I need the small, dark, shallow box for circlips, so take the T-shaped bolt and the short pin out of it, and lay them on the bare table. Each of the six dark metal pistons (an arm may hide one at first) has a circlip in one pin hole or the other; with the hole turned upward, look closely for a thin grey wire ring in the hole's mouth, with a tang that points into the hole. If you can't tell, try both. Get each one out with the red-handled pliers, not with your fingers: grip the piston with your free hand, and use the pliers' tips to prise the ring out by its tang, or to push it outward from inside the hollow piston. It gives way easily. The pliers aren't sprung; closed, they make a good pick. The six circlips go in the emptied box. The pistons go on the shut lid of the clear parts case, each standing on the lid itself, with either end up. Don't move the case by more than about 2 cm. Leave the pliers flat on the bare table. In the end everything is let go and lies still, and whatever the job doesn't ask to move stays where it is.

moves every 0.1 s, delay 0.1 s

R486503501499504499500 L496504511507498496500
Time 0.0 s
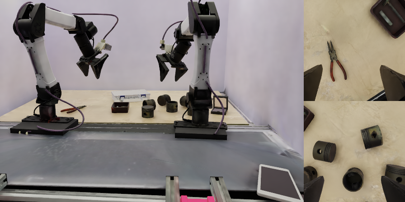C513 R518551593455577545578509563089 L427547592532587538573503431089

R471507502497508499500 L492509522513497492500
R470507502497508499500 L492508523514497491500
R465510502496512499500 L491503523518498489500
R467510503495516499500 L494499521521500487500
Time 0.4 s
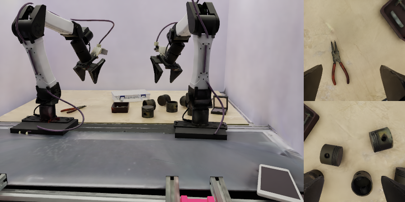C513 R510553591458580543580510560089 L422553595532584545577504437089

R462511503494518498500 L491504518522500486500
R455510504494518499500 L487506517522499486460
R455505508496520499500 L488505519523499486460
R456499512498520499500 L490503520524500486471
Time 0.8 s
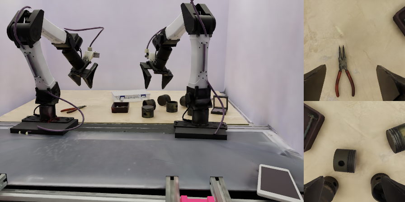C513 R499560588466586539585511551089 L416560596536574556581505442064

R455498512499521500460 L491503519524500487500
R455500510498521499460 L492502518523501487500
R457503506496521499460 L492502516522501488500
R457504504495520498470 L497506510516502491500
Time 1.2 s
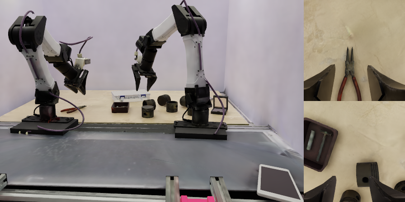C513 R485563590473588540592511538048 L410568597539562568585503448049

R458505503495520498474 L503511504510504493500
R459505502495520498487 L506516499504505495500
R461506500495519497500 L506511500503505496500
R465505499496518497500 L505502502503504498500
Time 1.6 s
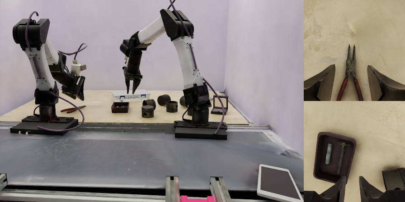C513 R469567591482591537597511521021 L408577596542558569586499449049

R471504499496516497500 L505492506506503498500
R478502499497514497500 L505490507506503499500
R483500500498512497500 L505491505505503499500
R489502500499510498500 L505493504504503499500
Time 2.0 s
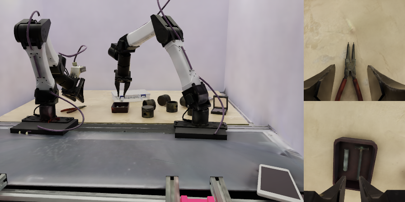C513 R460570590488593534599509510021 L408577596542557570586499449049

R493503499500507498500 L504493503504503499500
R496504499500505498500 L503495503503502499500
R496504501501504498500 L502496502
R495505501501503499500 L501498501
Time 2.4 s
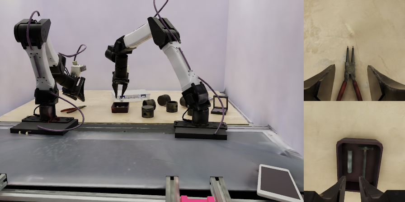C513 R459572590490594533599509505021 L409576597544555571585500447049

R493504501502503499500
R493503502502503499500
R493501502503502500500
R494499503503502500500
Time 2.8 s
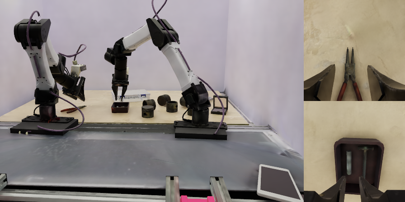C513 R459575589492594532600507504021 L409575597545554571585500447049

R494496504503502500500
R495496504503502500500
R495496504503502500500
R495496504503502500500
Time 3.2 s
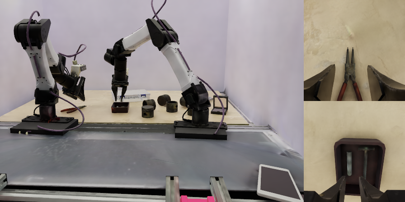C513 R459575589492594532600507503021 L409575597545554571585500447049

R495496504503501500500
R496496503
R498497502
hold
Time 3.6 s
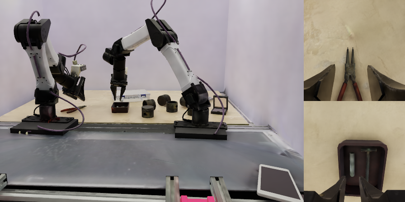C513 R457575590492594534600507503021 L409575597545554571585500447049

hold
hold
hold
R499503498499501506500 L497503499
R498506497499501512500 L494506498
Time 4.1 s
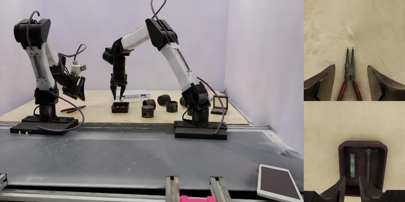C513 R457574590492593535600507502021 L409575597545554571585500447049

R499507497498501511500 L495506498
R499499497499501510500 L497506498
R495491503501501510500 L501510498
R496495503502501508500 L501515499
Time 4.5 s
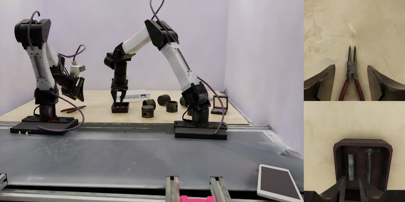C513 R457580589489594533599511502021 L408576597544554572585501447049

R499501500501500506500 L501519498
R501503500500500505500 L501517499
R501500500500500505500 L501509502
R501500500500500504500 L501506503503502499500
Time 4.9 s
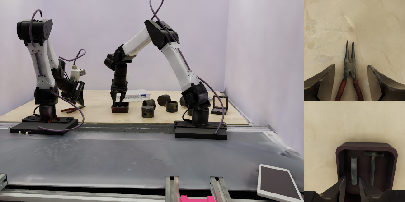C513 R456582589486593534599514502021 L408581596544556570585499447049

R502502499500500504500 L501506503
R502502499499500503500 L501507501
R503504498499500503500 L501507500
R503504499499500503500 L500506500
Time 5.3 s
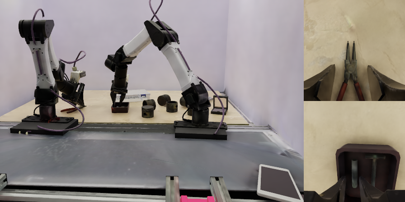C513 R456583589485593535599515502021 L408583597545555571585500447049

R503505498 L500507500
R504506497 L500508499
R504505498 L501506499
R504504497 L501503499
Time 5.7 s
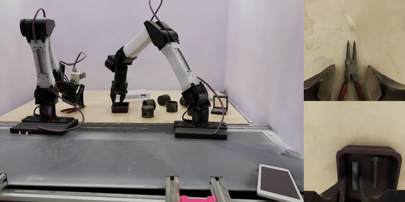C513 R455584590484592536599516502021 L408584597545554571584500446049

R504503497 L501502499
R505503497 L501502499
R505503497 L501503498
R505503497 L501503498
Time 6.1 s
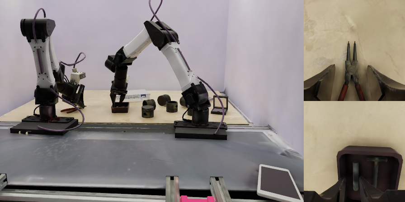C513 R455584590484592536599516502021 L408584597545554571584501446049

R504502497 L501503498
R503501497
R503501497
R503501497
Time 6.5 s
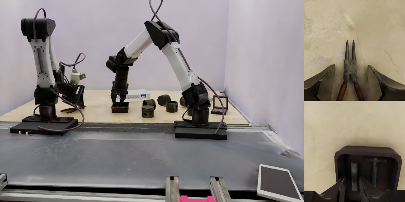C513 R456585590482592535598519502021 L408585597546554571584500446049

R503501497
R503501497
R503501498
R503501498
R503501497
R503501498
R503501498
R502501498
R502500499
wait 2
L499501500
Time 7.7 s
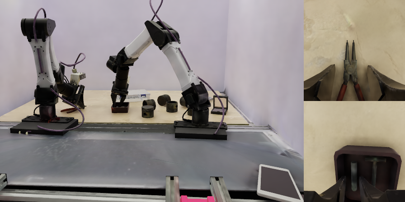C513 R456585589482592535598519502021 L408585597546554571584500446049

L499502500
R500500500500500500479 L500502500499499500460
R500500500500500500479 L500502500499499500460
R498500501500500500488 L500502499499499500462
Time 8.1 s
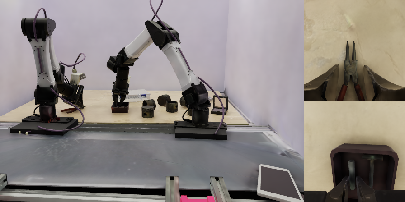C513 R457585589483593533598517501010 L408585597546553571584500446028

R497499502501500501492 L499502499499499500482
R497499502501500501492 L499502499499499500482
R497499502501500501492 L499502499499499500482
R497499502 L499502499
R498499502 L499502499
R498499502 L499502499
R498499502 L499502499
R498499502 L499502499
R498499502 L499502499
R498499502 L499502499
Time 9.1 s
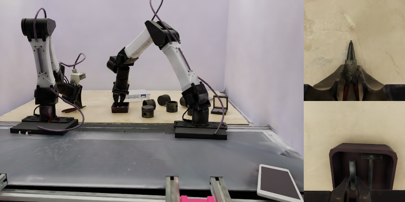C513 R457585589483593533598517501008 L408585597546553571584501446019

R498499502 L499502499
R498499502 L499502499
R498499502 L499502499
R498499502 L499502499
R498499502 L499502499
R498499502 L499502499
R499499501 L499502499
R499500501 L499502499
L499502499
L499502499
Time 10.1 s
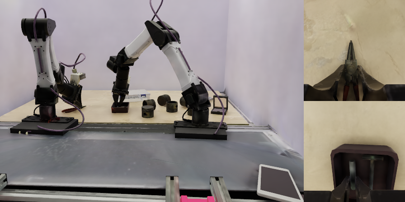C513 R457585589483593534598518501008 L408585597546553571584501446019

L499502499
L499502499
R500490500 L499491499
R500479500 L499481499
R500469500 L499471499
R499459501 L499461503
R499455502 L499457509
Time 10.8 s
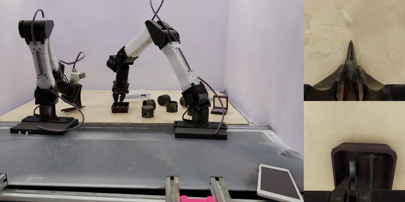C513 R457583589484593533599517501008 L408583594545556570584499446019

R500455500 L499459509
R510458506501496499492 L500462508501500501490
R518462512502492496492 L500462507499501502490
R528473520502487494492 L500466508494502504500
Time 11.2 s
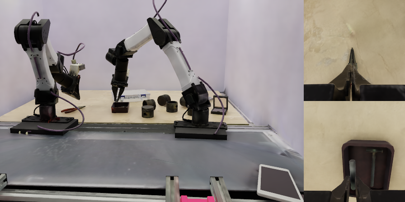C513 R456575590484593533599517502008 L408573597545554571584500446000

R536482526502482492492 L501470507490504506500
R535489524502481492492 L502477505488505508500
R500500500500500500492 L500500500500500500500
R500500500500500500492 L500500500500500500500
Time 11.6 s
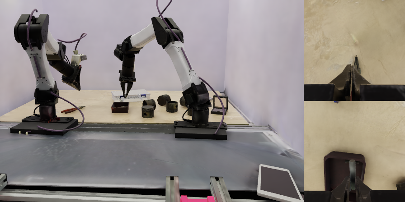C513 R468571600487593534599510511008 L408563602544560566583500445000

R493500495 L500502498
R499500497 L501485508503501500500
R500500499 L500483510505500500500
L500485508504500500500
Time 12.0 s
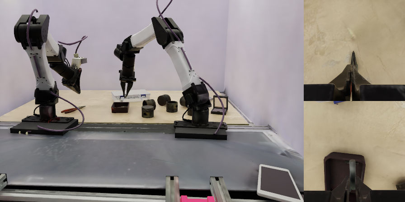C513 R466571599486593534599511510008 L408567599544561565583498445000

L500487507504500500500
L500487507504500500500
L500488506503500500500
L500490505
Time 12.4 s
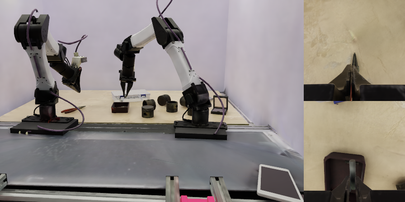C513 R466571599486593534599511510008 L408565600544560566583499445000

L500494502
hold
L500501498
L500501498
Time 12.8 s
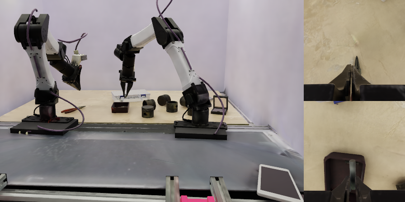C513 R466571599486593534599511510008 L408563602544559567583500445000

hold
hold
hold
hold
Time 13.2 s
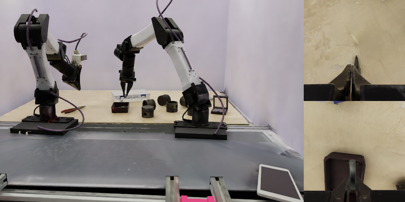C513 R466571599486593534599511510008 L408563601544559567583500445000

hold
R510496508501493500492 L500508493504497499540
R519491516503486501492 L499515486508493498540
R527494523503481498492 L499529482505493499540
R531498526503480496492 L497536485501494499511
R523499522504481496492 L498530494499496500507
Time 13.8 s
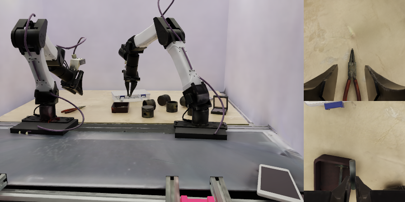C513 R474572604485593533598508520008 L408570595542557571586500449047

R513507517503483495492 L499520499
R504514513503485495492 L499509502
R501518512503488496492 L499503504503499501500
R501519513503491497492 L500504502
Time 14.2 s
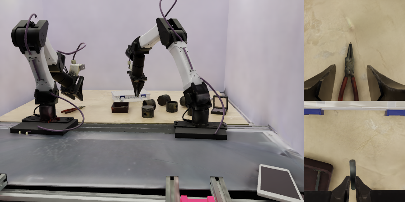C513 R479574607487594532595503531008 L408574594541558571587499451048

R499513512503493498492 L500506501
R499512508502495499492 L500507500
R500513506501497499492 L500506499
R500513504 L500503500
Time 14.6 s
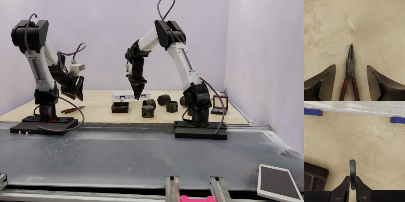C513 R479577609487594532593500537008 L408575594541557571587500451048

R500514503
R501516501500499499492
R502518500
R501515500
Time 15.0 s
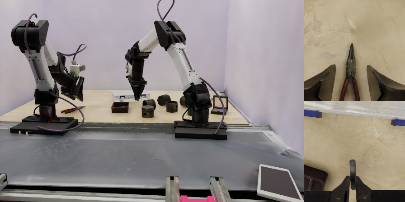C513 R479579609487594532593500538008 L408575595540557572587500451048

R501513500
R501510501
R501509501
R501509501
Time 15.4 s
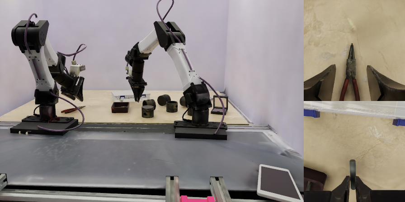C513 R479580609487594532593500538008 L408575595540557572587500451048

R501509500
R501508500
R501506500
R501503501
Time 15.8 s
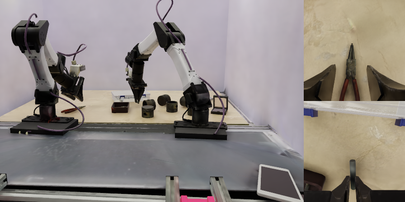C513 R479582609487594531592500538008 L408575595540557572587500451048

hold
hold
hold
hold
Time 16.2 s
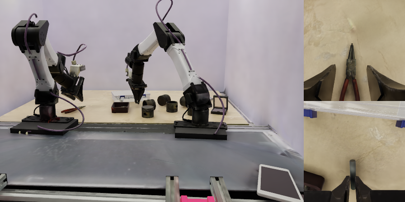C513 R479583609487594532592500538008 L408575595540557572587500451048

hold
R500502500 L499507500501502499500
R500505500499500500492 L499513501503504498500
R500507500 L499517501503504498500
R500509500 L500515503505504499500
R500507500 L501506507507504500500
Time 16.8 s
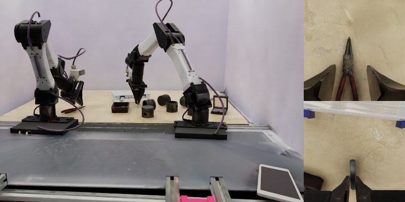C513 R479584609488594532592499538008 L408581593542559569587496450048

R499504500 L501502509508503500500
R499501500500500501514 L500500508508502500500
R498500500500500501513 L499501507507502501500
R499500499500500501512 L499500506506502501500
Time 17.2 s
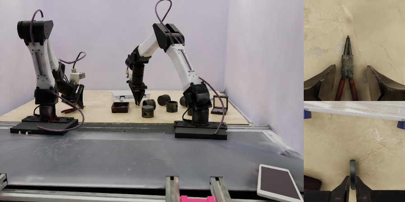C513 R480585609488594531592499538014 L408585593543558569586497449048

L499500506506502501500
R499489499 L499500503505502500500
R498478500 L499500501504502500500
R498467500
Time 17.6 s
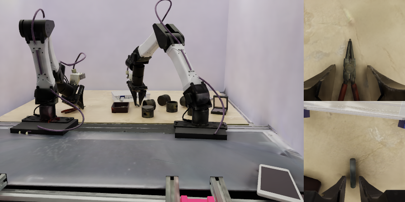C513 R480585609488594531592499538020 L408585595543555571586499449048

R497456502
R497452503
R498452502
R493455492501504500500
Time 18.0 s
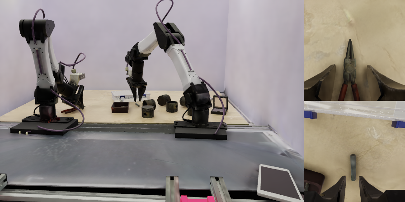C513 R479580609489595530592499538020 L408585595544555571586499448048

R488455484502508498500
R479461474503514496500
R472468465504519494500
R472474466504518495500
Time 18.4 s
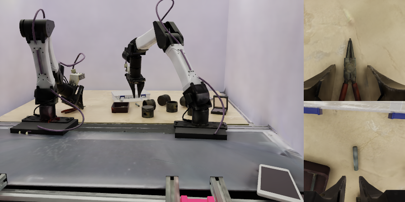C513 R477575606495595530594495533020 L408585595544554572585500447048

R476477469504520495500
R483481476504521496500
R487484480504521495500
R489491481503518495500
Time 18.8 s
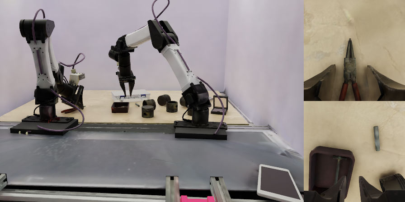C513 R468570597503595533598490520020 L408585595544554572585500447048

R493496483501514495500
R497502487501511495500
R499502492501509496500
R499502495502507497500
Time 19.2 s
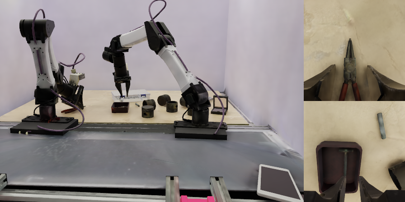C513 R466571592510594532599487509020 L408585595544554572585500447048

R497502495502505498500
R496502495502504498500
R497504494502504498500
R497506494501504498500
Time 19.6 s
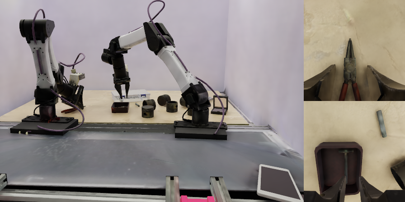C513 R465573592512594533599486505020 L408585595544554572585500447048

R498505494501504498500
R499504495501503497500
R500503495501502497500
R500502496501502498500
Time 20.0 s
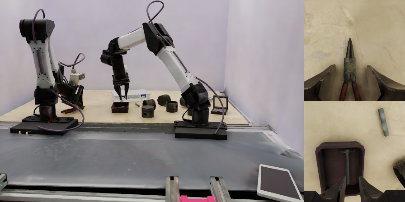C513 R465574591513594533599486504020 L408585595544554572585500447048

R500501496501502498500
R500500496
R500500496
R501501497
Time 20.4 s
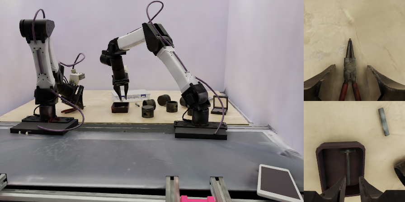C513 R464574591513593533599485502020 L408585595544554572585500447048

R502501498
R503500499
R502499500
R502499500
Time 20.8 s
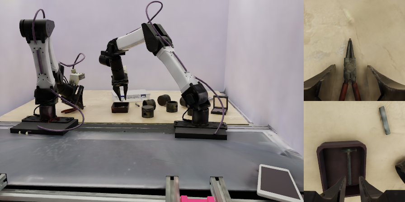C513 R464574590514593534599484502020 L408585595544554572585500447048

hold
hold
hold
R500502499500499508500 L501501501
R499506498500499515500 L501502501
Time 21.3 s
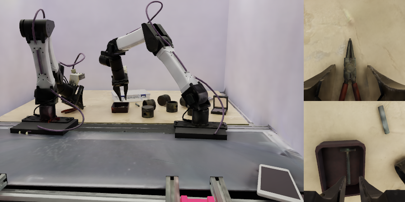C513 R464575590515593533599484502020 L408585595544554572585500447048

R499503498500499515500 L501502501
R489488506503499516500
R484491511504499513500 L500502499499499500460
R486499507503498510500 L500502499499499501460
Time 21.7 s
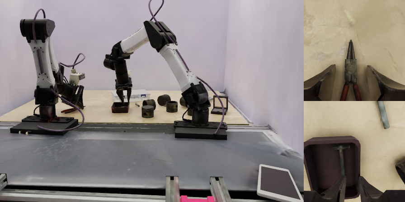C513 R467579588510594531599489501020 L408585595544553572585500447042

R489504503502498508500 L499502499499499501464
R490506503501498507500 L499502499499499501482
R491506502501498506500 L499502499499499501482
R491509502500498506500 L499502499499499500482
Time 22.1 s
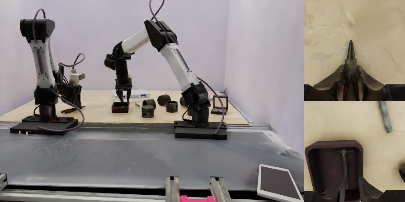C513 R467580589508594533600492500020 L408585595544553572585500447019

R492512501500498505500 L499502499
R492508502500498505500 L499502499
R492508502500498505500 L499502499
R493509501499498504500 L500502499
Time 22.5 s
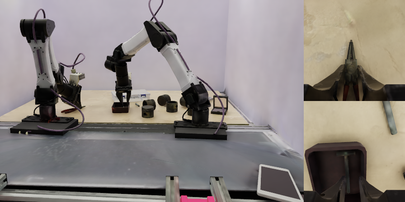C513 R466582589506594534600493500020 L408585595544553572585500448019

R494509501499498504500 L500502499
R494509501499498503500
R495507501499498503500 L500501499
R495506501499498503500 L501501498
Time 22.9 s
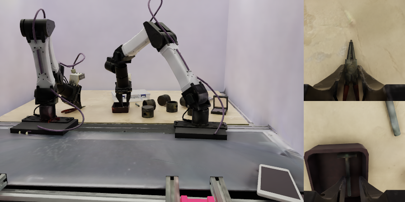C513 R466584589506594534600494500020 L408585595544553572585500448019

R495504501499498503500 L500501499
R495503501499498503500 L500502498
R495503500499498503500 L500501499
R495503500499498503500 L500501499
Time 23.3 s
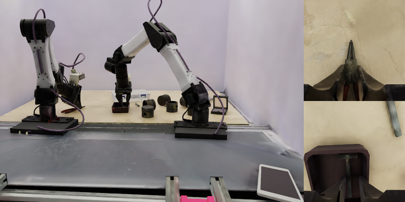C513 R465584589505594534600494500020 L408585595544553572585500448019

R496503500499498503500
R498502500 L500502499
L500502499
L500502499
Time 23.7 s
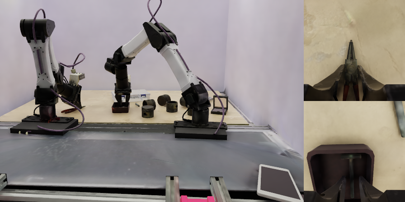C513 R464585589503594533600496502020 L408585595544553572585500448019

hold
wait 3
R501500500 L500499499
R501501500 L500496499
R501501500500500500479 L500491499
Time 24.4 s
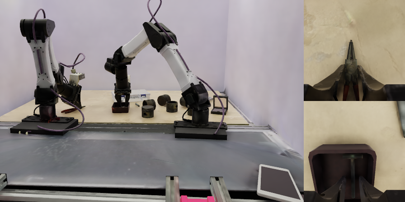C513 R464585589502594533600497503020 L408585595544553572585500448019

R500501500500500500479 L500487499
R501501500500500499488 L500476501
R501501499500501499495 L501466504
R501501500500501499495 L501456509503501500490
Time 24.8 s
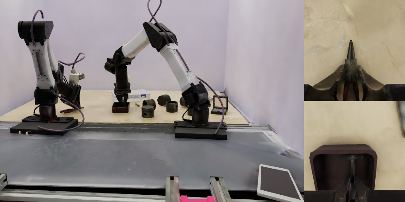C513 R464585589501594533600497503005 L407585592542557570586498449019

R502501500500501499495 L502448514506502500490
R502501500 L502449514506502499490
L503453512506502499490
L504455511505503500490
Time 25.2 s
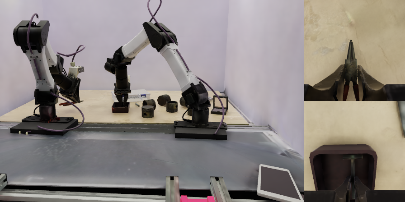C513 R464585589501594533600497503005 L407576593542559569586498450019

R502501500 L504452513504503500490
R502501500 L504450518502505503490
L504451521501506504490
L504458520500507505490
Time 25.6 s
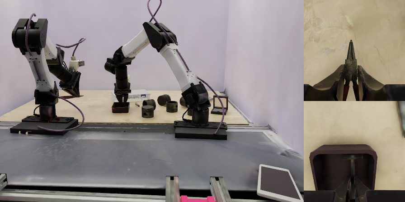C513 R464585589501594533600497503005 L407568593542563566586496449019

L503468515500506505490
L503473512501506505490
L503473512502506504490
L503470515503506504490
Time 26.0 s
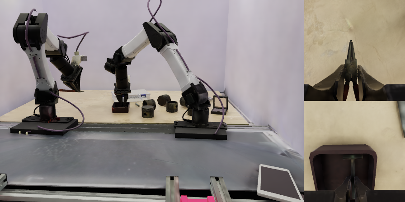C513 R464585589502594533600497503005 L407564595541570558584496446019

L503468517504506503490
L503468517505506503490
L503470516505506503490
L503474514506505502490
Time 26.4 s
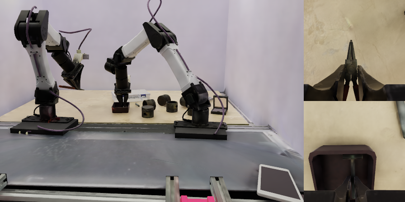C513 R464585589502594533600497502005 L407561596540575552582496444019

L504476513507504501490
L504478513508503500490
L504477514509503499490
L503476515510503499490
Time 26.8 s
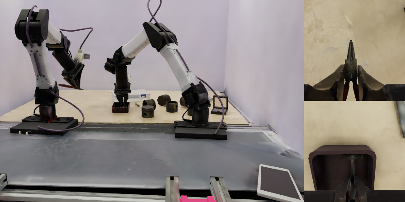C513 R464585589502594533600497502005 L407561596539577550582496443019

L503476516510503499490
L504477514510503499490
L504483511508502498490
L504489506506502498490
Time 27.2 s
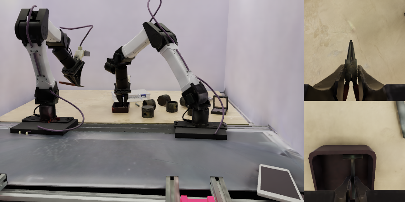C513 R464585589502594533600497502005 L407557599539575553581499442019

L503492504504502498490
L503494503503501499490
L501496502
L500498502
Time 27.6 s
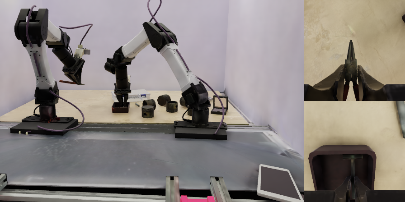C513 R464585589502594533600497502005 L408556599541573555580499441019

hold
hold
hold
hold
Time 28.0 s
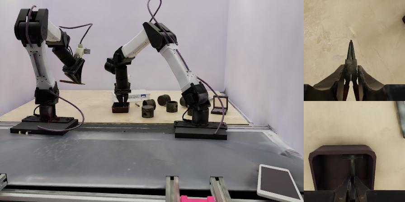C513 R464585589502594533600497502005 L408555600541572556580500441019

R500490500
R500479500
R499469501
R497459502
R494455504502499503495
R495455504503499504495
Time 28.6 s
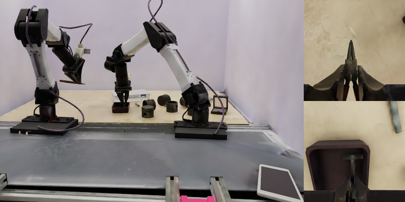C513 R465581588506595531600493502005 L408555600541572556580500441019

R501458510503496504495
R506458518504492506495
R513462529505486507495
R519465537506481508495
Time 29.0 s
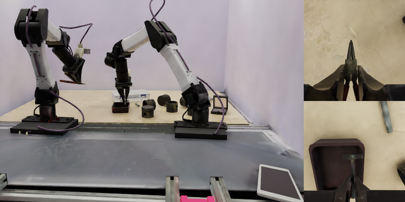C513 R469578591507595529599491505005 L408555600541572556580500441019

R515466535506480510495
R514469534506477510495
R515473531505475510495
R512476526504475509495
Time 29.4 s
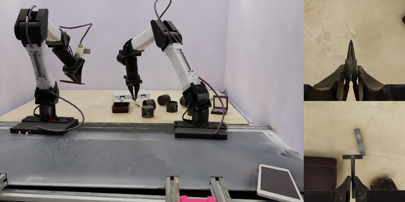C513 R478576600503596529598492516005 L408555600541572556580500441019

R513476528505474509495
R513476532506474509495
R511477532507475509495
R505485529507478509495
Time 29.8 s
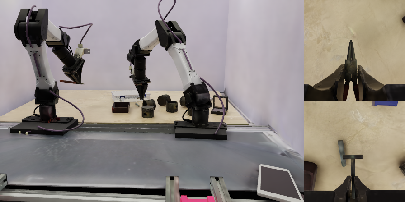C513 R487577607496596526594495533005 L408555600541572556580500441019

R497491525508481509495
R493497522508484509495
R489501518506486509495
R490501513505489507495
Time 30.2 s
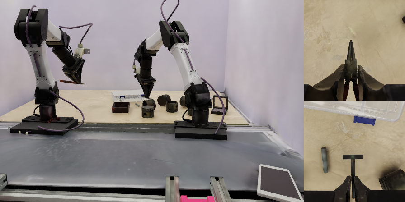C513 R491578613490595528589496545005 L408555600541572556580500441019

R490501509504491507495
R491498506504494506495
R491497504503495506495
R490496504503495506495
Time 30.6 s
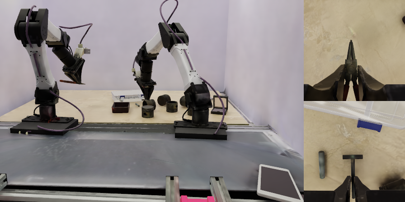C513 R492582613489596527588496548005 L408555600541572556580500441019

R490497504503495506495
R491499503502495506495
R491497503502496506495
R490495504503496506495
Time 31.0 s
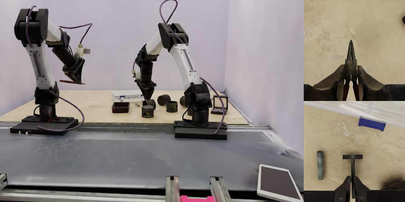C513 R492584613489596526587497549005 L408555600541572556580500441019

R490492505504496506495
R489490506504496506495
R489489506504496506495
R489488507504496506495
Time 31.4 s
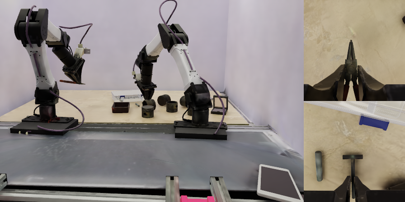C513 R492585612489596525587497549005 L408555600541572556581500441019

R490489506504497506495
R492489505503497505495
R495490504503498503495
R497490502502499502495
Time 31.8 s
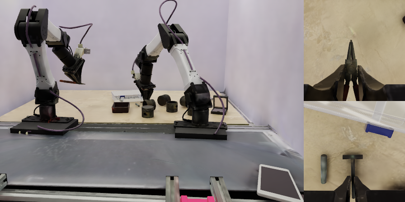C513 R490585613485595526586500551005 L408555600541572556581500441019

R499491502
R500491501
R500492501
R501494501
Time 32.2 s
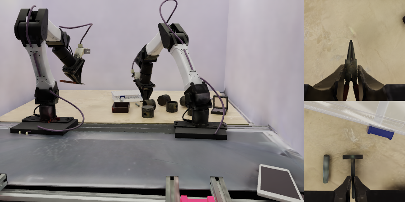C513 R489583614483595527585500552005 L408555600541572556581500441019

hold
R501502499
R501502499
R501502499
R501502499
R501502499
R501502499
R501502499
R501502499
R501502500
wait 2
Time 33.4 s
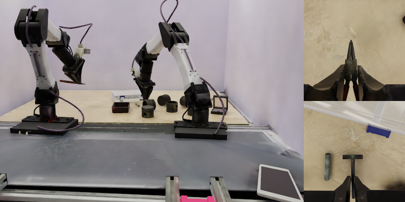C513 R489582614483594528585500552005 L408555600541572556581500441019

R500505500 L510494490501503505490
R500508500 L520489480502505511490
R500509500 L521487478502505511490
R500510500 L519482474504503512490
R500512500 L514481474506501513490
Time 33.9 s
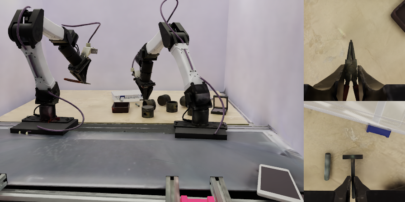C513 R489582614483594528585500552005 L416553595541574553574507434019

R500513500 L516483471506501514490
R500512500 L520482468508502513490
R500511501 L516481471509499511490
R500511500 L511483476510497510490
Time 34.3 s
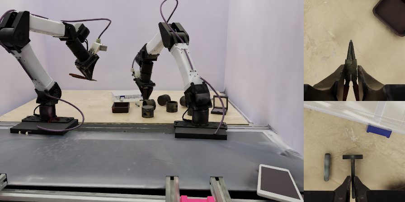C513 R489582614483594528585500552005 L426547586538575554566519427019

R500511500500500500516 L510482478512496507490
R500511500500500500516 L511481479514496506490
R500509500499500500514 L509482482514496504490
R500507500 L511479484516495501490
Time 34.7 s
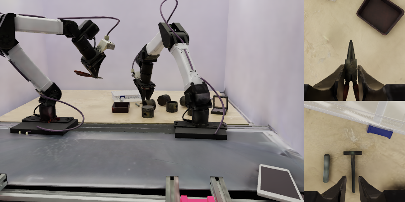C513 R489583614483594528585500552019 L435543575538572558558530424019

R500505500 L511477487518494498490
R500503500 L511476488519495497490
R500490500 L511475488520495495490
R500479500 L510474490522495493490
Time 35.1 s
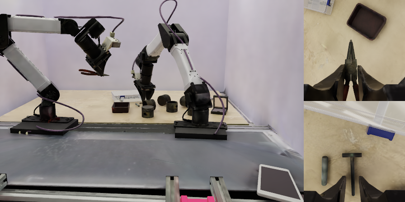C513 R490585614483595528585500552020 L443539566543565563553539425019

R500468500 L505478498518493494490
R499459502 L498484507513491494490
R499455502 L492489514509489496490
R500456500 L490492515508490498490
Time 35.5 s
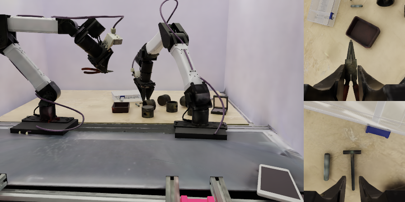C513 R489581614483595527585500552020 L448535561548555569552545428019

R498457495506503502500 L492494513506492499490
R496455492512505504500 L492495512506493499490
R496455480517509506500 L493496510505494499490
R494456473522513508500 L494498507504496500490
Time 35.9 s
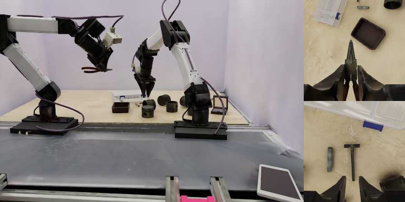C513 R491574611484594530587499549020 L446533564545551573557547433019

R491462467523515508540 L496500504502498500490
R490468467522516508540 L497503502
R492474477520515508540 L498504500
R496479477518516507520 L499503499
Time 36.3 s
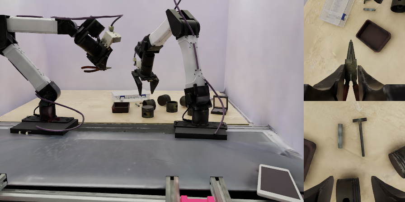C513 R490569598484588544591496541061 L445532565543549576560547435019

R499481475518517506515 L500502499
R500482474517516505505
R500481470517516505500
R502481470518517505500
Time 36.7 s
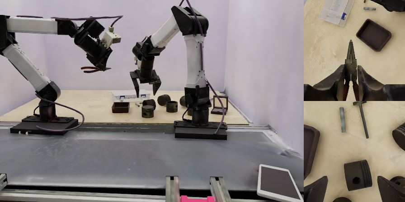C513 R491568587488582556595493530077 L445533565543549576560547435019

R505483472516517504500
R505484469517518505500
R506483469519520506500
R507485473517518505500
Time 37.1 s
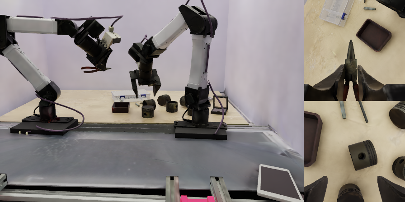C513 R491566575493575566598492519077 L445533565543549576559548435019

R507484473518518505500
R510485476518519505500
R513489476516517503500
R515490478514516502500
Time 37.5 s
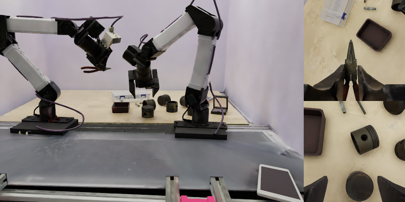C513 R490564565497565576600495508077 L445533565543549576559548435019

R516489484513516502500
R516490486513514501500
R515491489511512501500
R514495495510510500500
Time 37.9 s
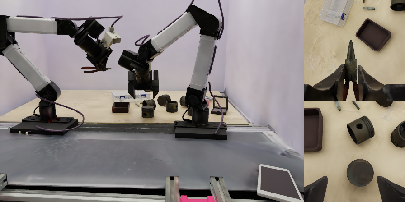C513 R490564558503558581600498498077 L445533565543550575559548434019

R513499500508508499500
R512502502507506498500
R511504502506504497500
R509505502506503497500
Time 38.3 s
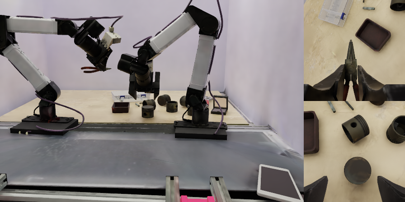C513 R492565557508555583600499491077 L445533565543550575559548434019

R506502503506503498500
R505498503506502499500
R504495502506502499500
R504494502506501499500
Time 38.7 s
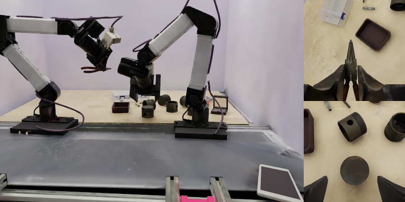C513 R493567557509555583599498490077 L445533565543550575559548434019

R504494502506501498500
R505494502505501498500
R505495502504501498500
R505497501503501498500
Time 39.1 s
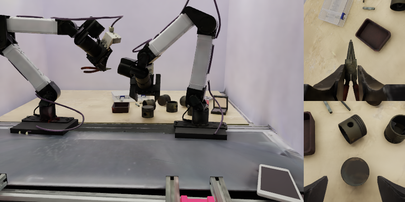C513 R493566558510552585599499489077 L445533565543550575559548434019

R504498500
R503499499
R502500499
hold
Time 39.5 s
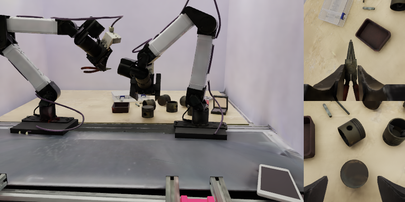C513 R493565558510550586599499489077 L445533565543550575559548434019

hold
hold
hold
hold
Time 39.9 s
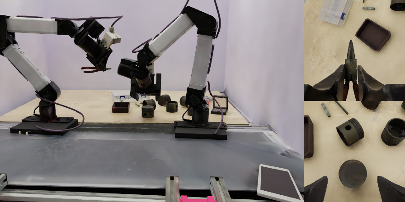C513 R494566558511550586599498489077 L445533565543550575559548434019

R500511503
R501523506
R502531510
R499530514
R494519513
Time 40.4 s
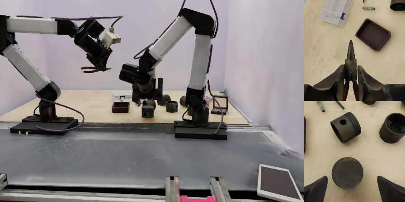C513 R496572558513550586599495488077 L445533565543550575559548434019

R491515512500498504500
R491514510499498503500
R493515509499498502500
R494514508498498502500
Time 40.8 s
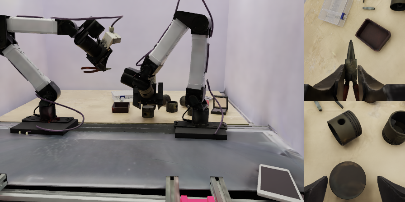C513 R496576561513549586599497487077 L445533565543550575559548434019

R493513506498498502500
R494512506498498502500
R493510505498498502500
R495511504497498502500
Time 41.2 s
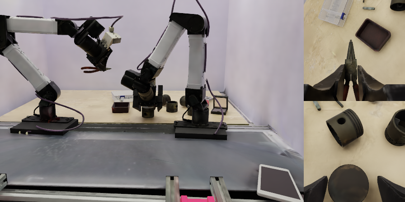C513 R496579563513548587599497487077 L445533565543550575559548434019

R495511504497498502500
R495510504497498501500
R495509503497498501500
R495506502497498501500
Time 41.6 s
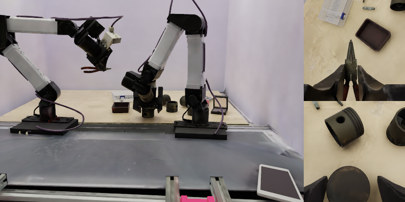C513 R496581564513549587599497487077 L445533565543550575559548434019

R495505501498498501500
R496505501498498501500
R496505501497498501500
R497504501497498501500
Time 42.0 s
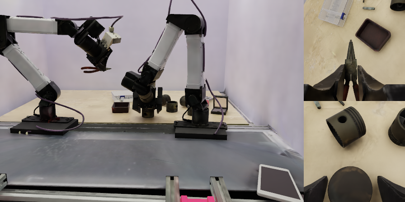C513 R496582564512549586599498488077 L445533565543550575559548434019

R498503500498499500460
R498501499499499500460
R499501499500499500460
R500500500500500500460
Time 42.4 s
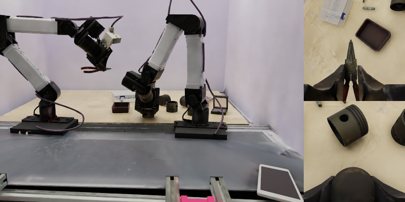C513 R495582564511551586599498489054 L445533565543550575559548434019

R501500500500500500460
R501501500500500500460
R500500499
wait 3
R501491500 L496509489503500503490
R501481500 L493519478506501505490
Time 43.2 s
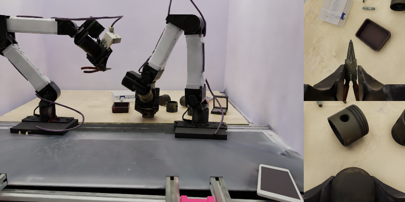C513 R495582565510550586599498489054 L445533565543550575559548435019

R501478500 L491521477507501506490
R499468501 L487523475509499506490
R495460505503501502490 L484522479511495505490
R492460507504501503490 L485518484511495505490
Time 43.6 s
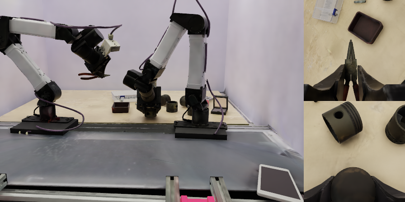C513 R498581563511554584599494490054 L445540556546549574552553433019

R490457508505502504490 L484520485511495505490
R492458507505502504490 L482517488512494504490
R494457514502503503490 L483518485514495505490
R494455522500505504490 L484521483514496506490
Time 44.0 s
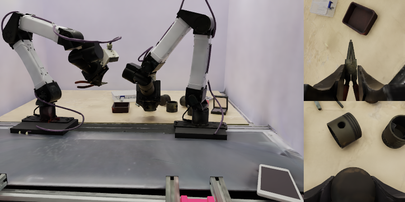C513 R497573563512554583599494490054 L443549546543548577548560436019

R491457535495506505490 L488521487513494504490
R491462543492507505490 L493520491513493501490
R490469541490505503490 L498516495512493499490
R484479539486502502490 L510503508507493495490
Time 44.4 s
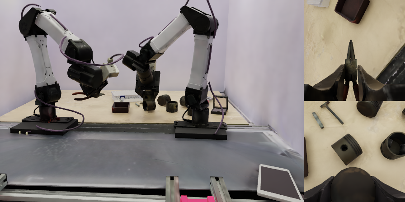C513 R496565573516560578598497482054 L441558540536545581548566442019

R479484538483499501490 L521490520503492491490
R478485532486498502490 L525482523501494489490
R472485530485495504490 L527474529502496491490
R470486528484494504490 L527469531503499493490
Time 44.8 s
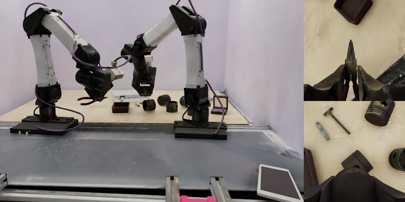C513 R492564584518573566598494480054 L445561544530545584560560447019

R472486523487494503490 L523471527504500496490
R468488520488493504490 L520469531504499498490
R471489513488492503490 L520470532503499500490
R468489514487491503490 L521468535501498499490
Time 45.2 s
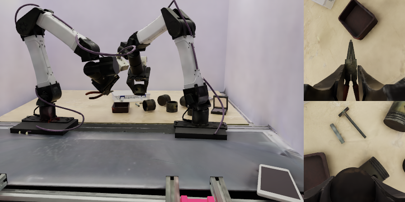C513 R484565591514583554599493485054 L450556553529545585566555449019

R464489514488490504490 L521467538498497497490
R464490511488490504490 L522469536496499497490
R467490508489490504490 L521473533495500497490
R477488504493492503490 L518480521497502498490
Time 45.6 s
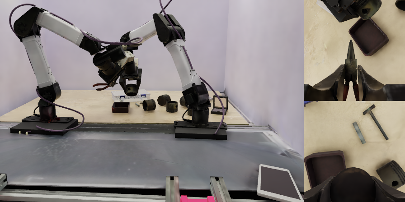C513 R473567596508590542600493495054 L454549566523546586571552453019

R479489502493492503490 L515487516497503499490
R480488501494492503490 L513493512497503500490
R476487504494492504490 L512495513497502499490
R482487504497494504490 L511494511
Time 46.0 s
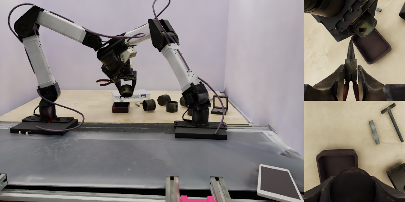C513 R466569597504594534600495503054 L456547572522549584572550452019

R490485501498496503490 L510498507
R496483500500498502490 L509501505500503499490
R496481502502499503490 L508503504
R494481504503499503490 L504506504
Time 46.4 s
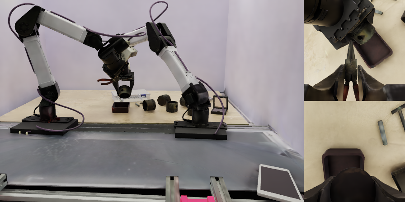C513 R465570597504595530600494505054 L457547574523550584572549451019

R494482504503499503490 L501509503499502502490
R494483504503499503490 L499510502499502503490
R496488503502500503490 L499509502
R499494500 L500508501
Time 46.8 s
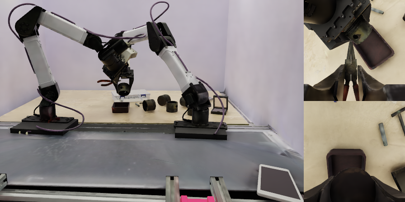C513 R464567598502595532600496506054 L456549575522550584572550451019

R500496499 L501506501
R500496500 L503502501
R500496500 L504500500
R500496500 L504500500
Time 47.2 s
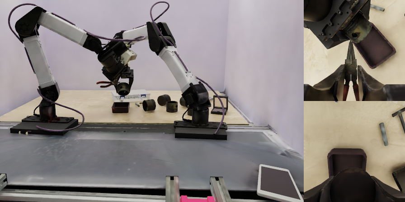C513 R464566598501595531600497506054 L456550576522551583571550451019

R500496500 L503500500
R500496500 L503501500
R500496500 L502501500
R500496500
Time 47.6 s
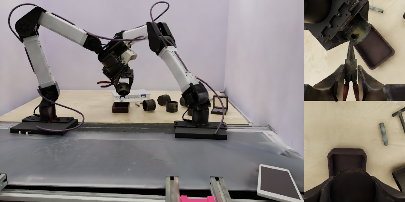C513 R464566598501595531600497506054 L456550576523550583571550450019

R500496500
R500497500
hold
hold
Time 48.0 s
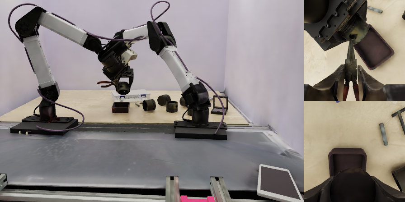C513 R463565598501595532600497506054 L456550576524550583571550450019

R500502500
R500503500
R500503500
R500503500
R500503500
R500503500
R500503500
R500502500
R500502500
R500502500
R500502500
R500502500
R500502500
R500502500 L500502504
R500502500 L499505507
R500502500 L500505507
R500502500 L501505506
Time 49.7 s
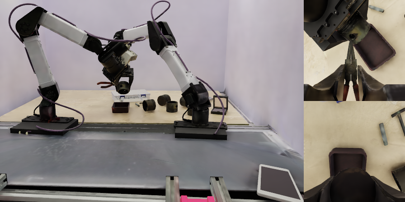C513 R463565598500595532600498506054 L455552577522551583571551451019

R500502500 L503504504
R500502500 L503504504
R500502500 L502504504
R500502500 L502504504
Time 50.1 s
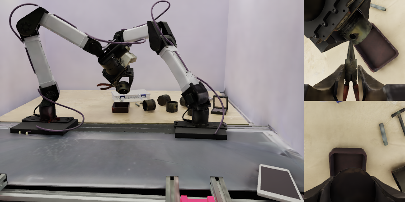C513 R463565598500595532600498506054 L455554578522551583571551450019

L502504505
L502502503
L503500502
L504498501
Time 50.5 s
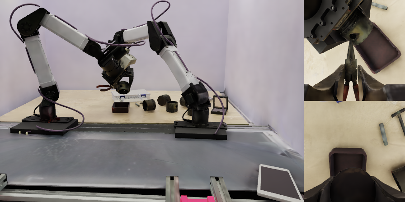C513 R463565598500595532600498506054 L454555580522551583570551450019

L504498500
L503498500
L503498500
L502498500
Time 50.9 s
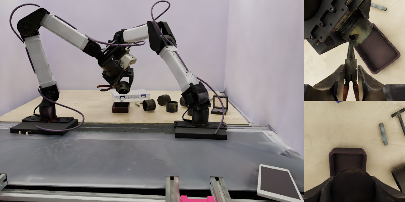C513 R463565598500595532600498506054 L455555580522551583570550450019

L502499500
hold
hold
hold
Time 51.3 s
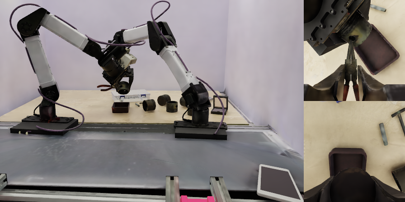C513 R463565598500595532600497506054 L455555580523551583570550450019

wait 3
L500501501
L500502502
L500503503
L499505504
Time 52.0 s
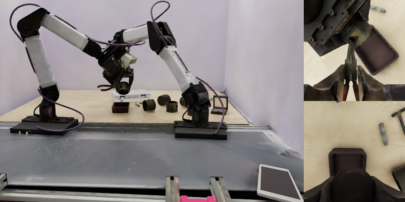C513 R463565598501595532600497506054 L456555580524550583571550450019

L498506504
L499506504
L499504502
L500502502
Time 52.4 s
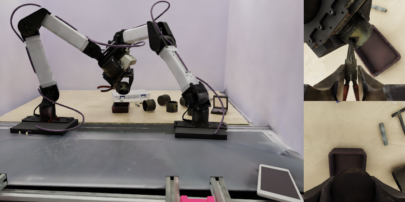C513 R463565598501595532600497506054 L455556581523551583570550450019

hold
hold
hold
hold
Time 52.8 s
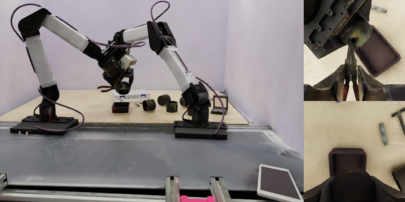C513 R463565598501595532600497506054 L455556581523551583570550450019

L499503501
L499504501
L500505502
L499506502
L500505504
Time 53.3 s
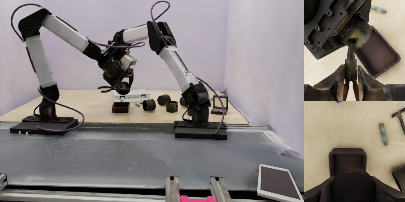C513 R463565598500595532600497506054 L456557581524550583571550450019

L501504505
L503503507
R501499498 L504503507
R500498496 L505500508
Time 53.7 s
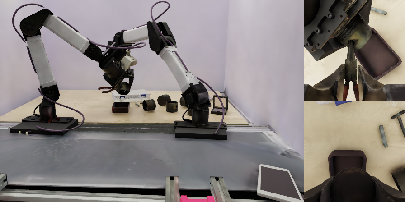C513 R464566599501594533600497505054 L456558583524550583571550450019

R499498495 L506496508
R499498493 L505496506
R499498494 L503496504
R498498494 L502496502
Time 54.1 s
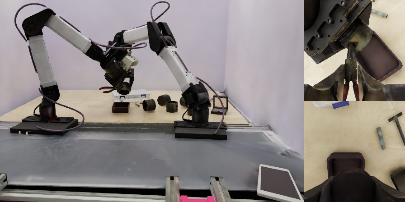C513 R464566600502594534600496505054 L457558584524550583571550450019

R498498494 L502496502
R497497495 L502496502
R498498495 L502496502
R498497496 L502496502
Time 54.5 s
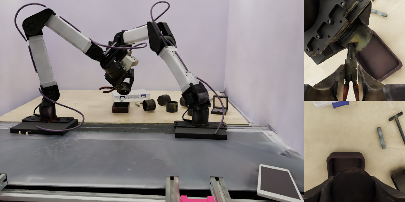C513 R464566599502594534600496505054 L457558584524551583570550449019

R498497496 L502497502
R498497497 L502497502
R498497497 L502497502
R498497497 L501497502
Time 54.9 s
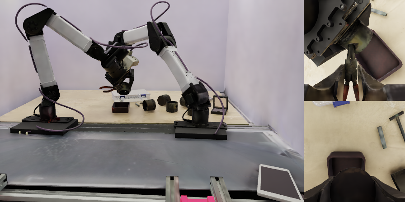C513 R464566599501594533600497505054 L457558584523552582569551449019

R498497497 L501497502
R499497497 L501497502
R499497497 L501497502
R499497497 L501497501
R499497498 L501499501506500496490
R499497498 L500500501510500493490
R499497498 L500502501515501490490
R498497497 L498503500517501488490
R497497496 L498503499518502487490
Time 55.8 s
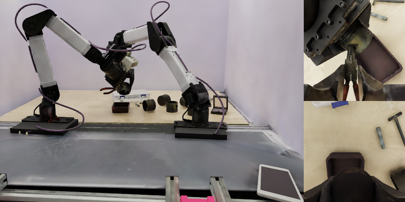C513 R464566599502594534600496505054 L458558585526544586571551452019

R497497496 L498502499518502487490
R497497496 L497501498516502489490
R497497496 L497499497514501491490
R497497496 L496496494509501494490
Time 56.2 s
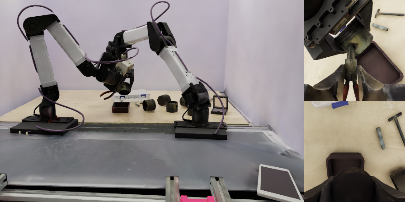C513 R464566600502594534600496505054 L457560585532527591576550458019

R497497496 L495493492506500496490
R498497496 L493491490503500497490
R499498497 L492490489502500497490
R499499498 L490490487502500497490
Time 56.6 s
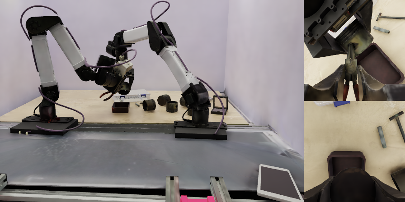C513 R464565599501594534600497505054 L457559584533522592577550460019

L489492486
R501505503 L488494486
R503506506 L490495489
R504506509502502498490 L490494490501498497490
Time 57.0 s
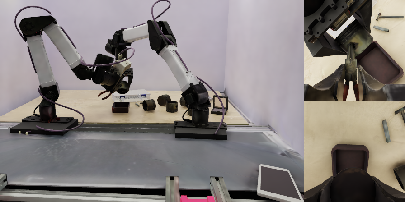C513 R462564595498595531600500508054 L455557581534522591576551459019

R506505511503502497490 L490493490501498497490
R506505511503502497490 L490492489501498496490
R507505512503502497490 L489492489501498496490
R507505514504502497490 L490492491502497496490
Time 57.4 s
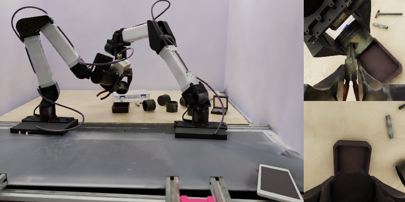C513 R461564594498596529600500508054 L455557580535523591575552458019

R506505514504502497490 L491492493502497495490
R507505514504502497490 L491493494502497495490
R507505514504502497490 L492493494502497495490
R507505514504502497490 L492493494502497495490
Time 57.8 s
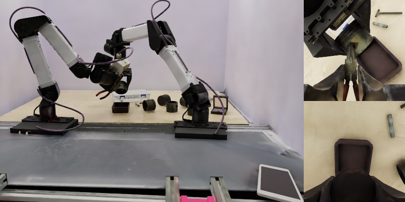C513 R461564593498596529600500509054 L454557579535523591575552458019

R507505514504502497490 L492493495502497496490
R507505514504502498490 L492493495502497496490
R507505514504503498490 L492494495502497496490
R508506514504503497490 L492495496502497497490
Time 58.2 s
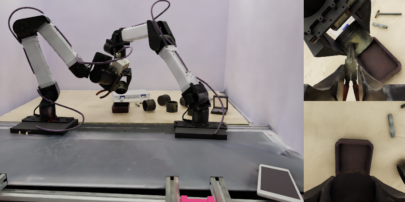C513 R461564593497596529600500509054 L454556579535523591576550458019

R508506514504503497490 L492496496502497497490
R508506514504502497490 L490497494503497497490
R508506514504502497490 L488499491504498496490
R508506514504502497490 L487500489505498496490
R510505516504503497490 L487500489505498496490
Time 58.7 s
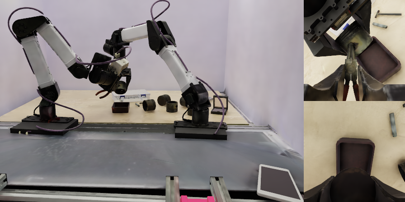C513 R460564592497596528600500510054 L454557578535521591576550459019

R512504518505503497490 L488499491504497497490
R513503520505504497490 L488499491504497498490
R514503522506504496490 L487499491504497498490
R515503522506504496490 L487500491504497498490
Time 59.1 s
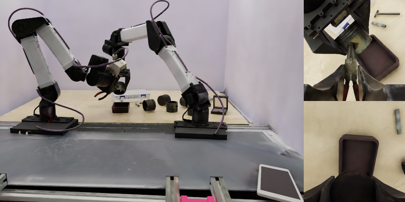C513 R459564591496596526599502510054 L452557575536519591577548459019

R515503523507504496490 L488499494504497498490
R515502524507504496490 L488498496503497499490
R508500512504501498490 L492499498
R494497496500497501490 L494503498
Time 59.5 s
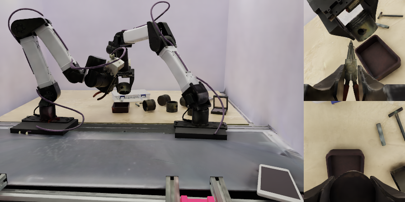C513 R467566601505594533600495501054 L450555574533514593581547464019

R485497487499495503490 L496507497500502503490
R485497486498495503490 L497508496500502503490
R489497489498497503490 L498507497500503503490
R496498494497499503490 L500505497500502502490
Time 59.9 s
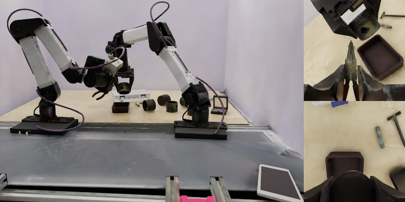C513 R464566599503594534600495506054 L449556574533514593581547464019

R501498498498500502490 L501503499
R503497500 L502501499
R504497501 L502501499
R503497500 L502502499
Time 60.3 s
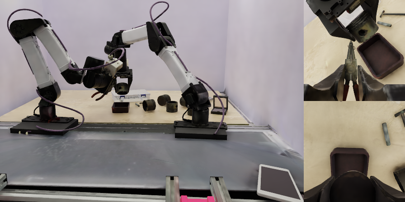C513 R462566597501595532600497507054 L449556574534514593580548464019

R503497500 L501502499
R503497500 L501502500
R503497500 L501502500
R502497500
R501497499
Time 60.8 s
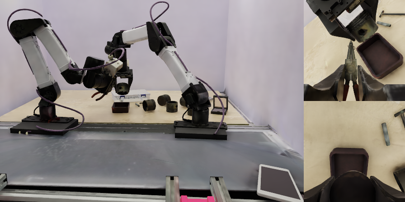C513 R463566597501595532600497507054 L449557574534514593580548463019

R501497499
R501497499
R501497499
R500497500
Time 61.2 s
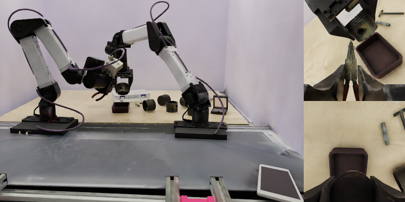C513 R463566597501595532600497507054 L449557573534514593579548463019

hold
hold
hold
hold
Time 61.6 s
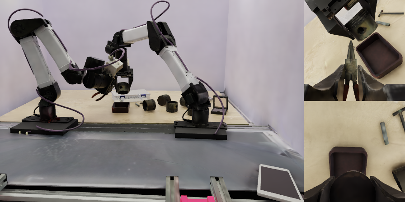C513 R463565597501595532600497507054 L449557573534515593579548463019

hold
R493496515505498503490 L500502502496500497490
R487493529510496505490 L501504504491500494490
R481489541514493508490 L502505506488500492490
R477486552518491509490 L503504507485500489490
R476488557520490509490 L507503506484501488490
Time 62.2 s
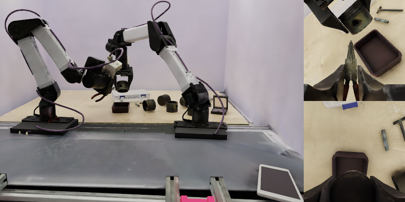C513 R462563601496593537599500511054 L449559575535519592581544460019

R478493554519490508490 L509503504484501488490
R478497555519489507490 L509504504483502488490
R477498557520488506490 L509504504482502487490
R477499553518488506490 L508501504484501487490
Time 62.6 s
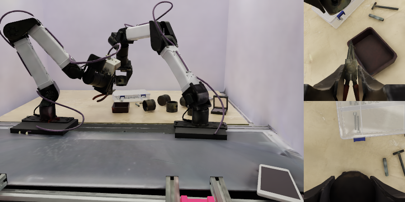C513 R459557614486585550598504521054 L449562577537530588584530455019

R475498556520487507490 L510499503483501485490
R473495557521486508490 L512499503483501484490
R473494552520487509490 L512497503484501485490
R472492555520486509490 L511496505484501484490
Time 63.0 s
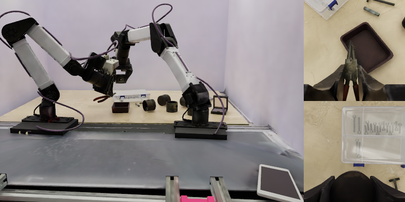C513 R456556627476576561594503533054 L449566579540541582586513452019

R471490558521486510490 L513495504483502483490
R472491552519487509490 L513492504485501484490
R472489554521487510490 L514491504485501484490
R471486554522486510490 L516490503485502483490
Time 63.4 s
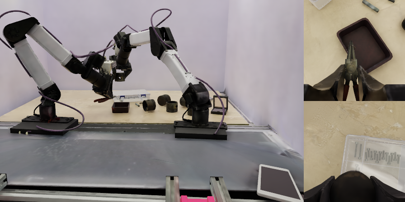C513 R453555637468568566591502542054 L449569580542549576588500452019

R470483553522487511490 L515491504486502484490
R472499547520488511490 L514492506484501484490
R476515538518490509490 L516494505483502483490
R479522529515491508490 L516493504485502484490
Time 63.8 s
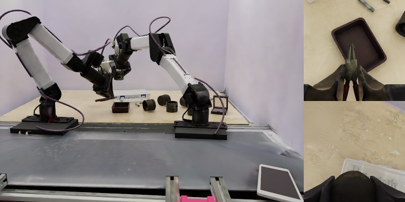C513 R449554650458555572586500551054 L451570582548555568587481454019

R483530519509493506490 L516492504486502484490
R486532512505495504490 L517489503488502485490
R488529508503496503490 L517487506489502485490
R489524507503497503490 L516485506491501486490
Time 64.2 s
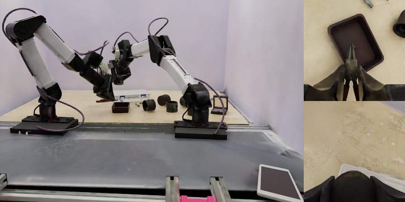C513 R449561651455554571584499554054 L451573582552559561585470457019

R489519509504498504490 L515485505493501488490
R489515509504498505490 L515486506490501486490
R488512510505498505490 L515488508487501484490
R488511510505498505490 L514489509488501485490
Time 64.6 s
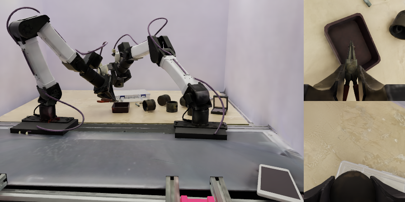C513 R449564651456556570584499554054 L452574583556561556583460461019

R488510510505498505490 L515488507486501491490
R489510510505498505490 L518484505485502496490
R490509509504498504490 L518482506482502501490
R492505507504498504490 L513488504480501505490
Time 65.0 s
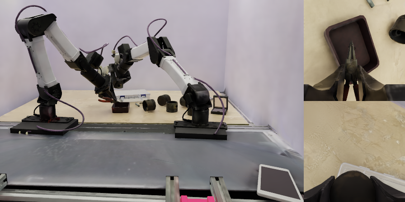C513 R448567652454555570584499555054 L454574585557566548582453467019

R493496507504499503490 L506497498476500508490
R495486507505500504490 L501504493474499511490
R496483506505500503490 L498503490479499508490
R497485505504500502490 L498500489485499504490
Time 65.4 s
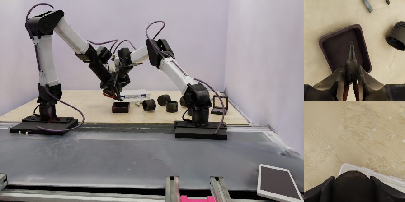C513 R447570652453553570583500556054 L457573589551578536586456474019

R499489502 L497497488490499500490
R500491501 L499495490492499499490
R500492501 L502493494494499497490
R500492501 L503492495495499497490
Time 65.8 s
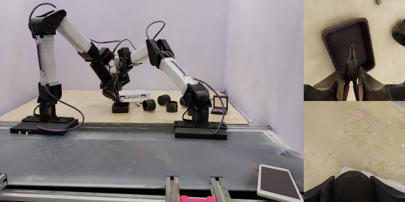C513 R446569653452551571583500556054 L456574586547583530588458478019

R500492501 L504491497496499497490
R501492501 L504492499498500497490
R501494500 L503494500
R501496499 L501497500
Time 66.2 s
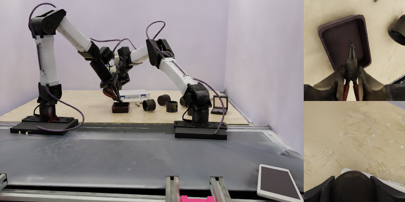C513 R446568653452551571583500556054 L457573586549583528587455480019

R501497499
R501497499
R501497499
R500497499
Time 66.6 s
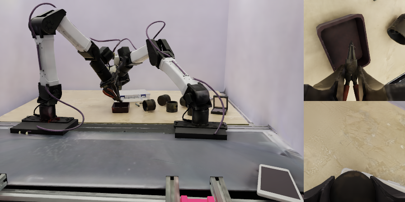C513 R446568653452551571583500556054 L457573585549583527587455480019

R500496500
R500496500
R500495501
R500495501
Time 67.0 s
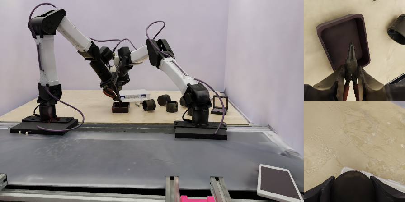C513 R446568653452552571583500556054 L457573585549583527587455480019

R500495501
R500496500
R500497500
R500497500
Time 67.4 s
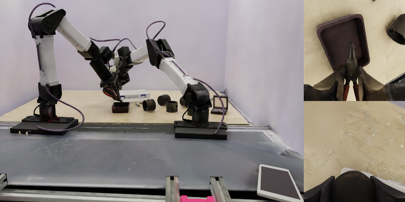C513 R446568653452551571583500556054 L457572586549583527587455480019

R500497500
R500497500
R500497500
R500502500
R500506500
R500511500
R500515500
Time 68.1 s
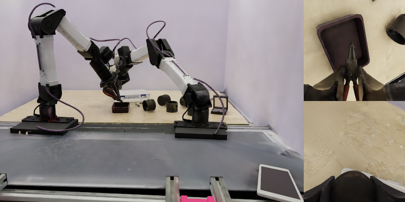C513 R446567653452551571583500556054 L457572586549582527587455480019

R500517499
R501520499
R501518499
R501516499
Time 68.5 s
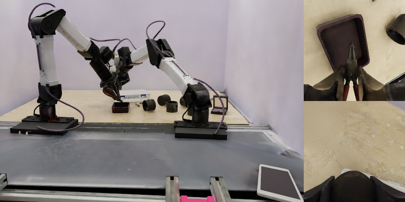C513 R446568653452550572583500556054 L457572586549582527587455480019

R500515499499500500526
R500515498499500500526
R501516498498500499525
R503524495496500498500
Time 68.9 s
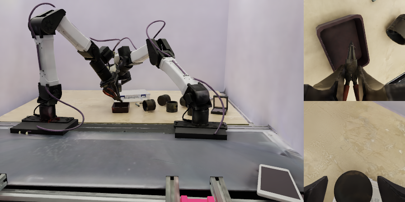C513 R445564655450546574583499556078 L457572586550582528587454480019

R505534493493500496500
R505538492492500495500
R503530493494500496500
R502525495495500497500
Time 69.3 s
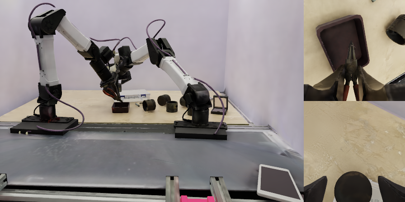C513 R445565654450546574583499556079 L457572586550582528587454480019

R503525495495500497500
R504509495496500497500
R504495494496500498500
R505482492497500498500
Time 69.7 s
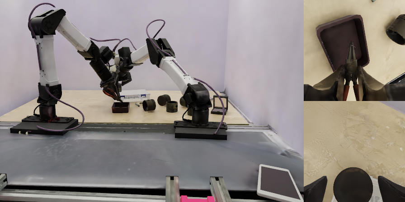C513 R446568653451549572583500556079 L457572586550582528587454480019

R505468493
R503455495
R502442497504500503500
R510433497502500506500
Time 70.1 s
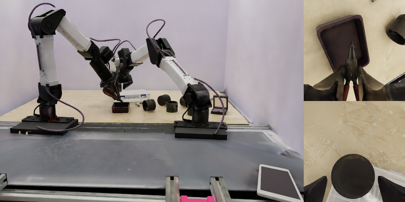C513 R448572650454557568583500556079 L457572586550582528587454480019

R519430496499500508500
R530438491493499510500
R539452487488499512500
R535469484486498510500
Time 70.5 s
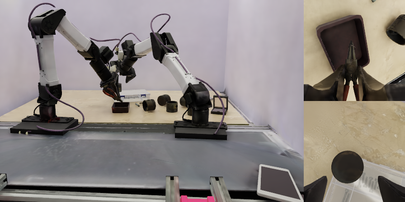C513 R454560649452558566582505556079 L457572586550582528587455480019

R530484474483496511500
R524492466481494513500
R514492466484494512500
R509484463486492516460
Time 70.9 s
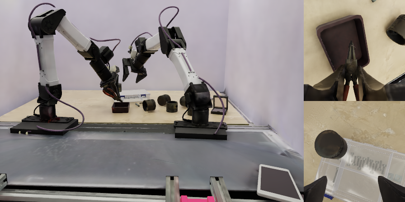C513 R468561644448565555582521553079 L457572586550582528587455480019

R506477462489491520460
R503478454490490523460
R497475454493489525460
R492472468498491522463
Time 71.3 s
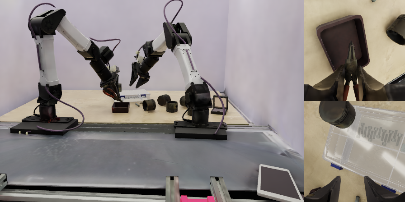C513 R473566630437567539575540552028 L457572586550582528587455480019

R484471470500491523481
R480473468502490523500
R480476462501490523500
R478477461502490522500
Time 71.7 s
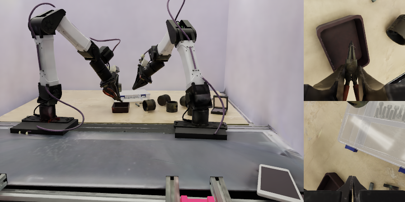C513 R473567619425558531565556552000 L457572586550582528587455480019

R476475462503490522500
R474475463503490521500
R475474468503491518500
R478476473502492515500
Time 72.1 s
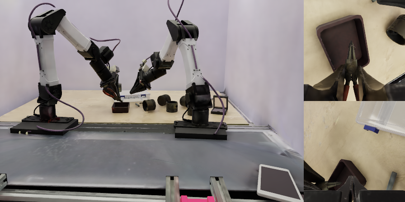C513 R470569607415547524553567552000 L457572586550582528587455480019

R483478478501494512500
R486480481500495509500
R488482483500495508500
R489482485500496507500
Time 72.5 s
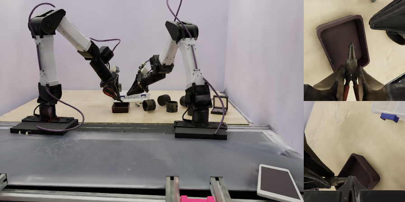C513 R468570600412542520546573551000 L457572586550582528587455480019

R490483486500496506500
R491483486500496506500
R490483487501496505500
R491484487501496505500
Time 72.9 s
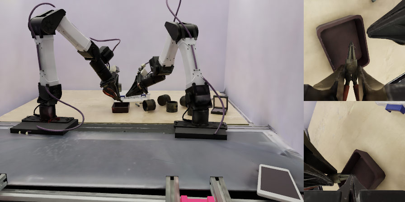C513 R467571597411541519545575549000 L457572586550582528587455480019

R491484488501496505500
R492483491502496505500
R492482493502496505500
R492481495503496505500
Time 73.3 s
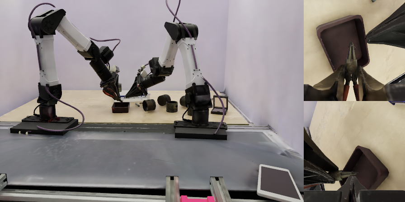C513 R466571595410541517544576548000 L457572586550582528587455480019

R492481495503496504500
R493482495503496504500
R493482495503496504500
R493484496502497504500
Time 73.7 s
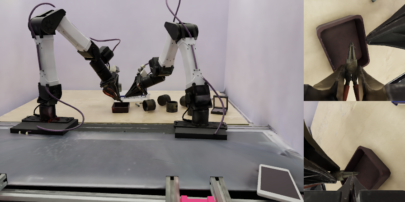C513 R466570595410540517542577548000 L457572586550582528587455480019

R495488497502498503500
R498494499
hold
hold
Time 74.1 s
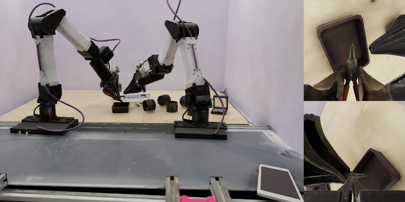C513 R464566594408536515538577551000 L457572586550582528587455480019

R501502501
R501502501
R501502501
R501502501
R501502501
R501502501
R501502501
R501502501
R501502501
R501502501
R501502501
R501502501
hold
R501502501
R492506501
R484511501
R478514502
R474518501
R479512502
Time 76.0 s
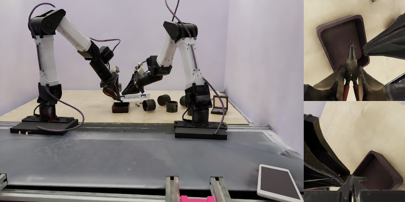C513 R461569593408536515538577551000 L457572586549582528587455480019

R484506504
R487502504
R489504502
R490507497
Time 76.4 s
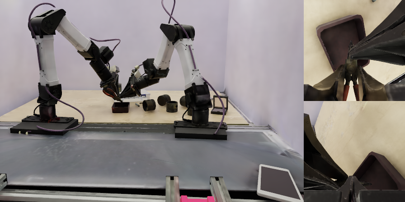C513 R458571592408537515539577551000 L457572586549582528587455480019

R493510496
R496513493
R497514492
R498514491
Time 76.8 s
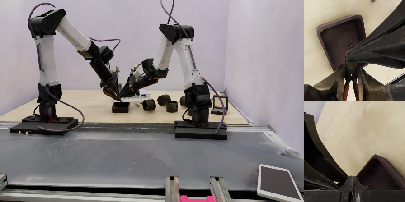C513 R457571592408535516538576552000 L457572586549582528587455480019

R497513491
R497511493
R497510494
R497510495
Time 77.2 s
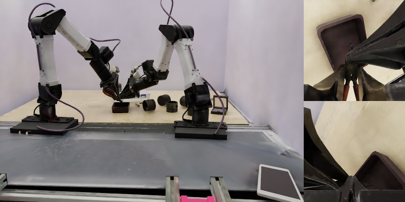C513 R457572590408535516538576553000 L457572586549582528587455480019

R497510495497500498500
R497510495497500498500
R497509495497500498500
R498509495497500498500
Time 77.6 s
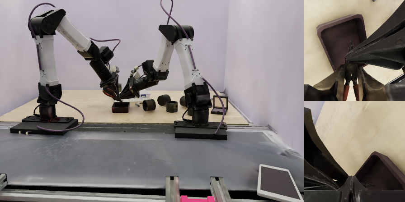C513 R457572590408535517538576553000 L457572586549582528587455480019

R498509495497500498500
R499508496 L501499502
R500507497 L501498502
R501506498 L502497503
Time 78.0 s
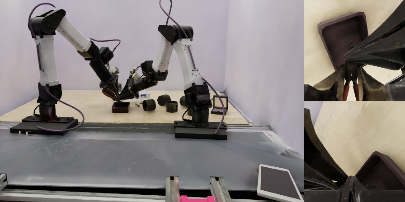C513 R456573590408535516538576552000 L456573585549583526587455481019

R502505498 L503497504
R502505498 L503497504
R502504498 L503497504
R502504498 L503497504
R502504498 L503497504
R502504498 L503497504
R502504498 L503497504
R502504499 L502497504
R502504498 L502497504
R502504499 L502497504
R502502500 L500494500
R503500502 L498491496
R503500502 L495488492
R503500501 L493486489
R503500502 L493486489
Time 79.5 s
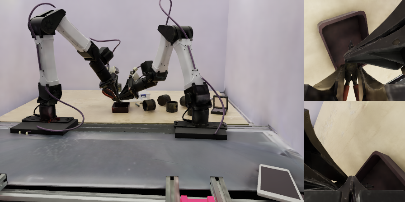C513 R456573590408536516539577551000 L456573584549583526587455480019

R503500502 L492485488
R503500502 L492487489
R503500502 L492487488
R503499502 L492488488
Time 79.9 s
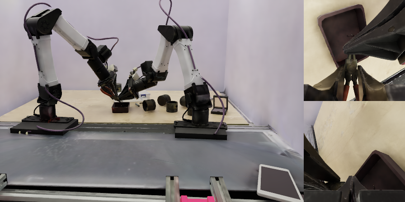C513 R456574589408536516539577551000 L455570582550583527587455480019

R502499502 L492489489
R502498502 L491490489
R501497502 L490492489
R500497502 L491495491
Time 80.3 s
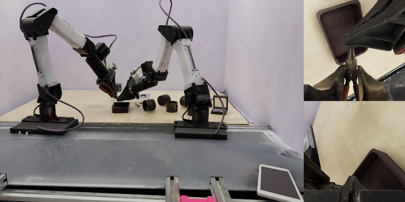C513 R456574589409537516540577550000 L454567581551582527586453479019

R499496502 L492498492500498502490
R498494503503499502500 L492502492498498503490
R496489506506499504500 L491507490496498504490
R495486507507499505500 L489511487494499505490
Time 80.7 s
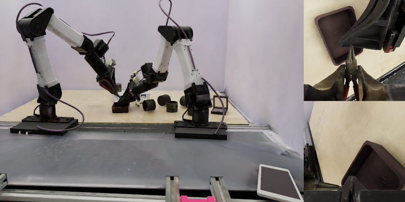C513 R458577588410541514543578546000 L454564582553578532585452477019

R495486507507499505500 L489511486493499506490
R496487507506499504500 L489511486493499505490
R497489505505499503500 L490511486494499505490
R498491504503499502500 L492509488494499504490
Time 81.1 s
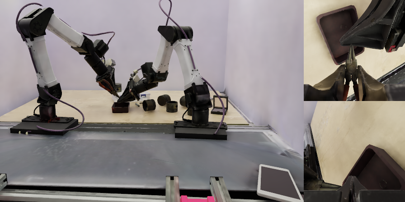C513 R457576589409539515541577548000 L454564581552580532586453478019

R498493503 L494507490496500503490
R499493502 L497504494497500502490
R498494502 L499502497
R499494503
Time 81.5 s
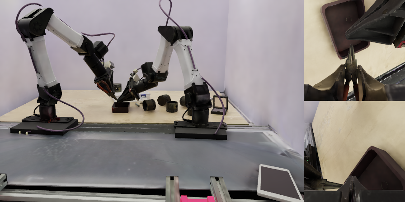C513 R457575589408538514539577550000 L451566579549583528587455481019

R499495503
R500496502
R500498500
hold
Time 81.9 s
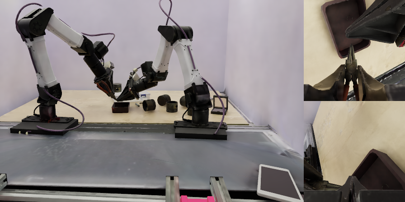C513 R456574590408537515539577551000 L451566579549583528587455481019

hold
hold
hold
hold
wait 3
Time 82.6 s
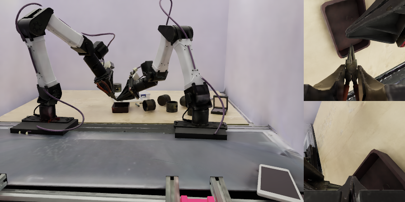C513 R456574589408537515539577551000 L451566579549583528587455481019

R500493501 L493491501500500493490
R499485503 L485482502500500486490
R498478506 L479474503500501479490
R498474507 L478468506501503476490
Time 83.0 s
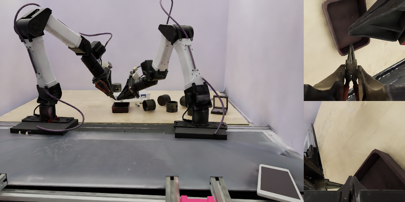C513 R456572590408537514539577550000 L448565579552580529585450484019

R499478505 L484468504501507474490
R500485502 L488471501500509473490
R512493500501496495500 L489472500500510472490
R523498500503493492500 L490471501501511471490
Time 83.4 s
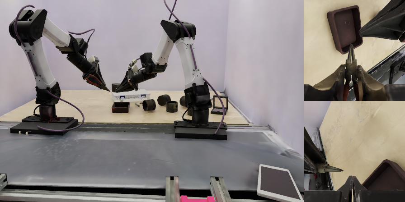C513 R455564592408536515538576553000 L440557583567567531573433487019

R535502500507488488500 L491468502502512470490
R542506498509485486500 L493469503502512470490
R544510494510482484500 L498477500502511477490
R545515488509479483500 L503481498503510483490
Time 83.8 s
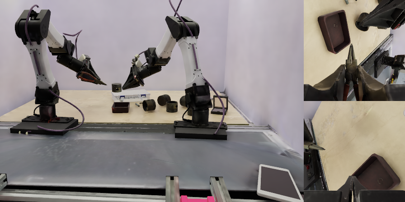C513 R464561596411543511540567562000 L435551586581551530556418486019

R545517484508478482500 L506483496503508488490
R545517483507477482500 L506486496502507491490
R545520481506477481500 L504489497501505493490
R546524482506478480500 L503490498501505494490
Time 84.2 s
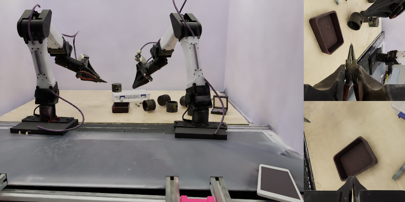C513 R476559596416555503536551578000 L435549586585544528549415483019

R546529482505479478540 L503491498501504494490
R546532483504479477540 L502493499500503496490
R544532484503479477540 L502494499500502497490
R543530485503479477540 L500496501
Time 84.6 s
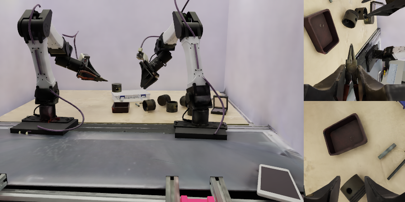C513 R487560595426568496527534590039 L436547585588540524545413480019

R542527485503479477537
R541526486503479477522
R538524487503480477500
R537523487502480477500
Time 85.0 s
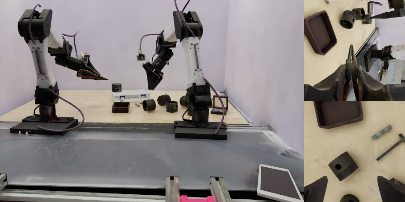C513 R496562594441580493514519597078 L436546586589538524543412479018

R534520487502480476500
R532517488502480476500
R527514488502479476500
R522512487502479476500
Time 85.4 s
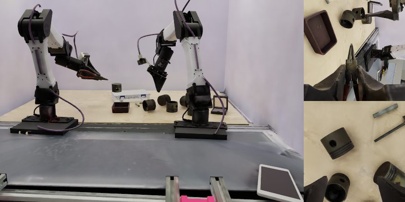C513 R505565594458590491500510600078 L436546585589539524543412479018

R517508486502479476500
R514506487502479476500
R509502487501480475500
R506499487501480474500
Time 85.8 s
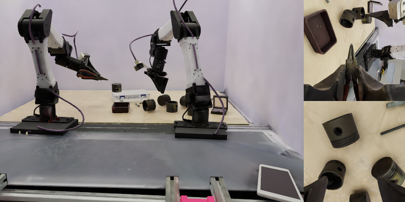C513 R507566592477597490481505598078 L436547585589539524543412480018

R499496486500481474500
R495498485498482472500
R491500484496485473500
R491505485494488474500
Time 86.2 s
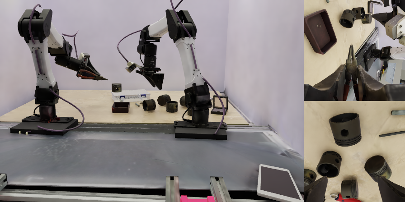C513 R501560591496600495463503593078 L436547585589539524543412480018

R496508484493492476500
R501507485493495479500
R506507486494498482500
R508511486494500484500
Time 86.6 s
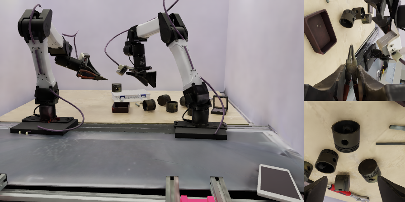C513 R494559589510599496452508587078 L436547585589539524543412480018

R509516487494501485500
R508519488494501486500
R506521489494501487500
R505520490495501488500
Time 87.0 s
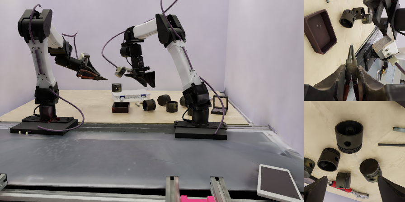C513 R494560588514599495451512587078 L436547585589539524544412480018

R505518490495501488500
R506516491495501489500
R508514492496501490500
R509513491496501490500
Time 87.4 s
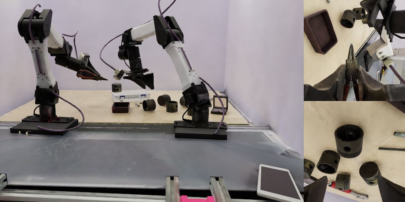C513 R492562588516598494451513586078 L436547585589539524544412480018

R510512491496502490500
R510512491496502491500
R510512491495502491500
R509512491495501491500
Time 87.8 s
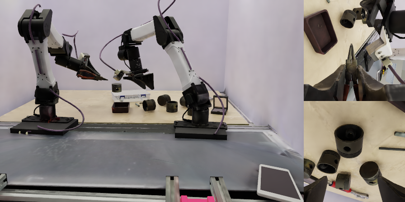C513 R493562588518598494452514586078 L436547585589539524544412480018

R508509492496501493500
R505504495498500496500
R504500497
R503499498
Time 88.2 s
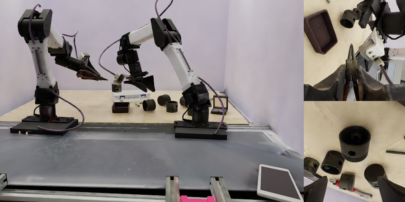C513 R494565586524597491453520586078 L436547585589539524544412480018

R502499498
R500498500
R500498500
R500498500
R500497500
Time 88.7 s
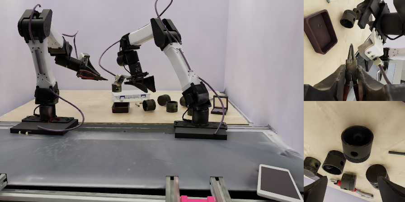C513 R495566585525596490454521586078 L436547585589539524544412480018

R499497501
R498496502
R498496502
R498496502
R499497502
R499497502
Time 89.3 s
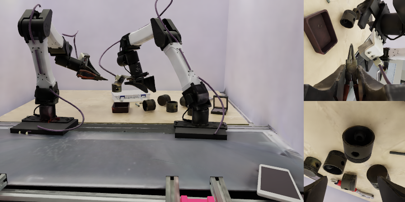C513 R495565585525596490454521586078 L436547585589539524544412480018

R499499502
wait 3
R498513499499500500500
R497525497
R499534497
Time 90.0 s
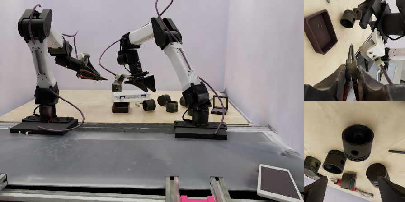C513 R495566586524597491453520586078 L436547585589539524544412480018

R500537496
R498529499
R498526500
R499525499
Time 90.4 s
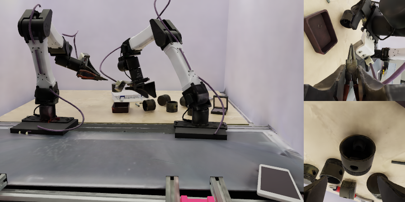C513 R495573585525596491453520586078 L436547585589539524544412480018

R500526497
R501524497
R501522498
R501522497497500499500
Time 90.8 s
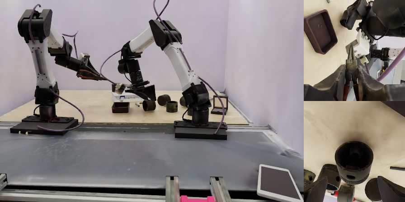C513 R495576585524597492453519586078 L436547585589539524544412480018

R502520497497500498500
R503521496496500498500
R504523495496500498500
R504524494496500497500
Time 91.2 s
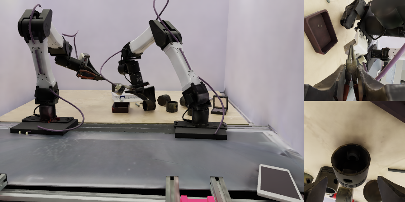C513 R495578585523597493453517587078 L436547585589539524544412480018

R504522494496500497500
R503519495496500498500
R504518495496500497500
R504517495495500497500
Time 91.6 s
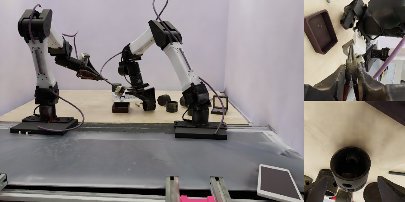C513 R495579585522597493453517587078 L436547585589539524544412480018

R504517495495500497500
R504515495496500497500
R502509496497500499460
R501503498499500500460
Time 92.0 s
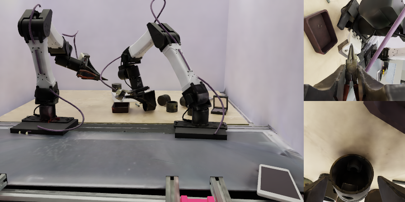C513 R496583584525596490454521586072 L436547585589539524544412480018

R499499500500500501460
R499499500500500501460
R499499500500500501460
R499499500500500501460
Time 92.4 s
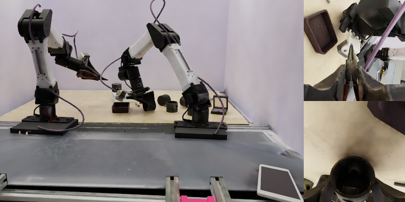C513 R496583584525596490454522586055 L436547585589539524544412480018

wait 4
R499488500 L501499499498500499490
R499477500 L502499497496500498490
R499466500 L503498496493501497490
R499455500 L503498496492501496490
R501448503 L504497495490501495490
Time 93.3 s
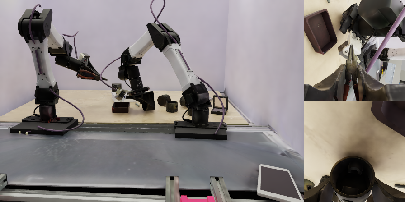C513 R495582583523596486453523585055 L436548585589540523544412483018

R504446503503500498490 L505494494490502494490
R499449506507501505490 L506491494490502492490
R493452509511503512490 L506489494490503492490
R488456511515504519490 L507487496492504491490
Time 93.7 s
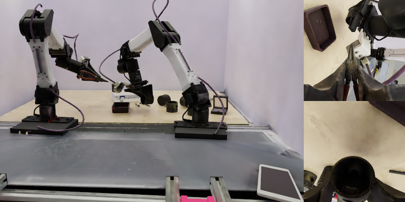C513 R493574584521597488453521586055 L437549585589540521542410490018

R485461513517505523490 L508486497493504490490
R485469511517505525490 L509485500497505490490
R483475512517505526490 L509485502500506489490
R480477513518505528490 L509485505505506490490
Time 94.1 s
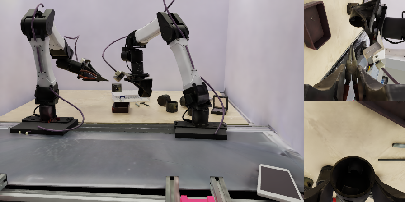C513 R490567585500600498453502588055 L438548585592536517538408495018

R477476516519505529490 L509484506507507491490
R474473518520504531490 L509484506509507493490
R472471520521504532490 L509485505510507494490
R471470520522503533490 L508486505511506494490
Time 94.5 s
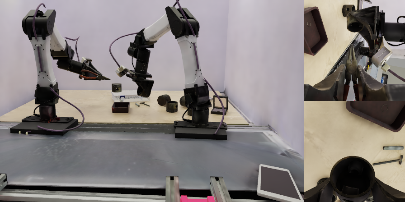C513 R488565583476597508457481588055 L439547588594531516533406489018

R470468521523503534490 L508487504512506495490
R468465522523502534490 L509489503513506495490
R467461524524501535490 L510491502512506496490
R465458525525500535490 L511493498510506496490
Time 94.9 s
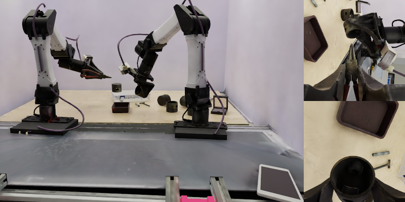C513 R485565582457588518463464586055 L440545590594529518532407481018

R466455524526499536490 L511496494506505496490
R466452523527498536490 L510498491503505497490
R466447524528497536490 L510500489500504497490
R466443524530495536490 L509499489500503497490
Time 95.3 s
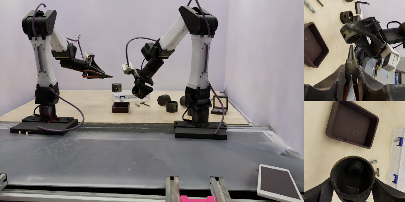C513 R481565582435571529473444578055 L442545590595527517531409474018

R466439523531494537490 L508499489500503497490
R468438521532493537490 L507499490500503498490
R469435518533492537490 L507496491501502498490
R470434517534491536490 L507496491501502498490
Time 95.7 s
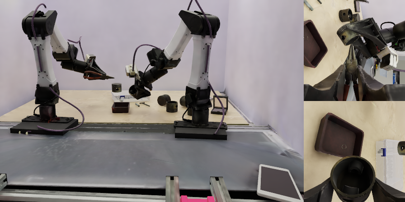C513 R477564582422552533482429569055 L443546589595526516530408475018

R472436515535490535490 L507497490
R475440512534490533490 L507497491
R478439510534490532490 L507496492502502499490
R481443509530491528490 L507496492503501499490
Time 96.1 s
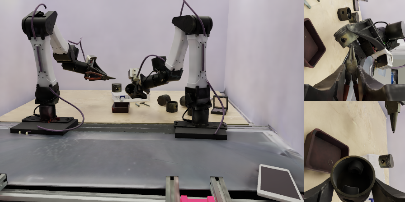C513 R472563583410529533493417555055 L444547588596526515529407476018

R485447507525493523490 L506496493
R489452506520495519490 L505497494
R491458504516496515490 L504497496
R493465505513498513490 L503497497
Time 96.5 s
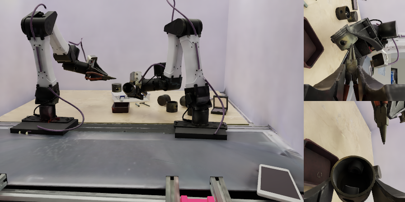C513 R469560583405512528501410544055 L446546587596525514527407475018

R494471505511498511490 L503498496
R495474506510499510490 L503498495
R496472507510500510490 L504499494501500500490
R497469508510501510490 L504500495500500500490
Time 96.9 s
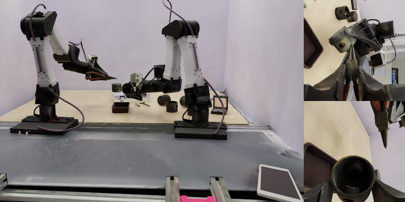C513 R468562582404511526501410543055 L446546586596524514527407474018

R497467508511501510490 L502502498
R497467509510501510490 L501502500
R497469508510501509490
R498470509509502509490
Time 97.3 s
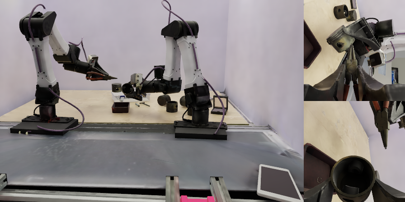C513 R468561582404510525502410543055 L447546585596524514527407474018

R497470508509502508490
R497473508509502507490
R498477507508502506490
R498480507507501505490
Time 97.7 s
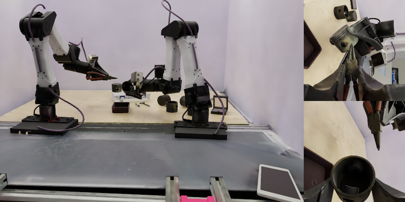C513 R467558583403505525506409540055 L447546585596524514527407474018

R499486505505501503490
R500493503503501502490
R501498501
hold
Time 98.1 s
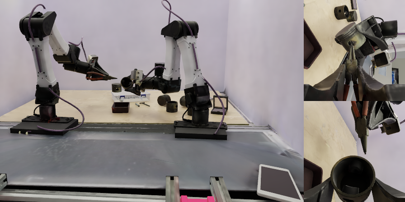C513 R467554584403500526509407535055 L447546585596524514527407474018

R501502500
R501502500
R501503500
R500503499
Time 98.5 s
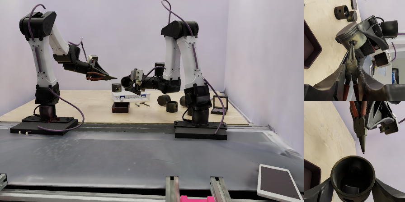C513 R467553584404499526510407534055 L447546585596524514527407474018

R500503499
R500503499
R501503499
R500502499
R500502499
R500502499
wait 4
L503503498
L506504497
L506504496
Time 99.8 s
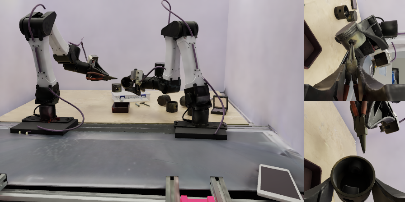C513 R467554584404500527510407535055 L447547585596524514527407474018

L506503498
L506501499
L507501499
L507501498
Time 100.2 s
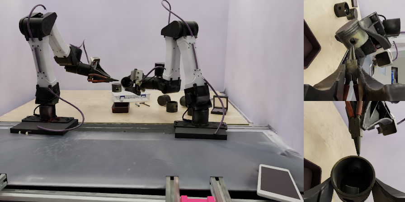C513 R467554584404500527510407535055 L449549583596525513527407475018

L504499501
L502498503
L501496504
L500496503
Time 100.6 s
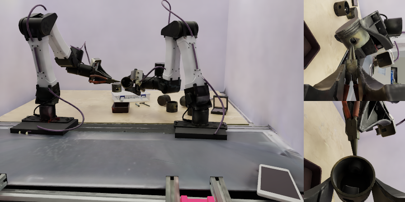C513 R467554584404500527510407535055 L451549582596525513527407475018

L500497502
L500497502
L500497502
L500497501
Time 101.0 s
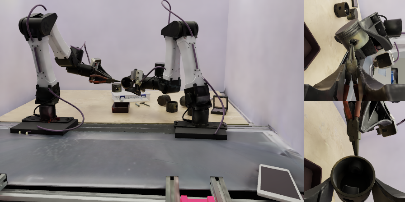C513 R467554584404500527510407535055 L451549582596525514528407475018

L500497501
L500497500
L500497500
L500497500
hold
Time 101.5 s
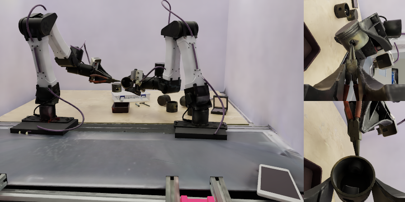C513 R467554584404500527510407535055 L451549582596525514528407475018

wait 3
L501500500
L502501499
L503501499
L504502498
L504503498
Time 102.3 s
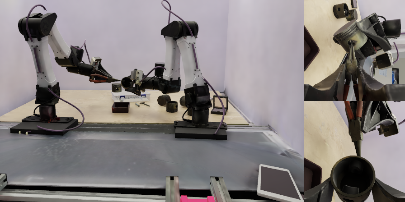C513 R467554584404500527510407535055 L451548582596524514527407474018

L504504497
L502503498
L501503499
hold
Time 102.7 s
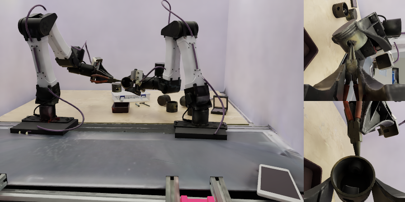C513 R467554584404500527510407535055 L453549582596524514527407474018

L500502500
L500502500
L500502499
hold
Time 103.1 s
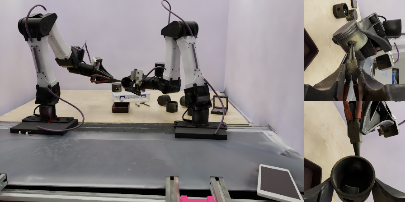C513 R467554584404500527510407535055 L453549582596524514527407474018

hold
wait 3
L502501500
L503502500
L505503501
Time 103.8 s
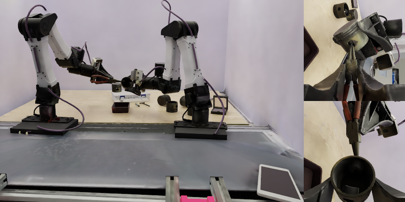C513 R467554584404500527510407535055 L453549581596524514528407474018

L506503502
L507503503
L508504504
L508503505
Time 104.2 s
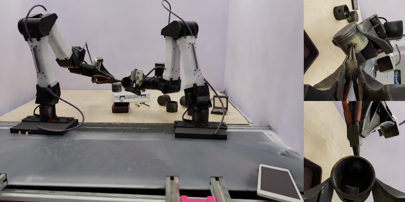C513 R467554585404500527510407535055 L454549582596525516528408473018

L507503507
L506502507
R498497499 L505500507
R498496499 L505498506
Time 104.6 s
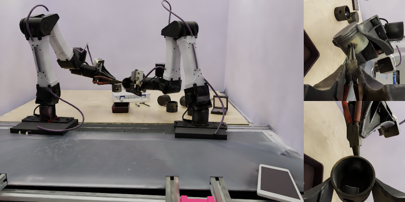C513 R468555585404501528509407536055 L455551583596525516528408475018

R498495499 L504497505
R498495499 L504497505
R498495499 L504497505
R498495499 L504497505
R498495498 L504497504
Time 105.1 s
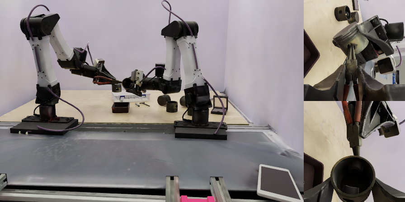C513 R468555585404501529510407536055 L455551583596525515528407475018

R497495497 L503498503
R496495496502497500490 L502498501
R496496495501497500490 L501498500
R496496495501496500490
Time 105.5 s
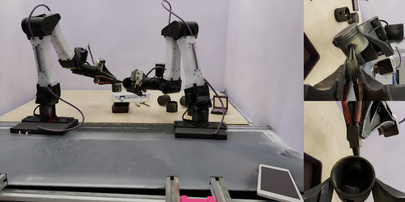C513 R469555586405501531510407536055 L456551584596525515528407475018

R496496495501496500490
R496496495501496500490
R496496495501497500490 L501499498501496499490
R496497495501497500490 L501499497503490498490
R496497495501497500490 L501500495504486497490
R496497495501497500490 L500500494506482497490
R496496496501497501490 L500499494507481496490
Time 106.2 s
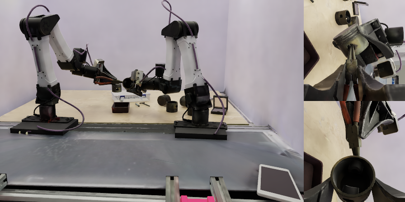C513 R469555586405501530510407536055 L456551583594524524529407476018

R496496496501497501490 L500499495506481496490
R497495496 L498498496506482496490
R497495497 L497498497505483496490
R497495497 L494497499505488497490
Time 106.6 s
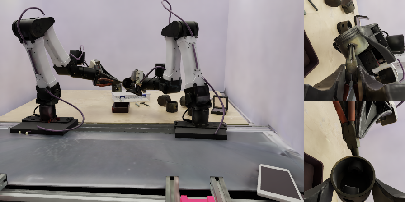C513 R468555585404501529510407536055 L457551581589521540531408477018

R497495498 L490496501504491497490
R498495499 L487495503503494498490
R498496500 L484494504504495498490
R499497501 L481494504504495499490
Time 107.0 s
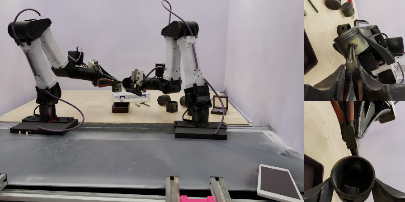C513 R468555585404501527509407536055 L456551580589519542531407478018

R500500502 L479496504503495499490
R502503503 L479498504503494500490
R505506505498503498490 L482501506503494500490
R507508507497505498490 L482503507503493501490
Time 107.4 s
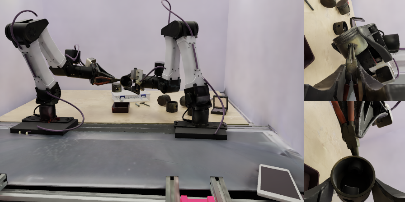C513 R466552583403498523510406533055 L454548579590517540528407477019

R507509507497505498490 L481503508503493501490
R506509506497505498490 L480503507503492502490
R506508506497505498490 L479503507503492502490
R505507504498503498490 L484504505503494502490
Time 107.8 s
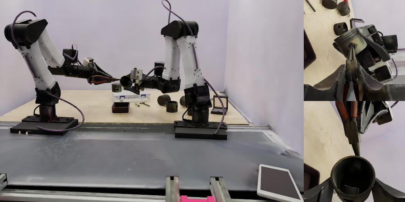C513 R466553583403499525509407534055 L451547580589516542528407477019

R503503501 L489508502501496502490
R501498499 L492511500500497502490
R500496499 L493511500500497502490
R499495499 L493511500500497502490
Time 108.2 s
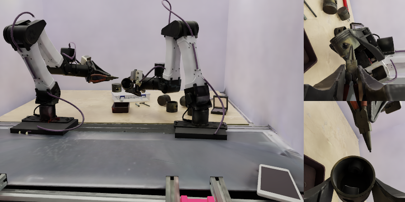C513 R467555584404502527508408537055 L449546581588515544528407476019

R499495499 L493511500500497502490
R499495499 L493510500500497502490
R499495499 L495506500
R499495499 L498502501
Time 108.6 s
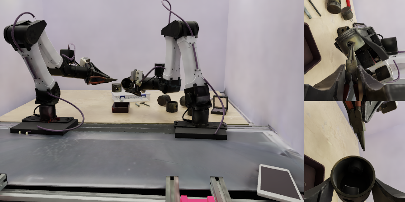C513 R467555584404502527508407536055 L448548580587517545530407477019

R499497499
R500498500
hold
hold
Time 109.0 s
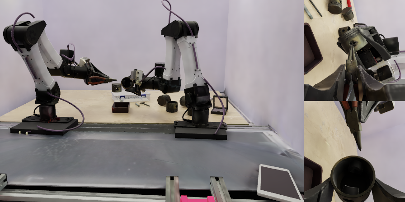C513 R467554584404501527509407535055 L447548580587517546530408476019

hold
hold
hold
hold
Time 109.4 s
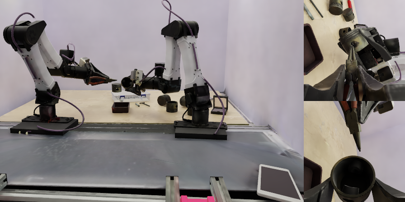C513 R467554584404500527509407535055 L447548581587517547531408476019

hold
L497503506507502504490
L494507512515503508490
L492512516520505511490
L492511518524506513490
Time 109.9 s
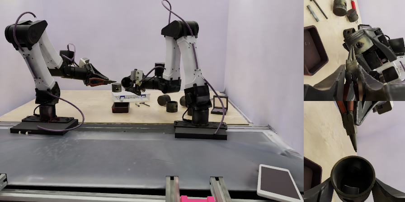C513 R467554584404500527509407535055 L446552582586519548535410473019

L494507519528508513490
L495502520530510513490
L495501522532510513490
L494500523532510513490
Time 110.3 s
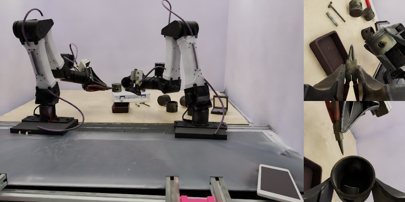C513 R467554584404500527509407535055 L442559588585523548547424455019

L494501522532510514490
L494502522531510514490
L494502523531510514490
L494503523531510514490
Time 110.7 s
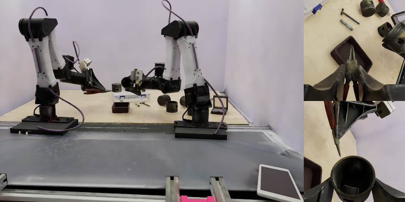C513 R467554584404500527509407535055 L440563593584524548552441438019

L494504523531510514490
L494503524531510514490
L494501525532510514490
L494500527533510514490
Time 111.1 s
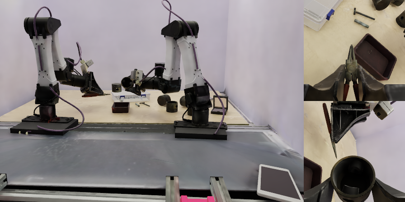C513 R467554584404500527509407535055 L436569599583526549555468423019

L495503526532510513490
L497506523529509511490
L498505519525508508490
L500503513518507505490
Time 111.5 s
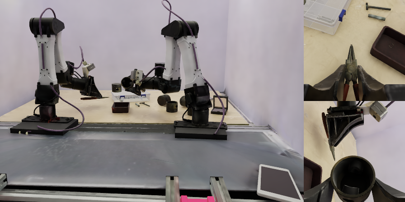C513 R467554584404500527509407535055 L434575604583526550553491416019

L502499509513506502490
L503498505509505501490
L504499503506505500490
L504501501504505499490
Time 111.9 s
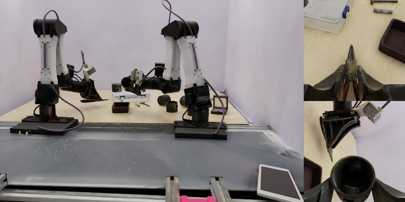C513 R467554584404500527509407535055 L433577606583525550552499415019

L504503500502504499490
L504504499501504499490
L504502499501504499490
L503500500502504499490
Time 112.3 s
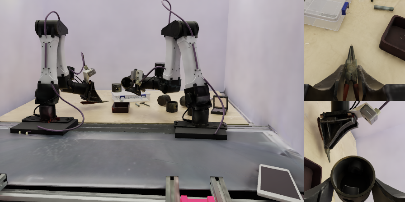C513 R467554584404500527509407535055 L433579606583526550552498414019

L503498500502504499490
L504497500503504499490
L504496500503504499490
L504496500503504499490
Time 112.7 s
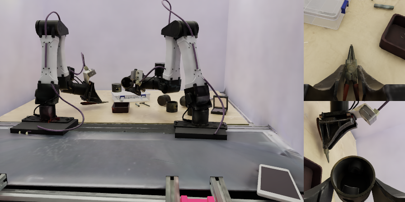C513 R467554584404500527509407535055 L433579606583526549552498414018

L503497500502504499490
L503497501502503499490
L502498502
L500498502
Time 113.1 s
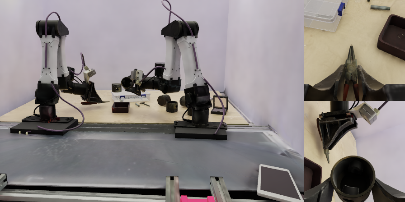C513 R467554584404500527509407535055 L434579605585524547549499413018

hold
hold
hold
L499503501
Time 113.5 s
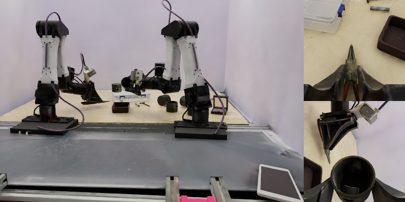C513 R467554584404501527509407535055 L434579605585524547548500412018

L500506501
L500507501
L500508500
L500506500
L500503501
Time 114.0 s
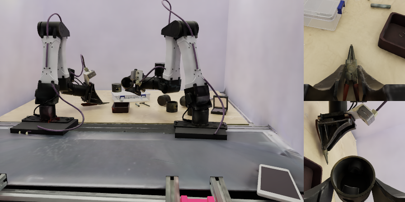C513 R467554584404501527509407535055 L434581605585524547548499412018

L500502500
L500501500500499500519
L500501500500499500519
L500501499499499500518
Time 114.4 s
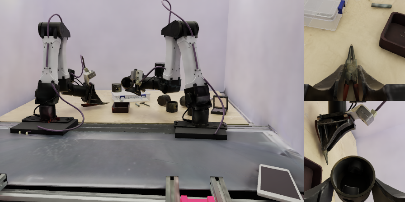C513 R467554584404501527509407535055 L434581606585523547548501412027

L499505497497499500500
L499507495495499500500
L499507495495499500500
L499507495495499500500
L499507495495499500500
L499507496495499500500
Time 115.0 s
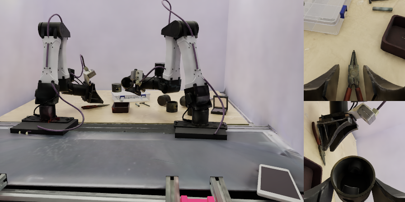C513 R467554584404501527509407535055 L434579607585521548548503412036

L499507496496499500508
L499506497497499500508
L499504497498500501505
hold
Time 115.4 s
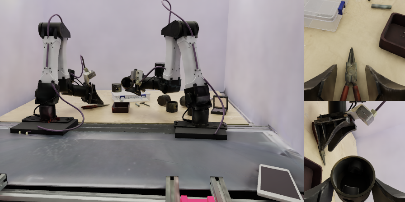C513 R467554584404501527509407535055 L434581606585523547548500412044

hold
L500497502
L499496503499500506500
L498496503496500513500
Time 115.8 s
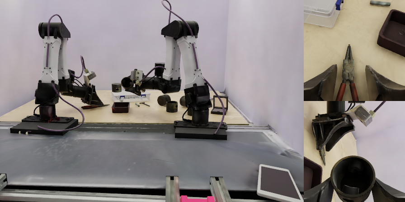C513 R467554584404501527509407535055 L434583605585525546548497413044

L498494504497500512500
L500496504499500509500
L501506498497501505500
L501510496496501503500
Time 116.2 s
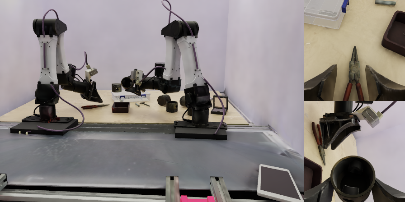C513 R467554584404501527509407535055 L433580606582533547550500413044

L502505499
L503502501
L503500502
L503499503
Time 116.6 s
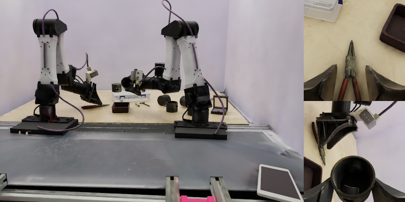C513 R467554584404501527509407535055 L433582605581536546550498413044

L501498503
L500499502
hold
hold
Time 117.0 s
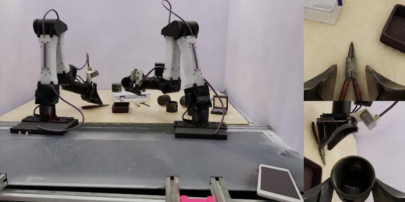C513 R467554584404501527509407535055 L433582605582536545549499413044

hold
L503501502
L505503504501501500500
L505503504
L503502505
L501501505
L501502505
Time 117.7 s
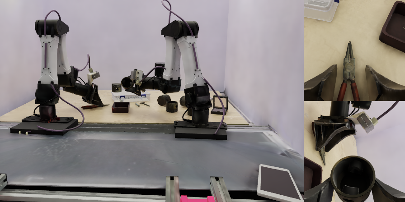C513 R467554584404501527509407535055 L434584605582537544548498412044

L501502504
L500501503
L500501501
hold
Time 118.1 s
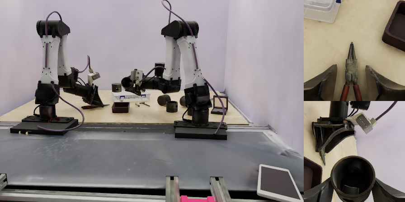C513 R467554584404501527509407535055 L435585606582536545548500412044

hold
hold
hold
L500501499500500500460
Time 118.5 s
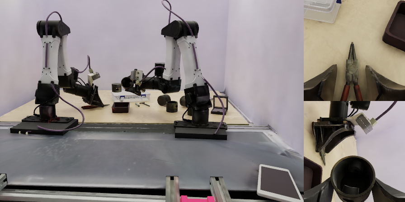C513 R467554584404501527509407535055 L435585606582535545548500412044

L500501499499500500460
L500501499499500500469
L499501499499500500482
L499501499499500500482
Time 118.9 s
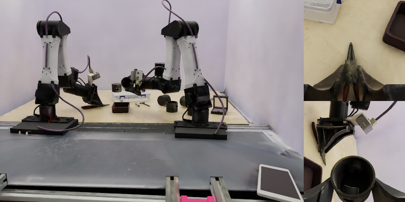C513 R467554584404501527509407535055 L435585607582535545548500412019

L500501499499500500482
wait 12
R500493500508499499490 L499498499
R501487501517497499490 L500494499
R501481502524496498490 L500486499
R501478502528496497490 L499477499
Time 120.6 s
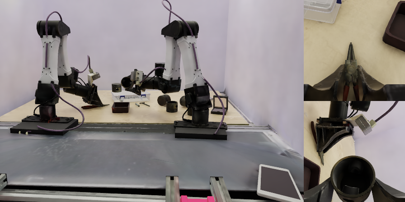C513 R467553585403500526508405529055 L435585606582536544548499412019

R501477501531495497490 L500469500
R500477500532495496490 L501461505504500499490
R501475500533495497490 L502457510507501498490
R501475500533495497490 L502458512508501498490
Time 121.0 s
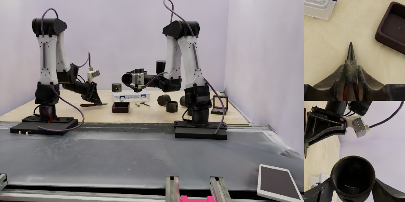C513 R467548586402497521504400505055 L434581603581540542548494413019

R501475499533495497490 L503455507503500495490
R501475498533495496490 L504452502498499492490
R501481497525496497490 L506447497492497488490
R501488497516497498490 L508445494488496485490
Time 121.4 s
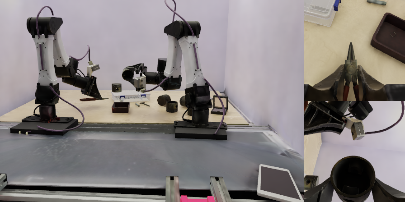C513 R468541587401495515501404474055 L434572603581541542550488414019

R500493496509498499490 L509447490484496482490
R500495497505499500490 L510449487482497481490
R500495499503500500490 L510450485481497480490
R501495500 L510449485481497480490
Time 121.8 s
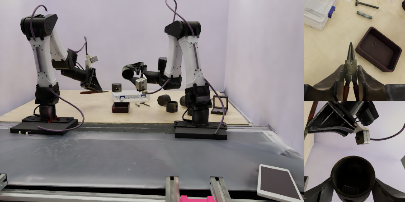C513 R468541586401495512501405468055 L436564598583539540553464423019

R501495500 L510447485481497479490
R501496500 L510446485482497479490
R501496500 L510446485482497479490
R501498500 L510446485482497479490
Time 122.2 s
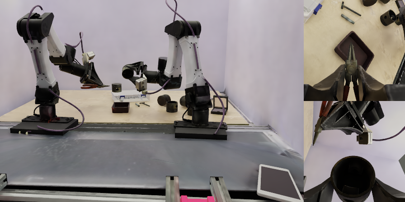C513 R468540586401495512501406467055 L438556593585536537552443437019

L510445484481497479490
L509445484481497479490
R500502501 L509444484482497479490
R500502501 L508444485484498479490
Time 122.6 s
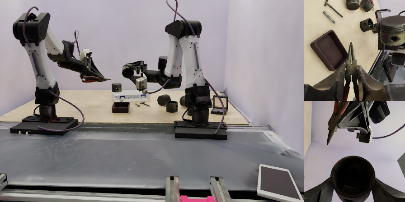C513 R468539586401494512501406466055 L440546588588531536545420459019

L507453489490499483490
L510460489493500485490
L513466489496501487490
L513470490499501489490
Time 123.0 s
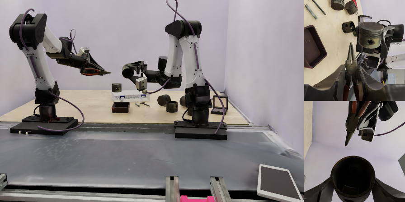C513 R468540586401494512501406466055 L442540585589527536537411474019

L514477490502502492490
L512483493504501494490
L511487497506500495490
L509489498507500496490
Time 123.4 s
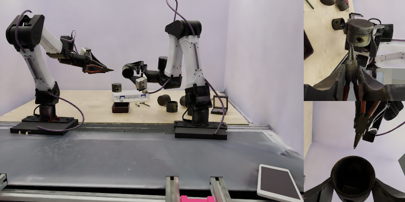C513 R468540586401494512501406466055 L445537582591524533532407480019

L508488499508500497490
L508487499508500497490
L508487499508500497490
L506486500509500496490
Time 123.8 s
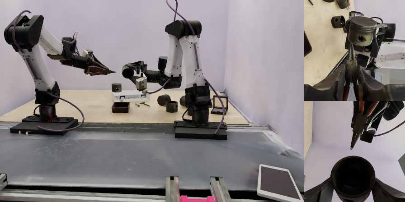C513 R468540586401494512501406466055 L448539580591526533532407483019

L504485502509500496490
L502483503510500496490
L502482503510500496490
L502482502510500496490
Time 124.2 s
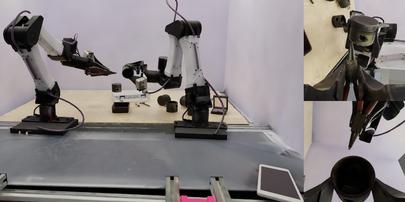C513 R468540586401494512501406466055 L448540580591526533533407484019

L502482502510500496490
L502483502510501496490
L502487502508501497490
L502492502506501498490
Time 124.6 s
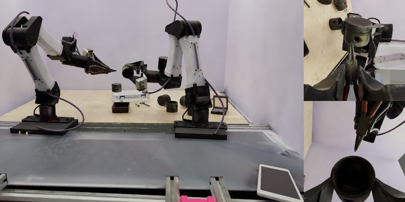C513 R468540586401494512501406466055 L448537580591522535531407479019

L501496500503501499490
L501498500
hold
hold
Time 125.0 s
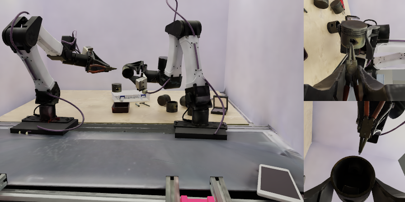C513 R468540586401494512501406466055 L449535581591520535529408476019

hold
hold
L505502497
L509504496
L510504496
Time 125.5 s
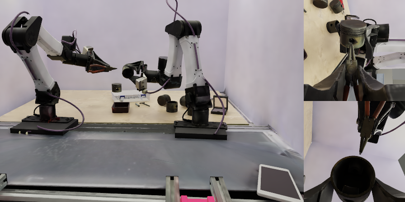C513 R468540586401494512501406466055 L450535580592520534529408475019

L507505500
L505504505500496501490
L505504506501495501490
L506505505501495501490
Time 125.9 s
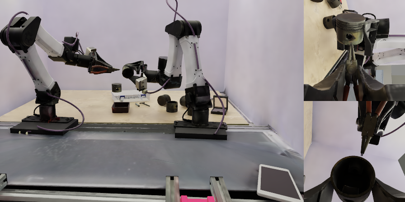C513 R468539586401494512501406466055 L453536577593519531528407474019

L506506505500495501490
L505506506500495501490
L503503507500495501490
L501503508500495500490
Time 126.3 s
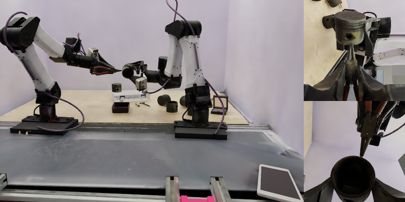C513 R468539586401494512501406466055 L455537576593520531528408474019

L499503508500496501490
L499503508500496501490
L499503508500496501490
L499503508500496501490
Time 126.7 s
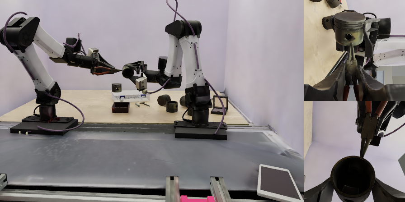C513 R468539586401494512501406466055 L455537576593519532528408474019

L499502507500496501490
L499502505
L499501503
hold
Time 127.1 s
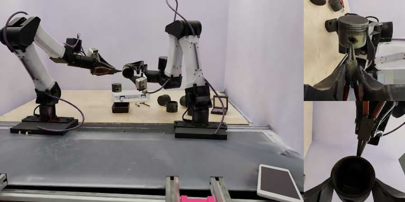C513 R468539587401494513501406466055 L455538578592520535530408475019

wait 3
L501499500
L502499501
L502499501
L502498500
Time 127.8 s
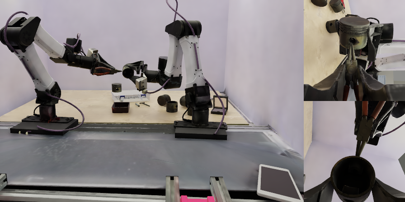C513 R468539587401494513501406466055 L455538579591521536530408476019

L502497500
L502497500
L502497500
L501497500
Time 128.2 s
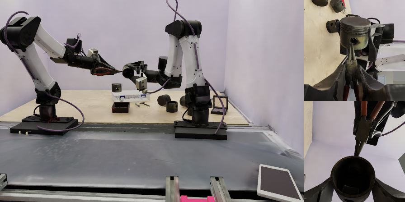C513 R468539587401494513501406466055 L455538579591521536530408476019

L503497499
L504498499
L506499499
L506500499
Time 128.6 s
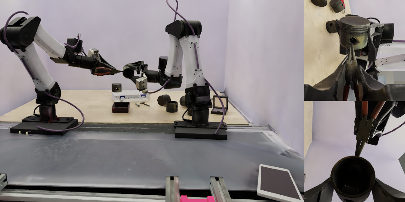C513 R469540587401494513501406466055 L456538579591521536530408476019

R498500498 L505500499
R498500497 L504500498
R497500497 L503500497
R497500497 L503500497
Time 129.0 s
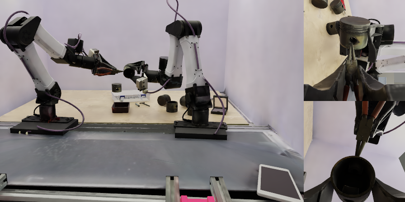C513 R469540588401494515500406467055 L456538579591521537531408476019

R497500497 L502500496
R497500497 L502500496
R497500497 L502500496
R498500497 L502500497
R498500497 L502499497
R498500497 L502499497
R498500497 L501499497
R498500497 L501500497
R498500497 L501500497
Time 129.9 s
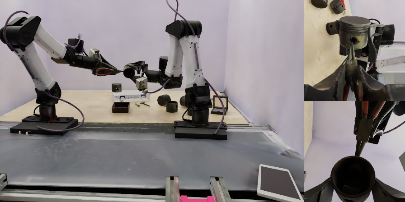C513 R469539588401494515500406466055 L457538579591521537531408476019

R498500497 L501500497
R498500497 L498500498
R498500497 L496501498
R498500497 L493499499
R498500497 L491498499
R499501498 L489497500
L488496502
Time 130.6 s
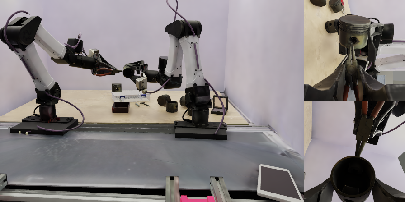C513 R468539587401494514501406466055 L456538579592520535530407476019

L489496503
R502501501 L492496502
R503501502 L493496503
R503501503 L493496504502498501490
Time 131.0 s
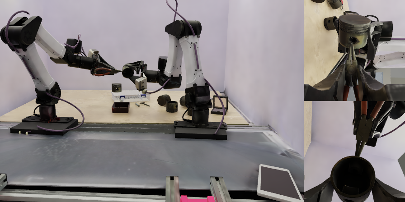C513 R468539586401494513501406466055 L455538578592520532528407477019

R503501503 L493496504502498501490
R503501503 L493496505502498501490
R503501504 L495496504
R503501505 L497497503
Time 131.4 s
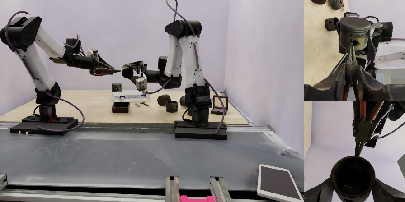C513 R467539585401494511502406466055 L454538579592520534529407476019

R503501505 L499498501
R503501504
R502501503
R501501503
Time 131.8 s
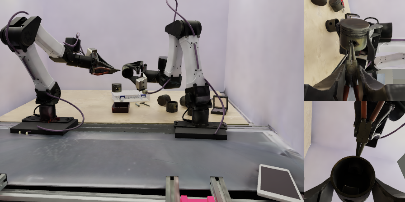C513 R467539585401494511502406466055 L453537579592521534530408476019

R501501503
R501501502
hold
hold
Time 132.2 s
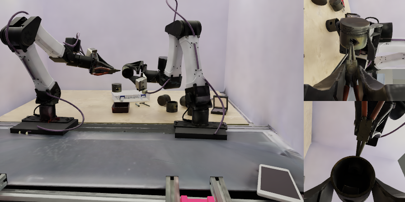C513 R468539586401494512501406466055 L453537579592521534530408476019

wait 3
L503499499
L506500498
L507500498
L506500499
L504500501
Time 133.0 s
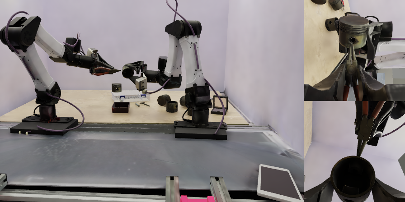C513 R468539586401494513501406466055 L454538578592521533530408476019

L502500502
L502500502
L502499502
L502500502
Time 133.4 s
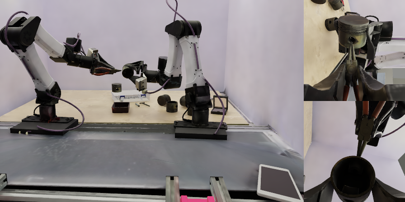C513 R468539586401494513501406466055 L455537578592521533530408476019

L502501501
L504502500
L505504499
L505505498
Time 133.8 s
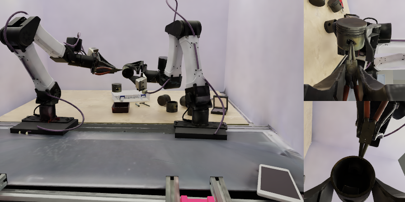C513 R468539586401494513501406466055 L456537579592520535530408475019

L504506498
L502507499
L501507498
L501507498
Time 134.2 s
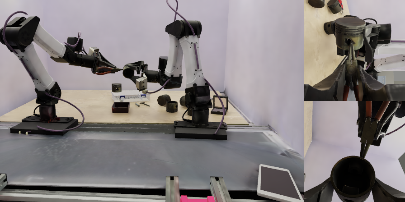C513 R468539587401494513501406466055 L456536579591520536530408475019

L501507498
L501507498
L501506498
L500506498
R499500498 L500506497
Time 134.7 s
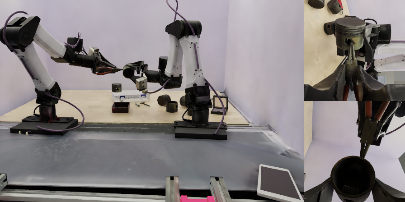C513 R469539587401494514501406466055 L457537579591519536529408474019

R499500498 L500506497
R499500498 L500505497
R499499498 L500505497
R499499498 L500504497
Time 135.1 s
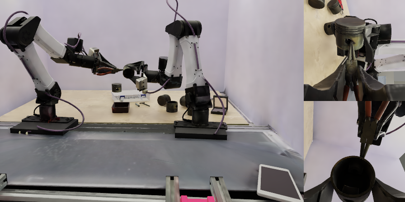C513 R469540587401495514500406467055 L457537579591519536529408474019

R499499498 L500504497
R499498499 L500504497
R499498499 L500503498
R499498499 L500503498
R499498499 L500503498
R500498499 L500503498
R500498499 L500502498
R499498499 L500502499
R499497499
R499497499
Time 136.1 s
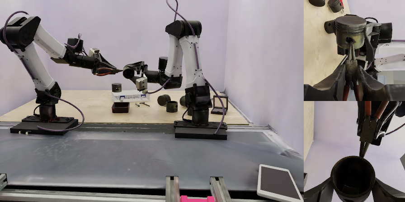C513 R469540587401495514500405467055 L457538578591520535530408475019

R500497499
R500497499
R500497499 L499499500
R500497500 L499496500
R500497500 L496495501
R500497500 L494493503
R500497500 L491492504
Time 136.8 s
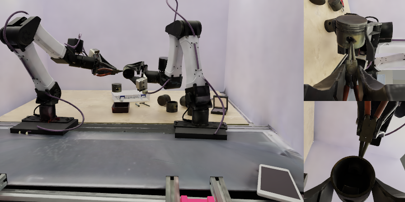C513 R468540587401495513500405468055 L457538578592521534530407476019

R500497501 L489490506
R501497501 L490490507503498500490
R502498503 L493487506505498500490
R502500504 L496483507507498499490
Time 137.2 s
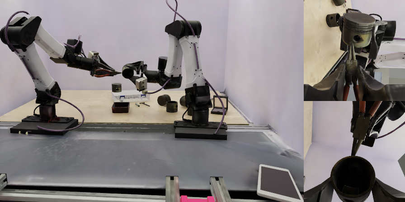C513 R468539586401494512502406466055 L455540577592524531530407482019

R502502504 L497481509509498498490
R502503504 L497479510510498497490
R502503504 L497478510511498497490
R502503504 L498478510511498497490
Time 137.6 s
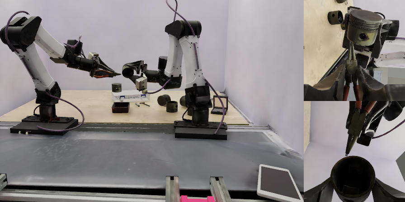C513 R468539586401493512502406465055 L454541576592525531531406483019

R502503504 L499480508510499498490
R501503503 L500487506507499498490
R500502502 L500495503503499499490
hold
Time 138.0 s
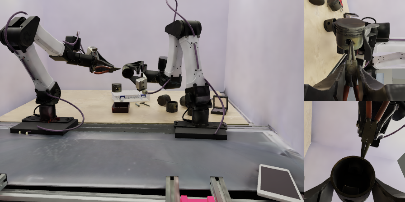C513 R468540586401494512501406466055 L454535579592520534529408475019

L500503500
L500504500
R500498501 L500504500
R500498501 L500504500
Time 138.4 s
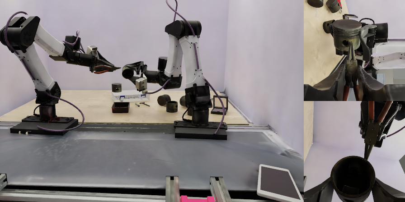C513 R468540586401495512501406467055 L454535579592519534529408474019

R500498501 L500504500
L500504500
L499504500
L499504500
L499504500
L500504500
L500503500
hold
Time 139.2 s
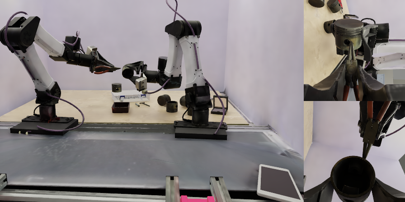C513 R468540586401495512501406467055 L454535579592520535529408475019

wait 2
L501503499
L502505498
L503506498
L505505498
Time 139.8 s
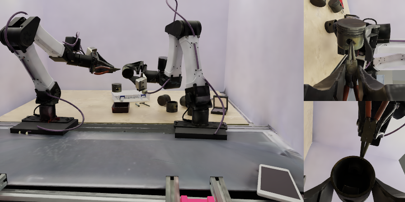C513 R468540586401495512501406467055 L454537579591520535530408476019

L506504497
L507504497
L505503498
L504501500
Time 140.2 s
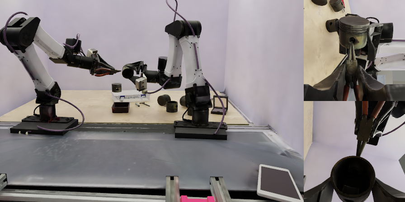C513 R468540586401495512501406467055 L455538578591521535530407477019

L503500500
L503499500
L503500499
L503500499
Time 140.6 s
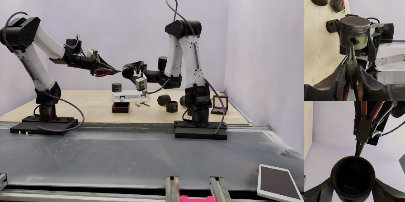C513 R468540586401495512501406467055 L455539578591520536530408476019

L503500499
hold
hold
hold
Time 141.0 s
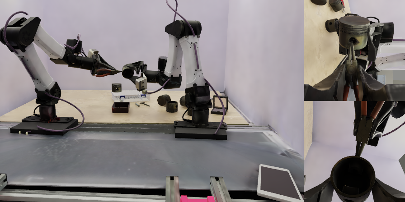C513 R468540586401495512501406467055 L456539578591520535530408476019

hold
L502500500
L503501500
L505501499
L505501499
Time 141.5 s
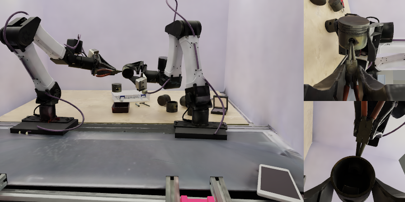C513 R468540586401495513501406467055 L456539578591520535530408475019

L504501499
L503502498
L502502497
L502502497
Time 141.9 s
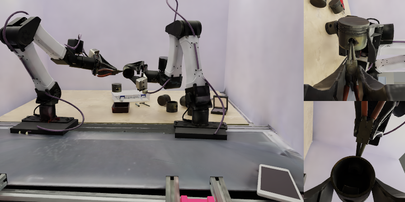C513 R468540587401495513501406467055 L457539579591520537530408475019

L501502497
L501502496
L501502496
L501502497
L501502497
L499501498
L497500499
L497500499
L497500499
L497500499
L497500499
L498500499
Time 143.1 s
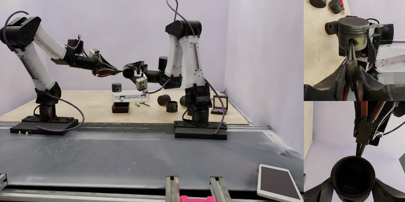C513 R468540587401495513501406467055 L457539579591519537530408475019

L498500499
L499501499
L501501499
L503502499
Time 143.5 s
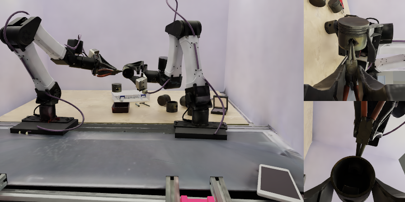C513 R468540587401495513501406467055 L457538578591519536529408475019

L504502498
L505502498
L506503498
L506503498
L506502498
L505502498
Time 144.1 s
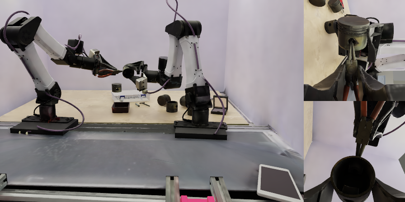C513 R468540587401495513501406467055 L457539578592519535529408475019

L504502499
L503501500
L503501500
L502501500
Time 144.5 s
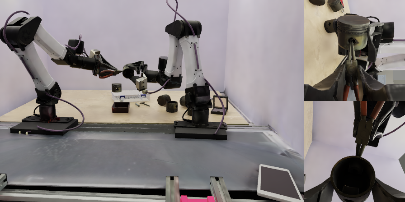C513 R468540587401495513501406467055 L458539578592520535529408475019

hold
hold
hold
hold
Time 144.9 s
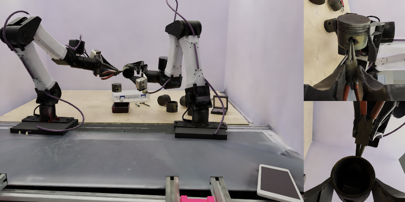C513 R468540587401495513501406467055 L458539577592520535530408476019

hold
L495499502
L491498502
L487496503500503501490
L485495504499506502490
R500501500493499499490 L486492505499511503490
R500502500488497498490 L490488506499515503490
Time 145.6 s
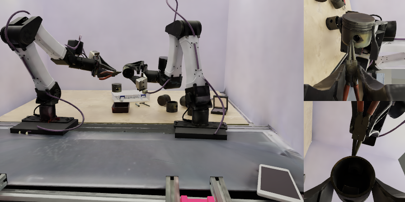C513 R468539587401494513501406466055 L455541578592523531531407479019

R500502500484497498490 L493485505501516502490
R500504500480496497490 L493487502500517501490
R500509501477496496490 L492489499499517502490
R501512501475495495490 L491490499498518502490
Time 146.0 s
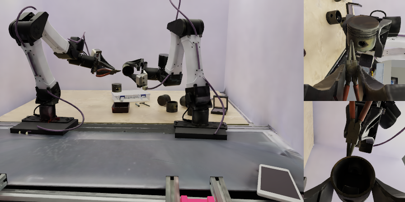C513 R468537586401495511502404474055 L454539581594526520530408477019

R501514501471494495490 L492490497500514501490
R502515501468494495490 L493492493500510499490
R502514501473495495490 L494493490500506498490
R503514501479497496490 L494492492500505498490
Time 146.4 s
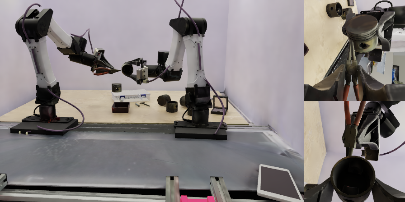C513 R467537586400499507500400493055 L453538583595529510531408475019

R503513499486498497490 L495491494500503497490
R503512499489498497490 L495490495500503497490
R503510499492499498490 L496489497500502497490
R503509500493499498490 L498490497
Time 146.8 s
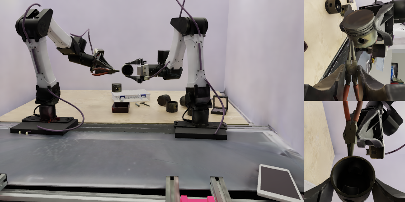C513 R467538586400501506499400502055 L452538581595529508530408475019

R503507500494499498490 L499492498
R502505500496499499490 L500494499
R500502499 L500497500
hold
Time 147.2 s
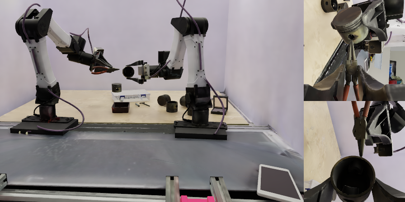C513 R468541586400503505497400508055 L452536581596527507528407475019

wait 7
L502501500
L504502499
L506503498
L506505498
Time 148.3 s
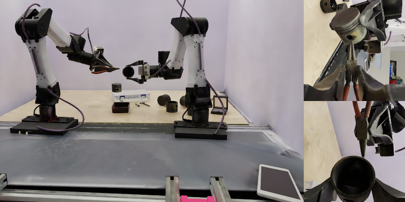C513 R468541586400503505497400509055 L452536581596526507527407474019

L508508496
L508511495
L506512496498499502490
L504511497498498502490
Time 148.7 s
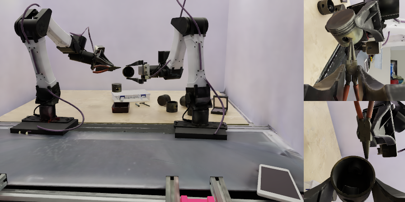C513 R468540586400503505497400509055 L454535580597525507526407472019

L503511499498498502490
L502511498498498502490
L502511498498499502490
L502511497498499503490
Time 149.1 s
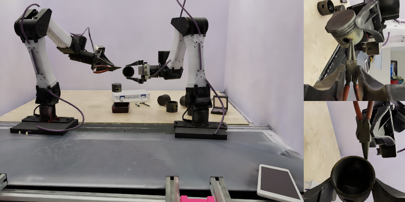C513 R468540586400503505497400508055 L454535580597525507526408472019

L502510498498499502490
L501507499
L500504500
hold
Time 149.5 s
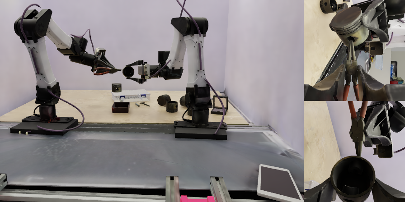C513 R468540586400503505497400508055 L455538580596527507528408474019

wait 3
L501498500
L501498499
L501498499
L501498499
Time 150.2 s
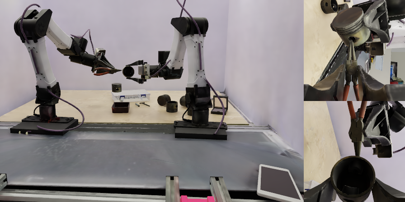C513 R468540586400503505497400508055 L455538580596527508528408474019

L501498499
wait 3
L501499500
L502500499
L503501499
L504502498
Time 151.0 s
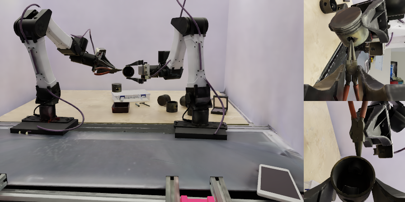C513 R468540586400503505497400508055 L456537579596527507528408473019

L503503498
L503504498
L502504497
L502504497
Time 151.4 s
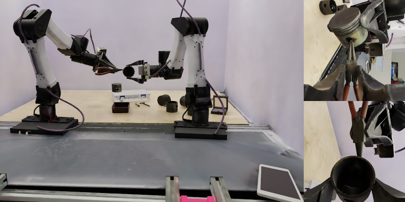C513 R468540587400503505497400508055 L456537579596527508528408473019

L502504497
L501504497
L501504497
L501504497
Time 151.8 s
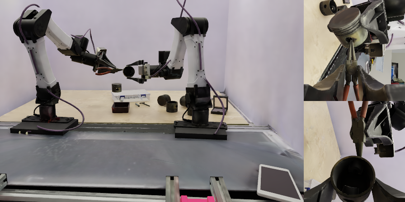C513 R468540587400503506497400508055 L456537580596527509528408473019

L501504497
L501504497
L501503497
L501503497
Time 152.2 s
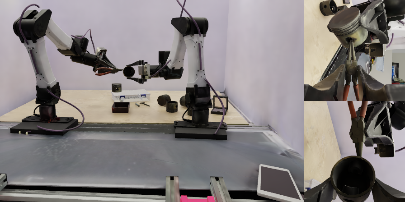C513 R468540587400503506497400509055 L457537580596526509528408472019

L501503497
L500502498
L500502498
hold
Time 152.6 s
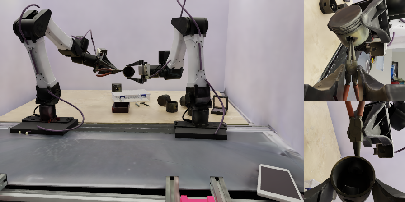C513 R468540587400503505497400508055 L457538579596527508528408473019

hold
L499499503
L499499504
L499498506
L499497507
L501497509
L503496511
L503496510
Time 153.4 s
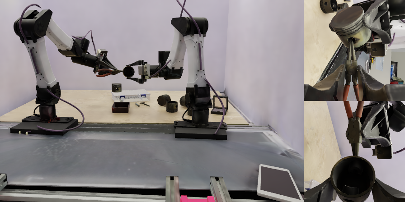C513 R468540587400503505497400508055 L457539579596527507528408474019

L505495511
L506495511
L506495511
L505495510
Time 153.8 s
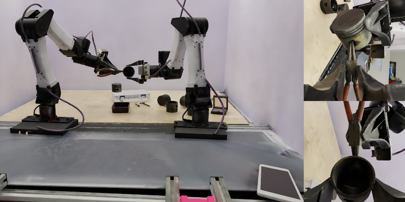C513 R468540587400503506497400509055 L458539580596527507528407476019

L504495508
L504495508
L504495508503500500490
L504495508503500500490
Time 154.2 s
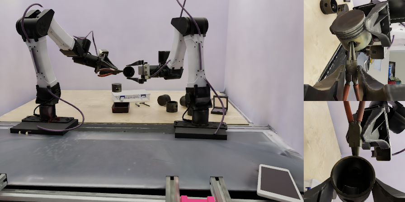C513 R468540587400503506497400509055 L458539581596527507528407476019

L503495507503499500490
R499500497 L502496505503499500490
R498500496 L501496505503499500490
R498500496 L501496505503499500490
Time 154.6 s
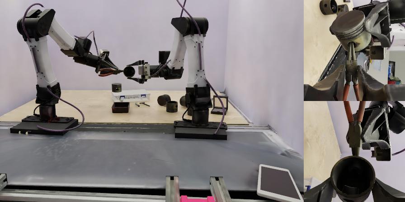C513 R469540588400503507497400508055 L459539581596528506528407476019

R498500496 L501496504503499500490
R498501496 L500498504
R498502496 L500498504
R498502496 L500498504
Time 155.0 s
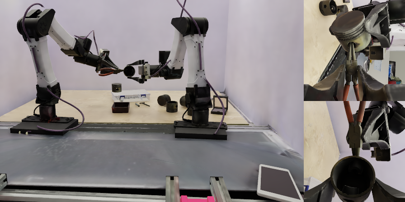C513 R469540588400503507498400507055 L459538582596527506528407476019

R498502496 L498498502
R498502496 L496498500
R498502496 L495498498
R498502496 L493498496
R498503496493497499490 L493498496
R498503496487496498490 L493498497
R499504497481496498490 L494498498
R499504498477495497490 L494498499
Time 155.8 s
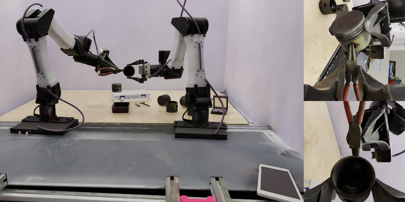C513 R468540587400503505498401511055 L459538581596528506528407476019

R500504498475495497490 L495498499
R500504498474495497490 L495498499
R501504497473495497490 L496498499
R501504497473495497490 L496498499
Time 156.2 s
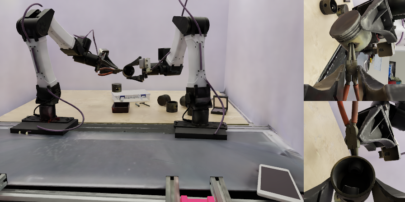C513 R468540587400505500495404529055 L458538581596528506529407476019

R501504497479496497490 L496498498
R501503497485498498490 L496498498
R501503498490499498490 L496498498
R501502498493499499490 L496498498
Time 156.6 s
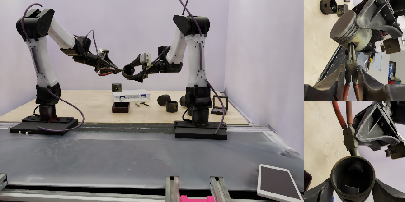C513 R468540587400506496493410543055 L458538581596528506529407476019

R501502498494499499490 L496498499
R502502498494500499490 L496498499
R502503498494500499490 L496499499
R502503499495500499490 L496499499
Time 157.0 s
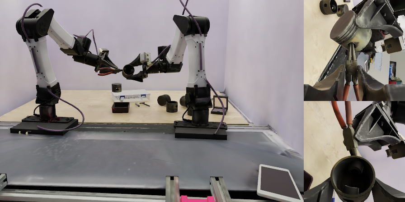C513 R468540587400506495493411544055 L458538581596528507529407476019

R502503499495500499490 L496499499
R502505499496500498490 L497501499
R502506500496501498490 L498502499
R502506500497501498490 L498502500
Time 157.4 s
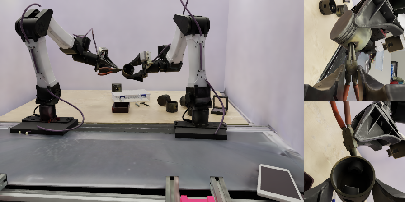C513 R468540586400506494492412547055 L458537580596528507528408474019

R502505501
R502503502
R502503502
R502503502
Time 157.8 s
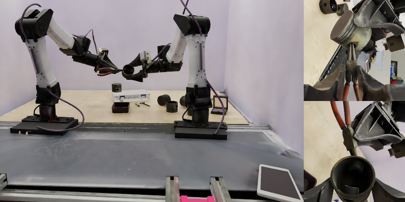C513 R468540586400507494491413548055 L458538580596528507528408474019

R502502502 L501499503
R502502502 L502498505
R502503502 L504498507
R502503502 L505498509
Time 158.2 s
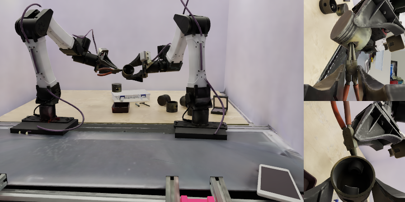C513 R468540586400507494491412548055 L458538580596528506528408474019

R502502502 L506498508502494497490
R501502502 L506499506504487495490
R500502501 L507499505505481493490
L507497504506477493490
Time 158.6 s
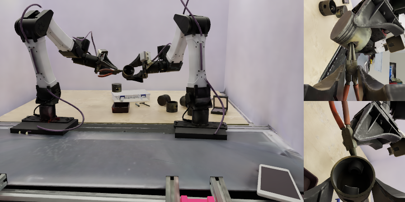C513 R468541586400508494490413549055 L458539580596525511527407474019

R500498502 L506495506505476493490
R500498502 L506495507504476492490
R500498503 L502494508503481494490
R500498503 L498493509502486495490
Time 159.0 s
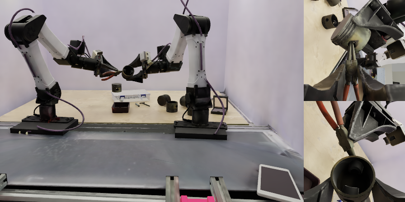C513 R468541585401508493490414549055 L459540578594518529527407473019

R500498503 L494492509500490497490
R501500503 L492494507500493498490
R501502503 L488495505500494498490
R502504503 L487496504499494499490
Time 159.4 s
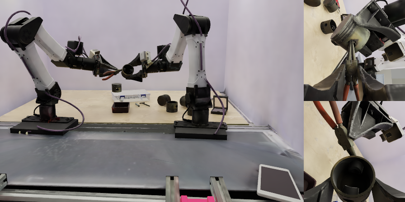C513 R468540586400507493491412547055 L457538578592515536525407473019

R500503500 L490500498497497499490
R500503499 L496504495495500500490
R499503499 L497508494494501501490
R499502499 L496509494494501501490
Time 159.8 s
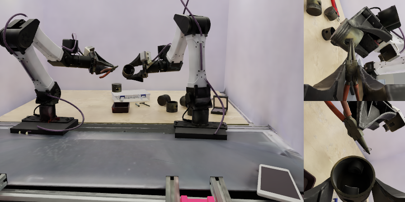C513 R468540586400507495491412547055 L453535579591512540525408470019

R500502499 L495508494494500501490
L494507493495500501490
L497507494495501501490
L499508495495501501490
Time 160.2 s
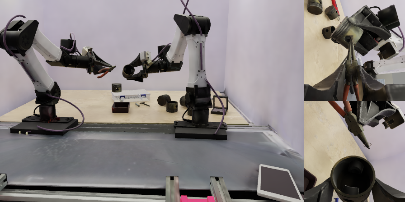C513 R468540586400507495491413548055 L451535578591512540525408471019

L501510497494501501490
L502510497494501502490
L502509498495500502490
L502509498495500501490
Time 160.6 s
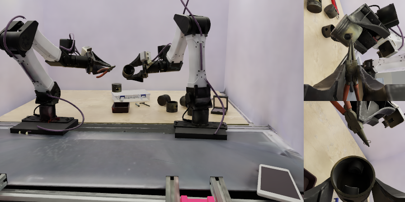C513 R468540586400507495491413548055 L450535578591512540525407472019

L502507500496500501490
L502505501
L502504501
L501503501
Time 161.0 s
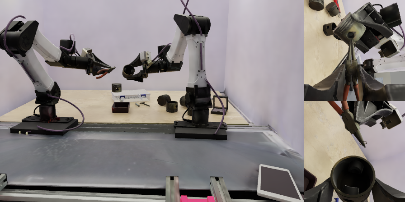C513 R468541586400507495491413548055 L450537577591514539525407475019

hold
hold
hold
hold
hold
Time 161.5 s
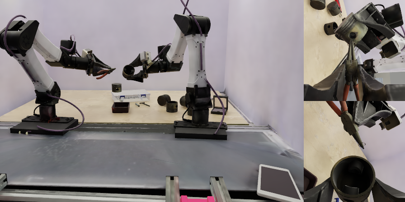C513 R468541586400507495491413548055 L451537578591515539526407475019

hold
R504502515495502500490 L501504502501502506490
R509504529490504499490 L501509504502504512490
R509504532489504499490 L501509505502504514490
R510497540487505500490 L501508506504505516490
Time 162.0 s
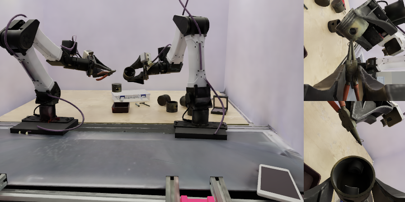C513 R470544590400508497491416553055 L451540578590521537531408477019

R507493540486505500490 L500510505505505517490
R506494541484505500490 L500513505505506517490
R505497542482505500490 L501518505505506519490
R504499543480506500490 L501520505505507520490
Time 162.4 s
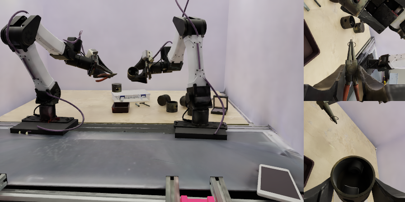C513 R473545602400509503495423564055 L451543580588534534543414473019

R504499540481506501490 L502518505505506518490
R502499541480507501490 L502521506506506519490
R501499543478508501490 L503525507507506519490
R500497538481507501490 L503521507507506517490
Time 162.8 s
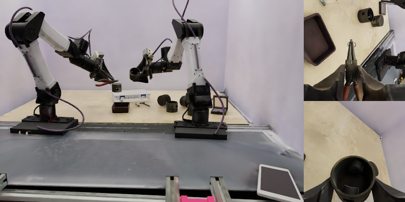C513 R474548615401510508499436577055 L452551581582549530557424469019

R498497541480509501490 L505524510509506517490
R497498542478510502490 L507526514511505518490
R496497536482508502490 L508519514511505515490
R494497538480509502490 L508523513511504515490
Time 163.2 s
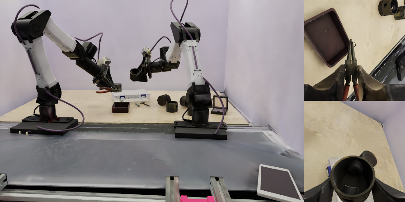C513 R474550627402512514506451587055 L454562581573563527568437463019

R493498539478510502490 L508525514511504515490
R493493533483509502490 L508516514510503511490
R491494535481510503490 L507508515503503510490
R488496535479511504490 L505496517497501509490
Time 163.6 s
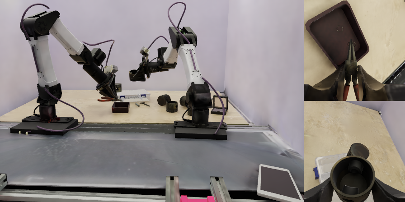C513 R472553638403514520515468593055 L455573581563574525576450459019

R482497543476513505490 L506492517492501511490
R478499544475514505490 L503496509487502513490
R481497527480510504490 L498502499488502511490
R482502516486507504490 L494505492487502511490
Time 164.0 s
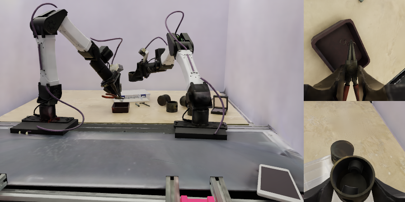C513 R469557651406517529527488595055 L458571588556580522580454462019

R486506508491505503490 L493504490488502510490
R487506511495504504490 L496501493488502509490
R487504512499503504490 L498499496490502508490
R488493511502502504490 L497498494492502506490
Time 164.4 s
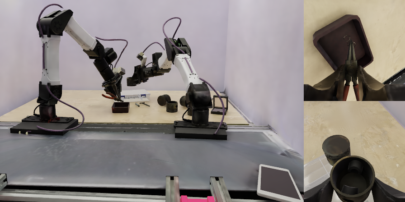C513 R467565653408521532533502594055 L458574587549586513584458466019

R489485508505501504490 L496497493494502504490
R489477507506500504490 L496497492496502503490
R489475507507499504490 L496496494497502502490
R490480506507499503490 L498495495498502501490
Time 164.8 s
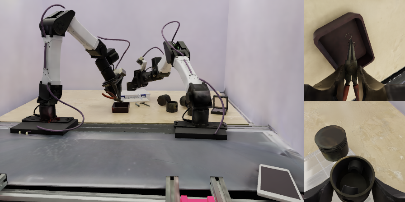C513 R467571653408522533535505594055 L457574587546589509586459468019

R490483505506499503490 L498496496
R490485505506499503490 L499497497
R490486505506499503490 L499498498
R490484505506499503490 L501497499
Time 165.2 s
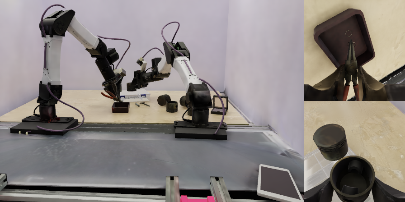C513 R467572654408522533535505593055 L457573586544589508586460468019

R490484504505499503490 L502497500
R490484504505499503490 L502498500
R490484503504499503490 L502498500
R491484503504499503490 L501498500
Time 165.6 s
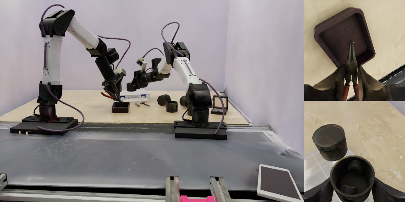C513 R467572654408522533535505594055 L456573586544589507586460467019

R491484503504499503490 L501498500
R491484503504499502490
R493485503504499502490
R496486503504499502490
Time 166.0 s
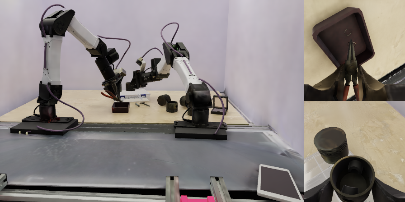C513 R465571654408520533534504594055 L457573585545589507585460467019

R500491503
R502496502
R503498501
R503499501
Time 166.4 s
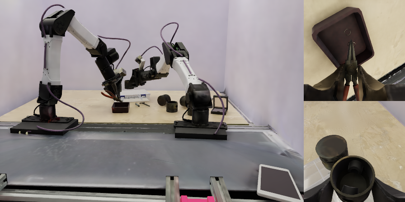C513 R464568655407518533534502594055 L457573585545589507585460467019

R503499500
R502499500
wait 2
R501503499
R500507499
R500511499
R500514499
R500517499
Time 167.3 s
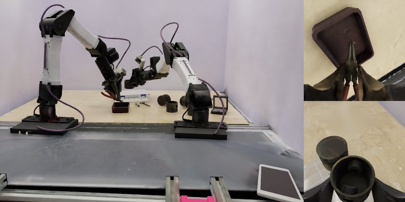C513 R464568655407517533533501594055 L457573585545589507585459467019

R500518498
R500515498
R501511498
R501508498499500499526
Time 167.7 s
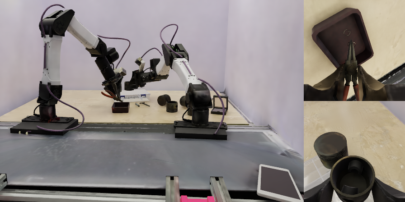C513 R464570655407517533533501594055 L457573586545589507585459467019

R501508498499500499526
R501509498499500499524
R502512497497501498500
R502514497495501498500
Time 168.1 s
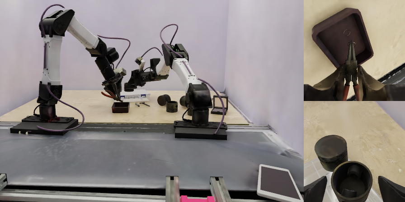C513 R463569655407515533533499594080 L457573586545589507585459467019

R502514497495501498500
R502514497495501498500
R502514497495501498500
R502513497496501498500
R505500497497501498500
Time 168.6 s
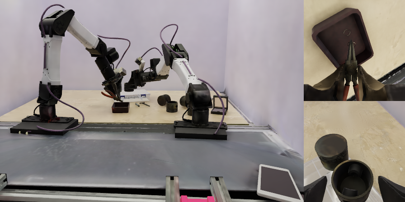C513 R463570655407516532533500595080 L457573586545589507585459467019

R507487497
R509475496
R511459498
R511448499503501501500
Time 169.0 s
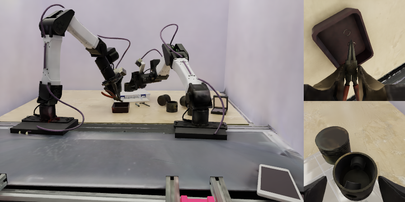C513 R464572653407520531533505594080 L457573586545589507585459467019

R511444499505501501500
R515447492504500502500
R519453485501500502500
R526459476498500503500
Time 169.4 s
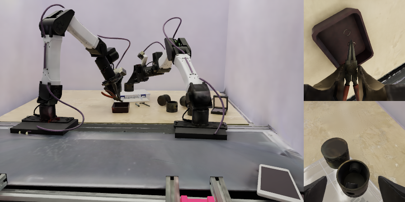C513 R469561652408520534535505593080 L457573586545589507585459467019

R530460472497500504500
R531460468496500505500
R521463477499499505500
R519463475499499506500
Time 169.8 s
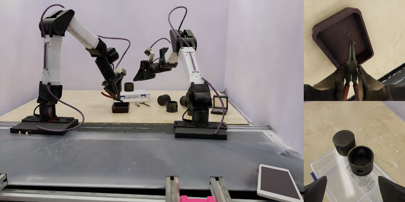C513 R478557645409522535538512592080 L457573586545589507585459467019

R519466472498499506500
R524469464494500506500
R517468472497499505500
R518467473498499506500
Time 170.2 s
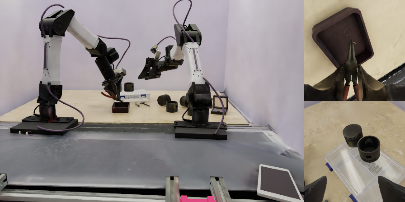C513 R486553637409522535539520590080 L457573586545589507585459467019

R519471469496499506500
R522477460492500507500
R516477469494499506500
R514476467494500506500
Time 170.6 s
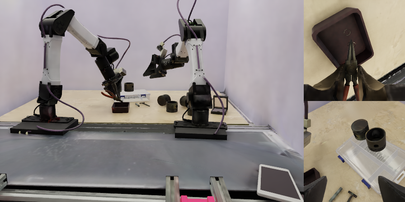C513 R493550629409521536541528587080 L457573586545589507585459467019

R511479464492500507500
R513484454488500507500
R505486452487500508460
R499488452487501509460
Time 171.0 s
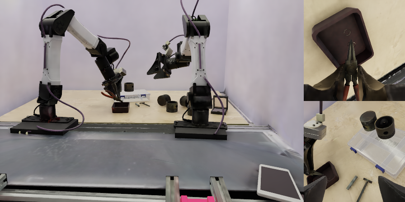C513 R498548618409521536542539582074 L457573586545589507585459467019

R495491462489500508460
R485497468490500508460
R474499474490500507463
R468504472490500507481
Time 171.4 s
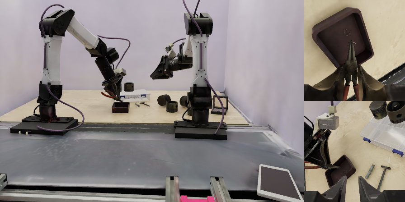C513 R498549607409521536542553574009 L457573586545589507585459467019

R463505476490500506500
R463505483492502506500
R462506488492503506500
R471505493495503505500
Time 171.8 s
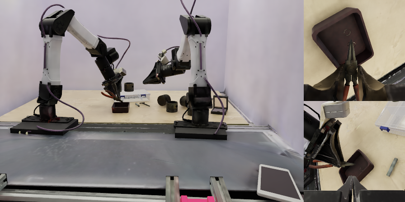C513 R485554597408522531538565566000 L457573586545589507585459467019

R471512496493503504500
R472515497492503503500
R470517496492503503500
R471516494492502503500
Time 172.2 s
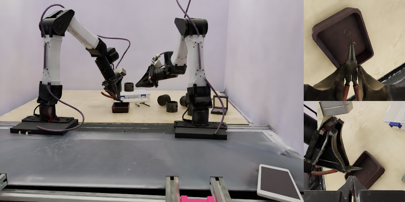C513 R478558596407522531537571561000 L457573586545589507585459467019

R480510497495502503500
R485507499496503502500
R487506500497502502500
R486507498497502501500
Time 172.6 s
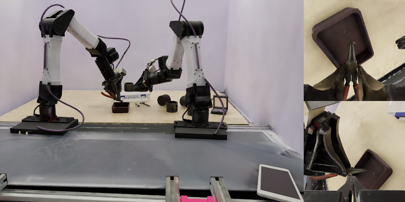C513 R472563594408524530537575554000 L457573586545589507585459467019

R487508498497501501500
R488505498497501501500
R489503499
R489503500498501501500
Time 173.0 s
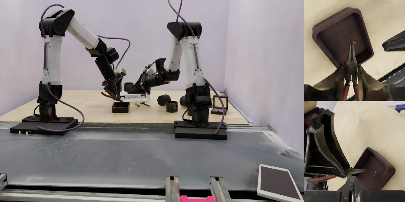C513 R469566593408526529538578550000 L457573586545589507585459467019

R488503500
R490501501
R492498502
R494495503
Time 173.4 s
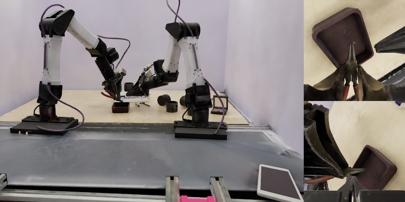C513 R468568592408528529539579548000 L457573586545589507585459467019

R494494504502500502500
R494494503502500502500
R494494503502500502500
R495495503502500502500
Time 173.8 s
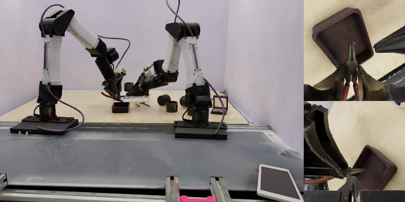C513 R468568592408528529539579547000 L457573586545589507585459467019

R496495503
R497496504
R498496503
R499498502
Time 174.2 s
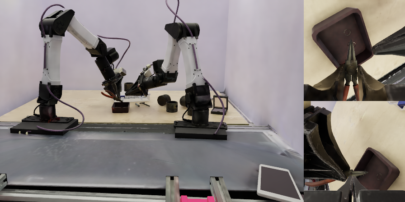C513 R467567592408526530538579548000 L457573586545589507585459467019

hold
hold
hold
R493501503
R486502507
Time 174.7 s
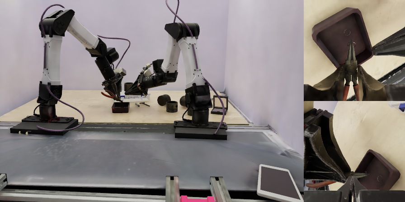C513 R466567593408525530537579549000 L457573586545589507585459467019

R480504508
R479507505
R486507502
R491507500
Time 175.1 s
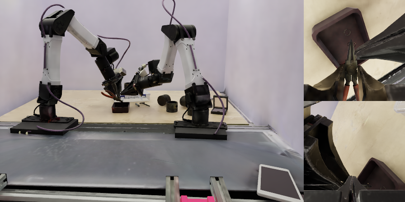C513 R460568595408525529537579549000 L457573586545589507585459467019

R494505499
R495505497
R496505494
R498505494
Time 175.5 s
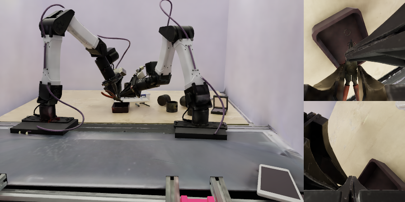C513 R458570594408526529537579549000 L457573586545589507585459467019

R501507492
R503510490
R504513488
R503514487
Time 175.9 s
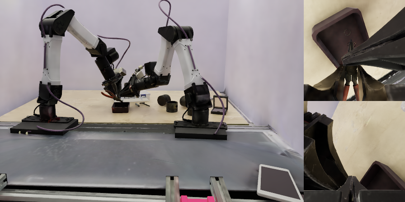C513 R456570593408524530537578550000 L457573586545589507585459467019

R503512489
R504510491
R504508493
R505508494
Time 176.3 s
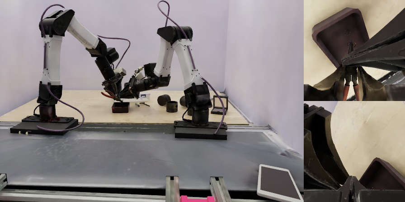C513 R456571592408524530537578550000 L457573586545589507585459467019

R505509494
R505509493
R504508494
R503504497
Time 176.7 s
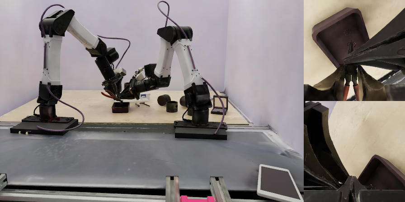C513 R457572591408525530537579549000 L457573585545589507585459467019

R502503498
R501503498
R501502499
R501502499
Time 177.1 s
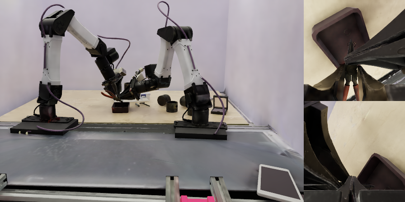C513 R457572591408525530537578550000 L457573585545589507585459467019

R501502499
R501502499
R501503499
R501502499
R501502499
R501502499
R501502499
R501502499
R501502499
R501502499
R501502499
R501502499
R501502499
L498497497
L495494494
L493491491
L491487489
R499497501 L491484488
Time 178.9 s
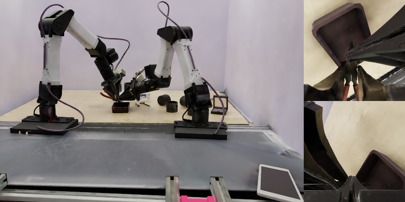C513 R457573590408527529538580547000 L455573583544589506585460467019

R499497502503500501500 L492485490
R500497502503500501500 L493487491
R500498503 L495490494
R500499502 L496492494
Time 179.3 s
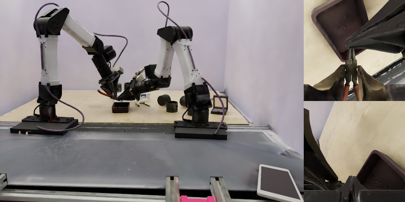C513 R457573590408526529537580548000 L453569580545589507585460467019

L495493494
R500499502 L494493493
R500499502 L494493493
R500498502 L495495495
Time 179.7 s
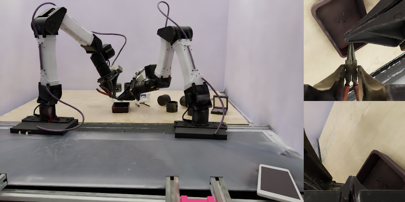C513 R457573590408526529537579548000 L453568579545589507585459467019

R499498502 L496497496
R499498502 L497499497
R499497503 L497501497
R499496503 L497501497
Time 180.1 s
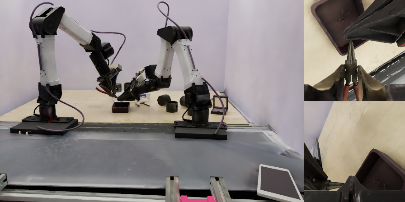C513 R457573589408526529538579548000 L452567579546588508585459466019

R499496503 L497501497
R499496503 L497501497
R499496503 L497501497
R499496502 L497501497
R499497502 L498501497
R499497502 L499500498
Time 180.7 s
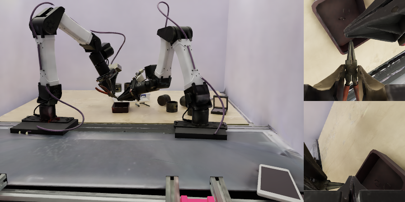C513 R457573590408526529538579548000 L452567579545589507585459467019

R499498501
R499498501
R499498501
R499498501
R499498501
R499498501
R500498501
hold
R499498501
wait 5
R500492502 L499493499
R500484504 L497486498
R500477505 L495479496
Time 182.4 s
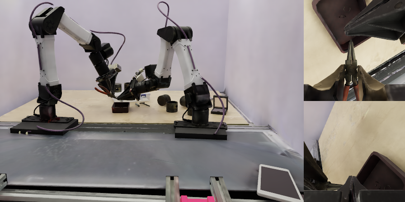C513 R457572590408525530537579549000 L451567578545589507585460467019

R501471505 L495473497
R501470503 L495473498
R501474503 L495476498
R510481501498499495500 L494482509507502498490
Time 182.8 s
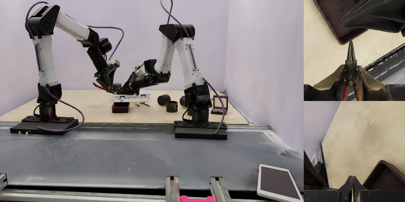C513 R456565593408524530537579550000 L450560577545589508585460466019

R519486501496498490500 L494486521515504496490
R529489501496497485500 L492491531523505494490
R534491500495497482500 L491497538528506493490
R537498495493496480500 L489505538530507494490
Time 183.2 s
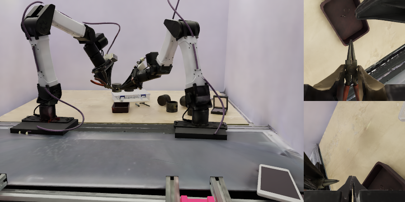C513 R461560597410531532544575549000 L447556581549586517583461460019

R539506489491495478500 L489508540531508495490
R542510487490495476500 L491507543533508495490
R545510487490495474500 L492503545535509494490
R549509488490495472540 L493499546537509494490
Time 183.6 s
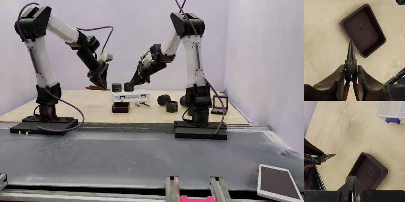C513 R471558599418549529557567547000 L441561588553578532579469447019

R553507488490495471540 L493496546538510493490
R555508486489496471540 L494493547539510493490
R557513484487496470540 L494490547539510493490
R557518482486496469537 L494493544540510494490
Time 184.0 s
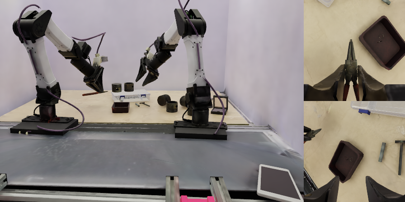C513 R485555603431567527570553547048 L436566597558566547574481436019

R557521482485496468522 L494497541541511494490
R554520481485497471500 L498511527530509496490
R550517482485497473500 L501520516518508498490
R545514482486497476500 L504520508511506499490
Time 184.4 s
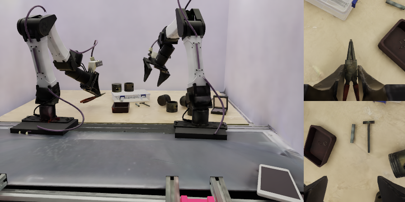C513 R499557604451584522582535546078 L431573603564552557569494428019

R547512484487497475500 L505511510510504498490
R550511485487498474500 L504507510510503498490
R555510486487498472500 L504504511509502498490
R558509488486498470500 L504503511509501498490
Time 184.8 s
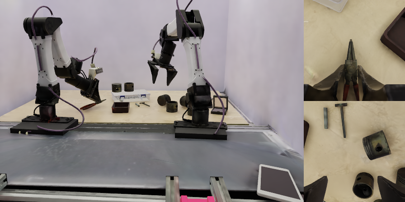C513 R511558605470594517587519546078 L432579602566551555566495425019

R559508487486498470500 L503505510508501499490
R558507486486498470500 L502507509508501499490
R544506483487498477500 L501505508507500499490
R541505484488499479500 L501505508506500499490
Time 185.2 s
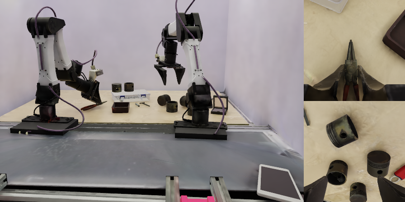C513 R527559606497599512589497546078 L433582603567549556565496424019

R536505485489499480500 L500504507506500500490
R535505488489499481500 L500505507505500500490
R530505487490499484500 L500505506505500500490
R524508487490500488500 L500503506505500500490
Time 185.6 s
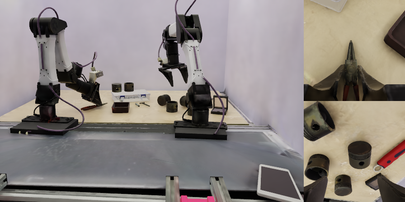C513 R533559607510599509587486547078 L433583604568548556565496424019

R519511485491500491500 L500501505505499500490
R516513485491500492500 L499500505505499500490
R514515485491500493500 L499500505505499500490
R513518484490500494500 L499501505504499500490
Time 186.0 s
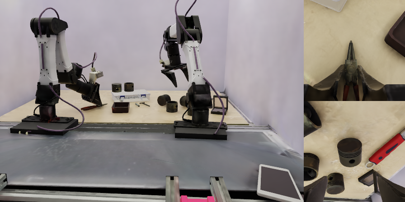C513 R537560607517598509586481547078 L433584604568547556565497424019

R512519483490500494500 L499500505504499500490
R510517484491500495500 L499499505503499501490
R509514484491500496500 L499498504503499501490
R507512485492500496500 L499498504
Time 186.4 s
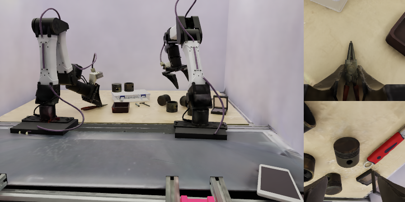C513 R539562607520598507585479548078 L433584604568546557565499424019

R506511485492500497500 L499498503
R506511484492501497500 L499499502501500500514
R506511484491501497500 L500499501500500500508
R506509485492501497500 L500501500500500500508
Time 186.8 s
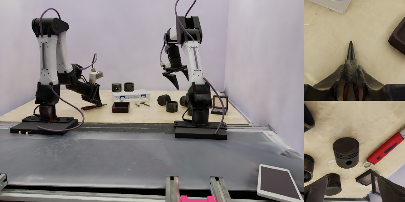C513 R540563606520598506585479548078 L433583606567544559566501425028

R504506490494501498500 L501505497
R503502491496501499500 L500507497
R501499494 L499510496496500500500
R500499497 L498511495496500500500
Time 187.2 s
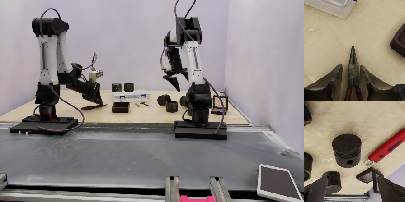C513 R541565604522598502585480549078 L433583607567543560566503425027

R500498498 L499510495496500500500
L500508494496500500500
L500507493496500501500
L499508493495500501500
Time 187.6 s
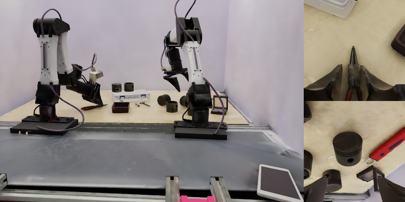C513 R541565603522597500585481549078 L433583607567543560566503425027

L499508493495500501500
L498508494495500501500
L499507493495500501500
L499506494496500500500
L499504496
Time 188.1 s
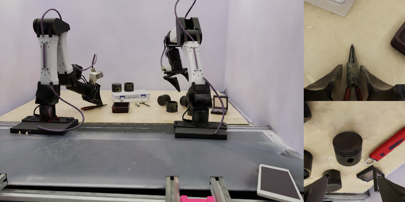C513 R541565603522597500585481549078 L433585606567545559566501425027

L499502498
hold
hold
hold
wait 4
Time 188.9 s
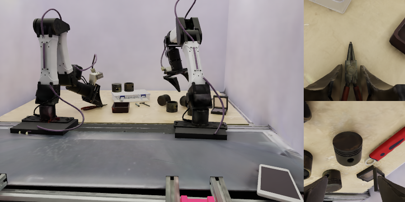C513 R541565603522597500585481549078 L433585605567545559565501424027

hold
hold
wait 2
R503511499500500500500
R506523497 L500501500
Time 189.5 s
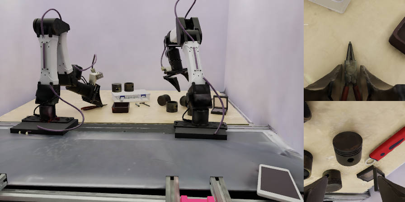C513 R541565603522597500585480549078 L433585605568545558565500424027

R507532498 L500502500500500500473
R505532503 L500501500500500500473
R502522509503498500500 L500501500500500501482
R500520511503498500500 L500502500499500501482
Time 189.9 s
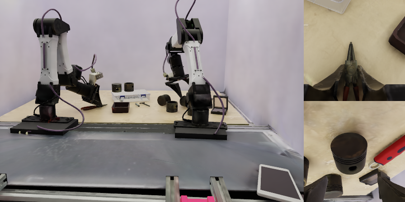C513 R543573600523597497586481548078 L433585605568544558565500424019

R500520509 L500502500499500501482
R501521505
R502522503
R502521503498497499500
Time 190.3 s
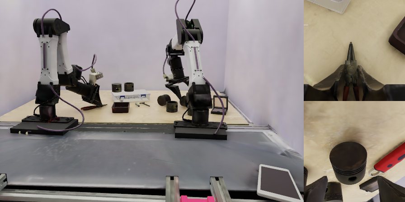C513 R543576602522597501586480547078 L433585605568544558565500424019

R502521503498498499500
R502519503498498499500
R502521501497498499500
R502523500497497499500
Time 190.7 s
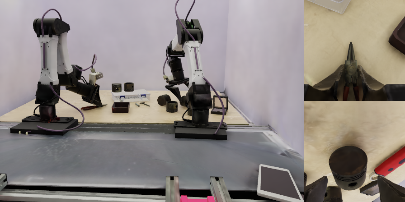C513 R543577602522598502586480547078 L433585605568544558565500424019

R502522500496497499500
R502520500496497499500
R502517501496497499500
R502516501496497499500
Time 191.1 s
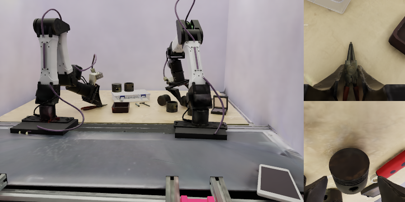C513 R543579602522598502586480547078 L433585605568545558565500424019

R502515500496497499500
R502515500496497499500
R502513500497498499500
R501507501498498499460
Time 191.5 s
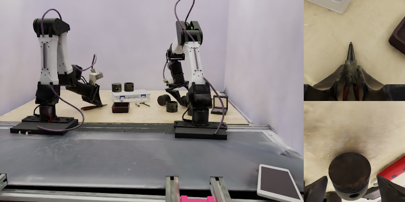C513 R544583602522597500585481548078 L433585605568545558565500424019

R501501501500499499460
R501499502501500500460
R500498502501500500460
R500498501501500500460
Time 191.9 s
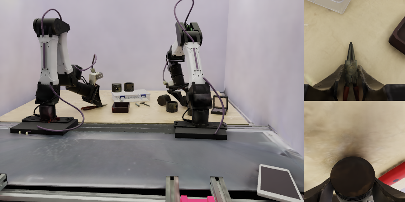C513 R544584602522597499585481549055 L433585605568545558565500424019

R500498501501500500460
R500498501
R500498501
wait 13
R500487500 L499491500
R500476500 L499480500
R500465501 L499470500
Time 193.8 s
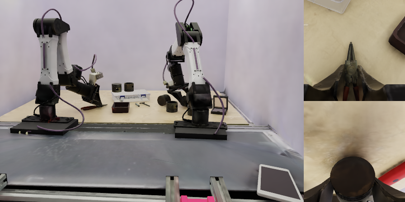C513 R544584602522597499585481549055 L433585605568546558565499424019

R500454502 L500460502
R500450503 L502453510506500499490
R500452501 L503450515509500498490
R494459500505503505490 L504456514509500497490
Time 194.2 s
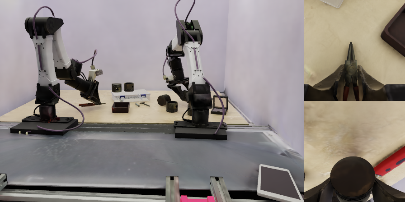C513 R543574604522598501585480549055 L432579602566551555566495425019

R488465501509505510490 L504461512509501497490
R481469502514508516490 L506460510509502496490
R475473503517510520490 L507456511510504495490
R470479501518511523490 L510447509511506492490
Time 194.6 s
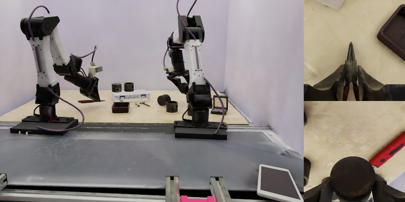C513 R541565604514599510588483544055 L431577600566554553566493425019

R467485502518512525490 L513441506511509490490
R464487506519511527490 L515440502510512489490
R462486509520511528490 L516441498509513489490
R461484512521510529490 L516444496509514488490
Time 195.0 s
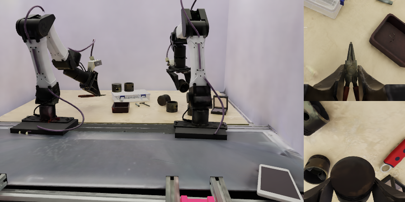C513 R536563600499598521593493535055 L433569599570551550562490422019

R459482513521510531490 L516446493508515488490
R457480514521508532490 L516446492508515488490
R455478515521507532490 L516445492509516488490
R453476516522506533490 L516444491510516488490
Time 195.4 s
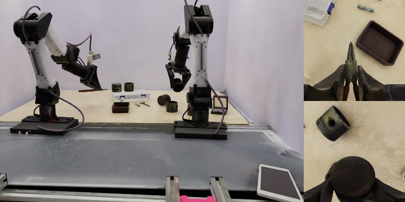C513 R529561598481592536596509526055 L435561596578547542554483418019

R451473516522504534490 L515444490510516488490
R450470516522502535490 L515445489509516488490
R449466517522500536490 L515445488509516488490
R446463516523497536490 L515445487509516488490
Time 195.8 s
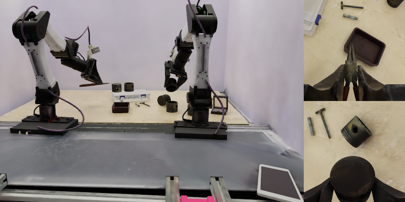C513 R520560596465579549593528521055 L438553593585542533545477414019

R444460514523495537490 L514446486509516488490
R441457511522491537490 L513446485509516487490
R439453509522488537490 L513447485509516487490
R439451507522485536490 L513450485509515488490
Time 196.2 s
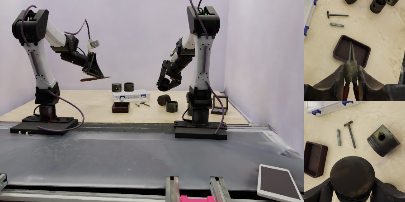C513 R510559595447561559584549524055 L440545589590537524535473410019

R440449503522483536490 L513453486509514488490
R441449499521480535490 L514460488510512489490
R442452496520477534490 L514466490511511490490
R444458493517475531490 L514471492511509491490
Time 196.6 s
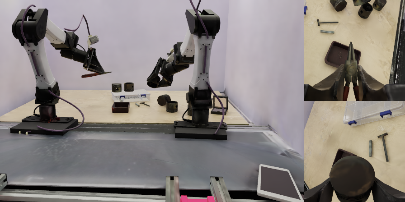C513 R497554595429537560566565537055 L442540587593532517527470409019

R446461488515473529490 L514474493511508492490
R450461485515471527490 L513477495511507492490
R452461483515469525490 L512480495511507493490
R456464481515469523490 L511483495510506493490
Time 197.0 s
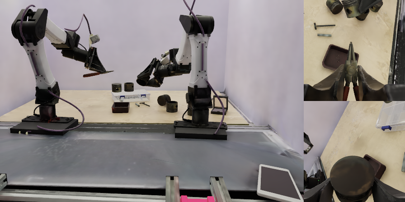C513 R484551594413516547542576550055 L444539586594530515525470408019

R461463483515470521490 L511483495510506493490
R468461486516474518490 L510483496510505493490
R474465488513477514490 L509482496510505494490
R479472488510480511490 L508481497510505494490
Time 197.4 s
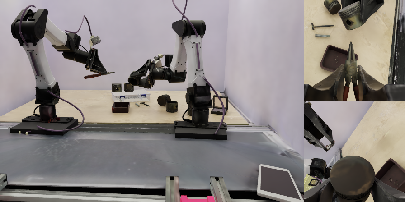C513 R474548591404499527515579560055 L446541586595529514523470407019

R481481489506482508490 L508480497510505494490
R483488490504484507490 L508481498510504494490
R484491491502485506490 L508482497510504495490
R486491493503487505490 L507482497510504495490
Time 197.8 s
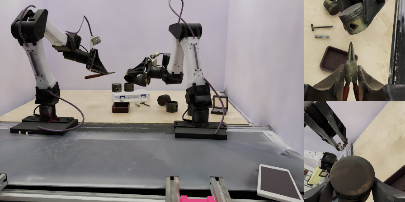C513 R471546589401494516505579561055 L446541586595529514523470407019

R489490494504490504490 L507483497509504495490
R492489495505493504490 L508486497508504495490
R494490496505494503490 L507486497508504495490
R494491497505495503490 L507485497509504495490
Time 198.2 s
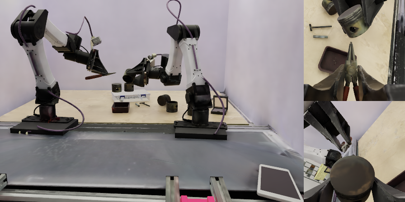C513 R469545588401492510500580559055 L447542585595529513522469407019

R494492497505495503490 L506483499509503495490
R494493498505496502490 L506482499509503495490
R496495498504498502490 L506482499509503496490
R499497499 L506482499510503496490
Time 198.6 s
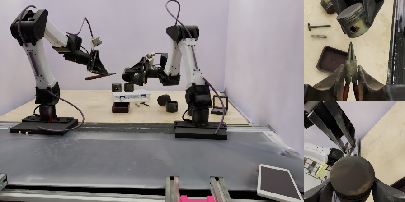C513 R468544588401490506496579562055 L447542584595528513522469407019

L505483500509503496490
L503486501508502496490
R500501502 L502491501505502497490
R500502502 L501496500502502498490
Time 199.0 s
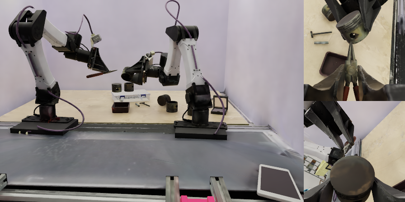C513 R467543587401489505495577564055 L448538585596525514520475405019

R500501502
R500501502
hold
hold
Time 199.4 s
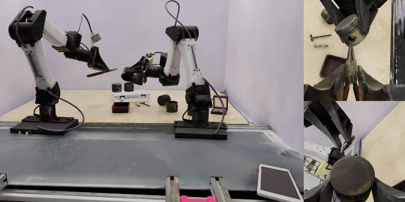C513 R467543587401489505495577563055 L449537584597523512518476405019

hold
hold
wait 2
L504504501
L507506502
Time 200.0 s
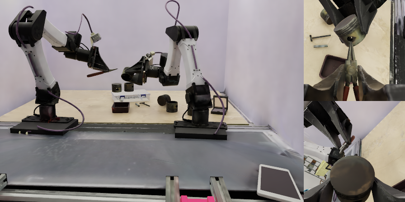C513 R467543587401489505495577563055 L449537584597523512518476404019

L507506503
L508508502
L506509503
L506509503
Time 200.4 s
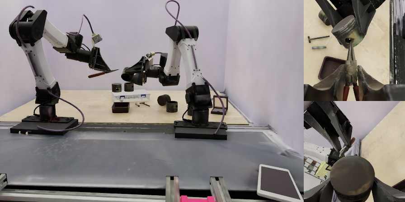C513 R467543587401489506495578563055 L450538584597522510516476404019

L506510504500497502490
L506510505500497502490
L506510505500497502490
L504508505500496502490
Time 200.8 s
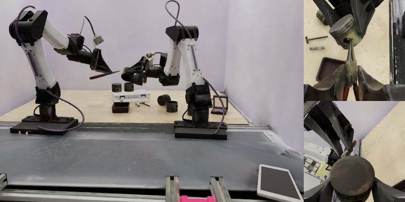C513 R467543587401489506495578563055 L452540584597522509515476404019

L503506505500496501490
L502504505500496501490
L501503505500497501490
L501503505500497501490
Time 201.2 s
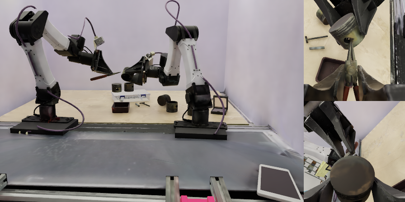C513 R467543587401489506495578563055 L453541584597522510515476404019

L501503504500497502490
L501503504500497502490
L501503503
L500502502
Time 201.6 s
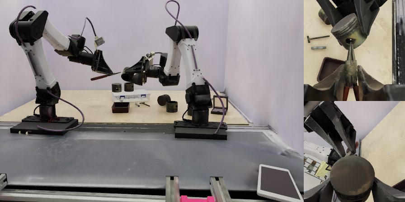C513 R467543587401489506495578563055 L453541584597523512517476404019

hold
hold
hold
hold
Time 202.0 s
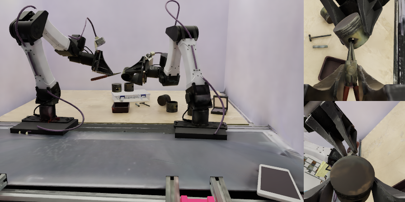C513 R467543587401489506495578563055 L453542585596524513519476405019

L502501499
L503502499
L504503499
L505503500
L504501501
L502500501
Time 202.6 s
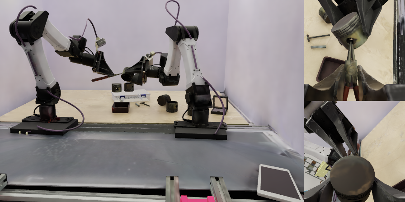C513 R467543587401489506495578563055 L454543585596524512518476405019

hold
hold
hold
L502502501
L504503503
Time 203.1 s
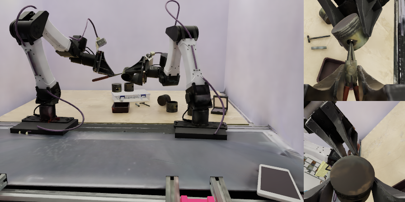C513 R467543587401489506495578563055 L454542585596524513518476405019

L506503503
L507502503
L508501502
R499500498 L508500502
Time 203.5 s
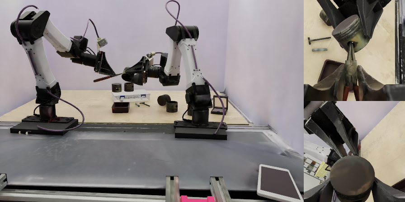C513 R468544588401489507496578563055 L456543586596523513518477404019

R499500498 L508498502
R498499497 L508494503
R498500497 L507493503
R498500497 L506492503
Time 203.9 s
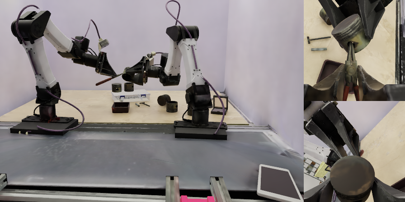C513 R468544588401489507496578563055 L457544586596525513520475405019

R498500497 L505490503
R498500497 L505490503
R498499497 L505489503
R498500497 L504490503
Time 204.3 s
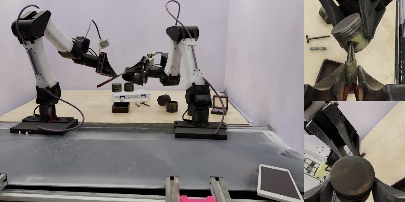C513 R468544588401489507496578563055 L457544586596525513520474405019

R498500497 L504489503502501498490
R498500497 L504489503503502498490
R498500497 L504488504502504503490
R498500497 L504486504502506508490
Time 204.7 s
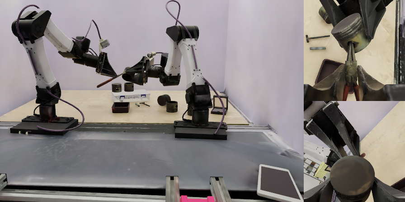C513 R468543588401489507496578563055 L457544586596526513520473406019

R497500496 L504485504502508513490
R497501495 L503486502503510515490
R496503493498496498490 L502487500503511515490
R496504491498495498490 L501488499504512515490
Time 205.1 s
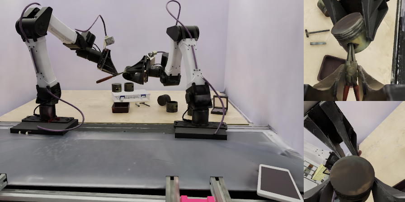C513 R469542590401488510497576565055 L458542588592539507520472406019

R496504491497495498490 L501490497504510510490
R496504491497495498490 L500491496505508505490
R496504491497495498490 L500492496505505500490
R496504492497495498490 L500492496504504498490
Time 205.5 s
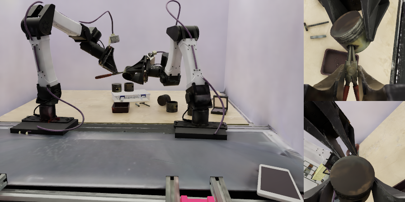C513 R468543589401488509497576564055 L458541588586550501517474405019

R497503493498496498490 L501492498504503498490
R498502495499497499490 L502491499504503497490
R499501497 L502490500504503497490
R500500498 L503490501504502496490
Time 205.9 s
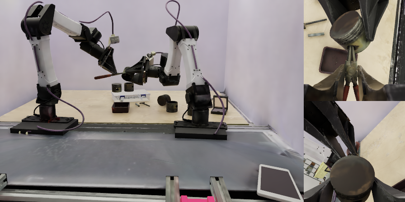C513 R468543588401489507496578563055 L457542587586552500516474405019

L503490501503502496490
L503490501503502496490
L503490501503501497490
L503490501502501497490
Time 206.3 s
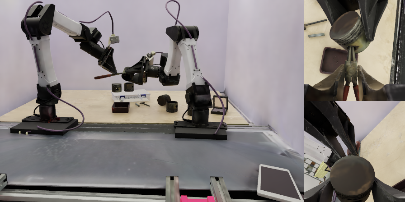C513 R468543588401489507496577563055 L457542587586551500515475404019

L503491501502501497490
L502491501502501497490
R500502498 L502492501502501497490
R500502499 L502493501502501497490
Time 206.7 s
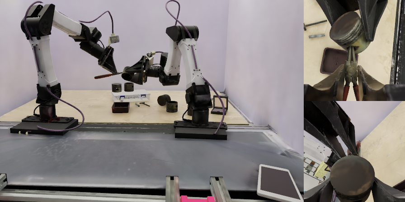C513 R468543588401488507495577564055 L457541587586551500515475404019

R500503499 L502494501502501498490
R500503499 L502494501
R500503499 L502494501
R500504499 L502495501
R500504499 L502497501502498492490
R500504499 L502499500503495486490
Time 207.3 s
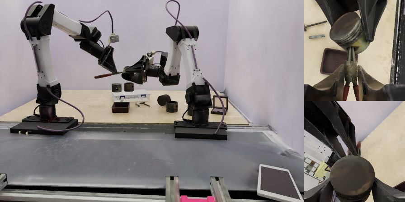C513 R468542588401488506495576564055 L457541587586551500514476404019

R500504499 L502501499504493480490
R500505499 L503502498503492477490
R501504500 L503501500502492478490
R502504502497501499490 L503501502501492479490
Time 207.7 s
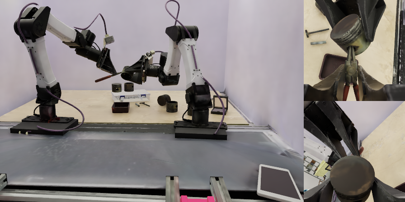C513 R467542587401488505494576565055 L457542586593537508517477404019

R502504503497502499490 L499499503501494485490
R502504503498502499490 L495498504501496490490
R502503503 L492497504501497494490
R502504503498502499490 L489498503501498496490
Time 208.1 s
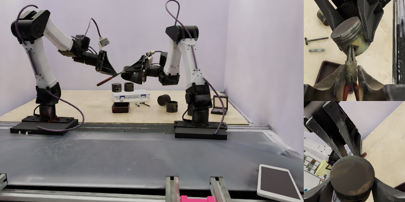C513 R467542587401488505494576565055 L457542585596524511517475405019

R502506503497502499490 L485500501501497498490
R503507503497501499490 L483503501500497499490
R504507503 L483506500499496500490
R505507504 L486510500498496501490
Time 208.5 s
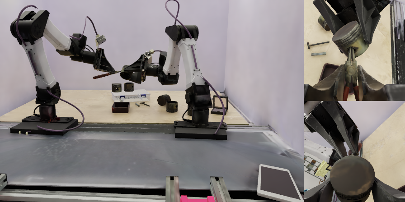C513 R466541587401488505494576564055 L455538585598519510515477404019

R505507504 L486513500497496502490
R506507504 L485515500496495503490
R507507505 L483516500495495503490
R506505504 L484519500493494504490
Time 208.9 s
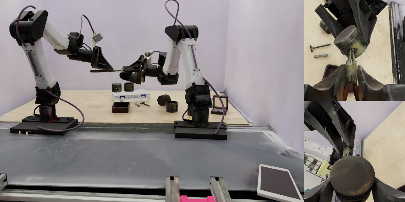C513 R466542586401489504494578563055 L452536585598516510513481403019

R505504504 L487522500492495504490
R503496505504503501490 L490528503489493506490
R500487505508503503490 L492536505486492507490
R499485504508502503490 L492539506484490508490
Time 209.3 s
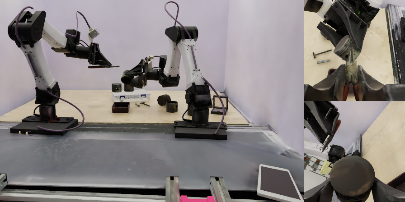C513 R467547586400493504496582557055 L451531584599512507508488401019

R499485504507502503490 L492540507484490508490
R499485504507502503490 L492540507483489509490
R499486503506502503490 L492540507483489509490
R499487503505502503490 L493538505484490508490
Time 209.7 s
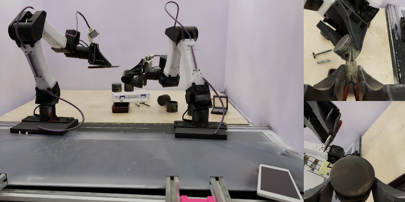C513 R467546586400492504496580559055 L451532584599512507509487401019

R499489502504501502490 L494531504487491507490
R500492502 L495521503491493505490
R500496501 L497510503495495504490
R500499502 L498503502498497502490
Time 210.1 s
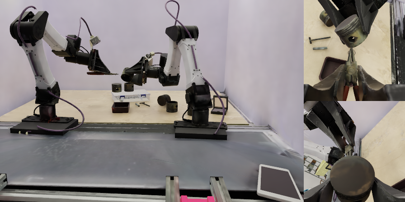C513 R467544587401489505495578563055 L449540585597519512516476404019

hold
L500498500
L501496500
R500502500 L501496500
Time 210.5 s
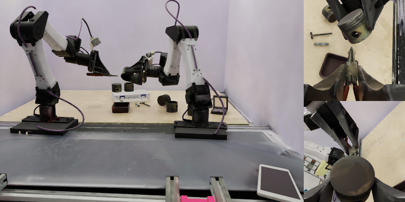C513 R467543587401489505495577564055 L448541585597522514519474405019

R500502500 L501496500
R500502500 L501496500
R500502500 L501496500
R500502500 L501496500
R500502500 L501496500
R500502500 L501496500
R500502500 L501496500
R500502500 L501497500
R500502500 L501497500
R500502500 L501497499
R500502500 L500498499
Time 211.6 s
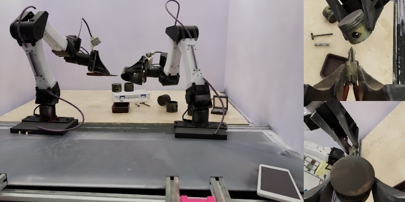C513 R467543587401489505495577564055 L449541585597521514519475405019

L500498499
L500498499
hold
hold
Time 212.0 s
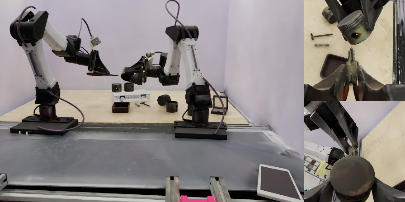C513 R467543587401489505495577563055 L449541585597521514519475405019

hold
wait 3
R507503513504503497490 L502503512502494500490
R513505526509507493490 L503505524504487501490
R519507538513510490490 L505514527503481502490
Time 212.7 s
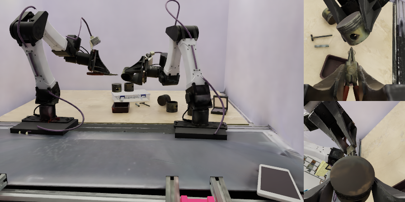C513 R468544589401490506496577563055 L449540586597520515520476405019

R521506542517511489490 L506527524500477504490
R515502532516509491490 L505530517497480504490
R512499532518508490490 L505532514496478504490
R511499534519509489490 L505532514497476504490
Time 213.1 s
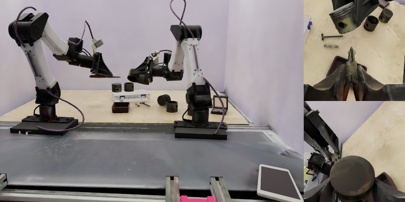C513 R474547601402498518511571569055 L451544590594522528533477408019

R509497530518507490490 L505531512498478504490
R510496533519508490490 L505533507498478504490
R512497537519508490490 L505533507499476504490
R510496533518507491490 L504530506500478503490
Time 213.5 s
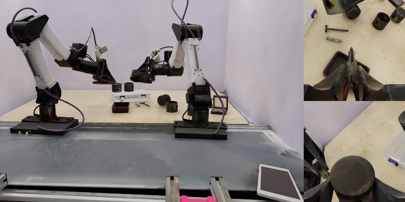C513 R477549612404505526524561576055 L455553588588527540546475415019

R509498537518507490490 L502536503497478505490
R508506538517507489490 L498538503497478506490
R506510535515506489490 L497534502497480506490
R506512538515507489490 L495526505496484509490
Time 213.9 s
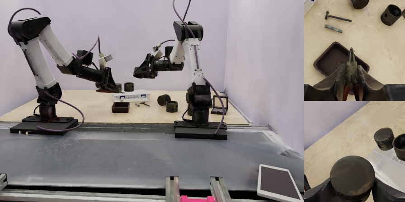C513 R479547624407508537536546581055 L458563584581534548557474422019

R506512540515508489490 L494515513494486511490
R504509538515507490490 L494507516495489511490
R504506541516507489490 L497506514493492513490
R503505542517507489490 L498511510491494516490
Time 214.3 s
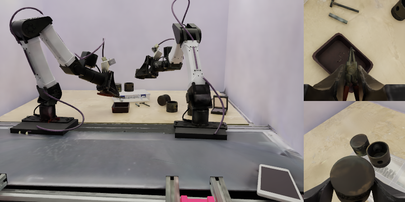C513 R481551636412513546548534581055 L458567585574542552565474428019

R501503541517507490490 L496517506489495517490
R500504543517507490490 L495519504489495518490
R499505544518507490490 L493520503489495519490
R498504544518507490490 L493519503489496519490
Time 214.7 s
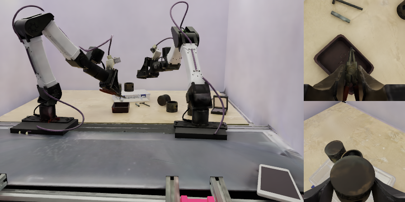C513 R483553649418515556558520579055 L459567587569555548568475431019

R496511533516505492490 L494517503489496519490
R494515520514502494490 L493517503490497518490
R492516511512499495490 L492517501491497517490
R490511508512498497490 L491517500492497516490
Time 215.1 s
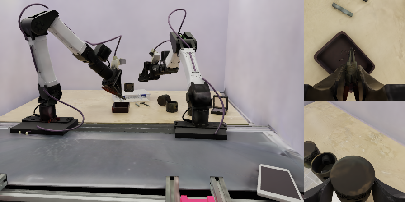C513 R485561659425517563565510575055 L460568588561567542572476434019

R488497506513497498490 L490516499495497513490
R488488505513496500490 L491513499498498511490
R488483504513496500490 L491512500499498509490
R488484503512495500490 L493510502500498507490
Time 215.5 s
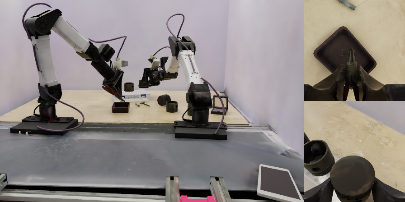C513 R485568660426520564567509574055 L460570587556573538573477436019

R488489501511495500490 L494508503501498506490
R488493500510495500490 L495507503501498505490
R488495500509495500490 L496504502501499504490
R488495500509495500490 L498502502
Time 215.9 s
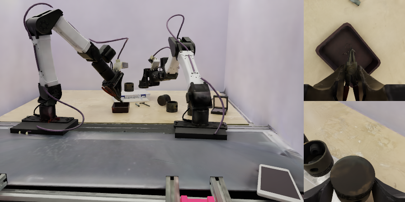C513 R485569660426519565567508574055 L458572587552576539575480437019

R488491499509495500490
R488487500510495500490
R488484500511495500490
R488484500511495500490
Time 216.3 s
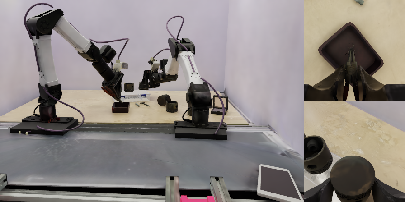C513 R485572660426520564567509574055 L458572588551577540576482438019

R488484500511495500490
R488484500510495500490
R489486500509496501490
R492489499507496501490
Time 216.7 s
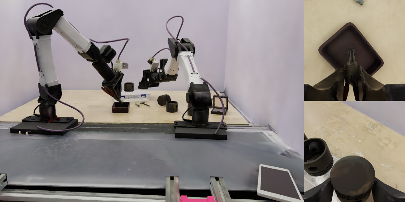C513 R484570660426518564566505575055 L458572588551577540576482437019

R495491499505497501490
R499496500
hold
R502502500
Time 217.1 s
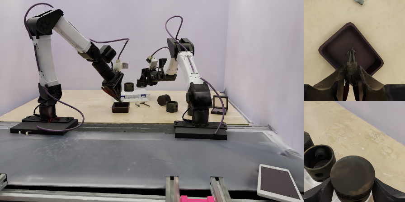C513 R482567660423513563563501577055 L458572588551577540576482437019

R502502500
R502502501
R502502501
R502502501
R502502501
R502501501
R502501501
R502501501
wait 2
R500502499
R500502499
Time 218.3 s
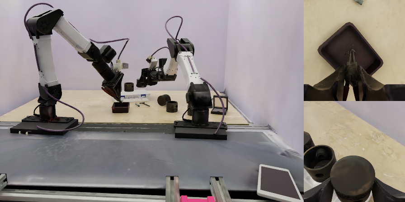C513 R481567660423513562563501578055 L458572588551577539576482437019

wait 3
R501505500
R501508500
R501512500
R501513500
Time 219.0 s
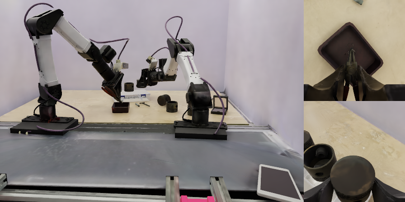C513 R481569660423515562563502578055 L458572588551577539576482437019

R500511500
R500506501
hold
hold
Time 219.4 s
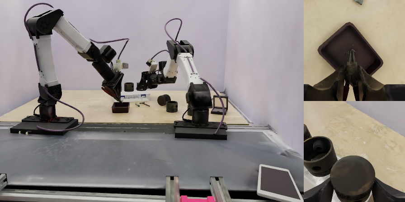C513 R481572660423516562563503578055 L458572588551577539576482437019

R500500500502500500519
R500500500502500500519
R500500500502500500518
R501506499
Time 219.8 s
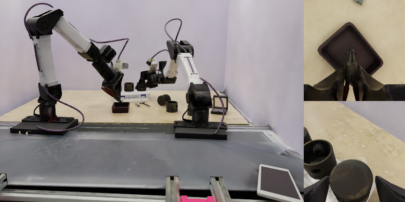C513 R481570660423512563563500578072 L458572588551577539576482437019

R501510497496501499500
R501512497495500499500
R501512496495500499500
R502512497495500499500
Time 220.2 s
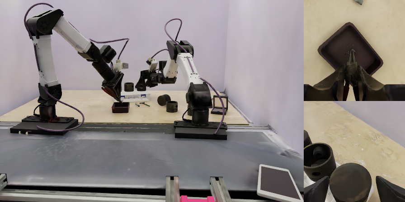C513 R481569661423511563563499578073 L458572588551577539576482437019

R501511497495500499500
R503499495496500499500
R505485494
R507472493
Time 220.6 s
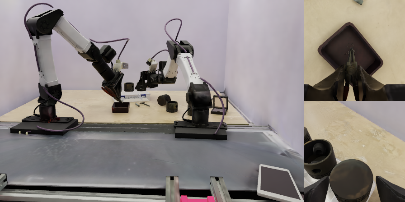C513 R481571660423514562563501578073 L458572588551577539576482437019

R508458491
R509448493503500501500
R508445493504500501500
R509452486502499502500
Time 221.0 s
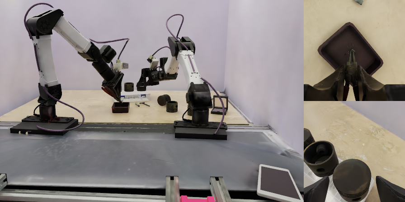C513 R483565659424516563564503577073 L458572588551577539576482437019

R510461477498499503500
R511468465494498505500
R512468458491498508500
R511467454490498510500
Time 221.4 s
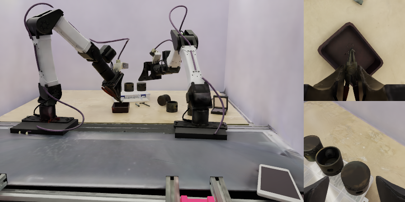C513 R487558653424517563565506576073 L458572588551577539576482437019

R508470452489499511500
R505474450488499512500
R503478451488499512500
R500481451487499512500
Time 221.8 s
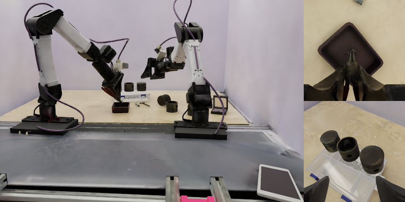C513 R491554639424520561565522573073 L458572588551577539576482437019

R497483452487499512500
R496484458488499511500
R491487457487500512460
R488491457486500512460
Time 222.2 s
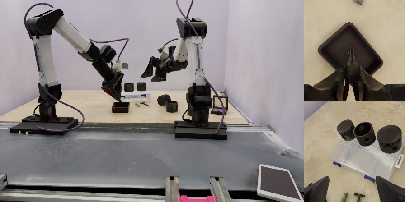C513 R492553626423523560563538567067 L458572588551577539576482437019

R487493461488500511460
R480495462487500511465
R476496463487501511470
R479497468489501510487
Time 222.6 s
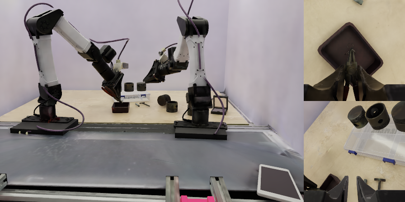C513 R489556615422526557560554559006 L458572588551577539576482437019

R476499469488502510500
R475501471488502510500
R475501474489503509500
R473503475489502509500
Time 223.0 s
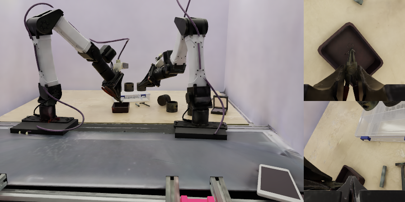C513 R482560605420529553557567548000 L458572588551577539576482437019

R474502479490503508500
R476504482491503507500
R479507484491503506500
R486506489494503505500
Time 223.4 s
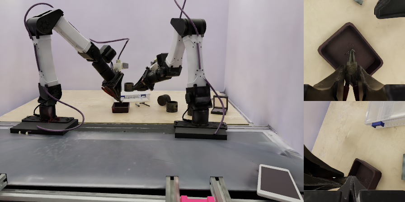C513 R474562598419531550553575540000 L458572588551577539576482437019

R490509491494503504500
R491509492494502503500
R490508492495501503500
R490508491495501502500
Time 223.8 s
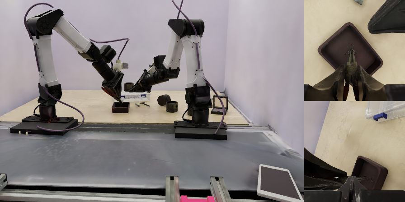C513 R471565596420532550553578533000 L458572588551577539576482437019

R491507491496501502500
R492506491496500502500
R492507491496500502500
R493508492497500502500
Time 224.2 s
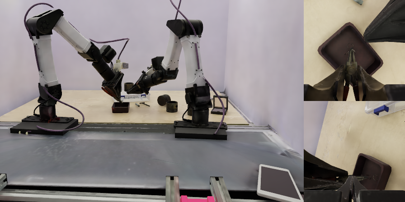C513 R469567595420534549552580529000 L458572588551577539576482437019

R494506493
R496503494
R497501495
R497500495
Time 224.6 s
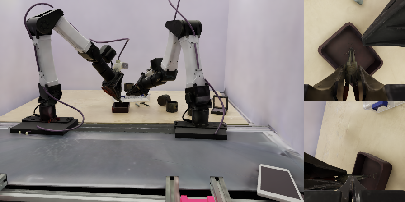C513 R468568594420535549552581527000 L458572588551577539576482437019

R497500495
R497501495
R498500496
R498500498
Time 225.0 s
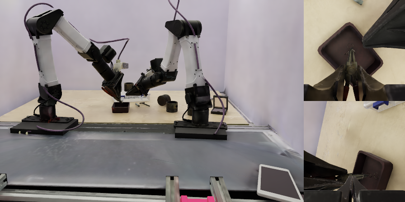C513 R468568593420534549551581527000 L458572588551577539576482437019

hold
hold
hold
hold
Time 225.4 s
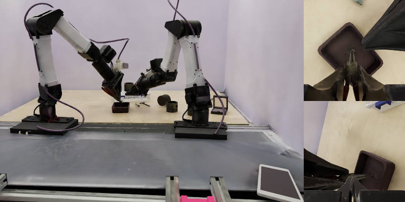C513 R467568593419533549551582528000 L458572588551577539576482437019

R496502504
R491504508
R484506511
R479502514
R482494515503501501500
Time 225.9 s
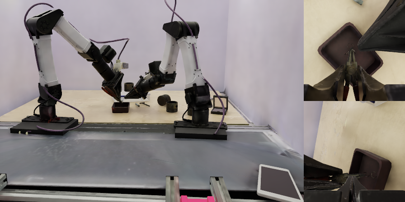C513 R465573593420537547552581525000 L458572588551577539576482437019

R485492511503501502500
R488492508503501502500
R489495505503501502500
R490495503503501502500
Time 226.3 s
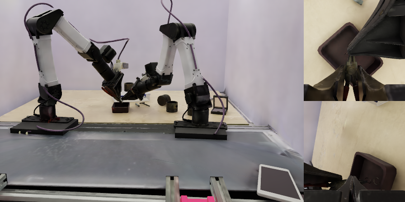C513 R462575593420537547552581525000 L458572588551577539576482437019

R492493503504501502500
R494493502503501502500
R495496500
R496499498
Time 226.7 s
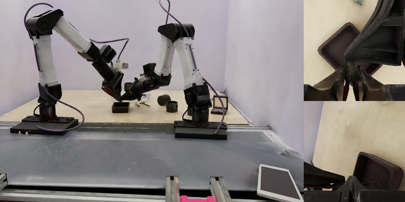C513 R460574593419535548551582527000 L458572588551577539576482437019

R497502495
R498502497
R499502498
R499502498
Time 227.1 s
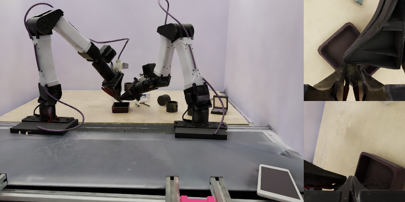C513 R459574592420534549551582527000 L458572588551577539576482437019

R500502498
R500502498
R500502498
R500502498
R500502498
R500502498
R500502498
R500502498
R500502499
R500502499
R500501499
R500502499
R500501499
R500501499
R500501499
R500501499
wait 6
R499502498 L497496498
R498502498 L494493495
R498502499 L491489493
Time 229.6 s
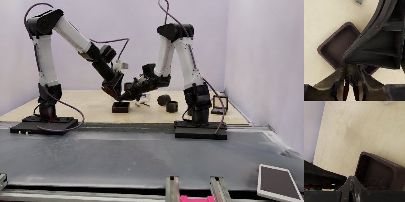C513 R459574592420534549551582527000 L458572587551577539575482437019

L488485492
L487483491
R500501502 L488484492
R501501502 L489487493
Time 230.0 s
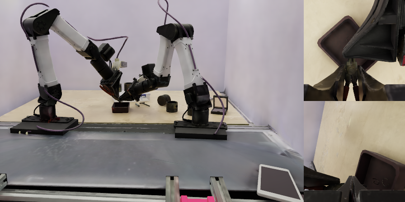C513 R458574591419533548550582527000 L456569585551578538575481437019

R502502503 L490488494
R503503504 L490488495
R504505505500503498500 L489487495
R506506506500503498500 L490488494
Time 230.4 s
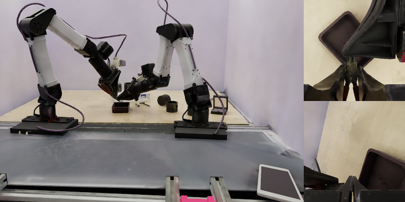C513 R457572590417531546548583529000 L454568584550578538576482437019

R507507507500504497500 L492489495
R508509507499504496500 L494491496
R508510507499504496500 L495492497
R508510508499505496500 L495492498
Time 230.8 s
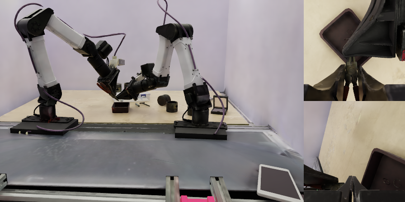C513 R456572589416530545546583531000 L453567583550578538576482437019

R508510508499505496500 L495492498
R508510507499505496500 L496493498
R508510507499504496500 L498495499
R502500502 L499502501
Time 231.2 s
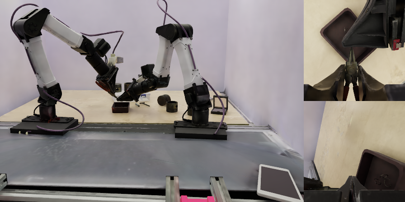C513 R458576591420535548552582526000 L453563582552576539575481437019

R498489502504499502500 L499509500
R495483503505498504500 L499511499498500502490
R495483503505498505500 L499511499498500502490
R495483503505499505500 L499510499
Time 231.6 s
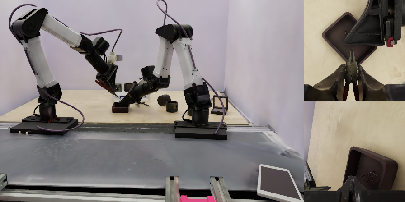C513 R460579591422539548555581523000 L453563583553575540575481436019

R495484502505499504500 L499506499
R496486501504499504500 L499502499
R497490500502499503500
R498492499
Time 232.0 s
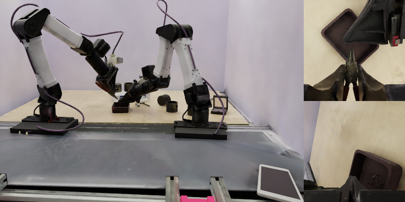C513 R459576592420535549552581527000 L452565582552576539575482437019

R499495499
R499497499
hold
R500502499
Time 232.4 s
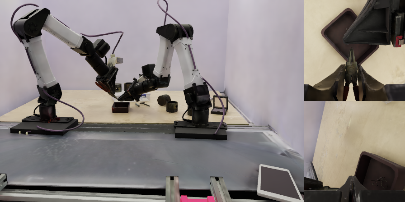C513 R458574592420533549551581528000 L452565582552576539575482437019

R500502499
R500502499
R500502499
R500502499
R500502499
R501495501 L501493493507499502490
R501487503 L503487486514498504490
R502480505 L503482481521497506490
R502474508 L504478480524495506490
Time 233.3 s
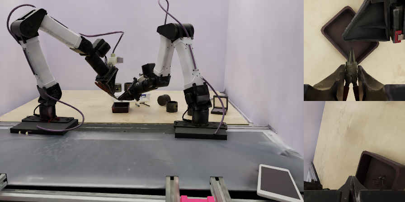C513 R458573591420534549551582527000 L453564579551575543574488434019

R501476511 L500480486525491506490
R500478512 L496482490525489507490
R508483514502495495500 L494482492526487507490
R517487516504490490500 L494479493527487507490
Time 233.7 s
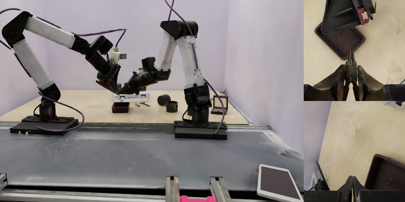C513 R458566592419533548550582528000 L456558570549566557572507431019

R524489519507485485500 L492478492528486506490
R528493517509481482500 L490477492528486506490
R528499511510478480500 L489477493528485507490
R528505505509476478500 L488478494529485508490
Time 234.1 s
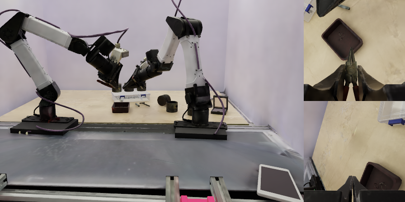C513 R465561600418539543555574538000 L458552562547552572572525435019

R528507502508475478500 L488482501523486507490
R528508501508475478500 L489481508517487503490
R529512501507474478500 L489481513512488500490
R530518499505475478500 L491483511509490500490
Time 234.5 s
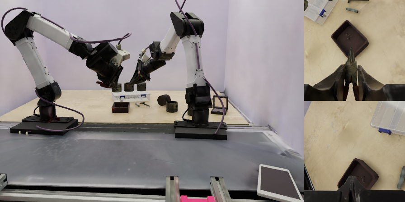C513 R471556604419549532558558557000 L457551559541542581573538443019

R530524498503475477540 L493486510508492501490
R530524496503475477540 L493488509507493502490
R529521496503474478540 L494490508506494502490
R530519497504475478540 L494494506505496502490
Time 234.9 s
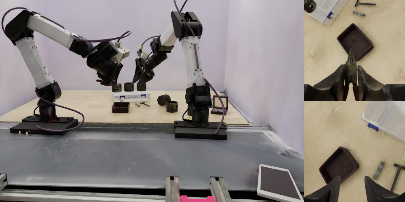C513 R478557607424562521554542573039 L457548561537539584576539448019

R532519497504476477537 L495497504504497502490
R533520497504476477522 L497498503502498501490
R532519497503476477500 L498500501
R532518498503476477500 L500500500
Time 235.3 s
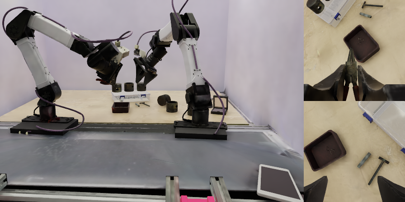C513 R484557609433573512543525587078 L455547562534536587577542452019

R532518497503476476500
R532517496503476476500
R531516495502476476500
R530516496502476477500
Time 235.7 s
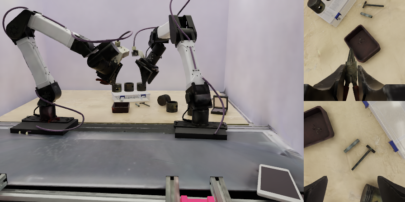C513 R490558611446584506528511595078 L455547562533536587577543453019

R528516495502476477500
R525515493502475477500
R523514493502475476500
R522513495502474477500
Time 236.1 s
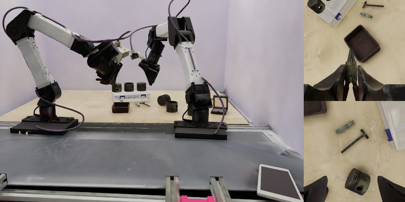C513 R497558612464593504507499600078 L455547562533536587577543453019

R522512496502475477500
R523513496502475476500
R522512497502475476500
R520511498503475476500
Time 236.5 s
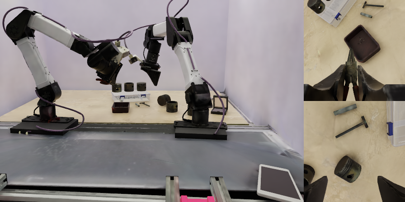C513 R500559613478597505488492599078 L455547562533536587577542453019

R519511497502475476500
R520512496502475476500
R520509496503475476500
R519505497504475477500
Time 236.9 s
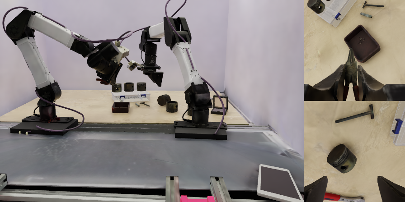C513 R503561613495600507465492593078 L455547562533536587577542453019

R517497499506475478500
R514492501508475479500
R514492501508475478500
R513494501508475478500
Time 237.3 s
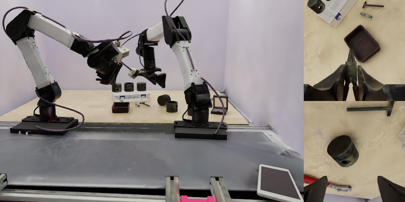C513 R506563611510599513445495583078 L455547562533536587577542453019

R513497502507475477500
R512498502507476477500
R512501502505481481500
R511502501503486485500
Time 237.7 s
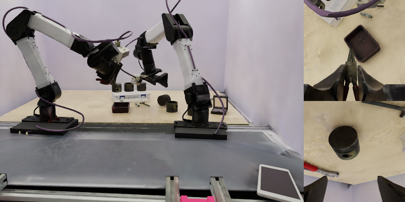C513 R508563610522595523428500569078 L455547562533536587577542453019

R510503501501491488500
R510504500500493490500
R510505497498494491500
R511507495497495491500
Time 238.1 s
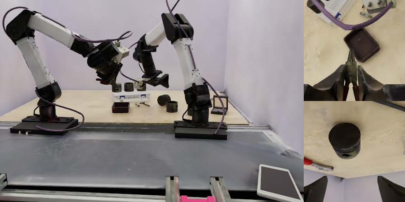C513 R509565611527592528423503563078 L455547562534537587577542452019

R510505495497495491500
R509503496498496492500
R509501496498497493500
R508500496498497493500
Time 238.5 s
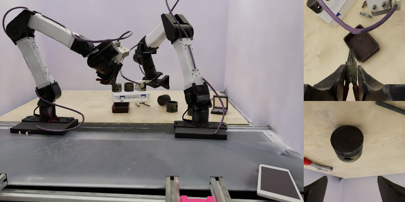C513 R510567611528592528421505561078 L455547562534537587577542452019

R508499496498498493500
R508500495498498493500
R507500495498498494500
R505501495498498496500
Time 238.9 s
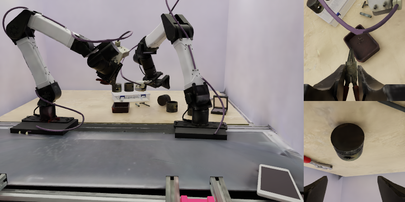C513 R511566611530591529421506561078 L455547562534537587577542452019

R503500496498499497500
R502499497
R501499498
hold
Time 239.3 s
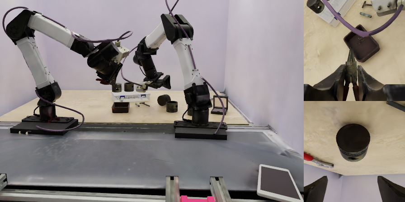C513 R512567610533590528420510559078 L455547562534537587577542452019

hold
hold
R499499501
R499499502
R499499502
R499499502
R499499502
R499499502
R499499502
R499499501
R499499501
R499499501
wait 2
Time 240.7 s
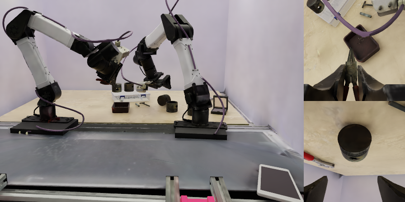C513 R512566610533590528420511559078 L455547562534537587577542452019

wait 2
R501512500
R502524499501500502500
R504533500
R506539500
R505530502
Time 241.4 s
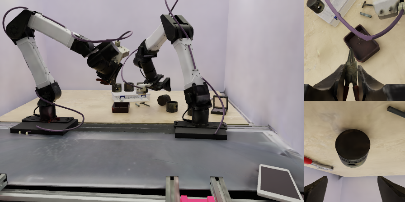C513 R512571609532590529420509559078 L455547562534537587577542452019

R503530503
R505532501
R508536498496499498500
R508536497495499498500
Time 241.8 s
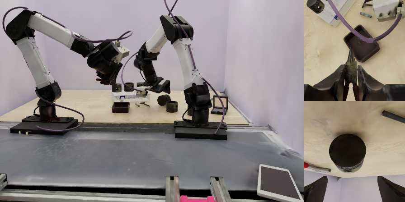C513 R511573611530590532420505560078 L455547562534537587577542452019

R508535496494499498500
R508533496495500498500
R508530495495500498500
R508531494495500498500
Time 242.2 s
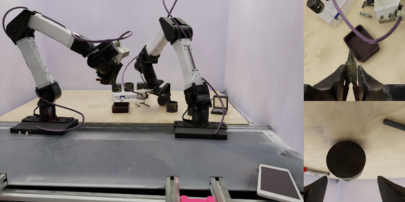C513 R512576612530590533420505559078 L455547562534537587577542452019

R508531494495500498500
R508530494494500498500
R509528493494499497500
R508525493494499497500
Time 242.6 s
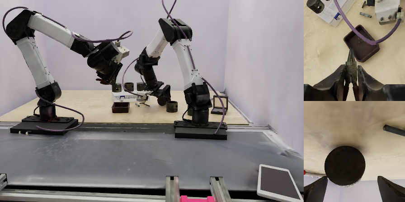C513 R512579613529590533420505560078 L455547562534537587577542452019

R508523493495499498500
R508523492494500498500
R508523492494500497500
R507520493495500498500
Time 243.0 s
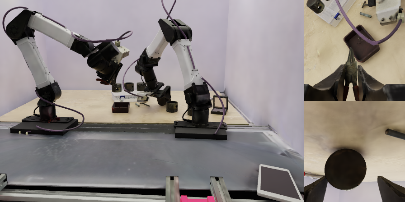C513 R513580612530590532420506559078 L455547562534537587577542452019

R504514495496500498460
R502505498499500500460
R499499501500500500460
R499499501500500500460
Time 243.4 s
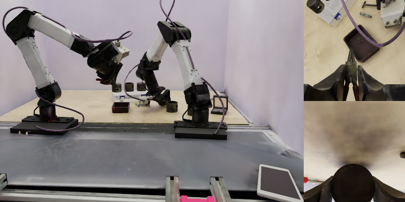C513 R514585611532591528420510559054 L455547562534537587577542452019

R499499501501500500460
R499499501501500500460
hold
hold
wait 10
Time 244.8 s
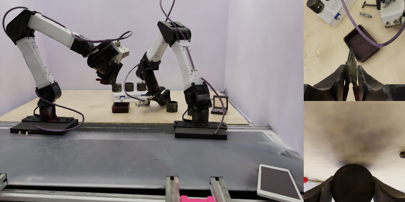C513 R514585611532591528420510559054 L455547562534537587577542452019

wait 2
R501488500 L501499502
R501476500 L502498503501499499490
R501465500 L503496504
R500454502 L504495506502498500490
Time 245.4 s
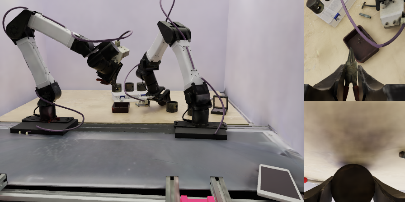C513 R514585610532591528420510559054 L456547562534536587578541452019

R498447504 L504494507503497501490
R497442506504500502490 L505493508503497501490
R493445504505506505490 L504493509504497501490
R489450501506512508490 L503491511504496501490
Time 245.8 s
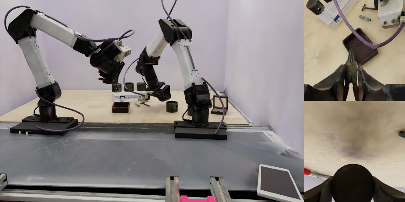C513 R514578611533591526420512559054 L458546563533536587579541454019

R485459498507519511490 L503490512505496501490
R482466494507524512490 L503489512505495501490
R478474490507526513490 L502489511505495501490
R477481489506528513490 L501489511505495502490
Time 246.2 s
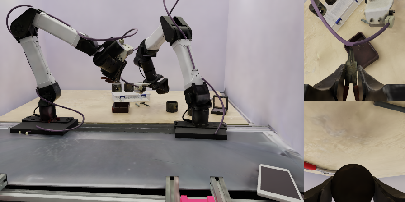C513 R510568612528592527432500573054 L460545566530535589580541457019

R478489488505529513490 L500490510505496501490
R480492488504530513490 L500491510505496501490
R480491488505530513490 L499493509505496501490
R478489489505530513490 L499495509505496501490
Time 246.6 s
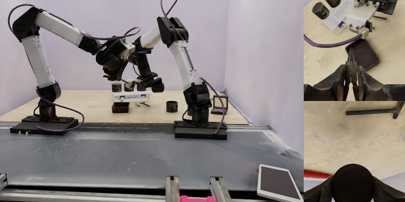C513 R504568610524594524453490588054 L461543568528533590582541460019

R477488489506529513490 L498497509504497501490
R476489489505529513490 L497498508504497501490
R477490488505529513490 L495500508504498502490
R477490489505529514490 L494502506504498503490
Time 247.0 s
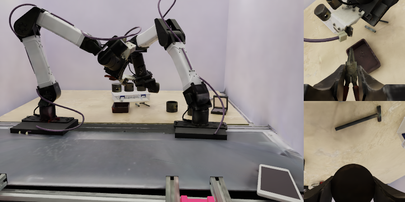C513 R499568609520595523475482595054 L462543569527532591583540461019

R477490489505529514490 L493504506503499504490
R476490489505529514490 L491507505503499504490
R475489490506530514490 L490509505502499505490
R474490490506529514490 L491509504502499505490
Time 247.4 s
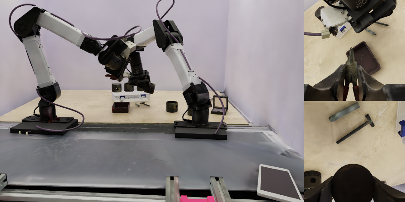C513 R493568607516596523503476597054 L462542570527530591583540462019

R474490490506529514490 L492507504502499504490
R473489490506529515490 L492508503502499504490
R473489492506529515490 L492509503502499504490
R472488492506529516490 L491509503502499504490
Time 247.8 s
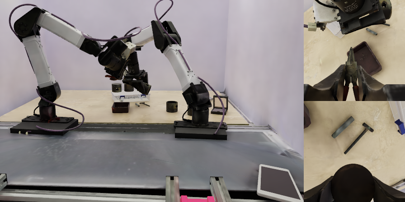C513 R488568605512596525531473591054 L462543571527530592583541462019

R471489493506529516490 L491509503501499504490
R471489493506529516490 L492509504501499504490
R469489494507529516490 L492509504501499504490
R468488496508529517490 L492509503501500504490
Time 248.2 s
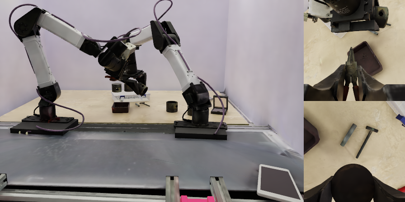C513 R483568603509596526556474579054 L461543572526530592584541463019

R467488497508529517490 L492510502501500505490
R467487498508529518490 L493510502501500505490
R467486498509529518490 L493510502501500504490
R467485498509529518490 L493510502501500504490
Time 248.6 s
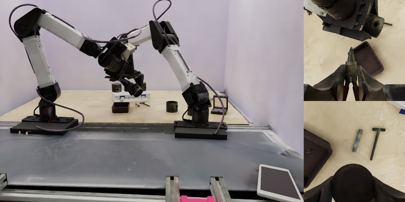C513 R477568601506595529577477560054 L461544572526530592584541464019

R467485497509529518490 L493511502501500504490
R469484497509529517490 L493510503501500504490
R472484497509529516490 L493510503501500504490
R476484498508526514490 L493510502500501504490
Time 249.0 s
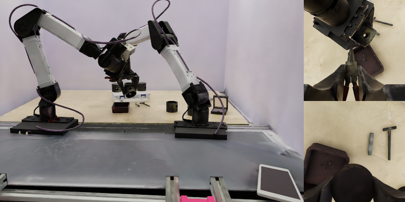C513 R469568599502594533592485537054 L461545573525529592584541464019

R480484498508523512490 L494510501500501504490
R483482499508520511490 L494510501500501504490
R485482499508518510490 L495510501500501504490
R485481499507517510490 L495510501500501504490
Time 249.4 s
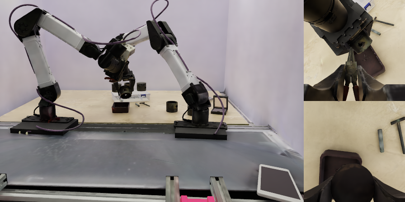C513 R465570598502593536598491517054 L460545573525529592584541464019

R485479499508516510490 L495510501500501504490
R487477501507512509490 L494511501500501505490
R490477502507508507490 L493512501500501505490
R492476503507505506490 L493512501500501505490
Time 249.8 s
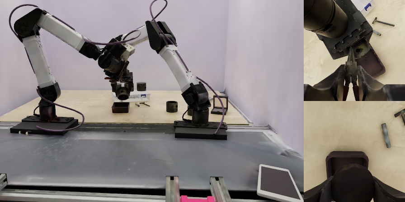C513 R463571596503593537600495504054 L460545573525529593584541465019

R494476503507504505490 L494511500500501505490
R494476503506503505490 L495510500499501504490
R494475503506502504490 L495509500499501504490
R494475502506501504490 L495510500499501504490
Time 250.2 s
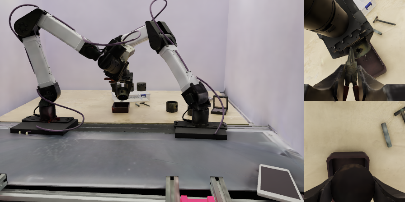C513 R463571597503593537600496502054 L460546574525529593584542465019

R495477502505500504490 L496509499500501504490
R496483503504500503490 L497507499500502503490
R498493503 L500503499
R499502503
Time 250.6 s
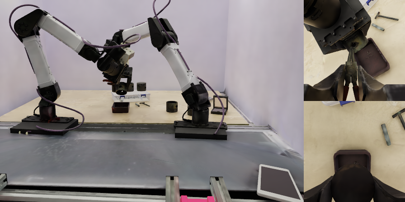C513 R461564597500591542600499501054 L458548574524530592582545464019

R499505502 L502498500
R499505502 L501498500
R499505502
R499504502
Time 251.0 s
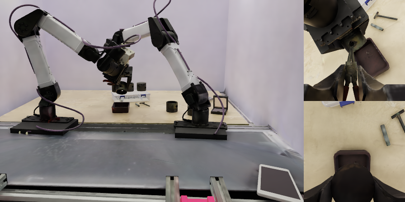C513 R461563597500590543600499501054 L459548574525530592581545463019

R499505502
R499504502
R500505501
R500506500
R501507500
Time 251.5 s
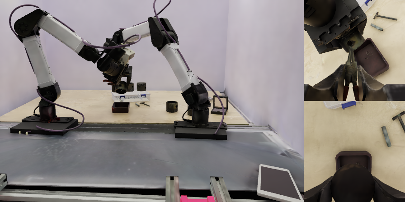C513 R461563597499590543600500501054 L459548574525530592581545463019

R501506500
R501503500
hold
hold
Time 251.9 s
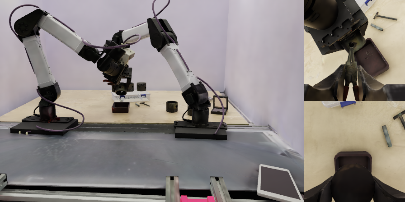C513 R461565597501591542600499501054 L459548574525530592582545463019

hold
hold
hold
hold
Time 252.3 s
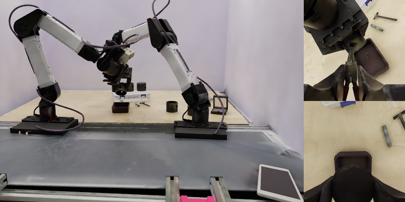C513 R461565597501591542600499501054 L459548574525530592582545463019

hold
L500504503
L500507506
L500508507
L501507506
L503506505
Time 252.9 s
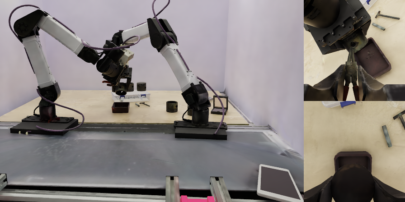C513 R461565597501591542600499501054 L457550575524530592582545464019

L503507505
L502508505
L502509505
L503509505
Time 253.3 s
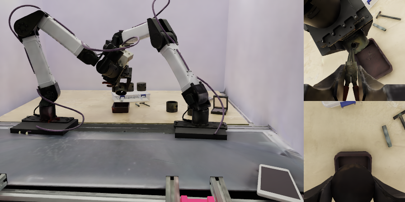C513 R461565597501591542600499501054 L457551576525529592582544464019

L504508504
L504507503
L504506501
L504505501
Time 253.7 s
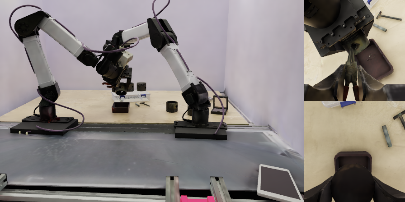C513 R461565597501591542600499501054 L457552577525529592583544464019

L503505501
L503506501
L502505500
L502503500
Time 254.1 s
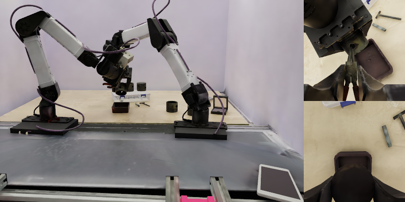C513 R461565597501591542600499501054 L458553577525529592582544464019

hold
hold
hold
hold
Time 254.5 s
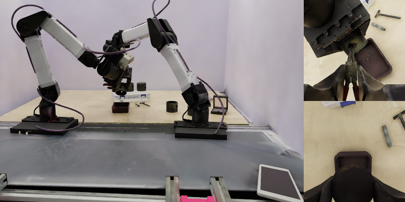C513 R461565597501591542600499501054 L458553577525530592582545463019

L500500501
L499502502
L499503503
L499504504
L499505504
L499505504
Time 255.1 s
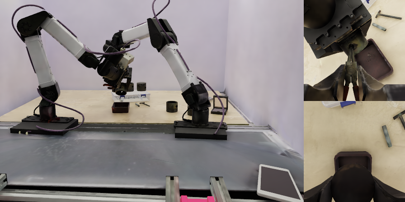C513 R461565597501591542600499501054 L458554579525530592582545464019

L499505503
L500504503
L500503502
L500502501
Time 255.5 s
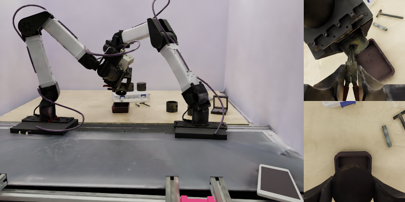C513 R461565597501591542600499501054 L458555580525530592582545464019

hold
hold
hold
hold
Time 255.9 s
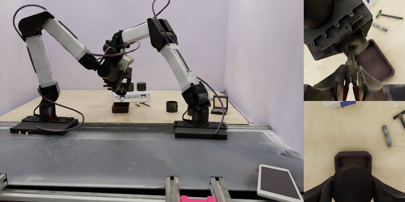C513 R461565597500591542600499501054 L458555580525529592582544464019

hold
hold
L500501501
L501501503
L502501504
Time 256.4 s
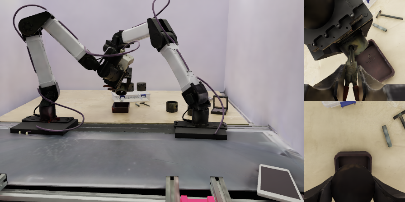C513 R461565597500591542600499501054 L458555580525529592582544464019

L502501505
L503501507
L503500508
L503500507
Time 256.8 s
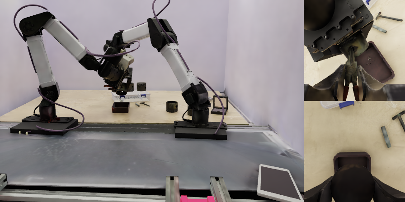C513 R461565598501591542600499500054 L458555581525529592582543464019

R499499498 L503500506
R499500497 L503499505
R499500497 L502499504
R499500496 L502499504
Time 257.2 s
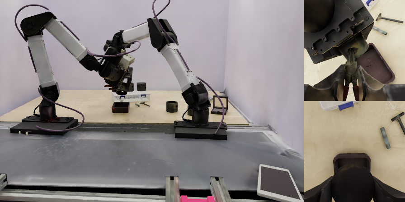C513 R462565598501590543600499500054 L459555582526529592582544463019

R499500496 L502499504
R499500496 L502499503
R499500496 L502499503
R499500496 L502499503
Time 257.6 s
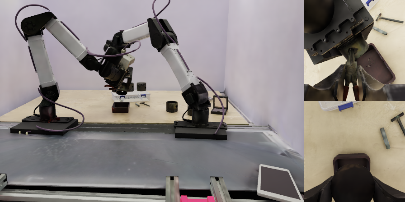C513 R462565599501590543600499500054 L459555583526529592582544463019

R498500496 L501499502
R498500496
R498500495
R498500495
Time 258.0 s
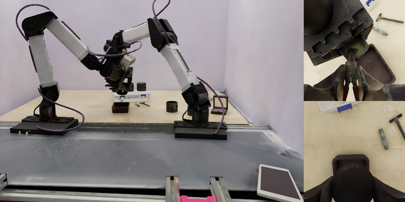C513 R462565599502590544600498500054 L459555583525530592582544463019

R498500495
R498500496 L499500499504501498490
R498500496 L499502499509502496490
R497500497 L498503498513504494490
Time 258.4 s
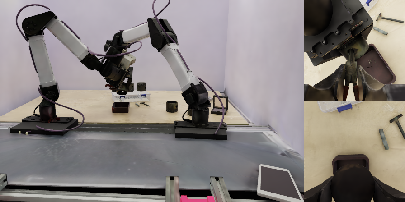C513 R462565599502590544600498500054 L459555583526529592581545463019

R497500497 L497503497516504492490
R498500496 L497503496517505492490
R498500496 L497503495517506492490
R498500496 L497500494515506493490
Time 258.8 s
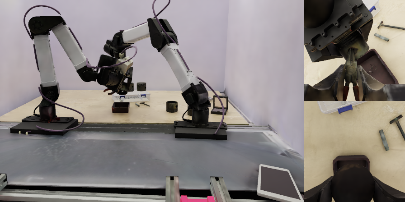C513 R462565599502590545600498500054 L458557583529515594583546467019

R497500495 L498494492513506493490
R498500496 L500486490509505492490
R498500496 L499483488506504493490
R499500497 L499482486504503493490
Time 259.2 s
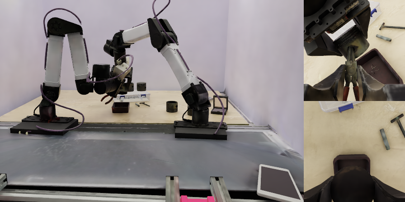C513 R462564599501590544600499500054 L457560583532505594582549469019

R499502499 L499482484503503493490
R500504500 L497482483502502493490
R501504503 L496481483502503492490
R502504507 L498480484502503492490
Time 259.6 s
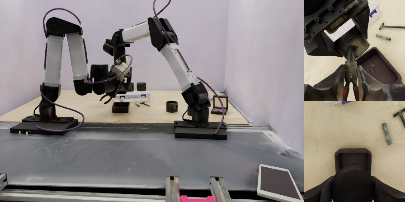C513 R461564596499591541600500502054 L456559580533504594581550470019

R504505509502502499490 L499482487502503492490
R506506511502503498490 L500482487502503491490
R506506512503503498490 L501481485502503491490
R506506512503503498490 L500480483503503490490
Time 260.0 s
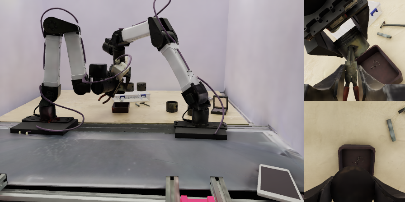C513 R459563594497592539600501504054 L455558578532504595580552471019

R505505512503503498490 L500479483503504490490
R506505514504503498490 L501479486502504489490
R507505516504504498490 L502479488502504488490
R508505517505504498490 L502480490501504487490
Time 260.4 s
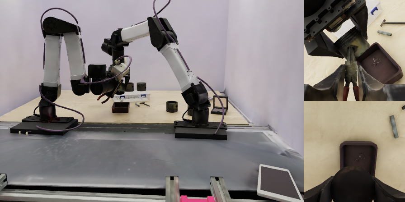C513 R459563592497592538600501505054 L455558576532503595579554471019

R508505517505504498490 L502480490501504487490
R508504517505504498490 L502480490501504487490
R508505517505504498490 L502480490501504487490
R508505517505504498490 L502480490501504487490
R508505517505504498490 L502481490501504487490
R509505518505504497490 L503481491501503488490
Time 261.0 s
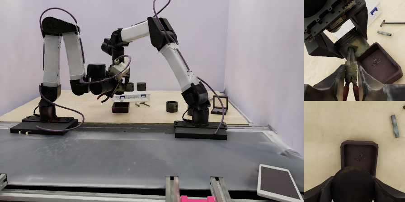C513 R458563592496593538600502506054 L455557576533503594579553470019

R510504519505505497490 L504483493501502488490
R510505519505505497490 L503483494501502489490
R510504519505505497490 L503483494501502489490
R510504519505505497490 L502484491501502489490
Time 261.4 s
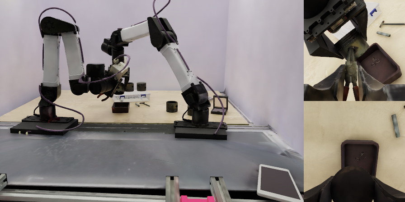C513 R458563592496593537600502506054 L455557575534503594579553470019

R510504519505505497490 L501484488501502489490
R509504519505505497490 L499485487501502489490
R507505515504504498490 L496490489500501491490
R500505503 L492498495500499497490
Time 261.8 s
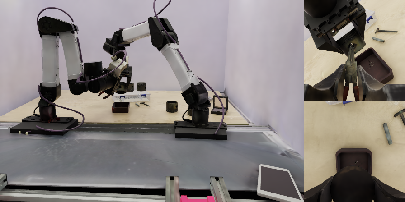C513 R462564597500591542600499501054 L456553572536499593583546468019

R494502495 L491501495
R491500491498497501490 L493501494
R492500491498497501490 L494501494
R494500493 L495500496
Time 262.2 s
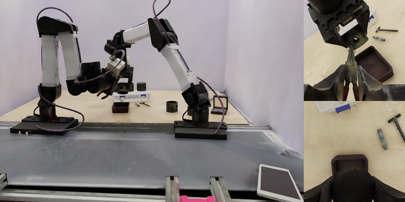C513 R462564599502590544600498500054 L455553570536499593583546469019

R497500495 L495500499
R499500497 L496500500
L497500500
L497500500
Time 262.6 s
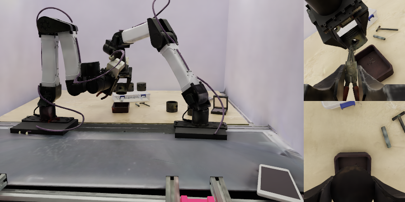C513 R461565598501590543600499501054 L454554569535499594583546469019

L498499500
hold
L501497500500500497490
R502500501 L501498500
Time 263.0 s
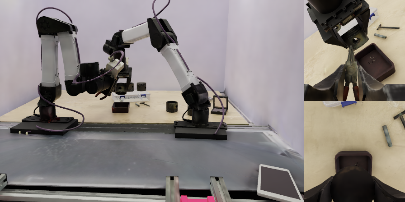C513 R461565597500591542600499501054 L453554569535499594583547469019

R502500501 L500498500
L501498500
L501498500
L501498500
L501498500
L501498500
L501498500
L501498500
L501498500
L501498500
L501498500
L501498500
L501498500
L501498500
L501498500
L501498500
R494495514505498503490 L503500503498500497490
R488490527510495505490 L505502506495501496490
R483486537514493507490 L506504508494501496490
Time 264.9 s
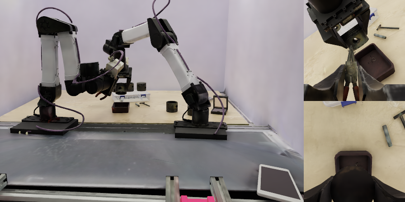C513 R461564598500590543600500502054 L453554569535499594584545469019

R481482547519490508490 L509509512491503499490
R481479553523487508490 L511520515488505506490
R484482544520489506490 L510527511489506513490
R485482545522487505490 L510534512485508513490
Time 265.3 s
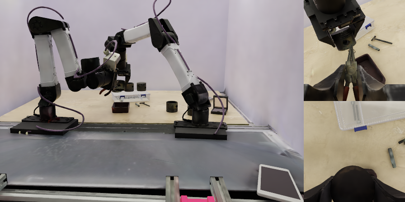C513 R457561608490584554599505511054 L456550574534498594591524468019

R487481545523486504490 L510541512481509513490
R490484537519488504490 L507540510483508514490
R488477541522487505490 L504539510481508510490
R486471546524485507490 L503540507478509508490
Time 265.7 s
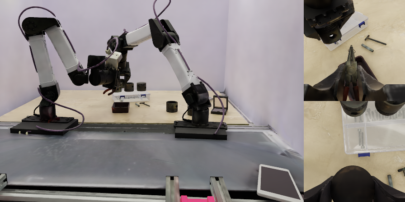C513 R455560618482575564597504522054 L459553579538507592591516461019

R485473537521488507490 L501535504481508509490
R483470541522486507490 L499531505480507505490
R481470544524485508490 L499532503478507503490
R484490538521486507490 L497533503477507501490
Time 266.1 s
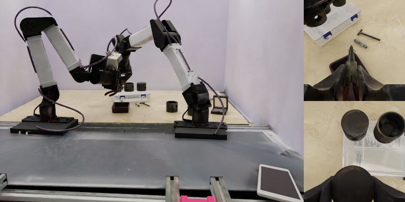C513 R455556629472563572594502534054 L462558582547518587588504452019

R484512529517488505490 L494531504476506499490
R488527519511491503490 L495528499478506500490
R491534510506493501490 L495526496478506499490
R492526505504495501490 L495525495479506498490
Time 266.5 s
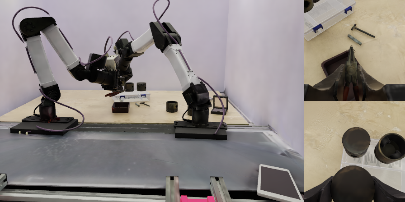C513 R454562634466557575591500541054 L461561586551525582586490450019

R493515503504496502490 L494523495479505498490
R492502505505497504490 L492522496478505496490
R491496507506498504490 L491523494476505494490
R491494507506498504490 L490522493475506491490
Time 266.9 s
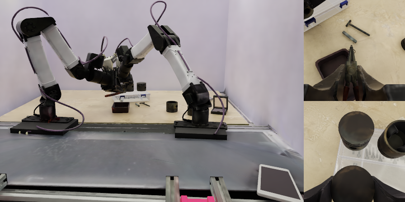C513 R455569633467560573590498543054 L461563588557529577582474449019

R491494507506498504490 L489523491473506489490
R492494507505498504490 L488526487473506490490
R492495507505498504490 L488528482473506491490
R493495506505498504490 L490527480475506493490
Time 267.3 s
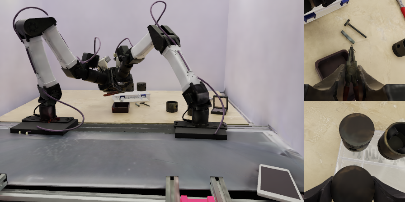C513 R454569634466559573590499543054 L458563591562531572576454454019

R494496505504499503490 L494525482475505501490
R496497504503499502490 L497524484474504508490
R497496503 L498525486471503515490
R498496502 L496524489470502519490
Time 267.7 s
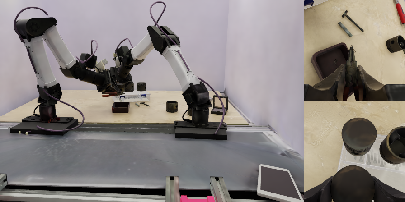C513 R453568635464556575590499544054 L458565590566537565572444459019

R499497501 L492528487468501521490
L487537482465501524490
L483542476468501522490
L480539473473501518490
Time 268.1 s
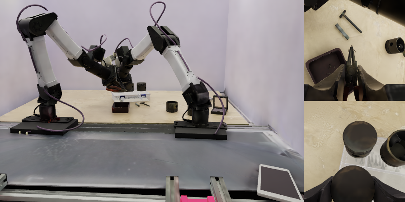C513 R452568635463555575590499545054 L463563594563551559576446465019

L479533472479500514490
L481527475482500512490
L483522478484500510490
L483521480485500509490
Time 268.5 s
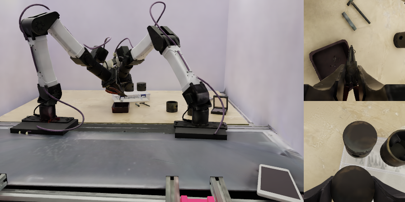C513 R452568635463555575590499545054 L461567592560559554580448469019

L485519480486500508490
L486518482488500508490
L487516483489500508490
L488515485491500507490
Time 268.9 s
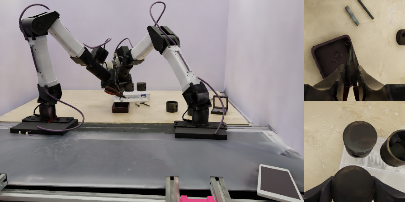C513 R452568635463555575590499545054 L460568590558564551581448472019

L489514486492500506490
L491512488493500505490
L492509490495500504490
L494506493497500503490
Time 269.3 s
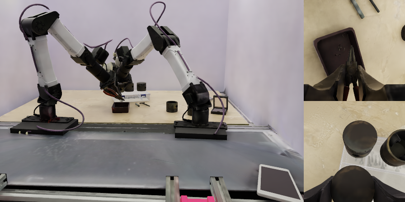C513 R453568635463555575590499545054 L458570588556568547583450475019

L496503496
L498501498
hold
R500498501
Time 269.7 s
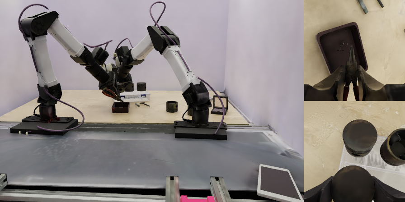C513 R453568635463555575590499545054 L457571586555570546583450476019

R500498501 L499502500
R500498501 L499502500
R499498500 L499502500
R499498500 L500502500
R499498500 L499502500
R500498501 L499502500
R500498501 L499502500
R500502501 L499502500
R500506500
R500509500
R500513500
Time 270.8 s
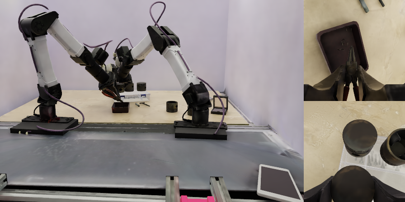C513 R453568635463555575590499545054 L457572586555570546584451476019

R500515500
R500517500
R501519499
R502519498
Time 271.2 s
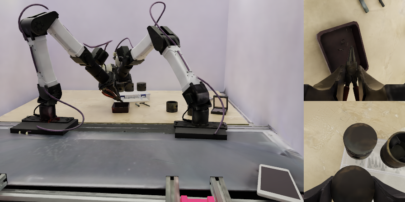C513 R452567636463554576590500545054 L457571586555570546583451476019

R502518497498500499526
R502517497499500499526
R502516497499500499525
R505521494496500498500
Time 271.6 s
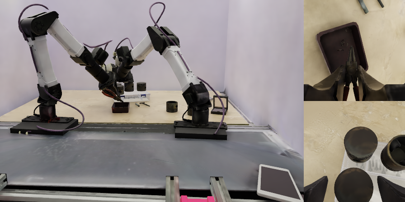C513 R451567637462551577590500544078 L457571586555570546583450476019

R506523492495500496500
R505519493495500497500
R503515495496500497500
R503512496497500498500
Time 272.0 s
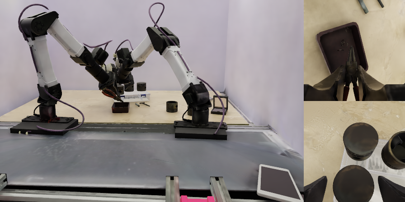C513 R452570636462552576590500544079 L457571586555570546583450476019

R503509497497500498500
R503494495
R503479494
R503466493
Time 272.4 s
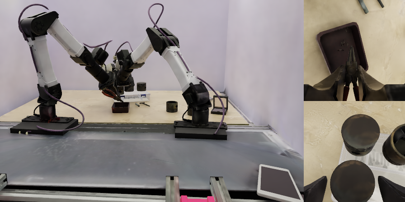C513 R453573635463555575590499545079 L457571586555570546583450476019

R503452494
R501441496503500503500
R499434498505500504500
R506433505506500509500
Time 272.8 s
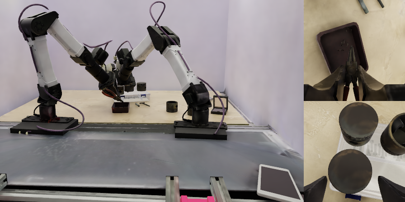C513 R455570632466560572589498545079 L457571586555570546583451476019

R513436511506499512500
R526449513503497517500
R537465513500496519500
R537478510498496519500
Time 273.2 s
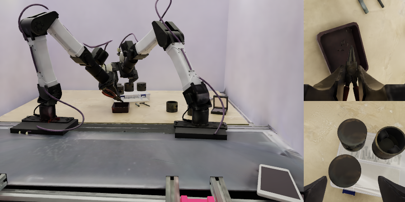C513 R463562634460558571589506545079 L457571586555570546583451476019

R528485500494493521500
R519486490491490523500
R507484475489487524460
R500479469488486525460
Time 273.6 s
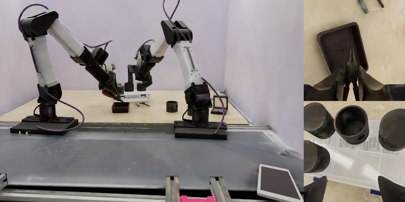C513 R476569634453561564587522544074 L457571586555570546583451476019

R489473461488485524460
R483471456488485523460
R481470465492488518463
R478471463492489516481
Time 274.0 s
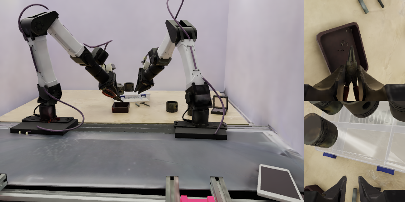C513 R478571624437561548577544545009 L457571586555570546583451476019

R477472462492490514500
R478475459491490513500
R474475456491489512500
R473475458491489512500
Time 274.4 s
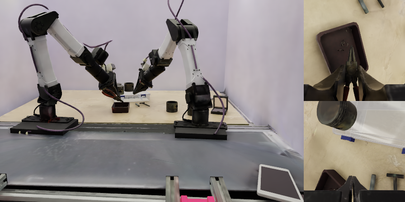C513 R474571614428559537569556545000 L457571586555570546583451476019

R475476460491490510500
R478477464492492509500
R483477471494493508500
R485477475496494507500
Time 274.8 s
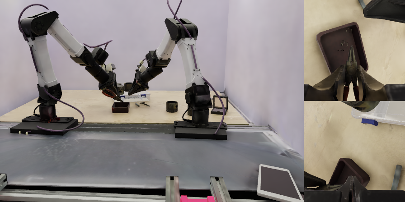C513 R468571604422557526562565543000 L457571586555570546583451476019

R486477479497495507500
R487478480498495506500
R487478482498495506500
R487477484499495506500
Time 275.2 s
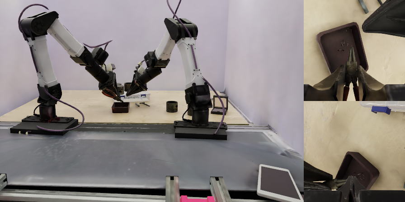C513 R467571600421557522560568542000 L457571586555570546583451476019

R488477484499495506500
R488478484499496505500
R489478485500496505500
R490477488500496505500
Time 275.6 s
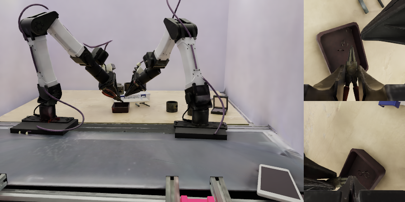C513 R465571597420557519559570541000 L457571586555570546583451476019

R492478491501497505500
R493478493501497505500
R493478493502497505500
R493478493502497505500
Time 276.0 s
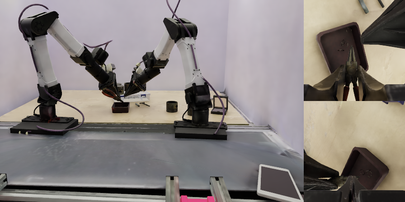C513 R465570596419556518558571540000 L457571586555570546583451476019

R494480494502497504500
R495486496501498503500
R498495498
hold
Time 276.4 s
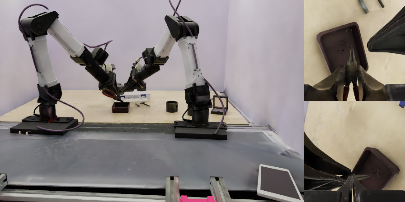C513 R463564595417552517554572543000 L457571586555570546583451476019

R500503501
R500503501
R500503501
R500503501
R500503501
R501503501
R500503501
R500503501
R500503501
R500502501
R500503501
R500502501
R501502501
R500502501
R500502501
R501502501
hold
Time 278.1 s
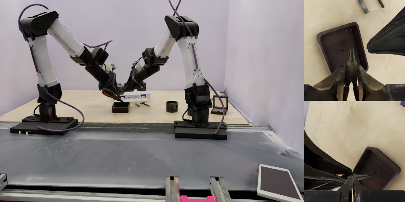C513 R463565595417553517554572543000 L457571586555570546583451476019

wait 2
R496504504
R492509506
R486513506
R481511506
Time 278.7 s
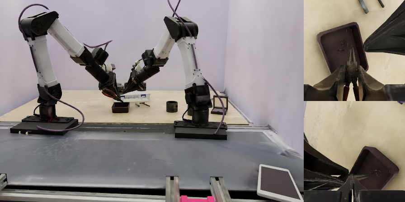C513 R462569594418555515556572541000 L457571586555570546583451476019

R483502506504500502500
R486497505505500502500
R489495504505501503500
R492497501504501502500
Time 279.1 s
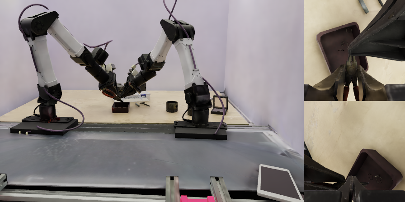C513 R459572594418555515556572542000 L457571586555570546583451476019

R494500497503501502500
R497502495
R500504493
R501502492
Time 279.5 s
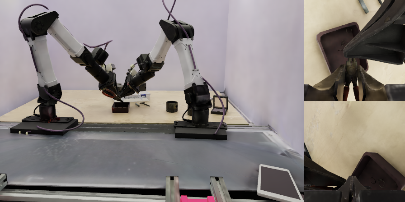C513 R457572593417554516555572543000 L457571586555570546583451476019

R501501492
R500500491
R499496495
R499495495
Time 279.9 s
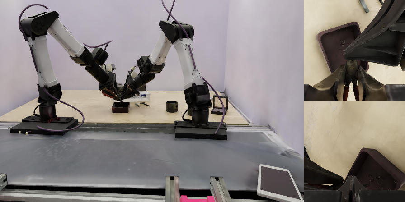C513 R458575592418554516555572542000 L457572586555570546584451476019

R500494496
R500494496 L501498501
R500493496
R500493496
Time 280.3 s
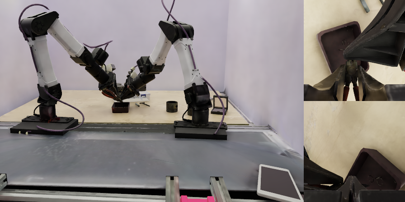C513 R457575592417554517555572542000 L457572586555570546584451476019

R500494496
R500494496 L501498501
R499495497
R499497499
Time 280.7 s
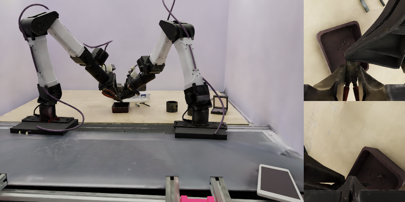C513 R458574591417553518555571543000 L457572586555570546584451476019

R500498500
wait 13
R499502499
R498504496
R497505495
R497505495
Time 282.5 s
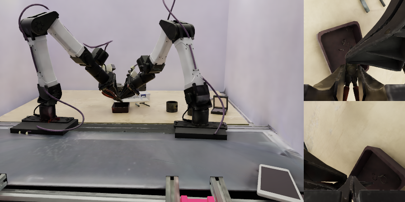C513 R457573590417553517555572543000 L457572586555570546584451476019

R497505496
R497505496
R497505496
R498505496
R498505496
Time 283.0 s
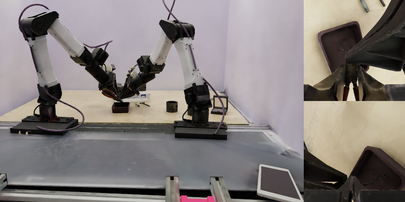C513 R457573590417553518555572543000 L457572586555570546584451476019

R498505496
R498505496
R499505496
R500505497
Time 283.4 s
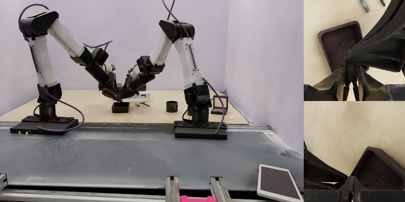C513 R457573590416552518554572544000 L457572586554570546584451476019

R500504497 L501498501
R500504497 L501498501
R501504498 L501498501
R501504498 L501498502
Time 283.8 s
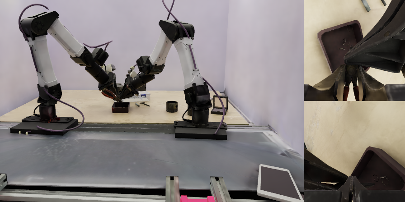C513 R456574590417552518554572544000 L457572586554571545584451476019

R501503498 L501498502
R501503498 L501498502
R501504498 L502498501
R501503498 L502498501
R501503498 L502498501
R501503498 L501498502
R501503498 L501498502
R501503498 L501498502
R501503498 L501498501
R501503498 L501498501
R501503498 L501498501
R501503498 L498495498
R501503499 L495493494
R501503499 L493490491
R501503499 L490488488
R502503501 L490488487
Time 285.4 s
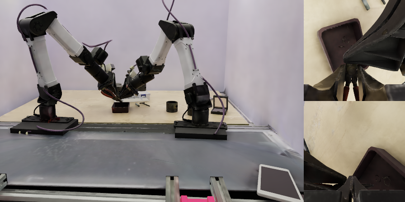C513 R456573589416551518553572544000 L456571585554571545584451476019

R504504502 L490490488
R506505503 L491492490
R506506503 L492497493
R506506503 L492499494
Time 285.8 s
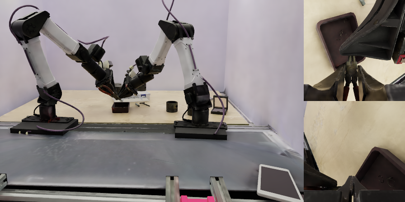C513 R455573589415551517552573544000 L454567582556569545583450475019

R505505504 L491500493
R504503504 L490500492
R503502504 L489501491499499503490
R502500503 L490504493499498503490
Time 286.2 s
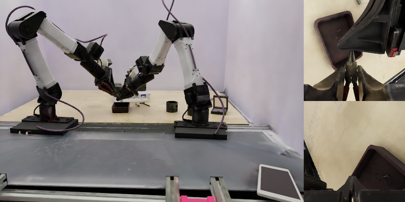C513 R456574589417553517555572543000 L454564581558568545581448473019

R501500503 L491507495498498504490
R500499503 L491508497498498504490
R500499503 L491509497498498504490
R500499502 L491509497498498504490
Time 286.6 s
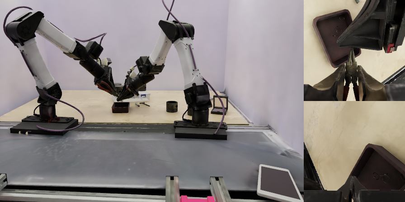C513 R457574589417553517555572543000 L454563580558568545581448473019

R500499502 L491509497498498504490
R499499502 L491509497498497504490
R499499501 L492510497498498504490
R496493506503500503500 L494512493496500503490
R494487508505500504500 L496514491494501503490
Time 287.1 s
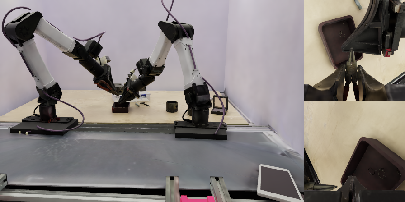C513 R458578587419557515557572539000 L453562582556566550583450474019

R494487509505500504500 L497514490494502503490
R494487508505500504500 L498512491495502502490
R495488507504500503500 L498510492495502502490
R496489506503500503500 L499509493496502502490
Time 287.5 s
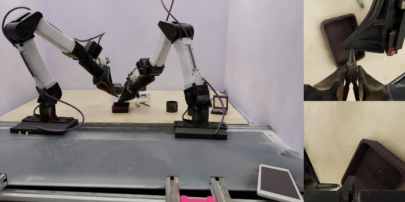C513 R457577588418555516556572541000 L452564581555568549583451475019

R497491504502500502500 L500505495497501501490
R497491504 L501502497
R497492502
R498493502
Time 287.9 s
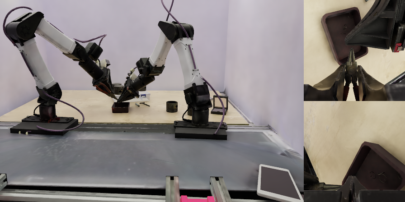C513 R457576588418554517556572542000 L451566580554570546584451476019

R499494501
R499495501
R499496500
R499496500
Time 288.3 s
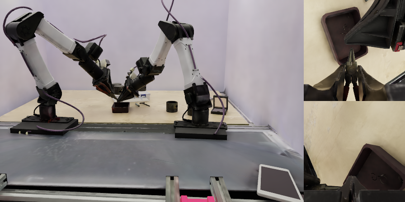C513 R457576589417554517555572543000 L451566580554570546584451476019

R500497499
hold
hold
R501502499
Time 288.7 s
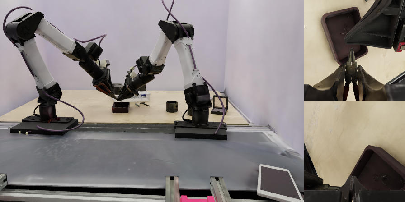C513 R456574589417553517555572543000 L451566580554570546584451476019

R501502499
R501502499
R500495501 L497489498506505499490
R499487503 L494479496512510498490
R498480505 L492470494517515497490
R498474506 L492464494520518497490
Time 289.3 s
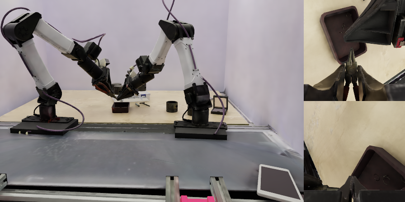C513 R456573590417553517555572543000 L451563579557567547582451471019

R499477505 L492466495521520499490
R500482503 L493471495520521500490
R512488498501501497500 L493474495520522501490
R524492494503502495500 L495473496520522500490
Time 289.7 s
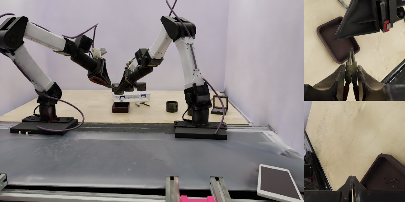C513 R455564592416552518554572544000 L448553578567555550574455450019

R537495490507504494500 L497473497520521499490
R547502486510505492500 L499473498519520499490
R551511484510506489500 L501473499518518498490
R551516486511506488540 L501472501517518498490
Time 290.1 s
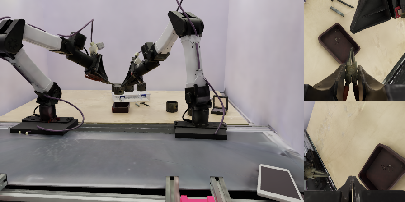C513 R464558589418551524556568546000 L446548578575548546565463433019

R551517487511505487540 L502469502518517497490
R552519487511505487540 L502466504519517497490
R552519487510505487540 L503465504520518496490
R552520486509505486537 L503464504520518496490
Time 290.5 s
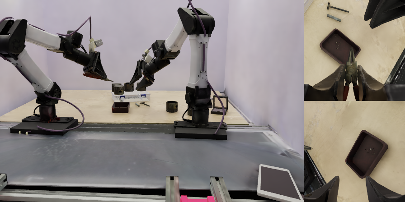C513 R480556585424553536564558551055 L444544579581541541554471421019

R552520485508505486523 L503465505520518496490
R552521484508505485500 L503467505519518496490
R552522482507504485500 L503468506519518497490
R552523482506504485500 L503469506519518497490
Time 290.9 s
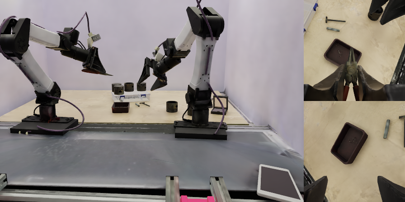C513 R494556581430555547571547552078 L444538581587534536544480412019

R552523482504503485500 L504469506520518496490
R552524481503503484500 L503470506519518496490
R552524479502503484500 L503471506519518496490
R551525477501502484500 L503474505516514497490
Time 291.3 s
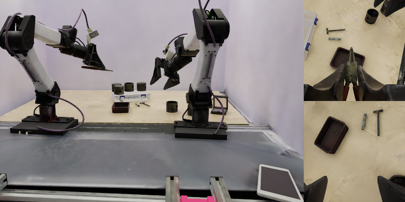C513 R509555578439556556578534552078 L444533584592528528532491406019

R550526476500502484500 L504479501512511497490
R549526475499501485500 L504484498508508498490
R547526474498500485500 L503487499506506498490
R545525473497499486500 L502488500505505499490
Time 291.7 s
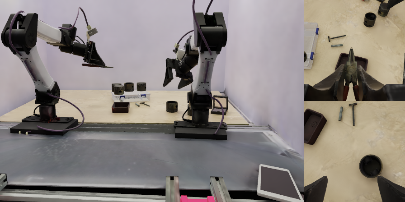C513 R523555575449558564585522548078 L444531584594525525526496404019

R543525472497498487500 L502488500505504499490
R539525473496497488500 L501490501504503499490
R533525474495496489500 L501495500
R525525477494495491500 L500499499
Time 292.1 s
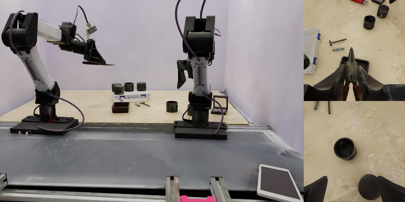C513 R539555570461561569590509543078 L445528584595523523523501403019

R519522480495495493500
R514519483495495495500
R508517486496495497500
R504519489496495498500
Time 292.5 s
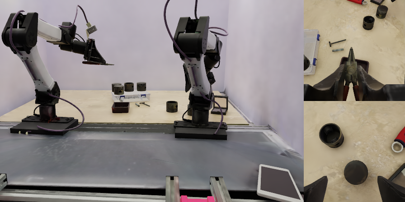C513 R546558567466564569590502543078 L445528584595523522522501403019

R500520492496495499500
R499522494495496500500
R499525494495497501500
R500526495495498501500
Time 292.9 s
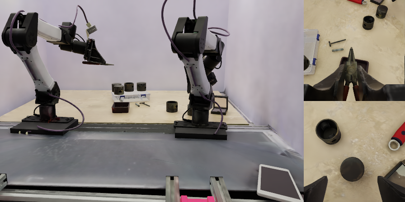C513 R548559566467565568589499545078 L445528584595523522522501403019

R502526496496498500500
R501522496496498500500
R500519496496498501500
R499517496496498501500
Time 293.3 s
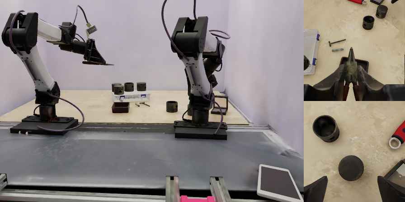C513 R548561566467565568589499545078 L445528584595523522522501403019

R498517496496498501500
R498517495496498501500
R497517495496498501500
R498514495496499501500
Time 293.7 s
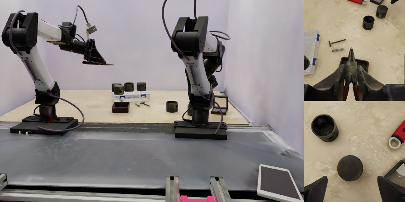C513 R549562566467566568589499545078 L445528584595523522522501403019

R498508498
R500503500
hold
hold
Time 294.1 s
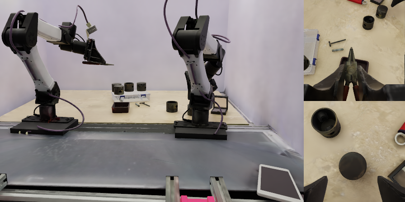C513 R548565565466567565589501546078 L445528584595523522522501403019

hold
hold
R497511504
R494521510
R493529512
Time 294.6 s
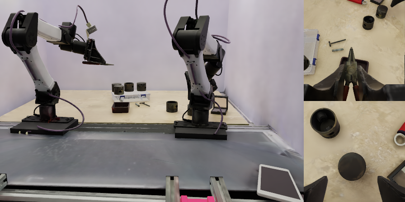C513 R548567565465567566589500546078 L445528584595523522522501403019

R496527515
R502517514501504499500
R503511515503504499500
R503508515504503499500
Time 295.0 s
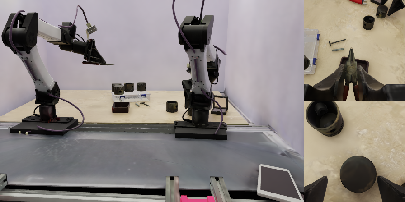C513 R545576567463569563588503548078 L445528584595523522523501403019

R501510512502503499500
R500511509
R500507509501503499500
R501507508501503499500
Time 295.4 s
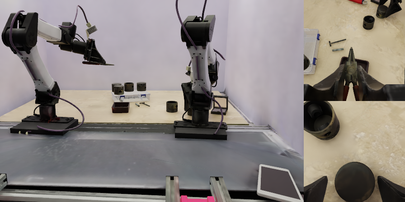C513 R545580569464568564588502548078 L445528584595523522523500403019

R502505507
R501506506
R501506506
R500506505
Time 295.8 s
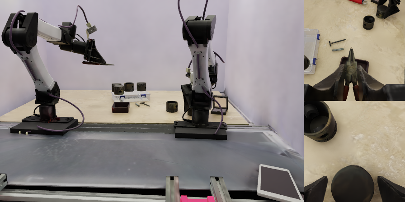C513 R545582570464567565588501547078 L445528584595523522523500403019

R500504504
R501501503
R501500503
hold
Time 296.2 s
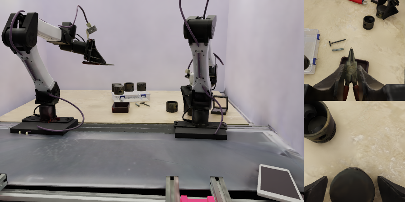C513 R545583571465567565588500547078 L445528584595523522523500403019

hold
hold
R500500500499501500460
R500500500500501500460
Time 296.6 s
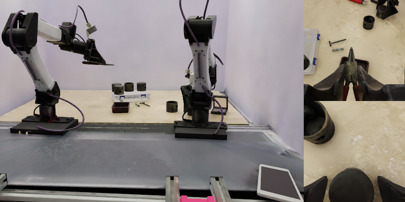C513 R545583571466567565589501546072 L445528584595523522523500403019

R500500500500500500460
R501500500500500500460
R500500500500500500460
R500500500500500500460
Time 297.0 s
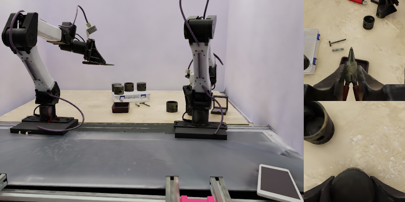C513 R545583571466568565589501545054 L445528584595523522523500403019

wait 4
R500488500 L500502499
R500477500 L500505499501500502490
R500466500 L500509498
R501455505 L500512497501500504490
R502452510504499500490 L500514498502500504490
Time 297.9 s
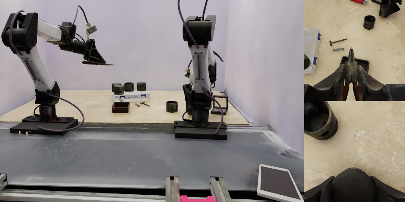C513 R544580569466570563590503544054 L444528584594524523524501403019

R501456509504499500490 L501516498502501504490
R491462507502495503490 L503517497501501503490
R481464508501492505490 L504519497
R468465513502487509490 L504519497
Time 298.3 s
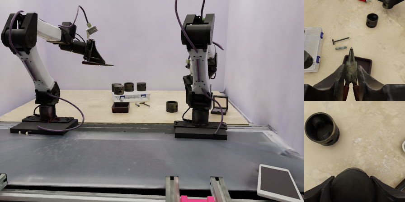C513 R544571570466570563589503545054 L444529585594525525524503403019

R457466517502483512490 L504517498
R459471516502485513490 L504514499
R456472517503484515490 L505514499
R454471518504484516490 L505514499
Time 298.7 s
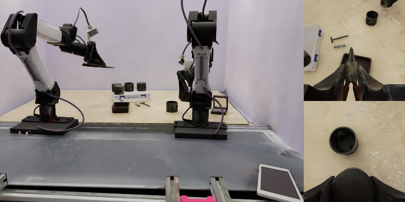C513 R535567572453569555582510556054 L444531584593526524525503403019

R457471519505485515490 L504513499
R454469521506484516490 L504513499
R452467523507483517490 L504514499
R456467523507484516490 L504514498
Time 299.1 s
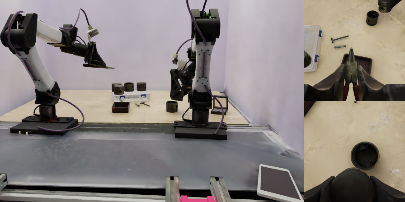C513 R524566574440566545573521565054 L445532584593526525524504403019

R453467523506483517490 L504515498
R451466522506482518490 L504514498
R454467520506484517490 L504514499
R451466518506483519490 L504514499
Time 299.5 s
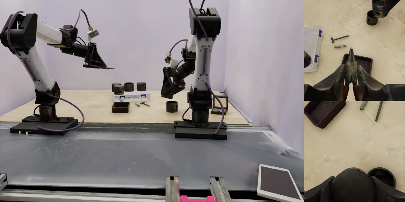C513 R512565578428560535560530574054 L445532584593526525524505403019

R450465517505482520490 L505514499
R455466517505483519490 L504515498
R452465517505482519490 L505516498
R451464515504481520490 L504516499
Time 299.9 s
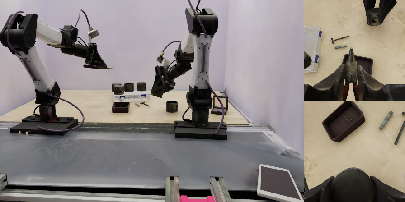C513 R500563581418552523547537580054 L446533585593526525524505403019

R454465513504482519490 L504515499
R452465513503481520490 L504515499
R452464511503480521490 L504516499
R456465510503482520490 L505516499
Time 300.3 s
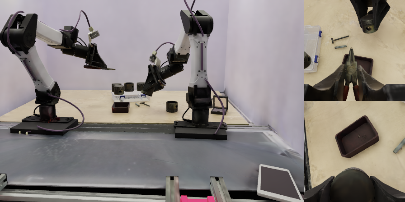C513 R488562585410543511531543585054 L446533585593526525524505403019

R456464509503481520490 L505516499
R460464506502482519490 L504515499
R462464507502483518490 L504515499
R468466505503485517490 L504515499
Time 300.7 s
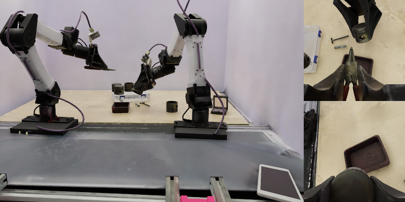C513 R477560588406533499515547587054 L446534585593526525524505403019

R474468502502486515490 L504515499
R478469501501487514490 L504515498
R481470501501488513490 L503515498
R483471499501489512490 L503515498
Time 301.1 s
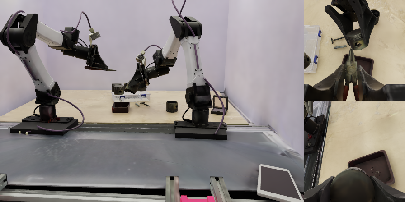C513 R469558590404525490504550587054 L447535585593526525524505403019

R484472498501489511490 L503514498
R485472499501489511490 L503512498
R487473499501490511490 L502506500
R490474498502491510490 L502503500
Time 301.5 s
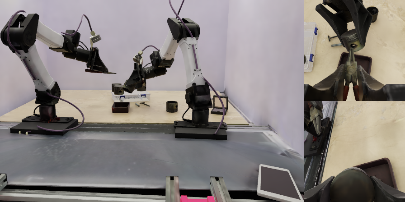C513 R466558590403522486499551586054 L447538584593527523523503403019

R493475498502493509490 L501503500
R495475498503493508490 L501503500
R495475498503493508490 L500502500
R496476497503493507490
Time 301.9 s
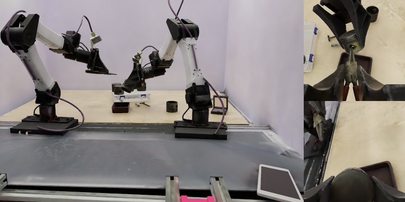C513 R465557590403520485498552585054 L448539584593527523523504403019

R496476498503493507490
R497479497502494507490
R498485495501495505490
R500493494500497503490
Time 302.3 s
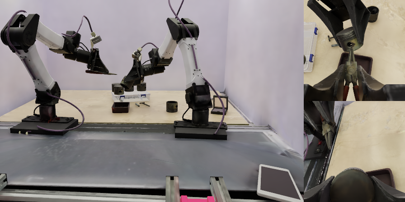C513 R464552591403516481491549586054 L448539584593527524523504403019

R500496496
R500497498
hold
hold
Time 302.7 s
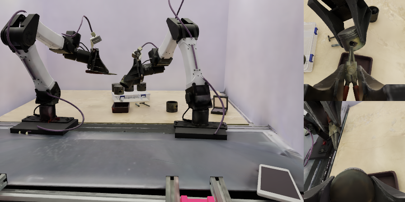C513 R464552590403514479489550586054 L448539584593527524523504403019

hold
hold
L505503501
L508505502
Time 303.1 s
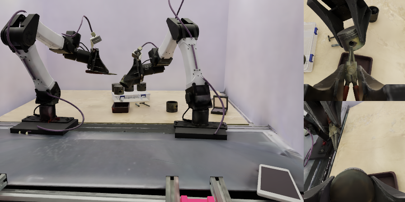C513 R464551590403514479489549586054 L448539584593527523523504403019

L509506503
L507506504
L505507504
L505507504
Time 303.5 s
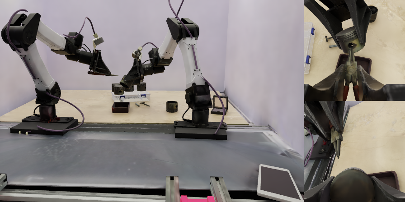C513 R464551589403514479489550586054 L450541585594527522522503403019

L505507503
R500502501 L504507504
R500502501 L504506504
R500502501 L503504503
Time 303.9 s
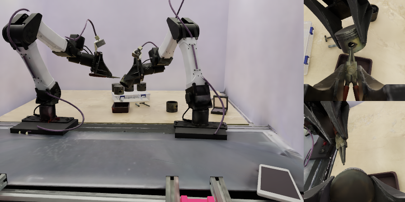C513 R464551589403514479489549586054 L451544585593528522523502403019

R500502501 L502502502
R500502501 L501500502
R500502501
R500502501
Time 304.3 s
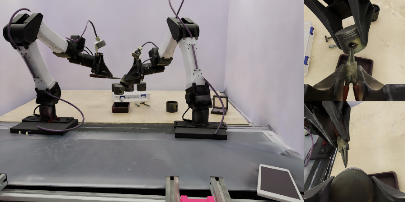C513 R464551590403514480489549586054 L452544586594527523523503403019

hold
hold
hold
hold
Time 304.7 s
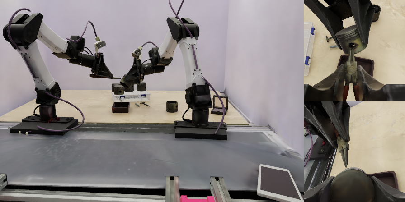C513 R464551590403514480490549587054 L452544586593527523523504403019

L502501500
L503502500
L504503500
L504503501
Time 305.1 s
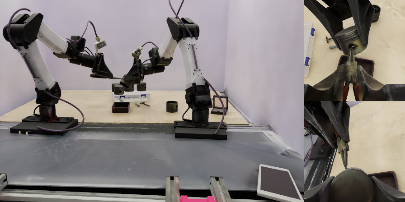C513 R464551590403514480490549587054 L453544586594527523523504403019

L502502501
hold
hold
hold
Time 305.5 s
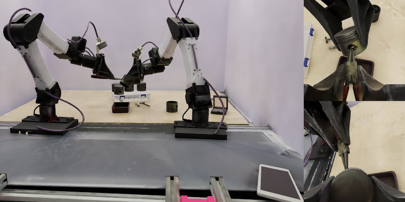C513 R464551590403514480490549587054 L453545586594527523523504403019

L502500501
L503500502
L505500502
L505500502
L506499502
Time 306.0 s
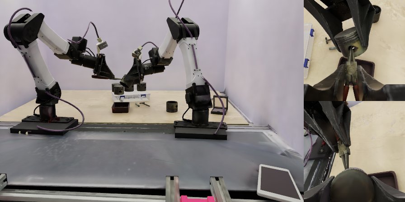C513 R464551590403515480490549586054 L454545586594527523523504403019

L506499502
L506499502
L506498502
L506497502
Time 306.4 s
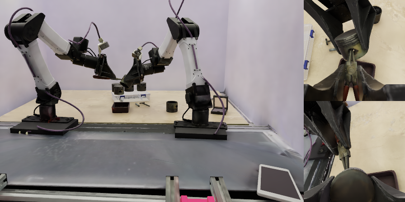C513 R464552590403515481491550586054 L456546587593527524524504403019

L507495501
R499499499 L506495501
R499499499 L505495501
R499498499 L504495500
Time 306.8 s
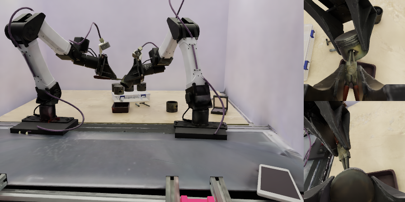C513 R464552590403515481491550586054 L456546587593527525524505403019

R499498499 L504495500
R499498499 L504495500
R499498499 L504495500
R499498499 L503495500
R499498498 L503495500
R498498498 L502495499
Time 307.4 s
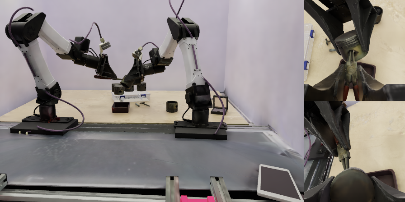C513 R465552590403515481491550586054 L457546587593528524524503403019

R498499498 L502496499
R498499498 L502496499
R498499498 L502496500
R499499499 L501497499502502494490
R499499498 L500499499503501489490
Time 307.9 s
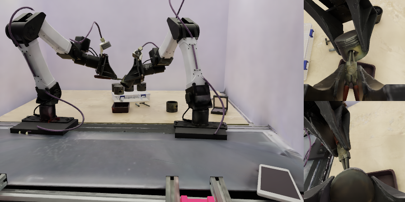C513 R465552590403515481491550586054 L457546587593528524525503403019

R498499498 L499501498505502484490
R498499497 L498501497507502481490
R497499497 L497501497507502480490
R497497497 L497500497507502480490
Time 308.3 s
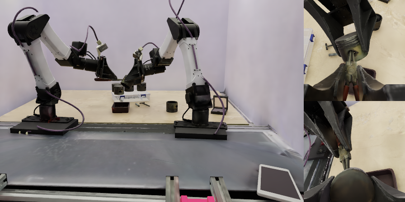C513 R465552591403515482492550586054 L457547588595516525525502403019

R497496496 L495498496507501482490
R496496496 L494496495507501484490
R495495495 L491492493505500489490
R495495495 L488490493504500492490
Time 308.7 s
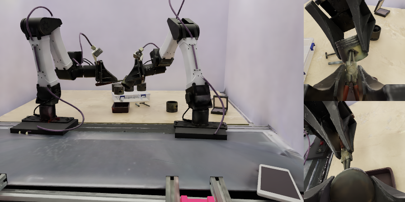C513 R466553591403515482492550586054 L457549588597498525525501403019

R495495495 L485488492504500495490
R497496497 L484488493504499497490
L483487494505498498490
R502499502 L482487495505498498490
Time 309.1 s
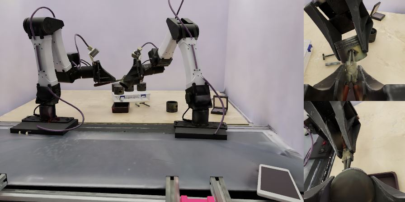C513 R464552589403513478487549586054 L455548586597496522522499402019

R503500505499503498490 L482487497505497498490
R505502507499504497490 L485489499505496498490
R506503509499505497490 L485489500505495498490
R506504509499505497490 L484489501505495499490
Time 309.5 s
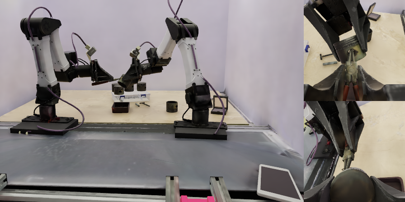C513 R462550587404512475483548586054 L453546584598496519519499402019

R506505509499505497490 L482489501505495499490
R506506509499505497490 L480490501505494499490
R507506508499504497490 L483491501505495498490
R503504504 L489496500503496499490
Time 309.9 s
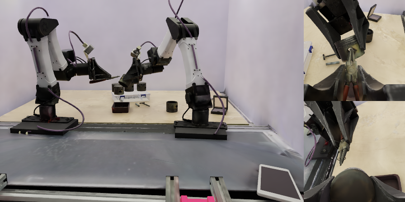C513 R464551590403514480489550586054 L449542585598494521521503402019

R499501499 L492502499501496500490
R496499498 L493504500500496500490
R496498498502498502490 L493504501500495500490
R496497499502498502490 L492504501500495500490
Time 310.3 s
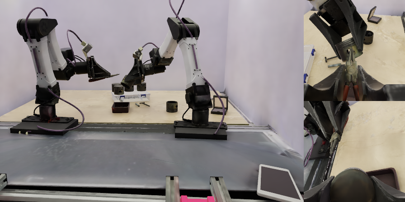C513 R465552590403516481491551585054 L449542584598493519520503402019

R496498499 L493503501500496500490
R497498499 L495501502501496500490
R498498500 L498500502
L499500502
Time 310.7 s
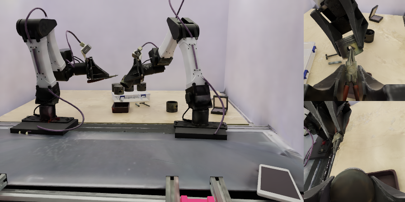C513 R464552590403515480490550586054 L448543583597494522522503403019

L499501502
hold
hold
R501501498
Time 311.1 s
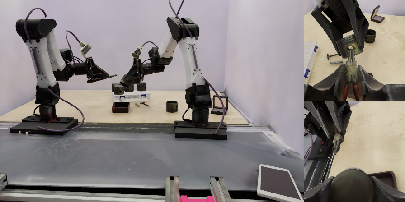C513 R464551590403515480490548587054 L448543584597493523524503403019

R501501498
hold
hold
R500502500
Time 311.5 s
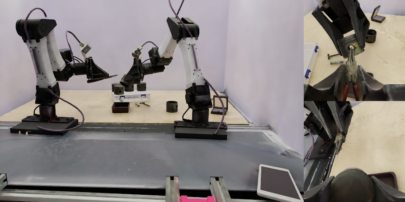C513 R464551590403514480489548587054 L448543584597493524524504403019

hold
hold
hold
hold
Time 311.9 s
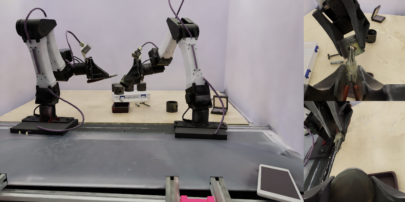C513 R464551590403514479489549586054 L448543584597493524524504403019

hold
R504500515501504495490 L502498503497498501490
R508500530503508490490 L504496506495496502490
R509501530504509490490 L504496506495496502490
R512507535505512485490 L505493509494494503490
R516515538504514482490 L508492511493493504490
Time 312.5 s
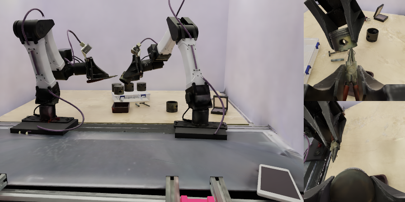C513 R463548596403518483493547588054 L447543585596496528528500404019

R514515537504513482490 L508493511493493504490
R515515542507514480490 L509495511491491506490
R516516542507515478490 L509500512488488507490
R514515536506513481490 L508501510489490506490
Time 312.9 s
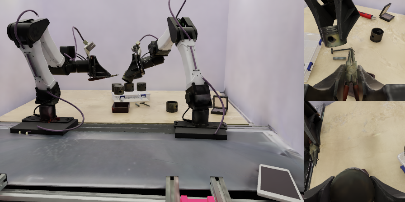C513 R465549607405531494508542590054 L449543587594502535535495407019

R514515539508513479490 L509505508489488507490
R514516542509513477490 L509510508488485508490
R513515535508511481490 L508506506492489506490
R513515538510512479490 L509508505493487505490
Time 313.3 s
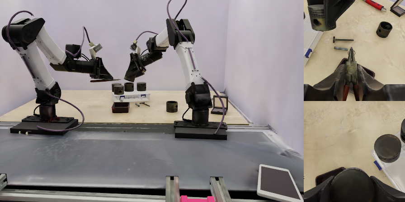C513 R466550619411545506524534591054 L452548588588516545547486413019

R512516536510512477490 L509511507493484505490
R507514544514512475490 L514519502493483505490
R503514546516512474490 L516528499492482504490
R505513532512509478490 L509523502493484502490
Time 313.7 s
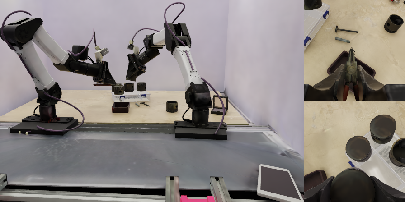C513 R467553630421558519537521591054 L455555587580527553558485420019

R507524525511508482490 L504525501494485502490
R509532520510506486490 L503517502496487500490
R510535521510506488490 L506515500498489499490
R508528519510504491490 L507507500499493497490
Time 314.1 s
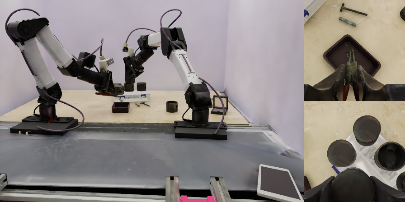C513 R465558636429565527543509590054 L455568585570539560569484430019

R507526514507503492490 L507498503498495498490
R507522508505502493490 L509488507498497499490
R507519505505502494490 L512486507497499500490
R507520503504501494490 L513486506496500500490
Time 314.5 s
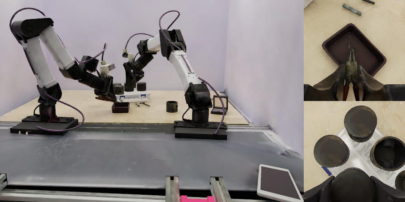C513 R466565638432567529545507589054 L454573585564545562574485434019

R508518503504501494490 L513488504496500500490
R506509506505501495490 L510492501496501499490
R505505508506501495490 L511496501492501504490
R505504507506501495490 L513497502489501507490
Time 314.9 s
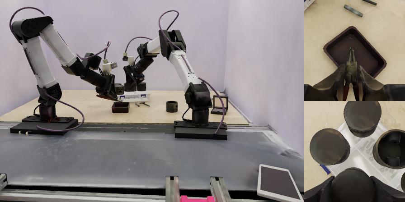C513 R467569636433569528545508589054 L454572586562551560575485435019

R506505507506501495490 L514493503491501505490
R506505507505501495490 L512495502489501507490
R506505506505501495490 L509501499486501510490
R505504505504501495490 L508502498488501508490
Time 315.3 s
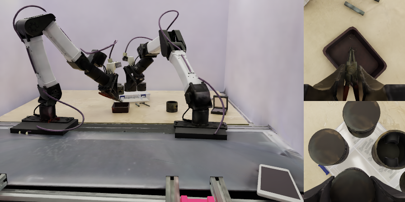C513 R467569637434569529545506589054 L456572588557562555576486437019

R504503504503501497490 L508499497492501504490
R502501502502501498490 L505498494495501501490
L505496495496500500490
R500498500 L508493497
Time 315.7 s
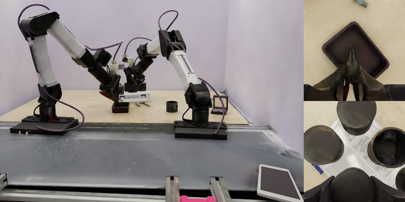C513 R468571638437571531546502589054 L456574587553568551577487438019

R499495500 L510491499499500497490
R499495501 L510490501500501497490
R499495500 L507493501
R499495500 L504496501
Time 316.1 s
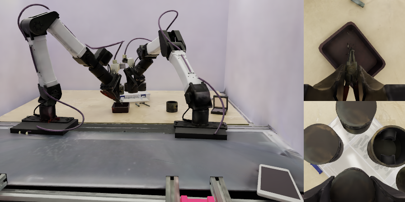C513 R468571638437571531546502589054 L458572587553568550577486438019

R499495500
R499495500
R499495500
R499495500
R499495500
R499495500
R499496500
R499496500
R499496500
R499496501
R499496500
R499496500
R499496500
R499496500
R499496500
R499496500
R499496500
R499500500
R500504501
R500506501
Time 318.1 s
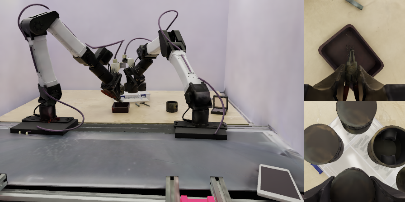C513 R468571638437571531546502589054 L458572587554568550577485438019

R500508500
R501509499
R502510497
R502510497499500499520
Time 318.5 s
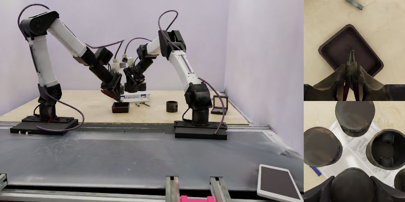C513 R468571639436570533546501589054 L458572587554568550577485438019

R502509497499500499520
R502508497499500499519
R504512495497500498500
R505522493495500497500
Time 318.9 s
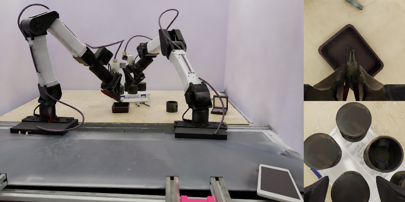C513 R467567640434567535546498589073 L458572587554568550577485438019

R506526492493500496500
R505524493494501496500
R504519495495501497500
R504518496496501497500
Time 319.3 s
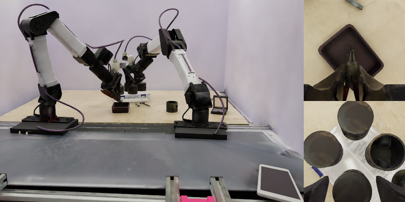C513 R467568639435568534546499589073 L458572587554568550577485438019

R505506496496500497500
R506493496497500498500
R507478497
R507462502
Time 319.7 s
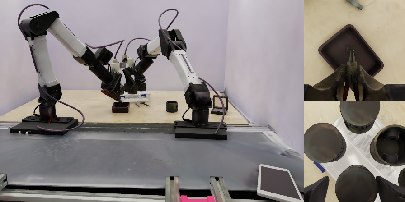C513 R468571636436571530546503589073 L458572587554568550577485438019

R506454505503501501500
R507453505504501501500
R511454507505504506500
R516453509507508511500
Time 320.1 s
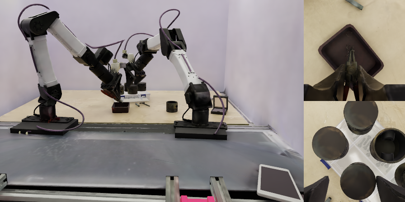C513 R469565636437572529546504589073 L458572587554568550577485438019

R519458504505513517500
R522459502504517522500
R517463498503518525500
R510468495502518526500
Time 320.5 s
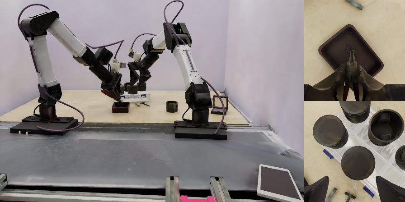C513 R476564632435568533555512583073 L458572587554568550577485438019

R502472489501517527460
R497473485500517528460
R491471479500515529460
R488468478500515530464
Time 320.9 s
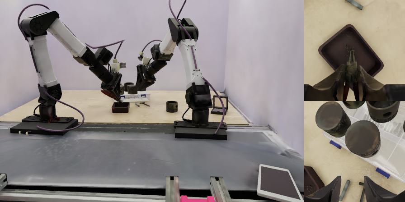C513 R480567622430559540565530570033 L458572587554568550577485438019

R488463490504511524469
R483462489504509523487
R478464485504508523500
R480469479503507522500
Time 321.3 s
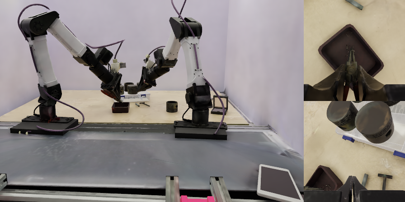C513 R479568614426549546566546559000 L458572587554568550577485438019

R479473475500506521500
R479472478501507521500
R480473479501507520500
R482473483502507517500
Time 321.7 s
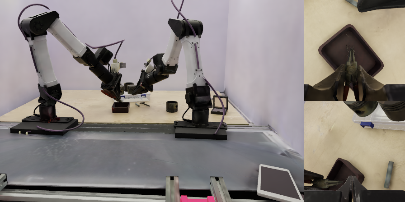C513 R474569602421541546561560551000 L458572587554568550577485438019

R486475491502507514500
R491476497502507511500
R494478500502506509500
R495481500502505507500
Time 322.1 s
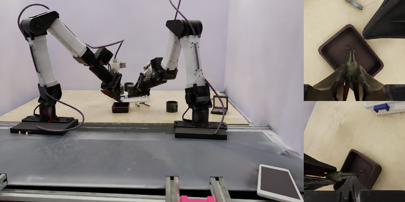C513 R470570594419537546557568545000 L458572587554568550577485438019

R495482501502505506500
R495483501503504506500
R496483502503504505500
R496483502503504505500
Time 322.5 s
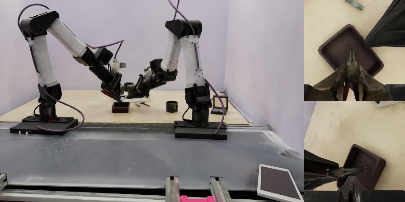C513 R469572591419538546557572541000 L458572587554568550577485438019

R496484503503504505500
R496483504504504505500
R497481506505503505500
R498480508506503504500
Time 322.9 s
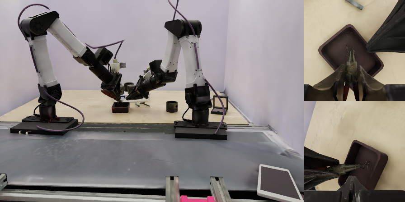C513 R468573589420538545556573538000 L458572587554568550577485438019

R498480509506503504500
R498481509506503504500
R498481509506503504500
R498482508506502503500
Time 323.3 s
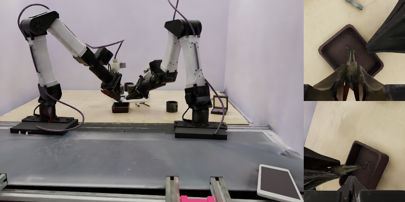C513 R468571590420537547556574538000 L458572587554568550577485438019

R499487506504501502500
R499493503
hold
hold
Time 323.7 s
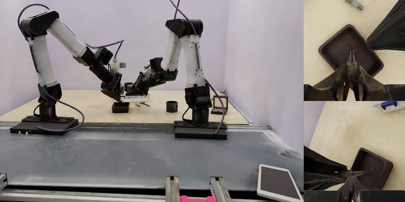C513 R468568591419533549555573540000 L458572587554568550577485438019

hold
R492501506
R485502512
R479505515
R477512514
R486517508497501498500
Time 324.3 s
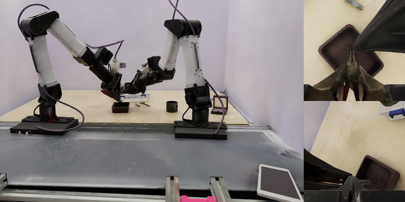C513 R464566594418531549553573543000 L458572587554568550577485438019

R490517503497501498500
R492514502
R492514500
R492514498
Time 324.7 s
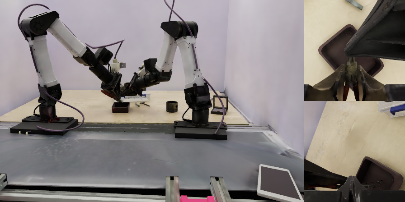C513 R460569593419533548554573541000 L458572587554568550577485438019

R494511499
R496511498
R498513496
R498516494
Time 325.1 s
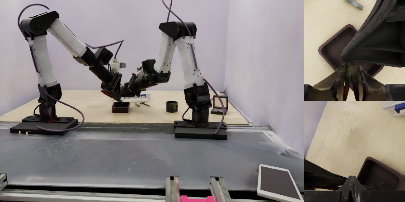C513 R459569593419532549554573542000 L458572587554568550577485438019

R499519492
R501520493497501498500
R503519494497501498500
R503517496497500498500
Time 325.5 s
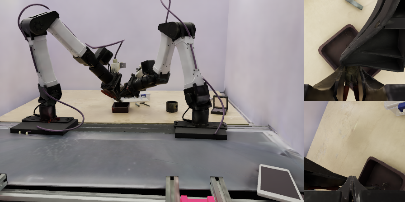C513 R458570592419531550554573542000 L458572587554568550577485438019

R502516496497500498500
R502516496497500498500
R502516496497500498500
R502515496497500498500
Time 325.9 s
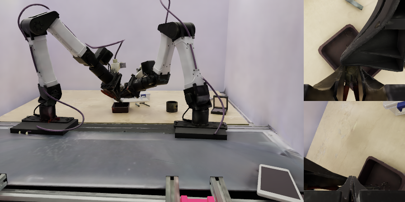C513 R458571592419531550554573542000 L458572587554568550577485438019

R501510496
R500503498
R500502498
R500502498
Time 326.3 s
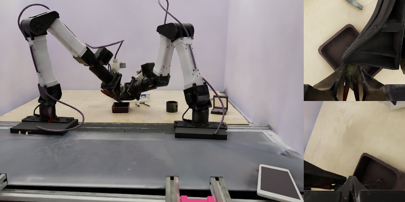C513 R458574592420533550555573541000 L458572587554568550577485438019

R500502498
R500502498
R500502498
R500502499
R500502498
R500502499
R500502499
R500502499
R500502499
R500502499
R500502499
R500502499
R500502499
hold
R499502498 L497497497
R498504498 L493494494
R498503498 L490491491
R499502499 L488487489
L488485489
R502502501 L488488489
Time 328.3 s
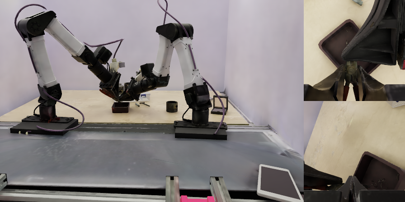C513 R457574591419532549554574540000 L456571585553569549577485438019

R502503500 L489491491
R504505502 L492494493
R506506504499502498500 L493493494
R507507505499503497500 L492493494
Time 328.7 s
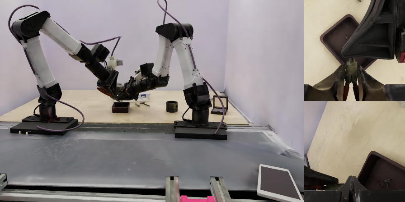C513 R456573589417530547551574543000 L454569583554569549576485437019

R506507505499503497500 L491492492
R505507504499503497500 L491491492
R507507505499503497500 L492492494
R506505505500503498500 L495494496
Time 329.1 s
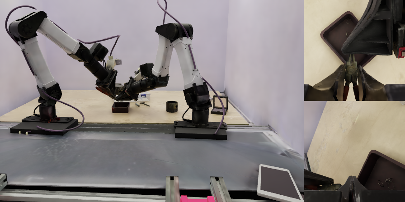C513 R456574590418532547553574541000 L453567581554569549576485437019

R502500501 L496499498
R498495500 L496501498
R495487502505498503500 L495502498
R494484504505498504500 L495502498
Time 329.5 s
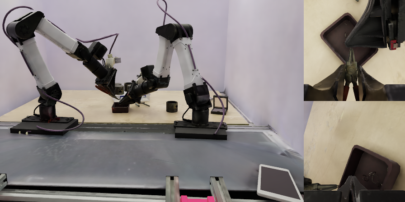C513 R459578590421538549558573536000 L453566581555568549576484437019

R494484504505499504500 L495503498
R494484504505499504500 L495505498
R494485503504499504500 L495506497
R495488502503499503500 L496505498
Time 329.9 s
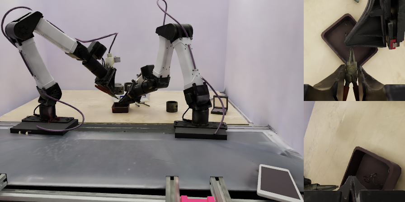C513 R459577590421536549557573538000 L453565581555567550576484437019

R496490501502499502500 L498502499
R496492501
R497493501
R497493501
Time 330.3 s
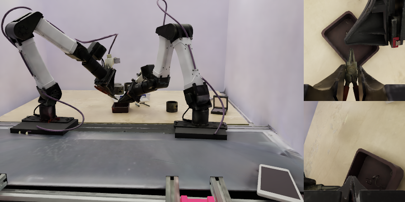C513 R459576591420535549556573539000 L452566581555567550576485437019

R498494501
R498496501
hold
hold
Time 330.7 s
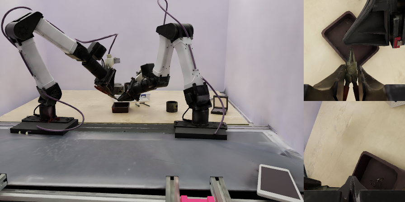C513 R458574591420533549555573541000 L452566581555567550576485437019

R501503499
R501503499
R501503499
R501503499
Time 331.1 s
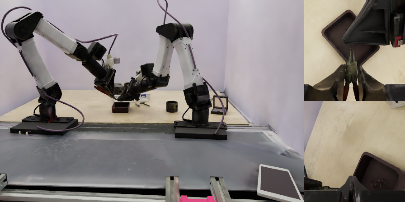C513 R458574591420533549555573541000 L452566580554568549576485437019

R501503499
R501503499
R501502499
R501502500
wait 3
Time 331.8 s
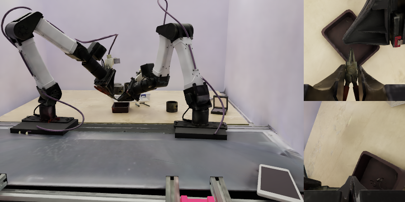C513 R458575591420534549555573540000 L452566580554568549576485437019

hold
R501493502
R501485504
R501477506
R500470508
R501472509
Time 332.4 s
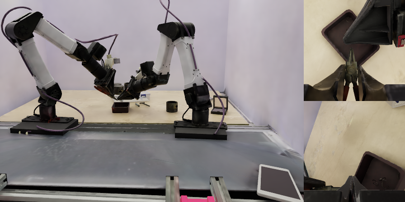C513 R458571591420534549555573540000 L452566580554568549576485437019

R503479507
R511486504500495495500
R519489501502490490500
R527491500504485486500
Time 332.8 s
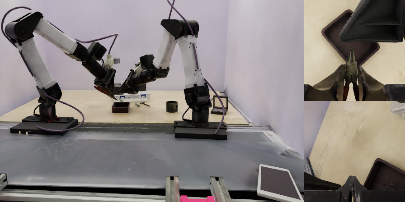C513 R457564592419534547555573542000 L452566580554568549576485437019

R531494497506481483500
R531500492506478481500
R532507487505476479500
R533510484504475478540
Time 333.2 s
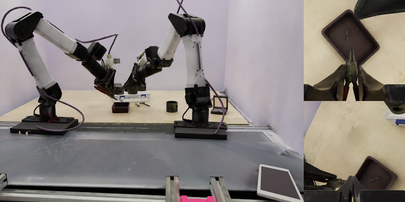C513 R465559594418542539557562554000 L452566580554568549576485437019

R534510483504475478540
R535509483504475479540
R536508482504474480540
R537508482504474480537
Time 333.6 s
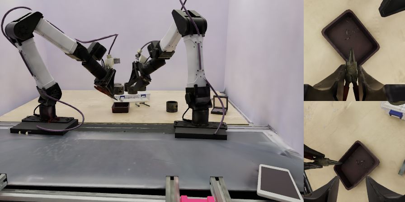C513 R473559593421556525556547569048 L452566580554568549576485437019

R537508481503474480522
R537511481502475479500
R538514481501475479500
R540518482501476478500
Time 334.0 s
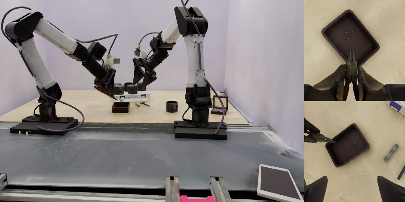C513 R482556592428568514545531584078 L452566580554568549576485437019

R542520483500477477500
R543519483500477476500
R542517485500477476500
R543516485501477477500
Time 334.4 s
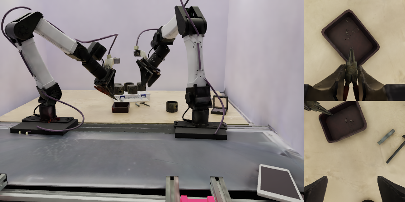C513 R490557589440580505531518593078 L452566580554568549576485437019

R543515486500478477500
R544514486500478477500
R543512488501478477500
R543511488501478477500
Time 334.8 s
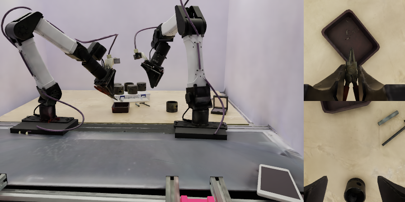C513 R500558587455590499514508599078 L452566580554568549576485437019

R543510488501478476500
R543508488501477476500
R544506488501477477500
R542505489502478478500
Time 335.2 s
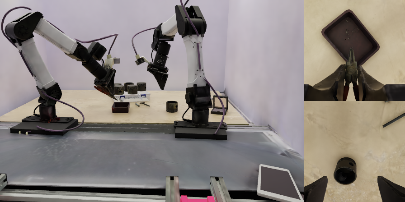C513 R509559587474596499496500600078 L452566580554568549576485437019

R538505488502480479500
R533506487501483482500
R525510487498487486500
R519513487497491489500
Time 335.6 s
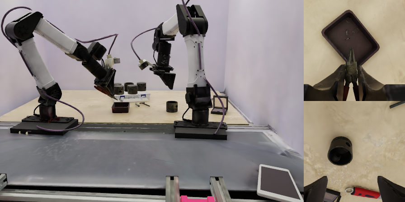C513 R517559587489599502480495598078 L452566580554568549576485437019

R515515487496493492500
R513516487496494493500
R511514488496495494500
R510514489496496494500
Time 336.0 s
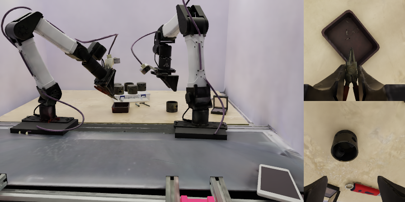C513 R521562585495600501474498597078 L452566580554568549576485437019

R509512489496496495500
R508510489496497496500
R507508489496497496500
R507507490496498497500
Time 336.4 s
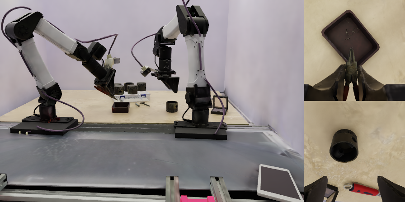C513 R521563585497600502472497596078 L452566580554568549576485437019

R507507489496498497500
R507507488495498497500
R506506490496499497500
R504503493497499498500
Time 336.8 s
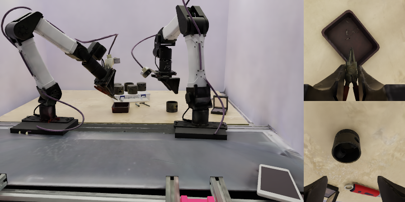C513 R522565584498600501471499596078 L452566580554568549576485437019

R503502494497500498500
R502501495
R501500496
R501500498
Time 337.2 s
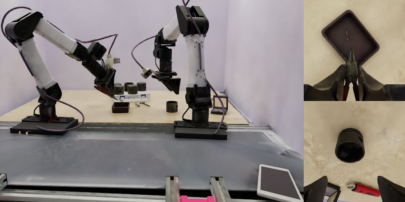C513 R523565583499600499470501596078 L452566580554568549576485437019

hold
hold
hold
R499500502
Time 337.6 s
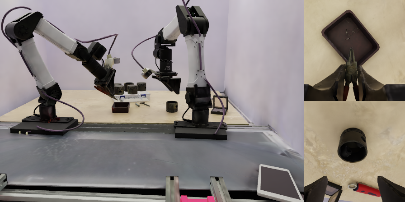C513 R523565582500600498470502596078 L452566580554568549576485437019

R499500502
R499500502
R499500502
R499500502
R499500502
R499500502
R499500502
R499500502
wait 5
R498512498 L496491504496501493490
R496524497 L491481508491503487490
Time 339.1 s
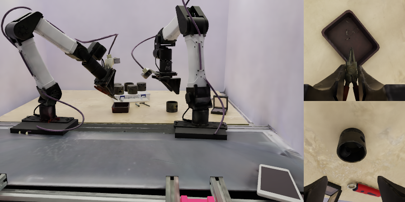C513 R523565583500600498470502595078 L452566580554568549576485437019

R496534496 L487471511487505481490
R499540495 L489466508486509478490
R500537497 L494468499484514477490
R500532500 L497472492483517477490
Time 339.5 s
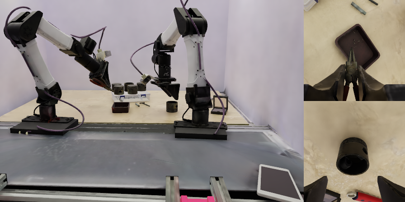C513 R522573582500600497469503595078 L446557589563561548575467443019

R500522500 L502484486485516483490
R500518499 L503488485485516484490
R501516498 L503491484485515485490
R502516496 L500489487485514484490
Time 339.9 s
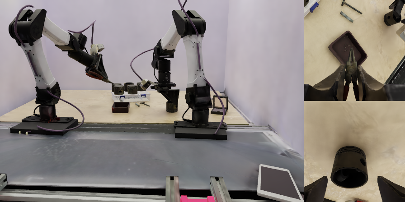C513 R521578583500600499469501595078 L444549592576553538564449442019

R503515494 L500491490488511487490
R503513494 L502492487489511488490
R503511494 L503494485489511489490
R503511494 L503494486489510489490
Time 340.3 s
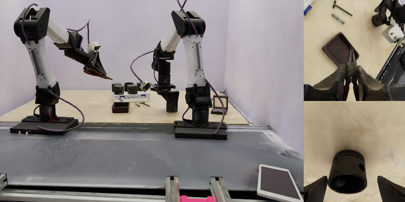C513 R521580583499600499469501595078 L442545593583547531556440443019

R503511493 L501495488489509490490
R503511493 L501495488489509490490
R503511492 L501495487489509490490
R504510492 L501496487490508491490
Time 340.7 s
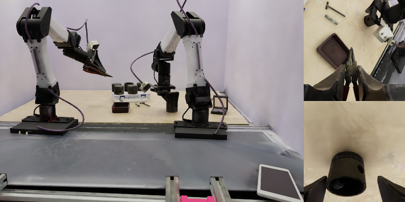C513 R521581584499600500469500595078 L441542594587542527550433444019

R504510492 L503499486491508492490
R503509492 L504501485491507493490
R503508492 L504502485492507494490
R504508492 L504503486492506495490
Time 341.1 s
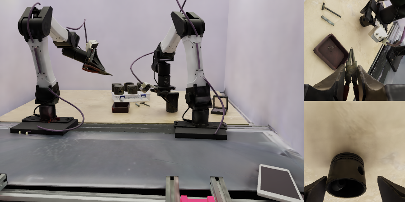C513 R521582583499600500469500595078 L441541594588540525547431444019

R504508492 L504503486492506495490
R503506493 L504503487492506496490
R502503497500501500460 L503503488493505496490
R501501500500500500460 L502500491495504497490
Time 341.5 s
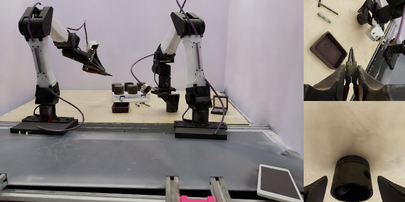C513 R522584581500600498470502595066 L441542592590540520544428447019

R500500500500500500460 L502498493498503497490
R500500500500500500460 L501498496
R500500500500500500460
R500500500500500500460
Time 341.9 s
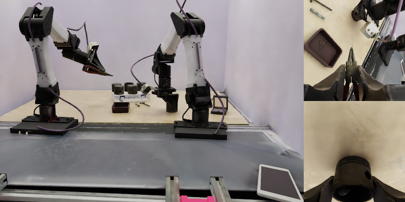C513 R522584581500600498470502595055 L442541591591537517540426447019

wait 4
R500496500
R500493500
R500490500
R500488500
R500488501500510500490
R500488500500520500490
R500488501500539500490
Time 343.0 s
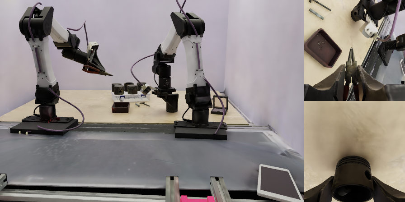C513 R522584581500600497473503596055 L442541591591537517540426447019

R499488504501554500490
R499489506502565500490
R499490504502570500490
R500490503501573500490
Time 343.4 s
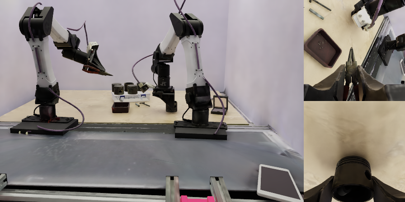C513 R521583581500600498518502598055 L442541591591537517540426447019

R500490502501575500490
R499489502501575500490
R498489502501575500490
R497489503501575500490
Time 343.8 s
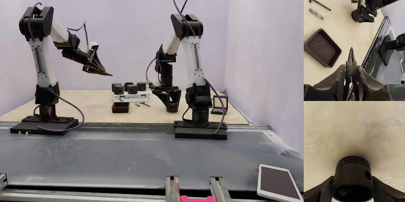C513 R523584581500600499577501564055 L442541591591537517540426447019

R496489505501575500490
R496490506501575500490
R496490506501575500490
R497490506501576500490
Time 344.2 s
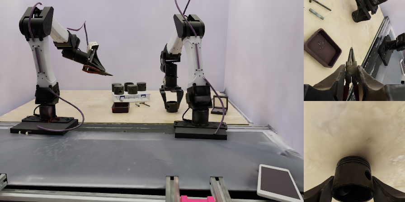C513 R523583580501600499600499500055 L442541591591537517540426447019

R497490504501576500490
R498489502501576500490
R499489503502575499490
R500489505502565499490
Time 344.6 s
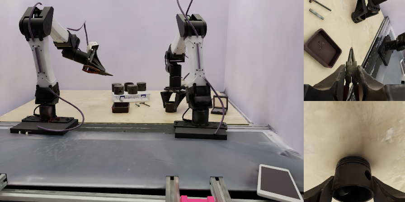C513 R522584580501600496570497429055 L442541591591537517540426447019

R501489507503556499490
R502489508504538499490
R502489508504523499490
R503489508504512500490
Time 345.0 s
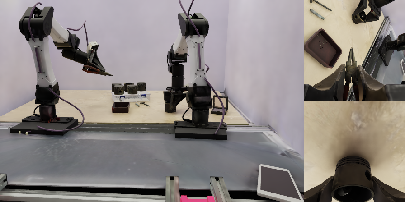C513 R521584579501600495537495407055 L442541591591537517541426447019

R503489507504507500490
R504489506504504500490
R504489506504503500490
R503490504503502500490
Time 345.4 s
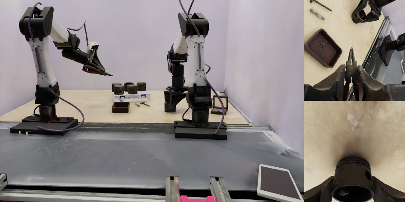C513 R521583580501600496530496405055 L442541591591537517541426447019

R502492503
R501495501
hold
hold
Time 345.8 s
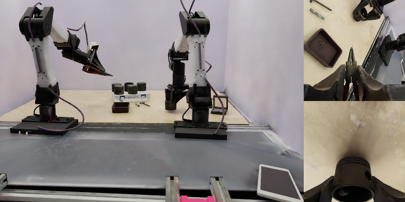C513 R522581581500600499528499404055 L442541591591537517541426447019

hold
hold
hold
R499499502
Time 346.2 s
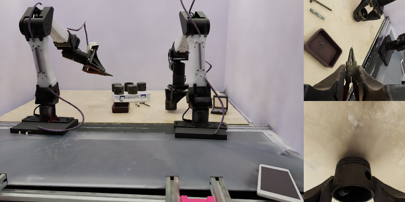C513 R522581581501600498528498404055 L442541591591537517541426447019

R499499502
R499499503
R499499503
R499502503 L500508500496497499490
R499506502 L500516501491494497490
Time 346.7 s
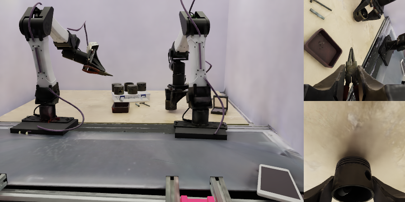C513 R522581581501600498528498404055 L442541591591537517541426447019

R499509500 L500514501492494497490
R500511500 L500507503494496498490
R500511500 L501498506
R500511499 L501497505
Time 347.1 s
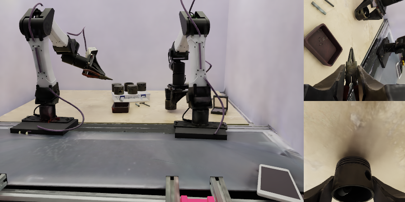C513 R522581582501600499528499404055 L442546590591537519542422454019

R500511497499499500524 L501497504
R500511496499499500524 L501497504
R500511496498499500523 L501497503
R500511496 L500497503
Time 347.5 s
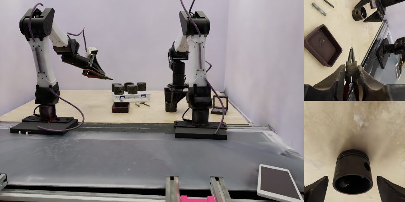C513 R522581582500600500528500404077 L442546590591537519542421455019

R500511495 L500496503
R501511494 L500496503
R501510493 L500497502
R500506495
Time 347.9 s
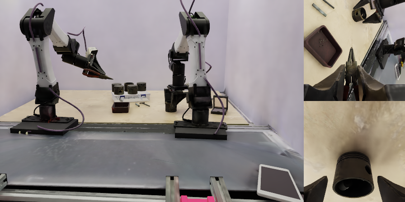C513 R522583582500600499528499404078 L442545591591537519542421455019

R500502498
R500494500
R500488500
R500475500
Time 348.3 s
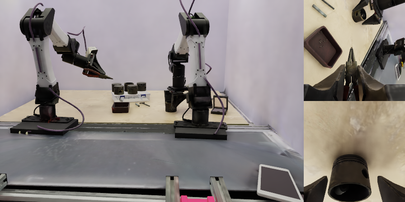C513 R522584581501600498529498404078 L442545591591537519542421455019

R499462501
R499449503
R499442504503501500500
R500453500502490500500
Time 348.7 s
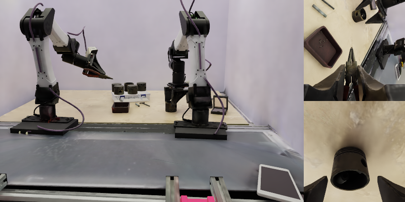C513 R522577582501600497529497404078 L442545591591537519542421455019

R500469497501480500500
R501482495500460500500
R501488495500445500500
R501490499500434500500
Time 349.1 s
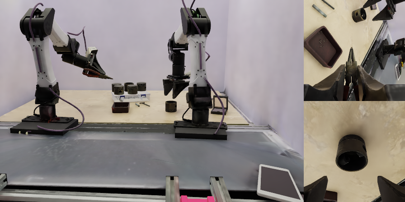C513 R522570582500600499547499412078 L442545591591537519542421455019

R500493499500427500500
R499493499500424500500
R500492499501422500500
R501491500501422501500
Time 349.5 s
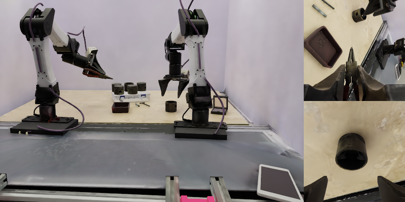C513 R522569582500600498595500467078 L442545591591537519542421455019

R501492501501422501500
R501492502501422501500
R500493504501422501500
R500492505501433501500
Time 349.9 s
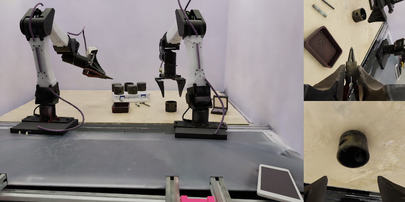C513 R522569581499600498595501530078 L442545591591537519542421455019

R500492505502443501500
R500491508507459506500
R500489510512470512500
R500486508514477518500
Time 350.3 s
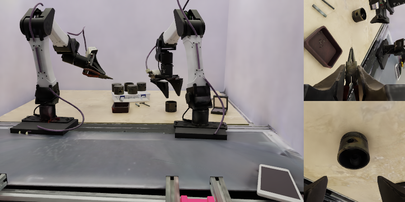C513 R523570581498600498564503576078 L442545591591537519542421455019

R499481508516480524500
R499480508516482526500
R496483506515482526500
R493484504514482526500
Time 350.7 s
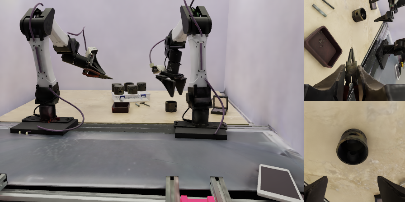C513 R526567581480598506554506584078 L442545591591537519542421455019

R491484503514481526500
R490483502515481527500
R490482502515482527500
R490482504516481528500
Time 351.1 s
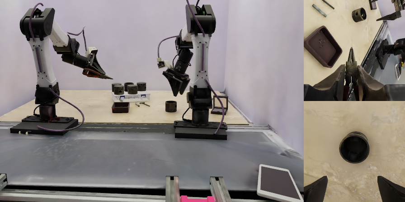C513 R528566580459591510541509591078 L442545591591537519542421455019

R490481506518481528500
R487486505515485523500
R484491502511488517500
R482495502508491512500
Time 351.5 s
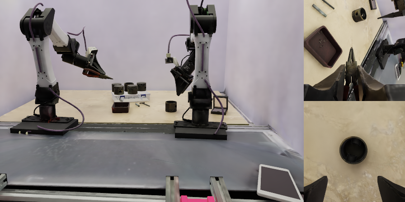C513 R529565581441579513528505596078 L442545591591537519542421455019

R483497502506493510500
R485499502505495509500
R486501501504496508500
R488499501503497507500
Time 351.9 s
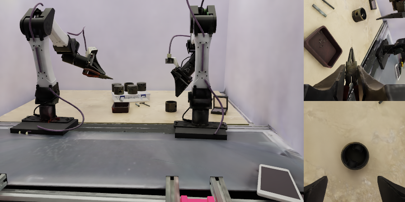C513 R527566580436575513523502597078 L442545591591537519542421455019

R489497502502498507500
R490495503502498506500
R490495502501498506500
R490494502501499506500
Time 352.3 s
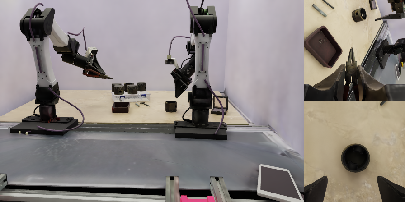C513 R527567580435575513522502598078 L442545591591537519542421455019

R491494501501499505500
R492494502501499505500
R494495501501499503500
R496496501
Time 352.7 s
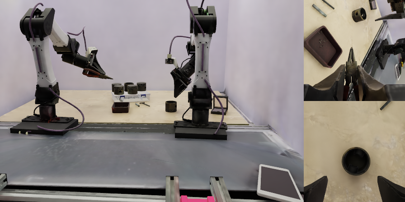C513 R525566581432572513521503598078 L442545591591537519542421455019

R498498501
R499498501
R500498501
R501499501
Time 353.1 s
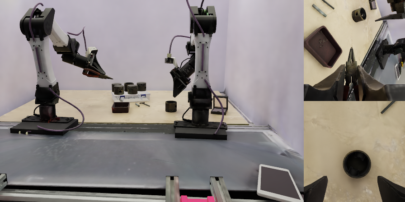C513 R524566581431571513520503598078 L442545591591537519541421455019

R501499501
R501499502
R501499502
R501499501
R501499502
R501499501
R501499502
R501499502
R501499501
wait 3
R497504504500505500500
R494509508500510500500
R494509506500510500500
R497509500499508499500
R498516499498505499500
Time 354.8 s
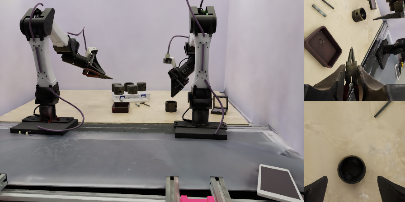C513 R522566583431570517525500597078 L442545591591537519541421455019

R496525498498504499500
R493534496497503499500
R493537495496502499500
R496531497496502499500
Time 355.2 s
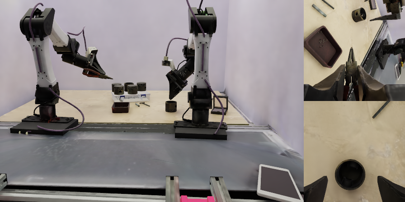C513 R520570584431570520527499596078 L442545591591537519541421455019

R497527498497503499500
R498524497497503499500
R498524495496502499500
R498524494496502499500
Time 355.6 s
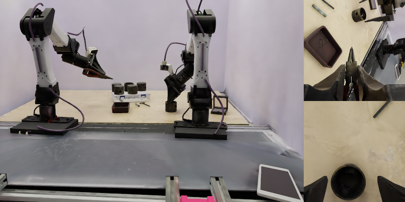C513 R519575585431570521527498596078 L442545591591537519541421455019

R499524493496502499500
R499523492496502499500
R499522493495502499500
R499522493495502499500
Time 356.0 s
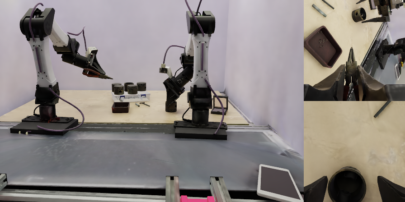C513 R518578586431570521527498596078 L442545591591537519541421455019

R500519491495502499500
R501517490495502499500
R502515490495502499500
R502514490495502499500
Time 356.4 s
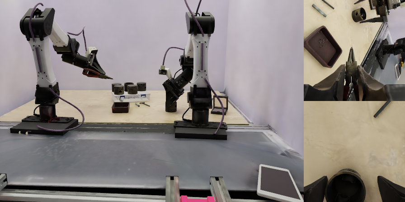C513 R517579587431570521527498596078 L442545591591537519541421455019

R502514489495502499500
R502514489495502498500
R502512490495501499500
R501507495497501499500
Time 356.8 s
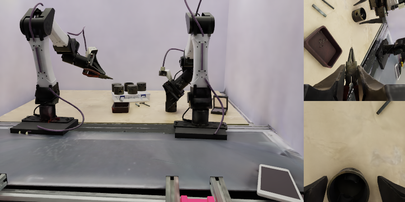C513 R517582585432571520528500596078 L442545591591537519541421455019

R501503498499500499460
R500501499500500500460
R500500499500500500460
R500500500500500500460
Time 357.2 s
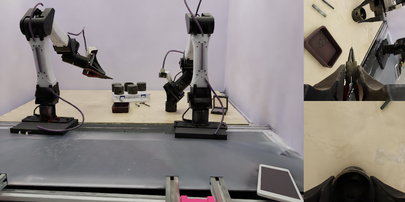C513 R518583584433571519529502596055 L442545591591537519541421455019

R500500500500500500460
R500500500500500500460
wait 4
R500488500 L500498499500500498490
R500477500 L500496499499501497490
R500466500 L501495499499502495490
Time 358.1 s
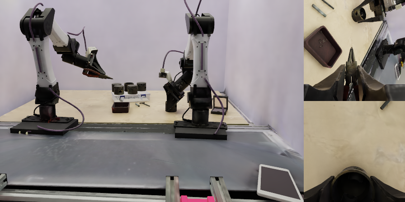C513 R518583584433572519529502596055 L442545591591536519541421455019

R499455503 L501494500499503495490
R498449508504499501490 L503496500500503495490
R497448511506499502490 L504497500501502496490
R489450516513499502490 L505498499502501497490
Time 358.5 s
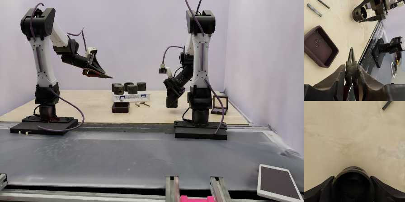C513 R518576582434573517530505595055 L442544590593533517537419455019

R481451521521499501490 L505501497
R470453522528499501490 L505503495
R463456523533500501490 L505505493
R463465518534502501490 L505505492498500499490
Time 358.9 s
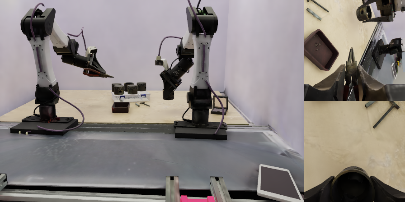C513 R513567584435571525527491596055 L442544591593531517536419454019

R463469518535503501490 L506504492
R465468521538504502490 L506503492
R465464525541505502490 L506503492
R464459529543506504490 L505503493
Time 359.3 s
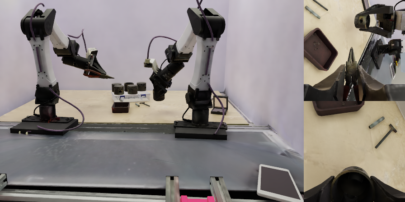C513 R501567580436567538523469592055 L443545591594531517535418455019

R463454531544507505490 L505503493
R463449532544507506490 L505502493
R463445531545508507490 L505502493
R464445530544508508490 L505502493
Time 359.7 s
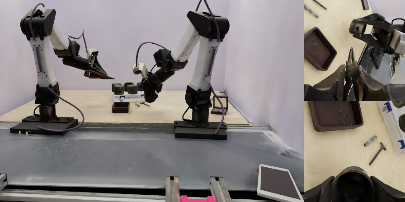C513 R491567580437556554519444581055 L444545590594530516534417455019

R465447528544508508490 L504503494
R466446526544508509490 L504504494
R467442525545508509490 L504504494
R468439523545508510490 L504504494
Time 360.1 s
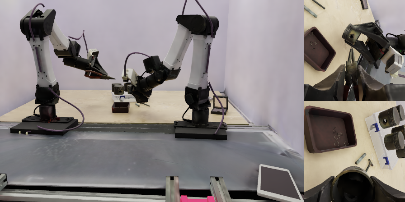C513 R480568580438543566516425564055 L445546589594530516534417455019

R470437521544508511490 L504504494
R479438519537508512490 L504504496
R484442518532507511490 L503504497
R487444518527507510490 L503504497
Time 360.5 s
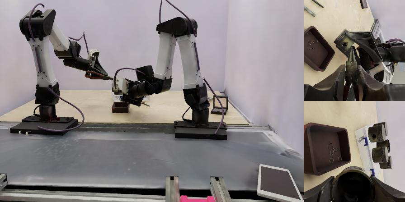C513 R472569581439528574511411544055 L445546588594530515533417455019

R487450517524506509490 L502504497
R486456514520505508490 L502504497
R486458513519504508490 L502504497
R486458513518504508490 L502504497501498502490
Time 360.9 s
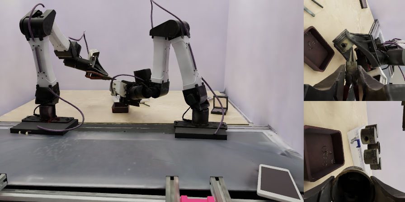C513 R470568582440522577508406534055 L446546588594529515533417455019

R486460513517504508490 L502503498
R487459513515503509490 L501502500
R489458512514503510490 L501503501
R491457512513503511490 L501504499
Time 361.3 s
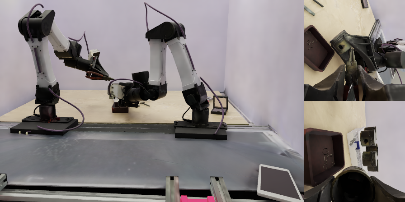C513 R468569582441521578504405530055 L446547587594530516534418455019

R491457512513503512490 L501503499
R491458512512503512490
R491459512512503512490
R493462510511503512490
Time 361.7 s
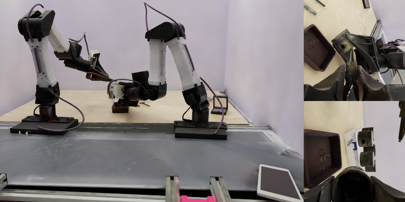C513 R468567583441518579505404527055 L447548587594531517535418455019

R496470506508502509490
R499480503505502507490
R500488501503501504490
R499492500502500503490
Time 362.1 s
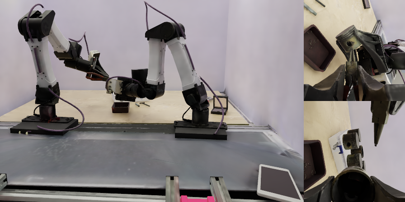C513 R466561585442509581513403519055 L447548587594531517535418455019

R498494500
R498497499
R498499499
hold
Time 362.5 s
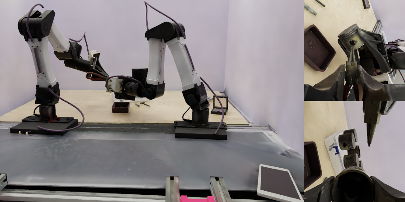C513 R466559585442506582515403518055 L447548587594531517535418455019

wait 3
L506502499
L511504499
L511505500
L508508500
L504509502498498501490
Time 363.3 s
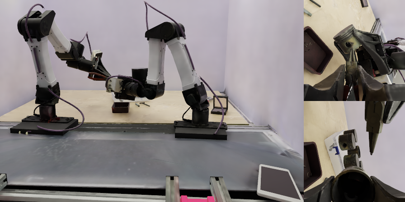C513 R466559585442506581515403518055 L450547586594530515533418453019

L504510501497498501490
L504510500497498501490
L505512499497498501490
L504513499497497501490
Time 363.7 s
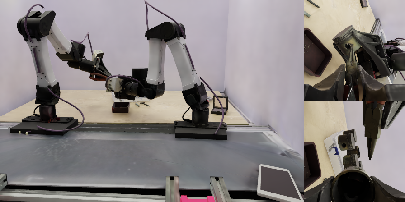C513 R466558585442506581515403518055 L451548585594530515533418453019

L504512499497497501490
L504511500498497501490
L503509502498498501490
L502507503
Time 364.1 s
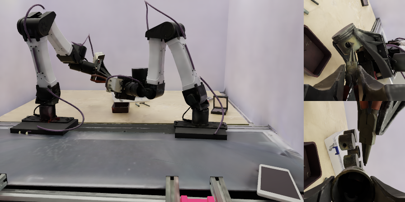C513 R466559585442506581515403518055 L453550584594530515533418454019

L500506504499497501490
L500507503498497501490
L499507503498498501490
L499507502498498501490
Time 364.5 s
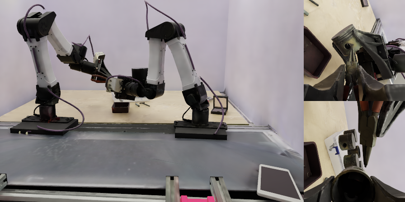C513 R466559585442506581514403518055 L453550584594530515534418453019

L499507502
L499506502
L499504501
hold
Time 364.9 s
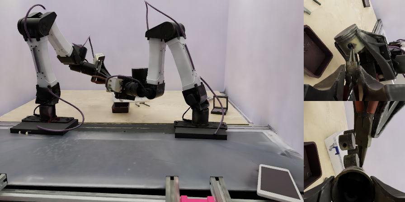C513 R466559585442506581514403518055 L453551584594531516535418455019

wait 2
L501501500
L503502499
L504503499
L506503498
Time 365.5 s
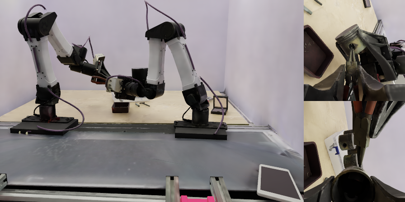C513 R466559585442506581514403518055 L453552584594531517535418455019

L505502499
L503501499
hold
hold
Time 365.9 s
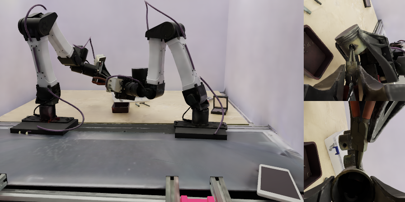C513 R466559585442506581514403518055 L454553584594531517535418455019

hold
L503501501
L505501501
L506501502
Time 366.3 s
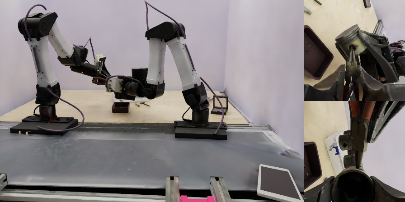C513 R466559585442506581514403518055 L454553584594531517535418455019

L506501503
L506500503
L507500504
L507499504
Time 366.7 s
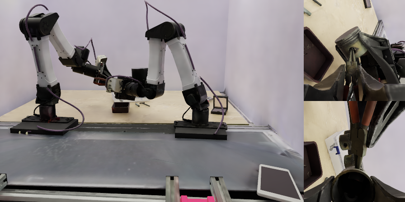C513 R466559585442507581514403518055 L456554584594531517535418455019

L507499504
R500498500 L507498505
R499497500 L506497506
R498497500 L505496505
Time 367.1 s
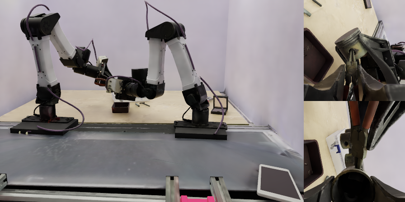C513 R467560585443508582513403519055 L457554585594531517535417456019

R498496499 L505496505
R497496499 L504496505
R497496499 L504496504
R497496499 L504495504
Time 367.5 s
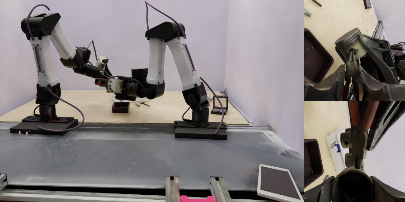C513 R467560586444508582513403519055 L457554585594531516535417456019

R497496499 L503496504
R497497498 L502497503
R496499498 L501498502
R496499497
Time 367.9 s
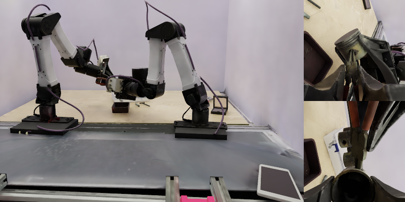C513 R468559586444507583514403518055 L458554586594531516535417456019

R496499497
R496500497
R496500497
R496500497 L500500500503495499490
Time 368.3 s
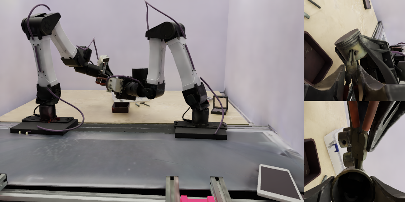C513 R468559586444507583514403518055 L458554586594531516535417456019

R496499498 L499500498504491497490
R496499498 L499501496506486495490
R496499497 L498501495507484493490
R496499497 L498501495507483493490
R496499498 L497501495506483492490
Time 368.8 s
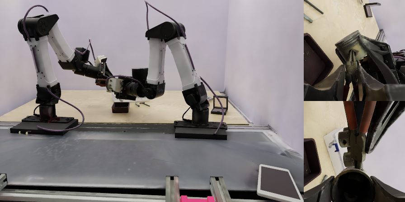C513 R468559586444507583514403518055 L458554585592527528537419455019

R496499498 L496500495505484493490
R496498498 L495499496505485493490
R496498498 L492498497503490495490
R497498498 L489496498502493496490
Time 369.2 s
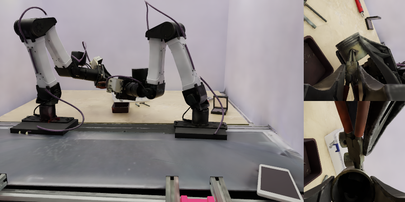C513 R467559586444508582514403518055 L458555584589520541539419456019

R498498498 L487495499501496497490
R499498499 L484494499501497497490
L482494499500498498490
R502502501 L481495499
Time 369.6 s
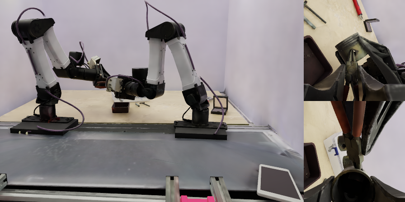C513 R466558585441505581515403517055 L456553583589518543538419456019

R505504502499503498490 L482496500500497499490
R508506504498504497490 L485497502501496499490
R510508505498505497490 L485498503501495500490
R512510506498506496490 L484498504502495500490
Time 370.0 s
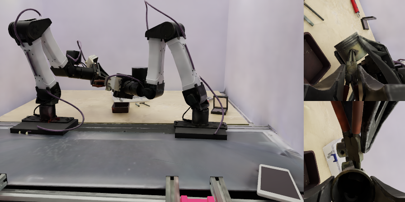C513 R463556584438503578517403517055 L454552581590518541536418456019

R512510506498506496490 L482498504502495500490
R513510506498506496490 L482498504502495500490
R514511507497507496490 L484499505503495500490
R514512506497507496490 L486499506503494500490
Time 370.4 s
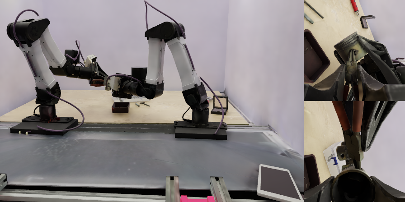C513 R462556583436502577517403517055 L452551580590518540535417458019

R515512507497507495490 L487499507504494500490
R516512507497508495490 L488500507504494500490
R516512507497508495490 L488500507504494500490
R516512507497508495490 L488500507504494500490
R516512507497508495490 L488500507504494500490
R516512507497508495490 L488500508504494500490
R516512507497508495490 L486500505504493500490
R516512507497508495490 L483500503504492500490
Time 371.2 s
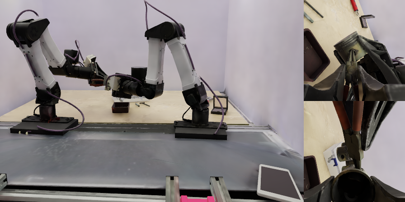C513 R461556583435502576517403517055 L451551580590518539535417458019

R516513507497508495490 L484500503504492500490
R517513508497508495490 L483500503504492500490
R515512507497507496490 L484503501503493500490
R508509502498503497490 L487506496501495500490
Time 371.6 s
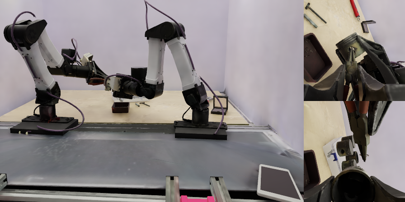C513 R465557585442504581516403517055 L448549582588516546537418456019

R502506498 L488508492501496500490
R499503497 L488507492500496499490
R497501498 L489508493500497499490
R496499498 L491508495499497500490
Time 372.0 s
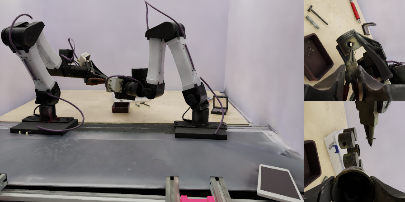C513 R467559586444507582514403518055 L447549581587514548538419455019

R496499498 L493508495
R497499499 L494507495
R497499499 L495507496
R498499499 L495508497
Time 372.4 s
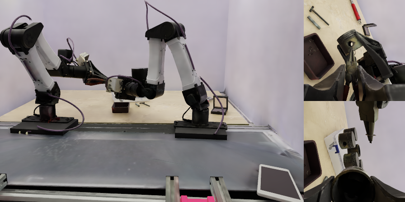C513 R467559586443507582514403518055 L446549580586514549538419455019

L495508497
L495507497
L497503498
hold
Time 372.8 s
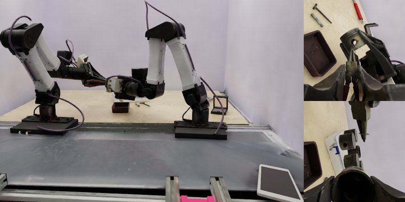C513 R466559585443507582514403518055 L445551580585515550539418458019

hold
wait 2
R505496512494501501490 L502499503505504505490
R510492524488501502490 L504499507510506511490
R514489534482502503490 L507501511514508517490
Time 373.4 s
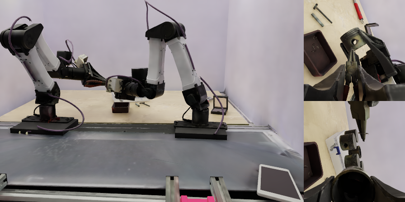C513 R466559586442509581514403520055 L444551580585516550540420456019

R516485543479504504490 L509499515518508521490
R511490543475502504490 L512504514519506523490
R508500540471500502490 L512512513519504525490
R504509524476498500490 L507513511513501519490
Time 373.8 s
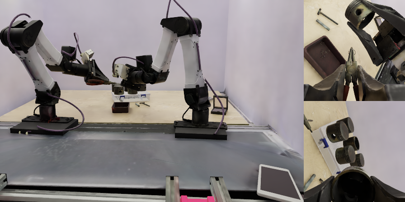C513 R474552600447517583523409534055 L447551582586523546548435441019

R504511521474498500490 L508513514515496518490
R506509523473499502490 L511510518519492518490
R507501531471500504490 L518511517522488517490
R509494537472502507490 L520512519523484515490
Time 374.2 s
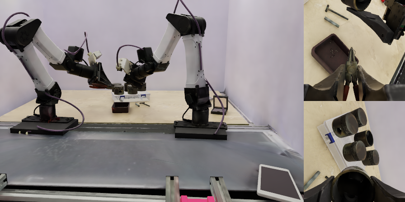C513 R476554609446535576524420554055 L451557582582532548558452434019

R510501533471503506490 L512520518519480514490
R507515525469501504490 L505528516514477513490
R504524513471500502490 L499523515511478511490
R504524512470500503490 L498510518505483510490
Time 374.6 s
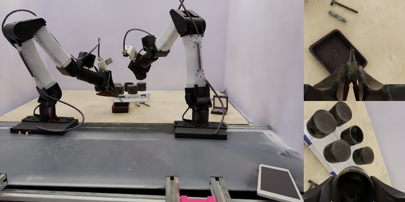C513 R481548623447545572535434567055 L457568581571540557570470435019

R505518515470501505490 L499497521500487510490
R505512522469502507490 L502490522495491510490
R508510524469503508490 L505492519490494512490
R509513520467503508490 L503501513485496514490
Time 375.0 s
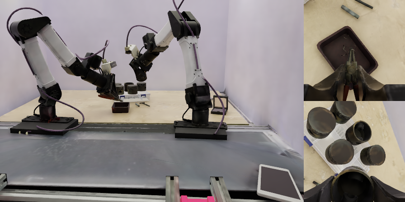C513 R481551632445557561539453579055 L457569584561548563578478441019

R507517513466502508490 L499511507482496517490
R504522507465502508490 L497515504480497519490
R503525502465502509490 L497514502480498519490
R501532496471501507490 L496509500486498513490
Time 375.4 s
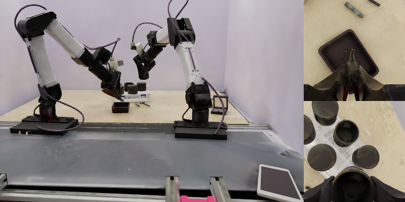C513 R484552644443565550547475585055 L459570588552565556582481446019

R501536490477500506490 L495506498491498509490
R500536485482499504490 L494505496495499505490
R498528488486499504490 L496502498497499503490
R496519490490498504490 L500498502
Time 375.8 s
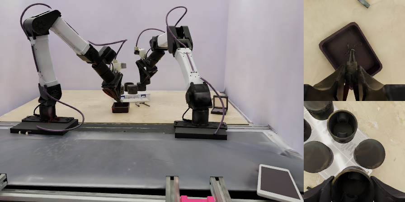C513 R486561646442570541550491586055 L458573587546574549584483448019

R497516490491498503490 L500497503
R498514490492498503490 L501497504
R498514489492498502490 L501497504
R498516488492498502490 L501498503
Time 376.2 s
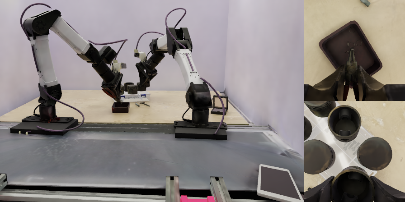C513 R485564646441570539550494586055 L458572587545575549584483448019

R498519488492498502490
R499522487492499502490
R499522487491499501490
R498518488492499501490
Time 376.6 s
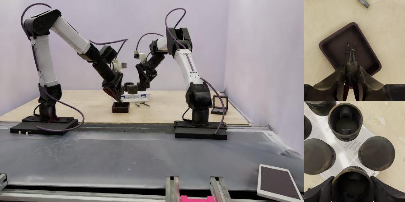C513 R485566645441571538550495587055 L458572587545575549584483449019

R498511490493499502490
R499509490494499502490
R500509490494499502490
R499510489493498501490
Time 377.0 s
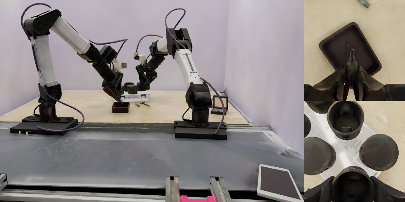C513 R485568645441571538550496586055 L458572587545575549584483449019

R499508489493498501490
R499507490494498501490
R499506492495499501490
R500503495496499501490
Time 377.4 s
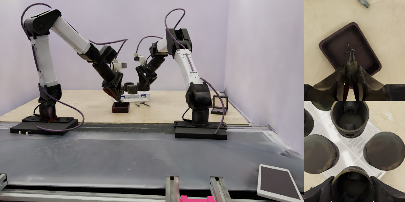C513 R485569643440572535549499587055 L458572587545575549584483449019

R499501497
hold
R500497502
R500494503
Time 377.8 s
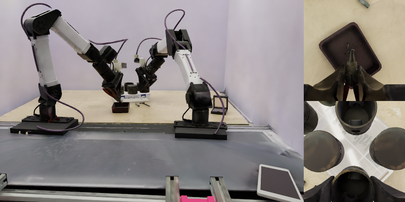C513 R485571641439573531548503588055 L458572587545575549584483449019

R500494504
R500497503
R500499501
R500499501
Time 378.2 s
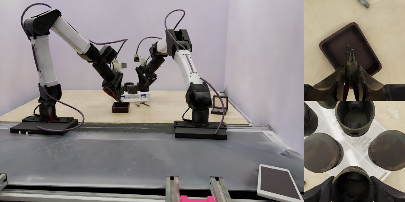C513 R485570642439572532548502588055 L458572587545575549584483449019

hold
R501504501
R501507501
R501509501
R500511500
R500512499
R500512498
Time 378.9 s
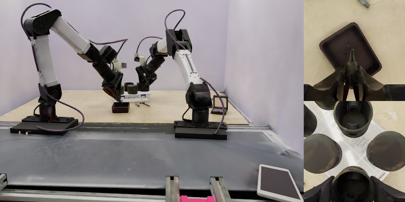C513 R485570643438572533548501587055 L458572587545575549584483449019

R500512497499500499519
R500511497499500499519
R501511497499500499519
R502513495
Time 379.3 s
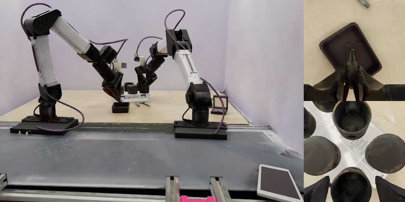C513 R484569644438570534548500588072 L458572587545575549584483449019

R503514493497501498500
R503512493497501498500
R503507496
R502500500
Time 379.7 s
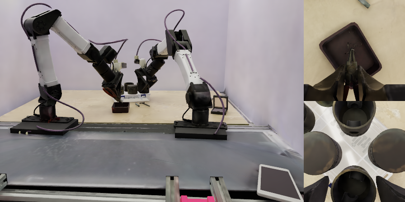C513 R485573642438572532548502588073 L458572587545575549584483449019

R502497501
R504486501
R505475500
R506464498
R506453498
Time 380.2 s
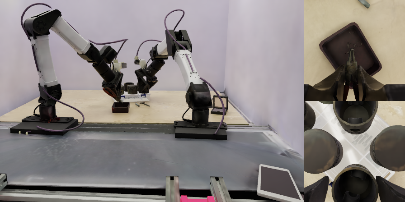C513 R485573641439572531548503587073 L458572587545575549584483449019

R507449499
R508448498
R511452494502501503500
R513457490502503506500
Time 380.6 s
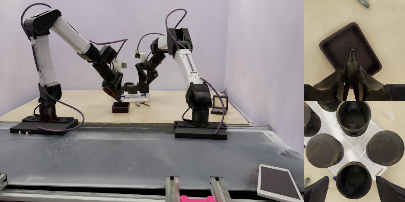C513 R486564642439572532549503587073 L458572587545575549584483449019

R516468479498505511500
R515477470496506516500
R509487465494507520500
R503491465493507523500
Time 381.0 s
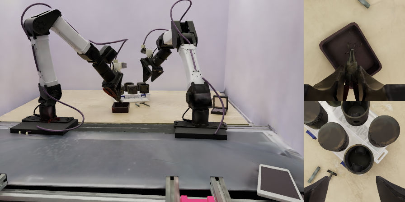C513 R494559633435569533556513582073 L458572587545575549584483449019

R493491467493507524500
R488490469494508525500
R480488470494508526460
R476486471495508526460
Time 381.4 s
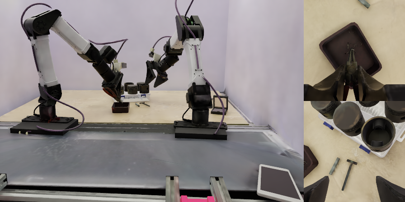C513 R495563621428561533560531574068 L458572587545575549584483449019

R469484474495507526460
R463484474495507526464
R466482483498504520469
R463482482498503520487
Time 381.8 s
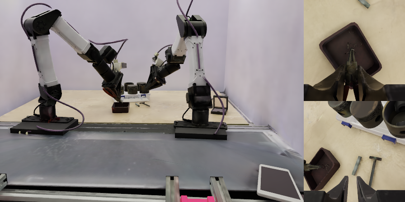C513 R489565611421549536559550563006 L458572587545575549584483449019

R462482483498504519500
R467484482498504517500
R464488480496504516500
R466487485496505515500
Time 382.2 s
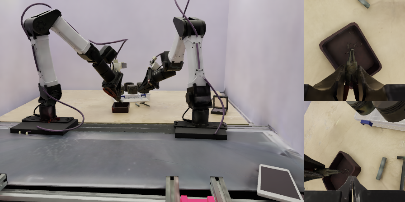C513 R480566603415539536553563556000 L458572587545575549584483449019

R469489487496505514500
R474491491497505511500
R480495494496505508500
R485501496495505505500
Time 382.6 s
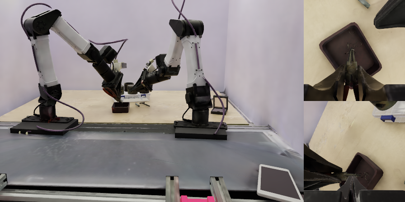C513 R471564597412531537547573550000 L458572587545575549584483449019

R488506495494504503500
R490509494495503502500
R491511495495502501500
R492513495495502500500
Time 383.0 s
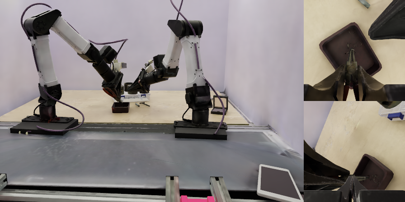C513 R469564595412530538545577545000 L458572587545575549584483449019

R492514495495502500500
R492514494495502500500
R493514495496502500500
R494511497497501499500
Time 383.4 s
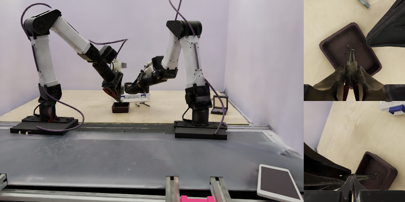C513 R467565594413531538545579541000 L458572587545575549584483449019

R496509499
R497508500
R497508500
R497508500
R497507500
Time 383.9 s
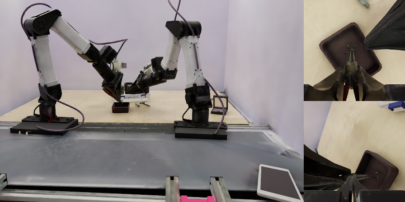C513 R467566594413531538546580539000 L458572587545575549584483449019

R498504500
hold
R499498501
R499498501
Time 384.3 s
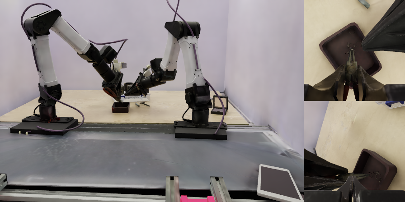C513 R466568593413533537547580538000 L458572587545575549584483449019

R499498501
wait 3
R495501504
R491503507
R484505509
R481505510
R485501509
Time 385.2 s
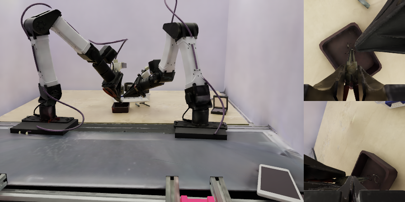C513 R464571594413534537547580538000 L458572587545575549584483449019

R488500505
R491500503
R492501500
R493502497
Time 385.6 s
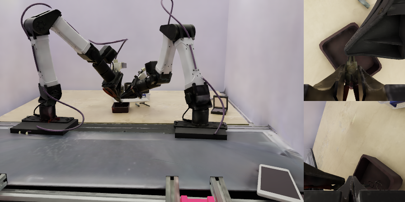C513 R460572594413533537547579539000 L458572587545575549584483449019

R496501497
R499503496
R501506494
R501508491
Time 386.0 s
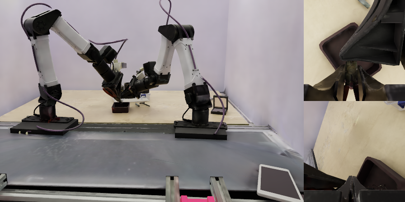C513 R458572594413531537546579541000 L458572587545575549584483449019

R501510490
R501508492
R502507495
R503506496
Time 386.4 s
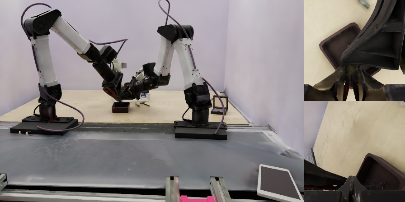C513 R457573592413531538546579541000 L458572587545575549584483449019

R503506496
R503506496
R503506496
R503505497
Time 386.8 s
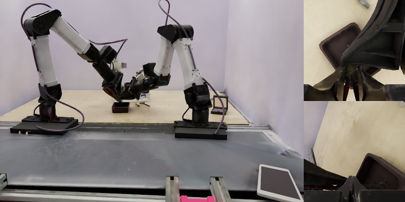C513 R458573592413531538546579541000 L458572587545575549584483449019

R502504498
R501503498
R501503498
R501503498
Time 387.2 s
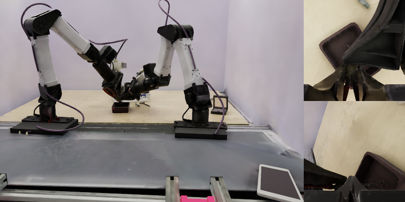C513 R458574591413531538546579540000 L458572587545575549584483449019

R501503498
R501503498
R501503498
R501503498
R501503498
R501503498
R501503499
R501502499
R500502499
R500502499
R500502499
R500502499
R500502499
R500502499
R500502499 L497497497
R499503498 L494493494
R499503498 L492490491
R499501499 L489486489
R499498500 L491487491
R499498500 L492488492
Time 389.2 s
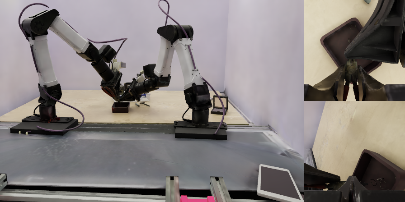C513 R458575591413533538547580538000 L456571585544576548584483449019

L493489492
L492489491
L493489493
R502501503 L493489493
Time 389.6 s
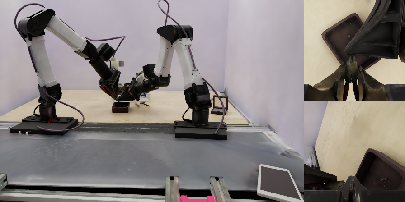C513 R457574590412531535544581539000 L455569584544576547584483449019

R503502504501503499500 L494489493
R504503505501503498500 L493488492
R505504506500504498500 L493487492
R506506507500504498500 L495489493
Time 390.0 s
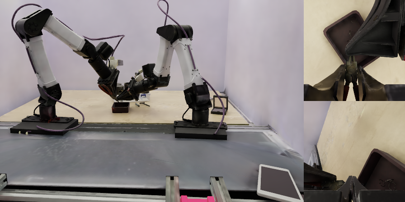C513 R455573589410529534542581542000 L453568582544576548584483449019

R507507507499504497500 L497491495
R508508508499505497500 L498492496
R508508508499505497500 L499492496
R508508508499505497500 L499492496
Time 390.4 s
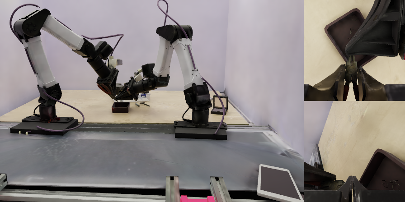C513 R455572588410529534542581542000 L452567582544576548584483449019

R507507507499504497500 L499493497
R502501502
R497491501504499502500 L499508498
R494484503506498504500 L499511496497500503490
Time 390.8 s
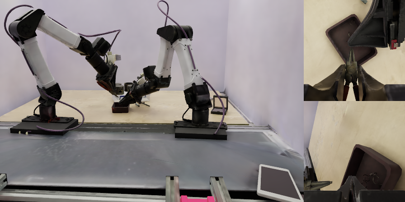C513 R459578590415537537550580534000 L453562582546572551584482449019

R494484503506498504500 L499511496497501503490
R494484503506498504500 L499510496497501503490
R494485502505499504500 L498508497497501502490
R495487501504499503500 L499504498
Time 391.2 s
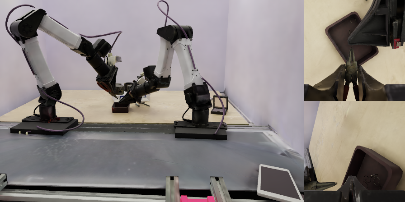C513 R459577591414535538549579536000 L453565582545574550585483449019

R495489500503499503500 L499502498
R497492499
R498494500
R499495500
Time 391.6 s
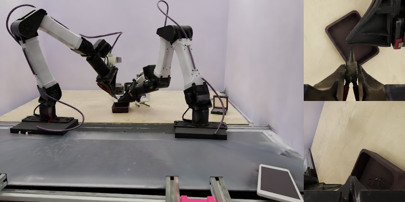C513 R458576591414532539547579539000 L452565582545574550585483449019

R499497500
R500497500
hold
hold
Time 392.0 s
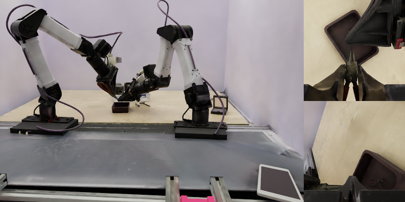C513 R458575591413531538546579540000 L453565581545574549584483449019

hold
hold
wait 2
R500494502 L492490505502502492490
R500486504 L484480510504503484490
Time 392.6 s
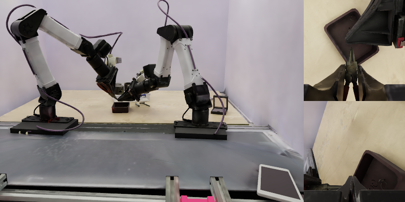C513 R458574591413531538546579540000 L452565581545575548584482449019

R501481505 L475472519508504479490
R500477508 L478460526514506475490
R500481509 L490460524516509477490
R501487508 L492468526518511482490
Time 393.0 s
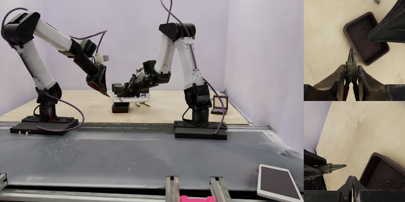C513 R457569591413530538545579541000 L441562586553567552583471453019

R502492507 L491474529520510486490
R503492507 L488476534522509488490
R502492507 L491477531521507490490
R503489510499500499500 L493481533523506493490
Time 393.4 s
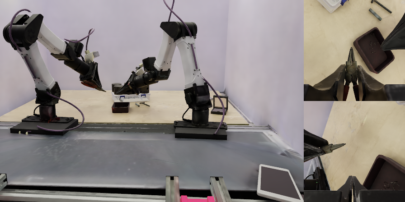C513 R457566591413531537545580540000 L434559595561554558579467448019

R505488513 L493486536525505496490
R506488515499500500500 L491488537526504497490
R512487522498498501540 L487491543529500500490
R516487527498497502540 L487490546533497503490
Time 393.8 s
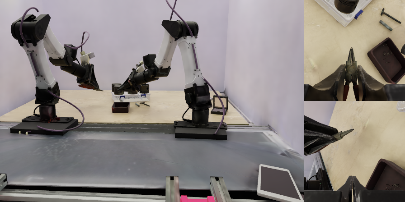C513 R458563594412531537545580539003 L429562603562545565578472444019

R515490525498497501540 L493485538530498503490
R513494517498499503525 L491485541530496504490
R510501507497500504521 L488483546531494506490
R506505502497499503511 L486493545529492506490
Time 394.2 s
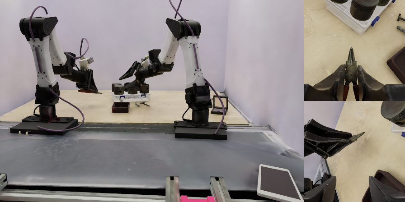C513 R462556602411527537541582540056 L426567611559536572580484442019

R505507503497500502500 L486501538524492506490
R504510502 L489497530521493505490
R504511502 L492491523518495504490
R504512502 L495485518516497502490
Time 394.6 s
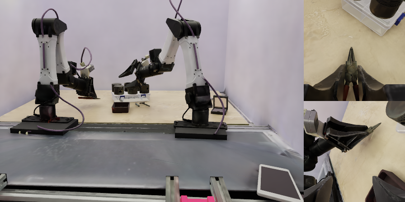C513 R462554601410525535538583540062 L423577619552533579584495446019

R504512503 L497487512512498501490
R504512502 L498491509509498501490
R503512501 L498493507507499501490
R501509500 L498493507506499501490
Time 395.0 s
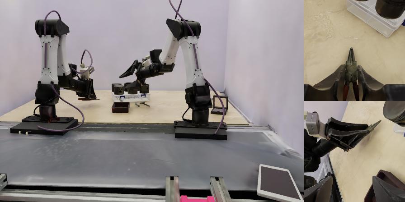C513 R463555602410525536539584539062 L422578620551531580585498447019

R500505499 L498493506506499500490
R500502499 L499494506506499500490
L499496505505499500490
L499493506506499500490
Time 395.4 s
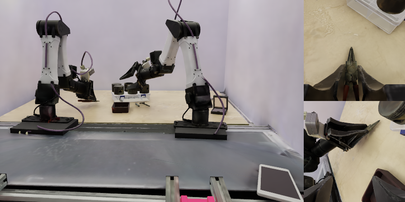C513 R463557602410526536539584538062 L422581619551533580585497447019

L499488508507499500490
L499486508508499500490
L499486508507499500490
L499486508507499500490
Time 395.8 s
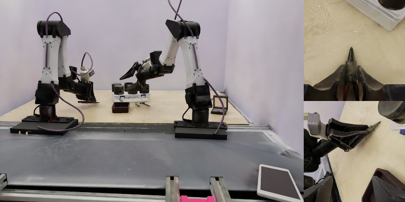C513 R463557602410526536539584537062 L422582619551533579585497447019

L499486508507499500490
L500487508507499500490
L500488507506500500490
L500492505504500500490
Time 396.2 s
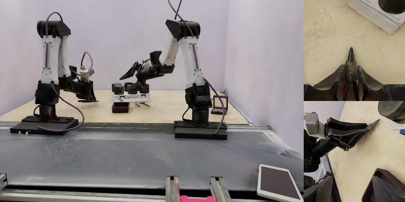C513 R463557602410526536539584537062 L421580620550530581585499448018

L499495503
L501497501
L501498501
hold
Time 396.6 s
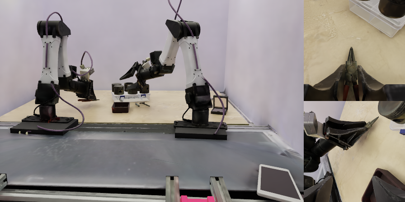C513 R463557602410526536539584537062 L421579621550529582585500448018

L500498501
hold
hold
hold
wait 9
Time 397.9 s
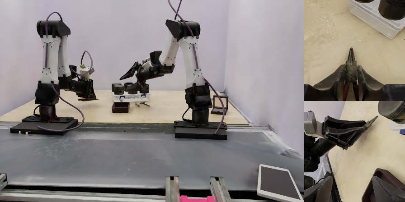C513 R463557602410526536539584537062 L421578621550528582585500448018

hold
L500504500
L500508500
L500510500
L500511500
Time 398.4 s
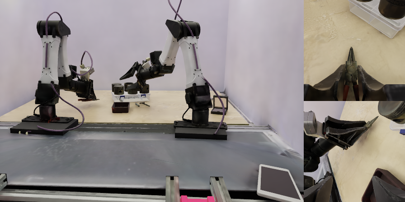C513 R463557602410526536539584537062 L421579621550529582585500448018

L500510499
L500507500
L500504500501500500519
L500505500501500500519
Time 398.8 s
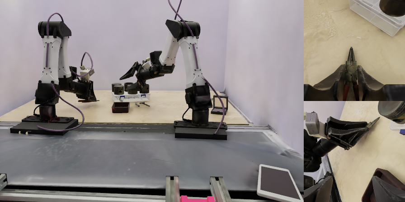C513 R463557602410526536539584537062 L421580621550529582585500448019

L500506499500500500518
L500511496
L500516494495500500500
L500515494495500500500
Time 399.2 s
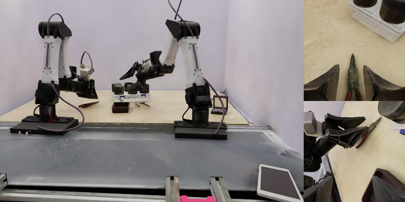C513 R463557602410526536539584537062 L422578622550525583585502448036

L500511494496500500500
L500505496
L500502496
L500494497
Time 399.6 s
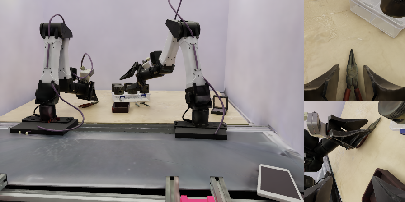C513 R463557602410526536539584537062 L422581622550527582585501448036

L500485497
L500476497
L500469498
L500475497
L500483497496500500500
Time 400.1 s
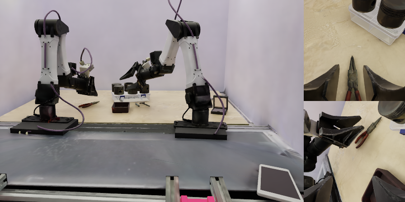C513 R463557602410526536539584537062 L422572622550525583585502448036

L500483498495500500526
L500476500496500500526
L500467501497500500518
L500464501
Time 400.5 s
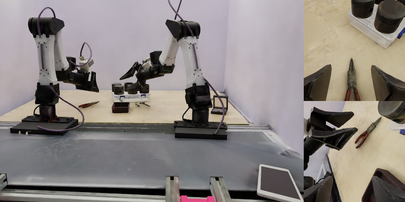C513 R463557602410526536539584537062 L422566621550526582585501447062

L500478500496500500500
L500493498495500500500
L500505497494500500500
L500505498495499500500
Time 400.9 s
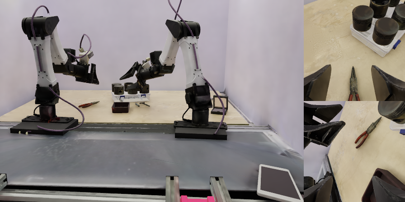C513 R463557602410526536539584537062 L422558622551525582585502447062

L500501499497499500500
hold
L498497502
L498495503
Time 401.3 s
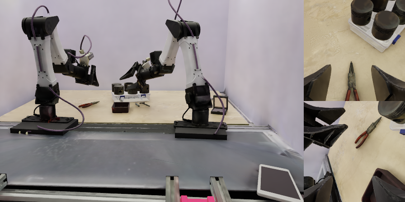C513 R463557602410526536539584537062 L422560621551529581585500447062

L499494503
L500495502
L499496501
L499497501
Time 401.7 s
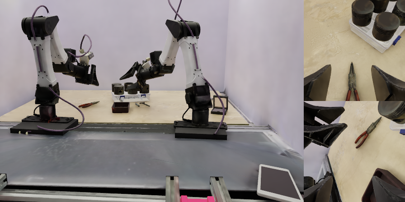C513 R463557602410526536539584537062 L421559621550529582585500448062

hold
hold
hold
hold
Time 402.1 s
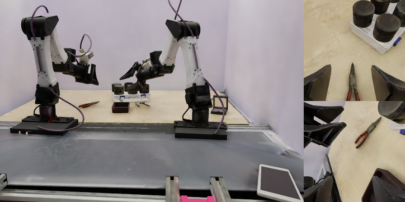C513 R463557602410526536539584537062 L421559621550528582586500448062

R505500495505497494500
R509501489510494489500
R514500484515491484509
R516498481518489482509
R518502480519488480506
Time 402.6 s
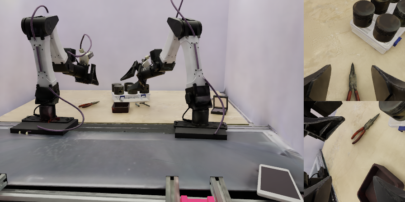C513 R465556600411531534544578545067 L421559621550528582586500448062

R519508479518488478500
R519512478517488477500
R520513479517489477500
R520512479517488477500
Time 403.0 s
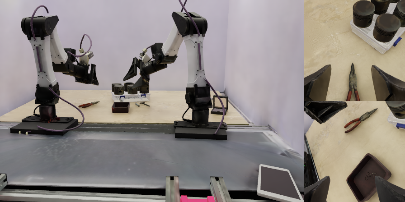C513 R471555594415542531551557564070 L421559621550528582586500448062

R519511478517488477500
R518512476517487477500
R519512476517487476500
R519512478516488477500
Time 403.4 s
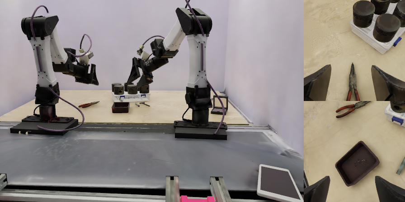C513 R475555590419551530553538576070 L421559621550528582586500448062

R517511480514489479500
R516511483512491482500
R512510488508493486500
R510509490506494488500
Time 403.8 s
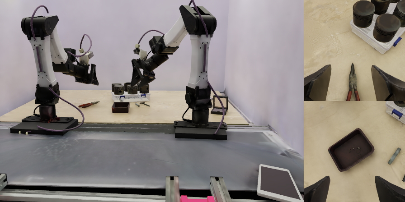C513 R479556585426559531550519585070 L421559621550528582586500448062

R509508491506495489500
R508506489507494489500
R508504489508494490500
R508504489507494490500
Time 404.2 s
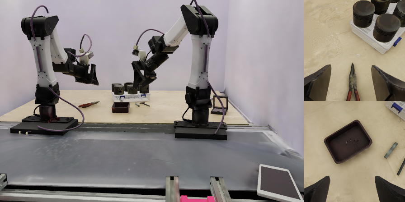C513 R481557583430564531547509588070 L421559621550528582586500448062

R506505492505496492500
R504505494503497494500
R503506495501498495500
R502505496500498496500
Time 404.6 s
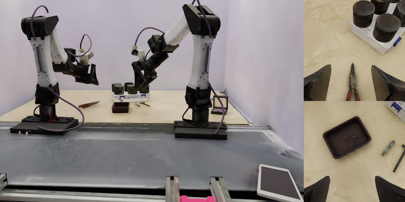C513 R482557581432566533545503589070 L421559621550528582586500448062

R501504496500498497500
R501503496500498498500
R500502497
R500502498
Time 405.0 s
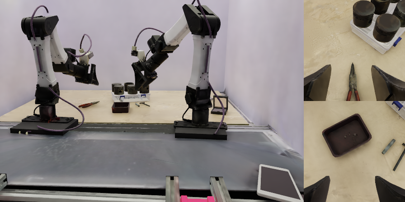C513 R483558581433567532544502590070 L421559621550528582586500448062

R500501498
hold
hold
hold
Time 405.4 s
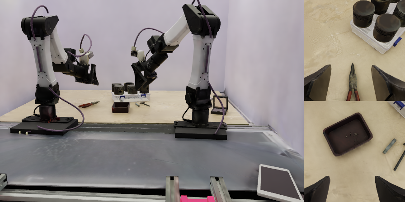C513 R483558580433567531544501590070 L421559621550528582586500448062

hold
hold
hold
hold
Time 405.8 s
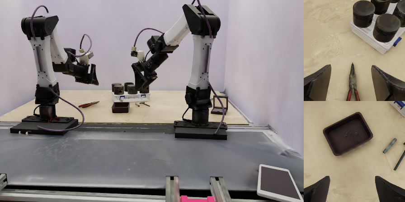C513 R483558580433568531544501590070 L421559621550528582586500448062

hold
hold
hold
hold
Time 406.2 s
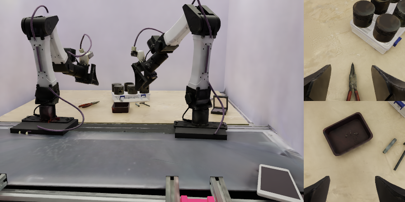C513 R483558580433567531544501590070 L421559621550528582586500448062

hold
hold
hold
hold
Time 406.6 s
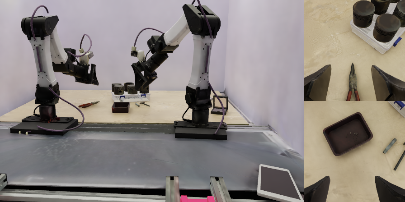C513 R483558580433567531544501590070 L421559621550528582586500448062

done
